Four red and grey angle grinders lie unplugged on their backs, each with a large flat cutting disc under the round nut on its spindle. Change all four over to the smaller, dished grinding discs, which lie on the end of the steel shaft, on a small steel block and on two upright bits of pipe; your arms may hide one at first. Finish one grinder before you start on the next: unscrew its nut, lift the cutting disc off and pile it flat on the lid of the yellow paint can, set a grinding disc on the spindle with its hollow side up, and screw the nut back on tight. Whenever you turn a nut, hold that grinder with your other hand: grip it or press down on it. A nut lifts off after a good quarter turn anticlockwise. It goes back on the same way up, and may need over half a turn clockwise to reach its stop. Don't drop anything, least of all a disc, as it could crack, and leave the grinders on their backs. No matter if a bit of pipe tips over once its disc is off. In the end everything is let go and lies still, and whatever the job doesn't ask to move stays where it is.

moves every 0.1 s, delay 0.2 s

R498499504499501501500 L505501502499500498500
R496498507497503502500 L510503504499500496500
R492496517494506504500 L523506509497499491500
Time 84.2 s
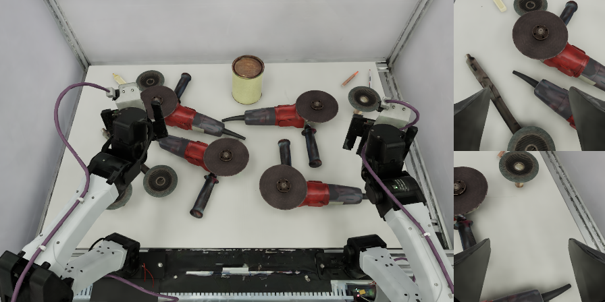C560 R591681364534532588594487468085 L437681379480537591598504520084

R489489524493510506500 L534506514497498487500
R487483531494512508500 L542503518497497483500
R488485532494515509500 L543498520499495480500
R490487529494516509500 L540495519499493479500
R489491530493516509500 L541495519499493479500
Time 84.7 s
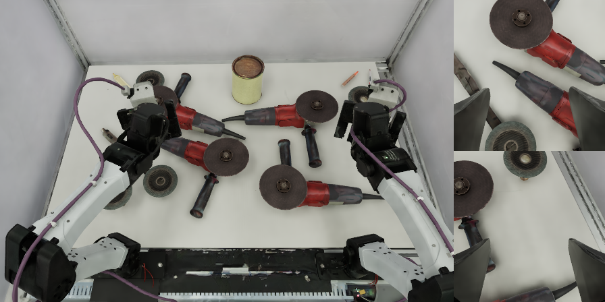C560 R587682373537545582593487465085 L447688382485547587598497519084

R489496530492516508500 L542497519499493479500
R489500530491516508500 L544499520498493479500
R493500518493513505500 L532496514499494484500
R493502518494513505500 L534496515499495483500
R493504519493513505500 L536495515499495482500
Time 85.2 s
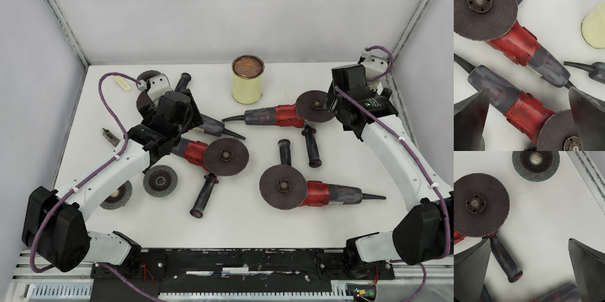C560 R581681387543558569588492453085 L462692389491555583594478525084

R490505529492513505500 L545497519498496480500
R492505522494511503500 L537497515498497484500
R493512518493510503500 L537499514497497483500
R493513517493511503500 L539498514497497482500
R490512527493511505500 L546497518497497480500
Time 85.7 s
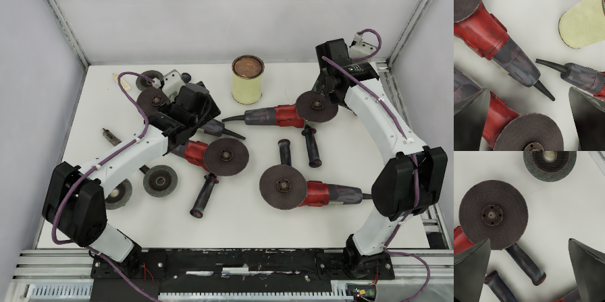C560 R577685398546568558582493443085 L475695394496560580588464531084

R492511521494509504500 L538497514498498484500
R493517515493508503471 L539499513498497484460
R494518510492508503471 L540498514498497483460
R493518518494509504479 L548497518497497480460
R494515514495507503500 L539497514498498484460
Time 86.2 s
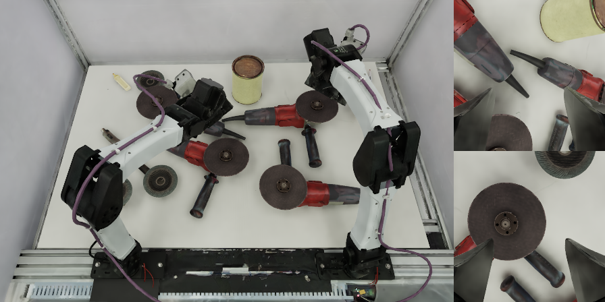C560 R573691408547574548577492436068 L487699399504564577580452536060

R496520507494506502500 L539497514498497483464
R497519503494505502500 L541496515498497482480
R497517507496505502500 L549495520498497479500
R498513506497504502500 L540495516498498483500
R499513502497504501500 L541496515498498483500
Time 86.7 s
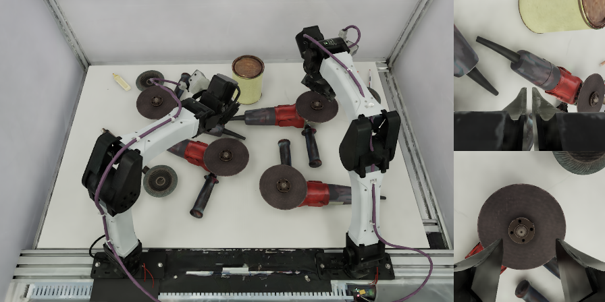C560 R570699414547579541573492432057 L500702404513567573569441542002

R501511499498503500500 L543493516498497481500
R501509500499503500500 L550493520498497479500
R501508500 L541494515499498483500
R502509500 L541497514498498483500
R502512499 L542496515498498482500
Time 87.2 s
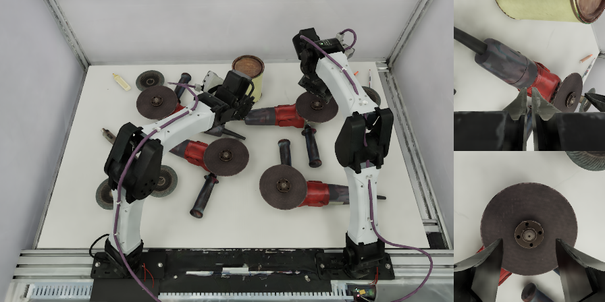C560 R569703416546580538572492431057 L514706410522568570557433548002

R502513499 L546493519499497481500
R502510499 L543498516499498482500
R502506500 L536501512499498485500
R502505499 L530499510500499487500
R503505499 L526494510501499488500
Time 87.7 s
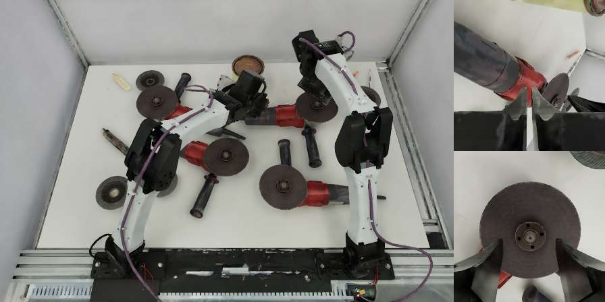C560 R569705416546580538572492431057 L526712415530568566545428553002

R503505498 L522491509502499490500
R503504498 L519490507503499491500
R503504498 L517491506503500492500
R503504498 L515493505504500493500
R503504498 L514493505503500494500
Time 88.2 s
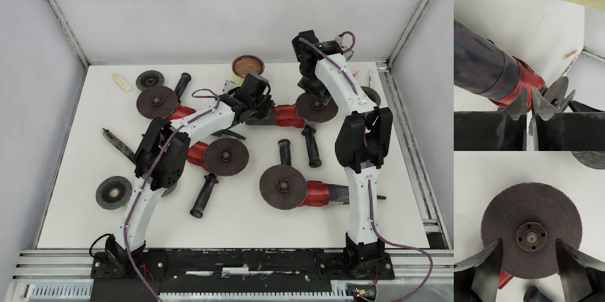C560 R569706416546580538571492430057 L531716416534568565538427556002

R503503498 L512495504503500495500
R502502498 L510499502502500496500
R502500499 L510497502503500497500
R502499499 L509496501503501497500
R502499499 L509497501502501498500
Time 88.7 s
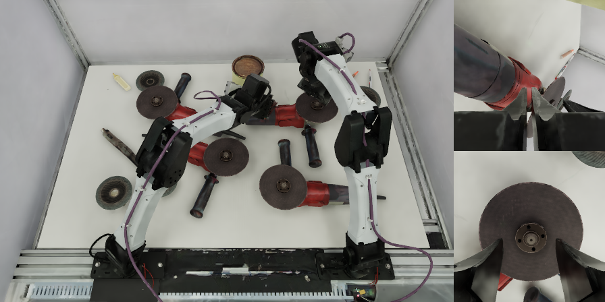C560 R569707416546581537571492430057 L532716417536566566535425556002

R501499499 L508498500
R501498499 L507499500
R501498500 L507498500
L507497500
L505496501
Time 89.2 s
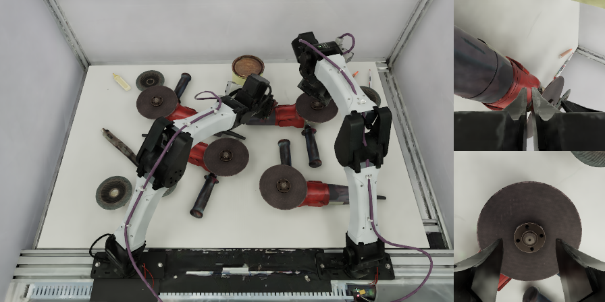C560 R569707416547581536570491430057 L533716418537565566535424555002

L503495502
L502494503
L501494503
L501495502
L500497502
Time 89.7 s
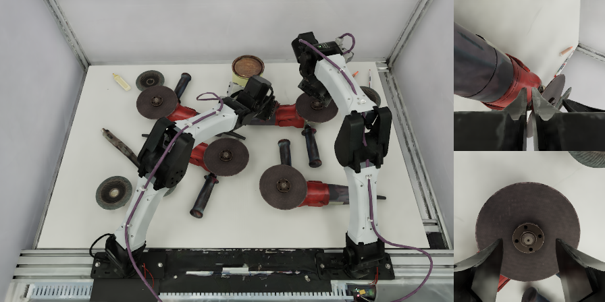C560 R569707416547580536570490430057 L534717417538565566535424555002

L499498501
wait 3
R500501501 L499501501
R499502501 L499503501
R500506501 L498508501
R500510501 L498513501
R500513501 L497519500499499501500
R500515500 L496526499497499502500
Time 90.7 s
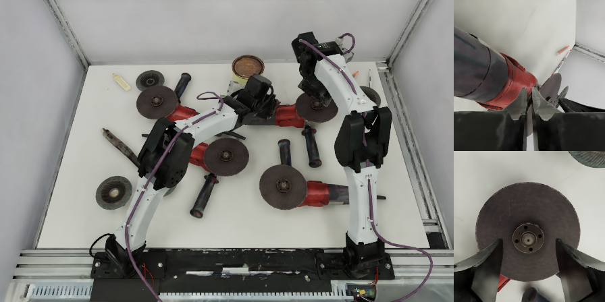C560 R569707416547580536570490430057 L535715418538563567534423554002

R500511501 L495531497496499503500
R500507502 L494531496496500504500
R500503502 L494528496496500504500
L493525496496500503500
L493525496497500503500
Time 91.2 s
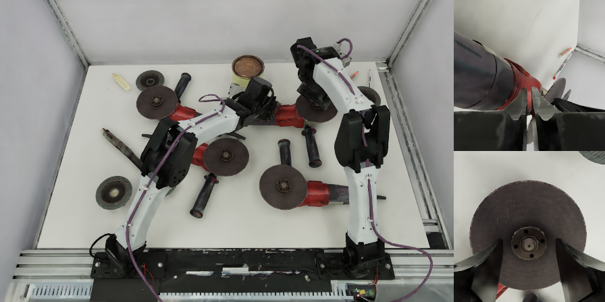C560 R569712416547581535570490430057 L535719419538564567534423554002

L493525496497500503500
L493525495496500503500
L493526494496500504500
R500496500 L492528494495500505500
R500496499 L492528493495500505500
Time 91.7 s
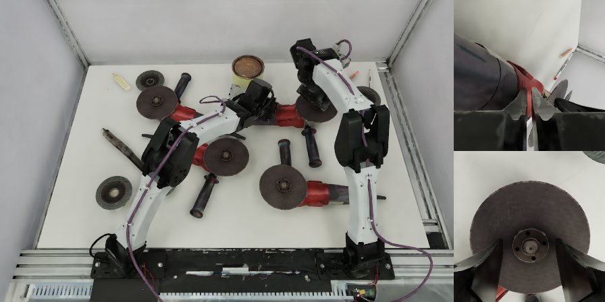C560 R569713416547581536570490429057 L536721419539563567533422554002

R500496498 L491528494495500505500
R500496498 L491528493495500505500
R500497498 L491528493495500505500
R500496499 L491528493495500505500
R500497499 L491528493495500505500
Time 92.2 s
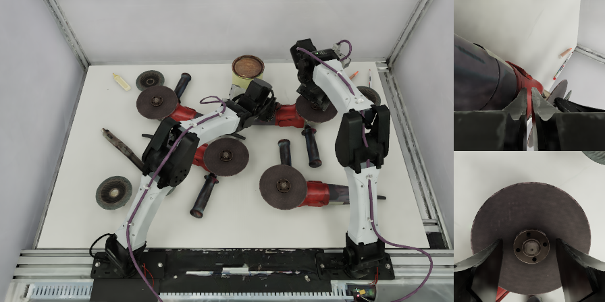C560 R569713416547580536570491429057 L536721419539563567533422553002

R500497499 L491527492495500506500
R500497499 L491527491494500506500
R500497499 L492526491494500507500
R500497499 L491526491494500507500
R500497499 L491526491494500507500
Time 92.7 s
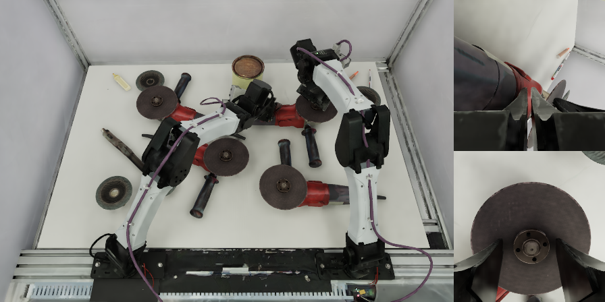C560 R569713416547580536570491429057 L536721419540561568531421553001

R499497500 L490525492494500507500
R499497500 L490526492494500507500
R499497501 L491525491494500507500
R498498502 L491525491494500507500
R498498502 L491525491494500507505
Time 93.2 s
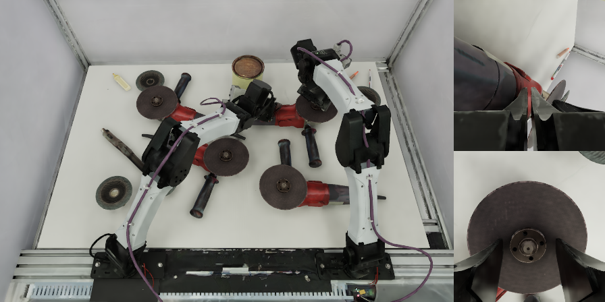C560 R570713415548580535570490429057 L536721419540561568531421553001

R499499502 L491525491494500507505
R499499502 L491525491494500507500
R498499502 L491525491494500507500
R499499502 L490525491494500507500
R499499502 L491525491493500507500
R499499502 L491525491493500507500
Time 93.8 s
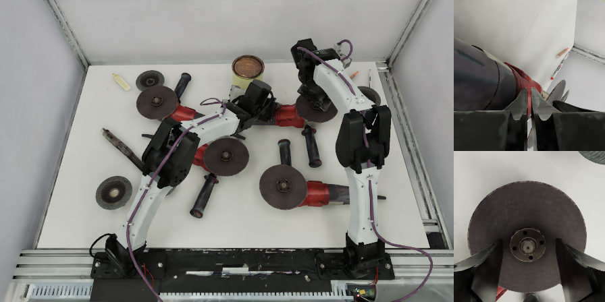C560 R570712415548580536570490429057 L536721420540561569531421552001

R499499502 L491525491493500508500
R499499502 L491525491493500508500
R499499502 L491525491493500508500
R499500502501500500484 L491525491494500507500
R499500501501500500484 L491524492494500507500
R499501501501500500472 L491524492494500507500
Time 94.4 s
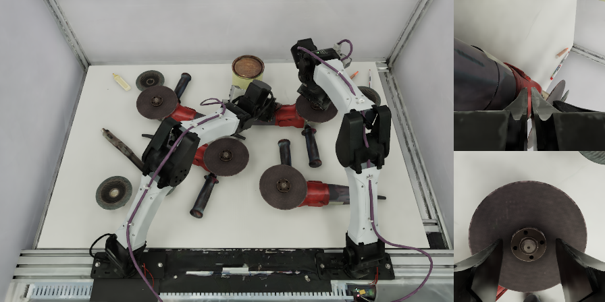C560 R570712415547581536570490429055 L536721420540561569530420552001

R499501501501500500483 L490525491493500508500
R499501500500500500486 L491525491493500508500
R499501500500500500487 L491525491493500508500
R500501500500500500487 L491525491493500507500
R500501500500497500490 L491524492494500507500
R500501501500494500490 L491524492494500507500
R498501501500486501490 L491525491493501508500
R498501501499479501490 L491525491493500508500
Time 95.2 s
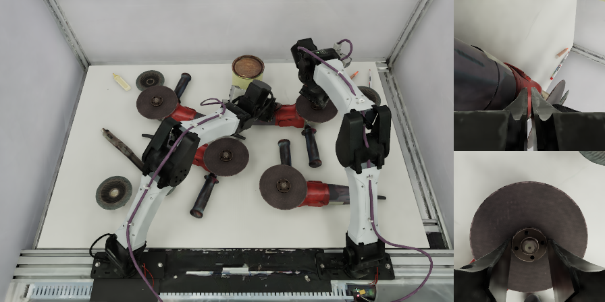C560 R570712416547580537571490430039 L536721420540560569530420552001

R497501502499473502490 L491525491493500508500
R497501502498470501490 L492524490494501507500
R497501502497469501490 L491524491494500507500
R496501502497468501490 L491524491494500507500
R496501501497467501490 L491525491493500508500
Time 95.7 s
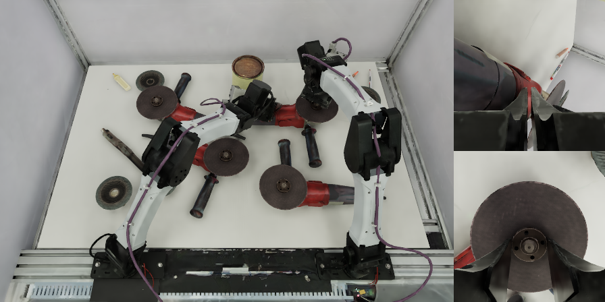C560 R570712416535581547586492449039 L536721420540560569530420552001

R496501501498467501490 L490525491493500508500
R496501501498467501490 L490525491493500508500
R496501501498467501490 L491524491494500507500
R496501500498467501490 L491524491494500507500
R496501500499467501490 L491525491493500508500
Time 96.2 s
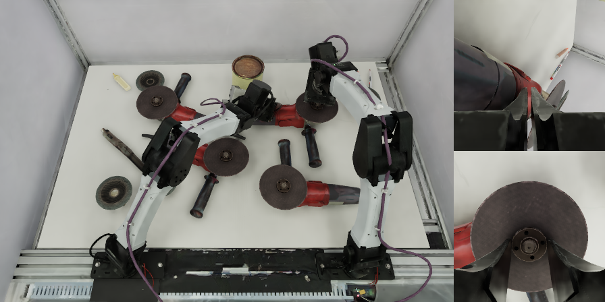C560 R569712417515583554598493482039 L536721420540560569530420552001

R496500500499467501490 L490525491493500508500
R496500499499467501490 L490525491493500508500
R496500499499467502490 L490524491494500507500
R497499499499467502490 L491524491494500507500
R497499498499467502490 L491525491493500508500
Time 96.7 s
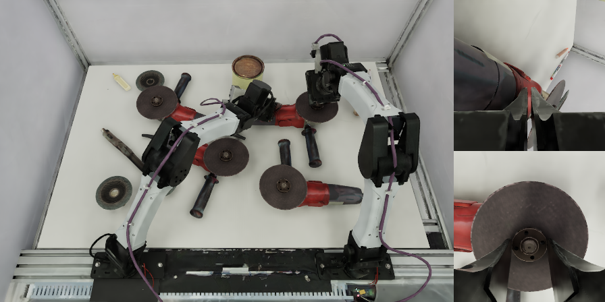C560 R569712418494584554598495519039 L536721420540560569530420552001

R496499498499467502490 L491525491493500508500
R497499498498467501490 L490525491493500508500
R498499499498467501490 L490524492494500508500
R498499500498467502490 L490524492494500508500
R498500500498467502490 L491524492494500508500
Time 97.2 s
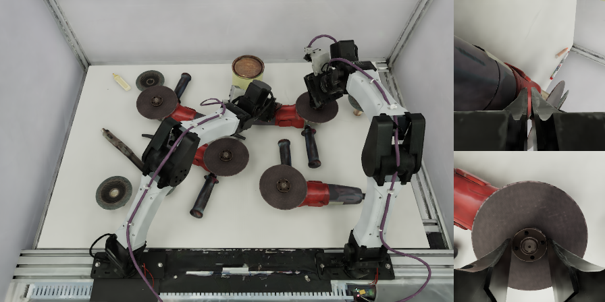C560 R568712417473584548585497553039 L537721420540560569530420552001

R499500500498467503490 L490525491493500508500
R497508497496467503490 L490525491493500508500
R493518491492471503490 L490524492494500508500
R490522487491475504490 L491524491494500507500
R490515487492482504490 L491524491494500508500
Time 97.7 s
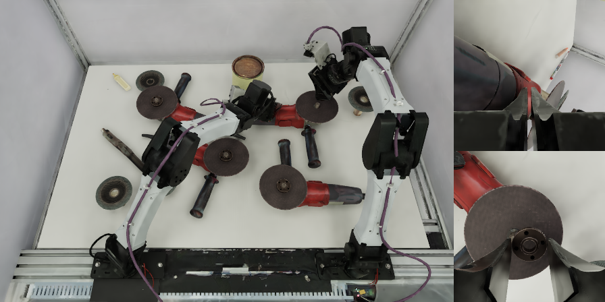C560 R570704421460582540562492578039 L537721420540560569530420552001

R491506489495488505490 L491524491494500508500
R493503492496493505490 L491524492494500508500
R494505494496495505490 L490524492494500508500
R494504495497497505490 L490524492494500508500
R494502496497497505490 L490524492494500507500
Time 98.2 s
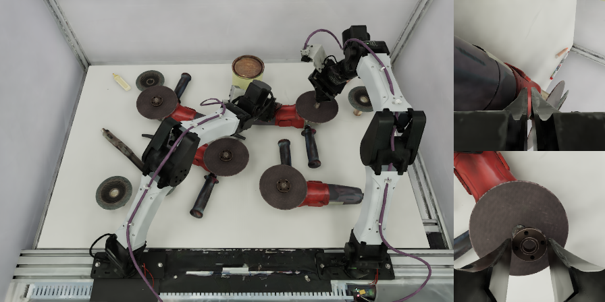C560 R568704419455583532548493587039 L537721420540560569530420552001

R494499496498498505490 L491519493494500507500
R494495496499498505490 L492514494494500507500
R495490496500500505490 L494503495495500506500
R496485495501502504490 L496492497496500505500
R499480494501506503490 L497480497499501504500
R503477494501511502490 L499468499503502502500
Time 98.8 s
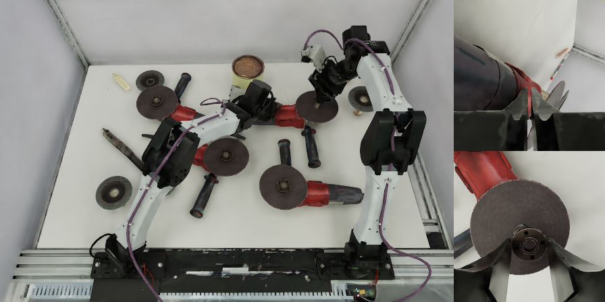C560 R569704419455583531547493588039 L536721419540561568531421553001

R513478490498515502490 L499461498509503499500
R522482487495517502490 L498453496513504497500
R531484482492515503490 L497448492518505494500
R537485477490512504490 L498444489522506492500
R531484478491508504490 L502442492522505490500
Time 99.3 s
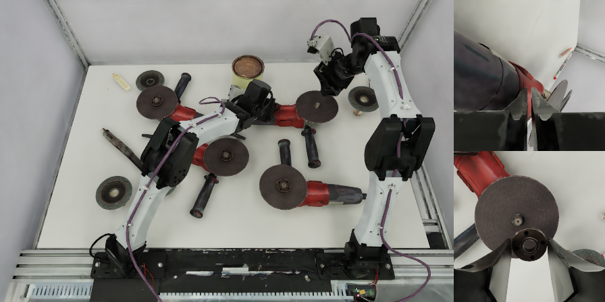C560 R572694417459582540557489582039 L535721418539562568533421552001

R527483475492503505490 L512437488524507486500
R522484472492498506490 L521431482525508482500
R512491476492496506490 L522431484523507483535
R503497483493496507490 L522430489519506485535
R494507489493496507490 L520431497516505487525
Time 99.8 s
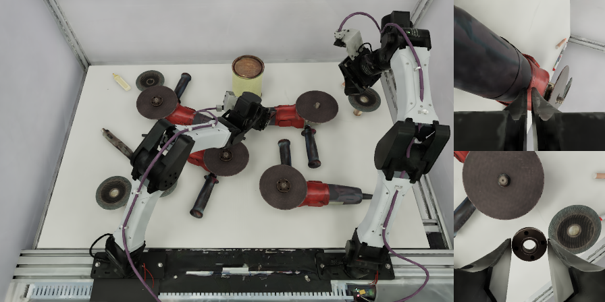C560 R586687412463584540565493576039 L532721413544552573533415541002

R492509490493495507490 L525437487515506485500
R495507490494495507490 L531434480517507481500
R496507493495496507490 L530432483517506480500
R495508495495496507490 L527426491517505481500
R495509497495497506490 L520422503516502481500
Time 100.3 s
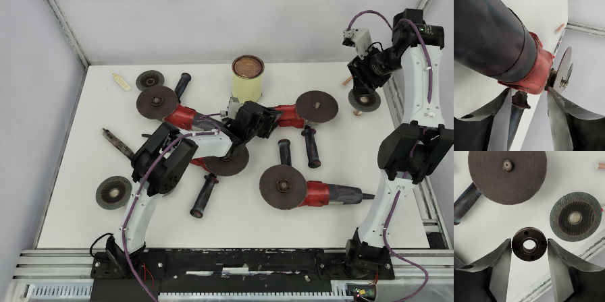C560 R590683407462584537564495577039 L536722406550547573532412535036

R493509498496497506490 L513424509515500482500
R492511499495498506490 L511427509514500483500
R493513499495498506490 L510428509513500484500
R495512499495498506490 L513431504513501483500
R497510500496498505490 L519439497512502483500
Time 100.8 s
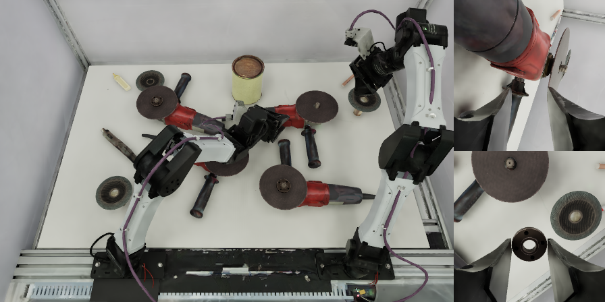C560 R590682406461584537563495578039 L540720403554543573530410531036

R499507500497499503490 L522452492511503484500
L524471486508503487500
L523482485505503489500
L518491488504502491500
L512499493503501494500
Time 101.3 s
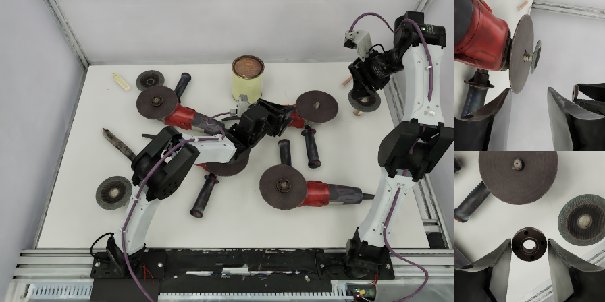C560 R589685406456584533561501579039 L545708402560529575519404522036

L509506496502500496500
L508512496501500497500
L508516496
L507518496
L505518497
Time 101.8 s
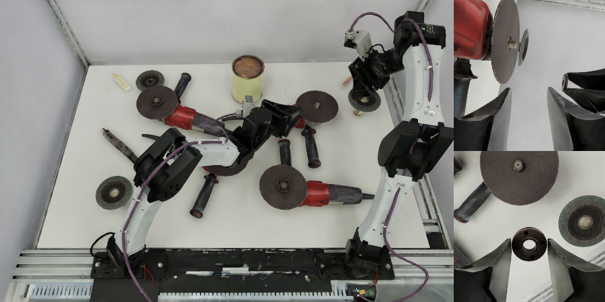C560 R589685406455583533561502579039 L548704399563523574513403519036

L503515498
L503514498
L503514498
L503514498
L503514498
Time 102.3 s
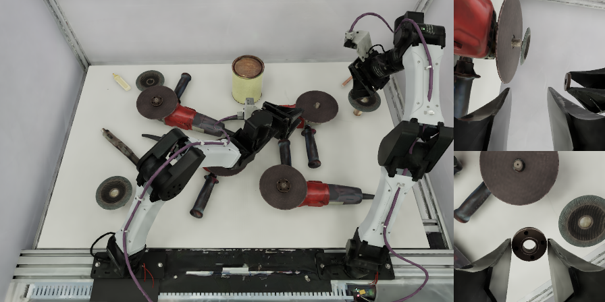C560 R589685406455583532561502579039 L549706399563523574512403519036

L502514498
L502513498
L501508498
hold
L500497500
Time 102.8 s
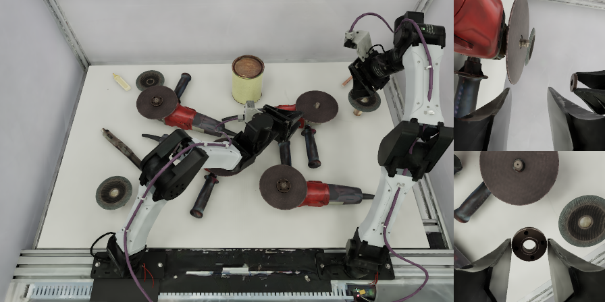C560 R589685406455583532561502579039 L550710398563523574513403520036

L500496501
L500498500
hold
hold
L502503501
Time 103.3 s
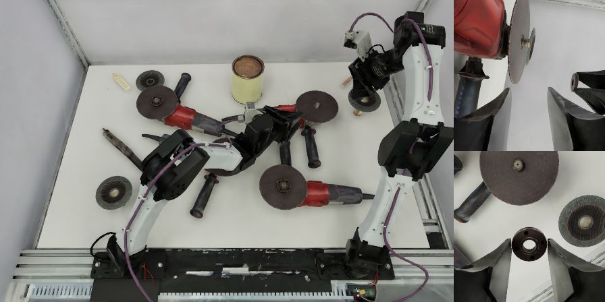C560 R589685406455583532561502579039 L550710398563522575512403519036

L504506502499500501500
L507512504498500502500
L511517506498500502500
L513515507498500502500
L513512507
L509505505
L506499504
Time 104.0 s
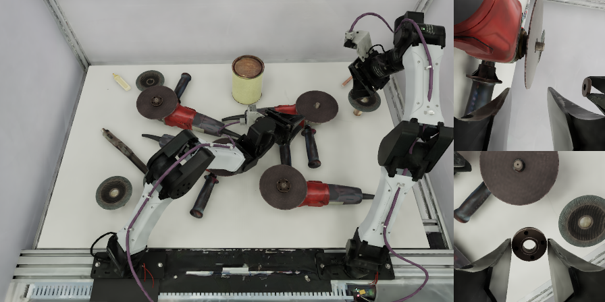C560 R589685406455583532561502579039 L552716399562525574514403521036

L504497503
L504496503
L504496503
L504496503
L506497506
L507500507
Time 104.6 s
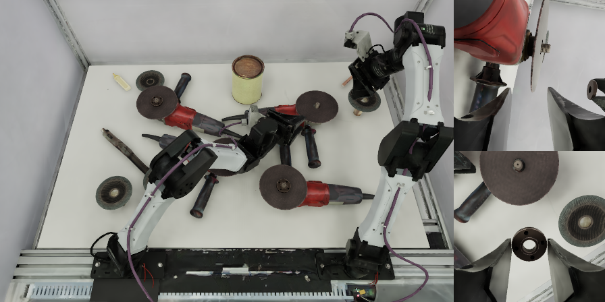C560 R589685406455583532561502579039 L553717400562526574514403521036

L507503508
L505506508
L505505508
L504504508
L503503507
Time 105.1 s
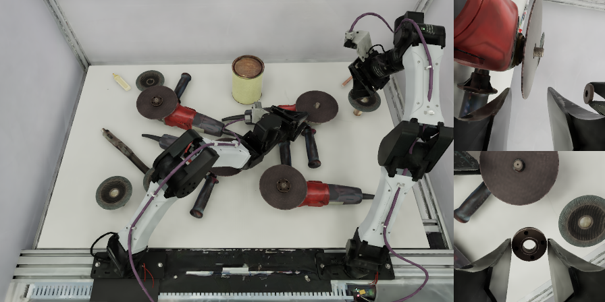C560 R589685406455583532561502579039 L556715402562525574514403521036

L501503506
L499503504
L498503503
L498503503
L498502503
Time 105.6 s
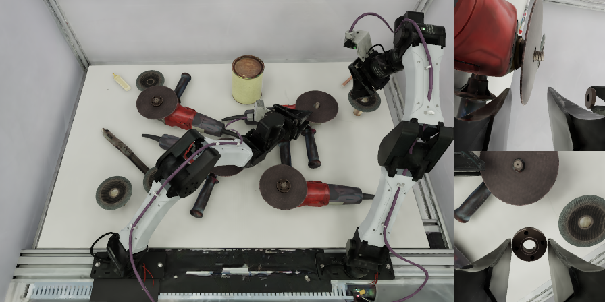C560 R589685406455583532561502579039 L558716404562525574514403521036

L498502503
L498502503
L499501502
hold
hold
hold
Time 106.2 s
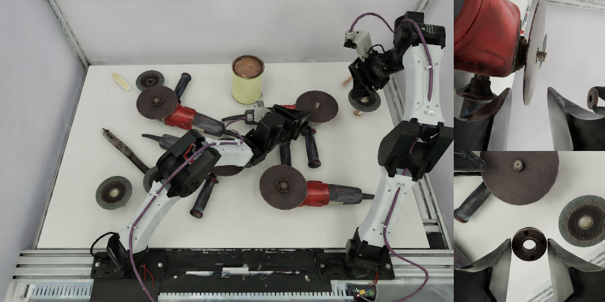C560 R589685406455583532561502579039 L558716404562526574515403522036

hold
L499500500500500501487
L499500500500500501487
L500500500500500501490
hold
hold
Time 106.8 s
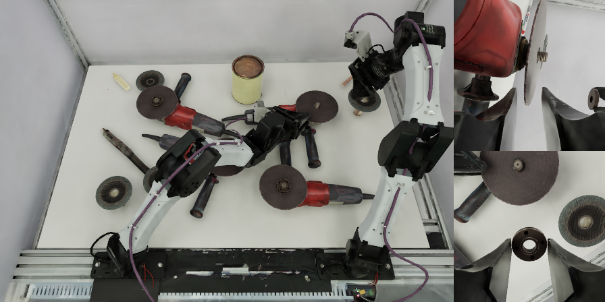C560 R589685406455583532561502579039 L558717404562526574515404522024

hold
L500498500500500500491
L500498500500500500491
L500498500500500500493
L500498500
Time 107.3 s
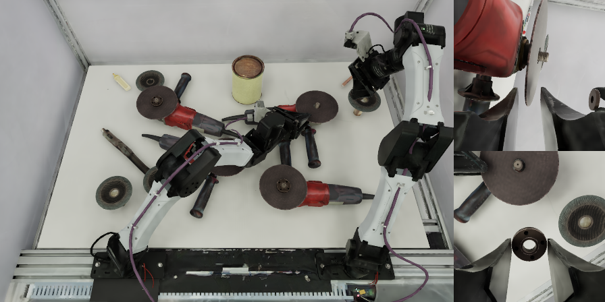C560 R589685406455583532561502579039 L558717404562527574515404522021

L500497500
L500497500
L500497500501500500493
L500497500501500500493
L500497500
L500497500
L500497500
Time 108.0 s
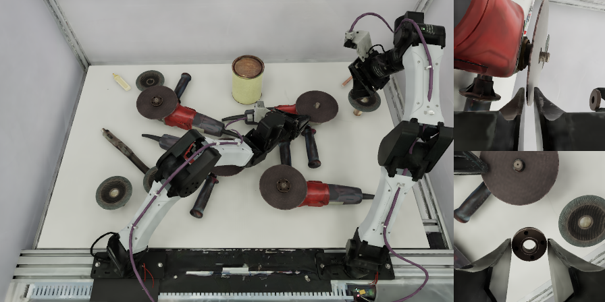C560 R589685406455583532561502579039 L557717404562527574516404522007

L500498500
L500497500500501499493
L500497500500500499493
hold
hold
hold
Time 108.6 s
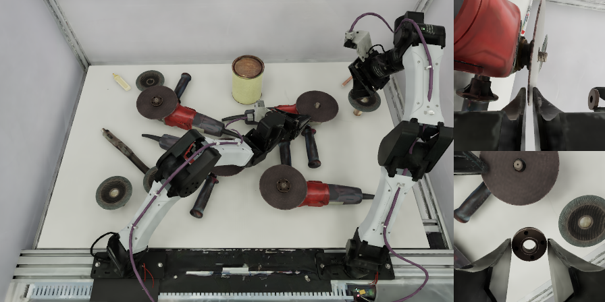C560 R589685406455583532561502579039 L558716404562526574515404522004

L499500500
L499498500
L499495499500500500497
L499491499501500499497
L499485499
L499479499502500497497
L499473499503500497497
L499469499503500496497
L498468499503500496500
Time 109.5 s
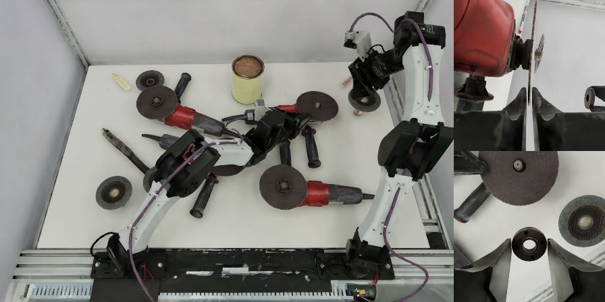C560 R589685406455583532561502579038 L558714404562525574514403521002

L499464499503500496500
L495456501505500494500
L491451504506499494499
L481448506508497493499
L470451509508495494499
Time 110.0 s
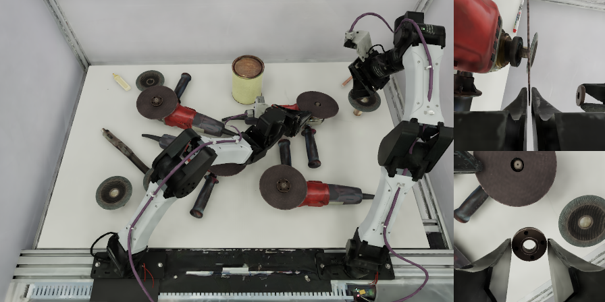C560 R589685406455583532561502579038 L557709404562524574514403520002

L460457509509494495499
L455460509509494495499
L457462508510495495499
L457462507510496495499
L458461507510497495499
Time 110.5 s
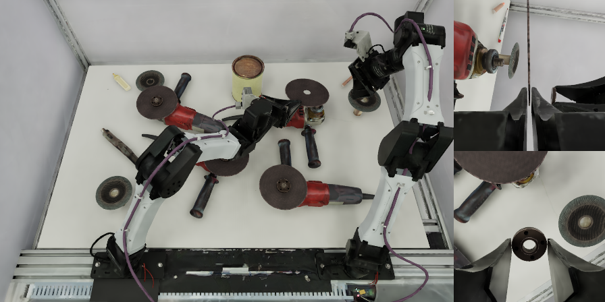C560 R589685406455583532561502579038 L546700407559520578511402517002

L456462506510498495499
L467466503509499495499
L467468506508500496499
L467471508507501497499
L462474511506502498499
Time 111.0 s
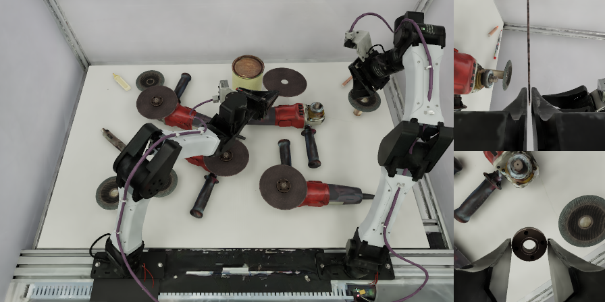C560 R589685406455583532561502579038 L530693411554516583509401513002

L469477509505501498499
L470480513504502499499
L474486514503504500499
L472489519502505501499
L480488514502505501499
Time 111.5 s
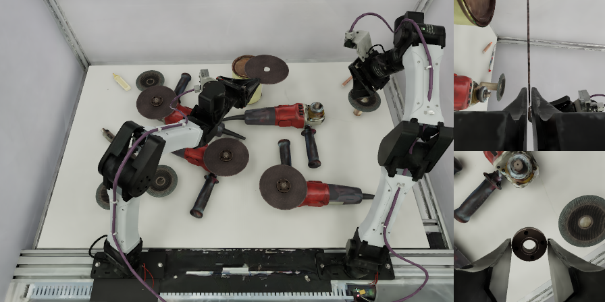C560 R589685406455583532561502579038 L517688418552513584508401511002

L479487521503504500499
L484489522503505500499
L485493524503505500499
L489503522502505501499
L490516521499504502499
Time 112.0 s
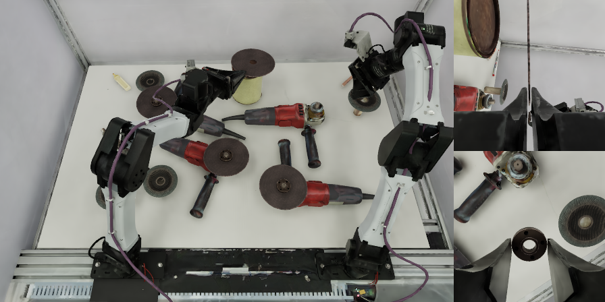C560 R589685406455583532561502579038 L506686425555515582510401511002

L494522516498504502499
L498519513499504502499
L501511508500504501499
L501507507502503500499
L501507506502502500499
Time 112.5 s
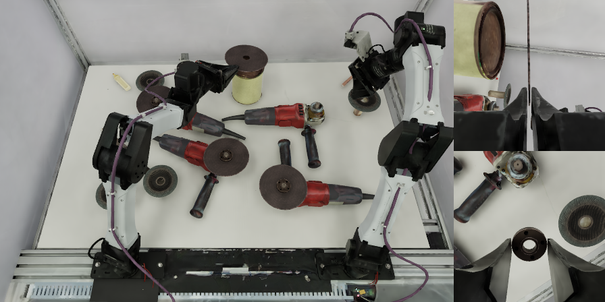C560 R589685406455583532561502579038 L502689432557517580512402513002

L500509507
L500510508
L500509507503501499499
L500507507504501499499
L501503506504501499499
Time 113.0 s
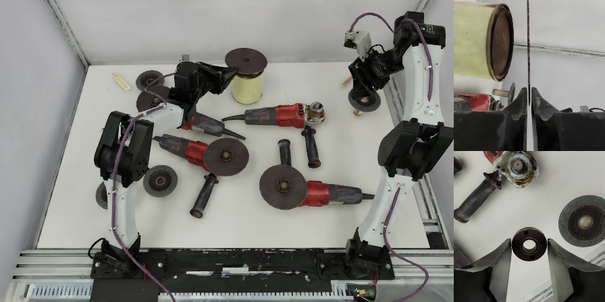C560 R589685406455583532561502579038 L501692433558520579513402515002

L501500505505501499499
L501498505505501499499
L501498505505501499499
L501498505505501499499
L501498505505501498499
L501498505504500499499
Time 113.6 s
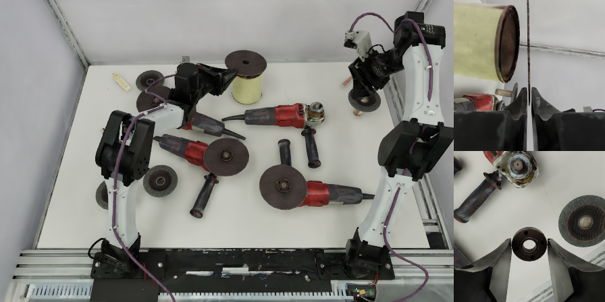C560 R589685406455583532561502579038 L501694433558520579513402515002

L500496503503500499499
L501494502
L501494501
L500496500
hold
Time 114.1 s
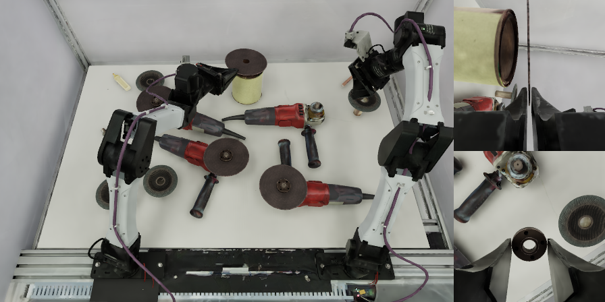C560 R589685406455583532561502579038 L501694434559517579512401512002

L500503499
L500503499
L500504499
L500506498
L500510497
L500514497
L500518496
L500524495
L500527494497500501499
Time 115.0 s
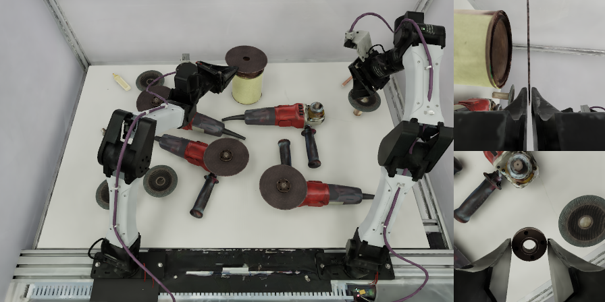C560 R589685406455583532561502579038 L502692435559514580511401509002

L500527494497500501499
L500522495497500501499
L501516495
L501506496497500501514
L502499497497500501508
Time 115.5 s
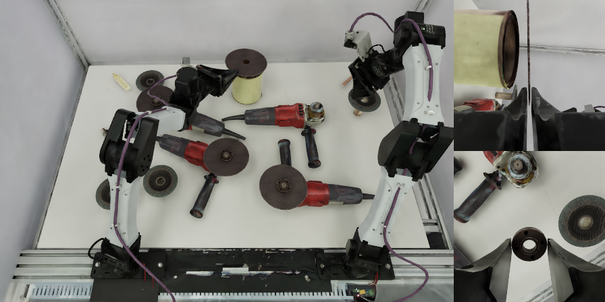C560 R589685406455583532561502579038 L501696434559514580511401509002

L501500497497500501517
L501500497497500501508
L501499497497500501508
L502499497
L502498497
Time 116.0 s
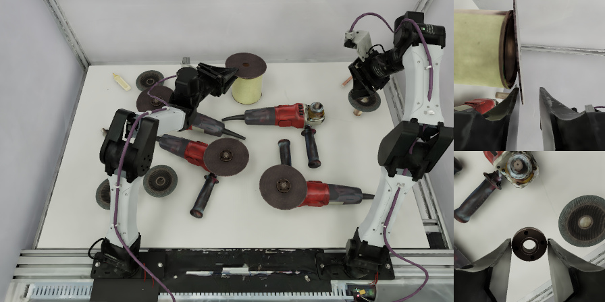C560 R589685406455583532561502579038 L501696434559514580512401509019

L502498497
L501497498497500501510
L500495498497500502510
L499493499495499504507
L499492499493499505500
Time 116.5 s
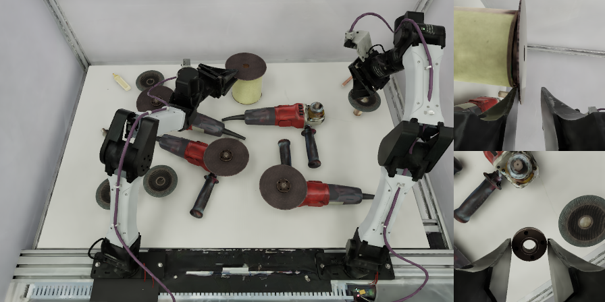C560 R589685406455583532561502579038 L501698434559518579513402512022

L499492500490499508500
L499494499487500511500
L499500498484500513500
L498505496481500515500
L497511494479499516500
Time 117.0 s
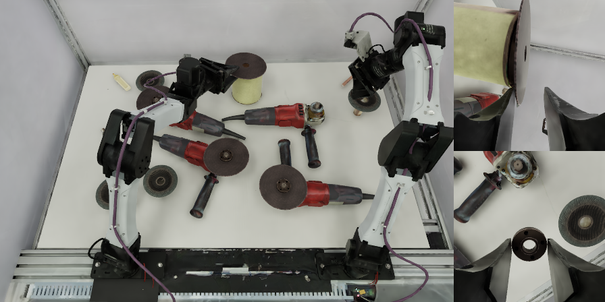C560 R589685406455583532561502579038 L502696435557530576520405523029

L498515492477500516500
L498522490478500516500
L498532488477500515500
L496547485478500515500
L494557483478500514500
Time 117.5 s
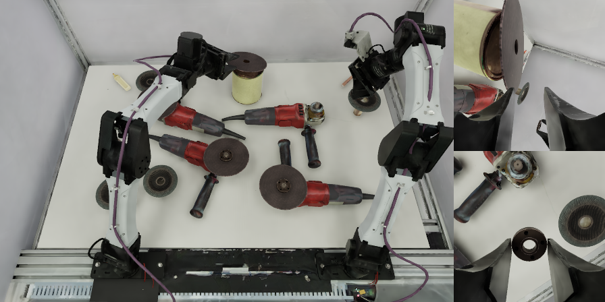C560 R589685406455583532561502579038 L501685436552547571531412536029

L487554482482500511500
L482543485489501507500
L471529491496502503500
L461520493500503500500
L465503499503502498500
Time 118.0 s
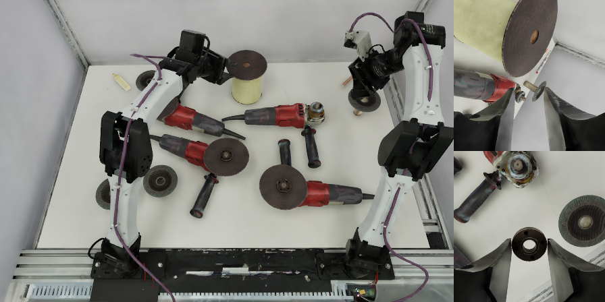C560 R589685406455583532561502579038 L498693431547563562540422549029

L463485505508502496500
L467479506511503495500
L465483503510505495500
L477492500507505496500
L472493502506504496500
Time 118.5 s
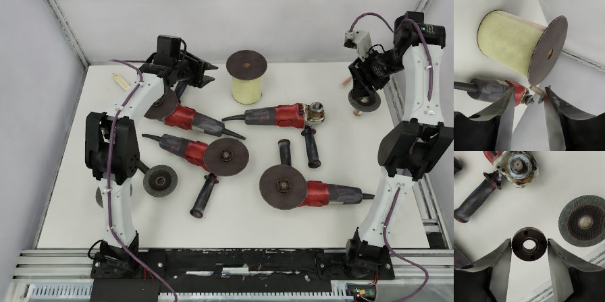C560 R589685406455583532561502579038 L484695432547561564538421548029

L469493502506504496500
L464490501507504496500
L469490501506503497500
L467489501506503497500
L468489500506503497500
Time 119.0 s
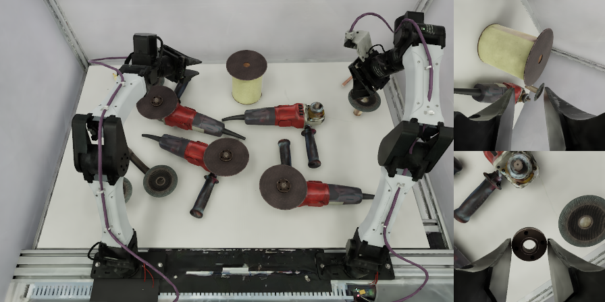C560 R589685406455583532561502579038 L470690435551553567535415540029

L464489501506503496500
L470490501506503497500
L466489502506502497512
L466488502507502497512
L463487503508502497509
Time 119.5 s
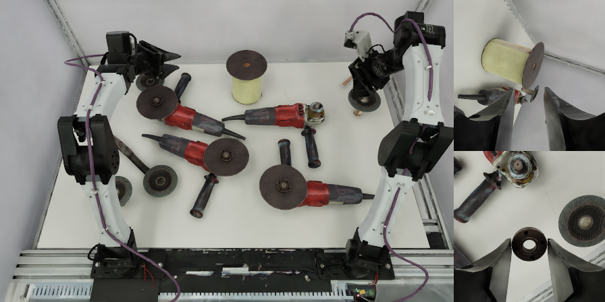C560 R589685406455583532561502579038 L455686437552548571531412536030

L469488503507502498500
L467491504507501498500
L467495504507501498500
L462500505507500497500
L469504505505500498500
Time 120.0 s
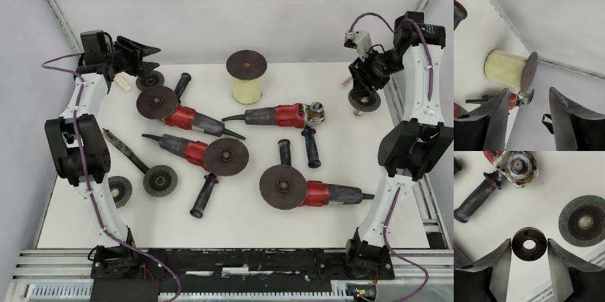C560 R589685406455583532561502579038 L441682439552542575528409531040

L467514505505499498500
L469525504504498498500
L466533504503498497500
L468550502500496496500
L469560501499495496500
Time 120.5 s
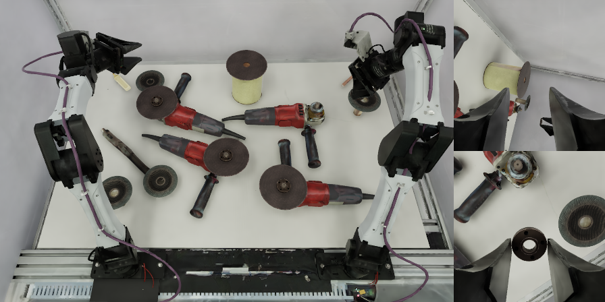C560 R589685406455583532561502579038 L429678440549534580526406524040

L474565500498494495500
L483567500498494495500
L487566499499494495500
L490565499499494495500
L491562499499494496500
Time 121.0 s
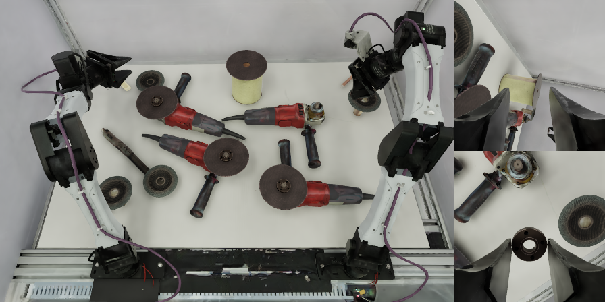C560 R589685406455583532561502579038 L417693439544531584523405523040

L492557499499494496500
L494550498499494497500
L495544497498494497500
L496535498498495497500
L497534497497496497500
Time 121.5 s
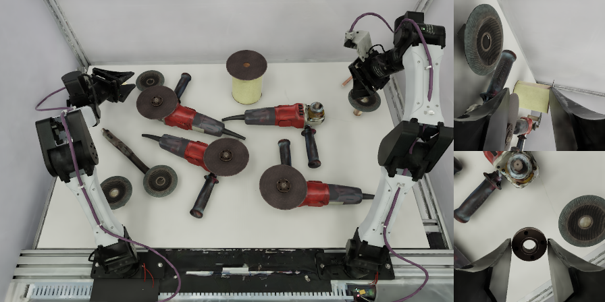C560 R589685406455583532561502579038 L416708439540529587520405523040

L498535497496497497500
L499538495495497497500
L500541495494498496500
L500541494494498496500
L500537494494498496500
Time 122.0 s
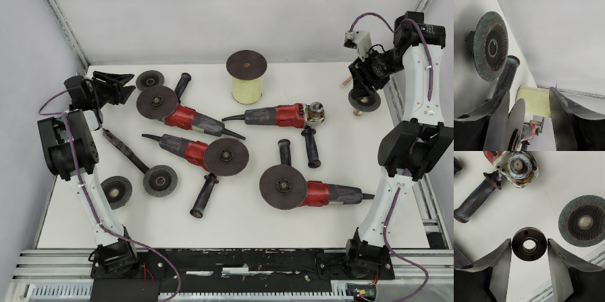C560 R589685406455583532561502579038 L415710439538527589520404520040

L500535494494498496500
L500535494495498496500
L500533494495498496500
L500533494494498496500
L501532493494498496500
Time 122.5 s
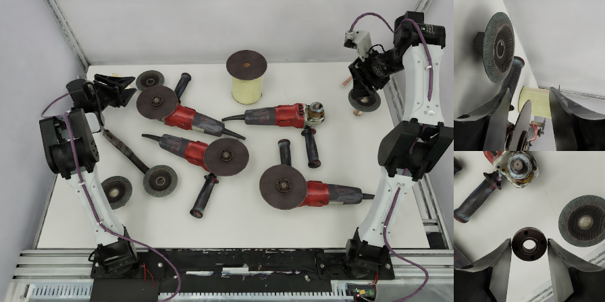C560 R589685406455583532561502579038 L415713439538526589520404520040

L500529494494498497500
L500529494494498497500
L501530494493499496500
L501528494494499496500
L501519496495499497500
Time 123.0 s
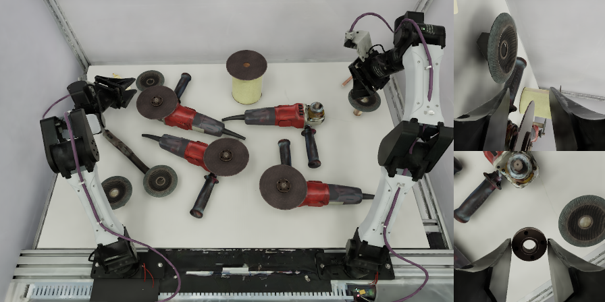C560 R589685406455583532561502579038 L415715439537526589520404520040

L500507498
L499495501
L499493502
L499493501
L500496503
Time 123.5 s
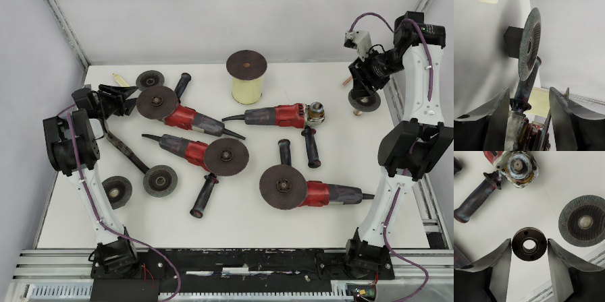C560 R589685406455583532561502579038 L415723437537531587515405527040

L501499505
L503505508500500500500
L504511511498500500500
L505513512
L504513512497500499500
L505508508
L506504507
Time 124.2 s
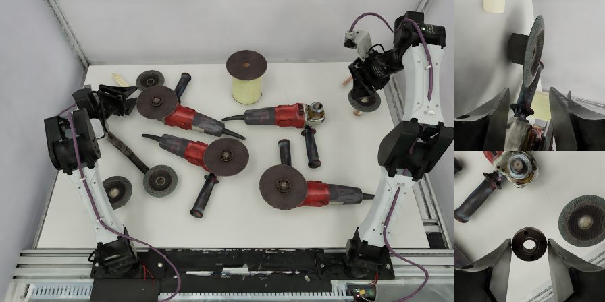C560 R589685406455583532561502579038 L414726439536532588515405528040

L506503505
L506503504
L506503504
L506504503
L506504503
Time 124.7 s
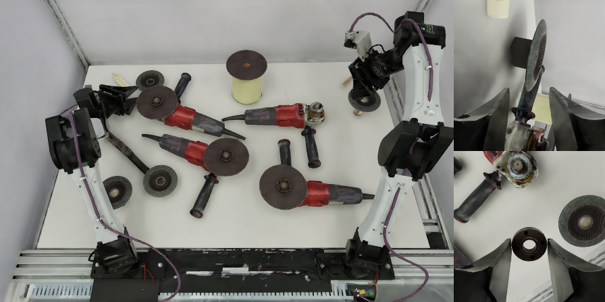C560 R589685406455583532561502579038 L414726440536532588515405528040

L504503501
L503503503
L501501505
L502499509
L503498509
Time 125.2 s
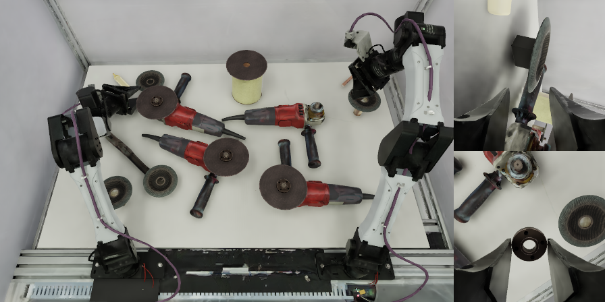C560 R589685406455583532561502579038 L416727441537533587515406530040

L504499509
L504499508
L503500508
L502500508
L501499506
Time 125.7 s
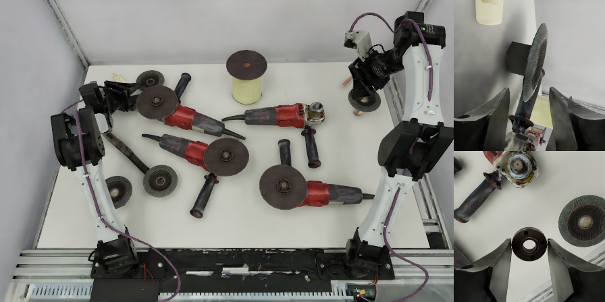C560 R589685406455583532561502579038 L418727445537533587515406530040

L500499503
hold
hold
hold
hold
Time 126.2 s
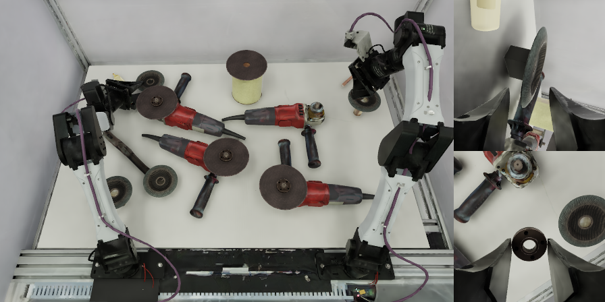C560 R589685406455583532561502579038 L418727446537534587514406530040

hold
hold
L501500500
L503501500
L503501500
L503501500
L502501499501501501487
L501501499501501501487
L501501499501500501490
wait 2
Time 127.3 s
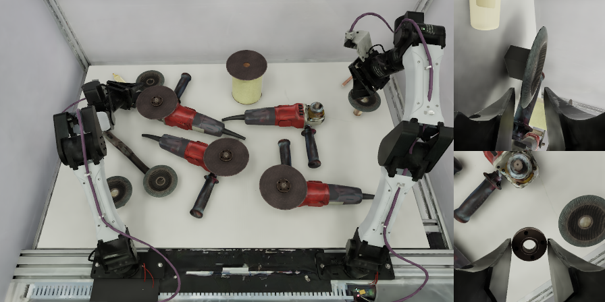C560 R589685406455583532561502579038 L419727446537534587514406530028

L501503498
L501503498500500500488
L500504498499500500488
L500504498499500500492
L500503499
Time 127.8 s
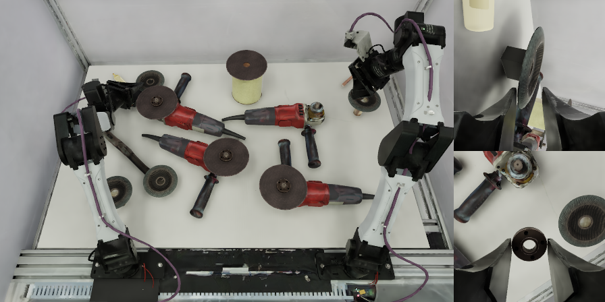C560 R589685406455583532561502579038 L419727447537532587515405529021

L500502499
hold
L500501500500501500492
L500501500500501500492
L500500500500501500494
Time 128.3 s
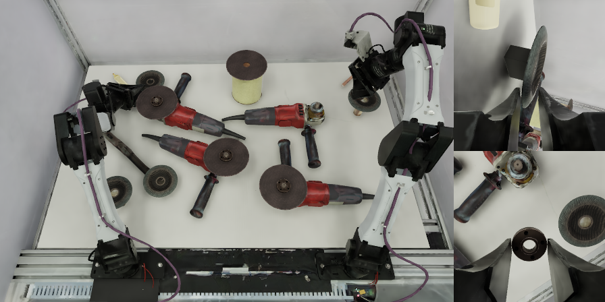C560 R589685406455583532561502579038 L419727446537533587515406529017

hold
hold
hold
L500499500500500500490
L500499500500500500490
L500499500500500500491
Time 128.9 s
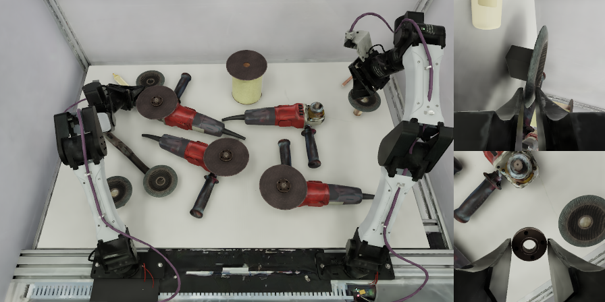C560 R589685406455583532561502579038 L419728446537533587515406530010

hold
L500502499
L500498500
L499494500500500500492
L499487501501500501492
L499481501503500501492
L499472502504500501492
L499463502506500502492
L497455502506499503492
L496448503505499503493
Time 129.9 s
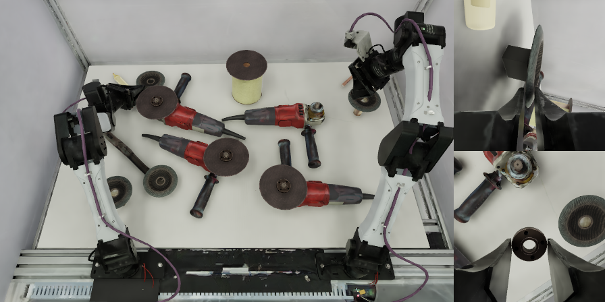C560 R589685406455583532561502579038 L419727446537532587515405528008

L493440503504497504493
L490430505504496505493
L486419506502495506493
L487425508505495506493
L487425505502495506493
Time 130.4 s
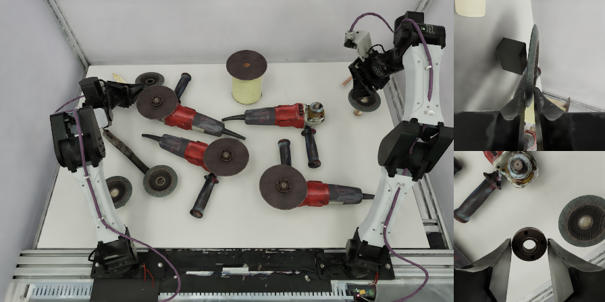C560 R589685406455583532561502579038 L419722445536538585516408534007

L488427500499494506493
L487425498495493506493
L490416493494492506493
L493426493498494505493
L497425488498494505493
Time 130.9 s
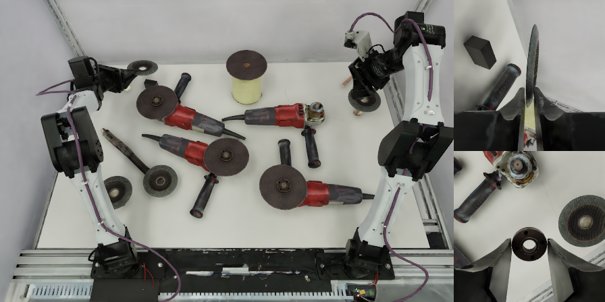C560 R589685406455583532561502579038 L416708446532545583519411541007

L505429482497494503493
L513425477495494503493
L514433480499496502493
L526428475502497502493
L533429471503497500493
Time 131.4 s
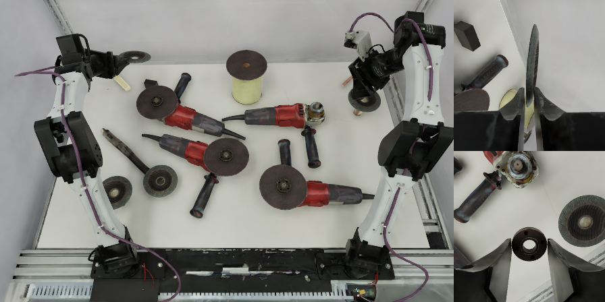C560 R589685406455583532561502579038 L416689443524557579520418553007

L538437469503497499493
L541440470505497498493
L540446472507496497493
L526460479506495497493
L525471481505495497494
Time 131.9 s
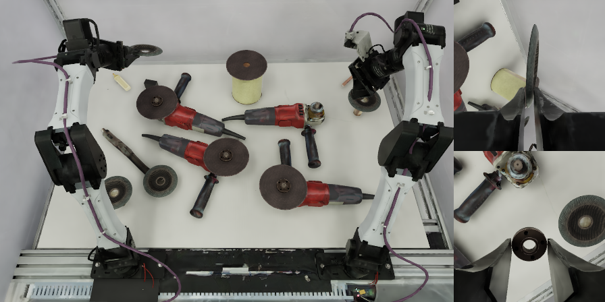C560 R589685406455583532561502579038 L430674434525559577523419555007

L527475482506495496494
L534476479507496496494
L530469484509497496494
L531462487513497496494
L529462489514495496494
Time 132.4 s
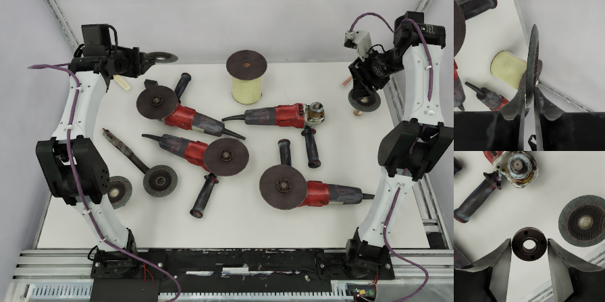C560 R589685406455583532561502579038 L443674425526562574522422558007

L534468486514495495494
L530469489513496495494
L531468491514496494494
L529469493514495494494
L533472491514494494494
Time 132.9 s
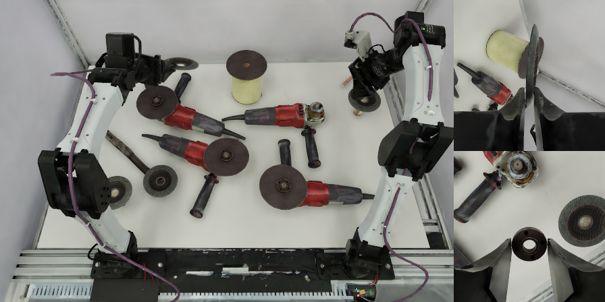C560 R589685406455583532561502579038 L457673418529560575523420555007

L529470492513495494494
L530470493514495493494
L528470494514494493494
L533473492514494493494
L529472494513495492494
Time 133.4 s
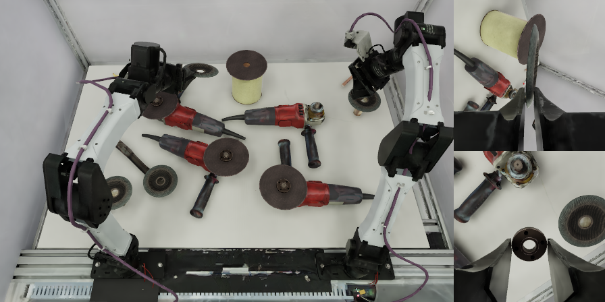C560 R589685406455583532561502579038 L471675413530558576523418553007

L530472495513495492494
L528472497514494491494
L533474496514494491494
L528474496513494491494
L529476497512494491494
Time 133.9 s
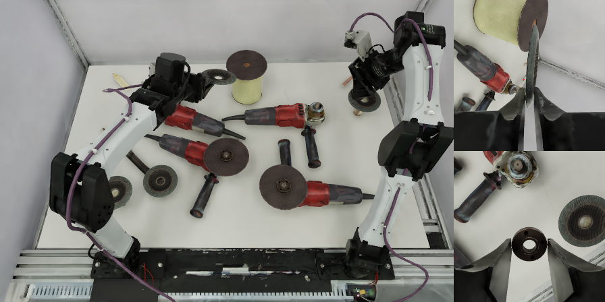C560 R589685406455583532561502579038 L485678408531555577524416550007

L529479501512493490494
L534485501511493491494
L530488501510494491494
L531494503508494492494
L530496504508494492494
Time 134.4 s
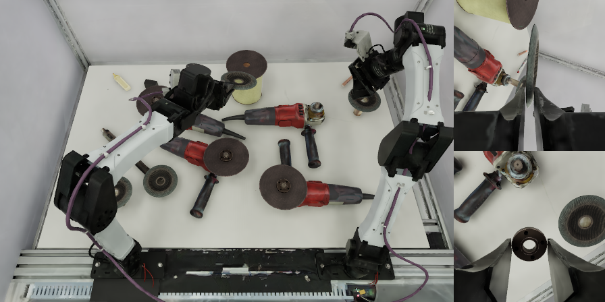C560 R589685406455583532561502579038 L498678404534549580522413544007

L535495504509494491494
L531491504508494491494
L533489505509494490494
L533487507509493489494
L538485509510493489494
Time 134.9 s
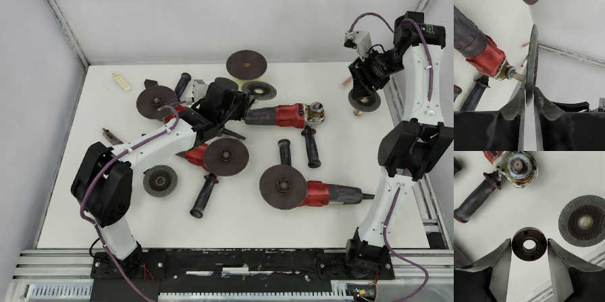C560 R589685406455583532561502579038 L513686400535549580524413543007

L534479509510494488494
L535476510510495487494
L535474512511494487494
L540476513511494487494
L535477511510494487494
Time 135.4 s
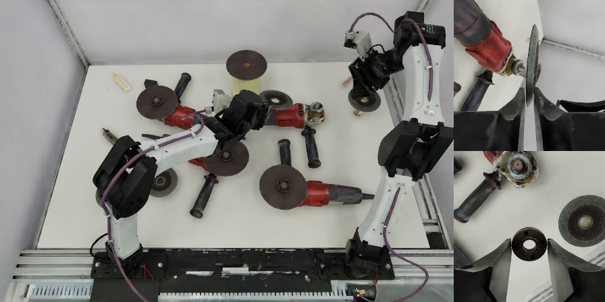C560 R589685406455583532561502579038 L526694399535548581524412541007

L536481510509495488494
L536481513509494487494
L540480516509494487494
L534479513509494487494
L533483512508495488494
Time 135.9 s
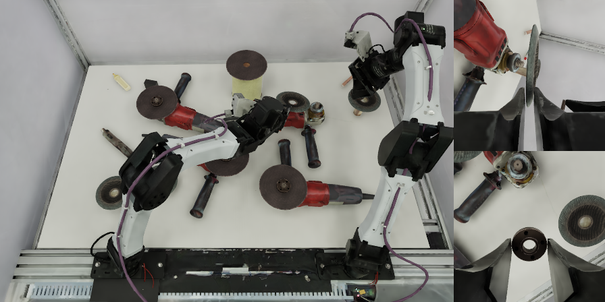C560 R589685406455583532561502579038 L540699400536544582523410538007

L533484513508495488494
L534483517508494487494
L531487515507495487494
L525487512507495488494
L519484511507495488494
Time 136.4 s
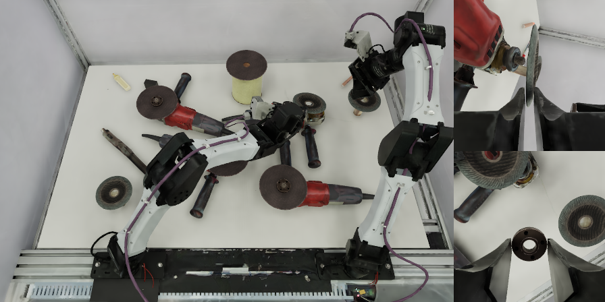C560 R589685406455583532561502579038 L554705402537541583522409535007

L515480511507495488494
L510478509506495489494
L508480508505495490494
L507482506505496491494
L507485506504496491494
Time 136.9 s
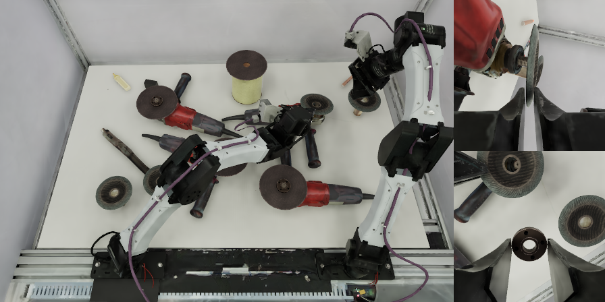C560 R589685406455583532561502579038 L560709404538538584519408533007

L507487506504496491494
L506487505504496492494
L505488504504496492494
L504486504504496492494
L504486503503497492494
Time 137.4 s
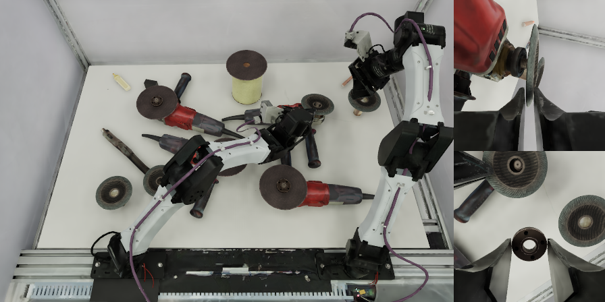C560 R589685406455583532561502579038 L561711405538537585518407533007

L503485503503497493494
L503484503503497492494
L503480503504497492494
L503480503504497492494
L503480503504497492494
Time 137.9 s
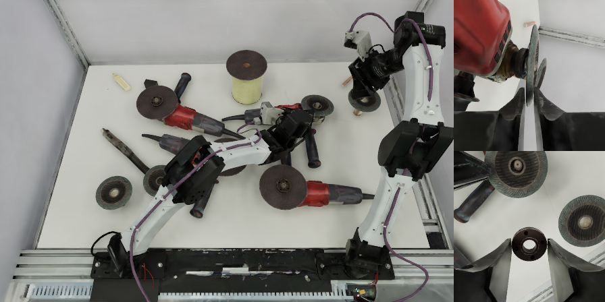C560 R589685406455583532561502579038 L561712405537537585518407533007

L503481503503497492494
L502483503503497493494
L501487503502498495494
L500489503502499497494
L500493502
L500495502
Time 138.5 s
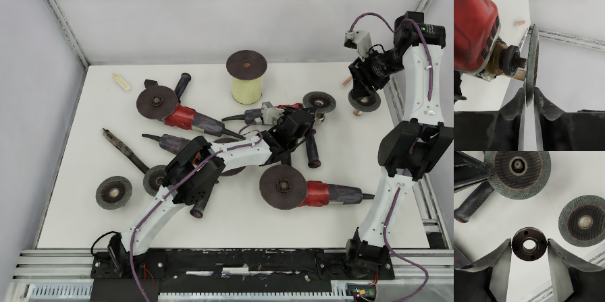C560 R589685406455583532561502579038 L562709406538533587512405531007

L500496501
L500497501
hold
hold
hold
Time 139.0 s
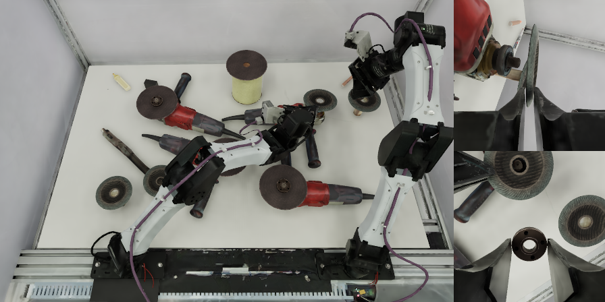C560 R589685406455583532561502579038 L562708406538531587510405530007

hold
L497500500
L495500499
L494500499
L495501499
L495501498
L495501498
L495501498
L495501498
L496499498
L498494498
L500489499
L501488500
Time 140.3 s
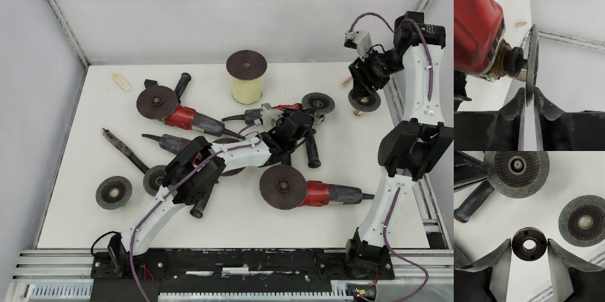C560 R589685406455583532561502579038 L561711405537533587512406531007

L501490500
L501494500
hold
hold
L501502500
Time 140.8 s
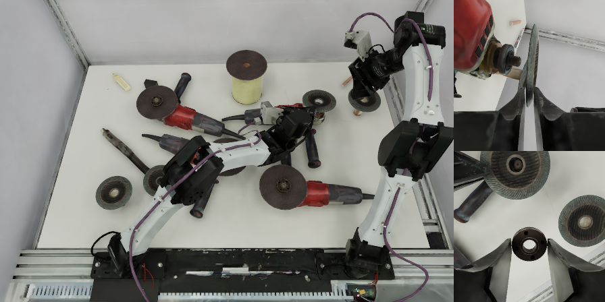C560 R589685406455583532561502579038 L561707405538531587510405530007

L500502500
L500505500
L500508500499500502494
L500509500
L500512500
L500515500
L500516500498500503494
L500519500498500503494
L500522500498500503494
L500522500498500504494
L500525500497500504494
L500528500497500504494
L500529500497500504494
L500532500497499505494
L500535500497499505494
L500535500496499505494
L499538501496499506494
L499541501496499506494
L499542501496499506494
L499545501496499507494
L499546501495499507494
L499545500496499507494
L498545500496499507494
L498545500496499507494
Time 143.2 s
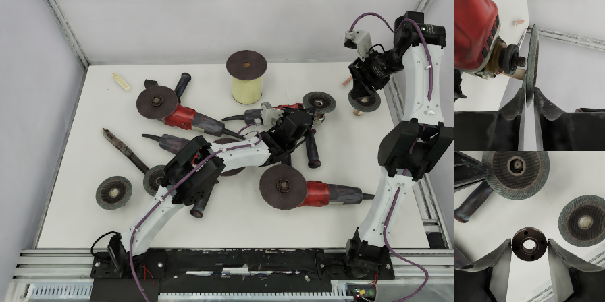C560 R589685406455583532561502579038 L561709405538532587511405530007

L498544501496499507494
L498546501495499507494
L498548500495499507494
L498546500495499507494
L498545499495499507494
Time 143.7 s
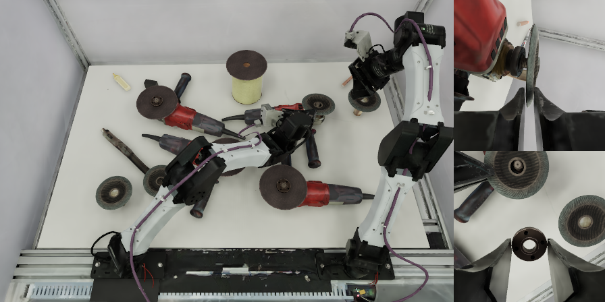C560 R589685406455583532561502579038 L561711405538533586512406531007

L498545500495499507494
L497545500495499507494
L497545500495499507494
L498545500495499507494
L498544499495500508494
L500500500500500500494
L500500500500500500494
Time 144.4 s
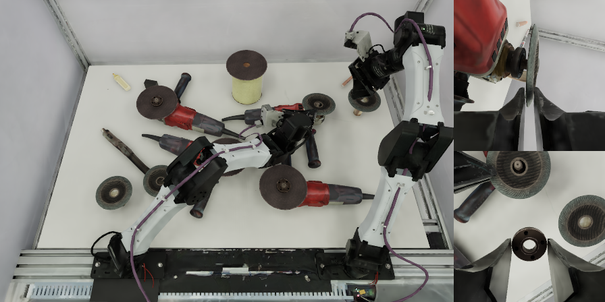C560 R589685406455583532561502579038 L562712406538532587511405530007

hold
hold
L501501499499501500540
L501501499499501500540
L501501499499501500534
hold
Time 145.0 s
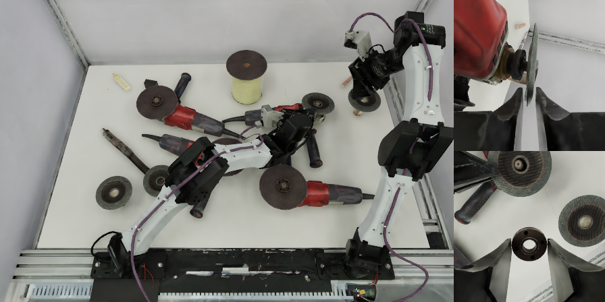C560 R589685406455583532561502579038 L562712406537531588509405529027

hold
hold
hold
L500493500501500499500
L500488500502500498500
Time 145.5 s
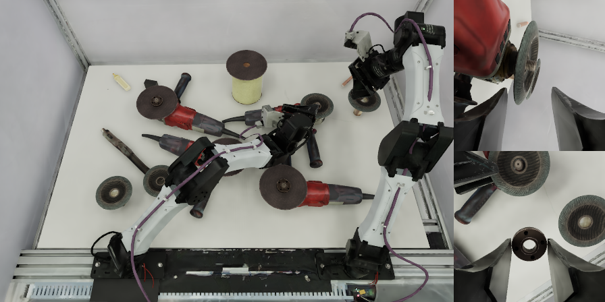C560 R589685406455583532561502579038 L562713406538532587510405530045

L499486500
L499485499
L498483496
L497480493
R496502502501499500490 L494479489
R492504505 L491476485
R485511508503496499490 L490470480503499497500
R479516511505494499490 L492463476504499495500
R471522513506491499490 L492460476504500496500
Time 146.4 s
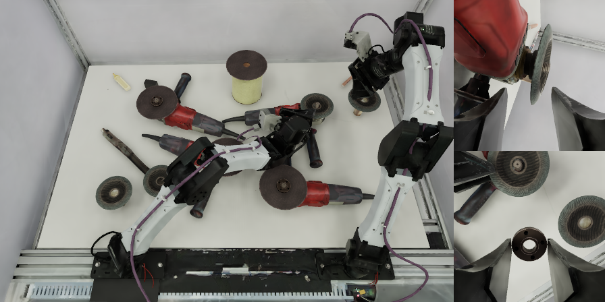C560 R589686407455583532561502579038 L560717404537535586514406532045

R468519517509489498490 L491462478504500498500
R471515519512489498490 L487464487502501505500
R474513519512489498490 L484467494501502511500
R480509516511491498490 L478472504498503517500
R484504515509492499490 L473476511495504520500
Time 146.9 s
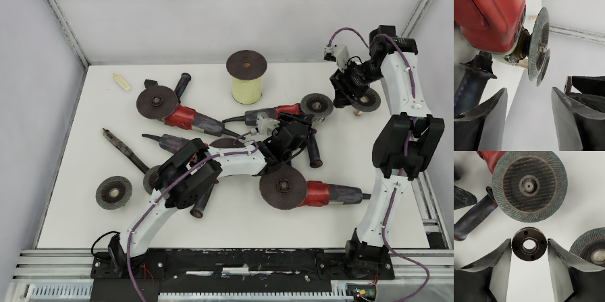C560 R579700410452584527553503584038 L557713397538537585517407533045

R488500512507494499490 L469479521493501516500
R490499509505496500490 L462481531493497511500
R492500506503497500490 L466483526494496507500
R493500504502497500490 L468487524495494501460
R493501503502497500490 L472488524497493495460
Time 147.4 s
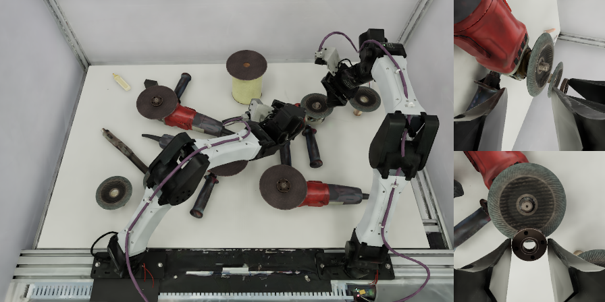C560 R575702413452582530549497587038 L548711403530550581533415541045

R493501503502497500490 L476487524498492492473
R493501503502497500490 L480493522499491489500
R493501502501497500490 L479501522500490489500
R494501501 L485508516501492490500
R497501501 L490517509501495493500
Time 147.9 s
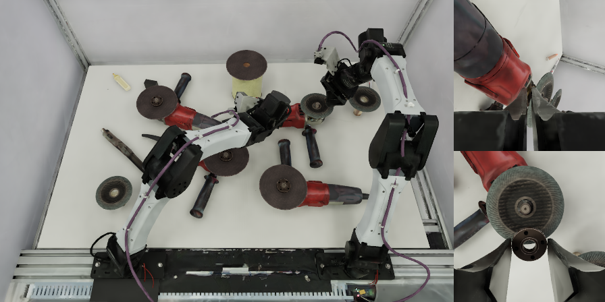C560 R575702414452582530548496587038 L539713411524555580529417548002

R499502501 L496517504501497495500
L499516502501499497500
L499513502
L498510501
L498507501
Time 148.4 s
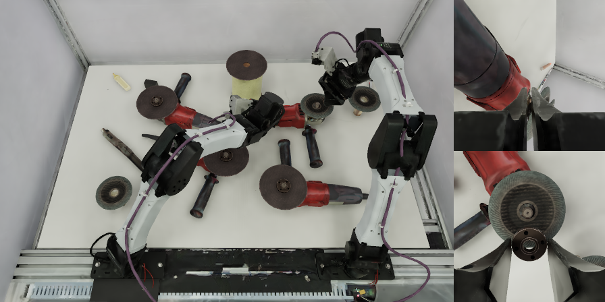C560 R573702414451582530546495589038 L536716415523553582520415549002

L497507501
L497508501
L497508501
L496512501
L497514501
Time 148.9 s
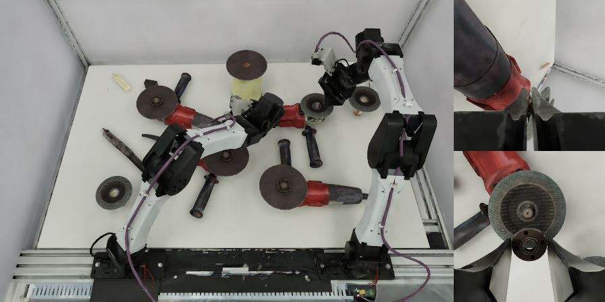C560 R573703414451582529546496589038 L536717415524552582519415549002

R500498500 L497516501499499501500
R501498500 L498516501
R501498500 L498511500499499501500
R501498501 L497515499498499503500
R501498501 L496518498497499504500
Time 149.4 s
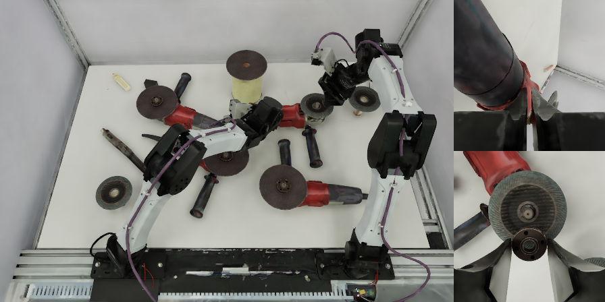C560 R573703414451582529546496589038 L536720415524552582518415549002

L496521498497499504500
L495521498497500505500
L495524497496500506500
L494527496496500507500
L494529496495500507500
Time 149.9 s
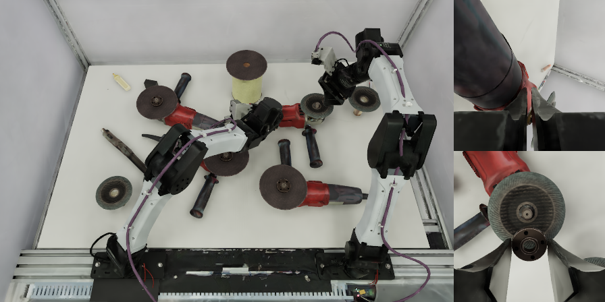C560 R573702414451582530546496589038 L537720416524551583516414548002

L494530495495500507500
L493529495495500508500
L492529494494500508500
L492529494494501509500
L492529494494501509500
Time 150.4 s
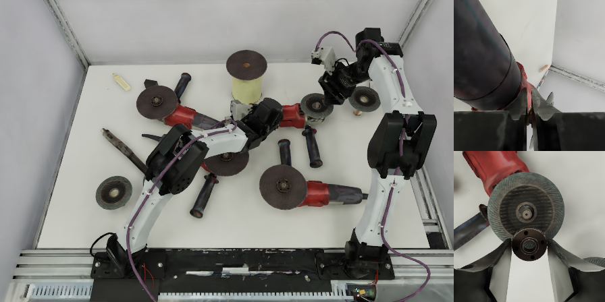C560 R573702414451582530546495589038 L537720416525549583514413547002

L492529494494501509500
L492529494494501509500
L492528494494501509500
R498501500 L492528494494501509500
R496503501 L492529494494501509500
R492506504499500500490 L492528494494501509500
R489508506 L492528494494501509500
R489508506 L492528494494501509500
R488507506499501500490 L492528494494501509500
R490504507 L492528494494501509500
R491503508500502500490 L492528494494501509500
R491503508 L492528494494501509500
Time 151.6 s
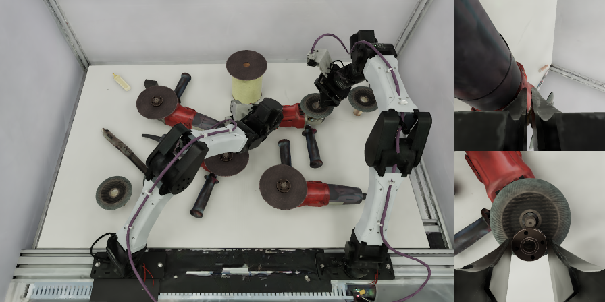C560 R571705415450582527545498589038 L537720416525549583514413547002

R491504508 L492529494494501509500
R491504507500502499490 L492528494494501509500
R493502506 L492528494494501509500
R496501506 L492529494494501509500
R498500505 L492528494494501509500
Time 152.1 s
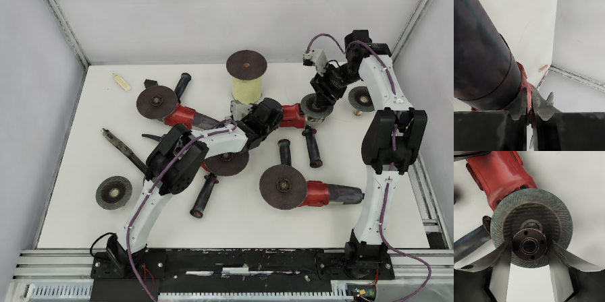C560 R568707416449582526545500589038 L537720416525549583514413547002

R499499505 L493528494494501509500
R499500505 L492528494494501509500
R500500504 L492528494494501509500
R500501503 L492528494494501509500
R501501502 L492528494494501509500
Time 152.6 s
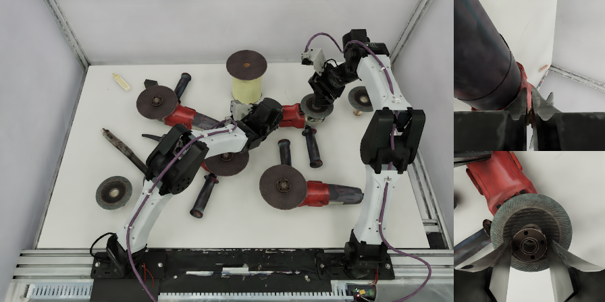C560 R567707417450582526546499589038 L537720416525549583514413547002

R502501501 L493528494494501509500
L492528494494501509500
L492528494494501509500
L492528494494501509500
L492528494494501509500
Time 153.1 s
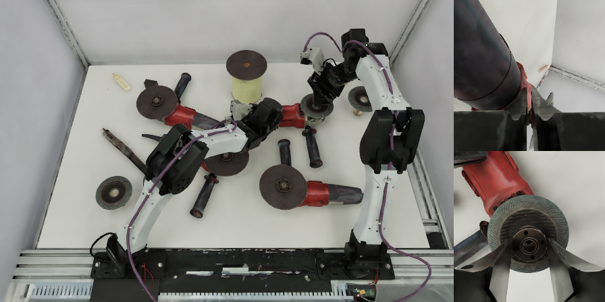C560 R567707418451583528547498588038 L537720416525549583514413547002

R500504499498499500490 L492528494494501509500
R500508499 L492528494494501509500
R500511499497499500490 L492528494494501509500
R500512498496499500490 L492528494494501509500
R500512497496499500490 L492528494494501509500
R500512498496499500490 L492528494494501509500
R501513498497499500490 L492528494494501509500
R501513499497500500490 L492529494494501509500
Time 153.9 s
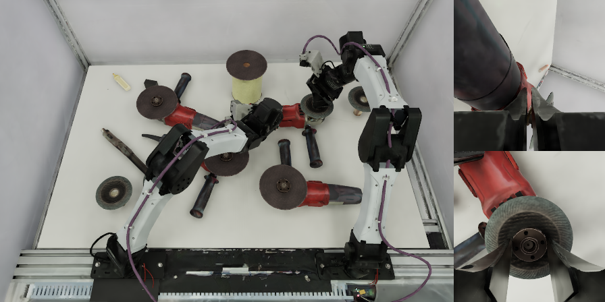C560 R567711418451584525547501588038 L537720416525549583514413547002

R501516498496500500490 L492528494494501509500
R501519498495499500490 L492528494494501509500
R501522498495499500490 L492528494494501509500
R501525498494499500490 L492528494494501509500
R501526497494500500490 L492528494494501509500
R501529497494500500490 L492529494494501509500
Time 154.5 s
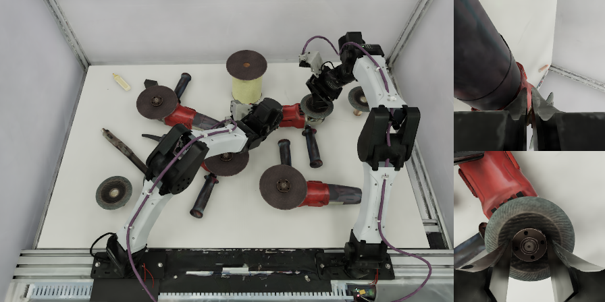C560 R567711418451584524547503588038 L537720416525549583514413547002

R501532497493499500490 L492528494494501509500
R501533497493499500490 L492529494494501509500
R501533497493499500490 L492528494494501509500
R501533496493499500490 L492528493494501509500
R501533496493500500490 L492528493494501509500
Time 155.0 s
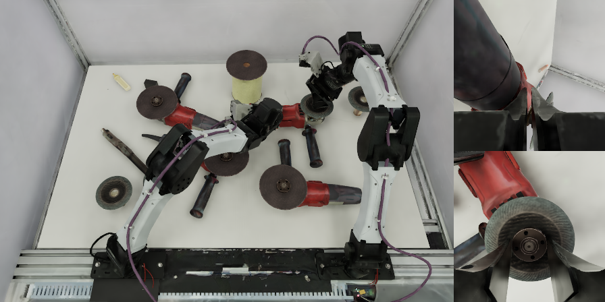C560 R567711418451584523547503588038 L537720416525549584514413547002

R501533496493500500490 L492528493494501509500
R501533496493499500490 L493528493494501509500
R501533496493499500490 L492528493494501509500
R501533496493499500490 L492529493494501509500
R501533496493500500490 L492528493494501509500
R501525497495504500490 L493530493494501509500
R501517498497508500490 L493531493494501509500
R501517498497507499490 L492531493494501509500
R501511498499508499490 L492532492493501509500
R501506499500508499490 L492533492493501509500
R501503499502509498490 L492533492493501509500
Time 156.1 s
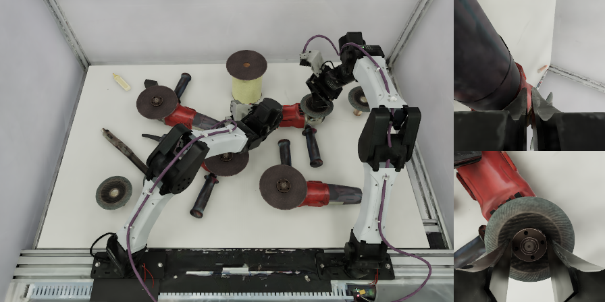C560 R567711418451583526551503586038 L537721417525548584513412546002

R500502500502507498490 L492534492493501509500
R501502500502513497490 L492536492493501509500
R501502501502518497490 L492539491493501510500
R502503501502524497490 L492539491493501510500
R502503502502527498490 L491538490492501510500
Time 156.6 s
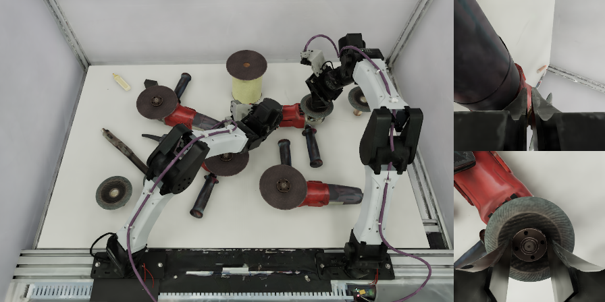C560 R567711418455583532560502580038 L537721417525548584513412546002

R502502502502528498490 L491538490492501511500
R502502502502529498490 L491539489492502511500
R502502502502529498490 L491539489492502511500
R502502501502530499490 L491538489492502511500
R502502501503530499490 L491538489491502511500
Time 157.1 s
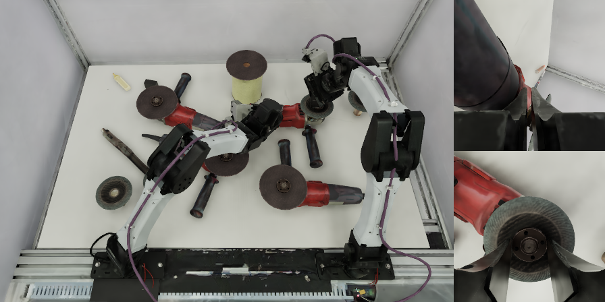C560 R568712418470585544581499558038 L538721417525547585512412545002

R503502501503530499490 L491538489491502511500
R503502500503530499490 L491539489491502511500
R503502500503531499490 L490538489491502511500
R503502500503531499490 L491538489491502511500
R503502499503531500490 L491538489491502511500
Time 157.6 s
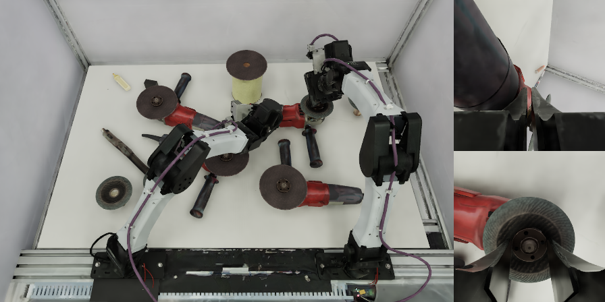C560 R569712418486585551595496532038 L538721418525546585512411545002

R503502499503531500490 L491538489491502511500
R503502499503531500490 L491538488491502511500
R503502499503531499490 L491538489491502511500
R502502499503531499490 L490538489491502511500
R502502499502531499490 L490538489491502511500
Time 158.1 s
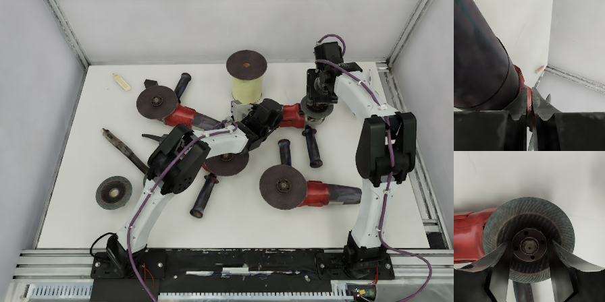C560 R569712417509583555600493495038 L538721418525546585512411545002

R502502499502531499490 L491539489491502511500
R502502498502531500490 L491538489491502511500
R502502498502531500490 L491538489491502511500
R501502498502531499490 L490538489491502511500
R501502498502531499490 L491538489491502511500
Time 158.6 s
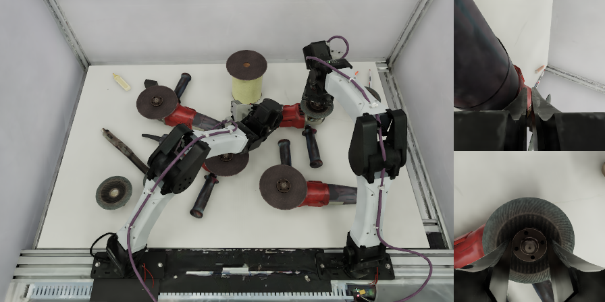C560 R570712416529582549592491461038 L538721418525546585512411545002

R501502498503526499490 L491538488491502511500
R500502497503522499490 L491538488491502511500
R500502498503518499490 L491538488491502511500
R500502498502516499490 L491538488491502511500
R499502498502515499490 L491538488491502511500
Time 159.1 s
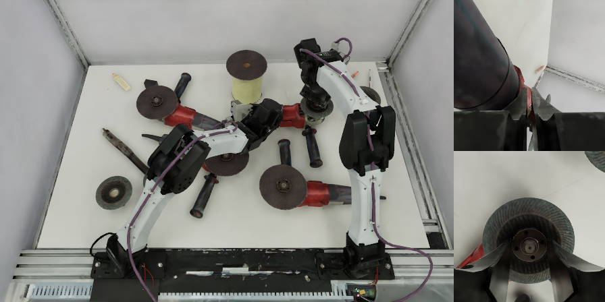C560 R570712416543581539576490436038 L538721418525546585511411545002

R499502498502515499490 L491538488491502511500
R500502498502515499490 L490538488491502511500
R499502498502515499490 L491538488491502511500
R500500500500500500490 L500500500500500500500
R500500500500500500490
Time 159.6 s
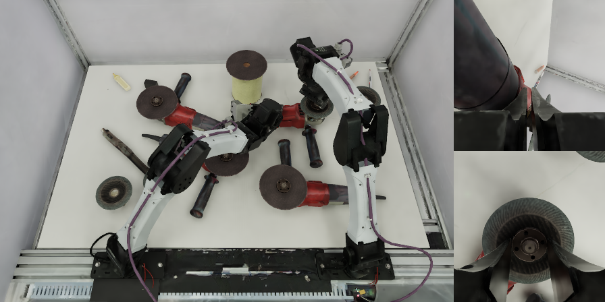C560 R570712415549581532567489426038 L538721418525546585511411545002

hold
hold
hold
R500500500500499500519
R500500500500499500519
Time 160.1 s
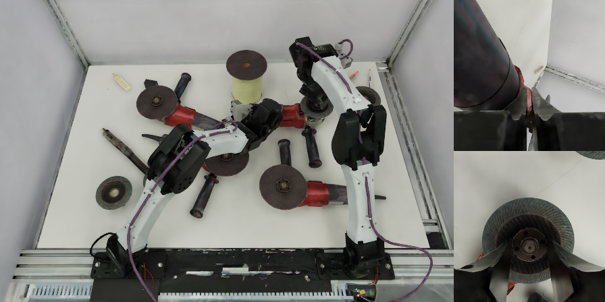C560 R570712415550581531565488425038 L538721418525546585511411545002

R500500500501499500517
R500501498
R500501499
hold
hold
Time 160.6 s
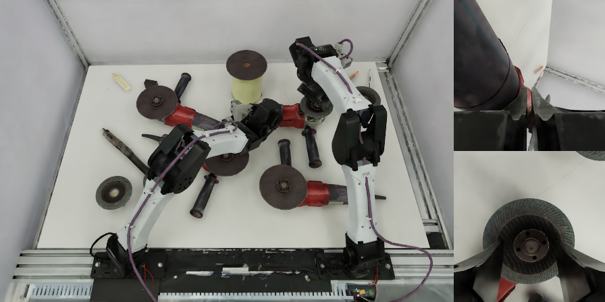C560 R570712416550581532566489425055 L538721418525546585511411545002

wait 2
L500496499500500500500
L500490500501500499500
L500481500502501499500
L500471500504502499500
L502463499506505501500
L503454498508508504500
L505450497511513509500
L506445496513516512500
L508441496515519514500
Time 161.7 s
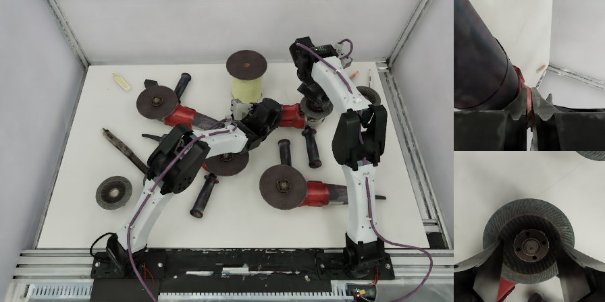C560 R570712416550581532566489426055 L538720418526546585517411543002

L510437496516520514500
L512433495517521514500
L513429495518521513500
L512430498516516507500
R500497499 L515426498517516506500
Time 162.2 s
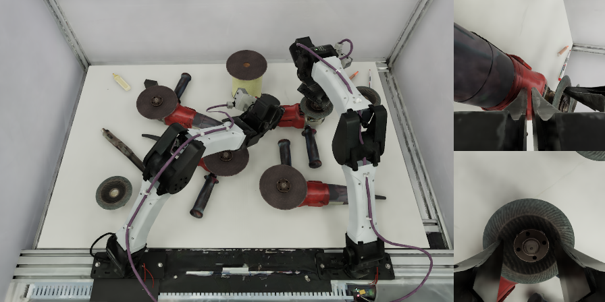C560 R570712416550581532566489426055 L538719414533549580546417532002

R500497499 L514426501515512500500
R500497499 L513426503515508496500
R500497499 L510427506513504492500
R500497499 L509428507513502490500
R500497499 L509427508513501489500
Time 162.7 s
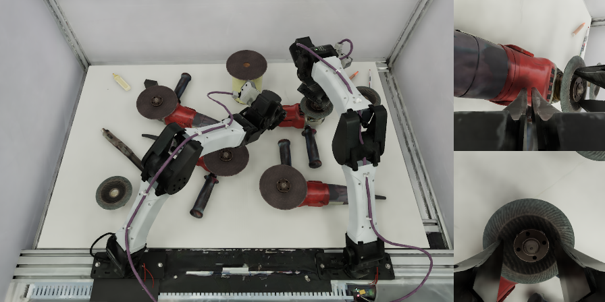C560 R570712416550581532566489426055 L539719411537553576563425521002

R500497499 L510426508513501488500
R500497499 L509428508512501488500
R500493499501500501500 L511436503513506495500
R500486499503500501500 L514455494512511504500
R500479499505500502500 L516478485510516514500
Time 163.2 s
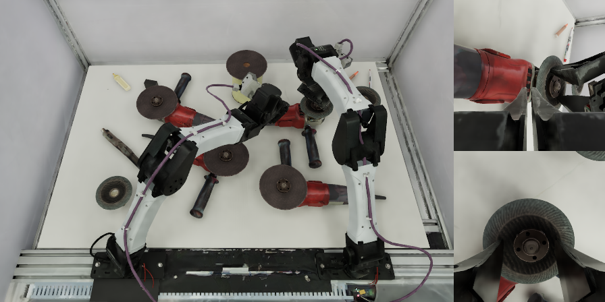C560 R570712416550581532566489426055 L541707413541546579561422514002

R501471498507499504500 L518497476507518521500
R501463497509497506500 L522508467506519525500
R504459494509495508500 L526511458505520526500
R508457491509492509500 L527512453505520526500
R509465492507493507500 L519515463503515521500
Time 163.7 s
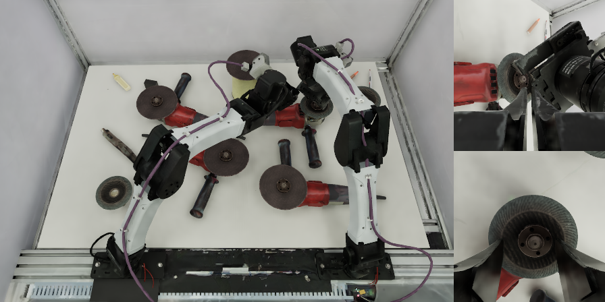C560 R568711416546581535567494426056 L545692411548538579568427494002

R511472492505492508500 L516517464502512520500
R510477492504490510500 L515520463502511519500
R508482489503489510500 L516519463503510519500
R508480487503488511500 L519521458503511519500
R506475488505487512500 L519524456503510519500
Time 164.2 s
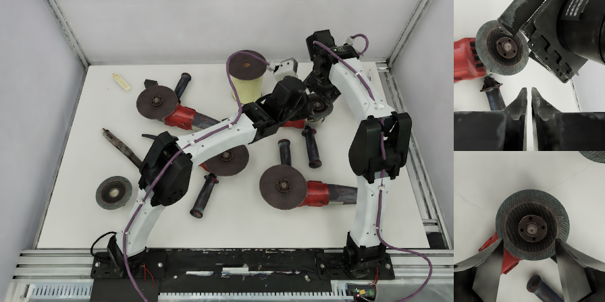C560 R569703413531584545574509433056 L556691396555543571579445472002

R504474488505486513500 L517528457503509519500
R503478490504489510500 L510530469502506517500
R502480488503489510500 L509534469502506518500
R499482485502488511500 L509537468502505518500
R499483480501487512500 L512540463503506520500
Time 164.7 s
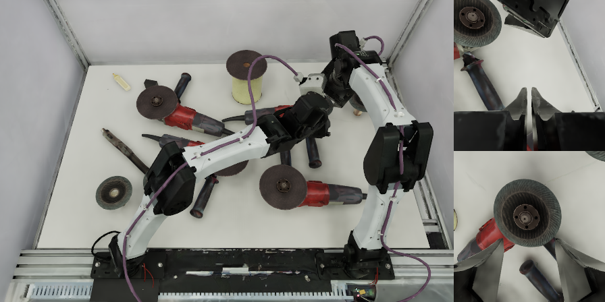C560 R572699410512586550579522443056 L564689380560546566580459457002

R501482483501490510500 L511542468501505518500
R498480479501490510500 L511548465502506520500
R493482474499488510500 L509555466502506522500
R491484468497487511500 L508561465503507524500
R487485460495487511500 L508562461503508525500
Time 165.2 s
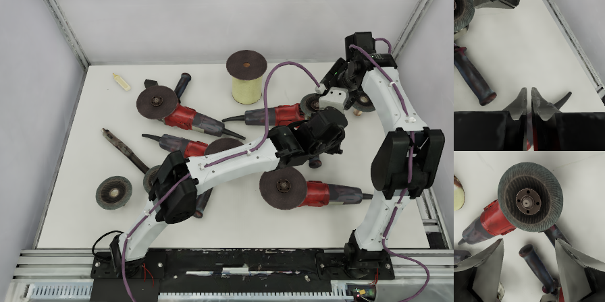C560 R571697406495586550581533452056 L570688367561548563579470446002

R484488452492487510500 L507561458504510526500
R482491450491488509500 L504557465504508525500
R479493449490489506500 L501557473504506523500
R477496449489490504500 L497558480503504521500
R474498446488490502500 L495560484503503520500
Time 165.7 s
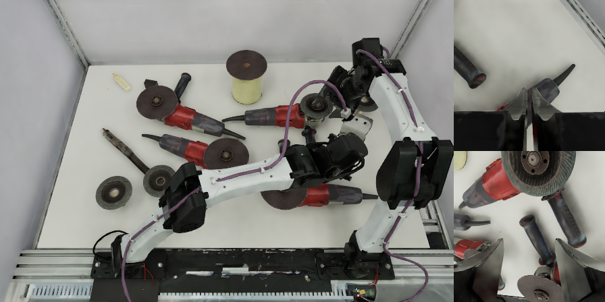C560 R567695396479587545582540460056 L574694353560554559575486436002

R478498455490492501500 L495556489502502517500
R479499455490493499500 L495555491501501515500
R480500455490495497500 L495556493500500514500
R477503450489495496500 L494558494500499513500
R483501456490497495500 L494559495500499513500
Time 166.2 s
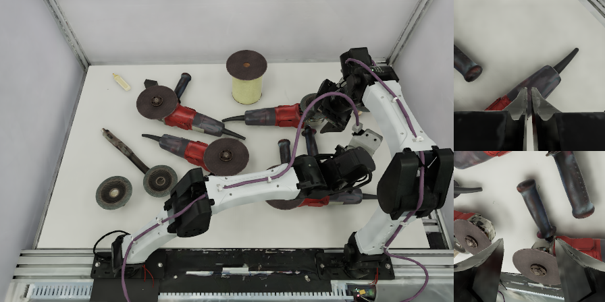C560 R558695383473590534585539465056 L575698347558558557572497430002

R486502456490498493500 L494559495499499512500
R488503456490500491500 L495557496499499511500
R485506451488499489500 L496556497499499510500
R490504457489500490500 L496554497499499510500
R492505458490501489500 L496552497499498510500
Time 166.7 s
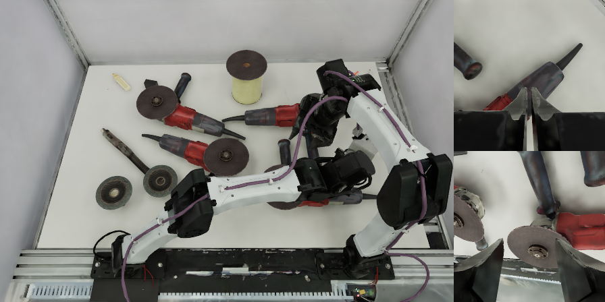C560 R548697371473593524589533470056 L575701347557559557571499430002

R496508458490502488500 L495551497499498510500
R495509456490501487500 L495550497499498510500
R499505465492501490500 L495550496499498510500
R504505471493502490500 L495550497499498510500
R508506475494503490500 L495547496499499510500
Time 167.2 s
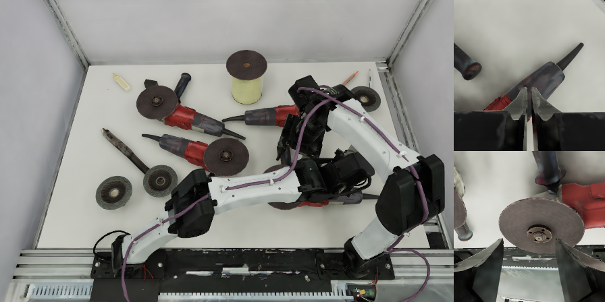C560 R539701358481597513594522473056 L575702347557559557571499430002

R507507474494502490500 L495535497499499507500
R505506475495501491500 L497514498499499503500
R508503481496502492500 L500496501
R510503485496503493500 L502488502
R511504487497503493500 L502489501
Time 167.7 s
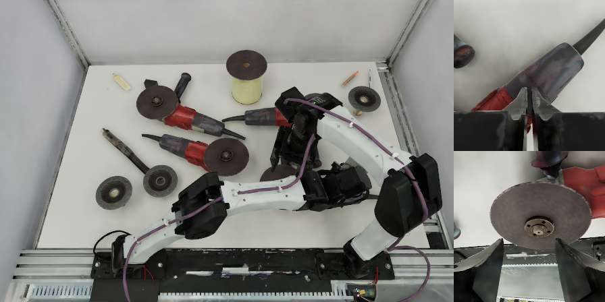C560 R536705351487599507596514474056 L573717345550565557571507430002

R511505486497503493500 L502489501
R510506487497502494500 L502489501
R509505490498502495500 L502489501
R509505493499502496500 L502490501
R508502494499502496500 L501493501
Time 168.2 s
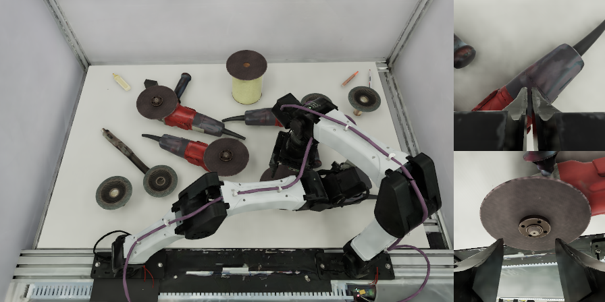C560 R536708348491599505596510473056 L573717346550565557571507430002

R508500495499502496500 L500495500
R508497495499502496500 L499497500
R508497494499502496500 L498498500
R509497494499502496500 L498498500
R509497494499501496500 L499497500
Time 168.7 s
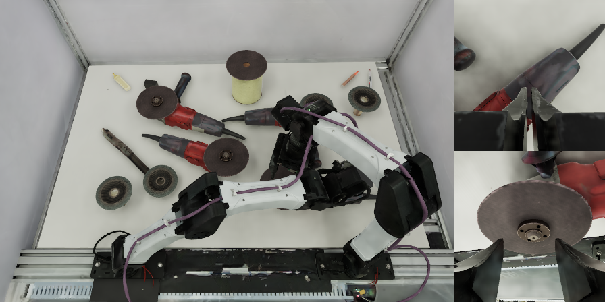C560 R536709348491599505596510473056 L574716346551564558572505431002

R508497494499501496500 L499497501
R506497494499501497500 L499497500
R505497495 L499497500
R503498496 L500497500
R502499498 L500497500
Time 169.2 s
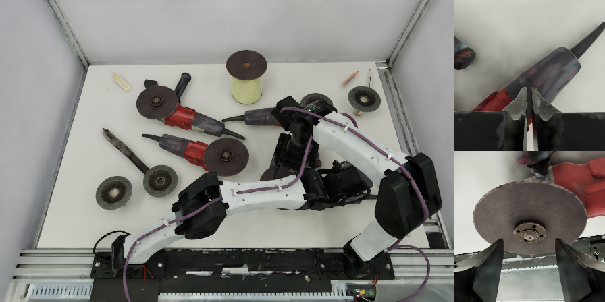C560 R537709348493600505596508472056 L574716346550564557572506431002

L500497501
L500497500
hold
hold
hold
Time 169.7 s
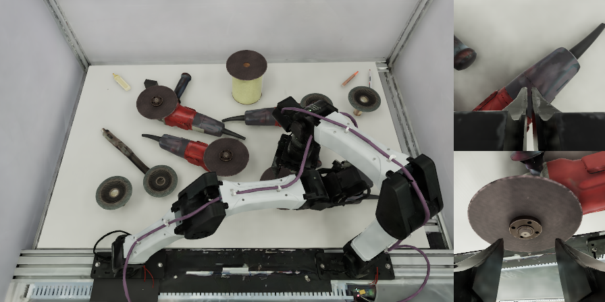C560 R538708347494600505596507472056 L574715346551564558572505431002

L500502500
L500502500
hold
L500502500
hold
hold
L500502500
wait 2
R498502501 L500504499
R498504500 L500506499
R497508500 L499510499
R497512499 L498515499
R496515499 L498520499500500502500
R496516500 L499521500
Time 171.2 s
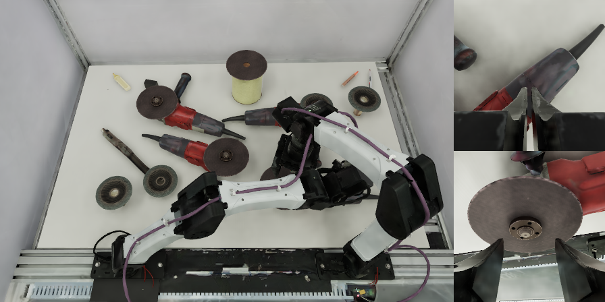C560 R538709347494600505596507472056 L574715346551564558572505431002

R495513501 L501518500500500501500
R496511501 L501522500
R496509501 L500524500
R497509500 L499526500500500503500
R497508499 L499528500499500504500
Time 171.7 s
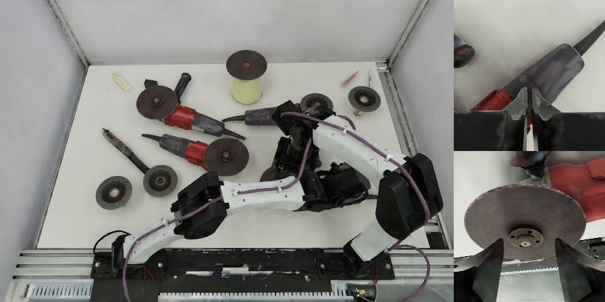C560 R538712347494600505596507472056 L573718345550565557572506431002

R498507498 L499529500499500504500
R498507498 L499528500499500504500
R498507498 L499530500499500504500
R498507498 L499532499499500504500
R499506499 L499532499499501504500
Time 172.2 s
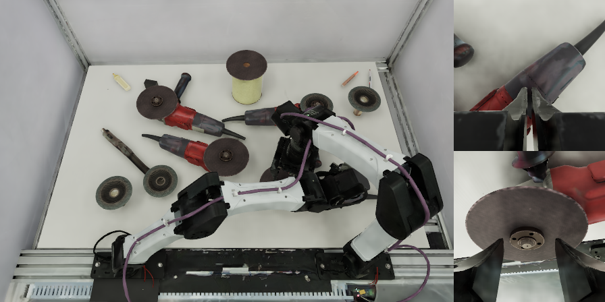C560 R538713347494600506596508472056 L573719345550565557572506431002

R499504499 L499532499499501504500
R500502500 L499532500499500505500
L499531499499500505500
L499530499499500505500
L499529500499500505500
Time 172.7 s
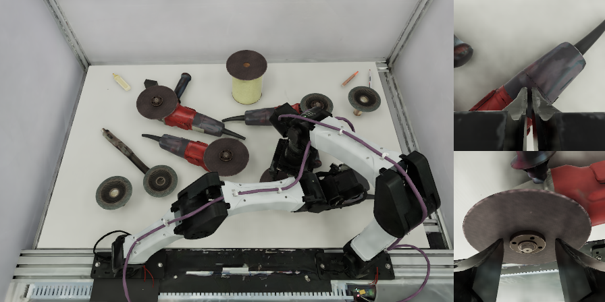C560 R537714346494600504596507472056 L573719345550565557572506431002

L498529500499500505500
L496529499499501505500
L495528498499501506500
L492527497498501507500
L491527496498501508500
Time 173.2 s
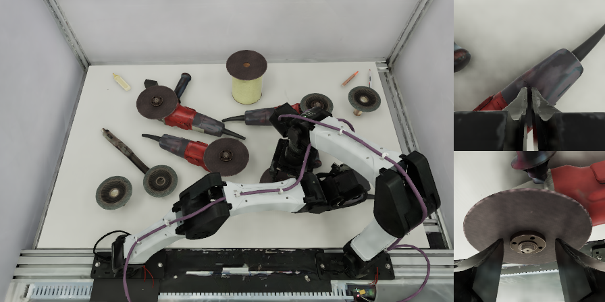C560 R537714346494600504596507472056 L575719346552562559572505431002

L490527496497501508500
L490527495497501508500
R500500500500500500485 L490527496497501508500
R499501500500500500485 L490527495498502508500
R499500501500500500472 L490527495498501508500
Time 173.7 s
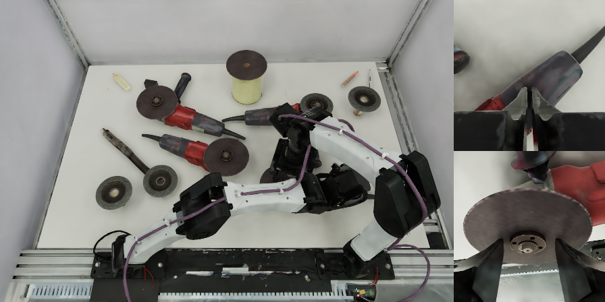C560 R537714346494600504596507472054 L575720346552562559573504431002

R500501500500500500483 L490526495497501508500
R500500500500500499486 L489526496497501508500
R500500500500500499486 L489527496497502509500
R501500500500500499486 L489527495497502509500
R500500501500496499490 L490526495497502509500
R500500501500492499490 L489526495497501509500
R499500501501484499490 L489526495498501509500
R498500501501476498490 L489526495498501509500
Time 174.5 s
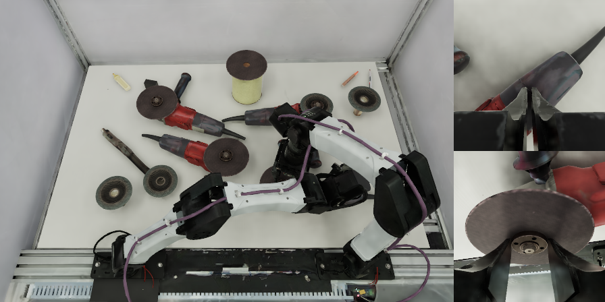C560 R537714347494600505596507472039 L576720346552561559573504431002

R498500501502470498490 L489526495498501509500
R498500502502467498490 L489526496497501509500
R498500501502466498490 L489526496497501509500
R498500501501466498490 L489527496497501509500
R499500501501466498490 L489526495497502509500
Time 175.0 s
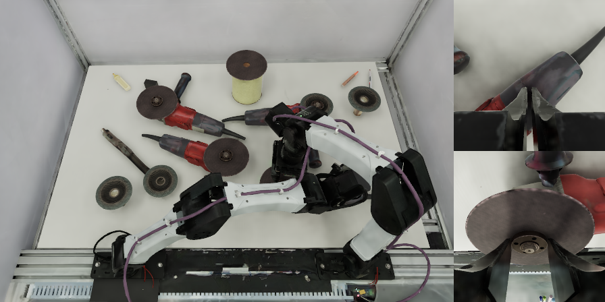C560 R536714347493600505600507496039 L576720347552561559573504431002

R499500500501465498490 L489526495497502509500
R499500500501465498490 L489526495497502509500
R499500500501465497490 L489526495497501509500
R499500500501466497490 L489526495497501509500
R499500500501466497490 L489526495497501509500
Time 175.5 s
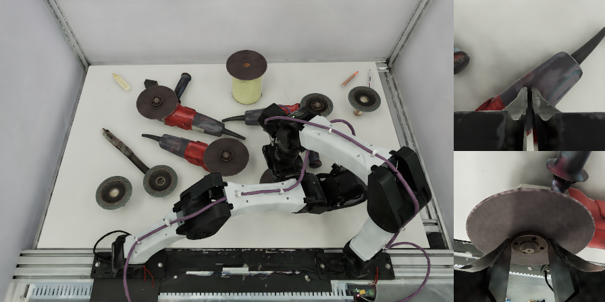C560 R535714348493600504595505532039 L576720347552561559573504431002

R500500500501466498490 L489526496497501509500
R500499500501466498490 L489526496497501509500
R500499500501466498490 L489526495497501509500
R500499500501466497490 L489526495497502509500
R501498500501466497490 L489526495497502509500
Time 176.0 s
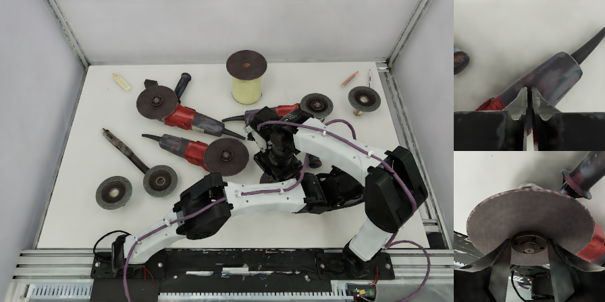C560 R534714348493600504577503564039 L576720347552561559573504431002

R501498500501466497490 L489526495497501509500
R501498500501466497490 L489526495498501509500
R502498500501466497490 L489526495498501509500
R502498500501466497490 L489526496497501509500
R502498499501466498490 L489526496497502509500
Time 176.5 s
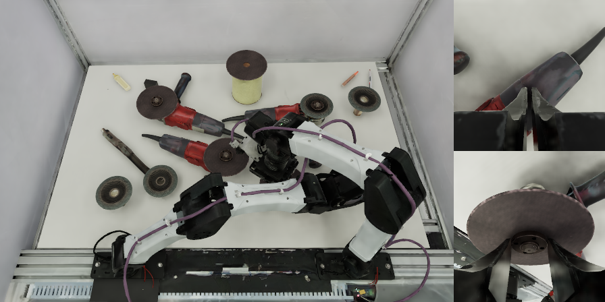C560 R533714348494600503549501587039 L576720347552561559573504431002

R503498499501466498490 L489526496497502509500
R504498499501466498490 L489526495497502509500
R504496499503471499490 L489526495497501509500
R504493500504477501490 L489526495497501509500
R504492501504484502490 L489526495497501509500
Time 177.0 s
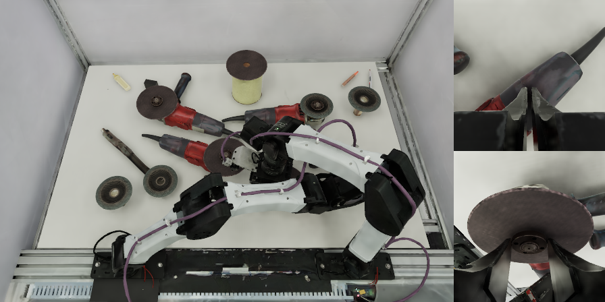C560 R532713347496600501515500599039 L576720347552561559573504431002

R503490501504489502490 L489526495498501509500
R503487502505493503490 L489526495498501509500
R503487502504495503490 L489526495497501509500
R503487502504496503490 L489526496497502509500
R503489502504497502490 L489526495497502509500
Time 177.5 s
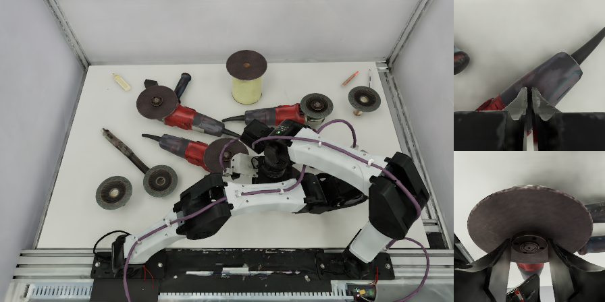C560 R532713347494600501501499600039 L576720347552561559573504432002

R503490502504497502490 L489526495497502509500
R503490502503498502490 L489526495497501509500
R503490502503498502490 L488526495497501509500
R503491501503498501490 L488526495497501509500
R502494501 L488526495497501509500
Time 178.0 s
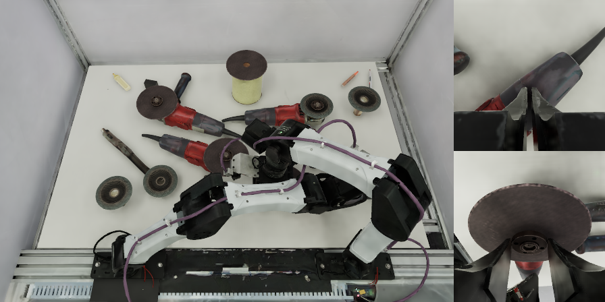C560 R532712347493600503499497600039 L576720347552561559573504432002

R501498500 L488526495497501509500
L488526495497501509500
L488526495497502509500
L488526495497502509500
L488526495497501509500
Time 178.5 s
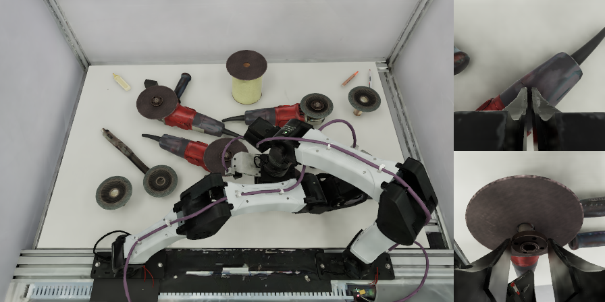C560 R533709347492599506497494600039 L576720347552561559573504432002

L488526495497501509500
L488526495497501509500
L488526495497501509500
L488526495497501509500
L488526495497501509500
L488526495497501509500
L489521496497502508500
L490516496497502508500
L492505496498501507500
L495494496498501505500
L495482496499501502500
L496470496500500498500
L494464492502499493500
L492458489503497488500
L488455484505494481500
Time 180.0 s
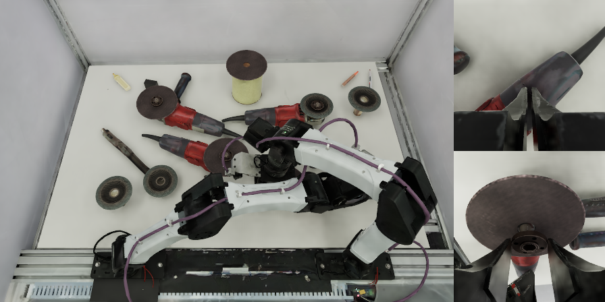C560 R533710347492600505497494600039 L576720347551563559573505431002

L487452479507492477500
L488449476508490472500
L491447476508489468500
L491442479508486464500
L491433483508484460500
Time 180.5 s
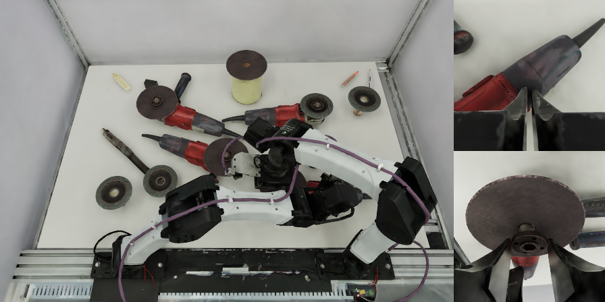C560 R533710347492600505497494600039 L570719341554555563576501435002

L489425484507481458540
L493427490505485464540
L490428489504484464531
L483432487502483465500
L472437483500481464500
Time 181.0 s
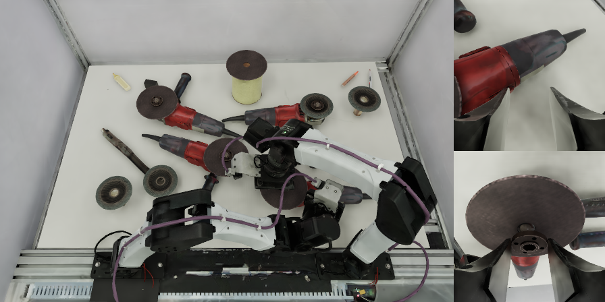C560 R533710347492600505497494600039 L565716331558533575582484445041

L466438478497481464500
L462437478495481462500
L470442488495484469500
L466447492493485470500
L461453492491486471500
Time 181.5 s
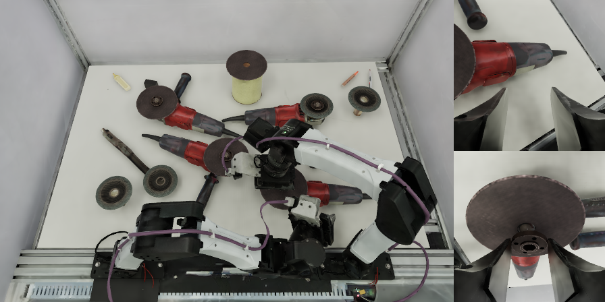C560 R533710347492600505497494600039 L556707322552518584582461458044

L462461493492488476500
R500499500 L458464492490490475500
R500498500501500501490 L455468495488491476500
R500497500 L456477499489492481500
R500494500502500503490 L454481503488494480500
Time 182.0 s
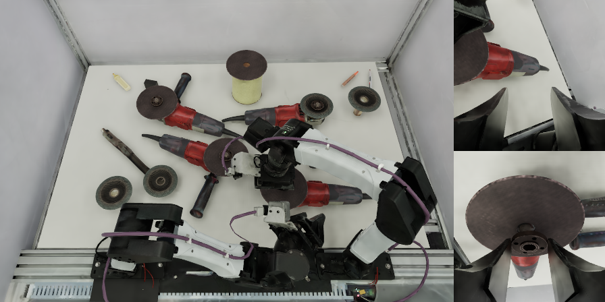C560 R533710347492600505497494600039 L547699319546513588574439471044

R501491500503500503490 L453487506486495479500
R501491500503500504490 L459493506489497483500
R501486498504498505490 L463494509487499481500
R501481497504496506490 L466497513485502479500
R502479494503492507490 L466505516482506477500
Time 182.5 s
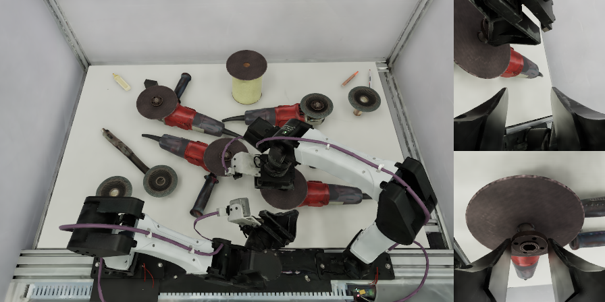C560 R533709347492599506497494600039 L531697319543517589559421486044

R502479490502487507490 L470503519481507474500
R501481484500480506490 L481500515482510472500
R500483479498475505490 L489499510483513471500
R500485472496471503490 L496499505486514473500
R499487465495468502490 L500497503488514474500
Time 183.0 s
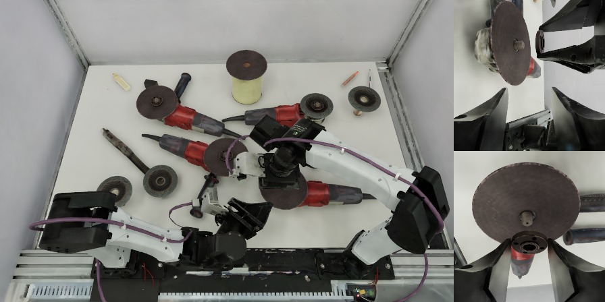C560 R534704346486599508489491599039 L517705326551525583543410501044

R499488455496466501490 L504493499492512477500
R499489449496466500490 L505496497494510481500
R502491445497468499490 L506493496497507485500
R505496443497470497490 L505488496498504487500
R508502451496477496490 L504484498500502489500
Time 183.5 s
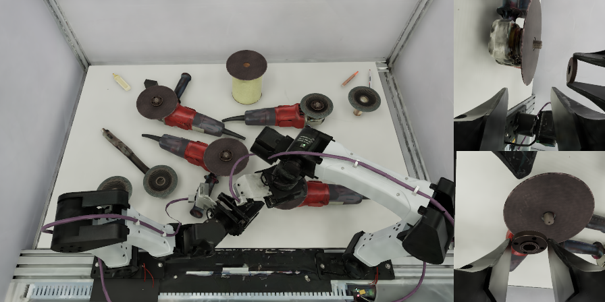C560 R532699336484599501460492591039 L515713329563526573529405509044

R509504452497479495490 L502484499500501491500
R509504453498481495490 L500487500500501493500
R509505454499482496490 L499488500500501495500
R510505454500484496490 L499489500500500495500
R512506455501487495490 L499490501500500496500
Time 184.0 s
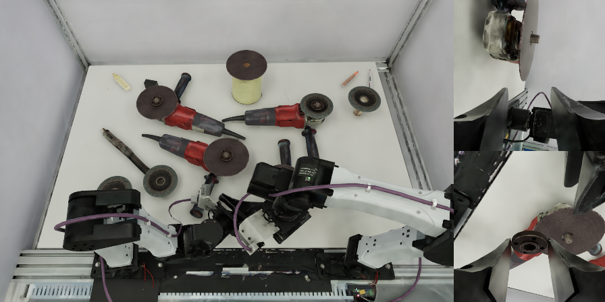C560 R529697316487599495431494572039 L517713328567523571522403510044

R511506457501488495490 L499489501500500496500
R511508457502489495490 L498490501500500496500
R511510462502491496490 L499490501501500496500
R511511466502492496490 L499491500501500496500
R510510477502495496490 L501493500
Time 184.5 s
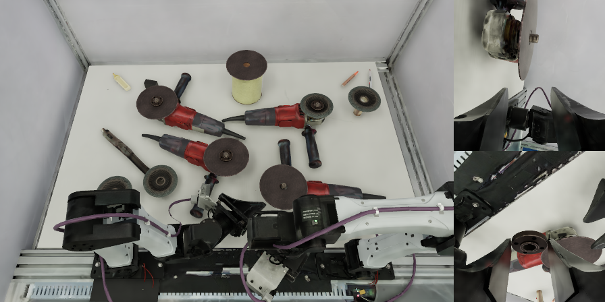C560 R529696300490599494418495556039 L516713328567522570521403510044

R509510482502497496490 L500496500
R508511485502497496490
R507511485502496496490
R507511487502496496490
R506511489502497497490 L500502500
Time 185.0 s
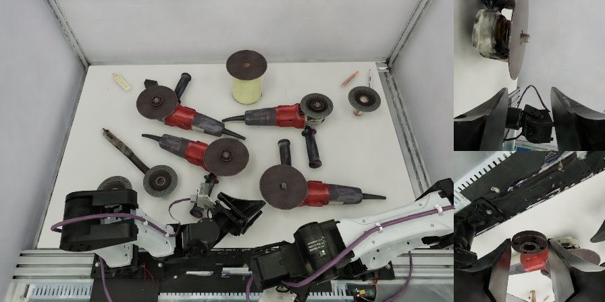C560 R530697288493600495412496547039 L516710328568519571517402510044

R505510492502498497490 L500502500
R504510493502498498490 L500502500
R503510493502498498490 L500502500
R503510492502497498490 L500502500
R503510492501497498490 L500502500
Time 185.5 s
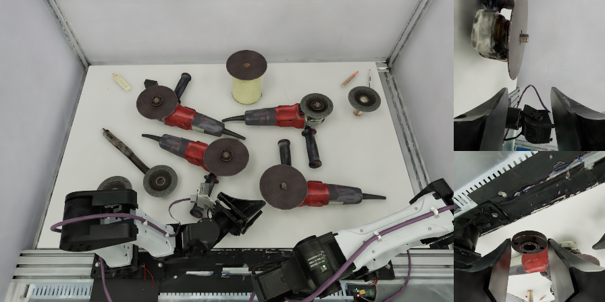C560 R531698284495600496410497544039 L516710328568519571517402510044

R503509495 L500502500
R503508498 L500502500
R503508499
R503508499
R503507499
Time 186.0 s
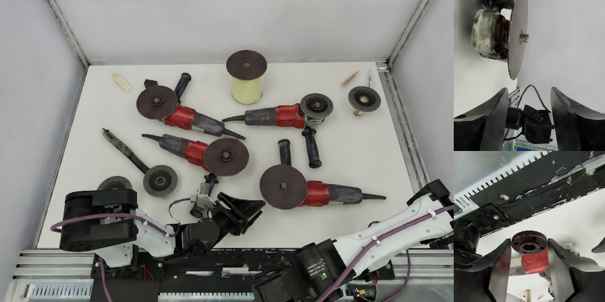C560 R531699281496600497409498542039 L516710328568519571517402510044

R502504500
R501502500
hold
hold
hold
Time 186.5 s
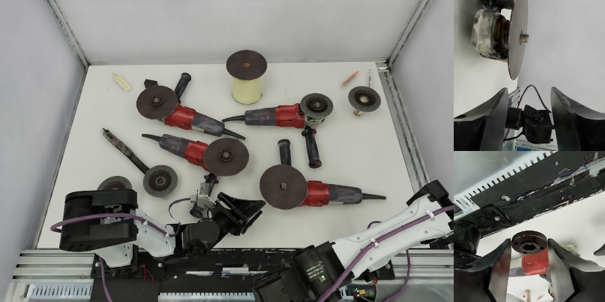C560 R532701281497600497409498541039 L516710328568519571517402510044

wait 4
L501502501500500501500
L502504502
L504508504499500503500
L507511506499500504500
L510511507499500504500
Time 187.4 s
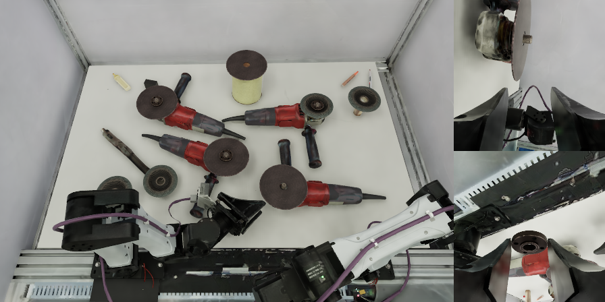C560 R532701281497600497409498541039 L516711328568520571519402510044

L513512508500500504500
L514506506
L512502505500501501500
L510494503
L510490502500500497500
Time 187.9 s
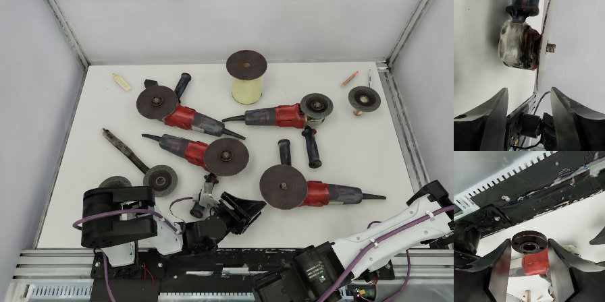C560 R532701281497600497409498541039 L517719331565527571527404511044

L509491501
L508492500
L507493500
L507493500
L509494503
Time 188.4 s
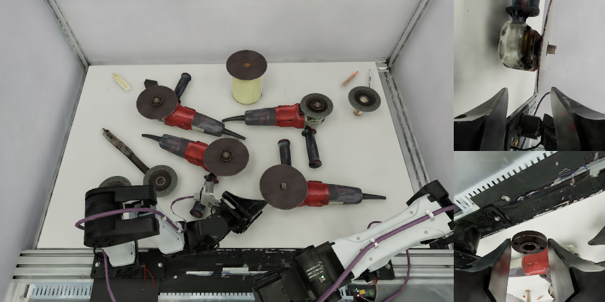C560 R532701281497600497409498541039 L518719331566527571527404511044

L509497506
L507500507
L506503508
L505504507
L506504507
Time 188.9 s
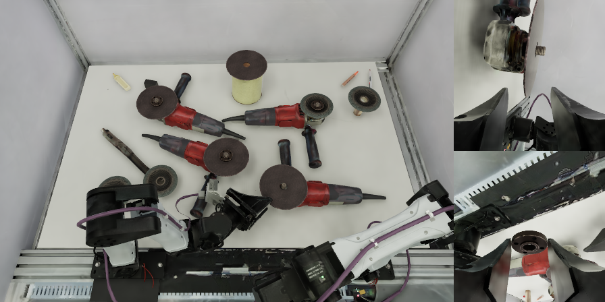C560 R532701281497600497409498541039 L521716333566524571523403511044

L506504505
L504505503
L502504501
L500504500
L500504501
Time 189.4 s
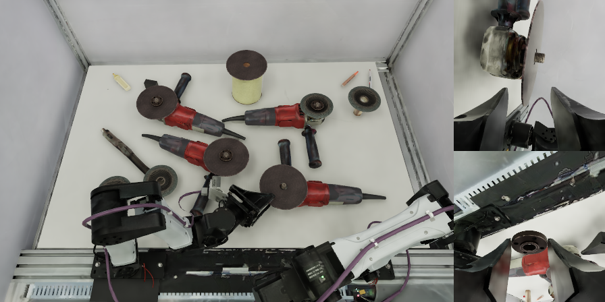C560 R532701281497600497409498541039 L523716335566525571523403512044

L500503501
L500503501
L500503500
L500502500
hold
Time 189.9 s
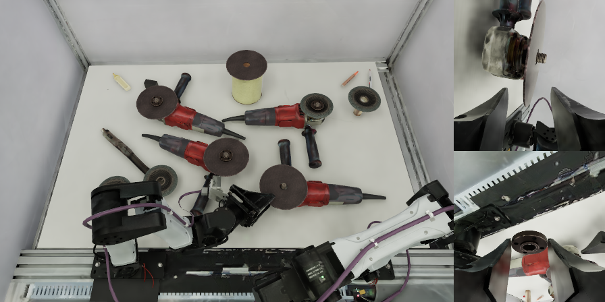C560 R532701281497600497409498541039 L523717335566525571524404512044

hold
hold
hold
L500499500500500500485
L500499500500500500485
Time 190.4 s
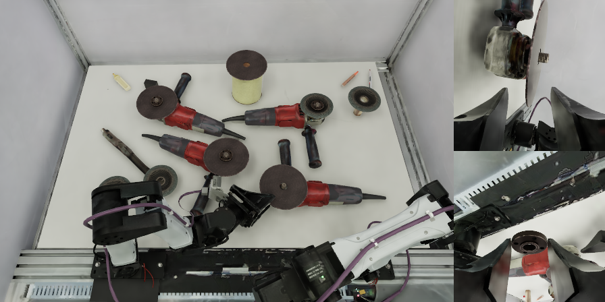C560 R532701281497600497409498541039 L523717335566526571525404511044

L500499500500500500488
hold
hold
hold
L500498500501500499488
L500498500501500499488
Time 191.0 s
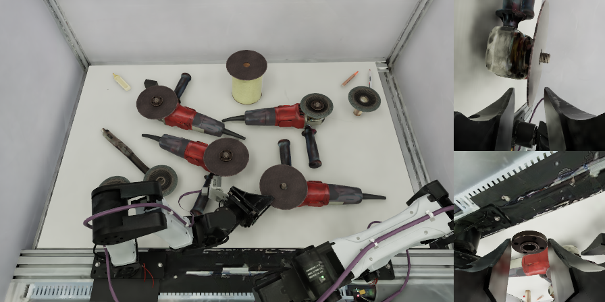C560 R532701281497600497409498541039 L523717335566526571526404512029

L500498500501500499492
hold
hold
hold
L500500500500500499491
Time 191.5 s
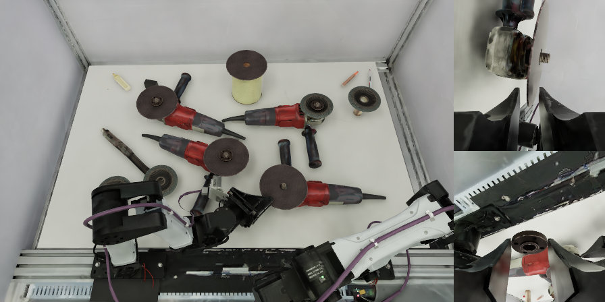C560 R532701281497600497409498541039 L523717335566526571526404511017

L499501500500500500491
L499502500500500500493
L499502500
L499502500
L499502500
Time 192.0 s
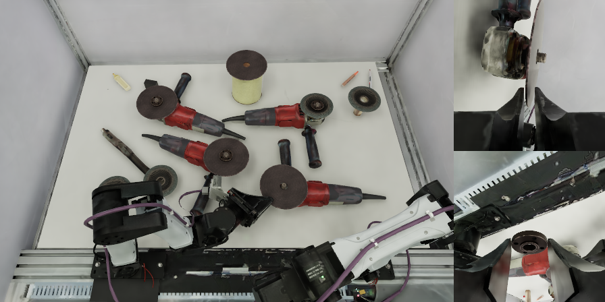C560 R532701281497600497409498541039 L523716335566525571524404511008

L499502500499500501492
L499502500499500501492
L499502500
L499503500
L499503500
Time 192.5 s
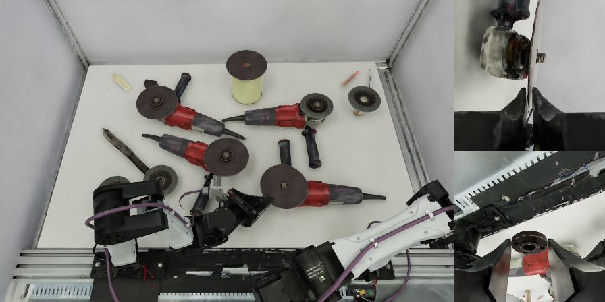C560 R532701281497600497409498541039 L523716335566524571524403510003

L499501500
L499498500500500500497
L499493500500500499497
L499488500500500497497
L499481500501500495497
L499476500501500494497
L499475500501500493498
L499471499501500493499
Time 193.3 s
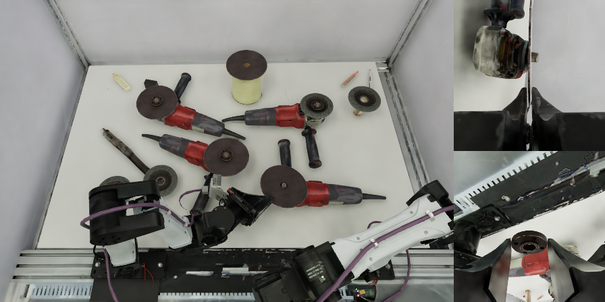C560 R532701281497600497409498541039 L524714335567522571522403510002

L499465500502499491499
L499462501502498491499
L498461505504495491499
L496461509506491491499
L493460517509484490499
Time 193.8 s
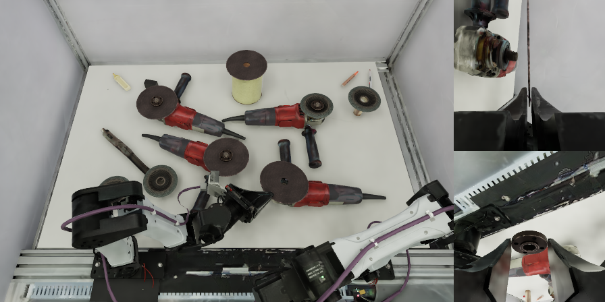C560 R532701281497600497409498541039 L523707336568519571517402509002

L491456523512480488499
L487449532514476485499
L485447537515474484499
L483451541514476486499
L481453544512479487499
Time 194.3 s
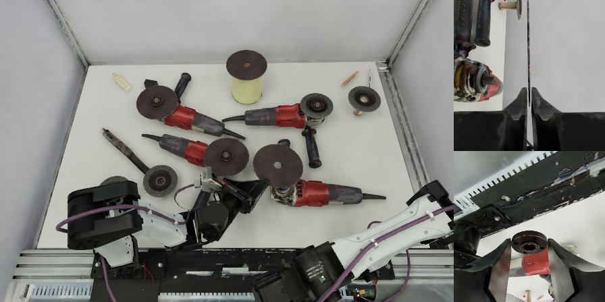C560 R532701281497600497409498541039 L519698343555507583511401502002

L480456544510482488499
L483460542508486490499
L487466540506490493499
L489470540505493495499
L495476529504496496499
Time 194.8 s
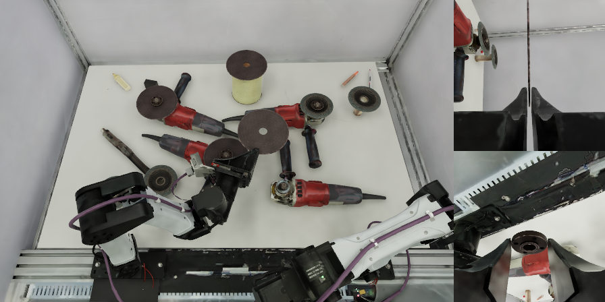C560 R532701281497600497409498541039 L512687360532493594503400492002

L499480529503499498499
L501482530
L500482537501502499499
L500484531501502498499
L503487531500504498499
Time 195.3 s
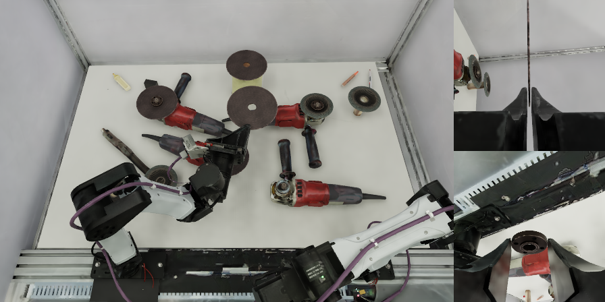C560 R532701281497600497409498541039 L507681375523490597502401489002

L506489531499506498499
L505490539498507498499
L504492533499505498499
L506495533498506498499
L509497533498507498499
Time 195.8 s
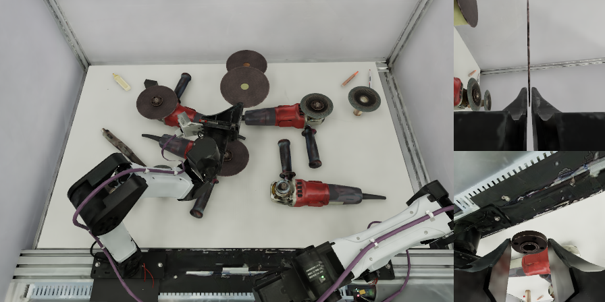C560 R532701281497600497409498541039 L503678390521492597504400491002

L509495539497508498499
L507493533499507497499
L507495533498507497499
L510497533497508498499
L511498540496508498499
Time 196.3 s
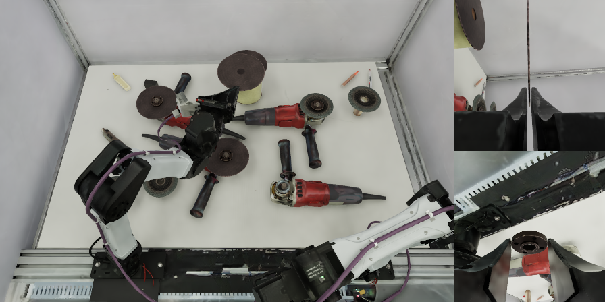C560 R532701281497600497409498541039 L501680404523497597506400495002

L508496533498507498499
L508498533496508498499
L512502533495510499499
L514501537494511499499
L512499528496509498499
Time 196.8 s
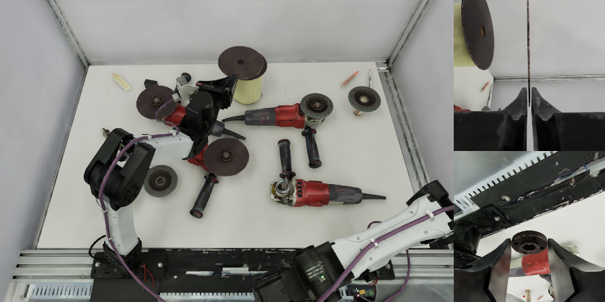C560 R532701281497600497409498541039 L501683419528505596509400502002

L511504521495509499499
L513505516495509499499
L514504517495509498499
L511500515497507498499
L509500510499506497499
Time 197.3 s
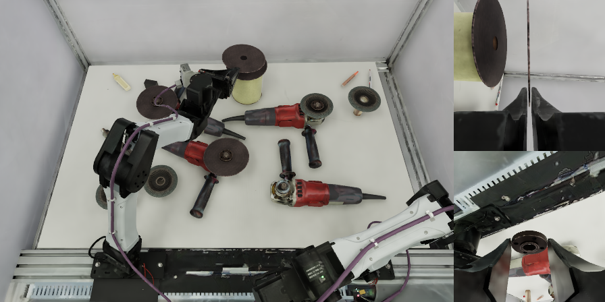C560 R532701281497600497409498541039 L502689429536514592512401511002

L508498505500504497499
L509497504501504496499
L508494504502503496499
L507491505503502495499
L506490505504501495499
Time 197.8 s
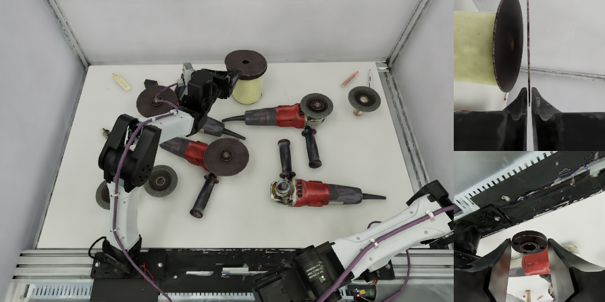C560 R532701281497600497409498541039 L503695432540521589515403517002

L506489505505501495499
L506488505505501495499
L506488504505501495499
L505487504505501495499
L505487504504501496499
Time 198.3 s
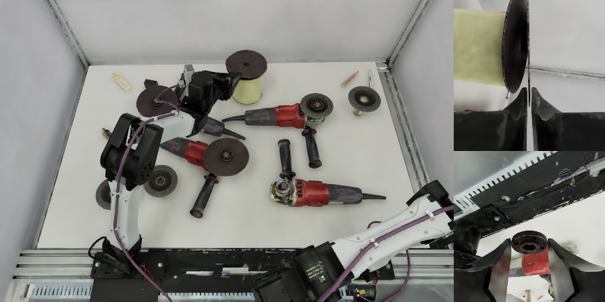C560 R532701281497600497409498541039 L504697432541522589515403517002

L505487504504501496499
L505487503504501496499
L505487503504501496499
L503487502504500496499
L503487502504500497499
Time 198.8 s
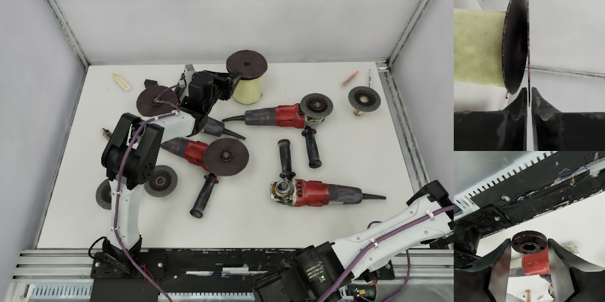C560 R532701281497600497409498541039 L504697433541521589514402517002

L502489501503500498499
L501492500
L501497499
hold
hold
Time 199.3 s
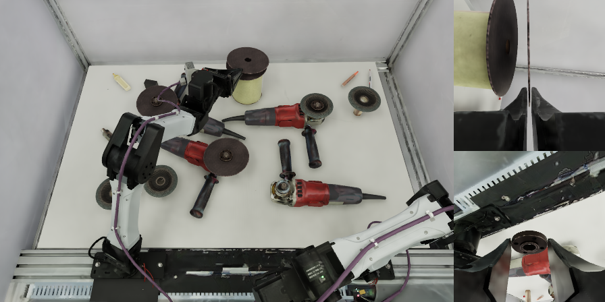C560 R532701281497600497409498541039 L505694433542517589511401513002

hold
L499502500
L499504500
L500507499
L500511498
L500515498
L499520498
L499524498
L498525497
L498523496497500501499
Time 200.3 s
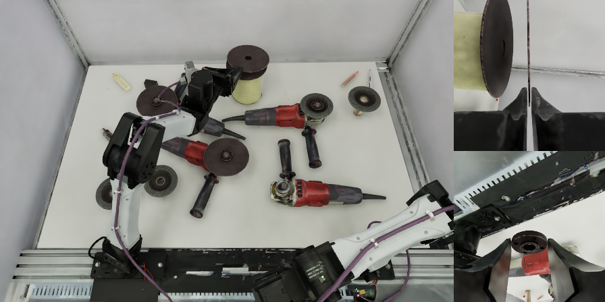C560 R532701281497600497409498541039 L505693434542514590510401511002

L498520496497500501499
L498511497497500501514
L499503498497500502508
L499504498497500502517
L499505498497500502508
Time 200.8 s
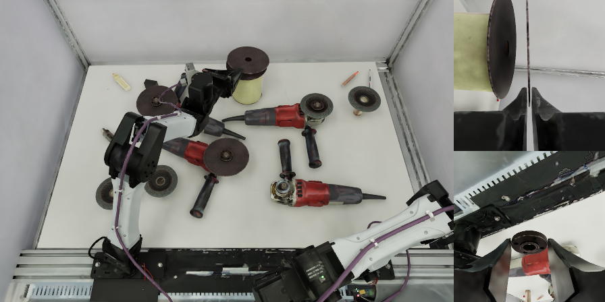C560 R532701281497600497409498541039 L505694434542513590509401510007

L499504498497500502508
L499504498497500502500
L499504498497500502500
L499504498497500502500
L499503498496500502510
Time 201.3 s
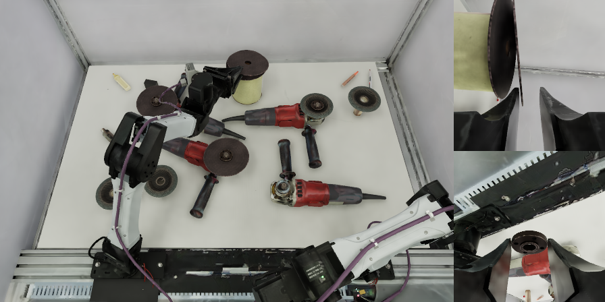C560 R532701281497600497409498541039 L505694434542514590509401511019

L500501498495500502510
L499499499493500504507
L499494500491500504500
L499491500487499506500
L499492498484500507500
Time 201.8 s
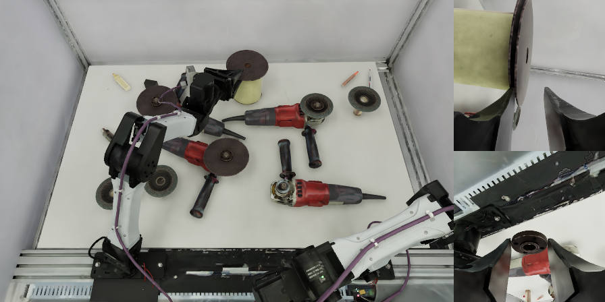C560 R532701281497600497409498541039 L505699434541522588513403518029

L499495497481500508500
L497499496478499509500
L497504494477499510500
L497510493475500511500
L495518490476500511500
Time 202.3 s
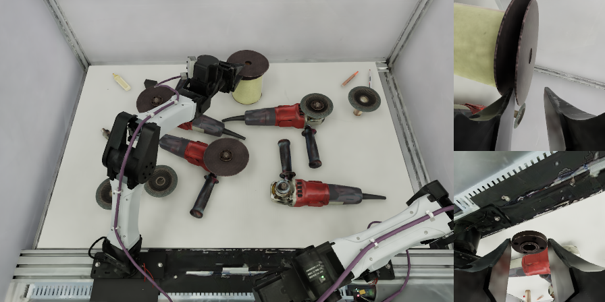C560 R532701281497600497409498541039 L505694435539540583521409535029

L494528489476500511500
L493543484477500510500
L492548482478500509500
L487542478483500507500
L483529477488499505500
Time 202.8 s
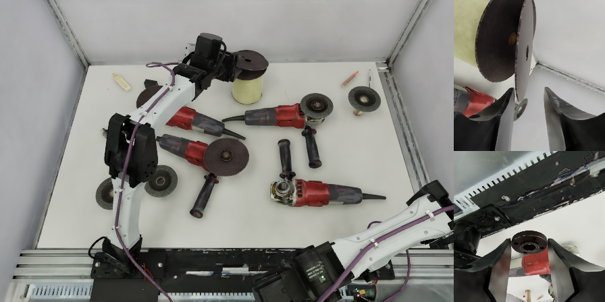C560 R532701281497600497409498541039 L505689433535557574528418550029

L476517472491499504500
L467506465493499503500
L469493471496499501500
L467485473
L468488472498499501500
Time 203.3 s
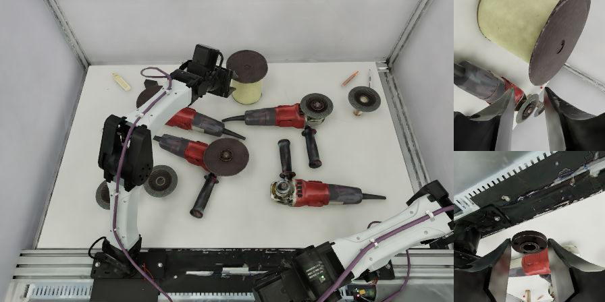C560 R532701281497600497409498541039 L499697424532569565532428561029

L465498466495500502500
L473503473495500503500
L472503471495501503500
L472506467494501504500
L467509460492501504500
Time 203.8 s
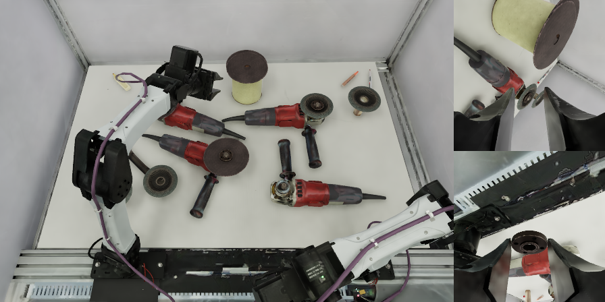C560 R532701281497600497409498541039 L487688415531568566528427562029

L471508466493501504500
L471506465493501504500
L472509463493501504500
L469513457491501505500
L473514463491501505500
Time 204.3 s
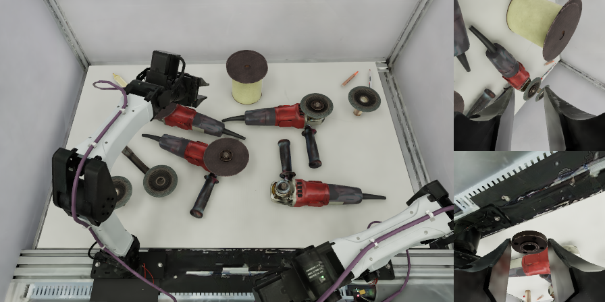C560 R532701281497600497409498541039 L478685405530570565528429564029

L473512464491501505530
L473514462490502504530
L469519456488501505522
L473518461489501504500
L474516460490502504500
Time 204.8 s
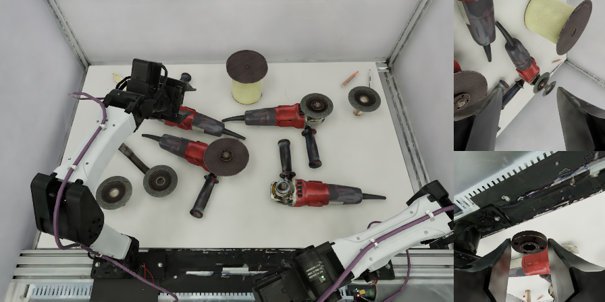C560 R532701281497600497409498541039 L469682395528573562528432567057

L474518459489502504500
L470521455488501504500
L476520461489502504500
L477519460489502504500
L476520459488502504500
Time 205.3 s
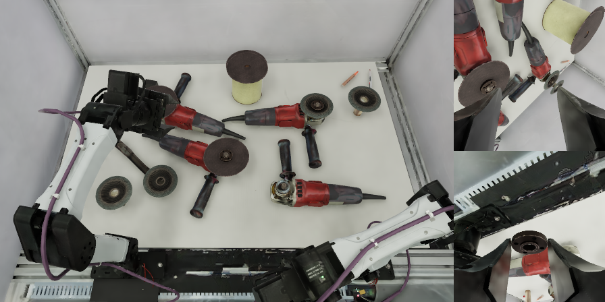C560 R532701281497600497409498541039 L457681381525577559527436572059

L472522454486501504500
L476521460487502503500
L478521459488502502500
L478524458487503502500
L474525453486502502500
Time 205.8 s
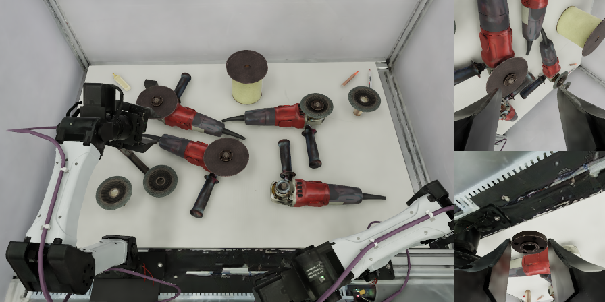C560 R532701281497600497409498541039 L447680369522580556527440576059

L481522460488503502500
L482521460488504501500
L482523458488504500500
L477524456488503500500
L476525453489503499500
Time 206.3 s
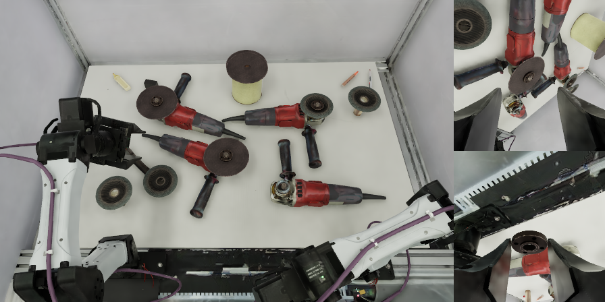C560 R532701281497600497409498541039 L438681358518583552526445579059

L479524453490505498500
L486523460490506497500
L487523461492507496500
L488523462494508496500
L486524461497507495500
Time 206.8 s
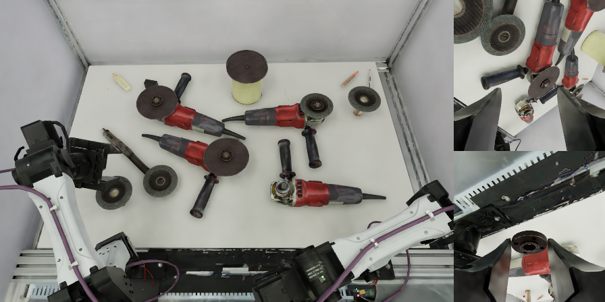C560 R532701281497600497409498541039 L425684345513586549521449583059

L487524462499507494500
L491524467503509493500
L493523471507510492500
L494524477512510491500
L495524481516510491500
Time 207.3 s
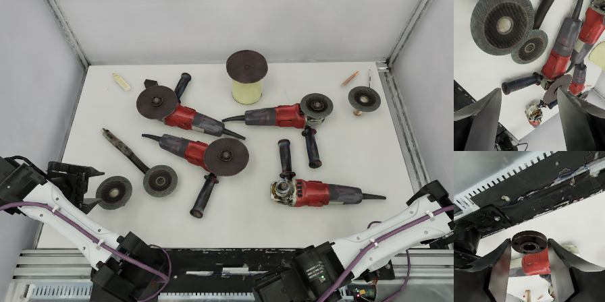C560 R532701281497600497409498541039 L413690332509586550518449584059

L497523487522510491500
L497522492526510492500
L500521497529510493500
L502519501531508495500
L506516503528507496500
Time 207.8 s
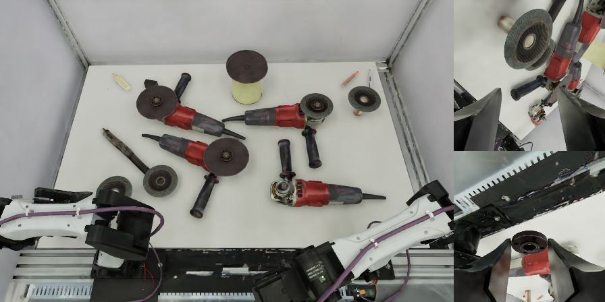C560 R532701281497600497409498541039 L405699324514576564515435574059

L508513503524505496500
L509509504520504497500
L510507504516502497500
L511505504512501496500
L511504504510500495500
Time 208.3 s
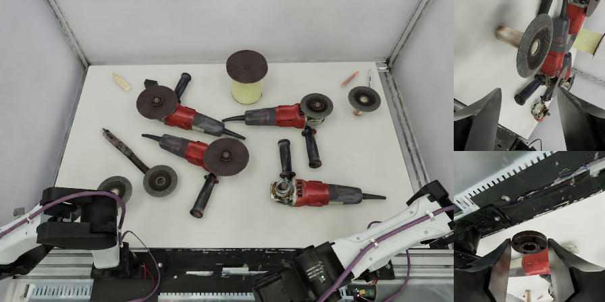C560 R532701281497600497409498541039 L404707322520559578518419556059

L511503504509500494500
L512503504508499493500
L513503503508499493500
L512500504507499492500
L512498505507499492500
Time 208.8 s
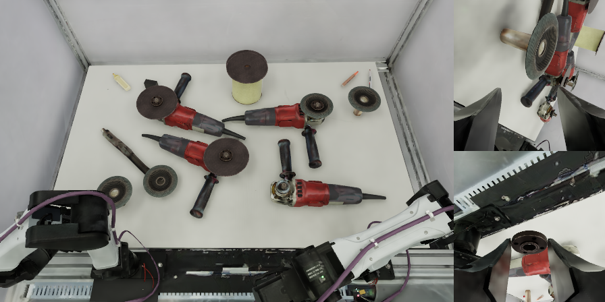C560 R532701281497600497409498541039 L404711321519556580522418552059

L512496506506499491500
L512496506506499491500
L513495506506499491500
L513495506506499491500
L511495506506499491500
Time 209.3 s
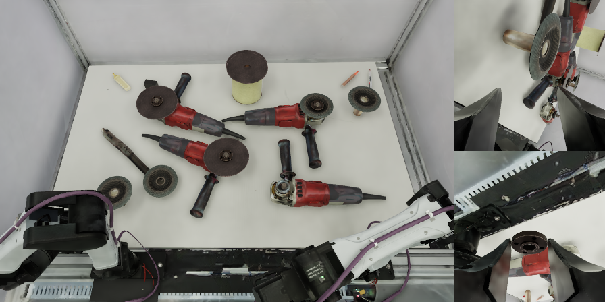C560 R532701281497600497409498541039 L404712321519556581522417552059

L508494505504499493500
L504494503503499496500
L502496502
L501498501
hold
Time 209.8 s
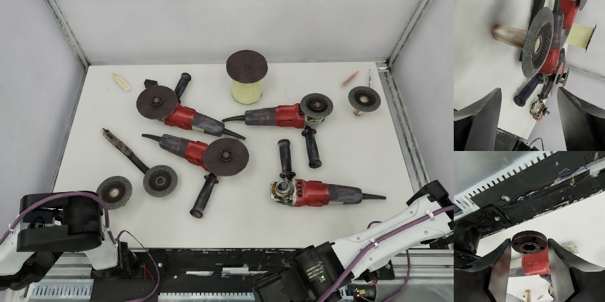C560 R532701281497600497409498541039 L407711322522550584516414548059

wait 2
L501503500
L501504502
L501509505
L500513507
L499517509
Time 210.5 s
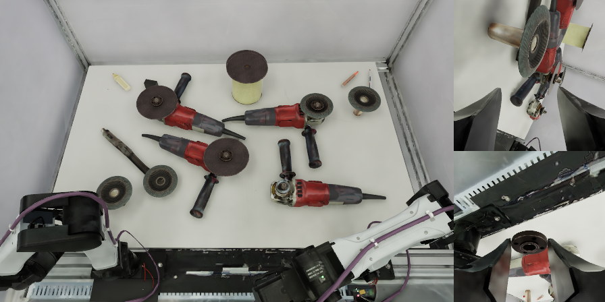C560 R532701281497600497409498541039 L408711323522549584514413547059

L498519510
L496516508498499502500
L494513506498499503500
L493509504498498503500
L494506502499499503500
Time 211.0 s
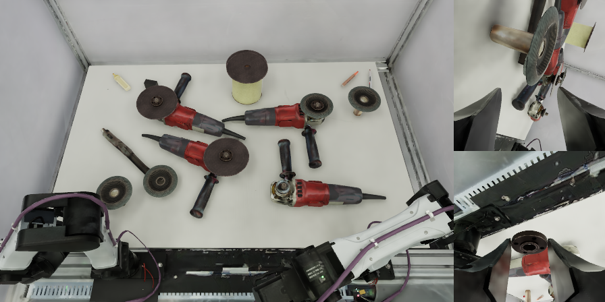C560 R532701281497600497409498541039 L410715326524548584513412546059

L495504501
L495503501
L495503501
L495503501
L496502501
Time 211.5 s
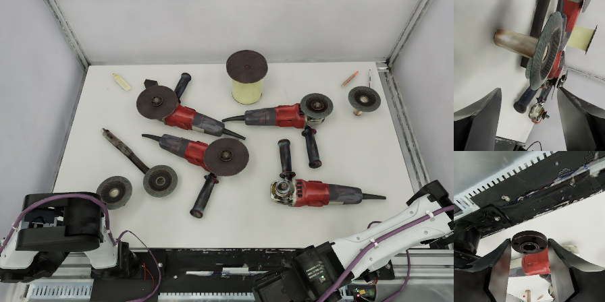C560 R532701281497600497409498541039 L409717326523549584514413547059

L497501501
L499500503
L500500506
L502500509
L502500510
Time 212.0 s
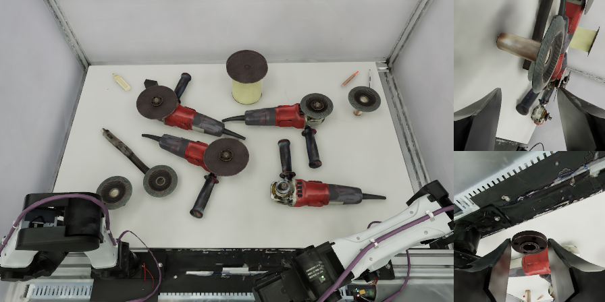C560 R532701281497600497409498541039 L409717327522550584515413547059

L502500510
L501500509
L501500509
L501500510
L500500508
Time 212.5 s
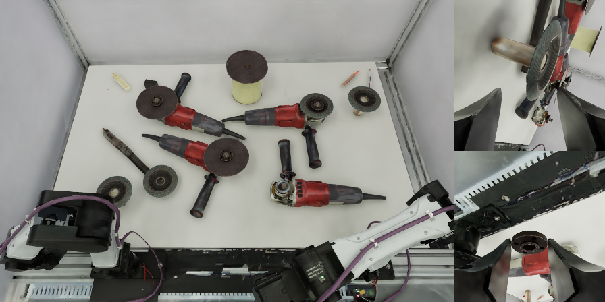C560 R532701281497600497409498541039 L410717330523550583517414548059

L499500505
L498500502
hold
hold
hold
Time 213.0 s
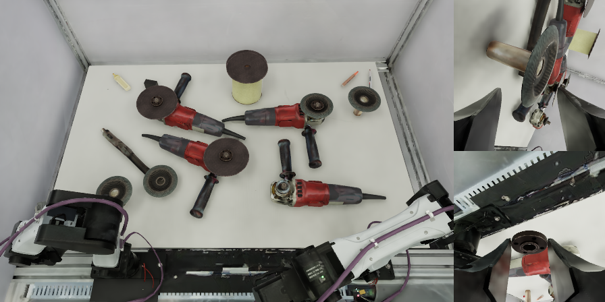C560 R532701281497600497409498541039 L410717332522550583515414548059

L500501500500499500480
L500501500500499500480
L500500500500500500485
hold
hold
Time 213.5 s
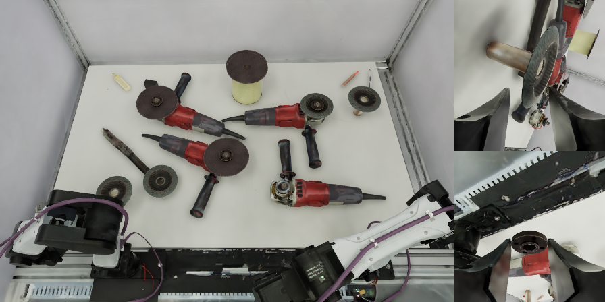C560 R532701281497600497409498541039 L410717332522550584515414548040

hold
hold
L499500500500500500484
L499500500500500500484
L499500500500500500489
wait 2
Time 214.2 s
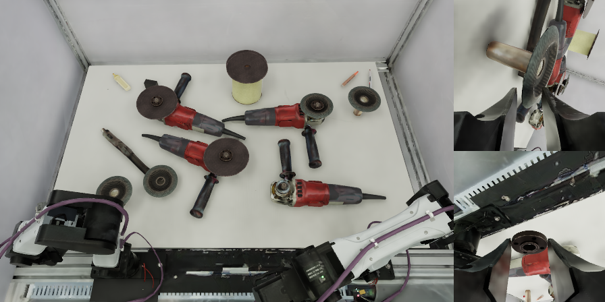C560 R532701281497600497409498541039 L410717332522550584515414548024

hold
L499500500500500500487
L499500500500500500487
L499500500500500500490
hold
hold
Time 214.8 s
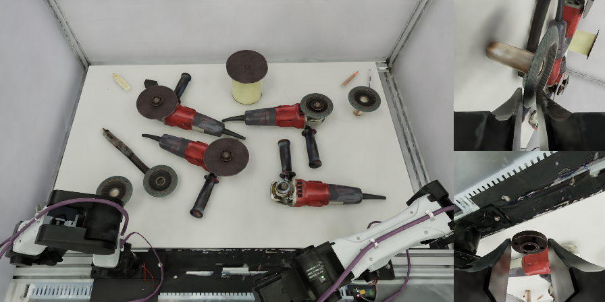C560 R532701281497600497409498541039 L410717332522550584515413548012

hold
L499500500500500501488
L499500500500500501488
L499500500500500501489
hold
hold
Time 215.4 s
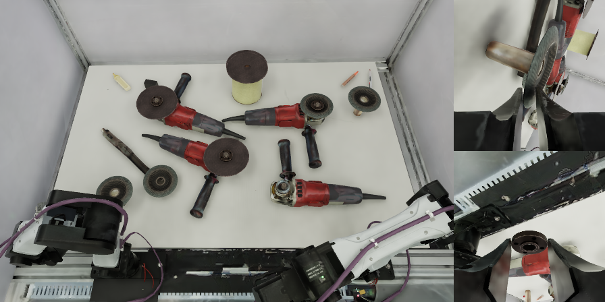C560 R532701281497600497409498541039 L410717332522550584514413548012

L499496500
L499493500
L499487500
L501481500
L503477500
L505475499
L509474500500501496490
L511476500500503496494
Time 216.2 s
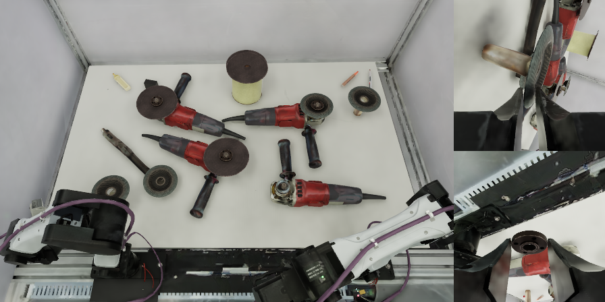C560 R532701281497600497409498541039 L408713333520550584518414547009

L519477503503509497494
L525477506505514498494
L534477509508520500494
L539475512511523500494
L543473514513524501494
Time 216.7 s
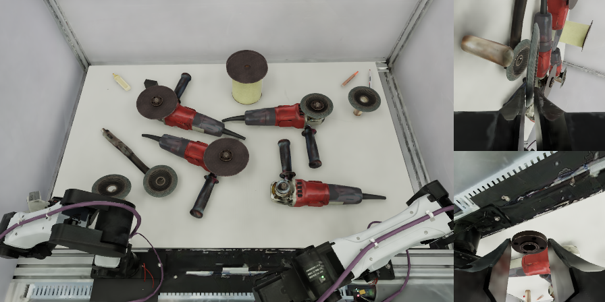C560 R532701281497600497409498541039 L411706334527549583521413545007

L545471515514523501494
L533476511512515501494
L533476510511513500494
L534476511511512498494
L530480510509510497494
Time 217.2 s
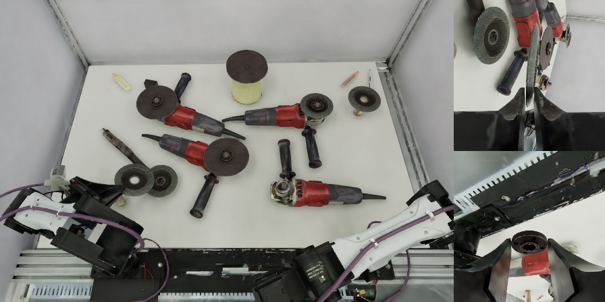C560 R532701281497600497409498541039 L426700338550542576536410525006

L530480511509509497494
L528482511507507495494
L531484511507507495494
L534486510506507494494
L529488511504504493494
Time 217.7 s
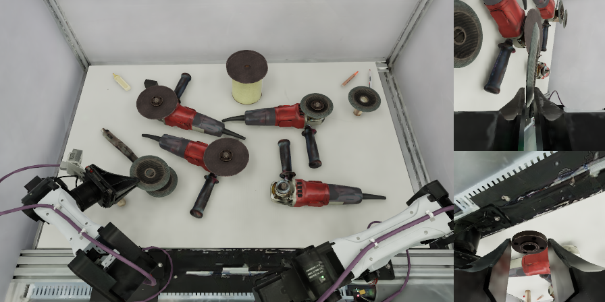C560 R532701281497600497409498541039 L437694341561536570543410509006

L527488513503503493494
L526488514502502494494
L527490516502500496494
L528491517503498497494
L529492519503496497494
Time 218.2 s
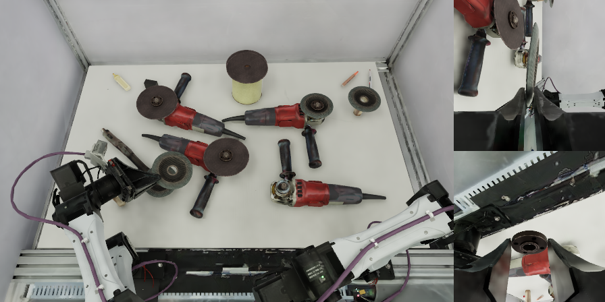C560 R532701281497600497409498541039 L452690341572529563539408498006

L529492521504494497494
L530491523505492498494
L531492524506490498494
L531491524507488497494
L533493525507486496494
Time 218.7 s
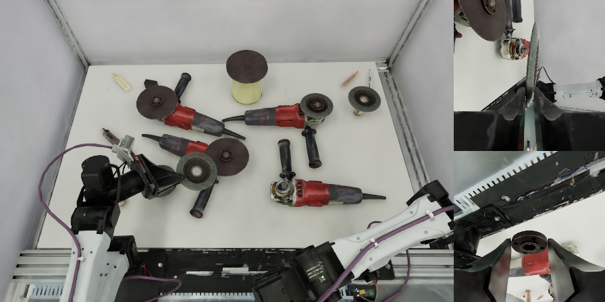C560 R532701281497600497409498541039 L468689341579527555537407494006

L534493526507485495494
L522491525508485495494
L522489525509484494494
L525487523509484492494
L525485520510486492494
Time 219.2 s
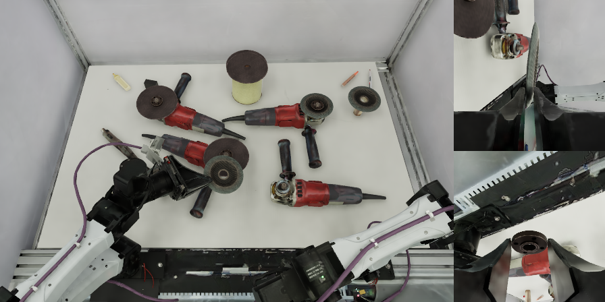C560 R532701281497600497409498541039 L484692341579530553538408495006

L531486515509487490494
L531488517508484489494
L532486516508484488494
L536484512508484486494
L534483514507482484494
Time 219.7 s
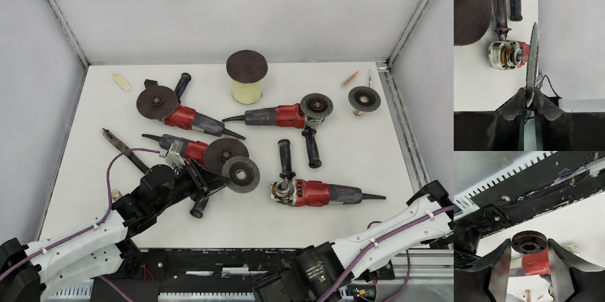C560 R532701281497600497409498541039 L497697341576531557540408497006

L535480513507482482494
L536479511506481480494
L536475511505479478494
L537469511504478476494
L533471511503479476494
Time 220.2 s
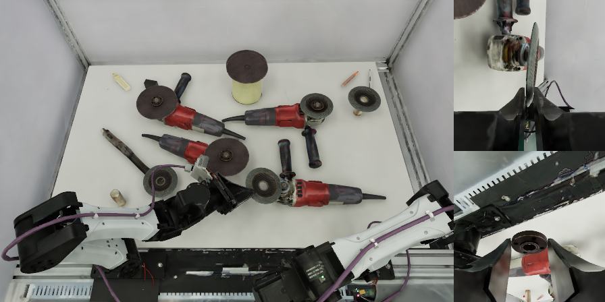C560 R532701281497600497409498541039 L512708337572532561541409500006

L524474513502479476494
L517476514502481478494
L511476513502483480494
L506478512502486482494
L502481511502488484494
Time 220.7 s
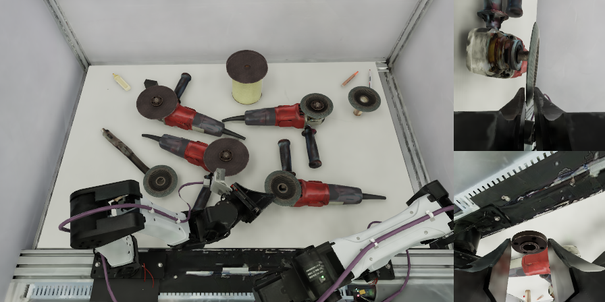C560 R532701281497600497409498541039 L525711336567526570531405505006

L501483510502489486494
L500485509502490488494
L500487508502491489494
L499489508502492490494
L498492507502493492494
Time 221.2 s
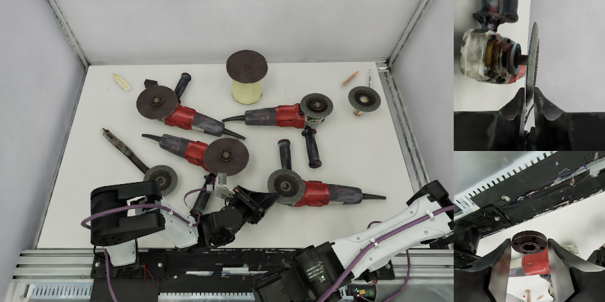C560 R532701281497600497409498541039 L527712336564521574523403507006

L497492507502493493494
L497492506502494494494
L496491506501494495494
L496491506501494495494
L496491506501494496494
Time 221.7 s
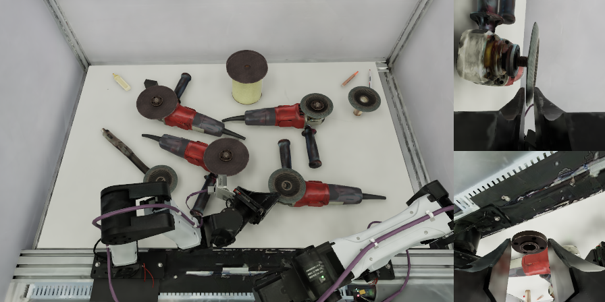C560 R532701281497600497409498541039 L528712337564518575520402507006

L496491506501494496494
L496492505501494496494
L497492504501496496494
L499492503501497496494
L500493502501499497494
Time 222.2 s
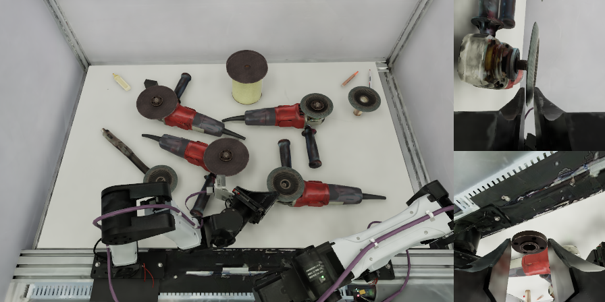C560 R532701281497600497409498541039 L527712338561517577519402507006

L501495501
L501497500
L501498500
hold
hold
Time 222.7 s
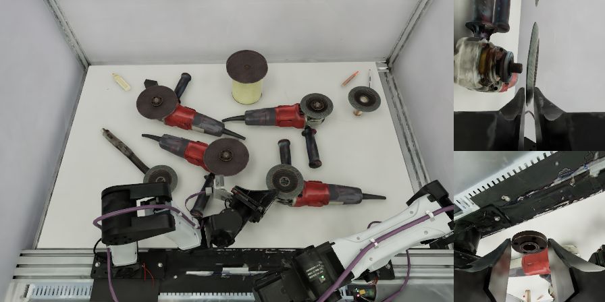C560 R532701281497600497409498541039 L527710338560515579516402507006

hold
L501500497
L501500495
L501500495
L501500496
L500500498
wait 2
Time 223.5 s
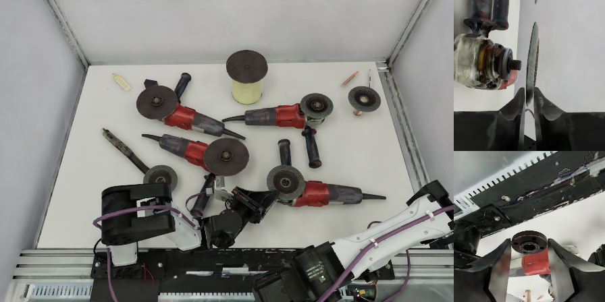C560 R532701281497600497409498541039 L527710337561515578516401506006

L499503499
L499506499500500502494
L499510499
L499512499499500503494
L499513499499500504494
L499512499499500504494
L499510499500500503494
L499513499499500504494
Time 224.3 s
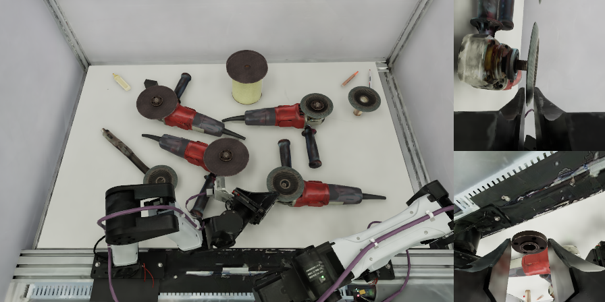C560 R532701281497600497409498541039 L527712337560516578517402507006

L499513499499500504494
L498512499499500504494
L498515499499500505494
L498518499499500506494
L497521499499500507494
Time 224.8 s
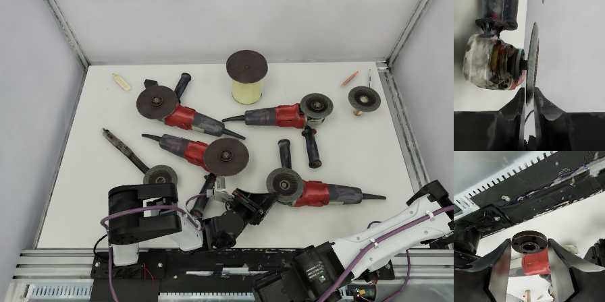C560 R532701281497600497409498541039 L527714337560517578518402507006

L497521498499500507494
L500500500500500500494
hold
hold
hold
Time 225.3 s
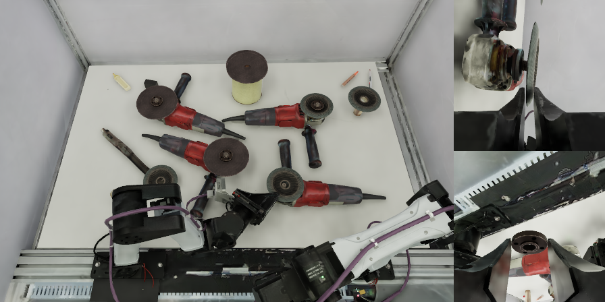C560 R532701281497600497409498541039 L527714338560516579517402507006

L499497500
L498493499500500500494
L498489499501500499494
L497486499
L497487499
L497491499
L497495499
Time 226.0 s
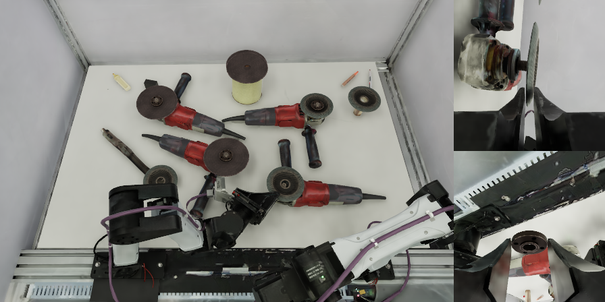C560 R532701281497600497409498541039 L527713338560516579516402507006

L497498499
L497498499
L498498499
L498498499
L498499499
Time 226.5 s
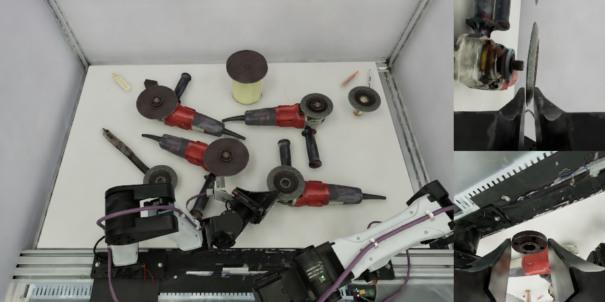C560 R532701281497600497409498541039 L527711338560515579515401507006

L498500499
L498502499
L498503500
L498503500
L498503500
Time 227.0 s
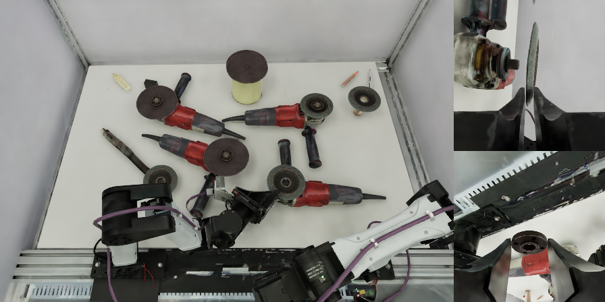C560 R532701281497600497409498541039 L527710337560514578514401507006

L498502500
hold
hold
hold
hold
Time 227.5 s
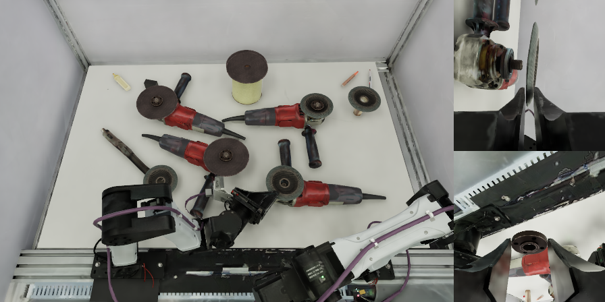C560 R532701281497600497409498541039 L527710337560515579516401506006

L501502500
L501506500500500501494
L501506500
L501509500499500502494
L500512500499500503494
L500513500499500503494
L500516500499500504494
L500519500499500505494
L500519500499500505494
L500520500499500505494
L500520500499500505494
L500519500499500505494
L500519500499500505494
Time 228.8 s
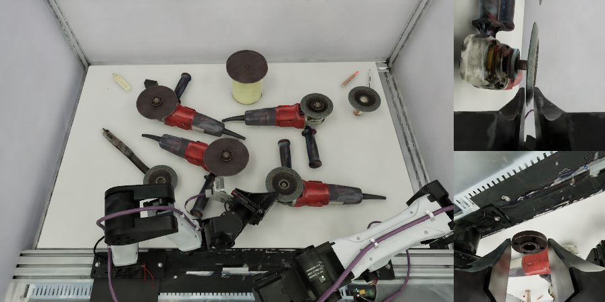C560 R532701281497600497409498541039 L526713337560516579518402507006

L499519500499500505494
L499518500499500505494
L499520500499500505494
L499520500499500505494
L499520500499500505494
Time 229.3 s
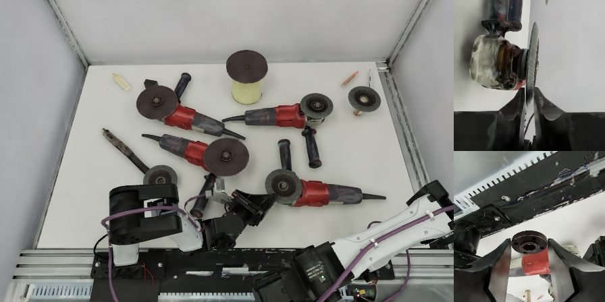C560 R532701281497600497409498541039 L526715337559518579521402507006

L499522500499500506494
L498525500499500507494
L498525500499500508494
L498525500498501508494
L497525500498501509494
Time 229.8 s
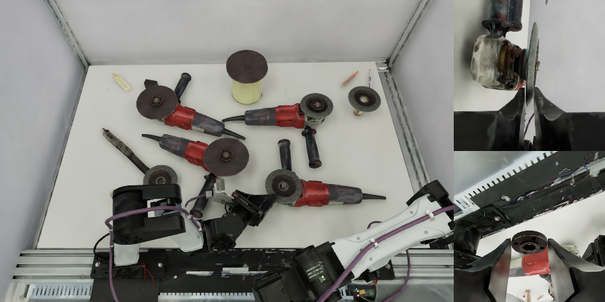C560 R532701281497600497409498541039 L527716337559517579520402507006

L497525500498501509494
L497525500498501509494
L497525500498501509494
L498524500498501508494
L500500500500500500494
L500500500
hold
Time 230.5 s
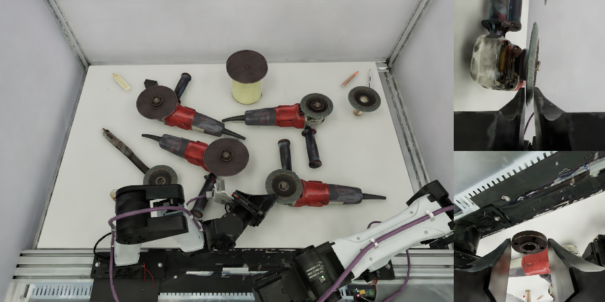C560 R532701281497600497409498541039 L527716337559517579518402507006

hold
R500500504500502500490 L500500500500500501540
R500500508500504501490 L500500500500500501540
R500500517501509502490 L500496500500500499534
R500499524501513503490 L502486501501500494500
R502498535501519504490 L501481500501500493500
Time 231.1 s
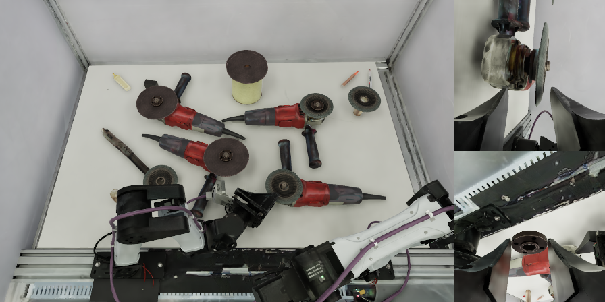C560 R531701282497600497409498542039 L526719337559520578523403508044

R503498542501523504490 L501479498501500492500
R503497547501526505490 L498478495501500492500
R503497548501526505490 L495475492501500492500
R502499532501518503490 L496473493502500491500
R502499532501517503490 L495473489502499490500
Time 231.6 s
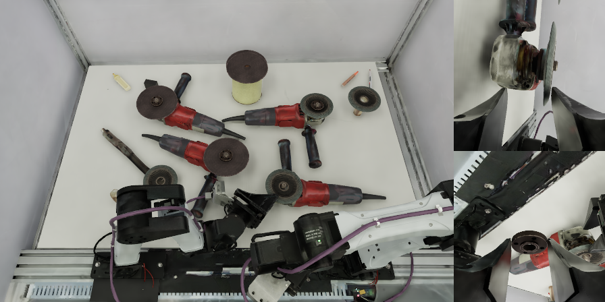C560 R532699296491600499424494565039 L525721337558522578526404508045

R500498534501517504490 L493474488502498490500
R500498530500515504490 L493475490502498490500
R498497534501517505490 L492471489502497489500
R496496536501516506490 L491470489502496489500
R495496531501514506490 L492471490501496489500
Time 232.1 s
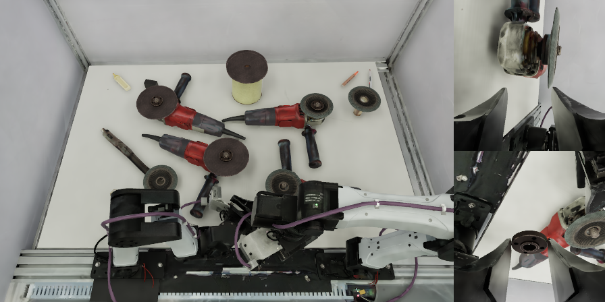C560 R534699310490599504445491583039 L523721332560523577529404507045

R494495537501516506490 L495471492502496492500
R491495539501516507490 L497471495503495496500
R489496536501513506490 L497473496503495497500
R490498540502515507490 L502472496505495501500
R489500541501514507490 L506471498507494505500
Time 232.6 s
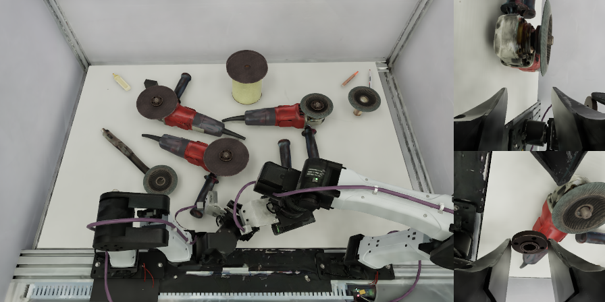C560 R536698323488599508466489593039 L520718327559522578530405505045

R489499539501513507490 L509471500507494506500
R489503542501515506490 L512468499509494509500
R488507541500514505490 L511469500511493513500
R488511536499512503490 L513468499513493518500
R488512533499510503490 L514466499514494520500
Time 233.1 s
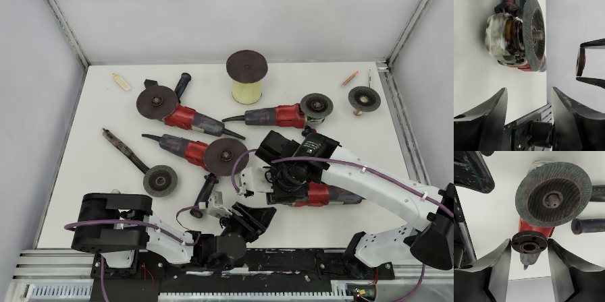C560 R536700337487599511487487598039 L522714325554524581542409499045

R489509522499506503490 L513465499515494521500
R489506514499504503490 L511466499516495521500
R490501509500503503490 L511467498517496522460
R491499507500502503490 L512469498518497522460
R492498506500502504490 L515472498518499523472
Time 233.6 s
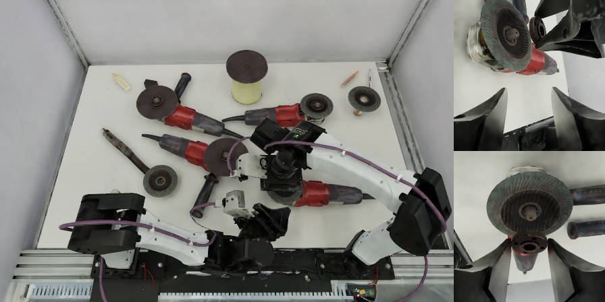C560 R535705345490599510496490599039 L529706324545525586565425488039

R493498505500502504490 L517473498518500524500
R493498505500502504490 L519472497517502523500
R493498505500502504490 L521470497517504522500
R493498504500502503490 L524471497516506521500
R495499503 L526473497514508521500
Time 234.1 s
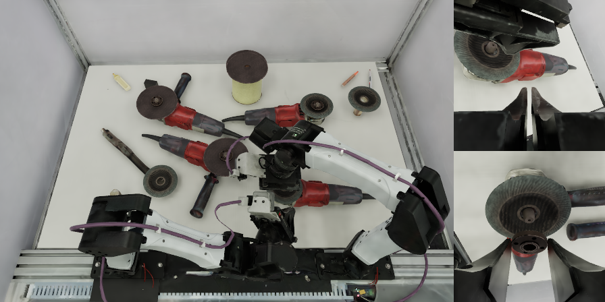C560 R535705346490599510496490599039 L535699323541522589584453473001

R497500501 L531477498511511520500
L535480499508514520500
L538490506504516519500
L541499511501517520500
L541508520497516518500
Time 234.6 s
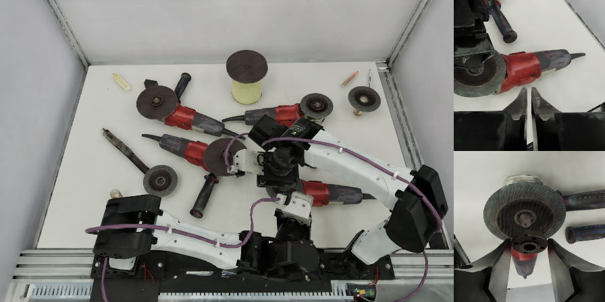C560 R533704347487599510498490599039 L543695321545521587589482458001

L540513523494515516500
L536512520493513512500
L535511520491512509500
L536510522490511508500
L536508523490510507500
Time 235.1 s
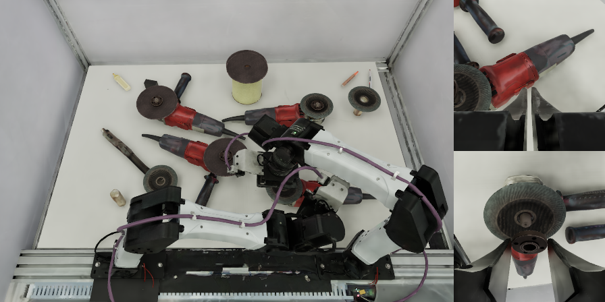C560 R533704347487599510498490599039 L556701329551538577582504444001

L536508526489509507500
L535509527488508507500
L527503518490507504500
L517497509494505501500
L507492501497503498500
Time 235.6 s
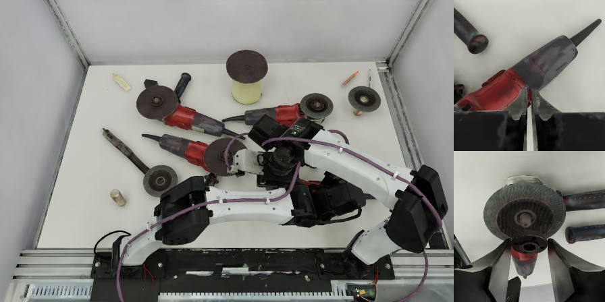C560 R533704347487599510498490599039 L567709339551556566575509435001

L509485500499501495500
L514480500500501492500
L515478501501500491500
L514481502501500491500
L510487502501499493500
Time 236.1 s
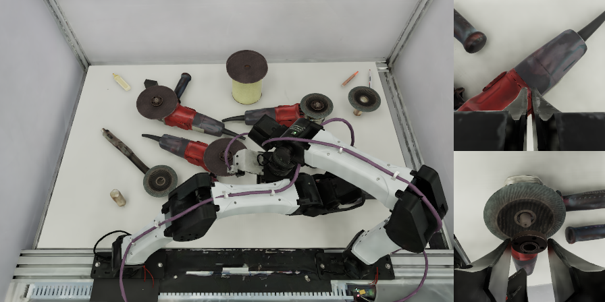C560 R533704347487599510498490599039 L568713342548564560572510431001

L507492501501499495500
L505493501501499496500
L503495500
L502496500
L500498500
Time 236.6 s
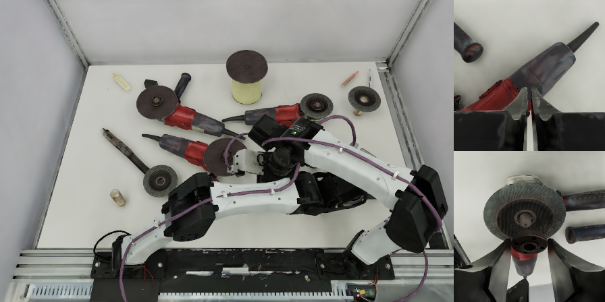C560 R533704347487599510498490599039 L571710343552561560572506431001

hold
hold
hold
L499501500
L500503501
L501509502499500501500
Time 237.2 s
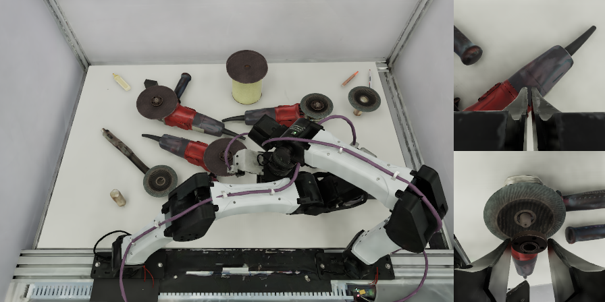C560 R533704347487599510498490599039 L571709343553560561573506432001

L502514503498500502500
L503521505497501503500
L505528506497501503500
L503533506496501504500
L503533505496501504500
L502530504496501504500
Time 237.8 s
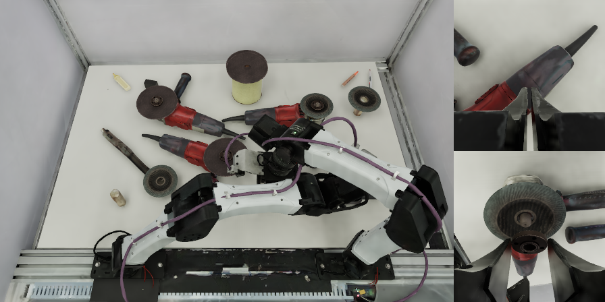C560 R533704347487599510498490599039 L573712343552560560573506432001

L502526505497501503500
L501518505497501502500
L500517506497501502500
L500518506497501502500
L499521506497500502500
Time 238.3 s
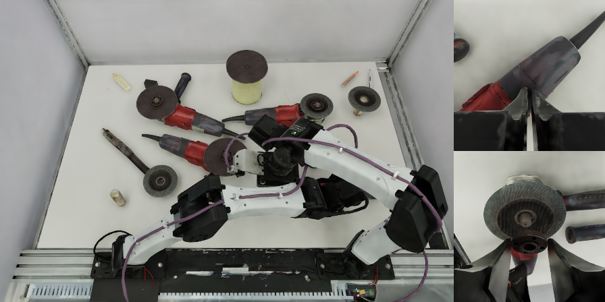C560 R533704347488599510498490599039 L573719343550563559572508431001

L499521506498500503500
L498524506497500503500
L497527505497500504500
L496528505497500504500
L496529505497500505500
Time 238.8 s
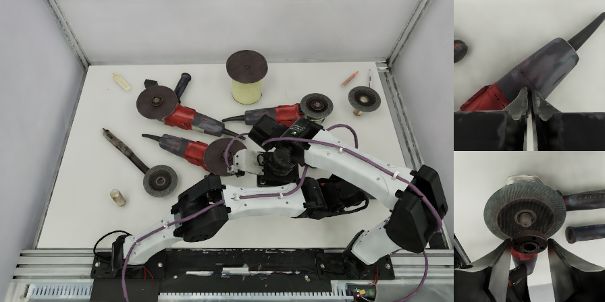C560 R533704347488599510498490599039 L574719343551563559572507431001

L496531505497500505500
L495531505497500505500
L495531505497500505500
L494531505497500506500
L494531505497500506500
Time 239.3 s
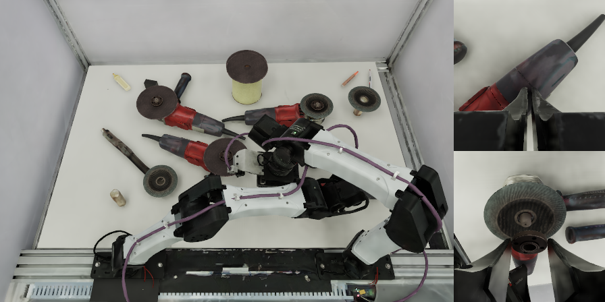C560 R533704347488599510498490599039 L574719343551562559572507431001

L494531505497500506500
L494531505497500506500
L494530504497500506500
L493530504497500506500
L493530504497501506500
L492530504497501506500
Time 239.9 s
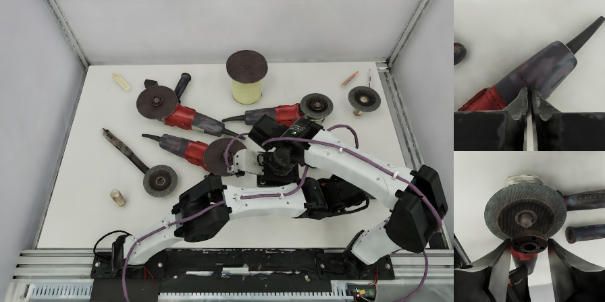C560 R533704347488599510498490599039 L575719343551562559572507431001

L492529503497501506500
R500503500499500499490 L491529503497500507500
R499506501498500498490 L491529504497500507500
R499507501 L491529503497500507500
R499508501498500498490 L491529503497501507500
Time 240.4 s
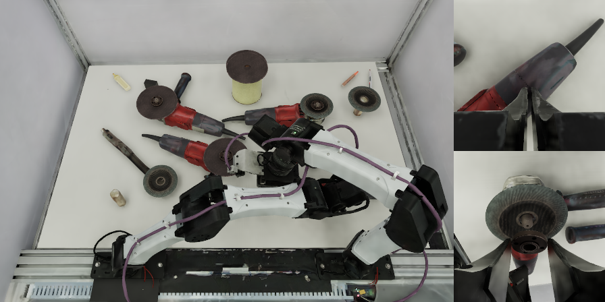C560 R533705347488599509498490600039 L575719343552562560572506431001

R498507501498500498490 L491529503497501507500
R498506502 L491529503497501507500
R499505501 L491529503497500507500
R499502501 L491529503497500507500
L491529504497500507500
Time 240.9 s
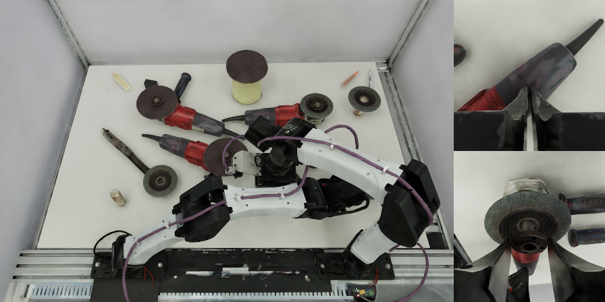C560 R533708347491599506498494600039 L575719343551562560572507431001

L491529503497501507500
L491529503496501507500
L491529503496501507500
L490529503497500507500
L490529503497500507500
R499503501499500499490 L491529503497501507500
R499507501498500498490 L491529503497501507500
R500511500497500496490 L491529503497501507500
R500513500496500496490 L491529503497500507500
R500512500496500496490 L490529503497500507500
R500512500497500496490 L491529503497501507500
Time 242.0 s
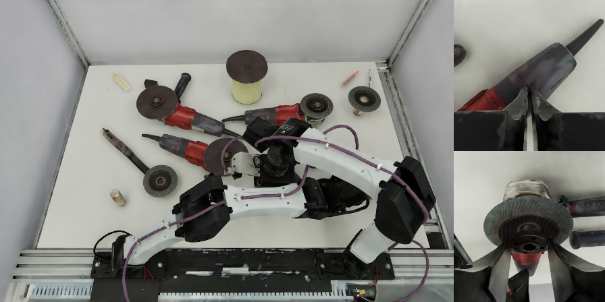C560 R533710347493600504497496600039 L575719343551562560572507431001

R500511500497500496490 L491529503497501507500
R501512499496500495490 L491529503497501507500
R501509499497500496490 L490529503497500507500
R501512499497500496490 L490529503497500507500
R502515499496500496490 L490529503497500507500
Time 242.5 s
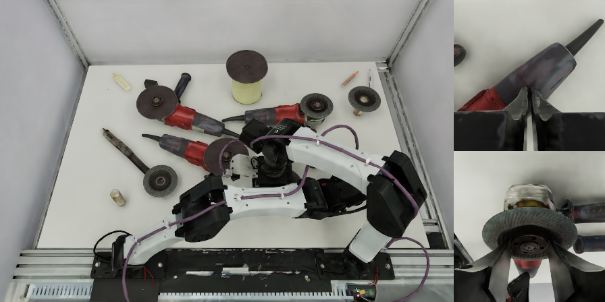C560 R532713347497600500497500600039 L575719343552562560572506431001

R502516498496500496490 L491530503497501507500
R502519498496500495490 L491529503496501507500
R503521499496500494490 L490530503496501507500
R504521499496500493490 L490530504497500507500
R504521499496499494490 L490530504497500507500
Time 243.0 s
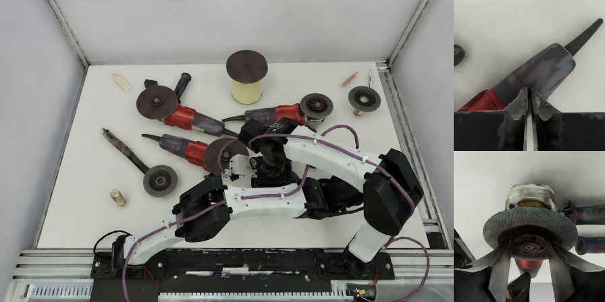C560 R532713347498600498498502600039 L575719343552561559572506431001

R504521499497499494490 L489530504497500507500
R504521499497499495490 L490530504497500507500
R504521499497499495490 L490530504497500507500
R504521499497499495490 L490530504497500507500
R504521499497499495490 L490530504497500507500
R504521499497499495490 L490530503497500507500
R504521499497499495490 L490530503497501507500
R503516500499503497490 L490530503496501507500
R502510500501507499490 L490530503496501507500
R501505500502511501490 L490530504497500507500
R501500500504513503490 L490530504497500507500
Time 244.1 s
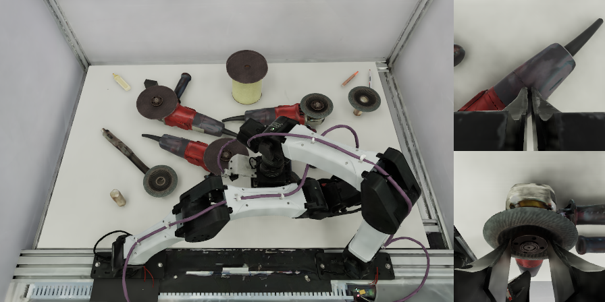C560 R532713347499600497498503600039 L575719343552561559572506431001

R501500500503511503490 L490530504497500507500
R501500501503516503490 L490530504497500507500
R501500501502521503490 L490530504497500507500
R501500501502526503490 L490530504497500507500
R501500501501528503490 L490530503497500507500
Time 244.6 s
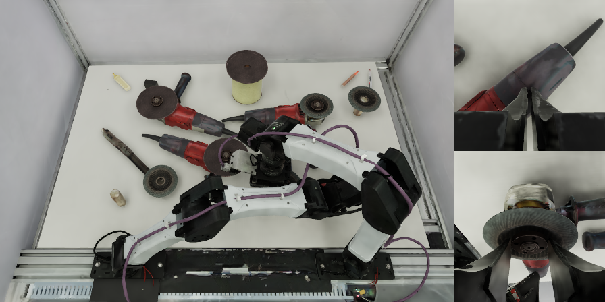C560 R532713347498600499511501599039 L575719343552561559572506431001

R501500501501529502490 L490530503497501507500
R501501501500530502490 L490530503497501507500
R501501500500530502490 L490530503496501507500
R501501500499531502490 L489530503497500507500
R501501500499531501490 L489530503497500508500
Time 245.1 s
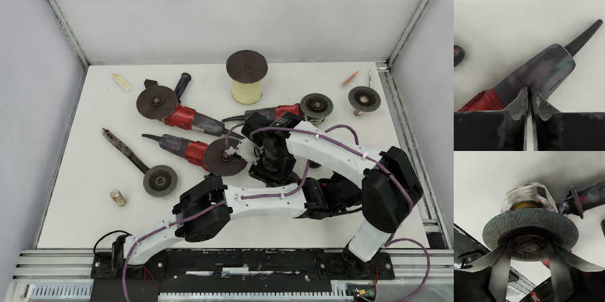C560 R533713348496600501542501591039 L575719343552561559572506431001

R501501499499531501490 L489529503497500508500
R501501499498530501490 L489530503497500508500
R501502499498530501490 L489530503497501507500
R501502499498530501490 L489530502496501507500
R501502498498530501490 L489530502496501508500
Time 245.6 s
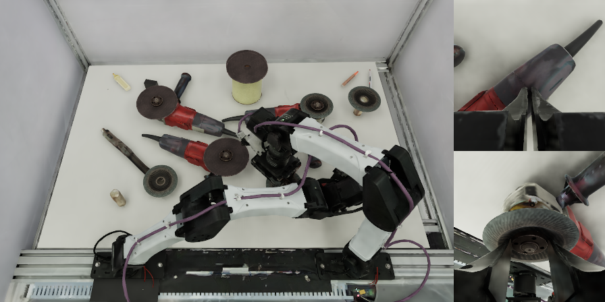C560 R534713348495600503570502571039 L576719343552561560572506431001

R501502497498531501490 L489530502497501508500
R501502497498531501490 L489529503497500508500
R501502497498531502490 L489529503497500508500
R501502497498531502490 L489529503497500508500
R501502497498531502490 L489529502497501508500
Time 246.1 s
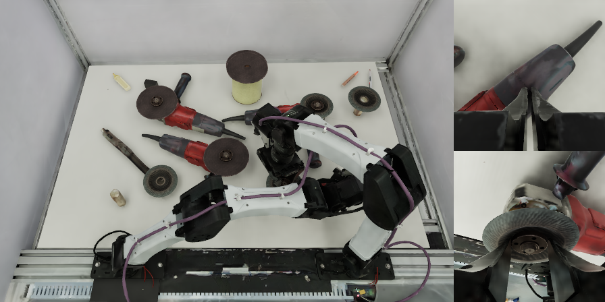C560 R535714348495600503590503544039 L576719343552561560572506431001

R501502496499531502490 L489530502497501508500
R501502496499532502490 L489530502496501508500
R501501496500532502490 L488530502497501508500
R501501496500532502490 L488530502497500508500
R501501497500532502490 L488530503497500508500
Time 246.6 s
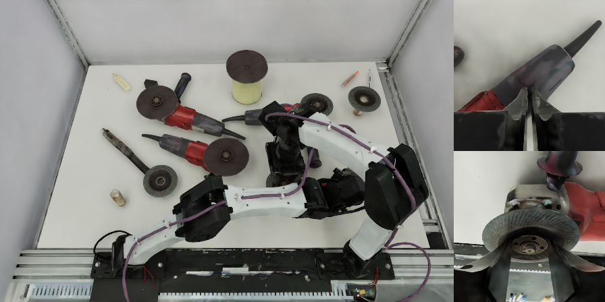C560 R536714348496600502599504512039 L576719343552561559572506431001

R501501497500528502490 L488530503497500508500
R501500497500524502490 L488530502497501508500
R500500497501520502490 L488530503497500508500
R500500497501519502490 L488530503497500508500
R500500497501519501490 L488530503497500508500
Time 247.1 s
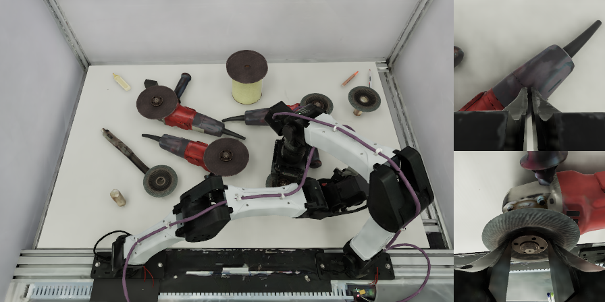C560 R536714347496600502599505484039 L576719343553561559572505431001

R500500497500518501490 L488530503497500508500
R500500497500518501490 L488530503497500508500
R501500497501519502490 L488530503497500508500
R501500497501519502490 L488530503497500508500
R500500500500500500490 L500500500500500500500
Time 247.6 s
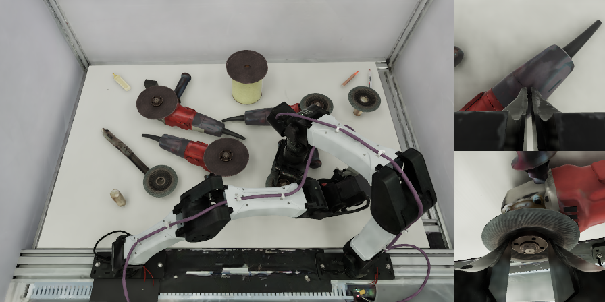C560 R537714347496600503595505470039 L576719343553561559572505431001

R500500500500500500490
hold
hold
R500500500500499500519
R500500500500499500519
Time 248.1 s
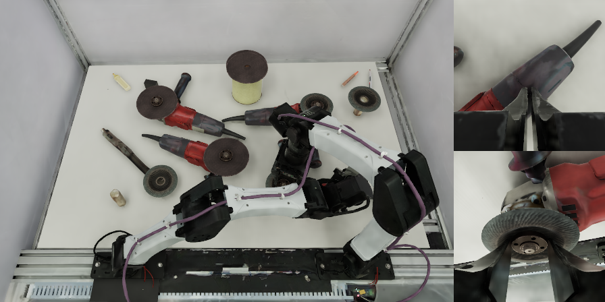C560 R537714347496600504594505465039 L576719343553561559572505431001

R500500500500499500517
hold
hold
hold
hold
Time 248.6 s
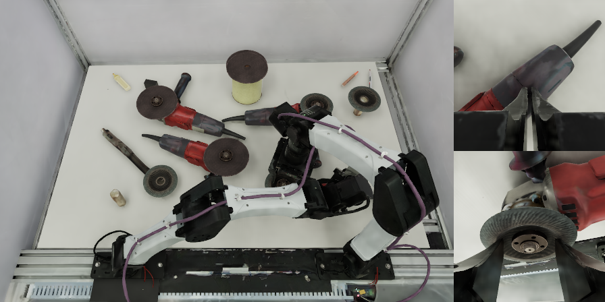C560 R537714347496600504594506466055 L576719343553561559572505431001

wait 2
R500498500501500501500 L500495500500500499500
R500494500503500502500 L500489500
R499487500505500504500 L499478500501500495500
R499479500508500505500 L499468499501499492500
R498473501510498506500 L497458491502498485500
R498470501511496505500 L495448482503497479500
R499476502508496503500 L491440471504496474500
R499481504506496502500 L491433464506495470500
R500486503505497501500 L499434469506496473500
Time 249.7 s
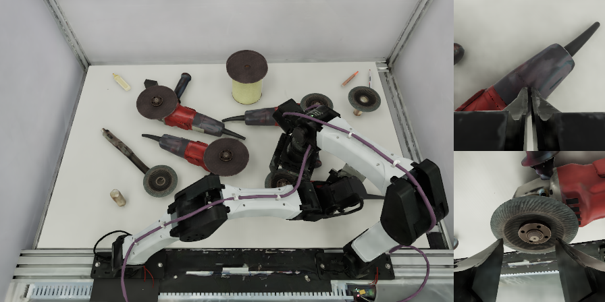C560 R536709348490599512594513468056 L574719342555558560573501432001

R501488502504498500500 L505435476505497475500
R502489502504497499500 L496439486504493473500
R503488502505496498500 L479447488503489471500
R502486503506493497500 L463452494503485470500
R501484502506492496500 L462448498503483467500
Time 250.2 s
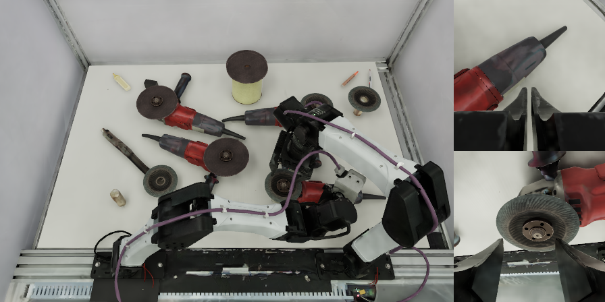C560 R536707349489598514595515471056 L573712332563545563573491433001

R498483500507490495500 L462442499503483466500
R497484497506490494500 L459441501503482466500
R498487495505491494500 L462443500503484470500
R498488498504492494500 L461444497503485472500
R498489501504493494500 L459447495502486473500
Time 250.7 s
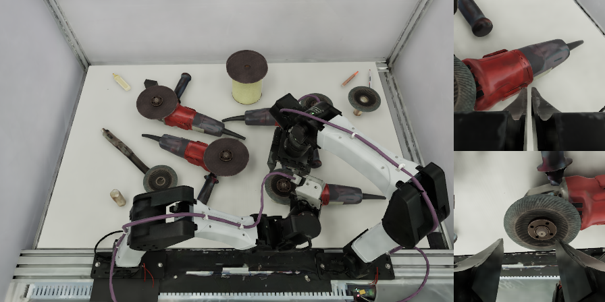C560 R534704351490597520597514482056 L555710332558528577581475447001

R496489503505494494500 L453451494501487475500
R497493502503495494500 L463457495500490479500
R497494502503496494500 L462459496500490480500
R496493504503497493500 L460462497499491480500
R494492506504497493500 L451467496499491481500
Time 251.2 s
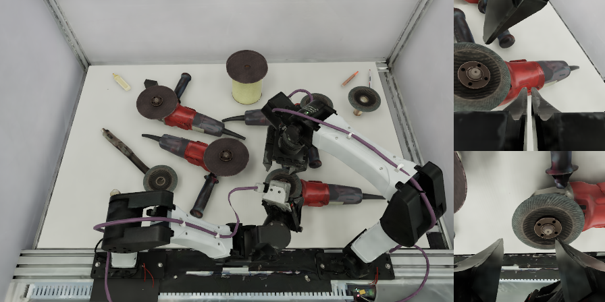C560 R532701352492596525599511490056 L541702331551514585581460458001

R495492504504497494500 L460468496499493484500
R494493504504498494500 L461469498499493484500
R494493505504498494500 L459473500499494485500
R490492508505498494500 L450479501498494486500
R493494506504499494500 L460481500499495488500
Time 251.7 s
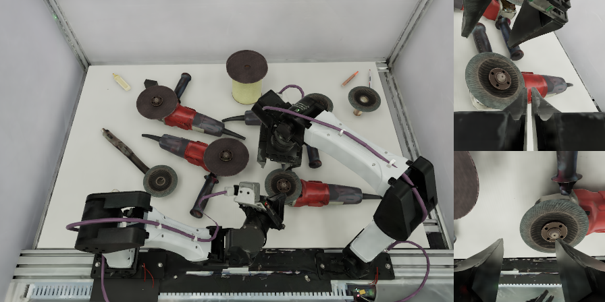C560 R528699354494596529600507494056 L528696331544507589578448465001

R493494505504499494500 L461481503498496488500
R492493506504500494500 L460486505498496489500
R488492508505500494500 L452491508497496490500
R491494506504500495500 L461490507498496491500
R491495506504501495500 L463492512497495491500
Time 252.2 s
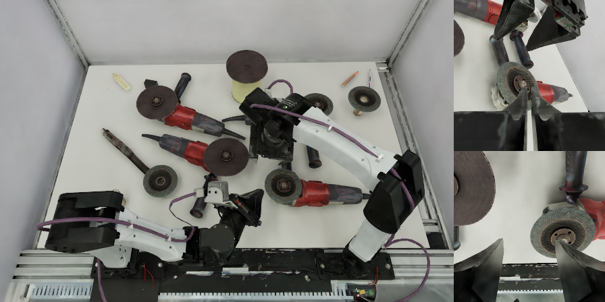C560 R523697358497594533600504498056 L513693333540504592574440471001

R491495506504502496500 L462499515497495493500
R486494509505502496500 L455504519496495493500
R489495506504503496500 L464503513497497495500
R489496506504503496500 L468505514496498495500
R489497506503503496500 L471509516495499496500
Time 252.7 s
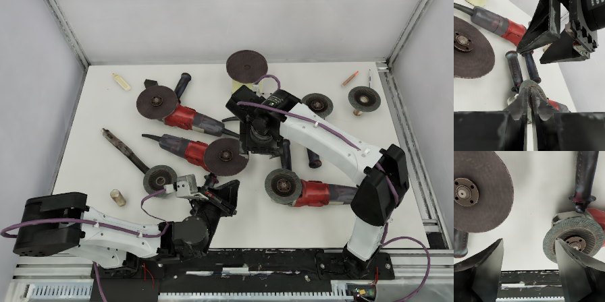C560 R517696361499593537600501501056 L497691339531503595569430480001

R487496508504503496500 L464515522494498496500
R490497506503503497500 L472513515495499497500
R489498505503503497500 L477515514493501497500
R488498506503504497500 L479518516491502497500
R485497508504504497500 L475520520490501496500
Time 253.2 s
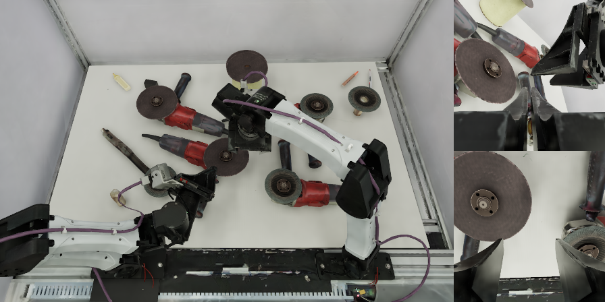C560 R511696365500592540600499501056 L484692348523505597563423489001

R482499508504503497500 L473522524488501495500
R483500508504503497500 L479525523485504494500
R488498506504503497500 L488524516486506495500
R488499506504504498500 L492522517484508493500
R488500505503504498500 L495517519483510490500
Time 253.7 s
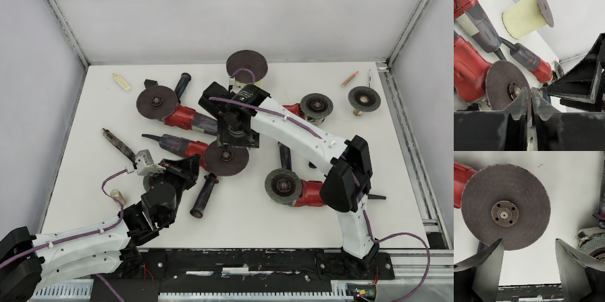C560 R503697369501590543600499500056 L472696360515514598557418503001

R491499503503504499500 L499509514487509491500
R491507503502503497500 L500504518486510489500
R492515502501503496500 L507501518485513487500
R491520503501503496500 L504501527482515485500
R491523503501503497500 L502501529481516484500
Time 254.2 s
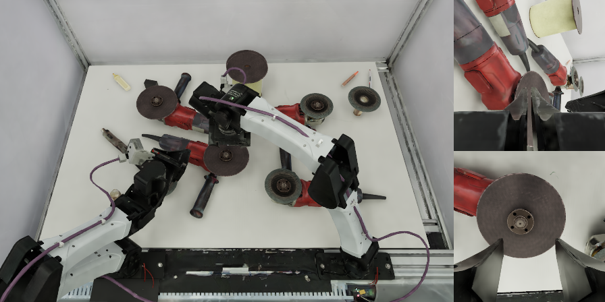C560 R499699371501589545600499499056 L465705369519532593551416519001

R494518502502503498500 L509501522482521482500
R496512502503502499500 L514499517483524482500
R499509500503502499500 L517494506490521486500
R501507498502502498500 L518494502492519487500
R501504498502502498500 L517495499495518488500
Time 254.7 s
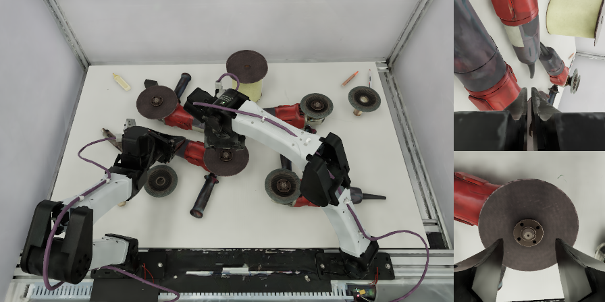C560 R496705372503590544600497499056 L460711383534551579539416537001

R501501498502502498500 L513495501496515490500
R501500498502502498500 L508496502498511493500
R502500498502502498500 L509493499502509496500
R502501498 L509492499504507497500
R502501498 L507493501505506498500
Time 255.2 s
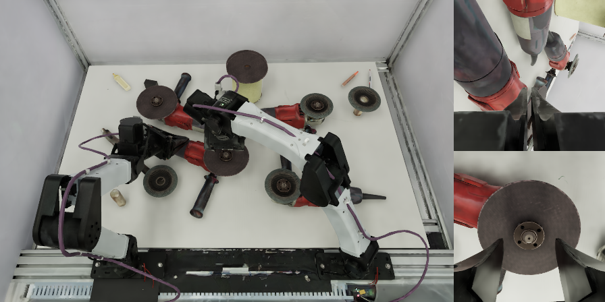C560 R496707373504590544600497499056 L462715384549555568534416543001

R503501499 L506492502506505498500
R503500499 L505493502506505499500
R502501499 L504494501506504499500
R502501499 L504493500506504499500
L503492499506504500500
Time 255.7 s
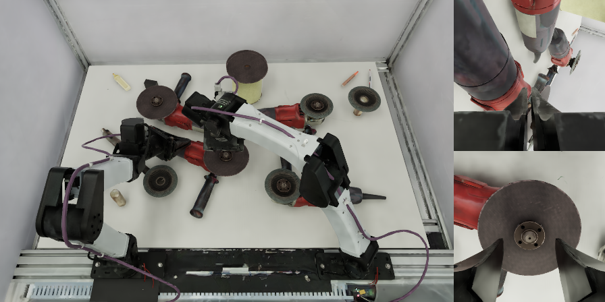C560 R495707372505589546600496497056 L464718384553555565533416544001

L503491498506504500500
L503491497505504500500
L503492497505504500500
L503492497505504500500
L503493497504503500500
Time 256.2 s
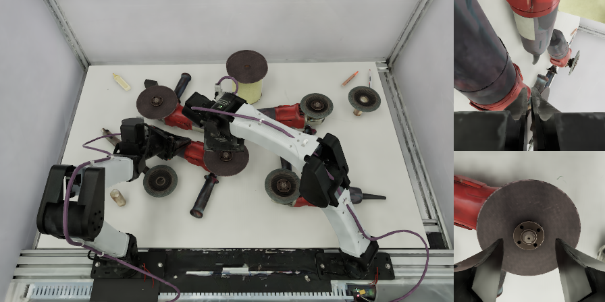C560 R496707372506589546600495497056 L464718385553554565533416542001

L502494497503502500500
L501495498
L501494499
L501494500
L500497500
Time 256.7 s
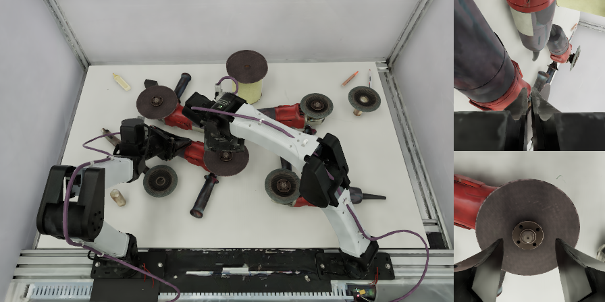C560 R496707372506589546600495497056 L465717384555552565534415539001

hold
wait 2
R500501500 L500503500
R499503500 L500505500
R499507500 L500509500
R498510500 L500513500
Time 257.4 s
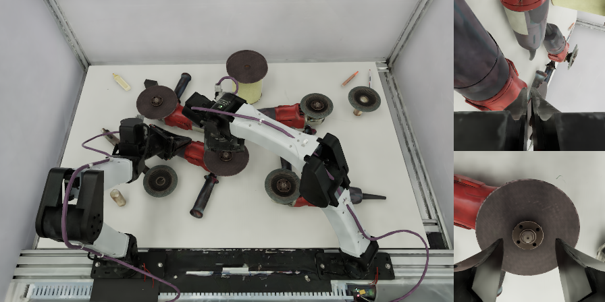C560 R496707372506589545600495497056 L465716384555551566534414538001

R496511501 L500517500497500500500
R494509502501500503500 L500520500496500500500
R493505504502500504500 L500519500496500500500
R493503504502500504500 L500517499496500500500
R493500503502500504500 L500516499496500500500
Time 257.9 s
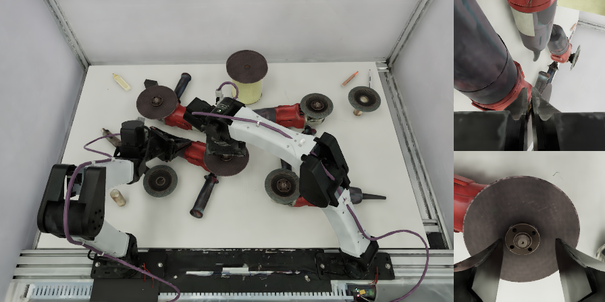C560 R497711371509590544600492497056 L465718384555551566534414538001

R493498503502500504500 L500515499496500500500
R494497503502500504500 L500515499496500500500
R494497502502500503500 L499517498495500501500
R494497502502500503500 L499517497495500501500
R495497502502500503500 L499517497495499501500
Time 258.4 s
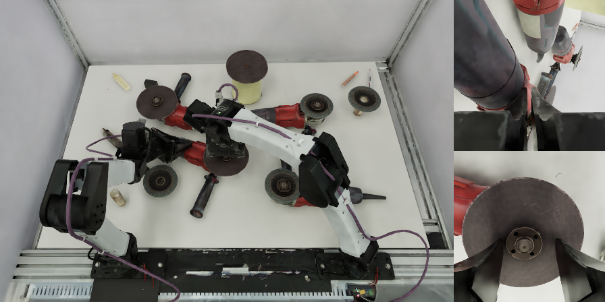C560 R497713371508590544600492497056 L465721384556551565534414538001

R495497502501500503500 L499516496494499501500
R496497501 L498516496494499501500
R497497501 L498517496494499501500
R499497500 L498517496494499501500
R499497499 L498516496494499501505
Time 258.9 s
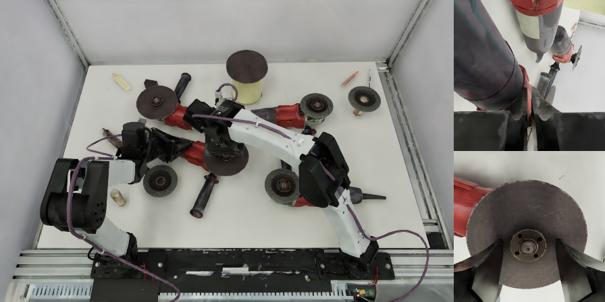C560 R496713372507589545600494497056 L465721385556550566534414537001

R500497499 L498516495493499502505
R500497499 L498515494493499502505
R500497499 L497515495493498502505
R500497499 L497515495493498502505
R501497500 L497515495493498502505
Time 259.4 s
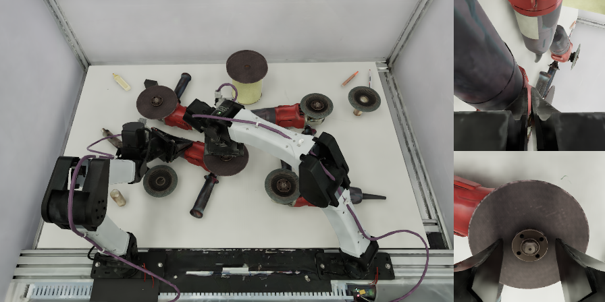C560 R496713372506589545600495497056 L465721385557549565533413536001

R501497500 L496515495493498502505
R501497500 L496515495493498502505
R501497500 L496515495493498502505
R501497500 L497515494493498502505
R501497500 L497515495493498502505
R500497500 L497515494493498502505
R500497500 L497515495493498502505
R500498501 L497515495493498502505
R499498501 L497515495493498502505
L497515495493498502505
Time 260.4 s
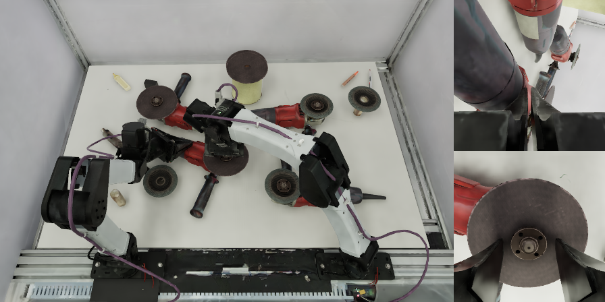C560 R496713372506589544600495497056 L465721385557549565533413536001

L496515495493498502505
L496515495493498502505
R498499500501500500484 L496517495493498502505
R497500499501500500484 L497519495493498502505
R498500499501500500472 L497519494493498502505
R498500499501500500483 L497518495493498503505
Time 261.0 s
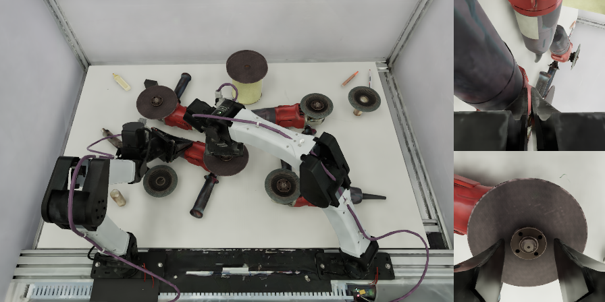C560 R496713371506589544600495497047 L465721385558549565533413536001

R499500499501500500485 L496518494493498503505
R499500499501500500486 L496519494493498503505
R499500499501500500486 L496519494493498503505
R498500499501497500490 L496519494493497503505
R498500499501494500490 L496519494492497504505
R498500500500486501490 L496519494492497504505
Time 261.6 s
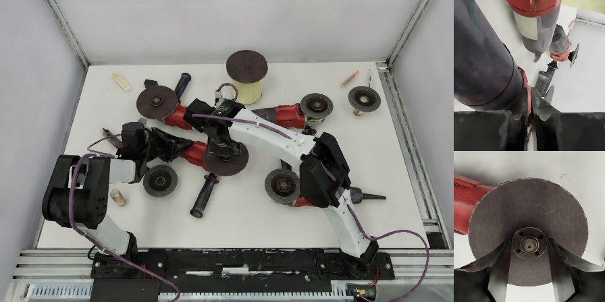C560 R496713371506589545600495497040 L465721385558548565532412536001

R497500499500479501490 L496519494492497504505
R496500499500473502490 L496519494492497504505
R496500500499469502490 L495519494492497504505
R496500499498467502490 L496519494492497504500
R496500499498466502490 L496519494492497504500
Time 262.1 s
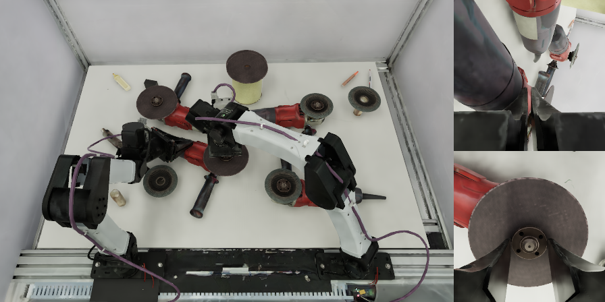C560 R495713372498589546599496512040 L465721385558548566532412535001

R496500499498465502490 L496519494492497504500
R496500498498465503490 L495519494492497504505
R496500498498464503490 L495519494492497504500
R495500497498464503490 L496519494492497504505
R496500497498464503490 L496519494492497504505
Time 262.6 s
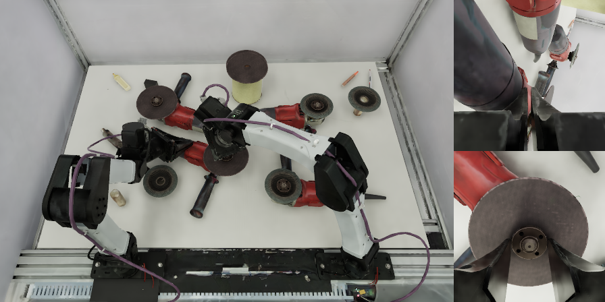C560 R495713372481589541589498546040 L465721385558548566532412535001

R496499497499465503490 L496519494492497504505
R497499497499465504490 L495519494492497504500
R497499497499465504490 L495519494492497504505
R497498497498465504490 L496519494492497504505
R497498497498465504490 L496519494492497504500
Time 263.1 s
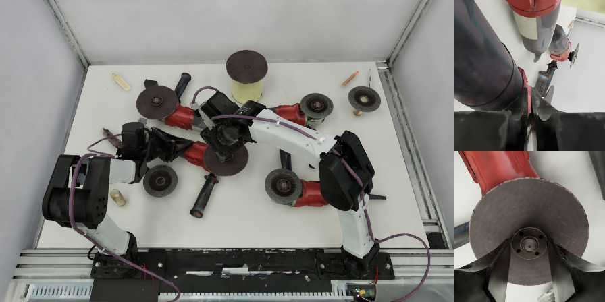C560 R494713372468590531569500572040 L465721385558548566532412535001

R497498496498464504490 L496519494492497504505
R497497496498464504490 L495519494492497504500
R497498497498464504490 L495519494492497504505
R498498497497465504490 L496518494492497504500
R498498497497465504490 L496518494492497504500
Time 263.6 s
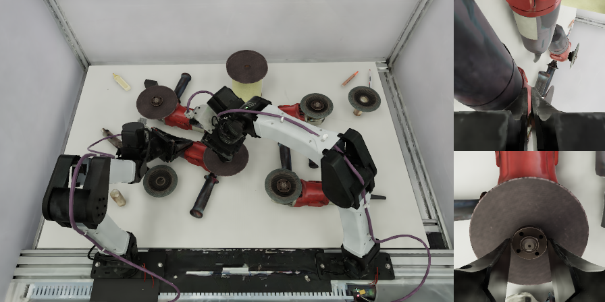C560 R493712372456589514535502594040 L465721385558548566532412535001

R498498496496466504490 L495518494492497504500
R498498497496466504490 L496518494492497504505
R499500497496466504490 L496518494492497504500
R499508496495470503490 L496518494492497504500
R501517492493473501490 L495518494492497504505
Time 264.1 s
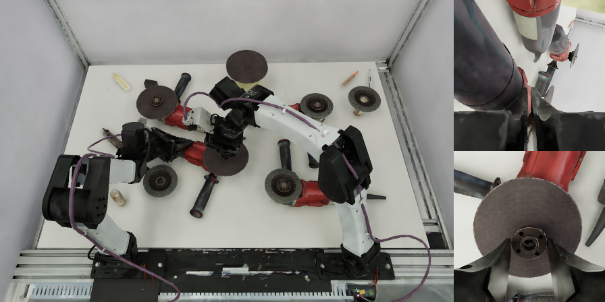C560 R493709372452588500502502600040 L465721385558548566532412535001

R501514492494481501490 L495519494492497504505
R500506494495487503490 L496518494492497504500
R498503496496492504490 L496518494492497504500
R497501498497495504490 L496518494492497504500
R496500500497496504490 L495518494492497504505
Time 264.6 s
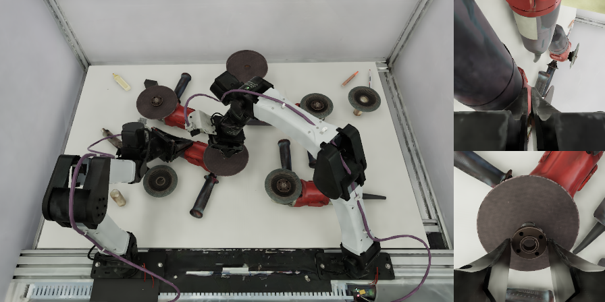C560 R493706372452587488476501597040 L465721385558548566532412535001

R496499500497497505490 L495518494492497504505
R497495500498497505490 L496513495493497503505
R497492500498497506490 L497507496494497503500
R497487500499499506490 L497496498496497504500
R498482500500501507490 L498485500498496504505
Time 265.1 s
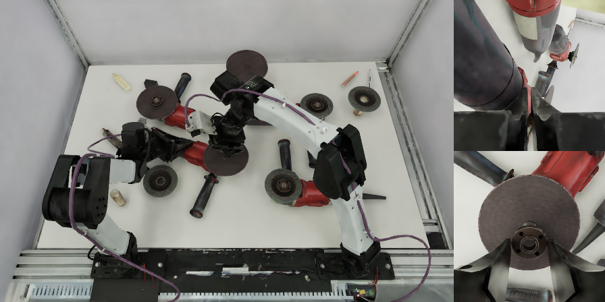C560 R493705371453587487475500597040 L465721385558548566532412535001

R501477500500507507490 L498476502500493506500
R503475501500512506490 L499468505503491508500
R513478502498519504490 L499464509505487511500
R522485504497523502490 L499459513508484514500
R534492505495522499490 L498457515509481513500
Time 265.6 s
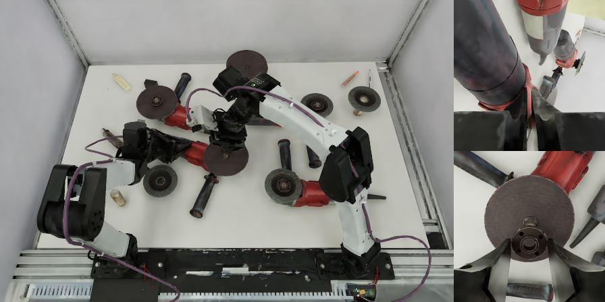C560 R493699371449586491478497598040 L464720384551555566536416541002

R541494508494520499490 L497456515509478512500
R537496508495515499490 L495460514508479509500
R540498504494509499490 L497458511509479505500
R541499499493504498490 L498455507510479502500
R545499497492501499490 L502451504512479500500
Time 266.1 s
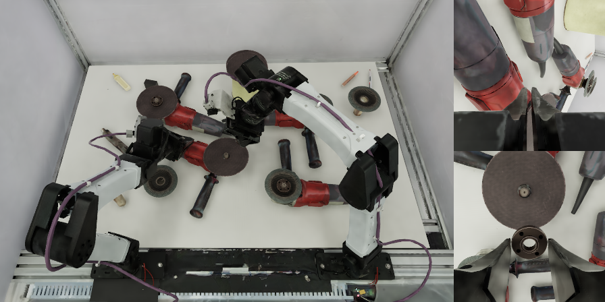C560 R506690373448585504503498600040 L466714383527562574546424546002

R534501496493499499490 L502452506512483498500
R531500493493495501490 L506448500515484494500
R528500491493491501490 L509446492517484490500
R525499491493490502490 L513446486518485489500
R522498493494491503490 L515450479518487486540
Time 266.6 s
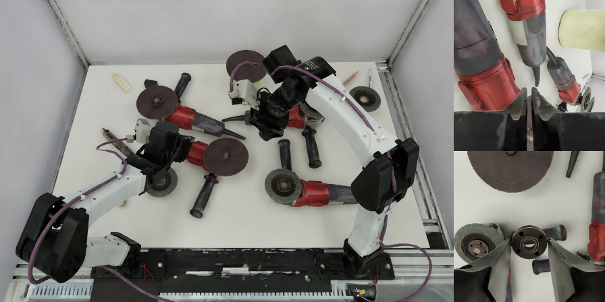C560 R521687374451587505510500600040 L468708380511559580544425549002

R515495495495492504490 L511461475517488485540
R508492495497491505490 L512468470516490484532
R502493496497493506490 L507470481514491486505
R499497496497494506490 L509468482515493483500
R497500497497496505490 L510469480516494482500
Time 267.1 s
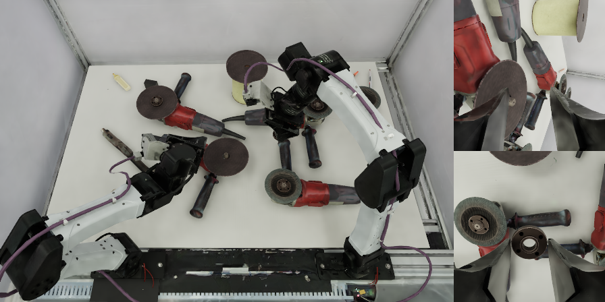C560 R530686373453588498504504600040 L477700368510545589535415539043

R495500498497496505490 L514473471517496481500
R495500498497497505490 L518478466517497481500
R495500499497497505490 L516482469516496480500
R495500500498498505490 L511486474514495480500
R496500501498499504490 L508493480512494482500
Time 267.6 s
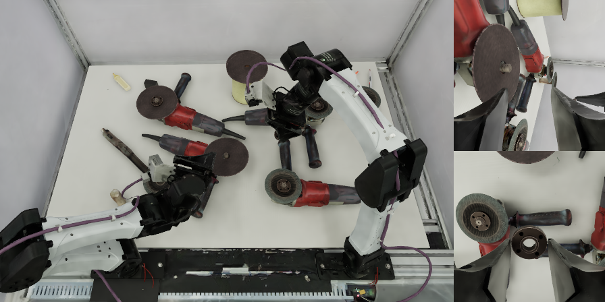C560 R530685372452588496501505600040 L484699356516532593529408527044

R497502501 L505497486510494483500
R498503501 L504497490508494484500
R499503501 L502493494506495484500
R500504501 L502489497505496484500
R500504502 L502490499504496485500
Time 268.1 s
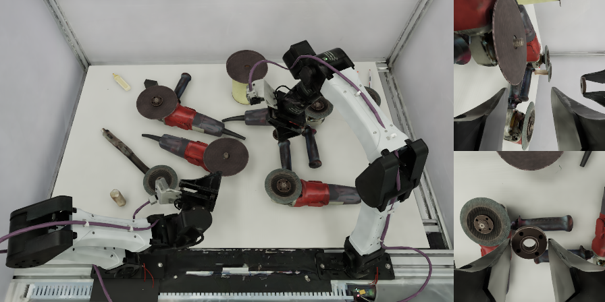C560 R529684372448585494499506600040 L487707347518522596525405517044

R500504502 L502494499503497487500
R500504502 L502494499502498488500
R500504502 L502493499502498488500
R500503501 L502491500502498489500
L503493500502499490500
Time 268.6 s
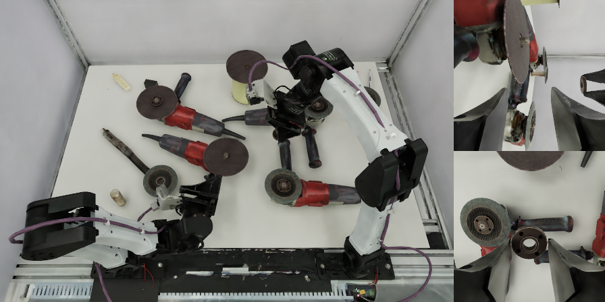C560 R529685372448585494499507600040 L487710346517519597520403515044

L503494500502499491500
L503493500501499491500
L503490500501499491500
L503487500501499491500
L503487500501499491500
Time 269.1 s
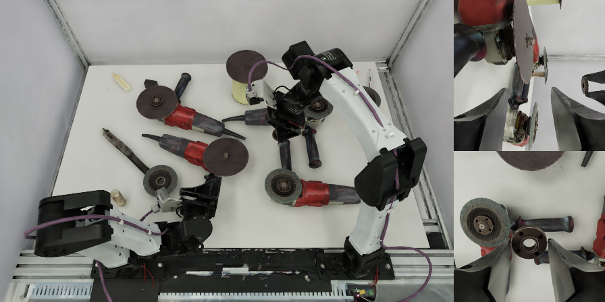C560 R529685372448585493499507600040 L487712346517518597518403515044

L503488500501499492500
L503488500501499492500
L503488500501499493500
L503489501501499494500
L502491501501500495500
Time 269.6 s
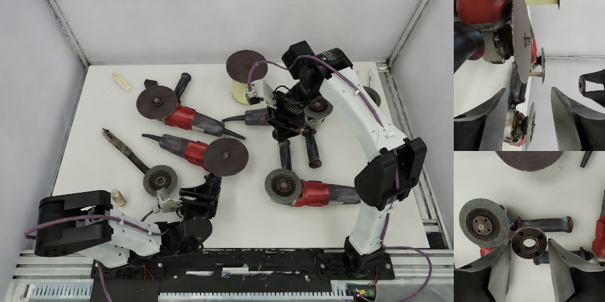C560 R529685372448585494499507600040 L487711346517517597515402515044

L502494501501500497500
L502496501
L502499501
hold
hold
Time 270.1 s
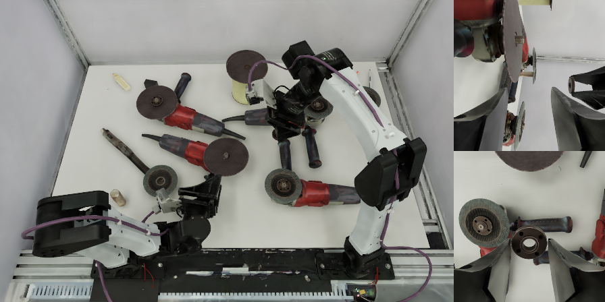C560 R529685372448585494499507600040 L488709346517515597509401514044

hold
hold
L501504501
L501506502500500503500
L502510505499500505500
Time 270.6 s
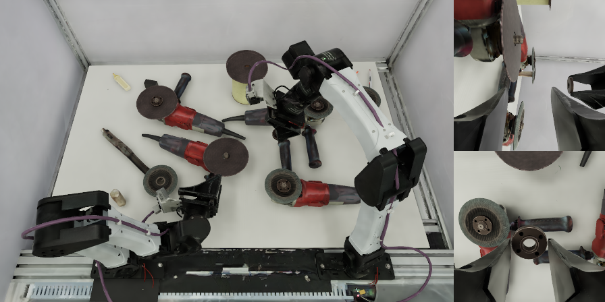C560 R529685372449586494499507600040 L488708346517515597509401514044

L503512508499501506500
L503514510499501506500
L504516510499501506500
L505512507499502505500
L506507506499502503500
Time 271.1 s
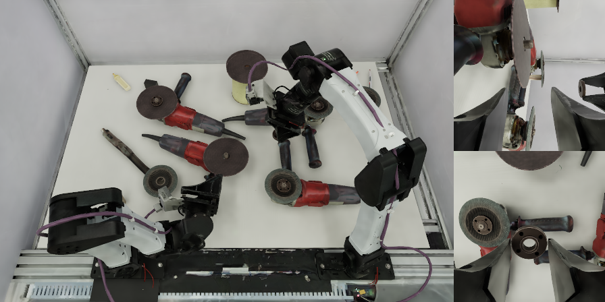C560 R529685372449586494499507600040 L488713348515517597517402514044

L505502504
L504501502
L502502500
L502502500
L501502500
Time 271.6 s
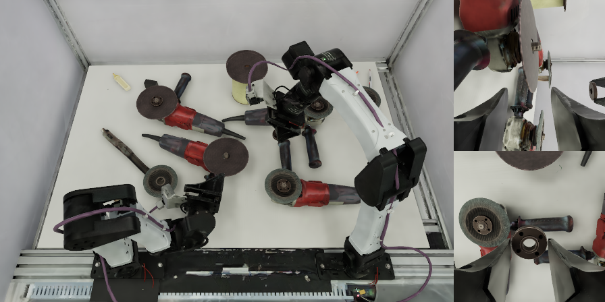C560 R529685372449586494499507600040 L489715350515518597520403515044

L501502500
L501502503
L501502505
L501502508
L503501508
L504499509
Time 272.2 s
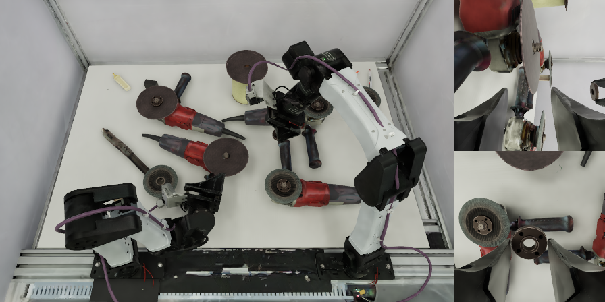C560 R529685372449586494499507600040 L489716351515519597521403515044

L504499508
L503499507
L503499507
L503499504
L503498502
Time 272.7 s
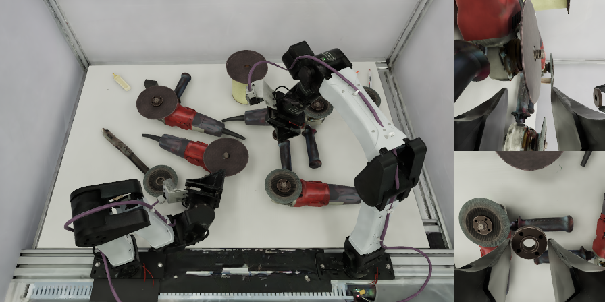C560 R529685372449586494499507600040 L489716354515519597521404516044

L503499500
hold
hold
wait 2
L500499500500501499485
L500500500500500499485
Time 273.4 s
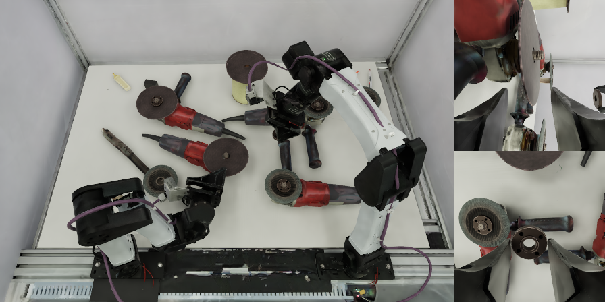C560 R529685372449586494499507600040 L490716355516519597521403515044

L500500500500500500488
hold
hold
hold
L499500500500500500488
L499500500500500500488
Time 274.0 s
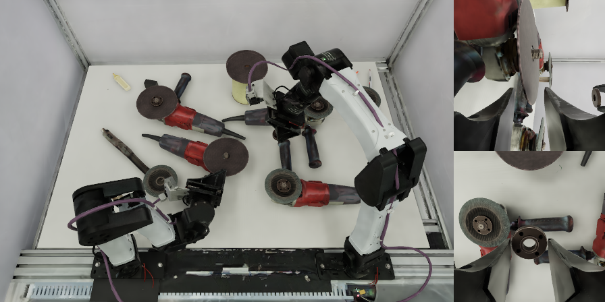C560 R529685372449586494499507600040 L490716355516519597520403515029

L499500500500500500492
hold
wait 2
L499500500500500500491
L499500500500500500491
L499500500500500500493
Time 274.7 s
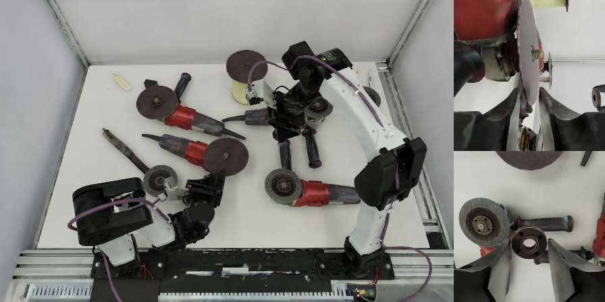C560 R529685372449586494499507600040 L490716355516519597520403515017

hold
hold
hold
L500500500500500500491
L500500500500500500491
hold
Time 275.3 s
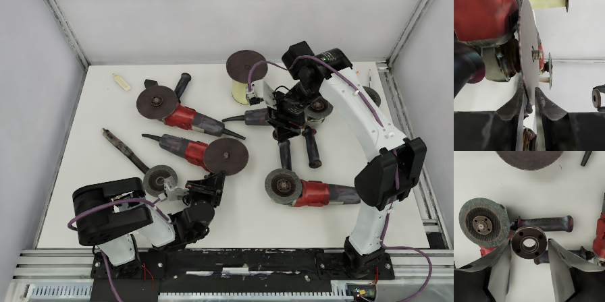C560 R529685372449586494499507600040 L490716355516519597520403515006

L499502499
L499502499
L499502499
L499500499
L499499500500500500498
L499494499500500498498
L500490500501500497498
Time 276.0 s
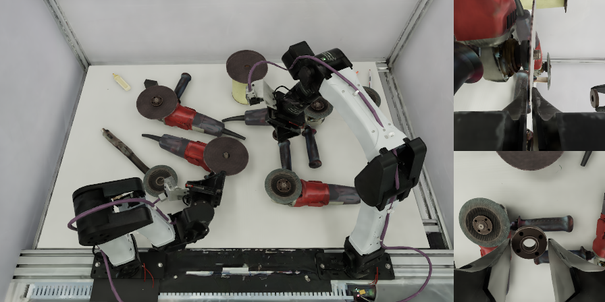C560 R529685372449586494499507600040 L490715355516518597519403515002

L500484500502500494498
L500481500502500493498
L500476500503500493499
L500471500503500494499
L501469503504500498499
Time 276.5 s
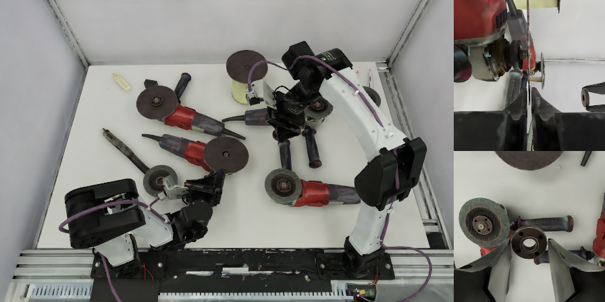C560 R529685372449586494499507600040 L490712355517516597516402513002

L503469506505499502499
L507468515509499508499
L511465522511499512499
L514461535513501514499
L518458543514503513499
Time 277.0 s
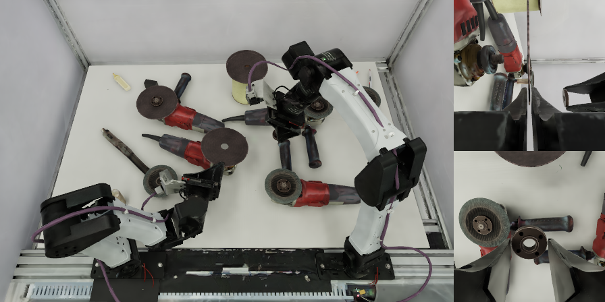C560 R529685372449586494499507600040 L490703356517512598516402509002

L520461546512506509499
L521465544509509505499
L522469540506511502499
L521476528504510500499
L522482529501511499499
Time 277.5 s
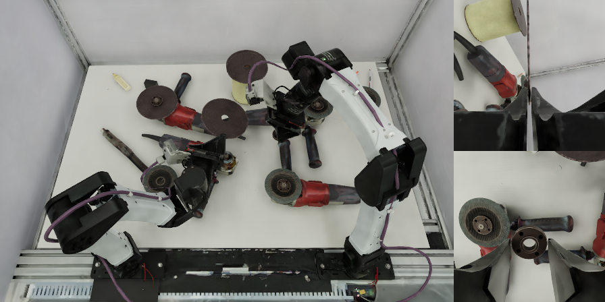C560 R529685372449586494499507600040 L491693373513503599531405499002

L522487532498511497499
L521485541497512495499
L517485534497509493499
L519487533496511491499
L520489533494511490499
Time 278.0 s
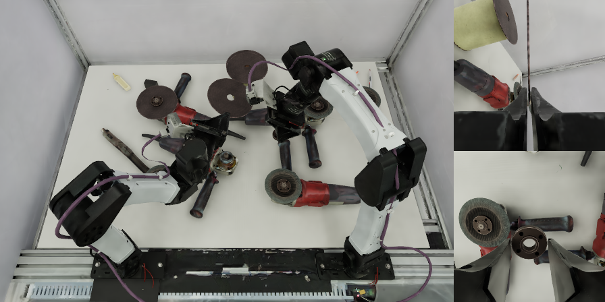C560 R529685372449586494499507600040 L494687389520503598533406497001

L521487542493512488499
L516487535495509489499
L516488535495509489499
L518491534494510489499
L519489542494510488499
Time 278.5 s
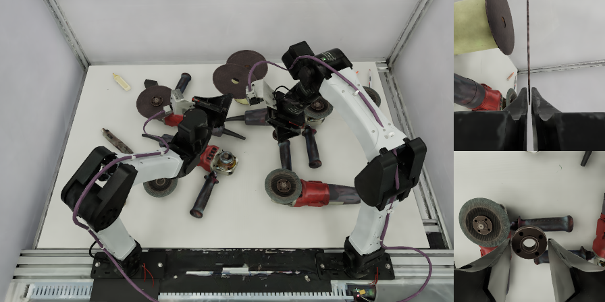C560 R529685372449586494499507600040 L496686403527510596527404502001

L515487536495508488499
L514489536496507489499
L517491536496507489499
L518491540497507489499
L513491530498505490499
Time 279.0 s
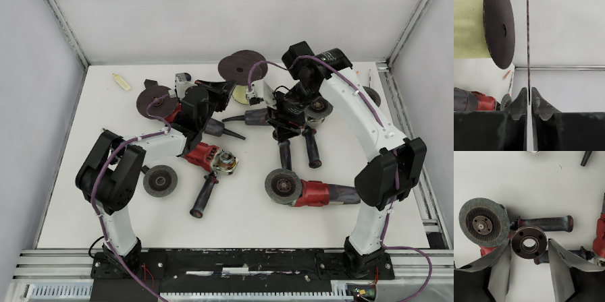C560 R529685372449586494499507600040 L500687417535517592521403510001

L511494524499504492499
L511494519500504492499
L512492522502503492499
L510491521502503492499
L507488515503502493499
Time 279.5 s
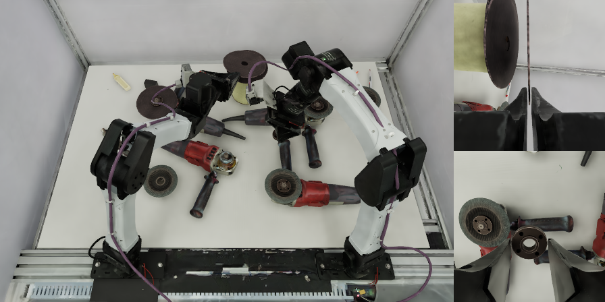C560 R529685372449586494499507600040 L502691427539521590518403515001

L506487511503501493499
L506485509504501493499
L507487509504501493499
L507489510505501493499
L506487509505501493499
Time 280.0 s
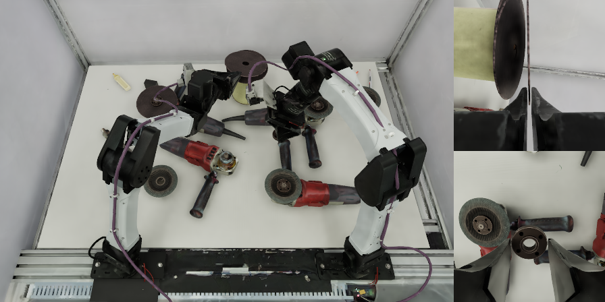C560 R529685372449586494499507600040 L503695431540523589517403517001

L505486508505501494499
L504489507505501494499
L504489507505500494499
L504488507505500494499
L504488506504500494499
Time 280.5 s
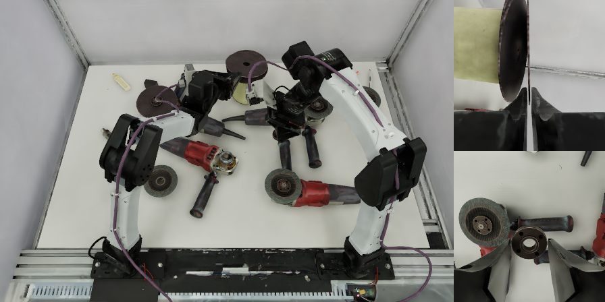C560 R529685372449586494499507600040 L504696432541522589516403517001

L504487505504500495499
L504487505504500495499
L504487505504500495499
L503487505504500495499
L503487504504500496499
L502487503503501497499
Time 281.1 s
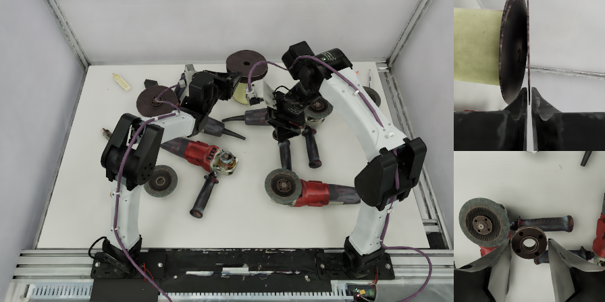C560 R529685372449586494499507600040 L504696432541521589515402516001

L502488502503501497499
L501491500
L500497500
hold
L499502499
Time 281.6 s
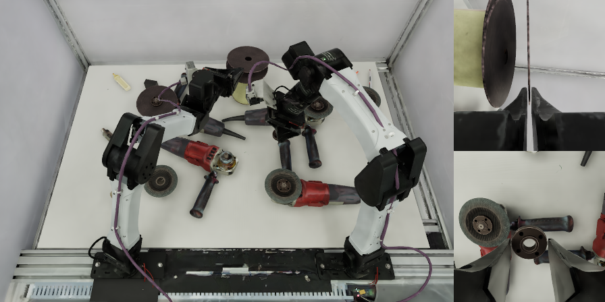C560 R529685372449586494499507600040 L505693433542516589511401513001

L499502499
L499502499
L499502499
L499504499
L500505499
L500509498
L500513498
L500517497
L500523497
L499525496
L500524496497499502499
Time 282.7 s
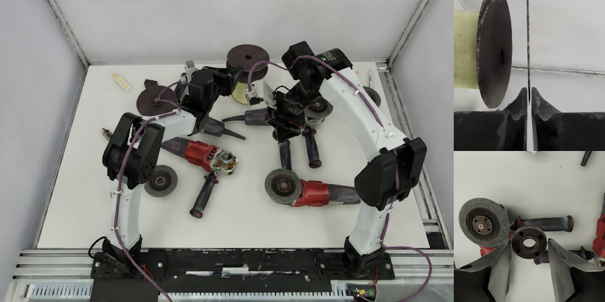C560 R529685372449586494499507600040 L505692434542514589510401511001

L499518496
L499514496
L500505497498500501514
L501498498498500501508
L501498498498500501517
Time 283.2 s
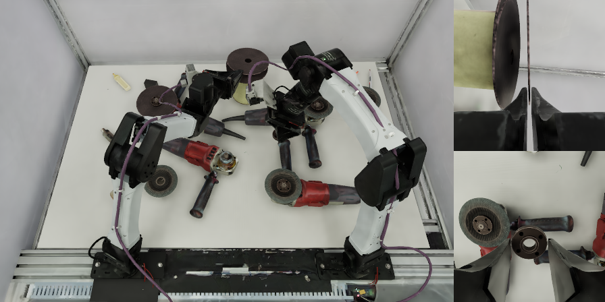C560 R529685372449586494499507600040 L505695433542515589510401512002

L501499498498499501508
L500499498498499501508
L500498498
L501498498
L501498498
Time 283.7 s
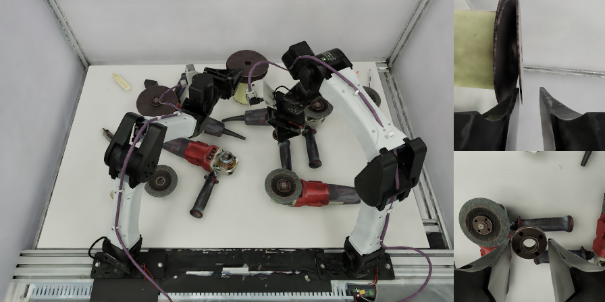C560 R529685372449586494499507600040 L505696433542515589510401512019

L501498498497500502510
L500496499496500502510
L499494500492500504508
L500491500489500505500
L500492499485500507500
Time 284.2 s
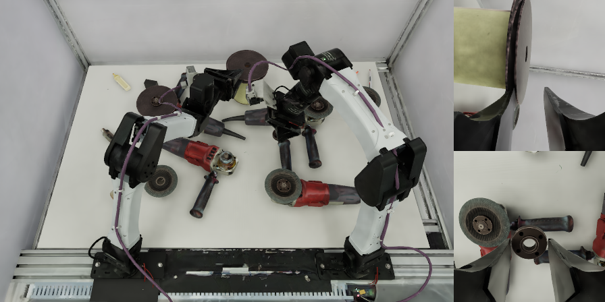C560 R529685372449586494499507600040 L505698433542521588512402517029

L500496498482500508500
L498502496479500510500
L497508495476500511500
L497513493475500512500
L497517492474500512500
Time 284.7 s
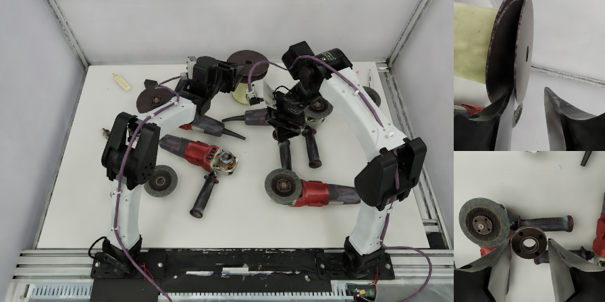C560 R529685372449586494499507600040 L506694435540537584519407532029

L496528489475500511500
L495542487474500512500
L493554482476500511500
L492554480479500510500
L486546475485503507500
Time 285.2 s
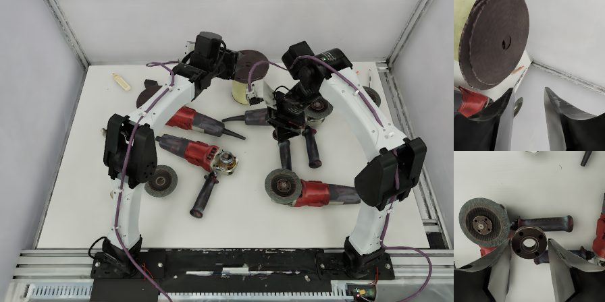C560 R529685372449586494499507600040 L505685434536554576526416548029

L482536472491506505500
L473527467495510504500
L466505468501514503500
L468486476507515501500
L468482479509517500500
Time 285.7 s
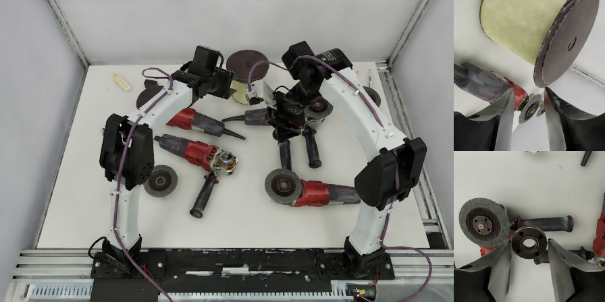C560 R529685372449586494499507600040 L499700424534570563534429561029

L469489477509520500500
L468499472506522501500
L476505476504519502500
L476503476505519502500
L476502474506521502500
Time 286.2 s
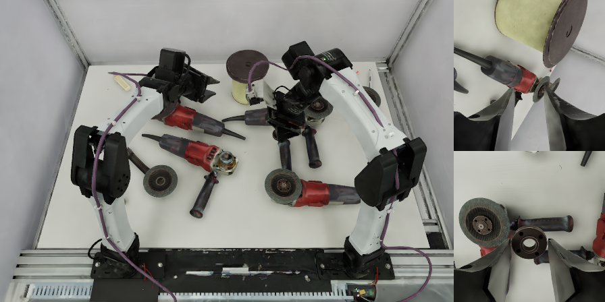C560 R529685372449586494499507600040 L485694417542565563540424551029

L469503469506522501500
L473503474505519501500
L471505473505519501500
L474508469504520501500
L469512463503522501500
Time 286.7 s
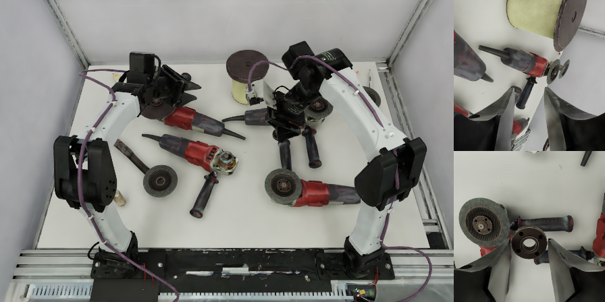C560 R529685372449586494499507600040 L470691411552561560549421537029

L475512467502519501500
L474511466502519500511
L476512463503520500511
L472514459502522499508
L477514463501519499500
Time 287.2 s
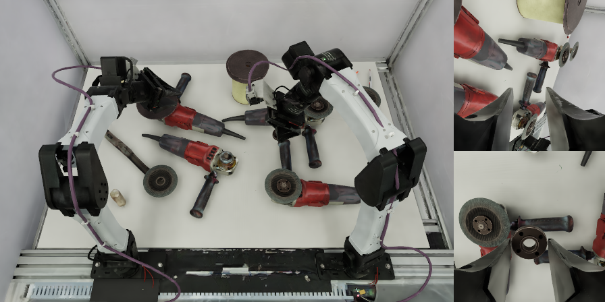C560 R529685372449586494499507600040 L458691405560558555555420524036

L477515462502519498500
L480515460502520497500
L476516457503521497500
L483514464501516496500
L484516463501516495500
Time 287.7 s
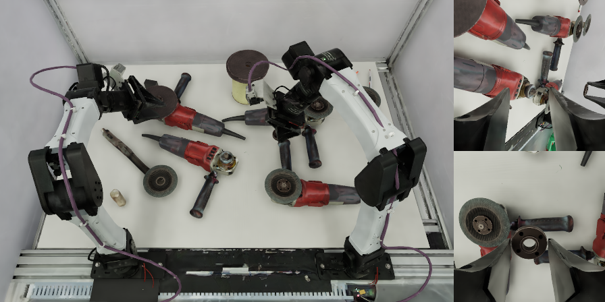C560 R529685372449586494499507600040 L447693397567557548559420512040

L486518462501517494500
L483520460501518494500
L480524458500517493500
L481525457501517493500
L486522457502517492500
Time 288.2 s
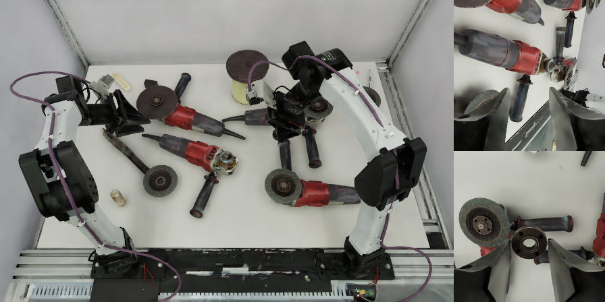C560 R529685372449586494499507600040 L434697385573556540561421499040

L489521456502516491500
L491522456502515491500
L492523455502514490500
L498517464500510490500
L502521464498509490500
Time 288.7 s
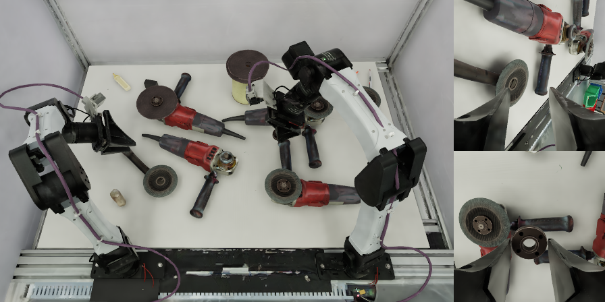C560 R529685372449586494499507600040 L424705373578555531561422485040

L504522466497508490500
L504524466496508490500
L502524467495506491500
L504521472494505492500
L507517476494504492500
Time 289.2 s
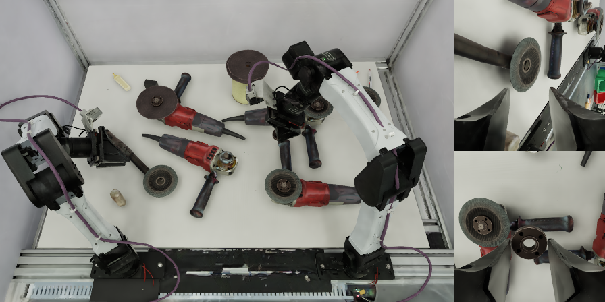C560 R529685372449586494499507600040 L421711365581552527558422476040

L508515479494504491500
L509514480493503491500
L509514481493502491500
L510510482492501491500
L510511484493501492500
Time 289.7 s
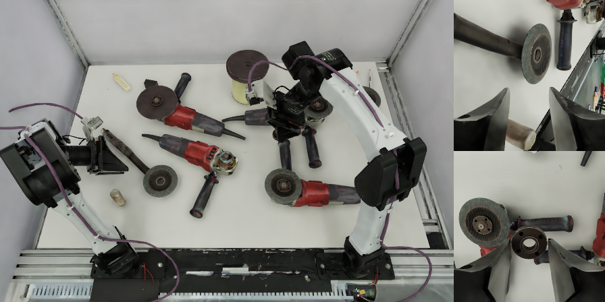C560 R529685372449586494499507600040 L419717361582551524556422472040

L509512486493501492500
L509511487493500492500
L509509487493500491500
L510506487493500492500
L510505487493500491500
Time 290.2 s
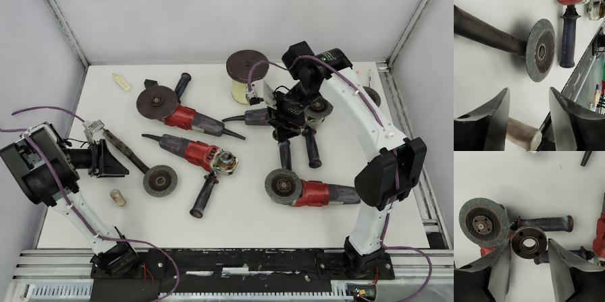C560 R529685372449586494499507600040 L419720360583551523556422471040

L511504487492500491500
L511504487492500491500
L510503488493500492500
L507499492495499494500
L504496497498499496500
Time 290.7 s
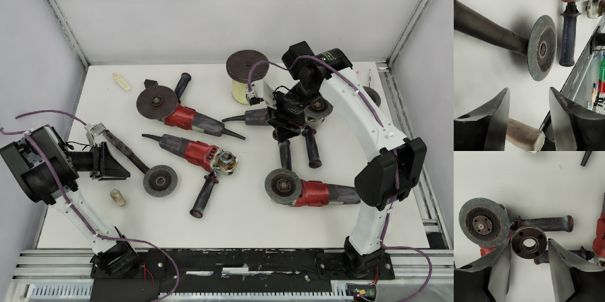C560 R529685372449586494499507600040 L420722358584549521553420474040

L502495500
L502497501
L501498502
L500499502
L500500502
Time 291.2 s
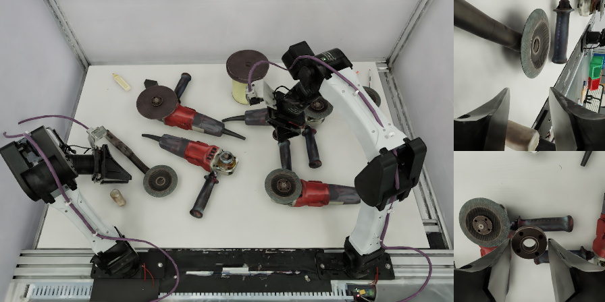C560 R529685372449586494499507600040 L421721356586546519550417477040

hold
hold
hold
L501503501
L502504501498500500500
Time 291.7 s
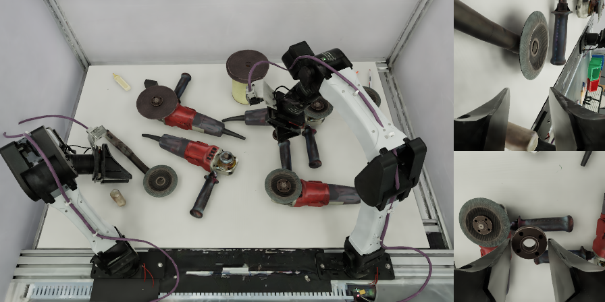C560 R529685372449586494499507600040 L422721356587546520550416477040

L507509500497500498500
L511514500495500497500
L513517500493500496500
L515518501493500496500
L513515502494500497500
L510512502496500498500
L506507503
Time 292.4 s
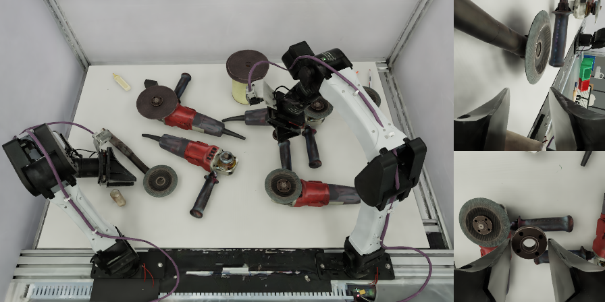C560 R529685372449586494499507600040 L425726356589542518545412482040

L504505503
L503503502
L503502501
L503502500
L503502500
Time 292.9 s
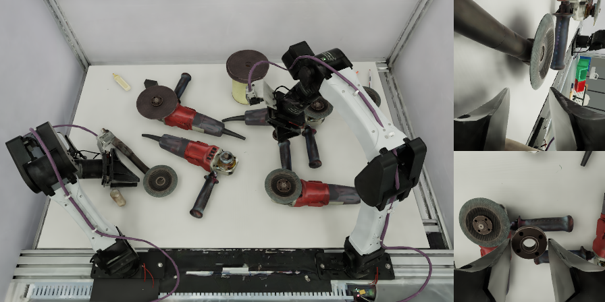C560 R529685372449586494499507600040 L426728356590541518544411484040

L503502500
L502501500
L504501501
L506501501
L509500501
L509499502
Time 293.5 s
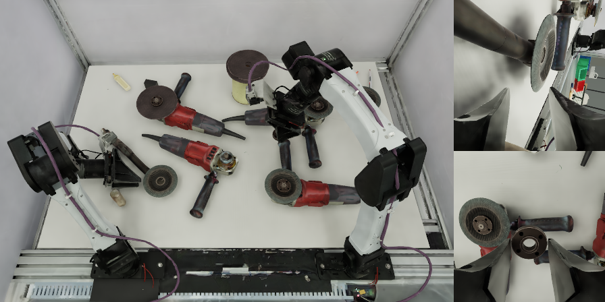C560 R529685372449586494499507600040 L427728356590541517544411485040

L508498504
L507497505
L507495505503499502500
L507494505503499502500
L504493505504499502500
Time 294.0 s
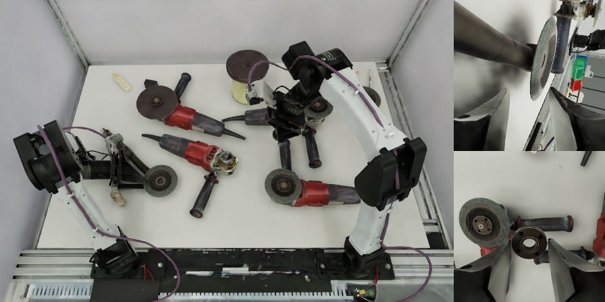C560 R529685372449586494499507600040 L431730356590541515542410488040

L501493506505499502500
L498493505505499502500
L498493504504499502500
L498493503504499502500
L498493503504500502500
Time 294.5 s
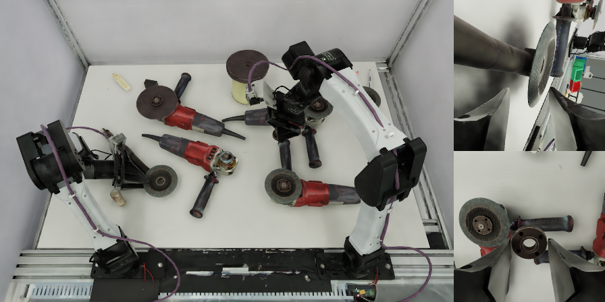C560 R529685372449586494499507600040 L433730356590541515542410489040

L498494503504500501500
L498496503
L499498502
hold
hold
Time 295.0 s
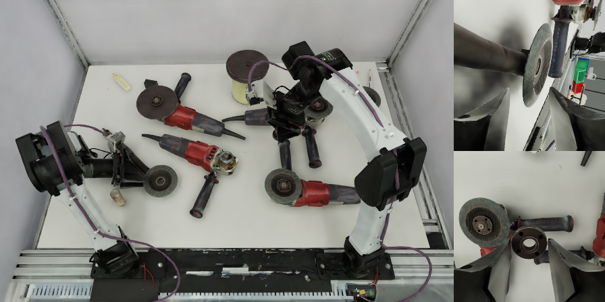C560 R529685372449586494499507600040 L433729356590542516544411487040

L499499501501500500484
L499499501501500501484
L499499501501500501488
hold
hold
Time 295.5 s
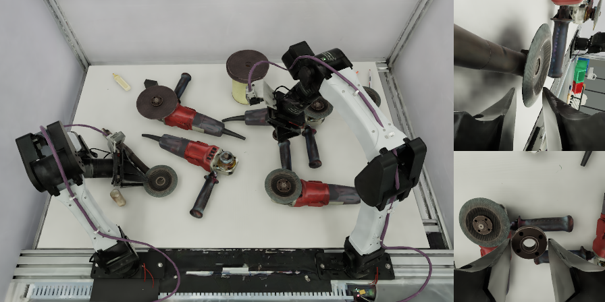C560 R529685372449586494499507600040 L433728357590541516543411486025

hold
L499500501500500500490
L499501500500500500490
L499501500500500500493
hold
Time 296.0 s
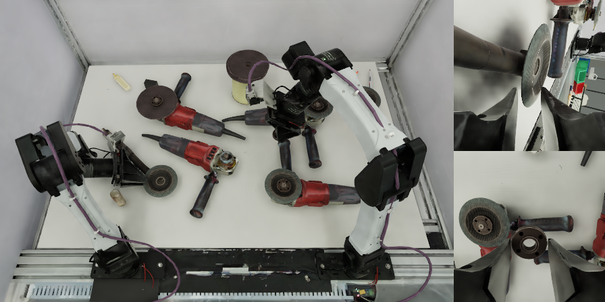C560 R529685372449586494499507600040 L433728357589542517544411485019

hold
hold
L501501499499500500493
L501501499499500500493
L501501499499500500495
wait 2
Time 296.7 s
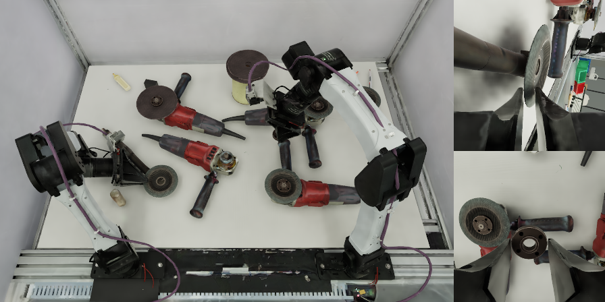C560 R529685372449586494499507600040 L433728357589542517544411485010

hold
L500501499500500500490
L500501499499500500490
L500501499500500500490
hold
L500502500
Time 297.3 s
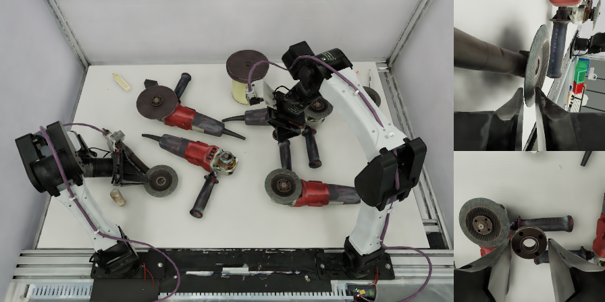C560 R529685372449586494500507600040 L433728357590541517544411486009

L499499500501500501491
L499495501503500502491
L498489503506500504491
L497483504509501506491
L497479505511501507491
L497478505511500507492
L498477504510500506493
L499474504508500505494
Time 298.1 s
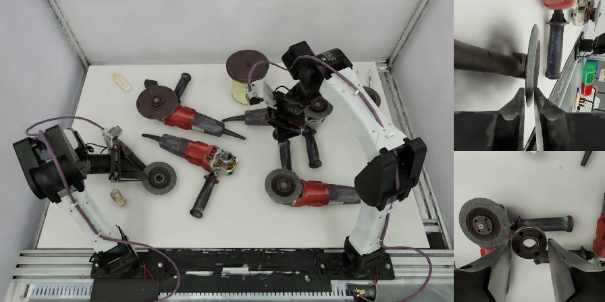C560 R529685372449586494500507600040 L432723358587544520548415478007

L504463504505499503494
L509453504503498501494
L519442506500495498494
L527435507497492496494
L535440507494488492494
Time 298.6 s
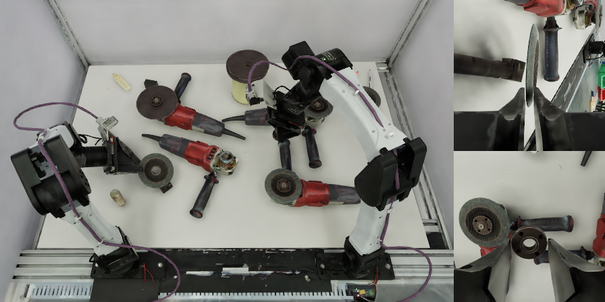C560 R529685372449586494500507600040 L432713360584548526554422468006

L538445509493485489494
L537459511493484487494
L536471511492484485494
L534481512492484485494
L532485514493485486494
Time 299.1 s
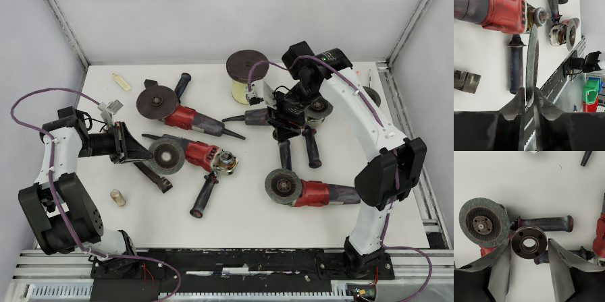C560 R529685372449586494500507600040 L444695360581548534556420478006

L531486516495485487494
L531488517496485488494
L531493519496484489494
L533496520497483489494
L535498521497481488494
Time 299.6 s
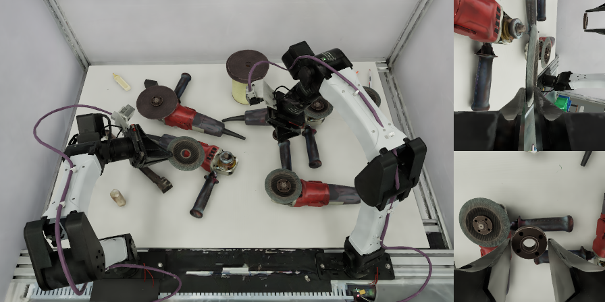C560 R529685372449586494500507600040 L458694359581541541547412496006

L537499522498480487494
L538499523499479487494
L537497525500479486494
L527491526503481488494
L521492526505482489494
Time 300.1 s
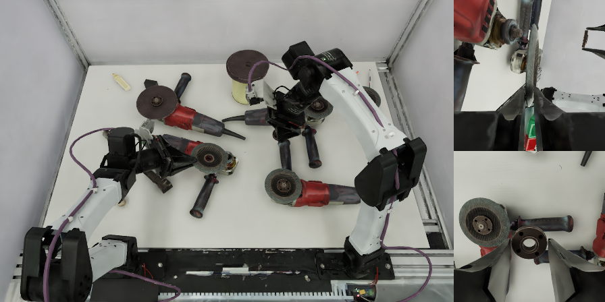C560 R529685372449586494500507600040 L474701358579540546538408515006

L516495525506484490494
L515497521506487491494
L512495518506490493494
L507491518508491494494
L505489516510493494494
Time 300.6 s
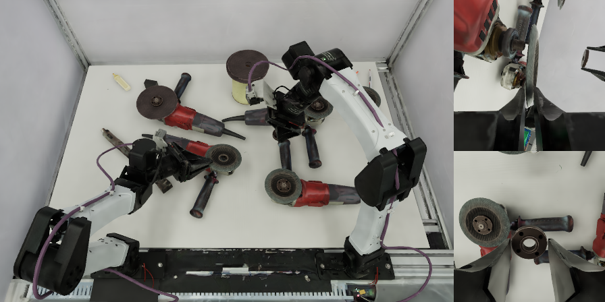C560 R529685372449586494500507600040 L483707360575538554529408525006

L504493514509494495494
L504495511508496495494
L504493511508496495494
L503494510508497496494
L503496509507497497494
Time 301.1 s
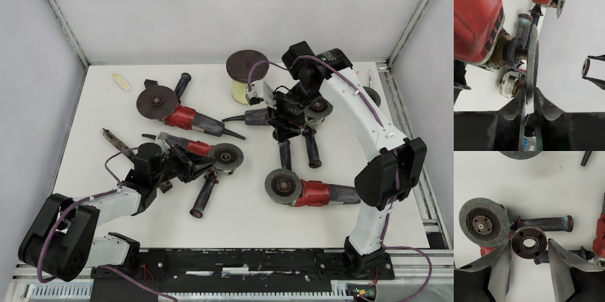C560 R529685372449586494500507600040 L484710362573536558526407525006

L502496508507497497494
L502495507506497498494
L501495506505497498494
L501495506505497498494
L501494506505498498494
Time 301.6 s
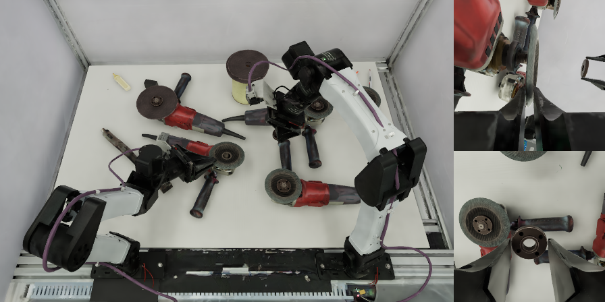C560 R529685372449586494500507600040 L485710363574533559524406523006

L501494506505498498494
L500494506504498499494
L500494504504498499494
L500493503503499499494
L501493502503500499494
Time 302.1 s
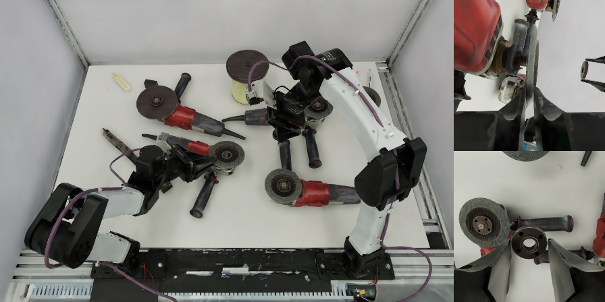C560 R529685372449586494500507600040 L485711364573532561523405522006

L501494502
L501495502
L501496501
L501497501
L501498501
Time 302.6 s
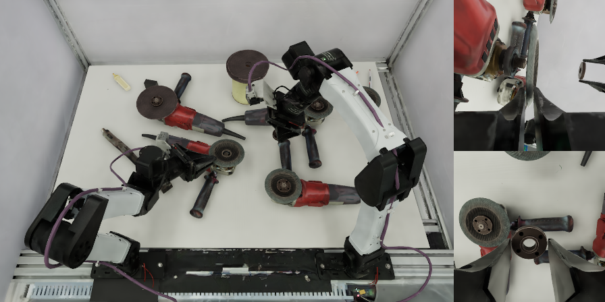C560 R529685372449586494500507600040 L485710364572530562523405520006

L501498501
L501501501499500500494
L501504500
L501507500497500501494
L500509500497500501494
L500510500496500501494
L500512500496500502494
L500512500496500502494
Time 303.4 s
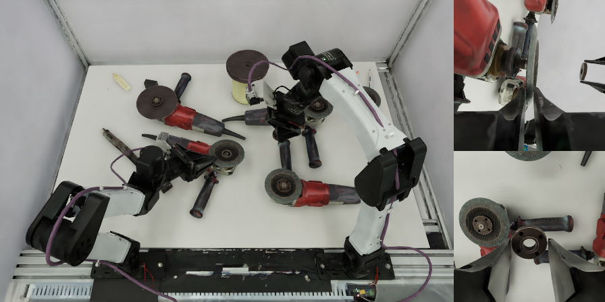C560 R529685372449586494500507600040 L485711364572531562523405521006

L500511500496500502494
L500513499495500502494
L500513499495500502494
L500514499495500502494
L500516498494500503494
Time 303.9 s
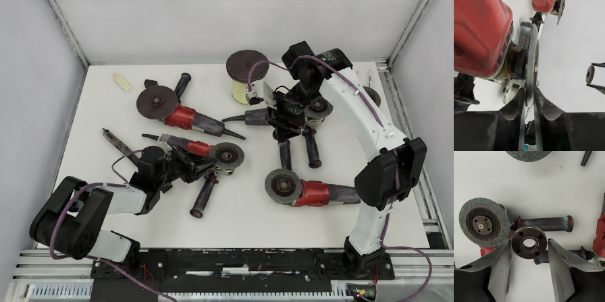C560 R529685372449586494500507600040 L485714364572534561524406524006

L499519498493500503494
L500500500500500500494
hold
hold
hold
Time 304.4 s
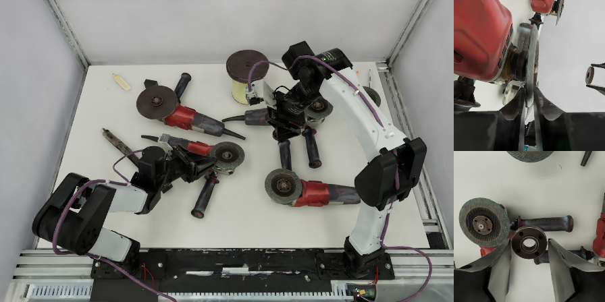C560 R529685372449586494500507600040 L485714365572533561523406523006

R495502501501498500490 L500501499499500500540
R489505501501496500490 L500501499499500500540
R476511501503493501490 L500498499500500500534
R464517502504489502490 L500496500
R468517504504491502490 L500496500
R466524506503490501490 L499498499
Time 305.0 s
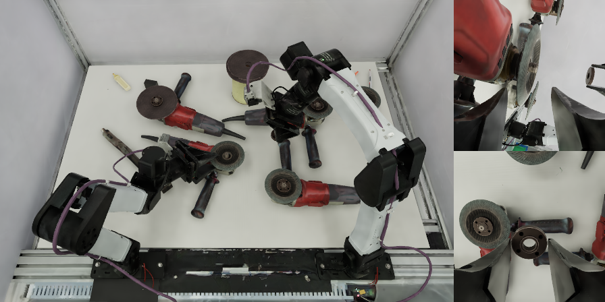C560 R527685372448585494497505600040 L485713365572533561523405523045

R464529508503490501490 L498501498
R458533508503488501490 L498502498
R452536506503487501490 L495502495
R453537506503488501490 L493502493
R462531507502491501490 L492503493
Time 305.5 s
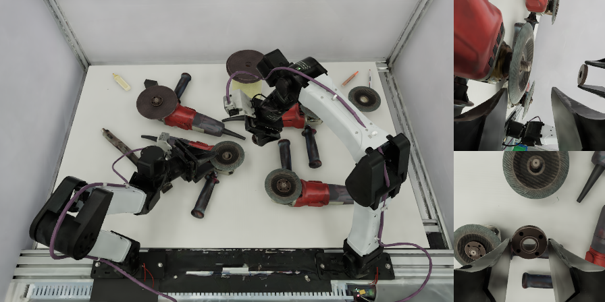C560 R514690371447584491484501599040 L485711365572531562522405521045

R468528508502493500490 L489506488
R472524507501494500490 L485510484496500502500
R476519507501495500490 L480512480496500502500
R480514507502496500490 L479511478496500503500
R485509507502498500490 L479510481495498504500
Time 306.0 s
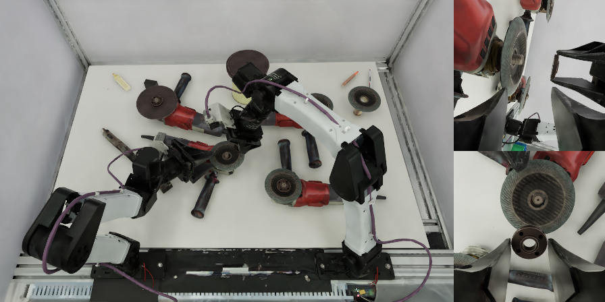C560 R503700371449584485475502597040 L483708363573528562521404519045

R489506507 L479509483494497506500
R491505507 L479510494491493508500
R492506506 L477513505488490510500
R493506506 L477518521486489512500
R493506505 L476516536487489513500
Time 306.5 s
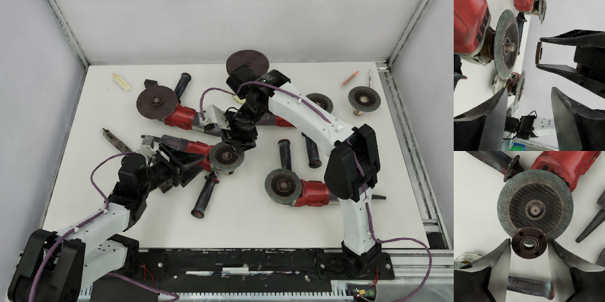C560 R500701371449584484474502596040 L477703359571526566520403517045

R496504504 L479514537490491512500
R498501502 L481519537490494511460
L483522536491497510460
L484522536492498509473
L486525533494500508500
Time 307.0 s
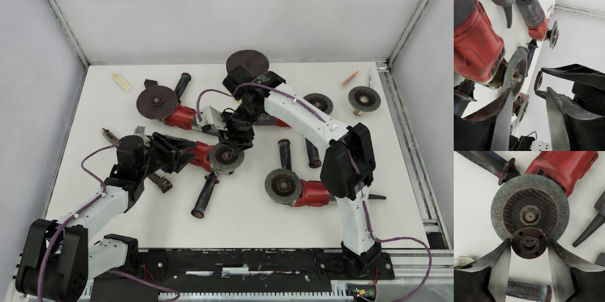C560 R498703373449585485473501596040 L470705371559541570526409531018

L490527527495503507500
L493522517496503505500
L495520511498503503500
L497516507501503502500
L498515506501503502500
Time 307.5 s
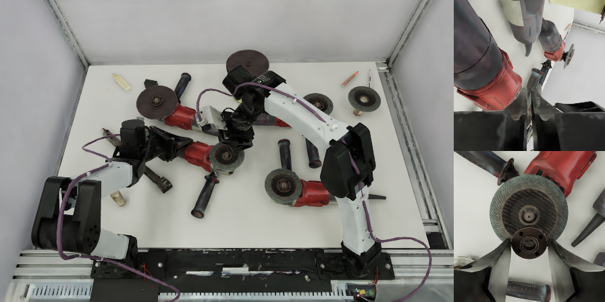C560 R498703373449585485473501596040 L466713382554551567532414540002

L497516504
L497511502
L497507501
L497507500
L496508499
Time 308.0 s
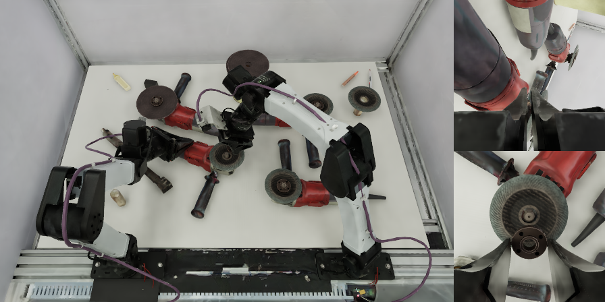C560 R498703373449585485473501596040 L466717384555551566533414539002

L496509499
L496509498
L497512498
L499513497498501501500
L500514497497501500500
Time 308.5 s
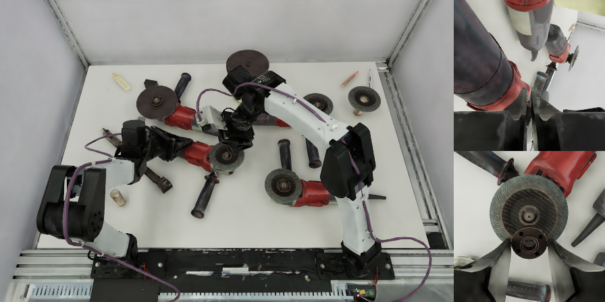C560 R498703373449585485473501596040 L465718384555551566534414538002

L500514496497500500500
L499514495497500500500
L499512495
L499513495496500500500
L499516494495500501500
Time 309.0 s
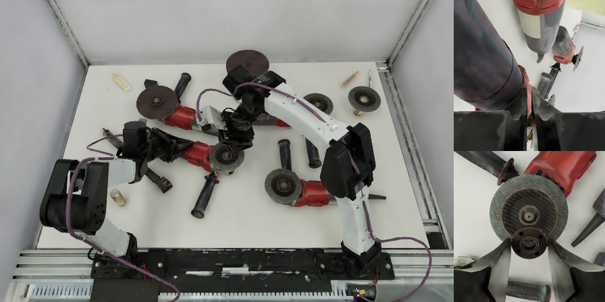C560 R498703373449585485473501596040 L465721384555552565534414539002

L499517493494499501500
L499517493494499502500
L498517492494499502500
L498517492493499502500
L498517492493499502500
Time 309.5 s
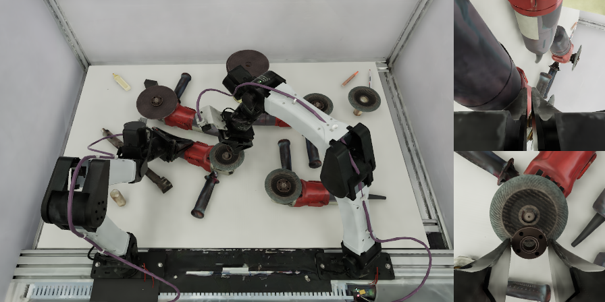C560 R498703373449585485473501596040 L465721385557550565534414537002

L498517492493499502500
L498517492493499502500
L498516492493499502500
L498516491493499502500
L498516491493498502500
R497502499 L497516492493498502500
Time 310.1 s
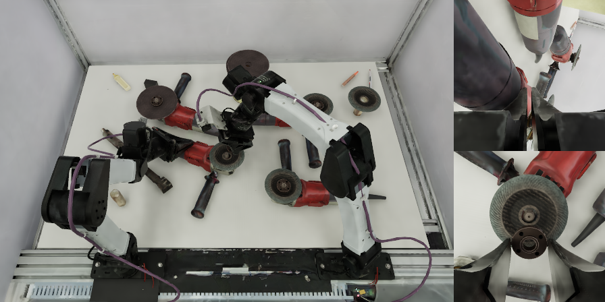C560 R498703373449585485473501596040 L466721385557550565534413537002

R494504498 L497516492493498502500
R491506498499500499490 L496516492493498502500
R490508499 L497516492493498502500
R489510501498501499490 L497516492493498502500
R491513502498501498490 L497516492493498502500
R492516503497501497490 L496516492493498502500
R492518502497501497490 L496516492493498502500
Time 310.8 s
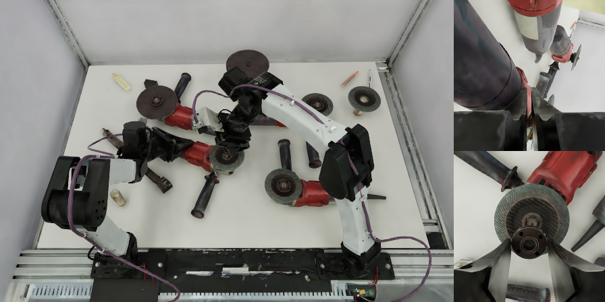C560 R495702372449584485471500596040 L466721385557550565534413537002

R492517501497502497490 L497516492493498502500
R495515501497502497490 L497516491493498502500
R497512502498502497490 L497516492493498502500
R498511504499502498490 L497516492493498502500
R499512503499502498490 L497516492493498502500
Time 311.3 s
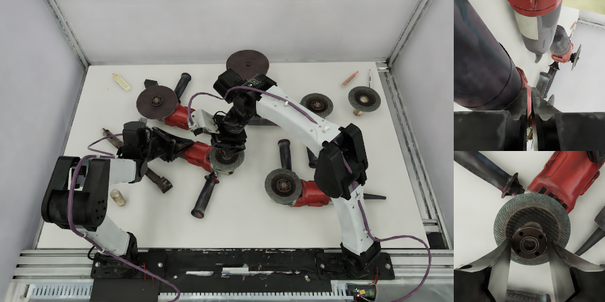C560 R493704371449585483471502596040 L466721385557550565534413537002

R500512503498502498490 L497516492493498502500
R500512503498502497490 L496516492493498502500
R500512503499501498490 L496516492493498502500
R499510503 L497516492493498502500
R499503502 L497516492493498502500
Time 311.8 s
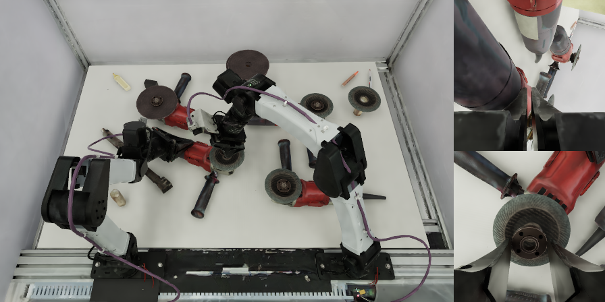C560 R493705371450585483472503596040 L466721385557550565534413537002

L497516492493498502500
L496516492493498502500
L496516492493498502500
L497516492493498502500
R500503499499500499490 L497516492493498502500
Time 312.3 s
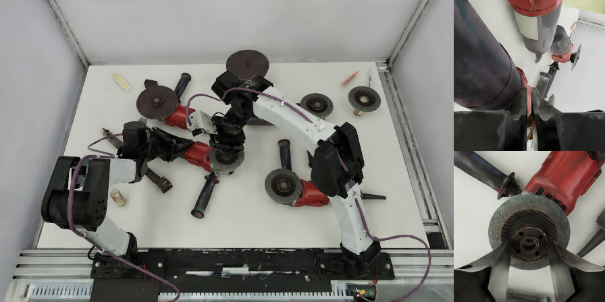C560 R492707372451585483473503596040 L466721385557550565534413537002

R501507499 L497516492493498502500
R501510499497500498490 L496516492493498502500
R501514499497500497490 L496516492493498502500
R501517499496500497490 L496516492493498502500
R501516499496500497490 L497516492493498502500
R501514498497500497490 L497516492493498502500
R501513499497500497490 L497516492493498502500
R501514500497500497490 L496516492493498502500
R501516499497500497490 L496516492493498502500
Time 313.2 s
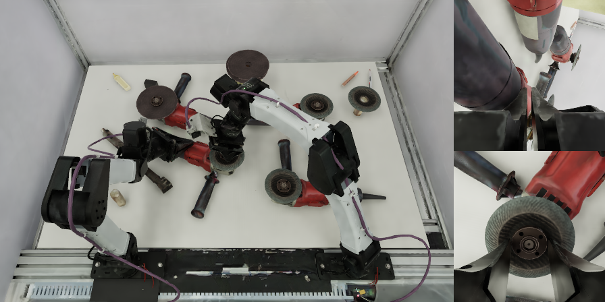C560 R492711372453586481473507596040 L466721385557550565534413537002

R501518499496500497490 L496516492493498502500
R501521499496499496490 L497516492493498502500
R501522499496499496490 L497516492493498502500
R502525499495499496490 L497516492493498502500
R502528499495499495490 L497516492493498502500
R502529499495499495490 L496516492493498502500
R502529499495499495490 L496516492493498502500
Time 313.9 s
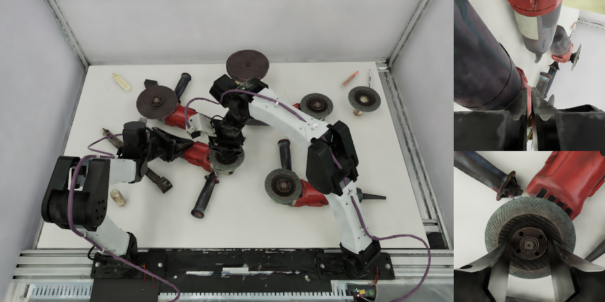C560 R492712372454586480473508596040 L466721385557550565534413537002

R502529499496499496490 L496516492493498502500
R502529499496499496490 L497516492493498502500
R502529499496499496490 L497516492493498502500
R502529499496499496490 L497516492493498502500
R502529498496499496490 L496516492493498502500
R502529499496499496490 L497516492493498502500
R502529499496499496490 L496516492493498502500
R502521499497503497490 L497516492493498502500
R501514500499507498490 L496516492493498502500
R501514500499507498490 L497516492493498502500
R501509500500508499490 L496516492493498502500
R501505500501508500490 L497516492493498502500
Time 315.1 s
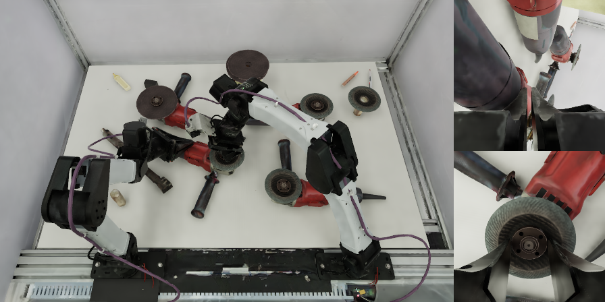C560 R492712372453586481476509597040 L466721385557550565534413536002

R501502500502508500490 L497516492493498502500
R501500500503507500490 L497516492493498502500
R501500501502512499490 L496516492493498502500
R501501501502518499490 L496516492493498502500
R501501502502523498490 L496516492493498502500
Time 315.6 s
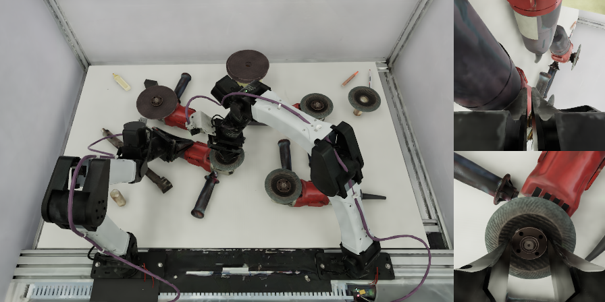C560 R492712372451586486486508599040 L466721385557550565534413536002

R501501502502527498490 L497516492493498502500
R501501502502528498490 L497516492493498502500
R501501502502529498490 L497516492493498502500
R501500502502529498490 L496516492493498502500
R502500502501530498490 L497516492493498502500
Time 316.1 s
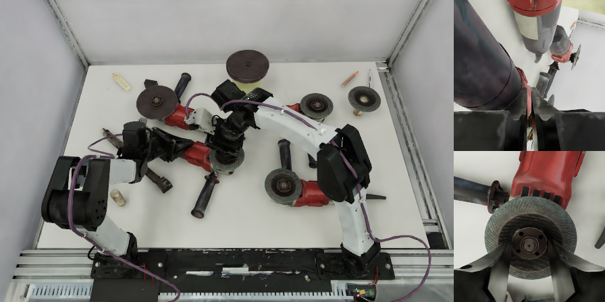C560 R493713372452588500512506599040 L466721385557549566534413536002

R502500502501530499490 L496516492493498502500
R502500502502530499490 L497516492493498502500
R503500502502530499490 L497516492493498502500
R503501502502531499490 L497516492493498502500
R503501502501531499490 L496516492493498502500
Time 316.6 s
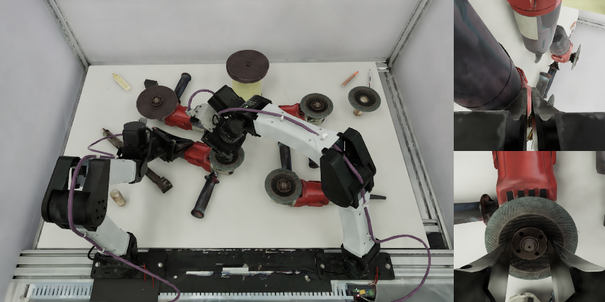C560 R494713372458589517544504590040 L466721385557549566534413536002

R503501502501531499490 L496516492493498502500
R504501502501531499490 L497516492493498502500
R504500502502531499490 L497516492493498502500
R504501502502531499490 L497516492493498502500
R504501501501531498490 L496516492493498502500
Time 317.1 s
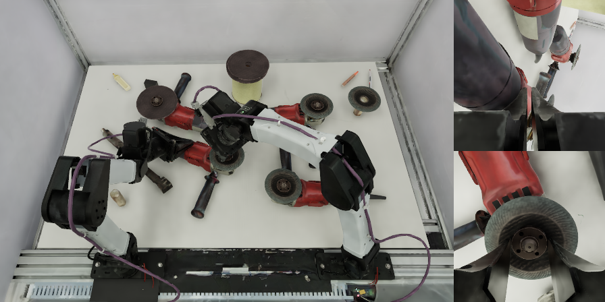C560 R494713372467590530569502572040 L466721385557549566534413536002

R504501501501531498490 L496516492493498502500
R504501501500531498490 L497516492493498502500
R504501501501531498490 L497516492493498502500
R504501501501531498490 L497516492493498502500
R504501500501531497490 L496516492493498502500
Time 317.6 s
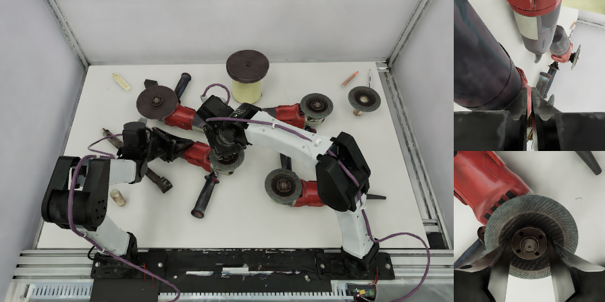C560 R495713372482589541591499542040 L466721385557549566534413536002

R504501500501531497490 L496516492493498502500
R504501500501526498490 L497516492493498502500
R504501500501522498490 L497516492493498502500
R503501500501518499490 L497516492493498502500
R503500500501516498490 L496516492493498502500
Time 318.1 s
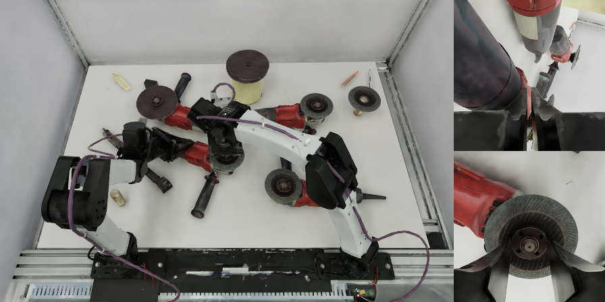C560 R496713372498589545599497510040 L466721385557549566534413536002

R503500499501515498490 L496516492493498502500
R503500499501515498490 L497516492493498502500
R503500499501515498490 L497516492492498502500
R500500500500500500490 L500500500500500500500
R500500500500500500490
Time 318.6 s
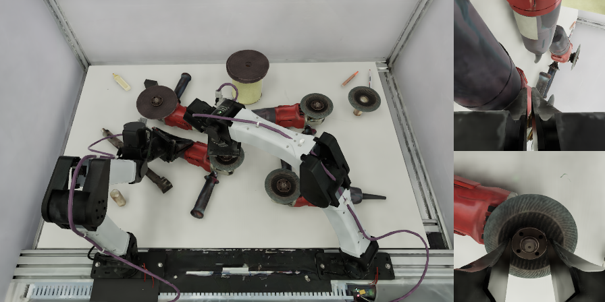C560 R496713371506590544600495497040 L466721385557549566533413536002

hold
hold
R500500501500499500518
R500500501500499500518
R500500501500499500516
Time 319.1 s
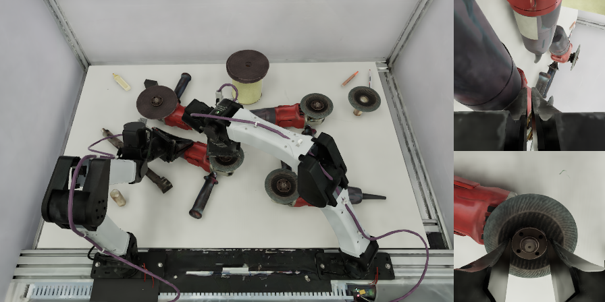C560 R495713371508590543600495494040 L466721385557549566533413536001

hold
hold
hold
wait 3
R501496500501500501500 L500497500501500500500
R501491500502500502500 L500493500502500500500
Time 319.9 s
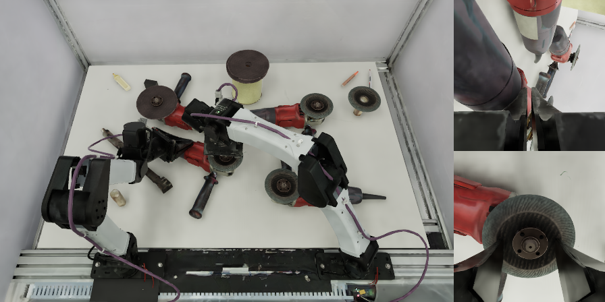C560 R495713371507590544600495495055 L466721385557549566533413536001

R501481500503500504500 L499487502504501501500
R501472500504500506500 L498481503506502502500
R502465501505503509500 L497474505509506504500
R505459501505505511500 L496466506511509506500
R508458504504510515500 L494462511513513509500
R508461507503514518500 L492456514516517511500
R508467514501518521500 L492452517518521512500
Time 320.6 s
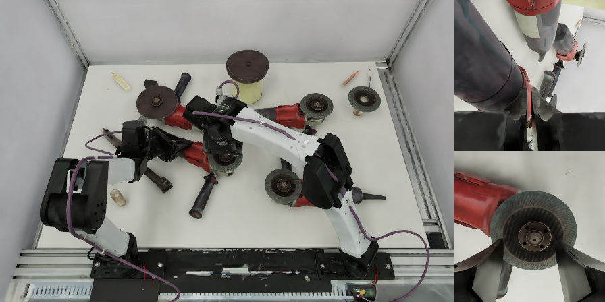C560 R494708371501589545600502495056 L464720385556552564540415534002

R506471518500520522500 L493452516518524514500
R500475522500520524500 L492456514517526515500
R495476524501520526500 L492461512516527515500
R489477528502519527500 L491468511514527516500
R484476533503519529500 L491474509512526516500
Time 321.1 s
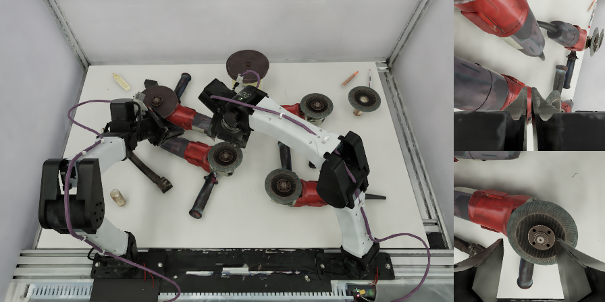C560 R495702376490589545594523476056 L459710391559555559561421512002

R478477539505519529460 L491474509511525515540
R474480542506518528460 L491473510512525515540
R479484534505514522461 L494475508510520510540
R476493535504513520489 L494477507510518509516
R474503537503513519494 L495477507509518508511
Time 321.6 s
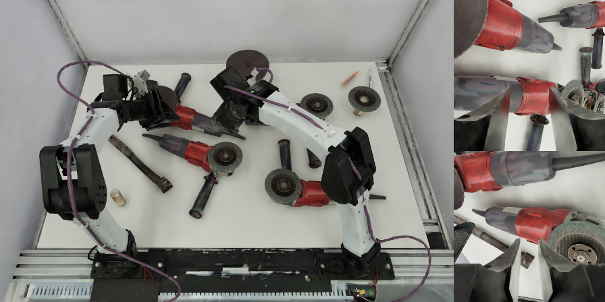C560 R490699387474582551577550460016 L454706397560564548577437487042

R474509538503513517500 L494475510510517507500
R472511540504513518500 L493473515511516508500
R470507542505513519500 L492475513511516508500
R468502543507513520500 L492475514511516509500
R468507542507514519500 L490477517511517511500
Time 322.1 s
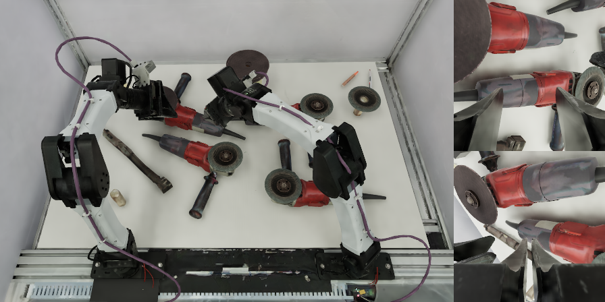C560 R481703397465575557561564453004 L450703400560570540580449468055

R468509541507514519500 L487477518512518512500
R475500534507511516500 L490479515510514510500
R482499528508510513500 L489481515510515511500
R487498523508508510500 L487481516511517513500
R491496519507507508500 L486481523513520515500
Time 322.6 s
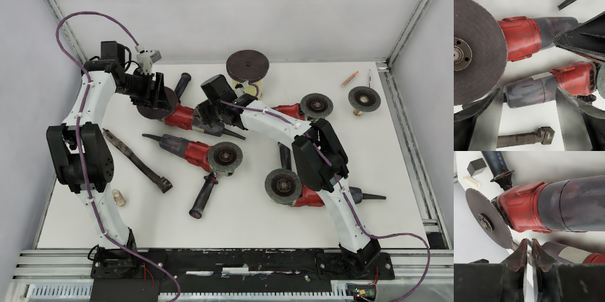C560 R471714407461568562545573448004 L447700406556575534578465449055

R495504513505506505500 L486483524513521516500
R498509508502505502500 L487487522512521516500
R500509506501505501500 L488490522512521517500
R500506506501504500500 L491497520511520515500
R501504505501504500500 L494501519510519514500
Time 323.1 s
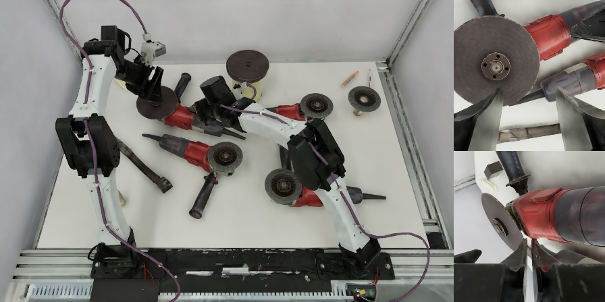C560 R468714411458561567538579451004 L440699415548582531569486429055

R501503505501504500500 L500498512508514509500
R501504505501504500500 L503498511508511506500
R501503504501504500500 L505497510508508504500
R500503502 L505496511508507503500
L507496511507505501500
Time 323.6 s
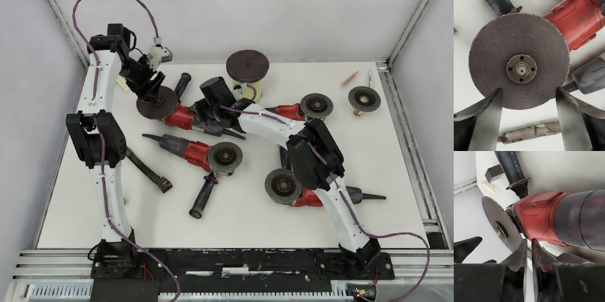C560 R468715412459561568536579451004 L436704420540588527556500417055

L508497511507503500500
L508499510506502499500
L508500510506502498500
L509496511507501498500
L509491511508501498500
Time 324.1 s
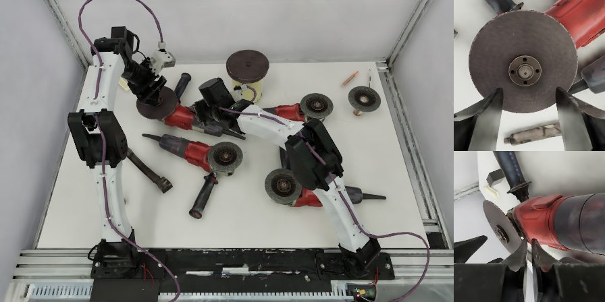C560 R468715413461560569535580451004 L435708420537589526551503414055

L509490510507501497500
L509488510508500497500
L509485510508500497500
L509484509507500497500
L509478510508500497500
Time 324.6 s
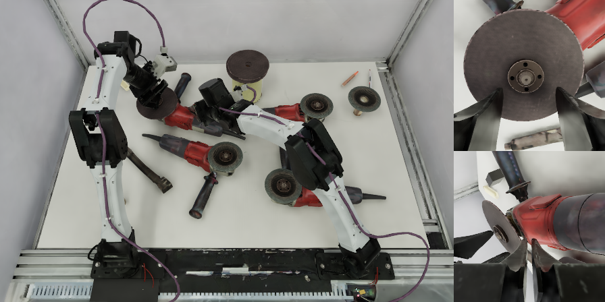C560 R468715413461560569535580451004 L435712421537590525550504414055

L509476511508500496500
L509476511509500496500
L509476510509500496500
L509477510508500496500
L508478507507500496500
L507479504505500497500
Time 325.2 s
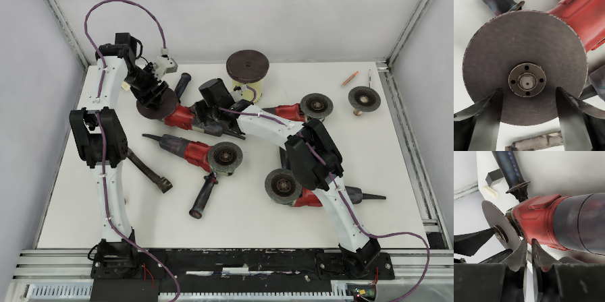C560 R468716413461560569535579451004 L436714421537589526550505414055

L504482503504499498500
L502487502503499498500
L501496499
L500503498
L499507498
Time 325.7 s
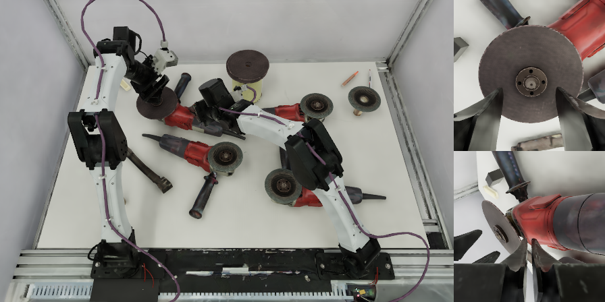C560 R468716413461560569535579451004 L438707423539586532550510414055

L498508498
L498508498
L498508498
L498508498
L498508498
L498507498
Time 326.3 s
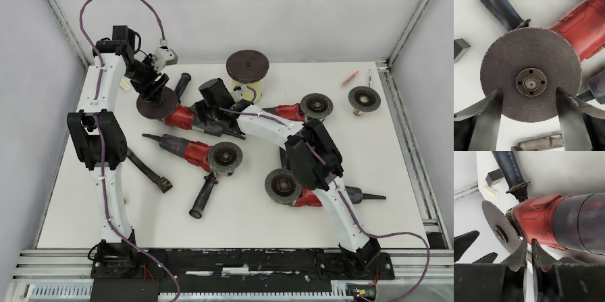C560 R468716413461560569535579451004 L438706423540586533550510414055

L498505499
L499504500
L499502501
L499502501
L499502501
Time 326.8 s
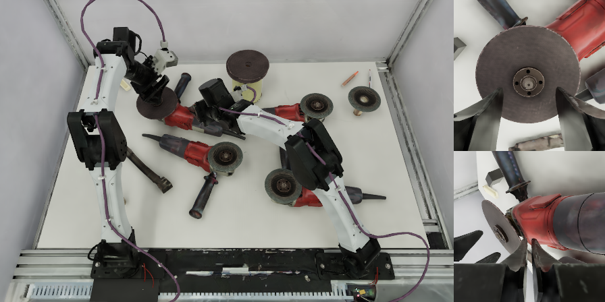C560 R468716412460561569535579451004 L438707423540586531550508414055

R501501501 L500504501
R501503501 L501506502
R502508501 L501511503
R503513502 L501515503
R502516502499500499500 L500518502
R501516504 L500518502
R500517504 L500514503
R501519505499500499500 L500509503
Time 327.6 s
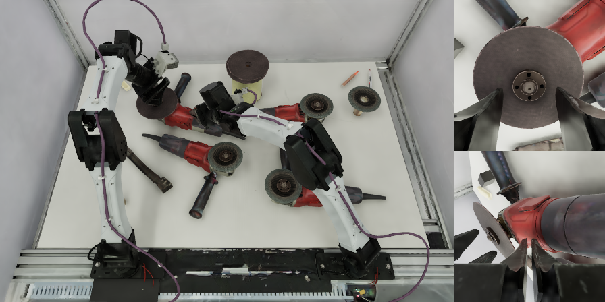C560 R469719411461562568536578449004 L438710423540586531550508414055

R501518504 L500506503
R502518504 L500505502
R502521502498500497500 L500504501
R503524502498500497500 L500503501
R503524501498500496500 L500503500
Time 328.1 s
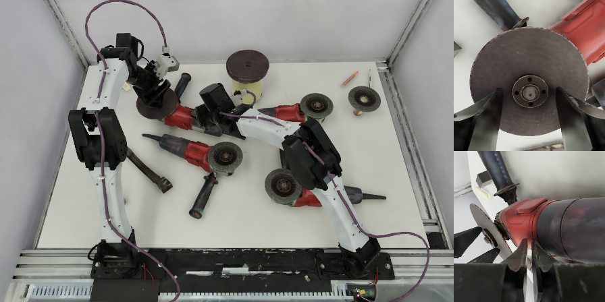C560 R468721412460561568536579450003 L438713423540586531550508414055

R504526501497500496500 L500503500
R505528501497500495500 L500503500
R506528501497500495500 L500503500
R505528500496500495500 L500502500
R506528500496500495500 L500502500
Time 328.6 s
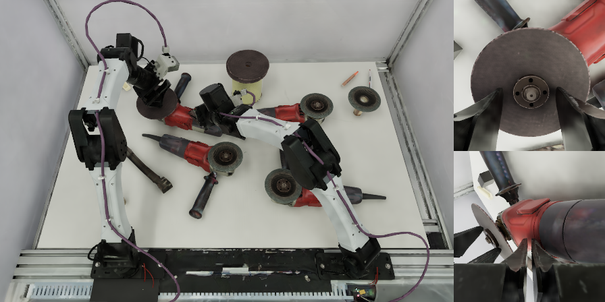C560 R468721412460560569535580450003 L438713424540586532550509414055

R506528500496500495500 L500502500
R506528500496500495500 L500502500
R505528499496500495500
R505528498496500495500
R505528497496500494500
R506528498496500494500
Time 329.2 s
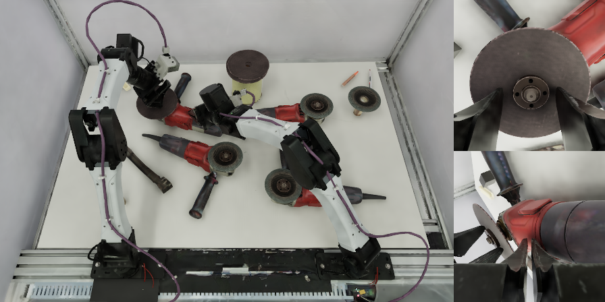C560 R467721413459560569534580451003 L438714424540586531550508414055

R507528498496500494500
R507528498495500494500 L500500499500500501484
R507528498495500494500 L501502499500500501484
R506528497495500494500 L501502499500500501472
R507528497495500494500 L500502500500500500482
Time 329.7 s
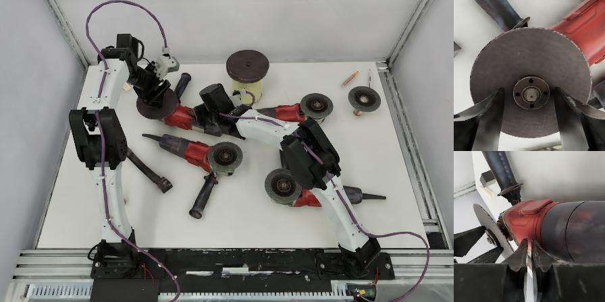C560 R467721413459559569534580451003 L438714424539587531550508414046

R506528497495500494500 L499501501500500500485
R507528497495500494500 L499501501500500500485
R506528497495500494500 L499501501500500500485
R506528497495500494500 L499501501501497500490
R506528497495500494500 L499501501501493500490
R507528497495500494500 L499501502501485500490
R507528497495500494500 L498501502501478500490
R507528497495500494500 L498501503501473499490
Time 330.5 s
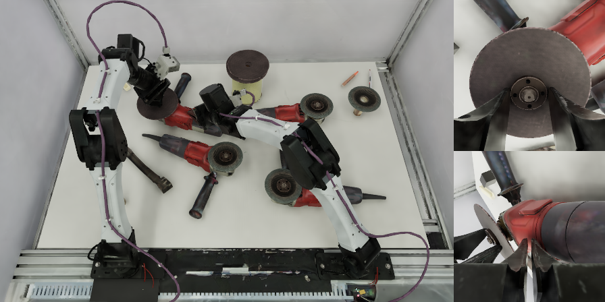C560 R467721413459559569534580451003 L438714423539587532553507415039

R506528497495500494500 L497501503501471499490
R506528497495500494500 L497501503501469499490
R507528497495500494500 L497501503501468499490
R507528497495500494500 L497501502501468499490
R507528497495500494500 L497501502501468499490
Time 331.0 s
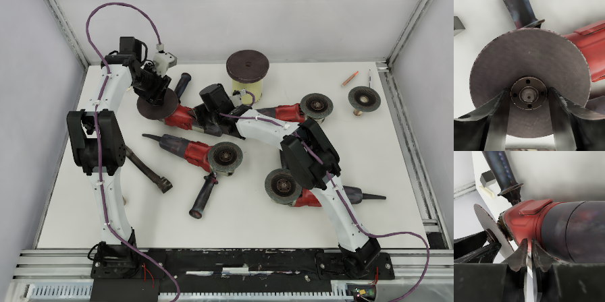C560 R467721413459559569534580451003 L438714424528586542575507435039

R506528497495500494500 L496501502502468499490
R506528497495500494500 L496501502502468499490
R506528497495500494500 L496501501502467499490
R507528497495500494500 L496501501502467499490
R507528497495500494500 L496501501502467499490
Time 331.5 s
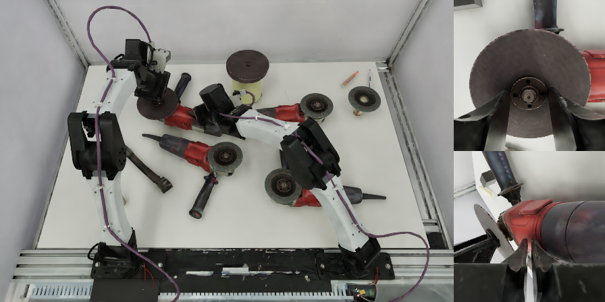C560 R467721413459559569534580451003 L437714424512586550594507466039

R507528497495500494500 L496500500502468499490
R506528497495500494500 L497500500502468499490
R506528497495500494500 L497500500502468499490
R507528497495500494500 L497499500502468498490
R507528497495500494500 L497499500502468498490
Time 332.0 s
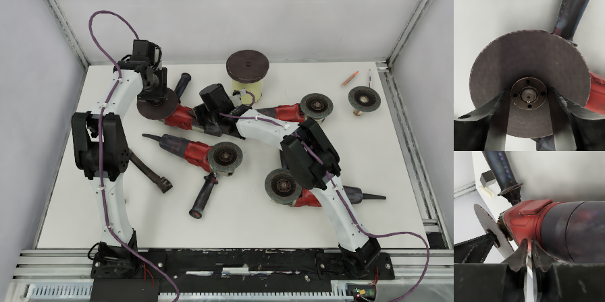C560 R467721413459559569534580451003 L436714424494585552600506502039

R507528497495500494500 L497499500502468498490
R506528497495500494500 L498498499502468499490
R506528497495500494500 L498499499501467499490
R507528497495500494500 L498499499501467499490
R507527497495500494500 L498499499502467498490
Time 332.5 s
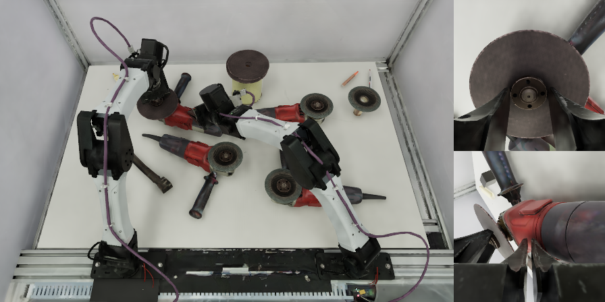C560 R467721413459559569534580451003 L436714423477585547593505537039

R507528497495500494500 L498499499502468498490
R506528497495500494500 L498496499503472498490
R506528497495500494500 L499494499504477499490
R506528497495500494500 L499488500505484499490
R507528497495500494500 L500483500506490500490
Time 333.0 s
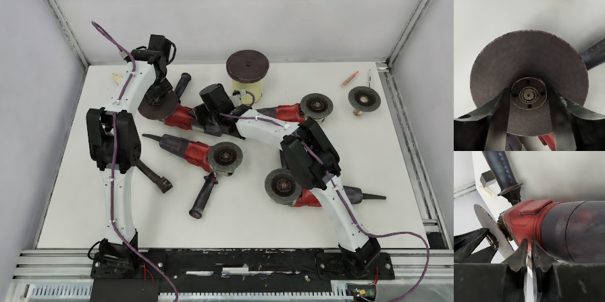C560 R467721413459559569534580451003 L435713423463585536575504567039

R507528497495500494500 L500480500505495500490
R507527497495500494500 L500479501505497501490
R506528497495500494500 L500478501505499501490
R506528497495500494500 L500476501506499501490
R506523497496500494500 L500474501506500501490
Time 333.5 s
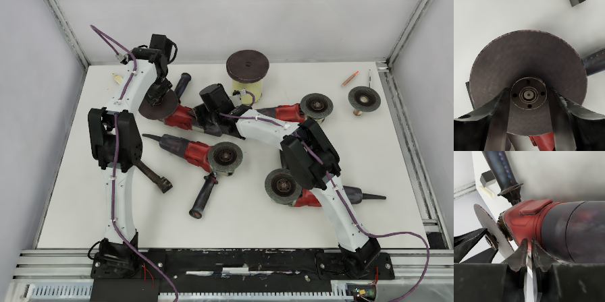C560 R467721413459559569534580451003 L435713422460585534567501574039

R505517498496500494500 L500470501507500501490
R504505498497500495500 L499466501509498499490
R503493499498500496500 L498461501511497498490
R506480499499500498500 L494457503514494495490
R510466499500501501500 L490455504517491492490
R521458498502502504500 L484457505518488488490
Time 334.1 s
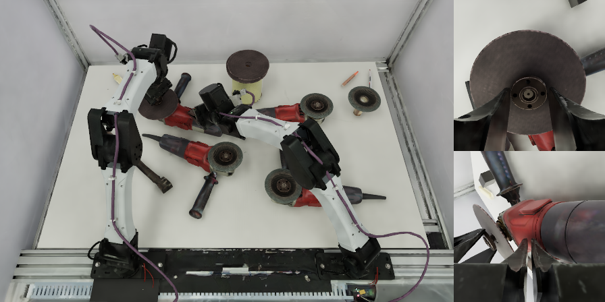C560 R467721413459560569535580450003 L435712422461585535566500575039

R531450495502503507500 L479462507519485486490
R531449497503503508500 L479467508516487488490
R534445500507506510500 L476470508516487489490
R535444500509507511500 L478471508515489489490
R539449494510508511500 L476471507515488488490
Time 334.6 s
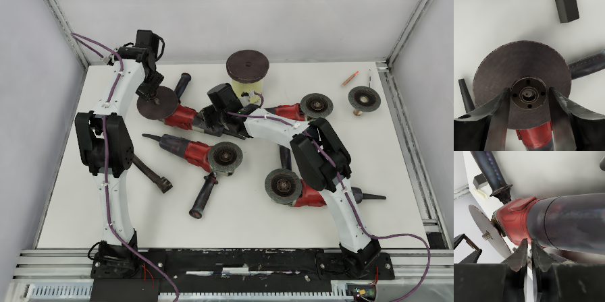C560 R474719409461564566535577447003 L432706423465585540556484581039

R539448491512510510500 L469470508514490490490
R538446491514511509500 L463471507512491492490
R537448489515513507500 L463474506510493494490
R534452486515514505500 L460480503506497497490
R532458482515514503500 L458485502503501500490
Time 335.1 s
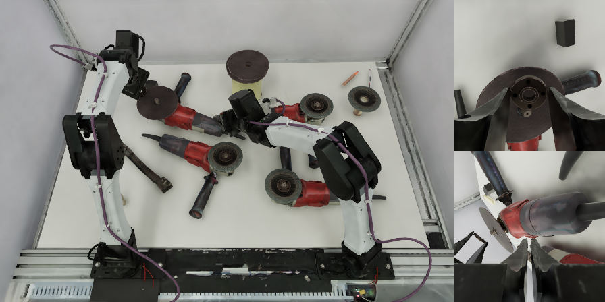C560 R490714402464561571528580446003 L422706425470586542541472587039

R524462487514512503500 L465486502502503502490
R515466488512510503500 L465494501497509507490
R510467492511509504500 L466502501492514511490
R508470496509507504500 L466515498487518514490
R506471500508506504500 L466525493483520515490
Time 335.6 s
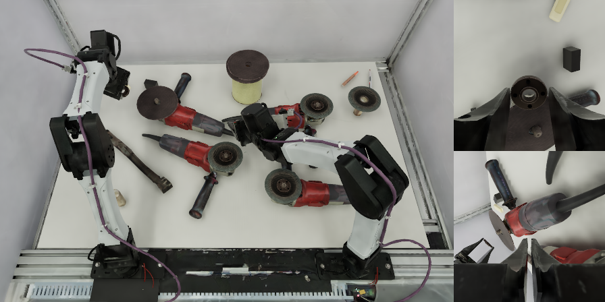C560 R500711394474555579524583450003 L408705425470586541539472587039

R503470504508504504500 L467531489483519515490
R502471505508504504500 L468531491485518515490
R501472504507503505500 L474517495491514513490
R501472503507503504500 L477519497493511511490
R500475502506502504500 L479522498495508510490
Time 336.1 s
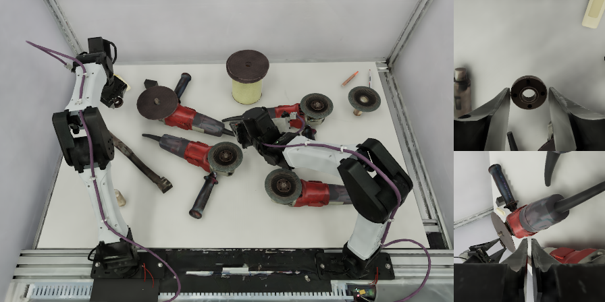C560 R501710393476554581523584451003 L401717424468589532558492581039

R500482501504502503500 L480523499496506509490
R500493501 L482524499497504508490
L483520500499503506490
R500504500 L484515501500502506490
R500505500 L485508502501501505490
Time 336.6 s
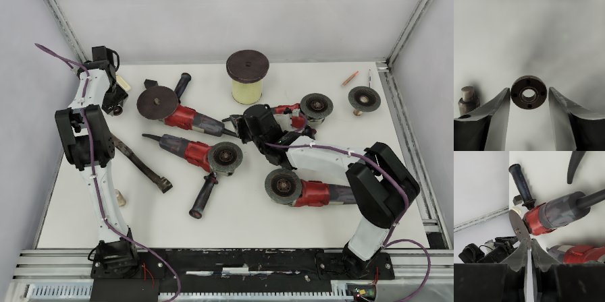C560 R501702394477547585518588456003 L398727423466590528566502575039

R499505500 L485507502501500505490
R499504500 L486506501501500505490
R500504500 L487508499501500505490
R500504500 L487508499500500504490
R499504500 L487507499500500504490
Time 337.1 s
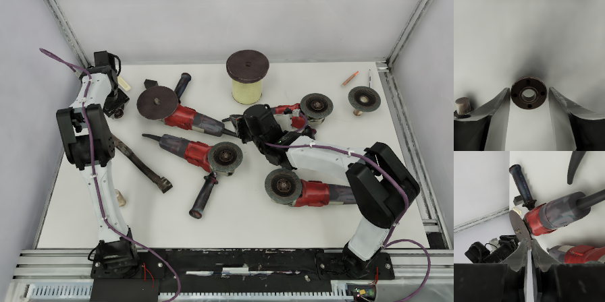C560 R501702394477547585518588456003 L397732423465589529567502574039

R500504500 L487505500500500504490
R499504500 L487503500501500504490
R499504500 L487503499500500504490
R499504500 L487502498500500504490
R499503500 L487501498500500504490
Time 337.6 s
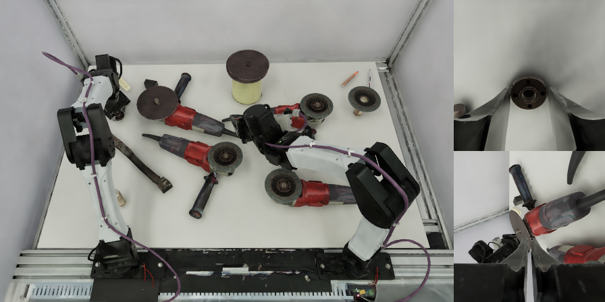C560 R501702394477547585518588456003 L397735423465589529567502574039

R499503500 L488500498500500504490
L488501497499500504490
L488500496499500504490
L488500496499500504490
R499498501 L489501496499500503490
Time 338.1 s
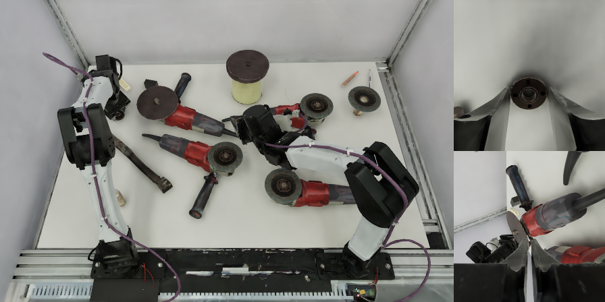C560 R502703393477548585519587455003 L397735424464588530567502574039

R499498500 L491501495498500503490
R499498500 L494501494
R499498500 L497501494
R499498500 L499501495
R499498501 L500501495
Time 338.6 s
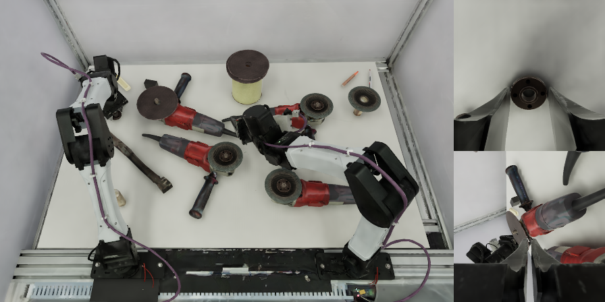C560 R502704393477548585519587455003 L394735424462587531567503574039

R499498500 L500501495
R499498501 L500501495
R500498501 L501501495
R500498501 L501501495
L501501495
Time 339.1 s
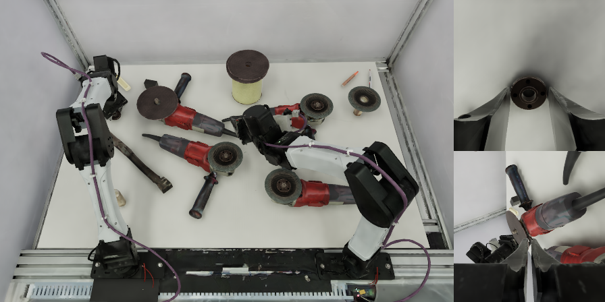C560 R501703393477548584519587455003 L394735424461587531567504574039

L501501496
L501501496
L501501496498500499517
L501501496498500499517
L501501497499500499515
L505501502
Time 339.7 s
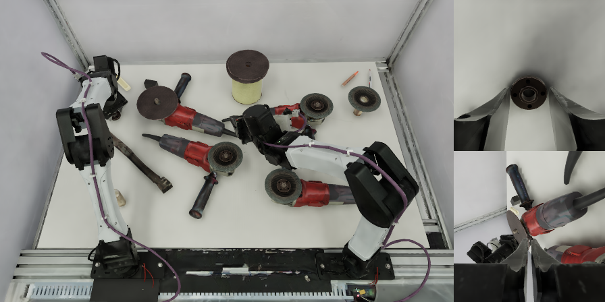C560 R501703393477548584519587455003 L394735424461587531567504574040

L506501503
L505501503
L505501503
L506501503
L506501503
L505497503
L505494503
L505483503
L505473503
L506454502502501497500
L506435505505501497500
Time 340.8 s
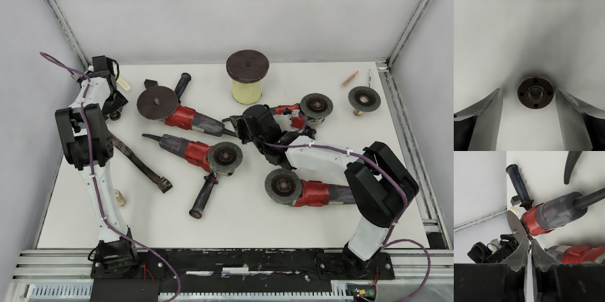C560 R501703393477548584519587455003 L393734422460587527567507574055

L508416510513502496500
L507425514515502497500
L509418510518503495500
L513422508523504491500
L518424505527505488500
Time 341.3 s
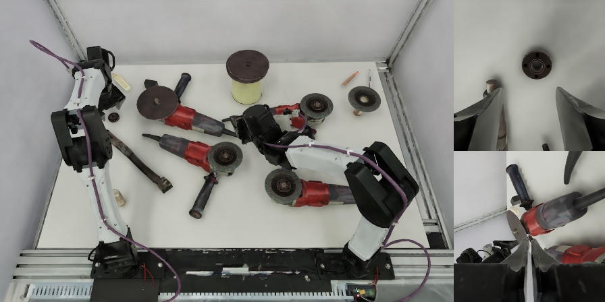C560 R501703393477548584519587455003 L395722417464590523568508573055

L523434501531506485500
L526445504534507483500
L527460510537507482500
L527469515538506481500
L526473519539506480488
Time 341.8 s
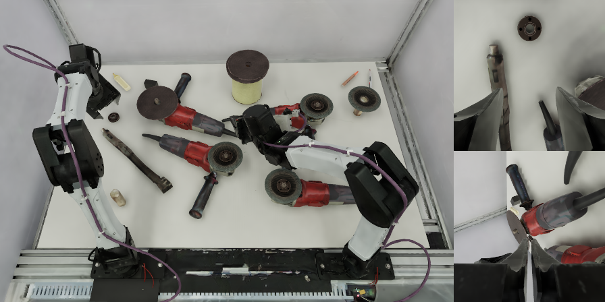C560 R501703393477548584519587455003 L401708408479590539570486570055

L526470523540505479488
L525466526542505479491
L525463525542505478500
L525461525542506478500
L524458524541506478500
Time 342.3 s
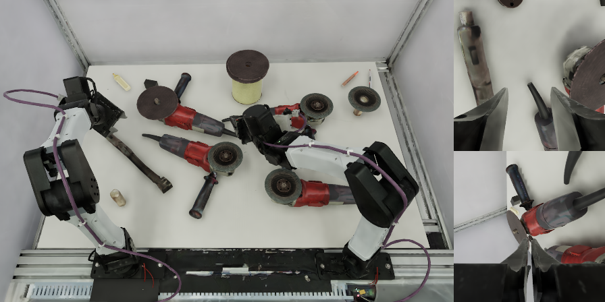C560 R501703393477548584519587455003 L409715400500581558564455562044

L523456524540507478500
L522454522540507478500
L520450521539508477500
L519448519538509478500
L517447519536510478500
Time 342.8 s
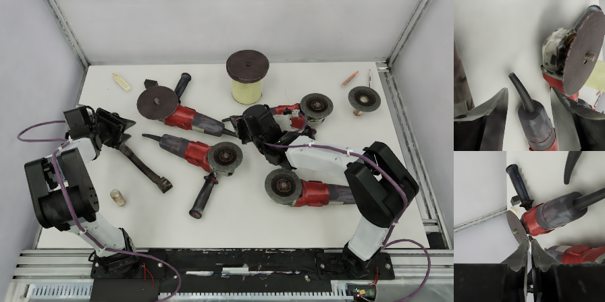C560 R501703393477548584519587455003 L417720398520561576547426547044

L517451516534511478500
L516458512530512480500
L514460509528512482500
L511463509525511488500
L508466508522509493500
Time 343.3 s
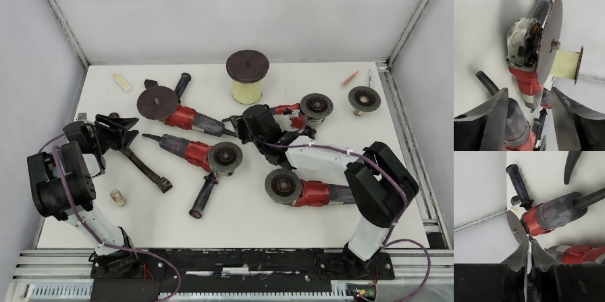C560 R501703393477548584519587455003 L422717399536534587524407527044

L507471507519508497500
L505473505517507499500
L504479505515506500500
L503483504513505500500
L503484504512505501500
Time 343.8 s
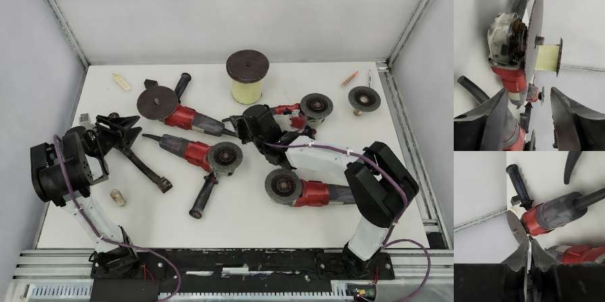C560 R501703393477548584519587455003 L424715400543521588516402515044

L503482504511504501500
L503480504511504502500
L503479504511504502500
L503480504510504502500
L502480504510504502500
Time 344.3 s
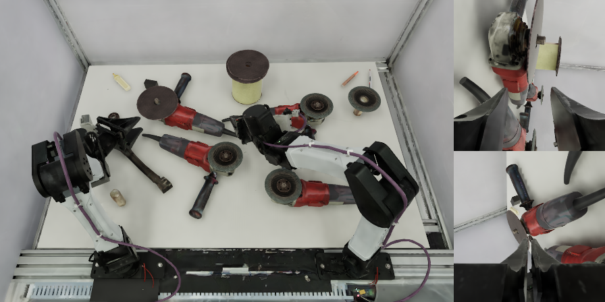C560 R501703393477548584519587455003 L424716400543519588515402514044

L502481505510504502500
L501483505509503502500
L500486505507502502500
L499489505505501502500
L499493504503500501500
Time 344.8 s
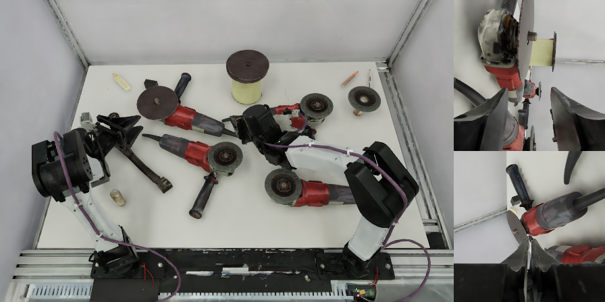C560 R501703393477548584519587455003 L425713400546514587515401508044

L499497502
hold
hold
hold
hold
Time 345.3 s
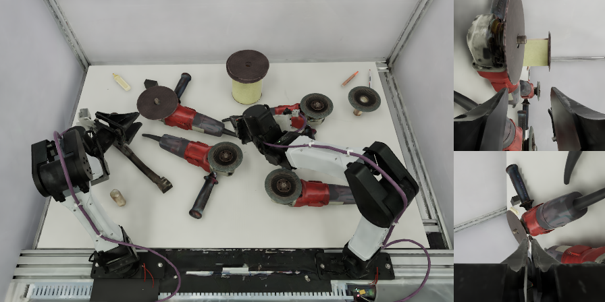C560 R501703393477548584519587455003 L425711402547511588516401504044

L500505502
L502509504498499499500
L503514507496499498500
L504518510495499498500
L504516510495499498500
L506515509495499498500
L505511506496499499500
L503508504497499499500
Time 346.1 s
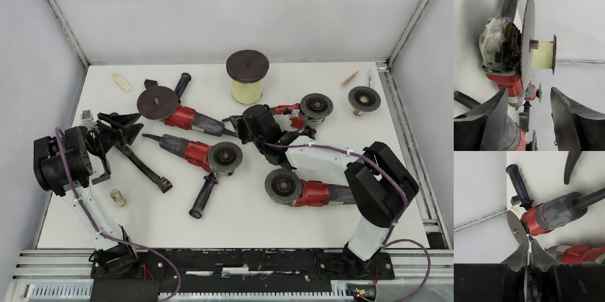C560 R501703393477548584519587455003 L425715404547514587514401508044

L502505503
L502505502
L502505502
L502505501
L503504503
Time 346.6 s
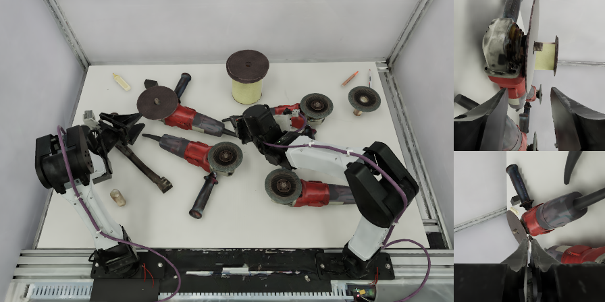C560 R501703393477548584519587455003 L425716405546514587514401509044

L504503505
L504502507
L504501508
L504501508
L503501508
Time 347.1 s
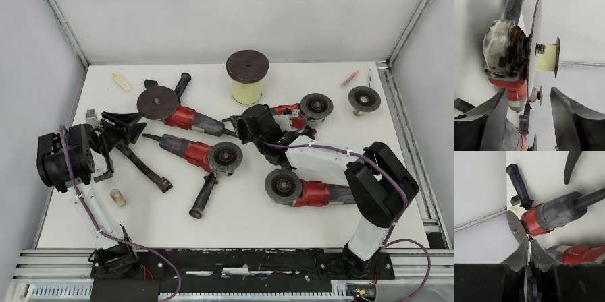C560 R501703394477548584519587455003 L426717406546515587514401510044

L503502507
L503502507
L502502504
L501501502
hold
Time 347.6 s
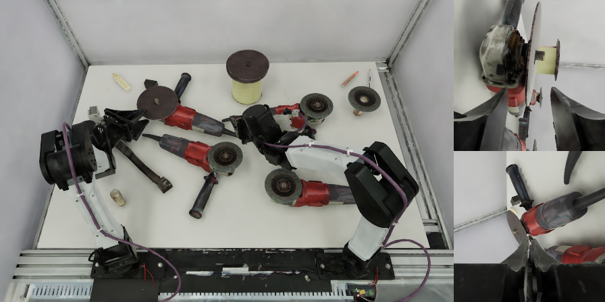C560 R501703394477548584519587455003 L428717409546515587514401510044

hold
hold
L500501500500500500485
L500500500500500500485
L500500500500500500489
hold
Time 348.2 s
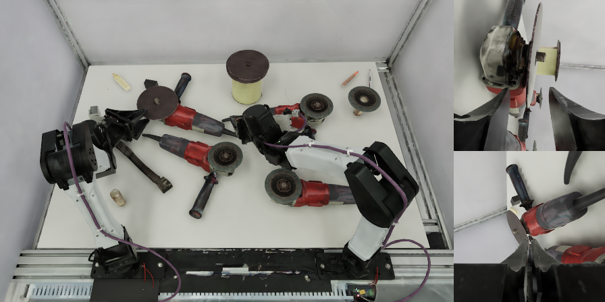C560 R501703394477548584519587455003 L428717409546516587513401511035

hold
hold
L500500500500500500488
L500500500500500500488
L500500500500500500491
hold
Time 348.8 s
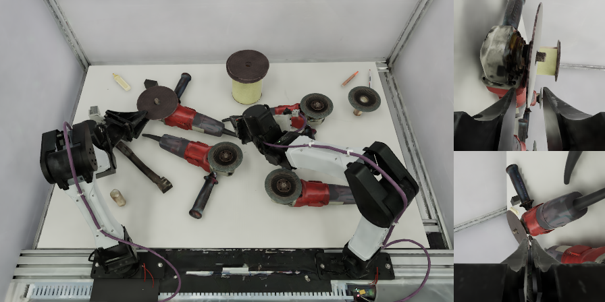C560 R501703394477548584519587455003 L428717409546516587513401511026

hold
hold
L500500500500500500491
L500500500500500500491
L500500500500500500494
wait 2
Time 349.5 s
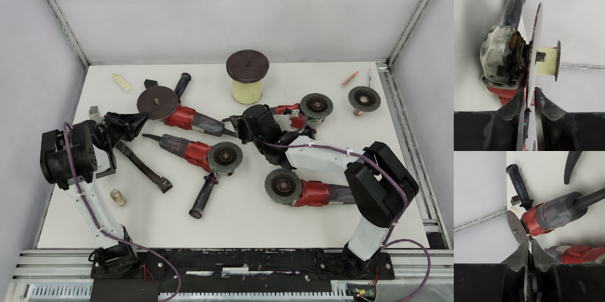C560 R501703394477548584519587455003 L428717409546516587513401511008

hold
L500500500500500500492
L500500500500500500492
hold
hold
hold
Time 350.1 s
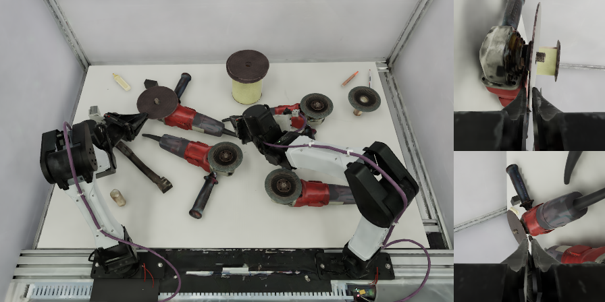C560 R501703394477548584519587455003 L428717410546516587513401511003

hold
L500499500
L500497500501500501497
L500493500
L500489500503500501497
L500483500505500502497
L500476500506500502497
L500469500508500503497
L500462500509500503497
L502459501510500503498
L504459501509501502499
L513455504511504500499
L521451506513506498499
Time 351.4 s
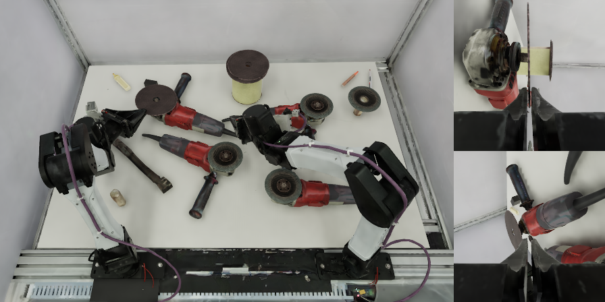C560 R501703394477548584519587455003 L428711410546512588515401506002

L531450509514508496499
L537449509515508495499
L534452509515507495499
L535455510514505495499
L535460511512503496499
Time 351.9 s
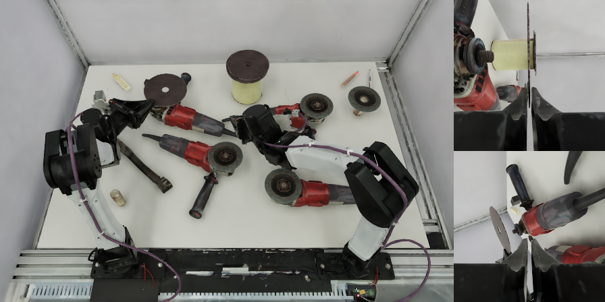C560 R501703394477548584519587455003 L438702413553504584511401498002

L537464513510502496499
L528472510508501497499
L528474511506500497499
L528478512503498498499
L535479515501497498499
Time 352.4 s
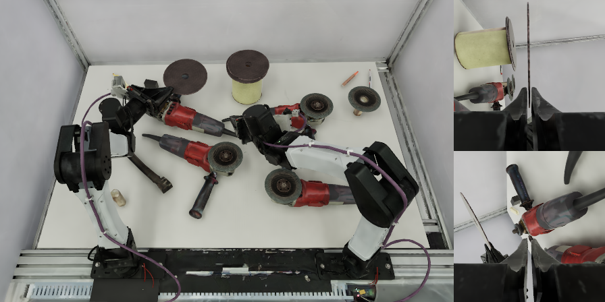C560 R501703394477548584519587455003 L453693416560495580506401490002

L531482512
L531483513499497499499
L529484515498495500499
L534482517497494500499
L529482514498495501499
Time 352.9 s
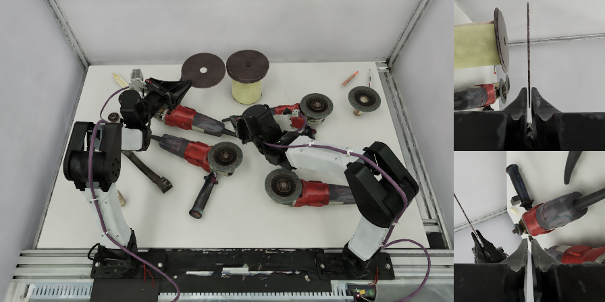C560 R501703394477548584519587455003 L467690420560496580505400492002

L531485513497495502499
L529487516496494502499
L533486519496493503499
L528487515498495503499
L530495515496495503499
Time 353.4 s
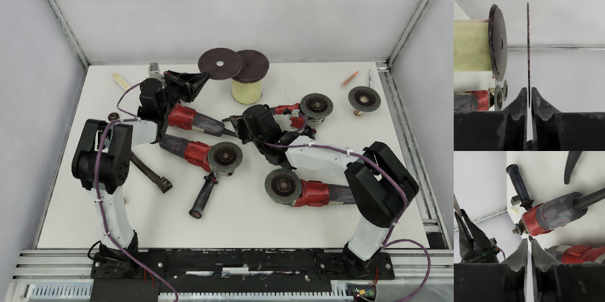C560 R501703394477548584519587455003 L481687425558503582505400500002

L528504517494494504499
L529505520494494504499
L522502514496495503499
L518502511497496503499
L511502511498496502499
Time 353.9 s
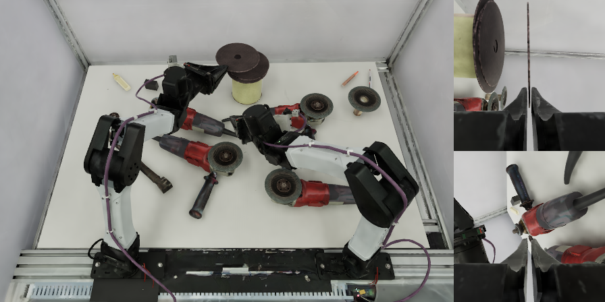C560 R501703394477548584519587455003 L495687430555511583508401508002

L511501513499496502499
L512500510500497501499
L509497506
L506495504
L503494505503498499499
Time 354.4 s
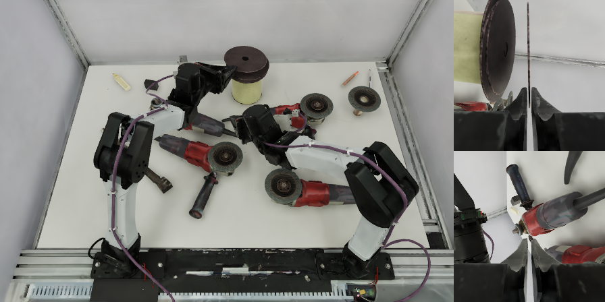C560 R501703394477548584519587455003 L501691433552518584512402514002

L503494506504498499499
L504495505504499499499
L504494504504500499499
L503493503505500498499
L502488503506500498499
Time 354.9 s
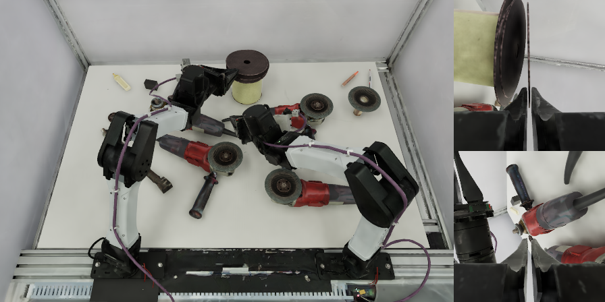C560 R501703394477548584519587455003 L502695434550521584513402517002

L502488503505500498499
L502487502505500498499
L502487502505500498499
L502487502505500498499
L502487502505500498499
L502488502505500498499
L502488502505500498499
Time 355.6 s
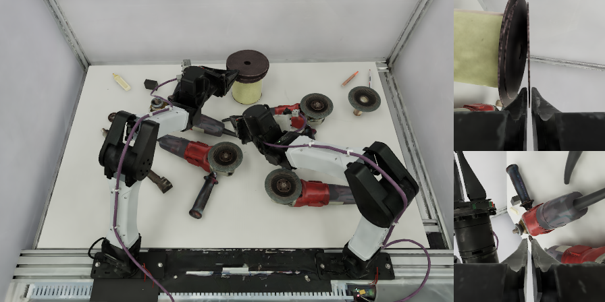C560 R501703394477548584519587455003 L502696434550521584513402517002

L501489502504500499499
L500492501
L500496501
hold
hold
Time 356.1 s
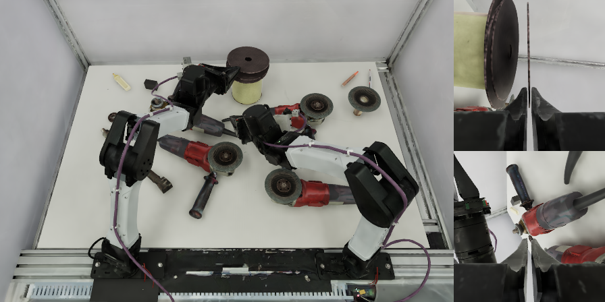C560 R501703394477548584519587455003 L503693435551517585511401513002

hold
R506500500 L500502500
R512499500501501500500 L499504500
R526497500503502500500 L499508499
R540496499504504500500 L499511499
R536496498503503500500 L499512499
R537491499505504500500 L499515498
R535490499506503500500 L499516497
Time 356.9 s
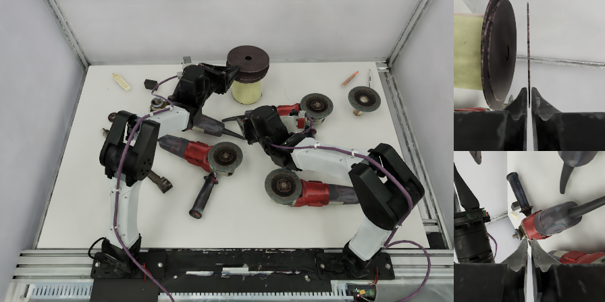C560 R508704394480547586518588456003 L503693435551515585511401511002

R544495497505504500500 L498518497
R537496497504503500500 L498518497
R537493498505503500500 L498519496
R535493496506503500500 L498520496497500501499
R542495495506504499500 L498520495497500502499
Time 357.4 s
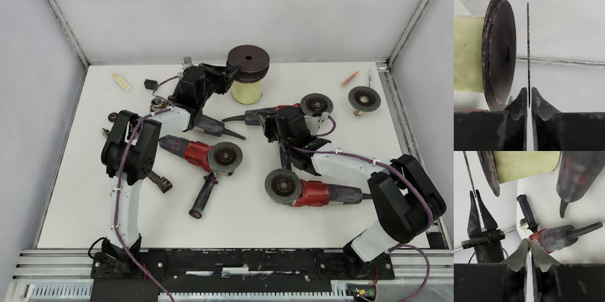C560 R523701395486542590514590460003 L503693435551514585510401510002

R537496496505504499500 L498520495497500502499
R537494497505504499500 L498520495496500502499
R537494496506504500500 L498519495496500502499
R543496495506505500500 L498519495496500502499
R537497496505505499500 L498519495496500502499
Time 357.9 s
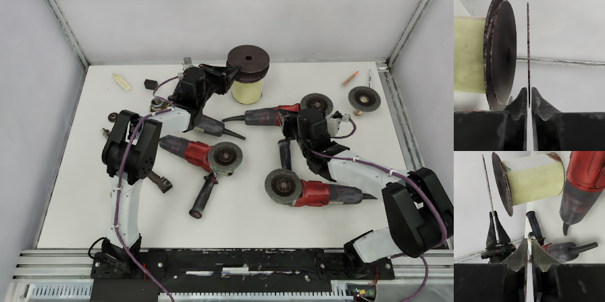C560 R537698395492536593512593465003 L503693436551513585510401509002

R535496496506504499500 L498513496497500502514
R535496497506504499500 L499502498498500501508
R543499496507506499500 L500492500499500501506
R536499496506505499500 L500490501
R534499497506505500540 L500490501499500500511
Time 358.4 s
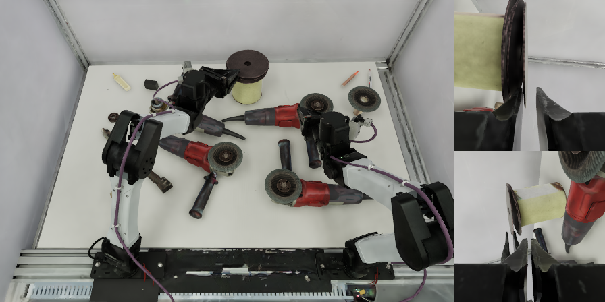C560 R552697395501530595509595470003 L503697435550516585511401512010

R534499498507504500540 L500489501500500500512
R541500499508506500540 L501488501500500500509
R535501498507505499513 L500488501
R532502499507504499508 L501488501499500501510
R531504501507504499500 L501488501498500501510
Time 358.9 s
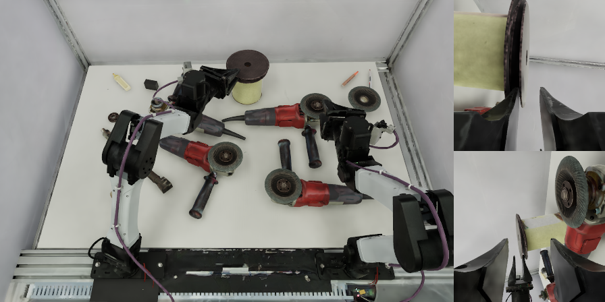C560 R569697396513523596506597476049 L503698434550517585511401513019

R537510503506505500500 L501487501497500502507
R532513502504504500500 L500489500
R530515503504503500500 L499490499496500503500
R530514504505503499500 L499491498494500504500
R536516505505504499500 L499491498491500506500
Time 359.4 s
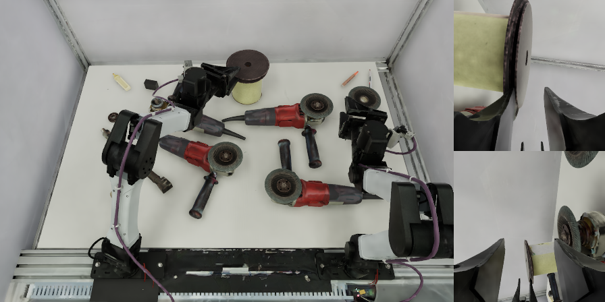C560 R584697398522516596503598483053 L503698435550521584513402517029

R527515502504503499500 L499491498493500505500
R523515502505502499500 L499492497490500506500
R522517503506501499500 L499493497487500508500
R518517503504501500500 L499493497488500507500
R517519501503501500500 L498495496486500509500
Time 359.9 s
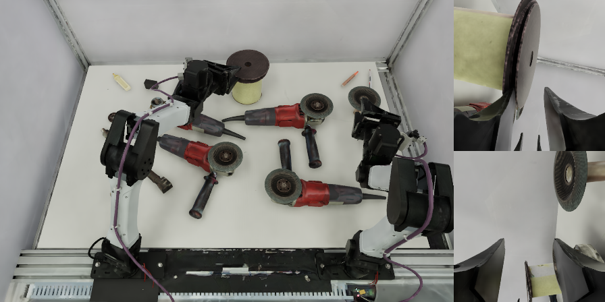C560 R597702401530511595502599487053 L503698436549532581519405527029

R509511501504500499500 L497500494483500510500
R504508501505499499500 L497502494481500512500
R501510499503499499500 L497506494479500512500
R500505498503499499500 L496519491479500512500
R499500498502498499500 L494536488477500513500
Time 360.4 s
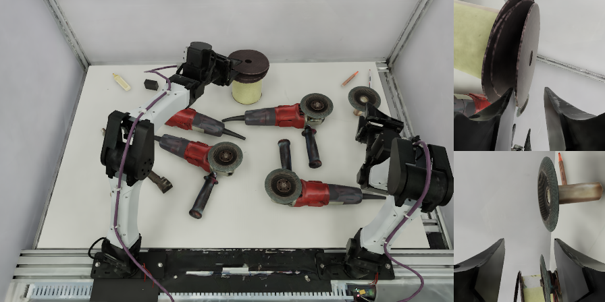C560 R603710402532510594502599489053 L503690436545547576526412539029

R499501497 L491547483478500512500
R498504497 L489543481482500509500
R498504497 L481532480487500508500
R498504497 L474522482491500508500
R498505497 L461515484491499510500
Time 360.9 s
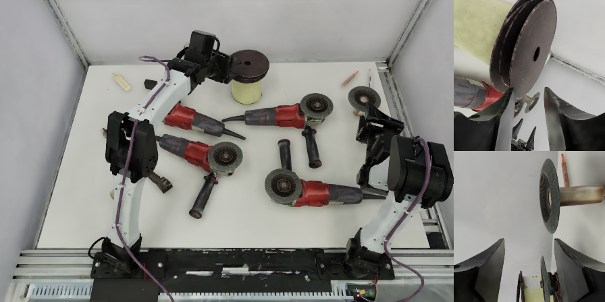C560 R603710402532508594502600491053 L502692433540563567534422553029

R499505497 L452501486493499511500
R499506497 L446490491495498511500
R500505498 L441489493495498512500
R500503499 L442490493494499513500
L444491492494499513500
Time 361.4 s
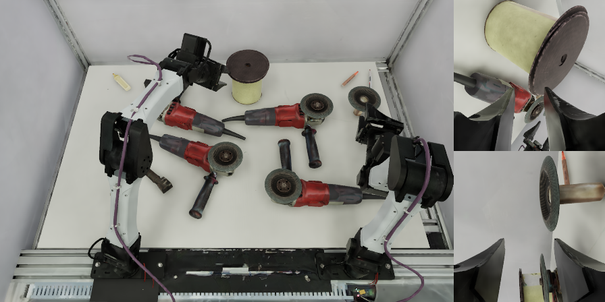C560 R603710402531507595503600491053 L491697429533573560542432560029

L455492492495500511500
L454495491494500511500
L452495490494500512500
L447494491494499513500
L453498492494499511500
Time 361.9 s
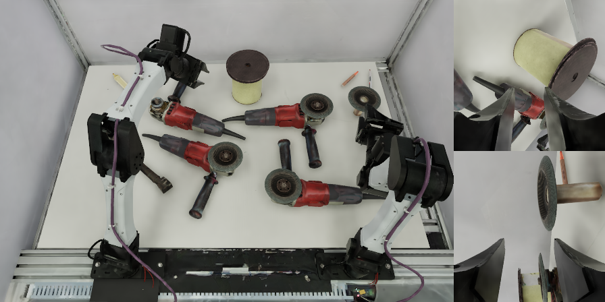C560 R603710402531508595503600491053 L475695429523579557550441563029

L451502492493499511500
L451504491492499512500
L447507491492499513500
L454510493492499512500
L452517492490499512526
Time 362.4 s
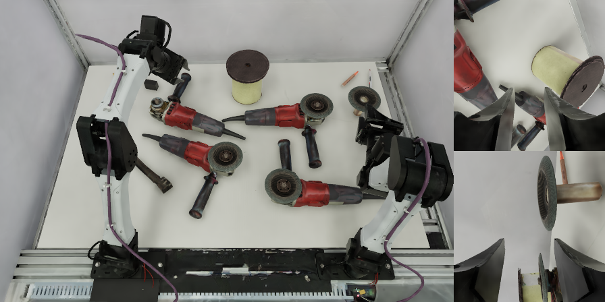C560 R603710402531508595503600491053 L459691428513583555556448565029

L451520492489499512526
L447523493488499513519
L453525493488498511500
L452526492488498512500
L453526491488499512500
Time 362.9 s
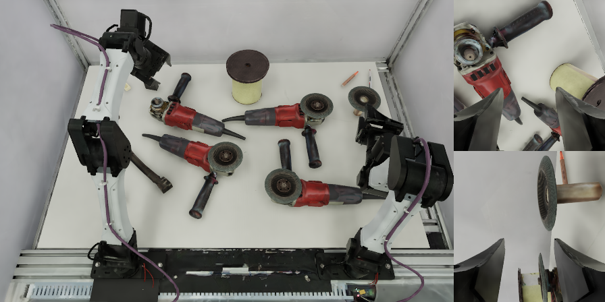C560 R603710402531508595503600491053 L443690428502585552561458567055

L449525491488499513500
L454523493490499511500
L452525492489498511500
L451527491489499511500
L448528492489499512500
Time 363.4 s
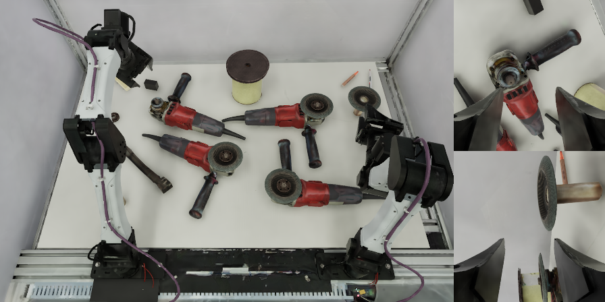C560 R603710402531508595503600491053 L428692427490588547565470570055

L455526492489498510500
L454527492489498511500
L453527493489498511500
L450529491489499512500
L455527492490498510500
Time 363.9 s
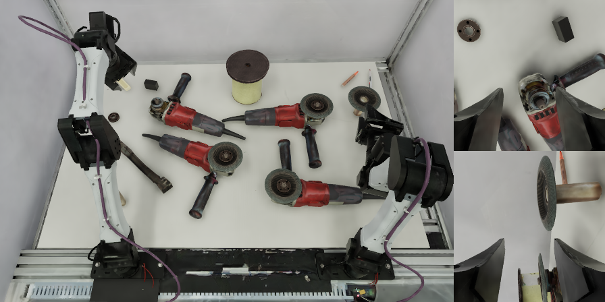C560 R603711402531508595503600491053 L414696427479589542567482572055

L457526491491498509500
L463526493491498508500
L466527495492499507500
L469529495492499507500
L471526496493498506500
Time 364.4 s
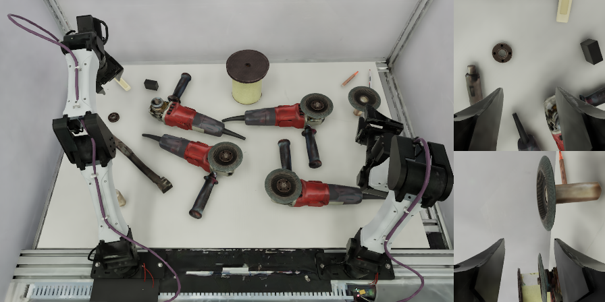C560 R603711402531508595503600490053 L401700425470588537568493573055

L476523496494498505500
L479524495493498504500
L481525495493498503500
L481526495493498503500
L480524495493497503500
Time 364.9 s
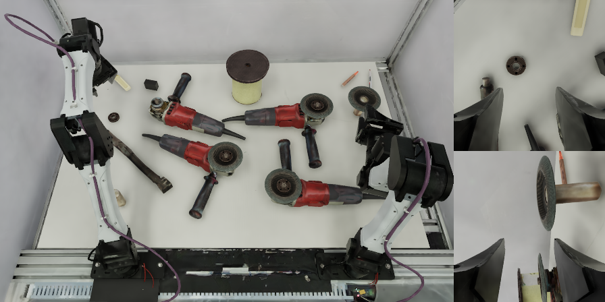C560 R603711402531508595503600490053 L394702426465587535569498573055

L480523495494497503500
L483522495494497502500
L486519495495497502500
L488517495496498501500
L489517495496498501500
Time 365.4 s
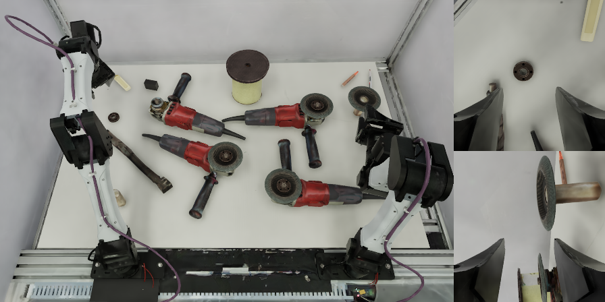C560 R603711402531508595503600490053 L391704425463587533569501573055

L490518495495498500500
L490517493495497500500
L491515494495497500500
L494513495496498500500
L499510496497499500500
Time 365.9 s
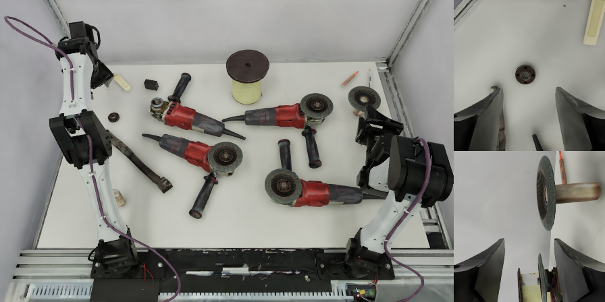C560 R603711402531508595503600490053 L389706425462587533568502573055

L502505497
L502501498
L502497500
L502497500
L502497500
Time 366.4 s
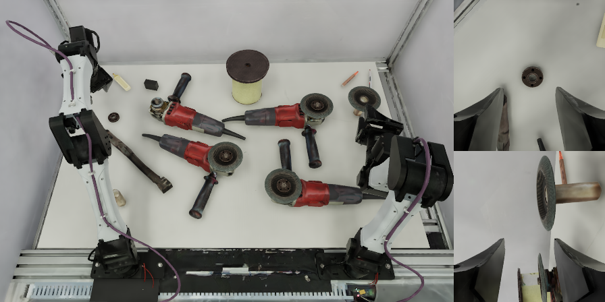C560 R603711402531508595503600490053 L388709424462588529567505574055

L502497500
L501496501
L501495501
L500495501
L500495501
L500495501
L500495501
L500495501
L500495501
L500495501
L500496501
L500496501
R501502501 L500495501
R501504502 L500496501
R502509505499500501500 L500496501
R504514508497501501500 L500496501
R505516511497501501500 L499496501
R506513514498501501500 L499496501
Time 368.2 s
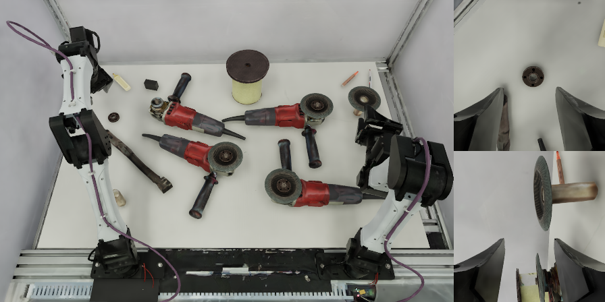C560 R603713402531510595502599489053 L388710424462588528567505574055

R506509514 L500496501
R505506512 L500498500
R504502508
R504498507
R504495507
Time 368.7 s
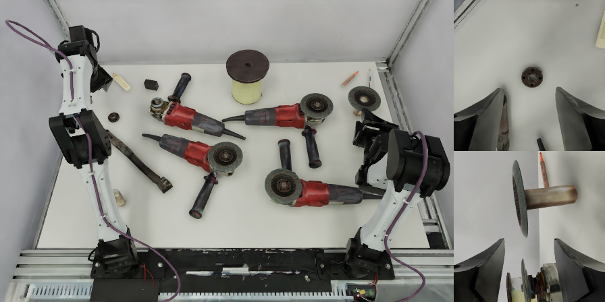C560 R603719404530515594501599484053 L388709424461588529567505574055

R504494507
R504494507
R504494507
R504495506
R503496503 L501502499
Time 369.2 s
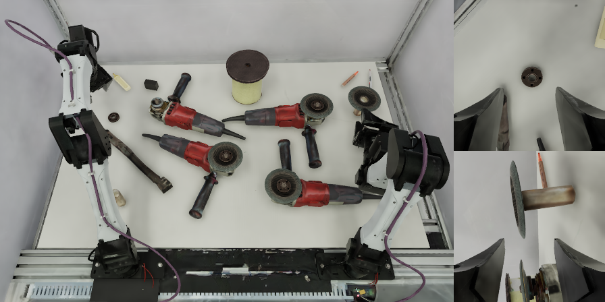C560 R603719404530515594501599484053 L388708424461587530567504574055

R503497503 L501502499
R503497505 L501502499
R503498508 L500502499
R503499510 L500503499
R503500509 L500503499
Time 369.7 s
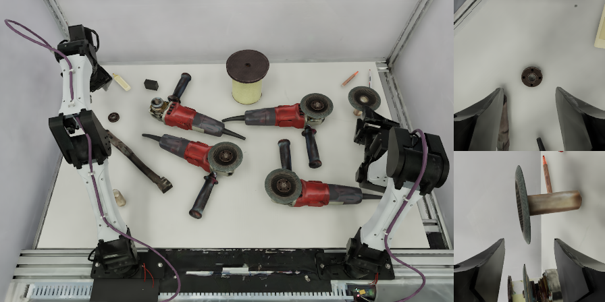C560 R605718406531513594501599486053 L388708424461587530567504574055

R503502508 L500503499
R502504507497500501500 L500502500
R502507507496500502500
R501509504495500502500
R500510502496500502500
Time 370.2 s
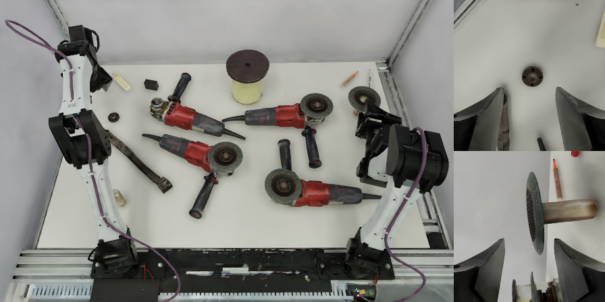C560 R606715410531510594502599489053 L388709424461588529567505574055

R500511499496500502500
R500510499496500501500
R500508499497500501500
R500507499497500501500
R500506499
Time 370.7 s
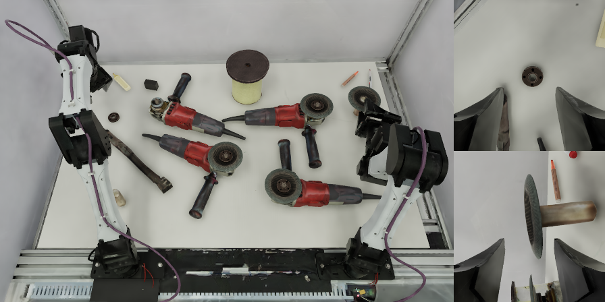C560 R606716411531511594502599488053 L388709424461588529567505574055

R499505499
R499503499
hold
hold
hold
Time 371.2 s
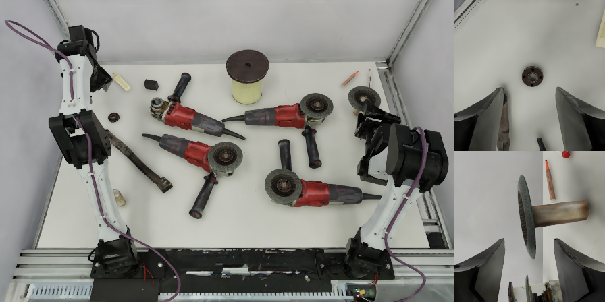C560 R606718411531514594501599485053 L388709424461588529567505574055

hold
R500499500500500500483
R500499500500500500483
R500499500500500500487
hold
hold
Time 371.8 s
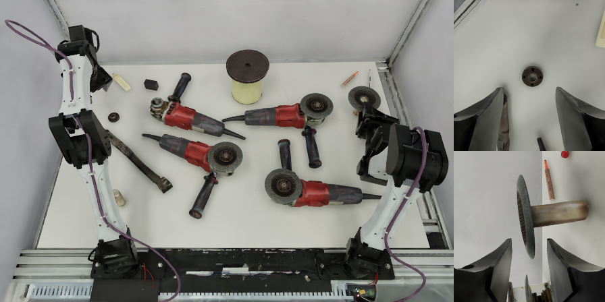C560 R606718411531514594501599485037 L388709424461588529567505574055

hold
hold
R500499500500500500486
R500498500501500500486
R500498500501500500490
R500498500
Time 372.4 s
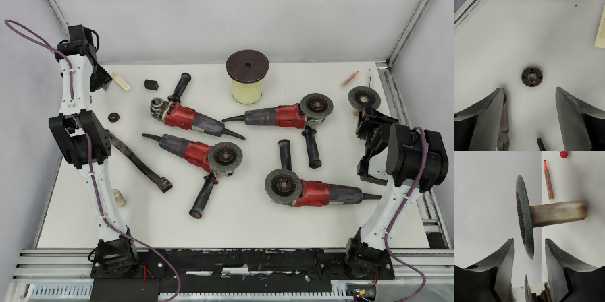C560 R606718411531514594501599485028 L388708424461587530567504574055

R500498500
hold
R500498500501500500488
R500498500501500500488
R500498500501500500491
R500498500
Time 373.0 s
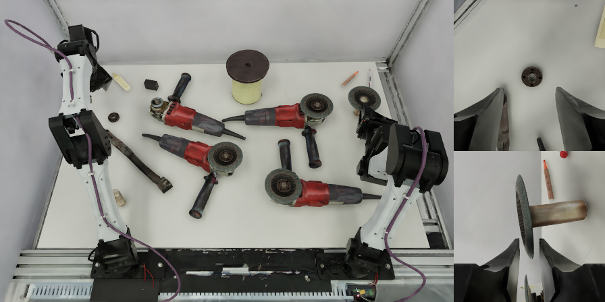C560 R606718411531514594500599485016 L388708424461587530567504574055

hold
hold
R500499500500500500489
R500500500500500500489
R500500500500500500494
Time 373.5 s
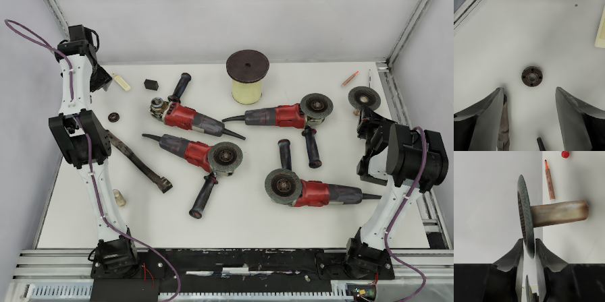C560 R606718411531514594500599485010 L388708424461587530567505574055

R500500500500500500494
R499500500500499500494
R500496500501500500494
R500491500502500499494
R500484500504500499494
R500477500505500498494
R497467502507500498494
R494456504508500497494
R485449508508499498494
R476446512506500498494
R460445517504499499494
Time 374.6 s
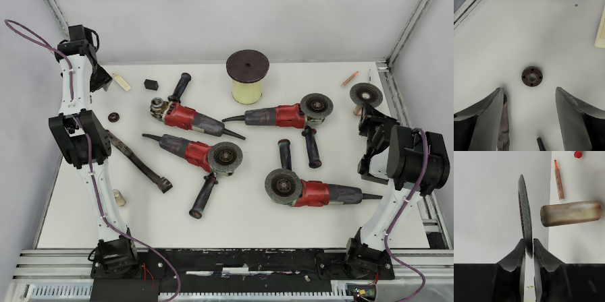C560 R606713411532510594502599489008 L388708424461587529567505574055

R449444519503499499494
R450453515
R456464510500501500494
R463474506498502500494
R477482503498503500494
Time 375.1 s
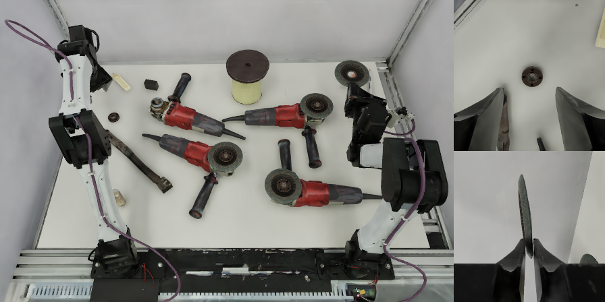C560 R589694417527504596504600495008 L388709424461587529567505574055

R474479502499503500494
R469475502
R460471502502501501494
R466471501503500501494
R468473500
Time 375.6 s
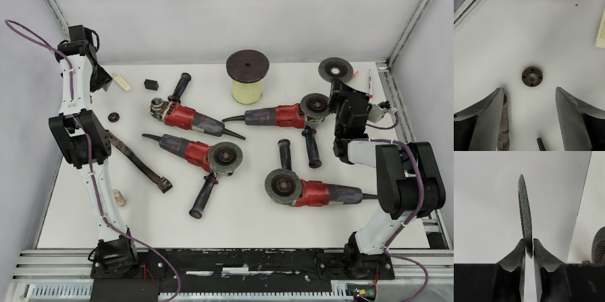C560 R576692418527508596505599490008 L388709424461587529567505574055

R469475499502502501494
R462475499502501501494
R464477498
R465479498
R466482498501501500494
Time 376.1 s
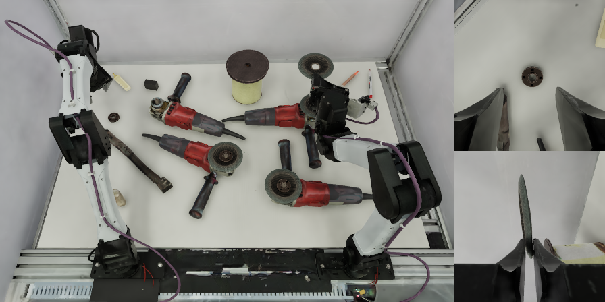C560 R562688419524508597505599490008 L388709424461587529567505574055

R460482498
R464486498501500500494
R464492498500500500494
R465500499498500500494
R459503500497500499494
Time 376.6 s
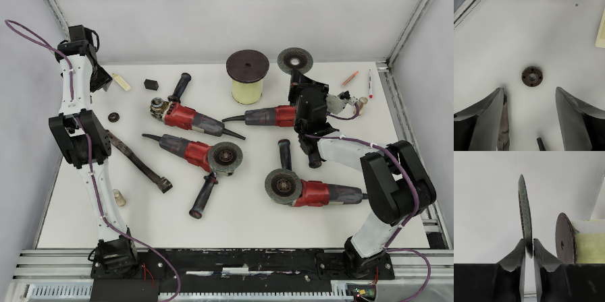C560 R545681417520505598505600494008 L388709424461587529567505574055

R463503500497499499494
R462503499497499499494
R463503499497499499494
R457503499497499499494
R462504498497498499494
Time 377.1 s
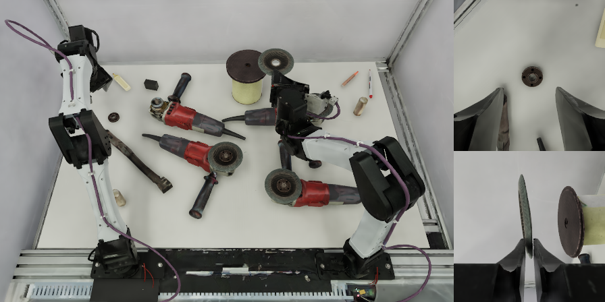C560 R531681416517506598505600493008 L388709424461587529567505574055

R462506498497498499494
R462508498497498499494
R456507498497498499494
R461507497497498499494
R461508496497497499494
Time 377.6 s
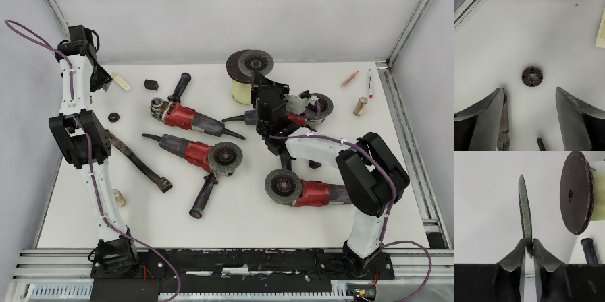C560 R516681416512507599505600492008 L388709424461587529567505574055

R462509497497497499494
R457509498497497498494
R461509497497497498494
R459511496497496498494
R459512496497496498494
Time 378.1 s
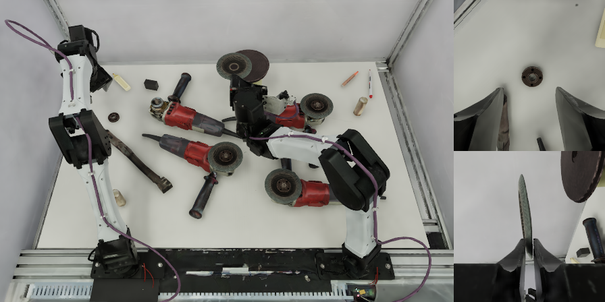C560 R500683415506508599505599491008 L388709424461587529567505574055

R456512498497495498494
R462512497497496498494
R461513496496495498494
R459514496496494498494
R453514497496493498494
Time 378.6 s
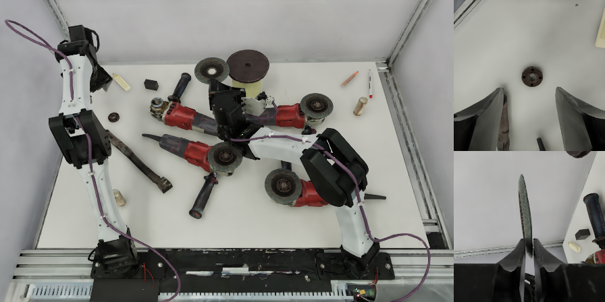C560 R486686414499510600506599490008 L388709424461587529567505574055

R459514495497493498494
R457518494496491498494
R455519495496490498494
R450518497496489498494
R457516496496490498494
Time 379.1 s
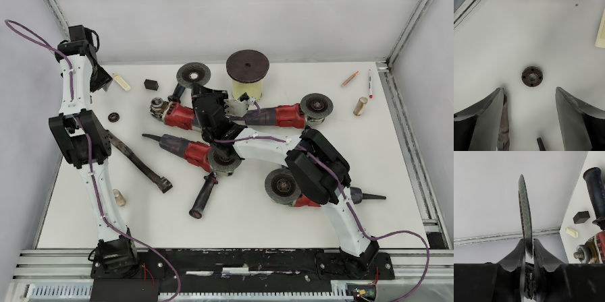C560 R474689413493512599507599489008 L388709424461587529567505574055

R456520494495489498494
R455522494495488498494
R452522496496487499494
R462521495496489498494
R466524493496490497494
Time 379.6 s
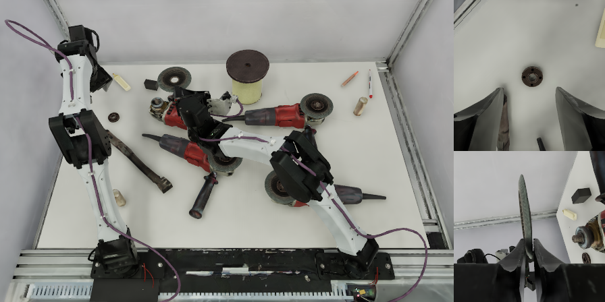C560 R458694414482514597507599487008 L388709424461587529567505574055

R471522493496491498494
R472518495497492499494
R474517494497492499494
R480513494498494499494
R484513493498495499494
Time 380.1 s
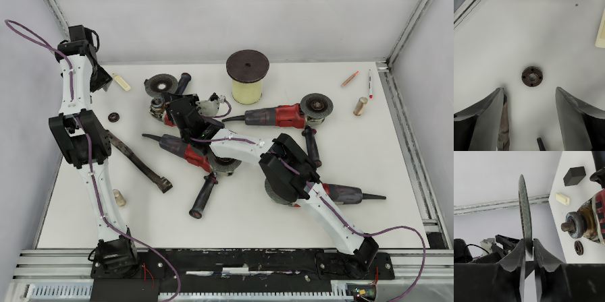C560 R448701415473517595509598485008 L388709424461587529567505574055

R486511493498496499494
R487511494499496499494
R487511494499496500494
R488510494499497500494
R489510494
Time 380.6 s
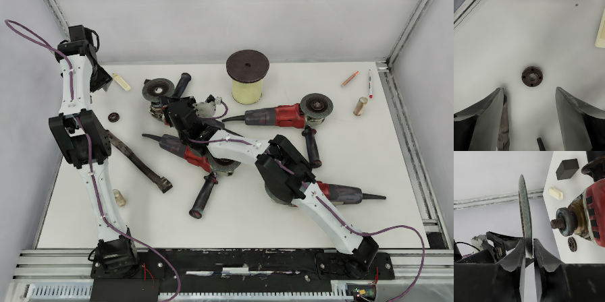C560 R446705415470519593511598484008 L388709424461587529567505574055

R490508494
R490504494
R490501494
R490499494
R490498494
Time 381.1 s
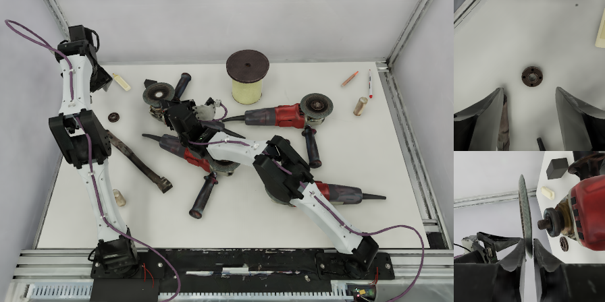C560 R445709415469521593513598482008 L388709424461587529567505574055

R490499494
R491499495
R494498497
R498497500
R501496502
R502497503
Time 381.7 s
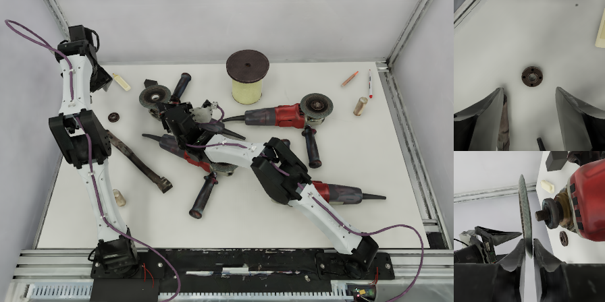C560 R443710413467520592512598483008 L388709424461587529567505574055

R502498502
R502499502
R502499502
R502499502
R502499502
R502499501
hold
R502499500
R503499499
R503500499
R503500498
R503500498
R503501498
R503501498
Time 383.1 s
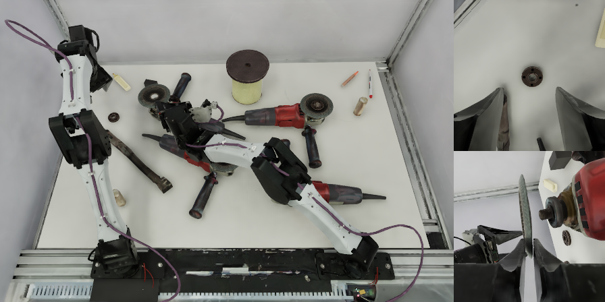C560 R442709413467519592511598483008 L388709424461587529567505574055

R503501498
R503501498
R502499499
R501494500
R501490500
R501490500
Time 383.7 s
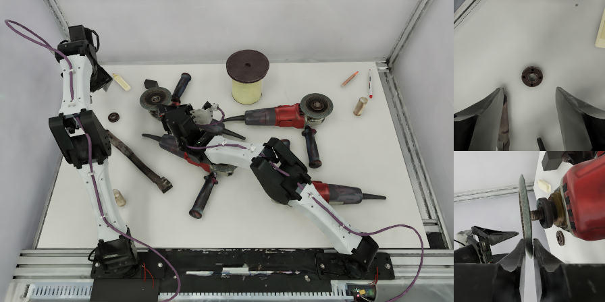C560 R443712412467521592512598482008 L388709424461587529567505574055

R500490500
R500490500
R500490500
R500490500
R500493500
R500497500
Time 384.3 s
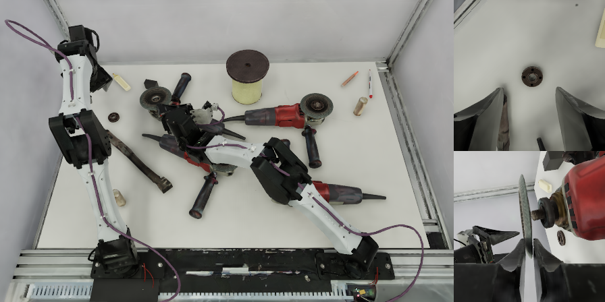C560 R443711412467521592512598482007 L388709424461587529567505574055

R500502500
R500504500
R500504500
R500504500
R500504500
R500504500
R500504500
R500504500
R500507501
R500510501499500498494
R500510500
R500513501
R500516500
R500516500
R500519500498500497494
R500523501498500497494
R500523501498500497494
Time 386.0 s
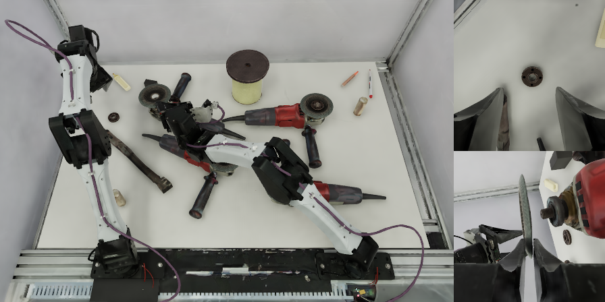C560 R443708412467519592511598484007 L388709424461587529567505574055

R500526501497500496494
R500529500497500496494
R500529500497500496494
R500532501497500495494
R500535501497500495494
R500536500497500495494
R500538500496500495494
R500542500496500494494
R500542500496500494494
R500545500496500494494
R500546500496500493494
R501545500496500494494
R501545500496500494494
R501545500496500494494
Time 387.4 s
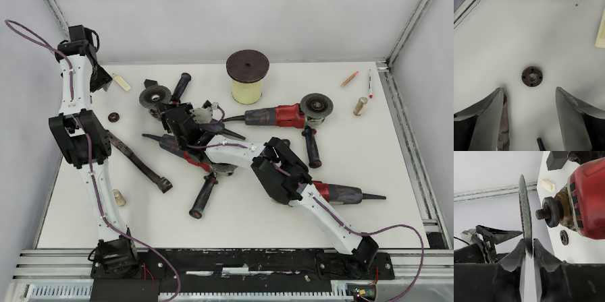C560 R443710412467520592512598483007 L388709424461587529567505574055

R501544500496500494494
R501546500496500493494
R501547500495500493494
R501545500496500494494
R501545500496500494494
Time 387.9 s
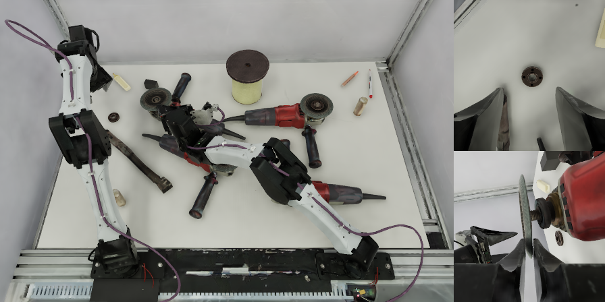C560 R443713412467521592513598482007 L388709424461587529567505574055

R502546499496500493494
R502543500496500494494
R502542499496500494494
R502542499496500494494
R502542500496500494494
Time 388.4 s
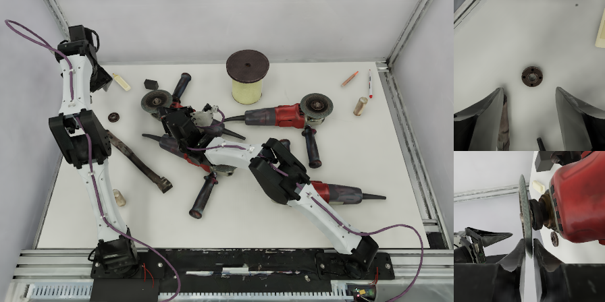C560 R443715412467522592514597481007 L388709424461587529567505574055

R502542499496500494494
R502542499496500494494
R502541499496500493494
R503539498495500492494
R504538498494500490494
R500500500500500500494
hold
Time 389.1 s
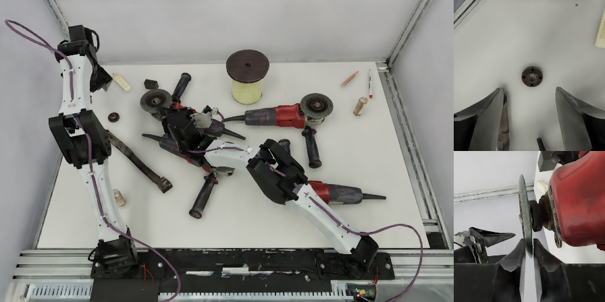C560 R442716413467518593509598484007 L388709424461587529567505574055

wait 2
R500501500500500500540 L503505500
R500501500500500500540 L505510500
R500495500500500501535 L508520500
R500485500 L510526500
R500483500 L512526503503500501500
R500482499 L513522507506500502500
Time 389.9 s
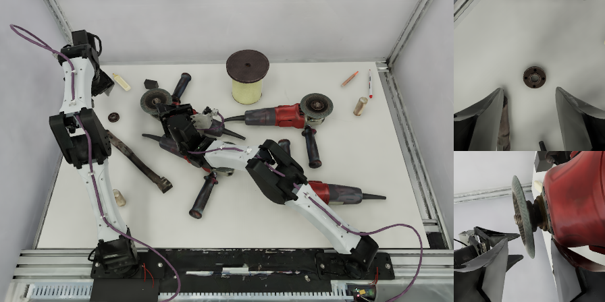C560 R442717413467519592510598484046 L388713423462589527567506574055

R501480497 L510510511509500502500
R502478495 L505502512510499503500
R503477490 L501492512511499503500
R505475486 L499488511510498503500
R507474481 L500483508508499503500
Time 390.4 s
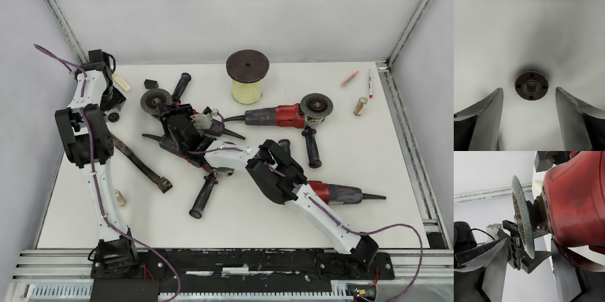C560 R442717413467519592509598483046 L393731421464591522568509573055

R508471479 L500479508508499503500
R508470476 L500479505506499502500
R506469474501501500500 L500480503505499502500
R506468475498501498500 L500480502505499502500
R506467477495501497500 L500480503505499502500
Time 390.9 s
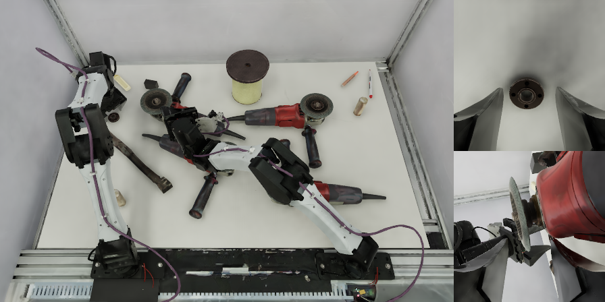C560 R447717409468521592510598481046 L392733423463590525567507574055

R513467484491502495500 L500481502505499502500
R521465491488503494500 L500486503503499502500
R532466501487504495500 L501496501
R539466508486504496500 L501504499
R543471516488504498460 L500507499
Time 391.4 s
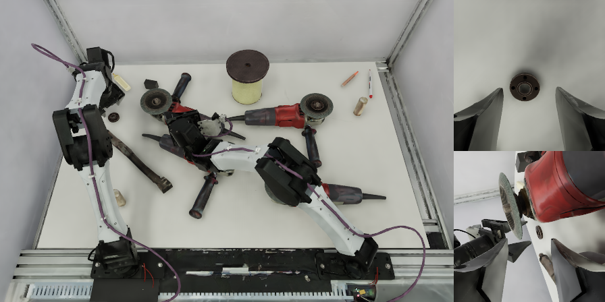C560 R451717403472534590518594471046 L392727424462587530567504575055

R545478519490504499460 L499506499
R536485516493502501472 L499506499
R527491510496500502500 L500506499
R514491504499499504505 L500506499
R505487502501499505505 L499506499
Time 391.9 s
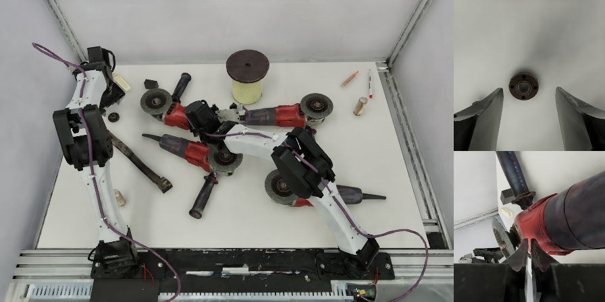C560 R466720411480549585522586455002 L393727424461587530566504575055

R503489499502499503505 L499506499
R503492499 L500506499
R503492499 L499505499
R504491498 L499503500
R504491498
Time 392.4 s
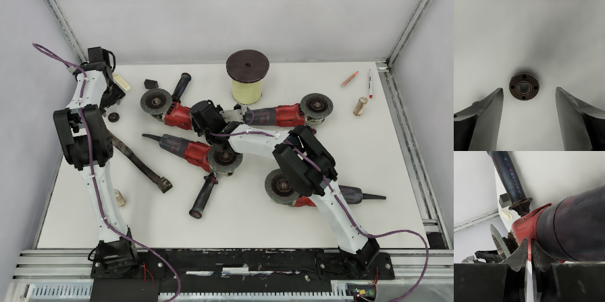C560 R468721412478548585519587455003 L393728424461587529566505575055

R504491498
R504491498
R504491498
R504496498
R504500498499500498500
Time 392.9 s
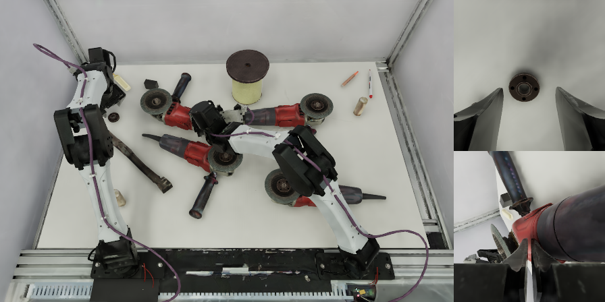C560 R468721412477548585519588455003 L393728424461588529566505575055

R504506498
R504511498498500497500
R504511498498500497500
R504514498498500496500
R504517498497500496500
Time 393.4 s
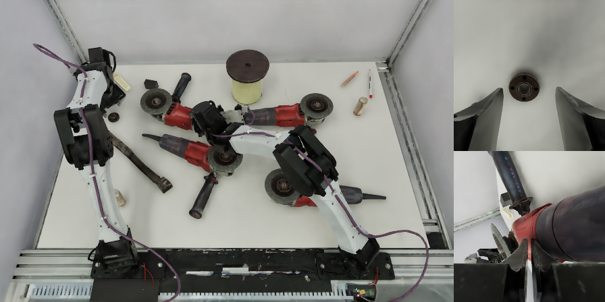C560 R468721411477548585518588456003 L393728424461588529566505575055

R504520498497500496500
R504521498497500496500
R504524498496500495500
R504527497496500495500
R505529497496500494500
R505529497496500494500
R505529497496500494500
R505529497496500494500
R505529497496500494500
R505529497496500495500
R505529497496500494500
R505529497496500494500
R505529497496500494500
R505529497496500494500
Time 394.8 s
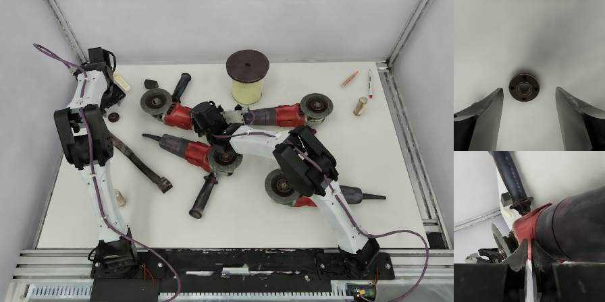C560 R468721411476547585518588456003 L393728424461588529566505575055

R504528497496500494500 L500502498501502500500
R505528497496500494500 L500503497501504500500
R505528497496500494500 L500507495501506500500
R505528497496500494500 L501507494501507500500
R504528497496500494500 L502501497502507500500
R505528497496500494500 L500495501504506500500
R505528497496500494500 L500493503505504500500
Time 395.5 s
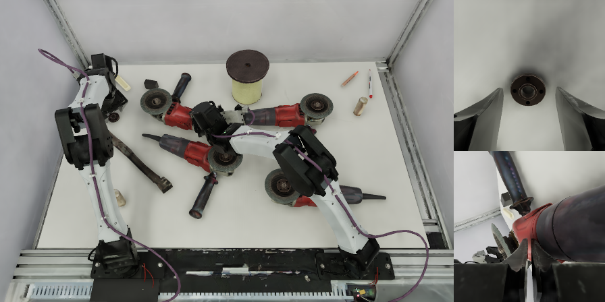C560 R468721411476547585518588456003 L393734422462589527569507572055

R505528497496500494500 L500495501504503499500
R505528497496500494500 L500497500504503499500
R505528497496500494500 L500498499503502499500
R504528497496500494500 L499498499502502499500
R505528497496500494500 L499498499
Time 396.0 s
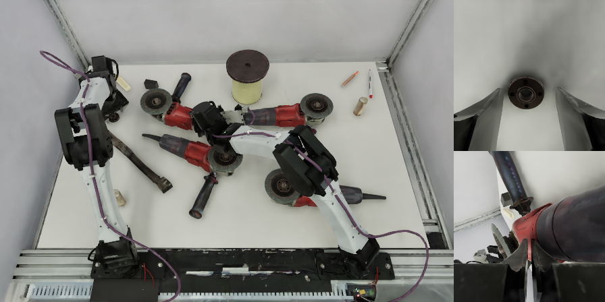C560 R468721411476547585518588456003 L393735422463588530571506570055

R505528497496500494500 L499498498
R505528497496500494500 L499498498
R505528497496500494500 L499498498
R505528497496500494500 L499498498
R504528497496500494500 L500498498
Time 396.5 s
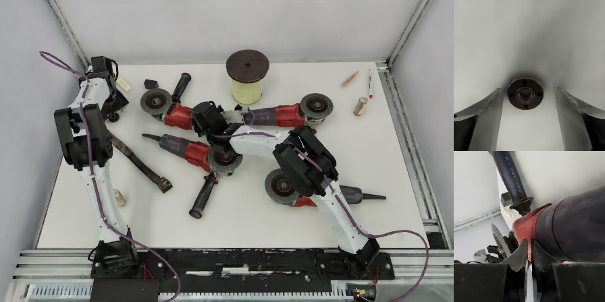C560 R468721411476547585518588456003 L393735423464588531572505569055

R505528497496500494500 L499498497
R505528497496500494500 L500498497
R504528497496500494500 L500498497
R504528497496500494500 L500498498
R505528497496500494500 L500498499
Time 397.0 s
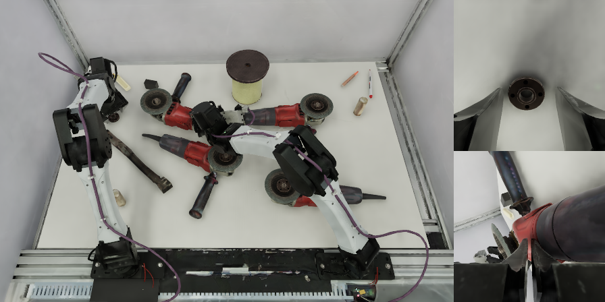C560 R468721411476547585518588456003 L393735422464588532572504569055

R505528497496500494500 L500498499
R505528497496500494500 L500498499
R505528497496500494500 L500498499
R505528497496500494500 L500498500
R505528497496500494500 L500498500
R504528497496500494500 L500498501
R504528497496500494500 L500498502
R505528497496500494500 L500498502
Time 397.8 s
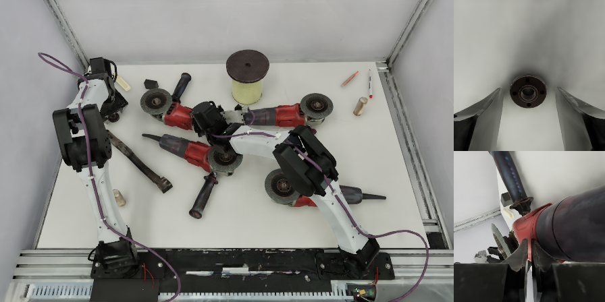C560 R468721411476547585518588456003 L393735422465588532573505569055

R505528497496500494500 L500498502
R505528497496500494500 L500498502
R505528497496500494500 L500498502
R505528497496500494500 L500498502
R504528497496500494500 L500498502
R504528497496500494500 L499498502501500501485
R505528497496500494500 L499498502501500501485
R505528497496500494500 L500498502501500501488
R505528497496500494500 L500498502
R505528497496500494500 L500498502
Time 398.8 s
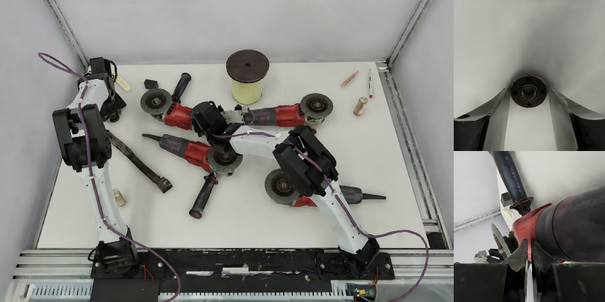C560 R468721411476547585518588456003 L393735422465588531572505569040

R505528497496500494500 L499499502
R505528497496500494500 L499500502501500500484
R505528497496500494500 L500500502501500500484
R504528497496500494500 L500500502501500500485
R505528497496500494500
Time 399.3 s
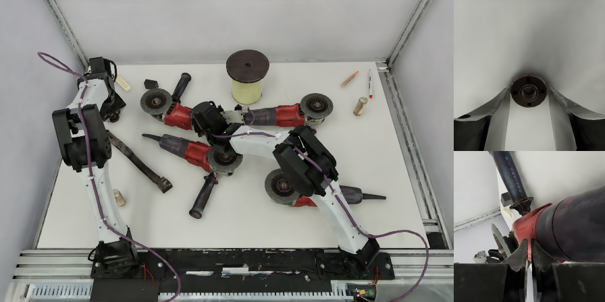C560 R468721411476547585518588456003 L393734422464588532572505569040

R505528497496500494500
R505528497496500494500
R505528497496500494500
R504528497496500494500 L501498500
R505528497496500494500 L501494499
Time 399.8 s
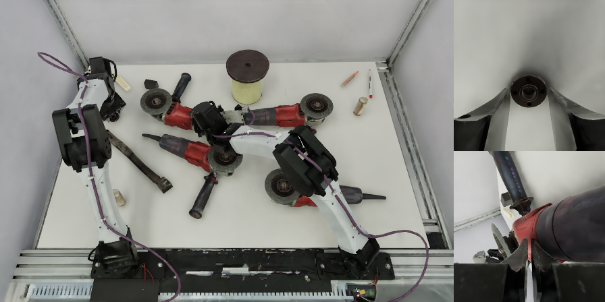C560 R468721411476547585518588456003 L393734422464587532572504569039

R505528497496500494500 L501487499500501499490
R505528497496500494500 L501479499500502498490
R505528497496500494500 L504469499500506496490
R504528497496500494500 L507461501500509494490
R504528497496500494500 L511456499501514490490
R505528497496500494500 L514455497500518487490
R505528497496500494500 L521455492500521486490
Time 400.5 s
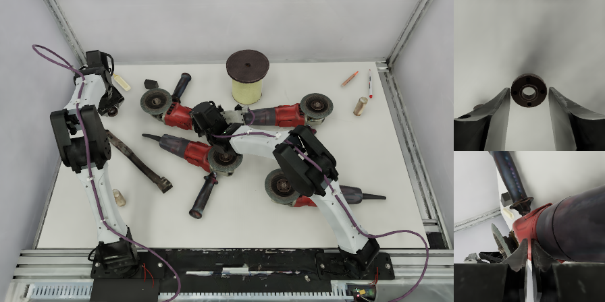C560 R468721411476547585518588456003 L394726424467587536575502566039

R505528497496500494500 L528454490500522485490
R505528497496500494500 L539453485501518487490
R505528497496500494500 L547451483502514489490
R505528497496500494500 L550459480502507492490
R505528497496500494500 L553466481502502495490
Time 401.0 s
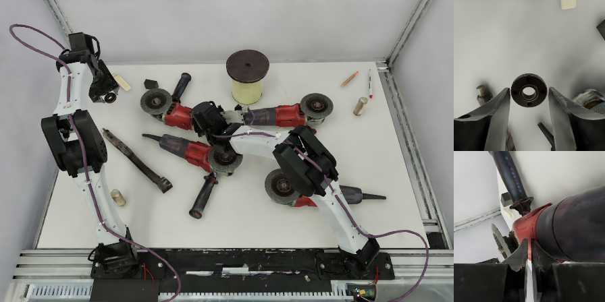C560 R468721411476547585518588456003 L399708423484588544585490551039

R505528497496500494500 L552479482501498497490
R504528497496500494500 L551496482498491499490
R504528497496500494500 L547507483497486501490
R505528497496500494500 L542512485497482502490
R505528497496500494500 L541516488498480504490
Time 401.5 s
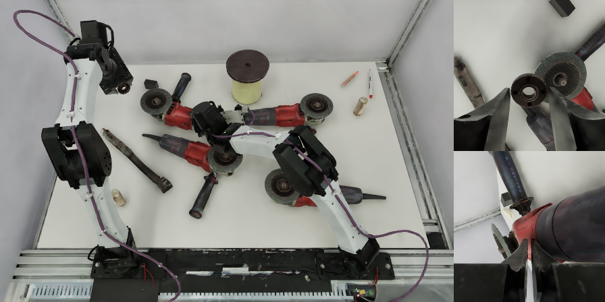C560 R468721411476547585518588456003 L415693419488584552587484546039

R505528497496500494500 L537516492499478505490
R504528497496500494500 L530517494499479505490
R505528497496500494500 L522521496498481505490
R505528497496500494500 L514525499496483505490
R504528497496500494500 L508528502495485505490
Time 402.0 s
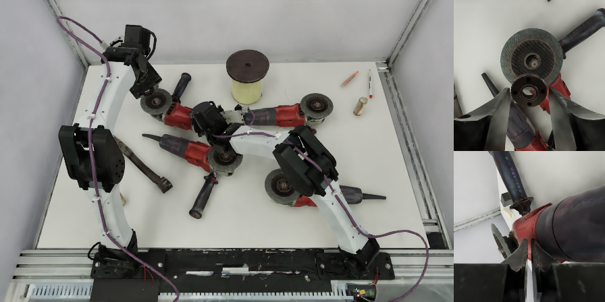C560 R468721411476547585518588456003 L435694416474583550578488561039

R505528497496500494500 L507530504494488504490
R505528497496500494500 L505528501494491503490
R504528497496500494500 L503526501494493503490
R505528497496500494500 L502524502494494503490
R504528497496500494500 L502525504494495503490
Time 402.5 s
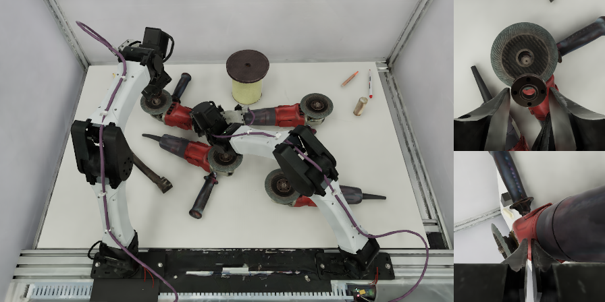C560 R468721411476547585518588456003 L439696417466581547571490570039

R505528497496500494500 L503528503493495503490
R505528497496500494500 L502529501492497503490
R505528497496500494500 L500527501492497503490
R505528497496500494500 L499524500493498503490
R505528497496500494500 L499522499493498503490
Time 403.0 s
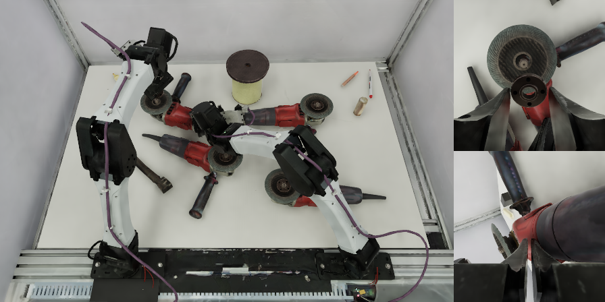C560 R468721411476547585518588456003 L439699418463581545568491573039

R505528497496500494500 L499521498494498503490
R505528497496500494500 L500521498494498502490
R504528497496500494500 L500521498494498502490
R505528497496500494500 L500521498494498502490
R505528497496500494500 L500520498494499502490
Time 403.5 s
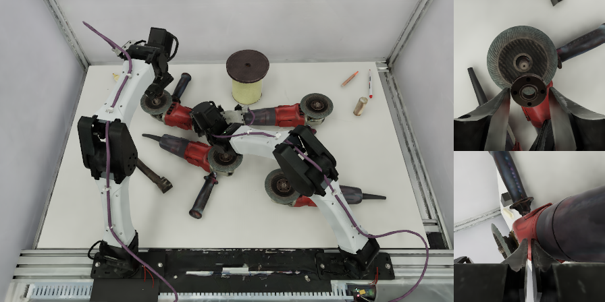C560 R468721411476547585518588456003 L439699419462581544568492573039

R505528497496500494500 L501513498495499501490
R505528497496500494500 L501504498
R504528497496500494500 L501497500
R504528497496500494500 L500496500
R505528497496500494500 L500497500
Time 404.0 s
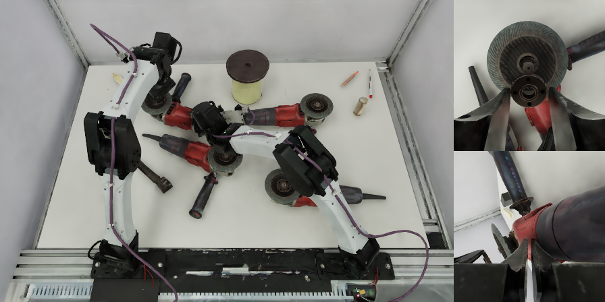C560 R468721411476547585518588456003 L439705418460583538566497575039

R505528497496500494500 L500498500
R505528497496500494500 L500498500
R505528497496500494500 L500498500
R505528497496500494500 L500498500
R505528497496500494500 L500498500
R505528497496500494500 L500498500
R505528497496500494500 L500498500
R505528497496500494500
R505528497496500494500
R505528497496500494500 L500498500
R505528497496500494500 L500498500
R504528497496500494500
R505528497496500494500
R505528497496500494500 L498500503
R505528497496500494500 L495502505
R504528497496500494500 L493503507500501501490
R505528497496500494500 L492505509499500501490
R505528497496500494500 L492506510
R505528497496500494500 L492508511
R505528497496500494500 L489516508495501501490
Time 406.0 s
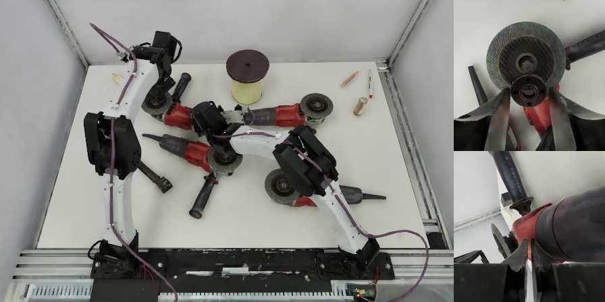C560 R468721411476547585518588456003 L439704419460583540566496575039

R505528497496500494500 L487521507494501502490
R505528497496500494500 L488521506494501501490
R505528497496500494500 L491519503494501501490
R505528497496500494500 L494516503495501501490
R505528497496500494500 L496514502495502500490
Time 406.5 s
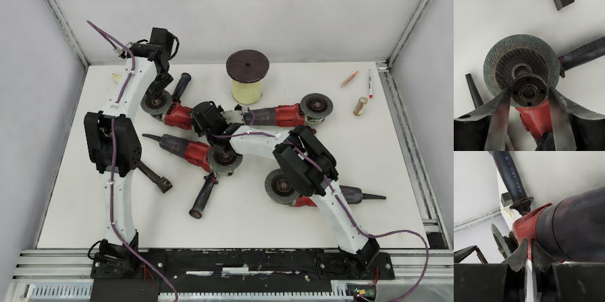C560 R468721411476547585518588456003 L437704422460582540566496575039

R505528497496500494500 L496515501495502501490
R505528497496500494500 L496516500495502501490
R505528497496500494500 L496516500495501500490
R505528497496500494500 L496515500495501500490
R505528497496500494500 L497511500496500500490
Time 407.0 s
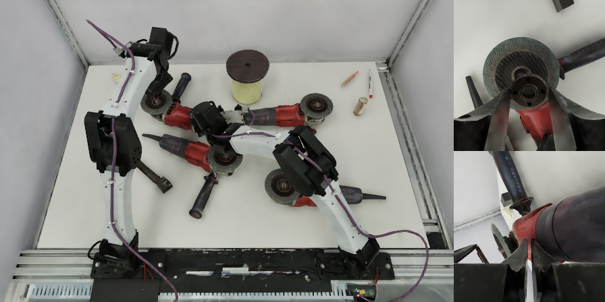C560 R468721411476547585518588456003 L437704422460582540567496574039

R505528497496500494500 L499504500
R505528497496500494500 L502498499
R505528497496500494500 L503496499
R505528497496500494500 L502497499
R505528497496500494500 L502497499
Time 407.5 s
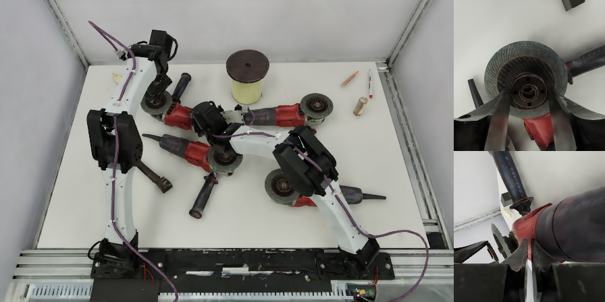C560 R468721411476547585518588456003 L435708423459584536567500575039

R504528497496500494500 L502497500
R505528497496500494500 L501497500
R505528497496500494500 L501497500
R505528497496500494500 L500497501
R505528497496500494500 L500497501
R505528497496500494500 L500497501
R505528497496500494500 L500497500
R505528497496500494500
R505528497496500494500
R505528497496500494500
R505528497496500494500
R505528497496500494500
R505528497496500494500 L500502500
R505528497496500494500 L500506500499500500490
R505528497496500494500 L500509500
R505528497496500494500 L500513500497500500490
R505528497496500494500 L500517500497500500490
R505528497496500494500 L500520500496500501490
R505528497496500494500 L500524500495500501490
R505528497496500494500 L500527500494501501490
R505528497496500494500 L500531499493500501490
R504528497496500494500 L500533499493500501490
R505528497496500494500 L501532499493500501490
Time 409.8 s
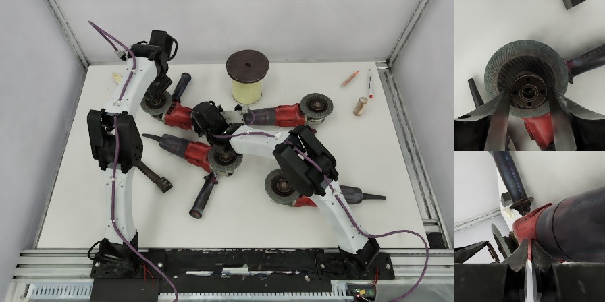C560 R468721411476547585518588456003 L436709422459584536567501574039

R505528497496500494500 L500530499494500501490
R505528497496500494500 L500528499494500501490
R505528497496500494500 L500529499494500501490
R505528497496500494500 L501530499494500501490
R505528497496500494500 L501530499494501501490
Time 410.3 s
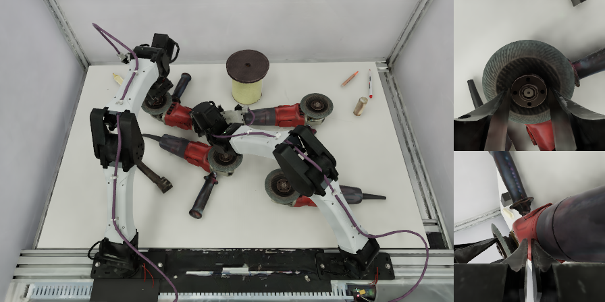C560 R468721411476547585518588456003 L435713422459585533567504574039

R505528497496500494500 L500530499494500501490
R505528497496500494500 L500530499494500501490
R504528497496500494500 L500530499494500501490
R505528497496500494500 L500530499494500501490
R505528497496500494500 L500530499494500501490
R505528497496500494500 L500529499494500501490
R505528497496500494500 L501529499494501501490
R505528497496500494500 L500530499494501501490
R505529497496500494500 L500521499496504501490
R505531497496500494500 L500514500498508500490
R505531497496500494500 L501514500498508500490
R505532497496500494500 L502508500499510500490
R505533497495500494500 L502503500500510499490
R505533496495500494500 L502499501501510499490
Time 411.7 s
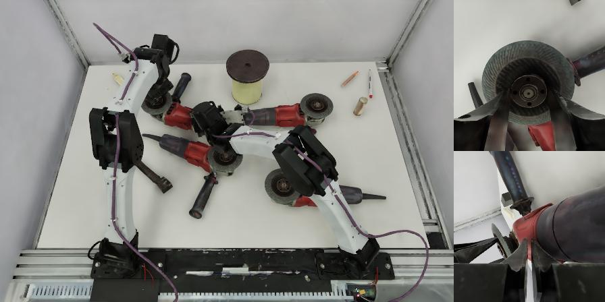C560 R468721412476547585518588456003 L435713422459584535570504571039

R505533496495500494500 L502499501501508499490
R505536496495500494500 L502500501501514499490
R505539495495500493500 L502500501501520499490
R506539495495500493500 L503500501500525499490
R506538494494500493500 L503500502500528500490
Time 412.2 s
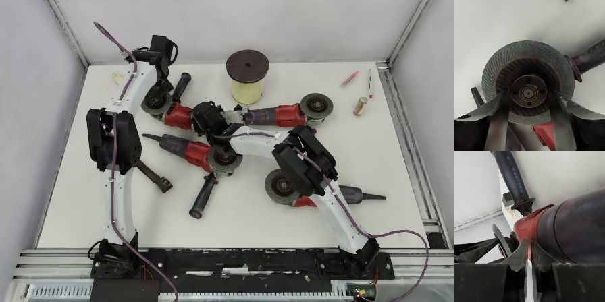C560 R468721412476546585517589457003 L436713422462584539577505564039

R507538494494500492500 L504500502499530501490
R507538494493500492500 L504500502500531501490
R507538494493500492500 L504500502499532501490
R507539494493499492500 L504499501500532500490
R507538494493500492500 L505500501500532500490
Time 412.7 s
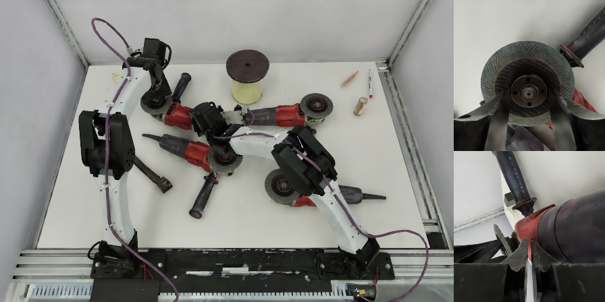C560 R467721412476545586516589458003 L436713423475584547592506538039

R507538494493499492500 L505499501501532500490
R507539494493500492500 L505499501501532501490
R507538494493500492500 L505499500501532501490
R506538494493499492500 L504499500501532501490
R507538494493499492500 L504499500501532501490
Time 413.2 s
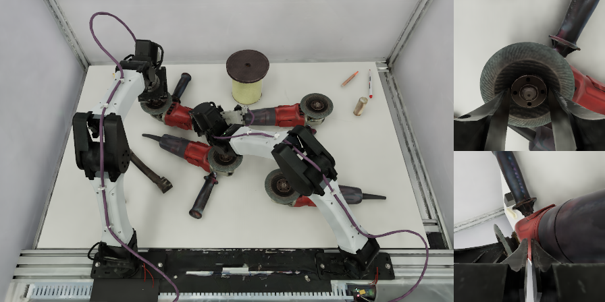C560 R467721412476545586516589458003 L436714423492585552600507505039

R507538494493500492500 L504500499501533501490
R507539494493500492500 L504500499501533501490
R507538494493499492500 L504500499501533500490
R507538494493500492500 L504499499500532500490
R507538494493500492500 L505499499500532500490
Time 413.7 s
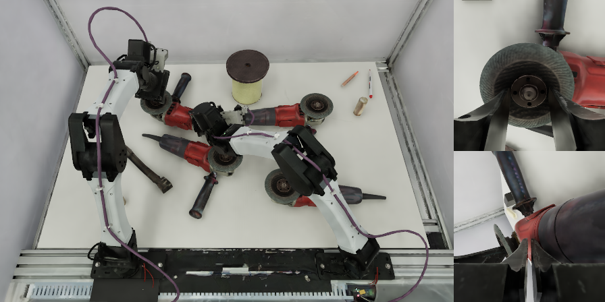C560 R467721412476545586516589458003 L437714423508586551595508471039

R507538494493500492500 L504500499499532501490
R507539494493500492500 L504500499500533500490
R507538494493499492500 L504500498500533500490
R507538494493500492500 L504500498500533500490
R507539494493500492500 L504499498500532500490
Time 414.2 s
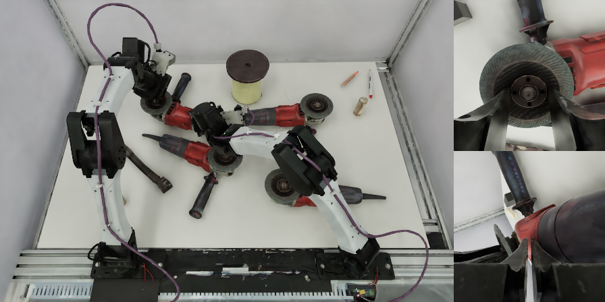C560 R467721412476545586516589458003 L438714423524586544579509440039

R507539494493500492500 L504499498500528499490
R507539494493500492500 L503499498500523498490
R507538494493500492500 L503499498500520498490
R507538494493500492500 L503499498500518497490
R507538494493500492500 L503499498500517497490
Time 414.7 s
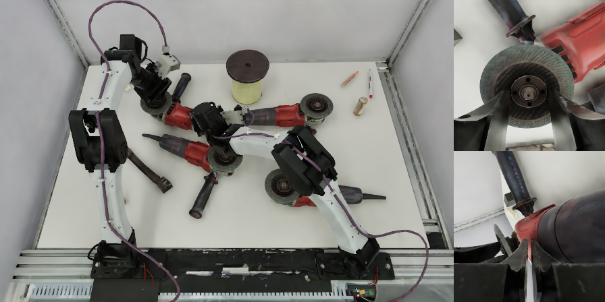C560 R467721412476545586516589458003 L438714423533588535559510420039

R507538494493500492500 L503499498500516497490
R507538494493500492500 L503499498500516496490
R507538494493499492500 L503499498500516496490
R500500500500500500500 L500500500500500500490
L500500500500500500490
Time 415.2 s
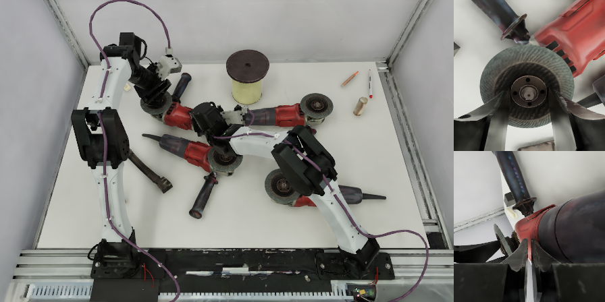C560 R467721412475545586516589458003 L438714423537589528546509412039

hold
hold
L500500500500499500517
L500500500500499500517
L500500500500499500515
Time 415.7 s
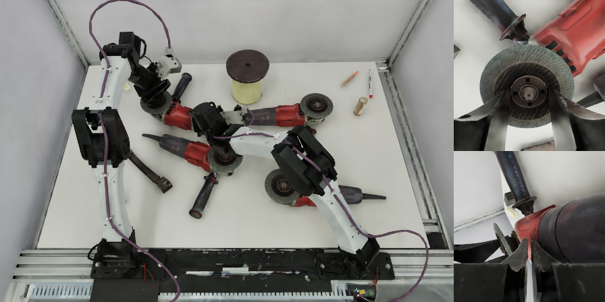C560 R467721412475545586516589458003 L438714423538589527545509411039

hold
L501502498
L501502498
L501502498
L500502498
L500502498
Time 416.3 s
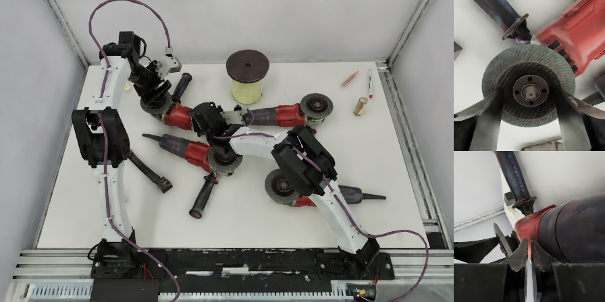C560 R467721412475545586516589458003 L438713424537588528546509411054

R500497500500500500500 L501498498500501499500
R500493500501500501500 L501494498501501499500
R501486500 L501487498502501499500
R501478501501499503500 L501481498504501499500
R504468501498498504500 L501473498506501498500
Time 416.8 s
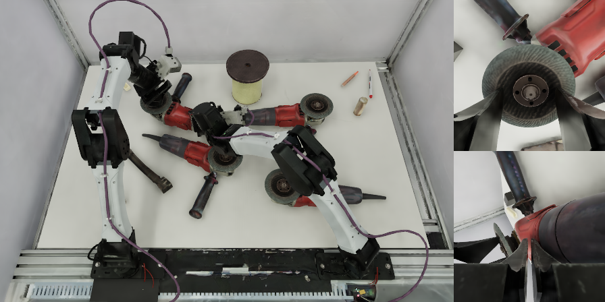C560 R467721412475545586516589458003 L438713424537588529546510412054

R507457501496497506500 L501464498509502496500
R512447501494497505540 L501459498510503493500
R514437501495498505540 L500458499511504489500
R509440500498498506540 L500467500509504490500
R507446495500498504520 L500474496507504491505
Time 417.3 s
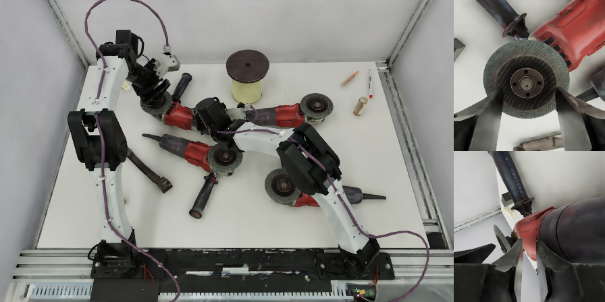C560 R470718413474550582517586453027 L438708422538587532546512412054

R502441493504498507516 L502478493505505492505
R500440492505499506507 L504479493504505493500
R500440491508500506500 L503476491503505496500
R499441493510500506500 L502477489501504498500
R500444494512501506500 L502477486500503499500
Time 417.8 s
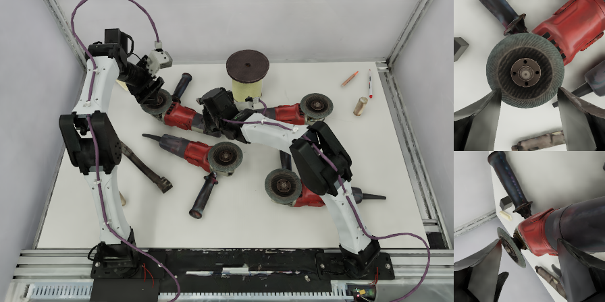C560 R476714411476557578520582446060 L436705420544583534547511412059

R498445497513501506500 L501477489501503500500
R496445497513501507500 L501475490502502502500
R492443498514501508500 L500475491501502504500
R490442497515501509500 L500476491500501506500
R489440498515501510500 L499477493501501505500
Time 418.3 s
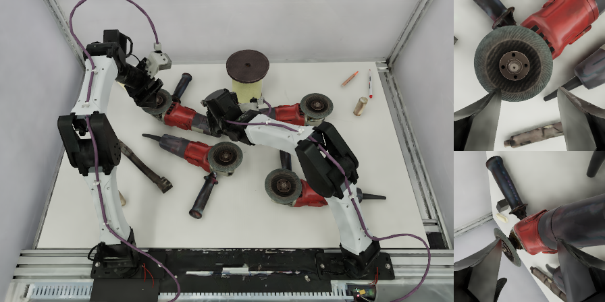C560 R480714408479559578523581446060 L436704416544585529547506412059

R488440500515501510500 L501482493500501505500
R488439503514500511500 L503485492499501505500
R488440504513500511500 L504484495501501504500
R488441503513500511500 L504484498502501502500
R488442503512500511500 L504485499
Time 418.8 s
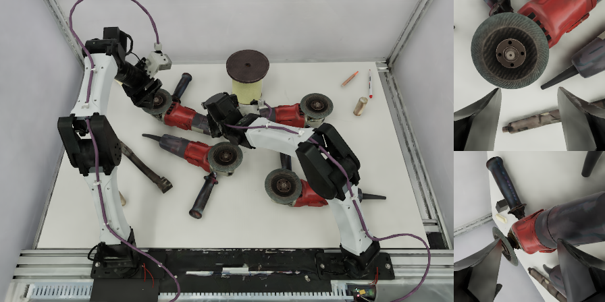C560 R481714407481557580524582448060 L434702414538588527547507412059

R489445502512500510500 L503485499
R491457502509500508500 L503485499
R494475503506500505500 L503486500
R497493503 L503489500
R498503503 L503492499
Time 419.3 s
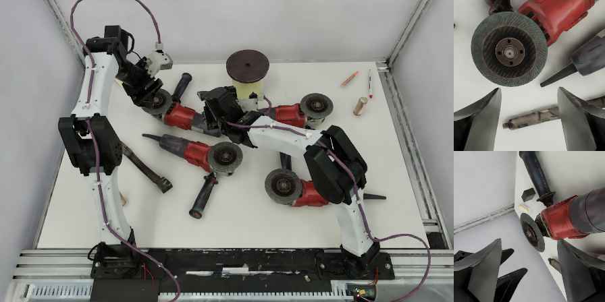C560 R478702407476548585518588456060 L434701414537589527547507412059

R499505502 L502495499
R499506502 L501497500
R499505502
R499505502 L500502501
R499506501 L500502501
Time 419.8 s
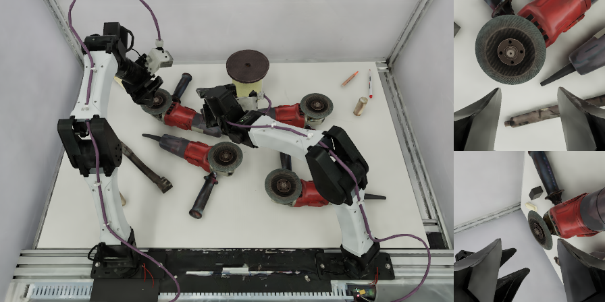C560 R478698408476544586515590458060 L435697413537588529546509412059

R500509501 L500502501
R501511500 L500502501
R501510500 L500502501
R501509500 L500502501
R501506500 L500502501
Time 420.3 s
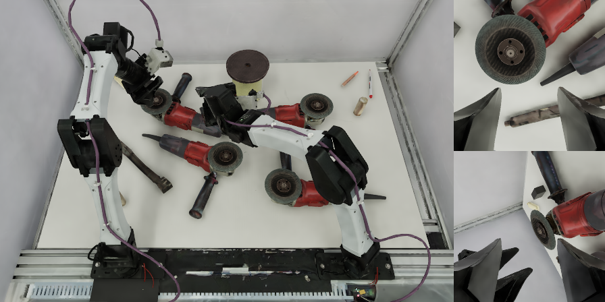C560 R477698408475544586515590459060 L435697413537588529546509412059

R501504500 L500502501
R501502499 L500502501
R500502499 L500502501
L500502501
L500502501
L500503500
L500502500
L500503500
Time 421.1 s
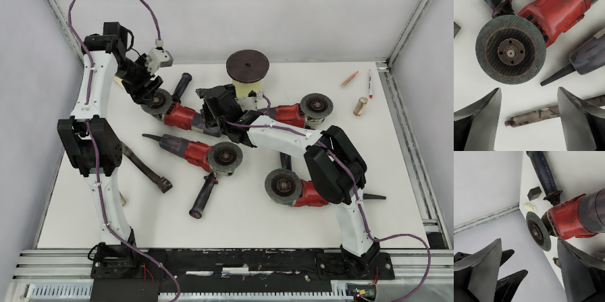C560 R477699408476545586516589458060 L435697414537588529546509412059

L500503500
L500503500
L500503500
L500503500
L500503500
L500502500
L500503499
L500503499
L500503499
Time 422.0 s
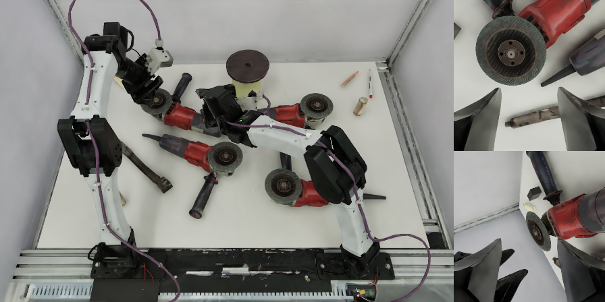C560 R477699408476545586516589458060 L435697414537588529546509412059

done
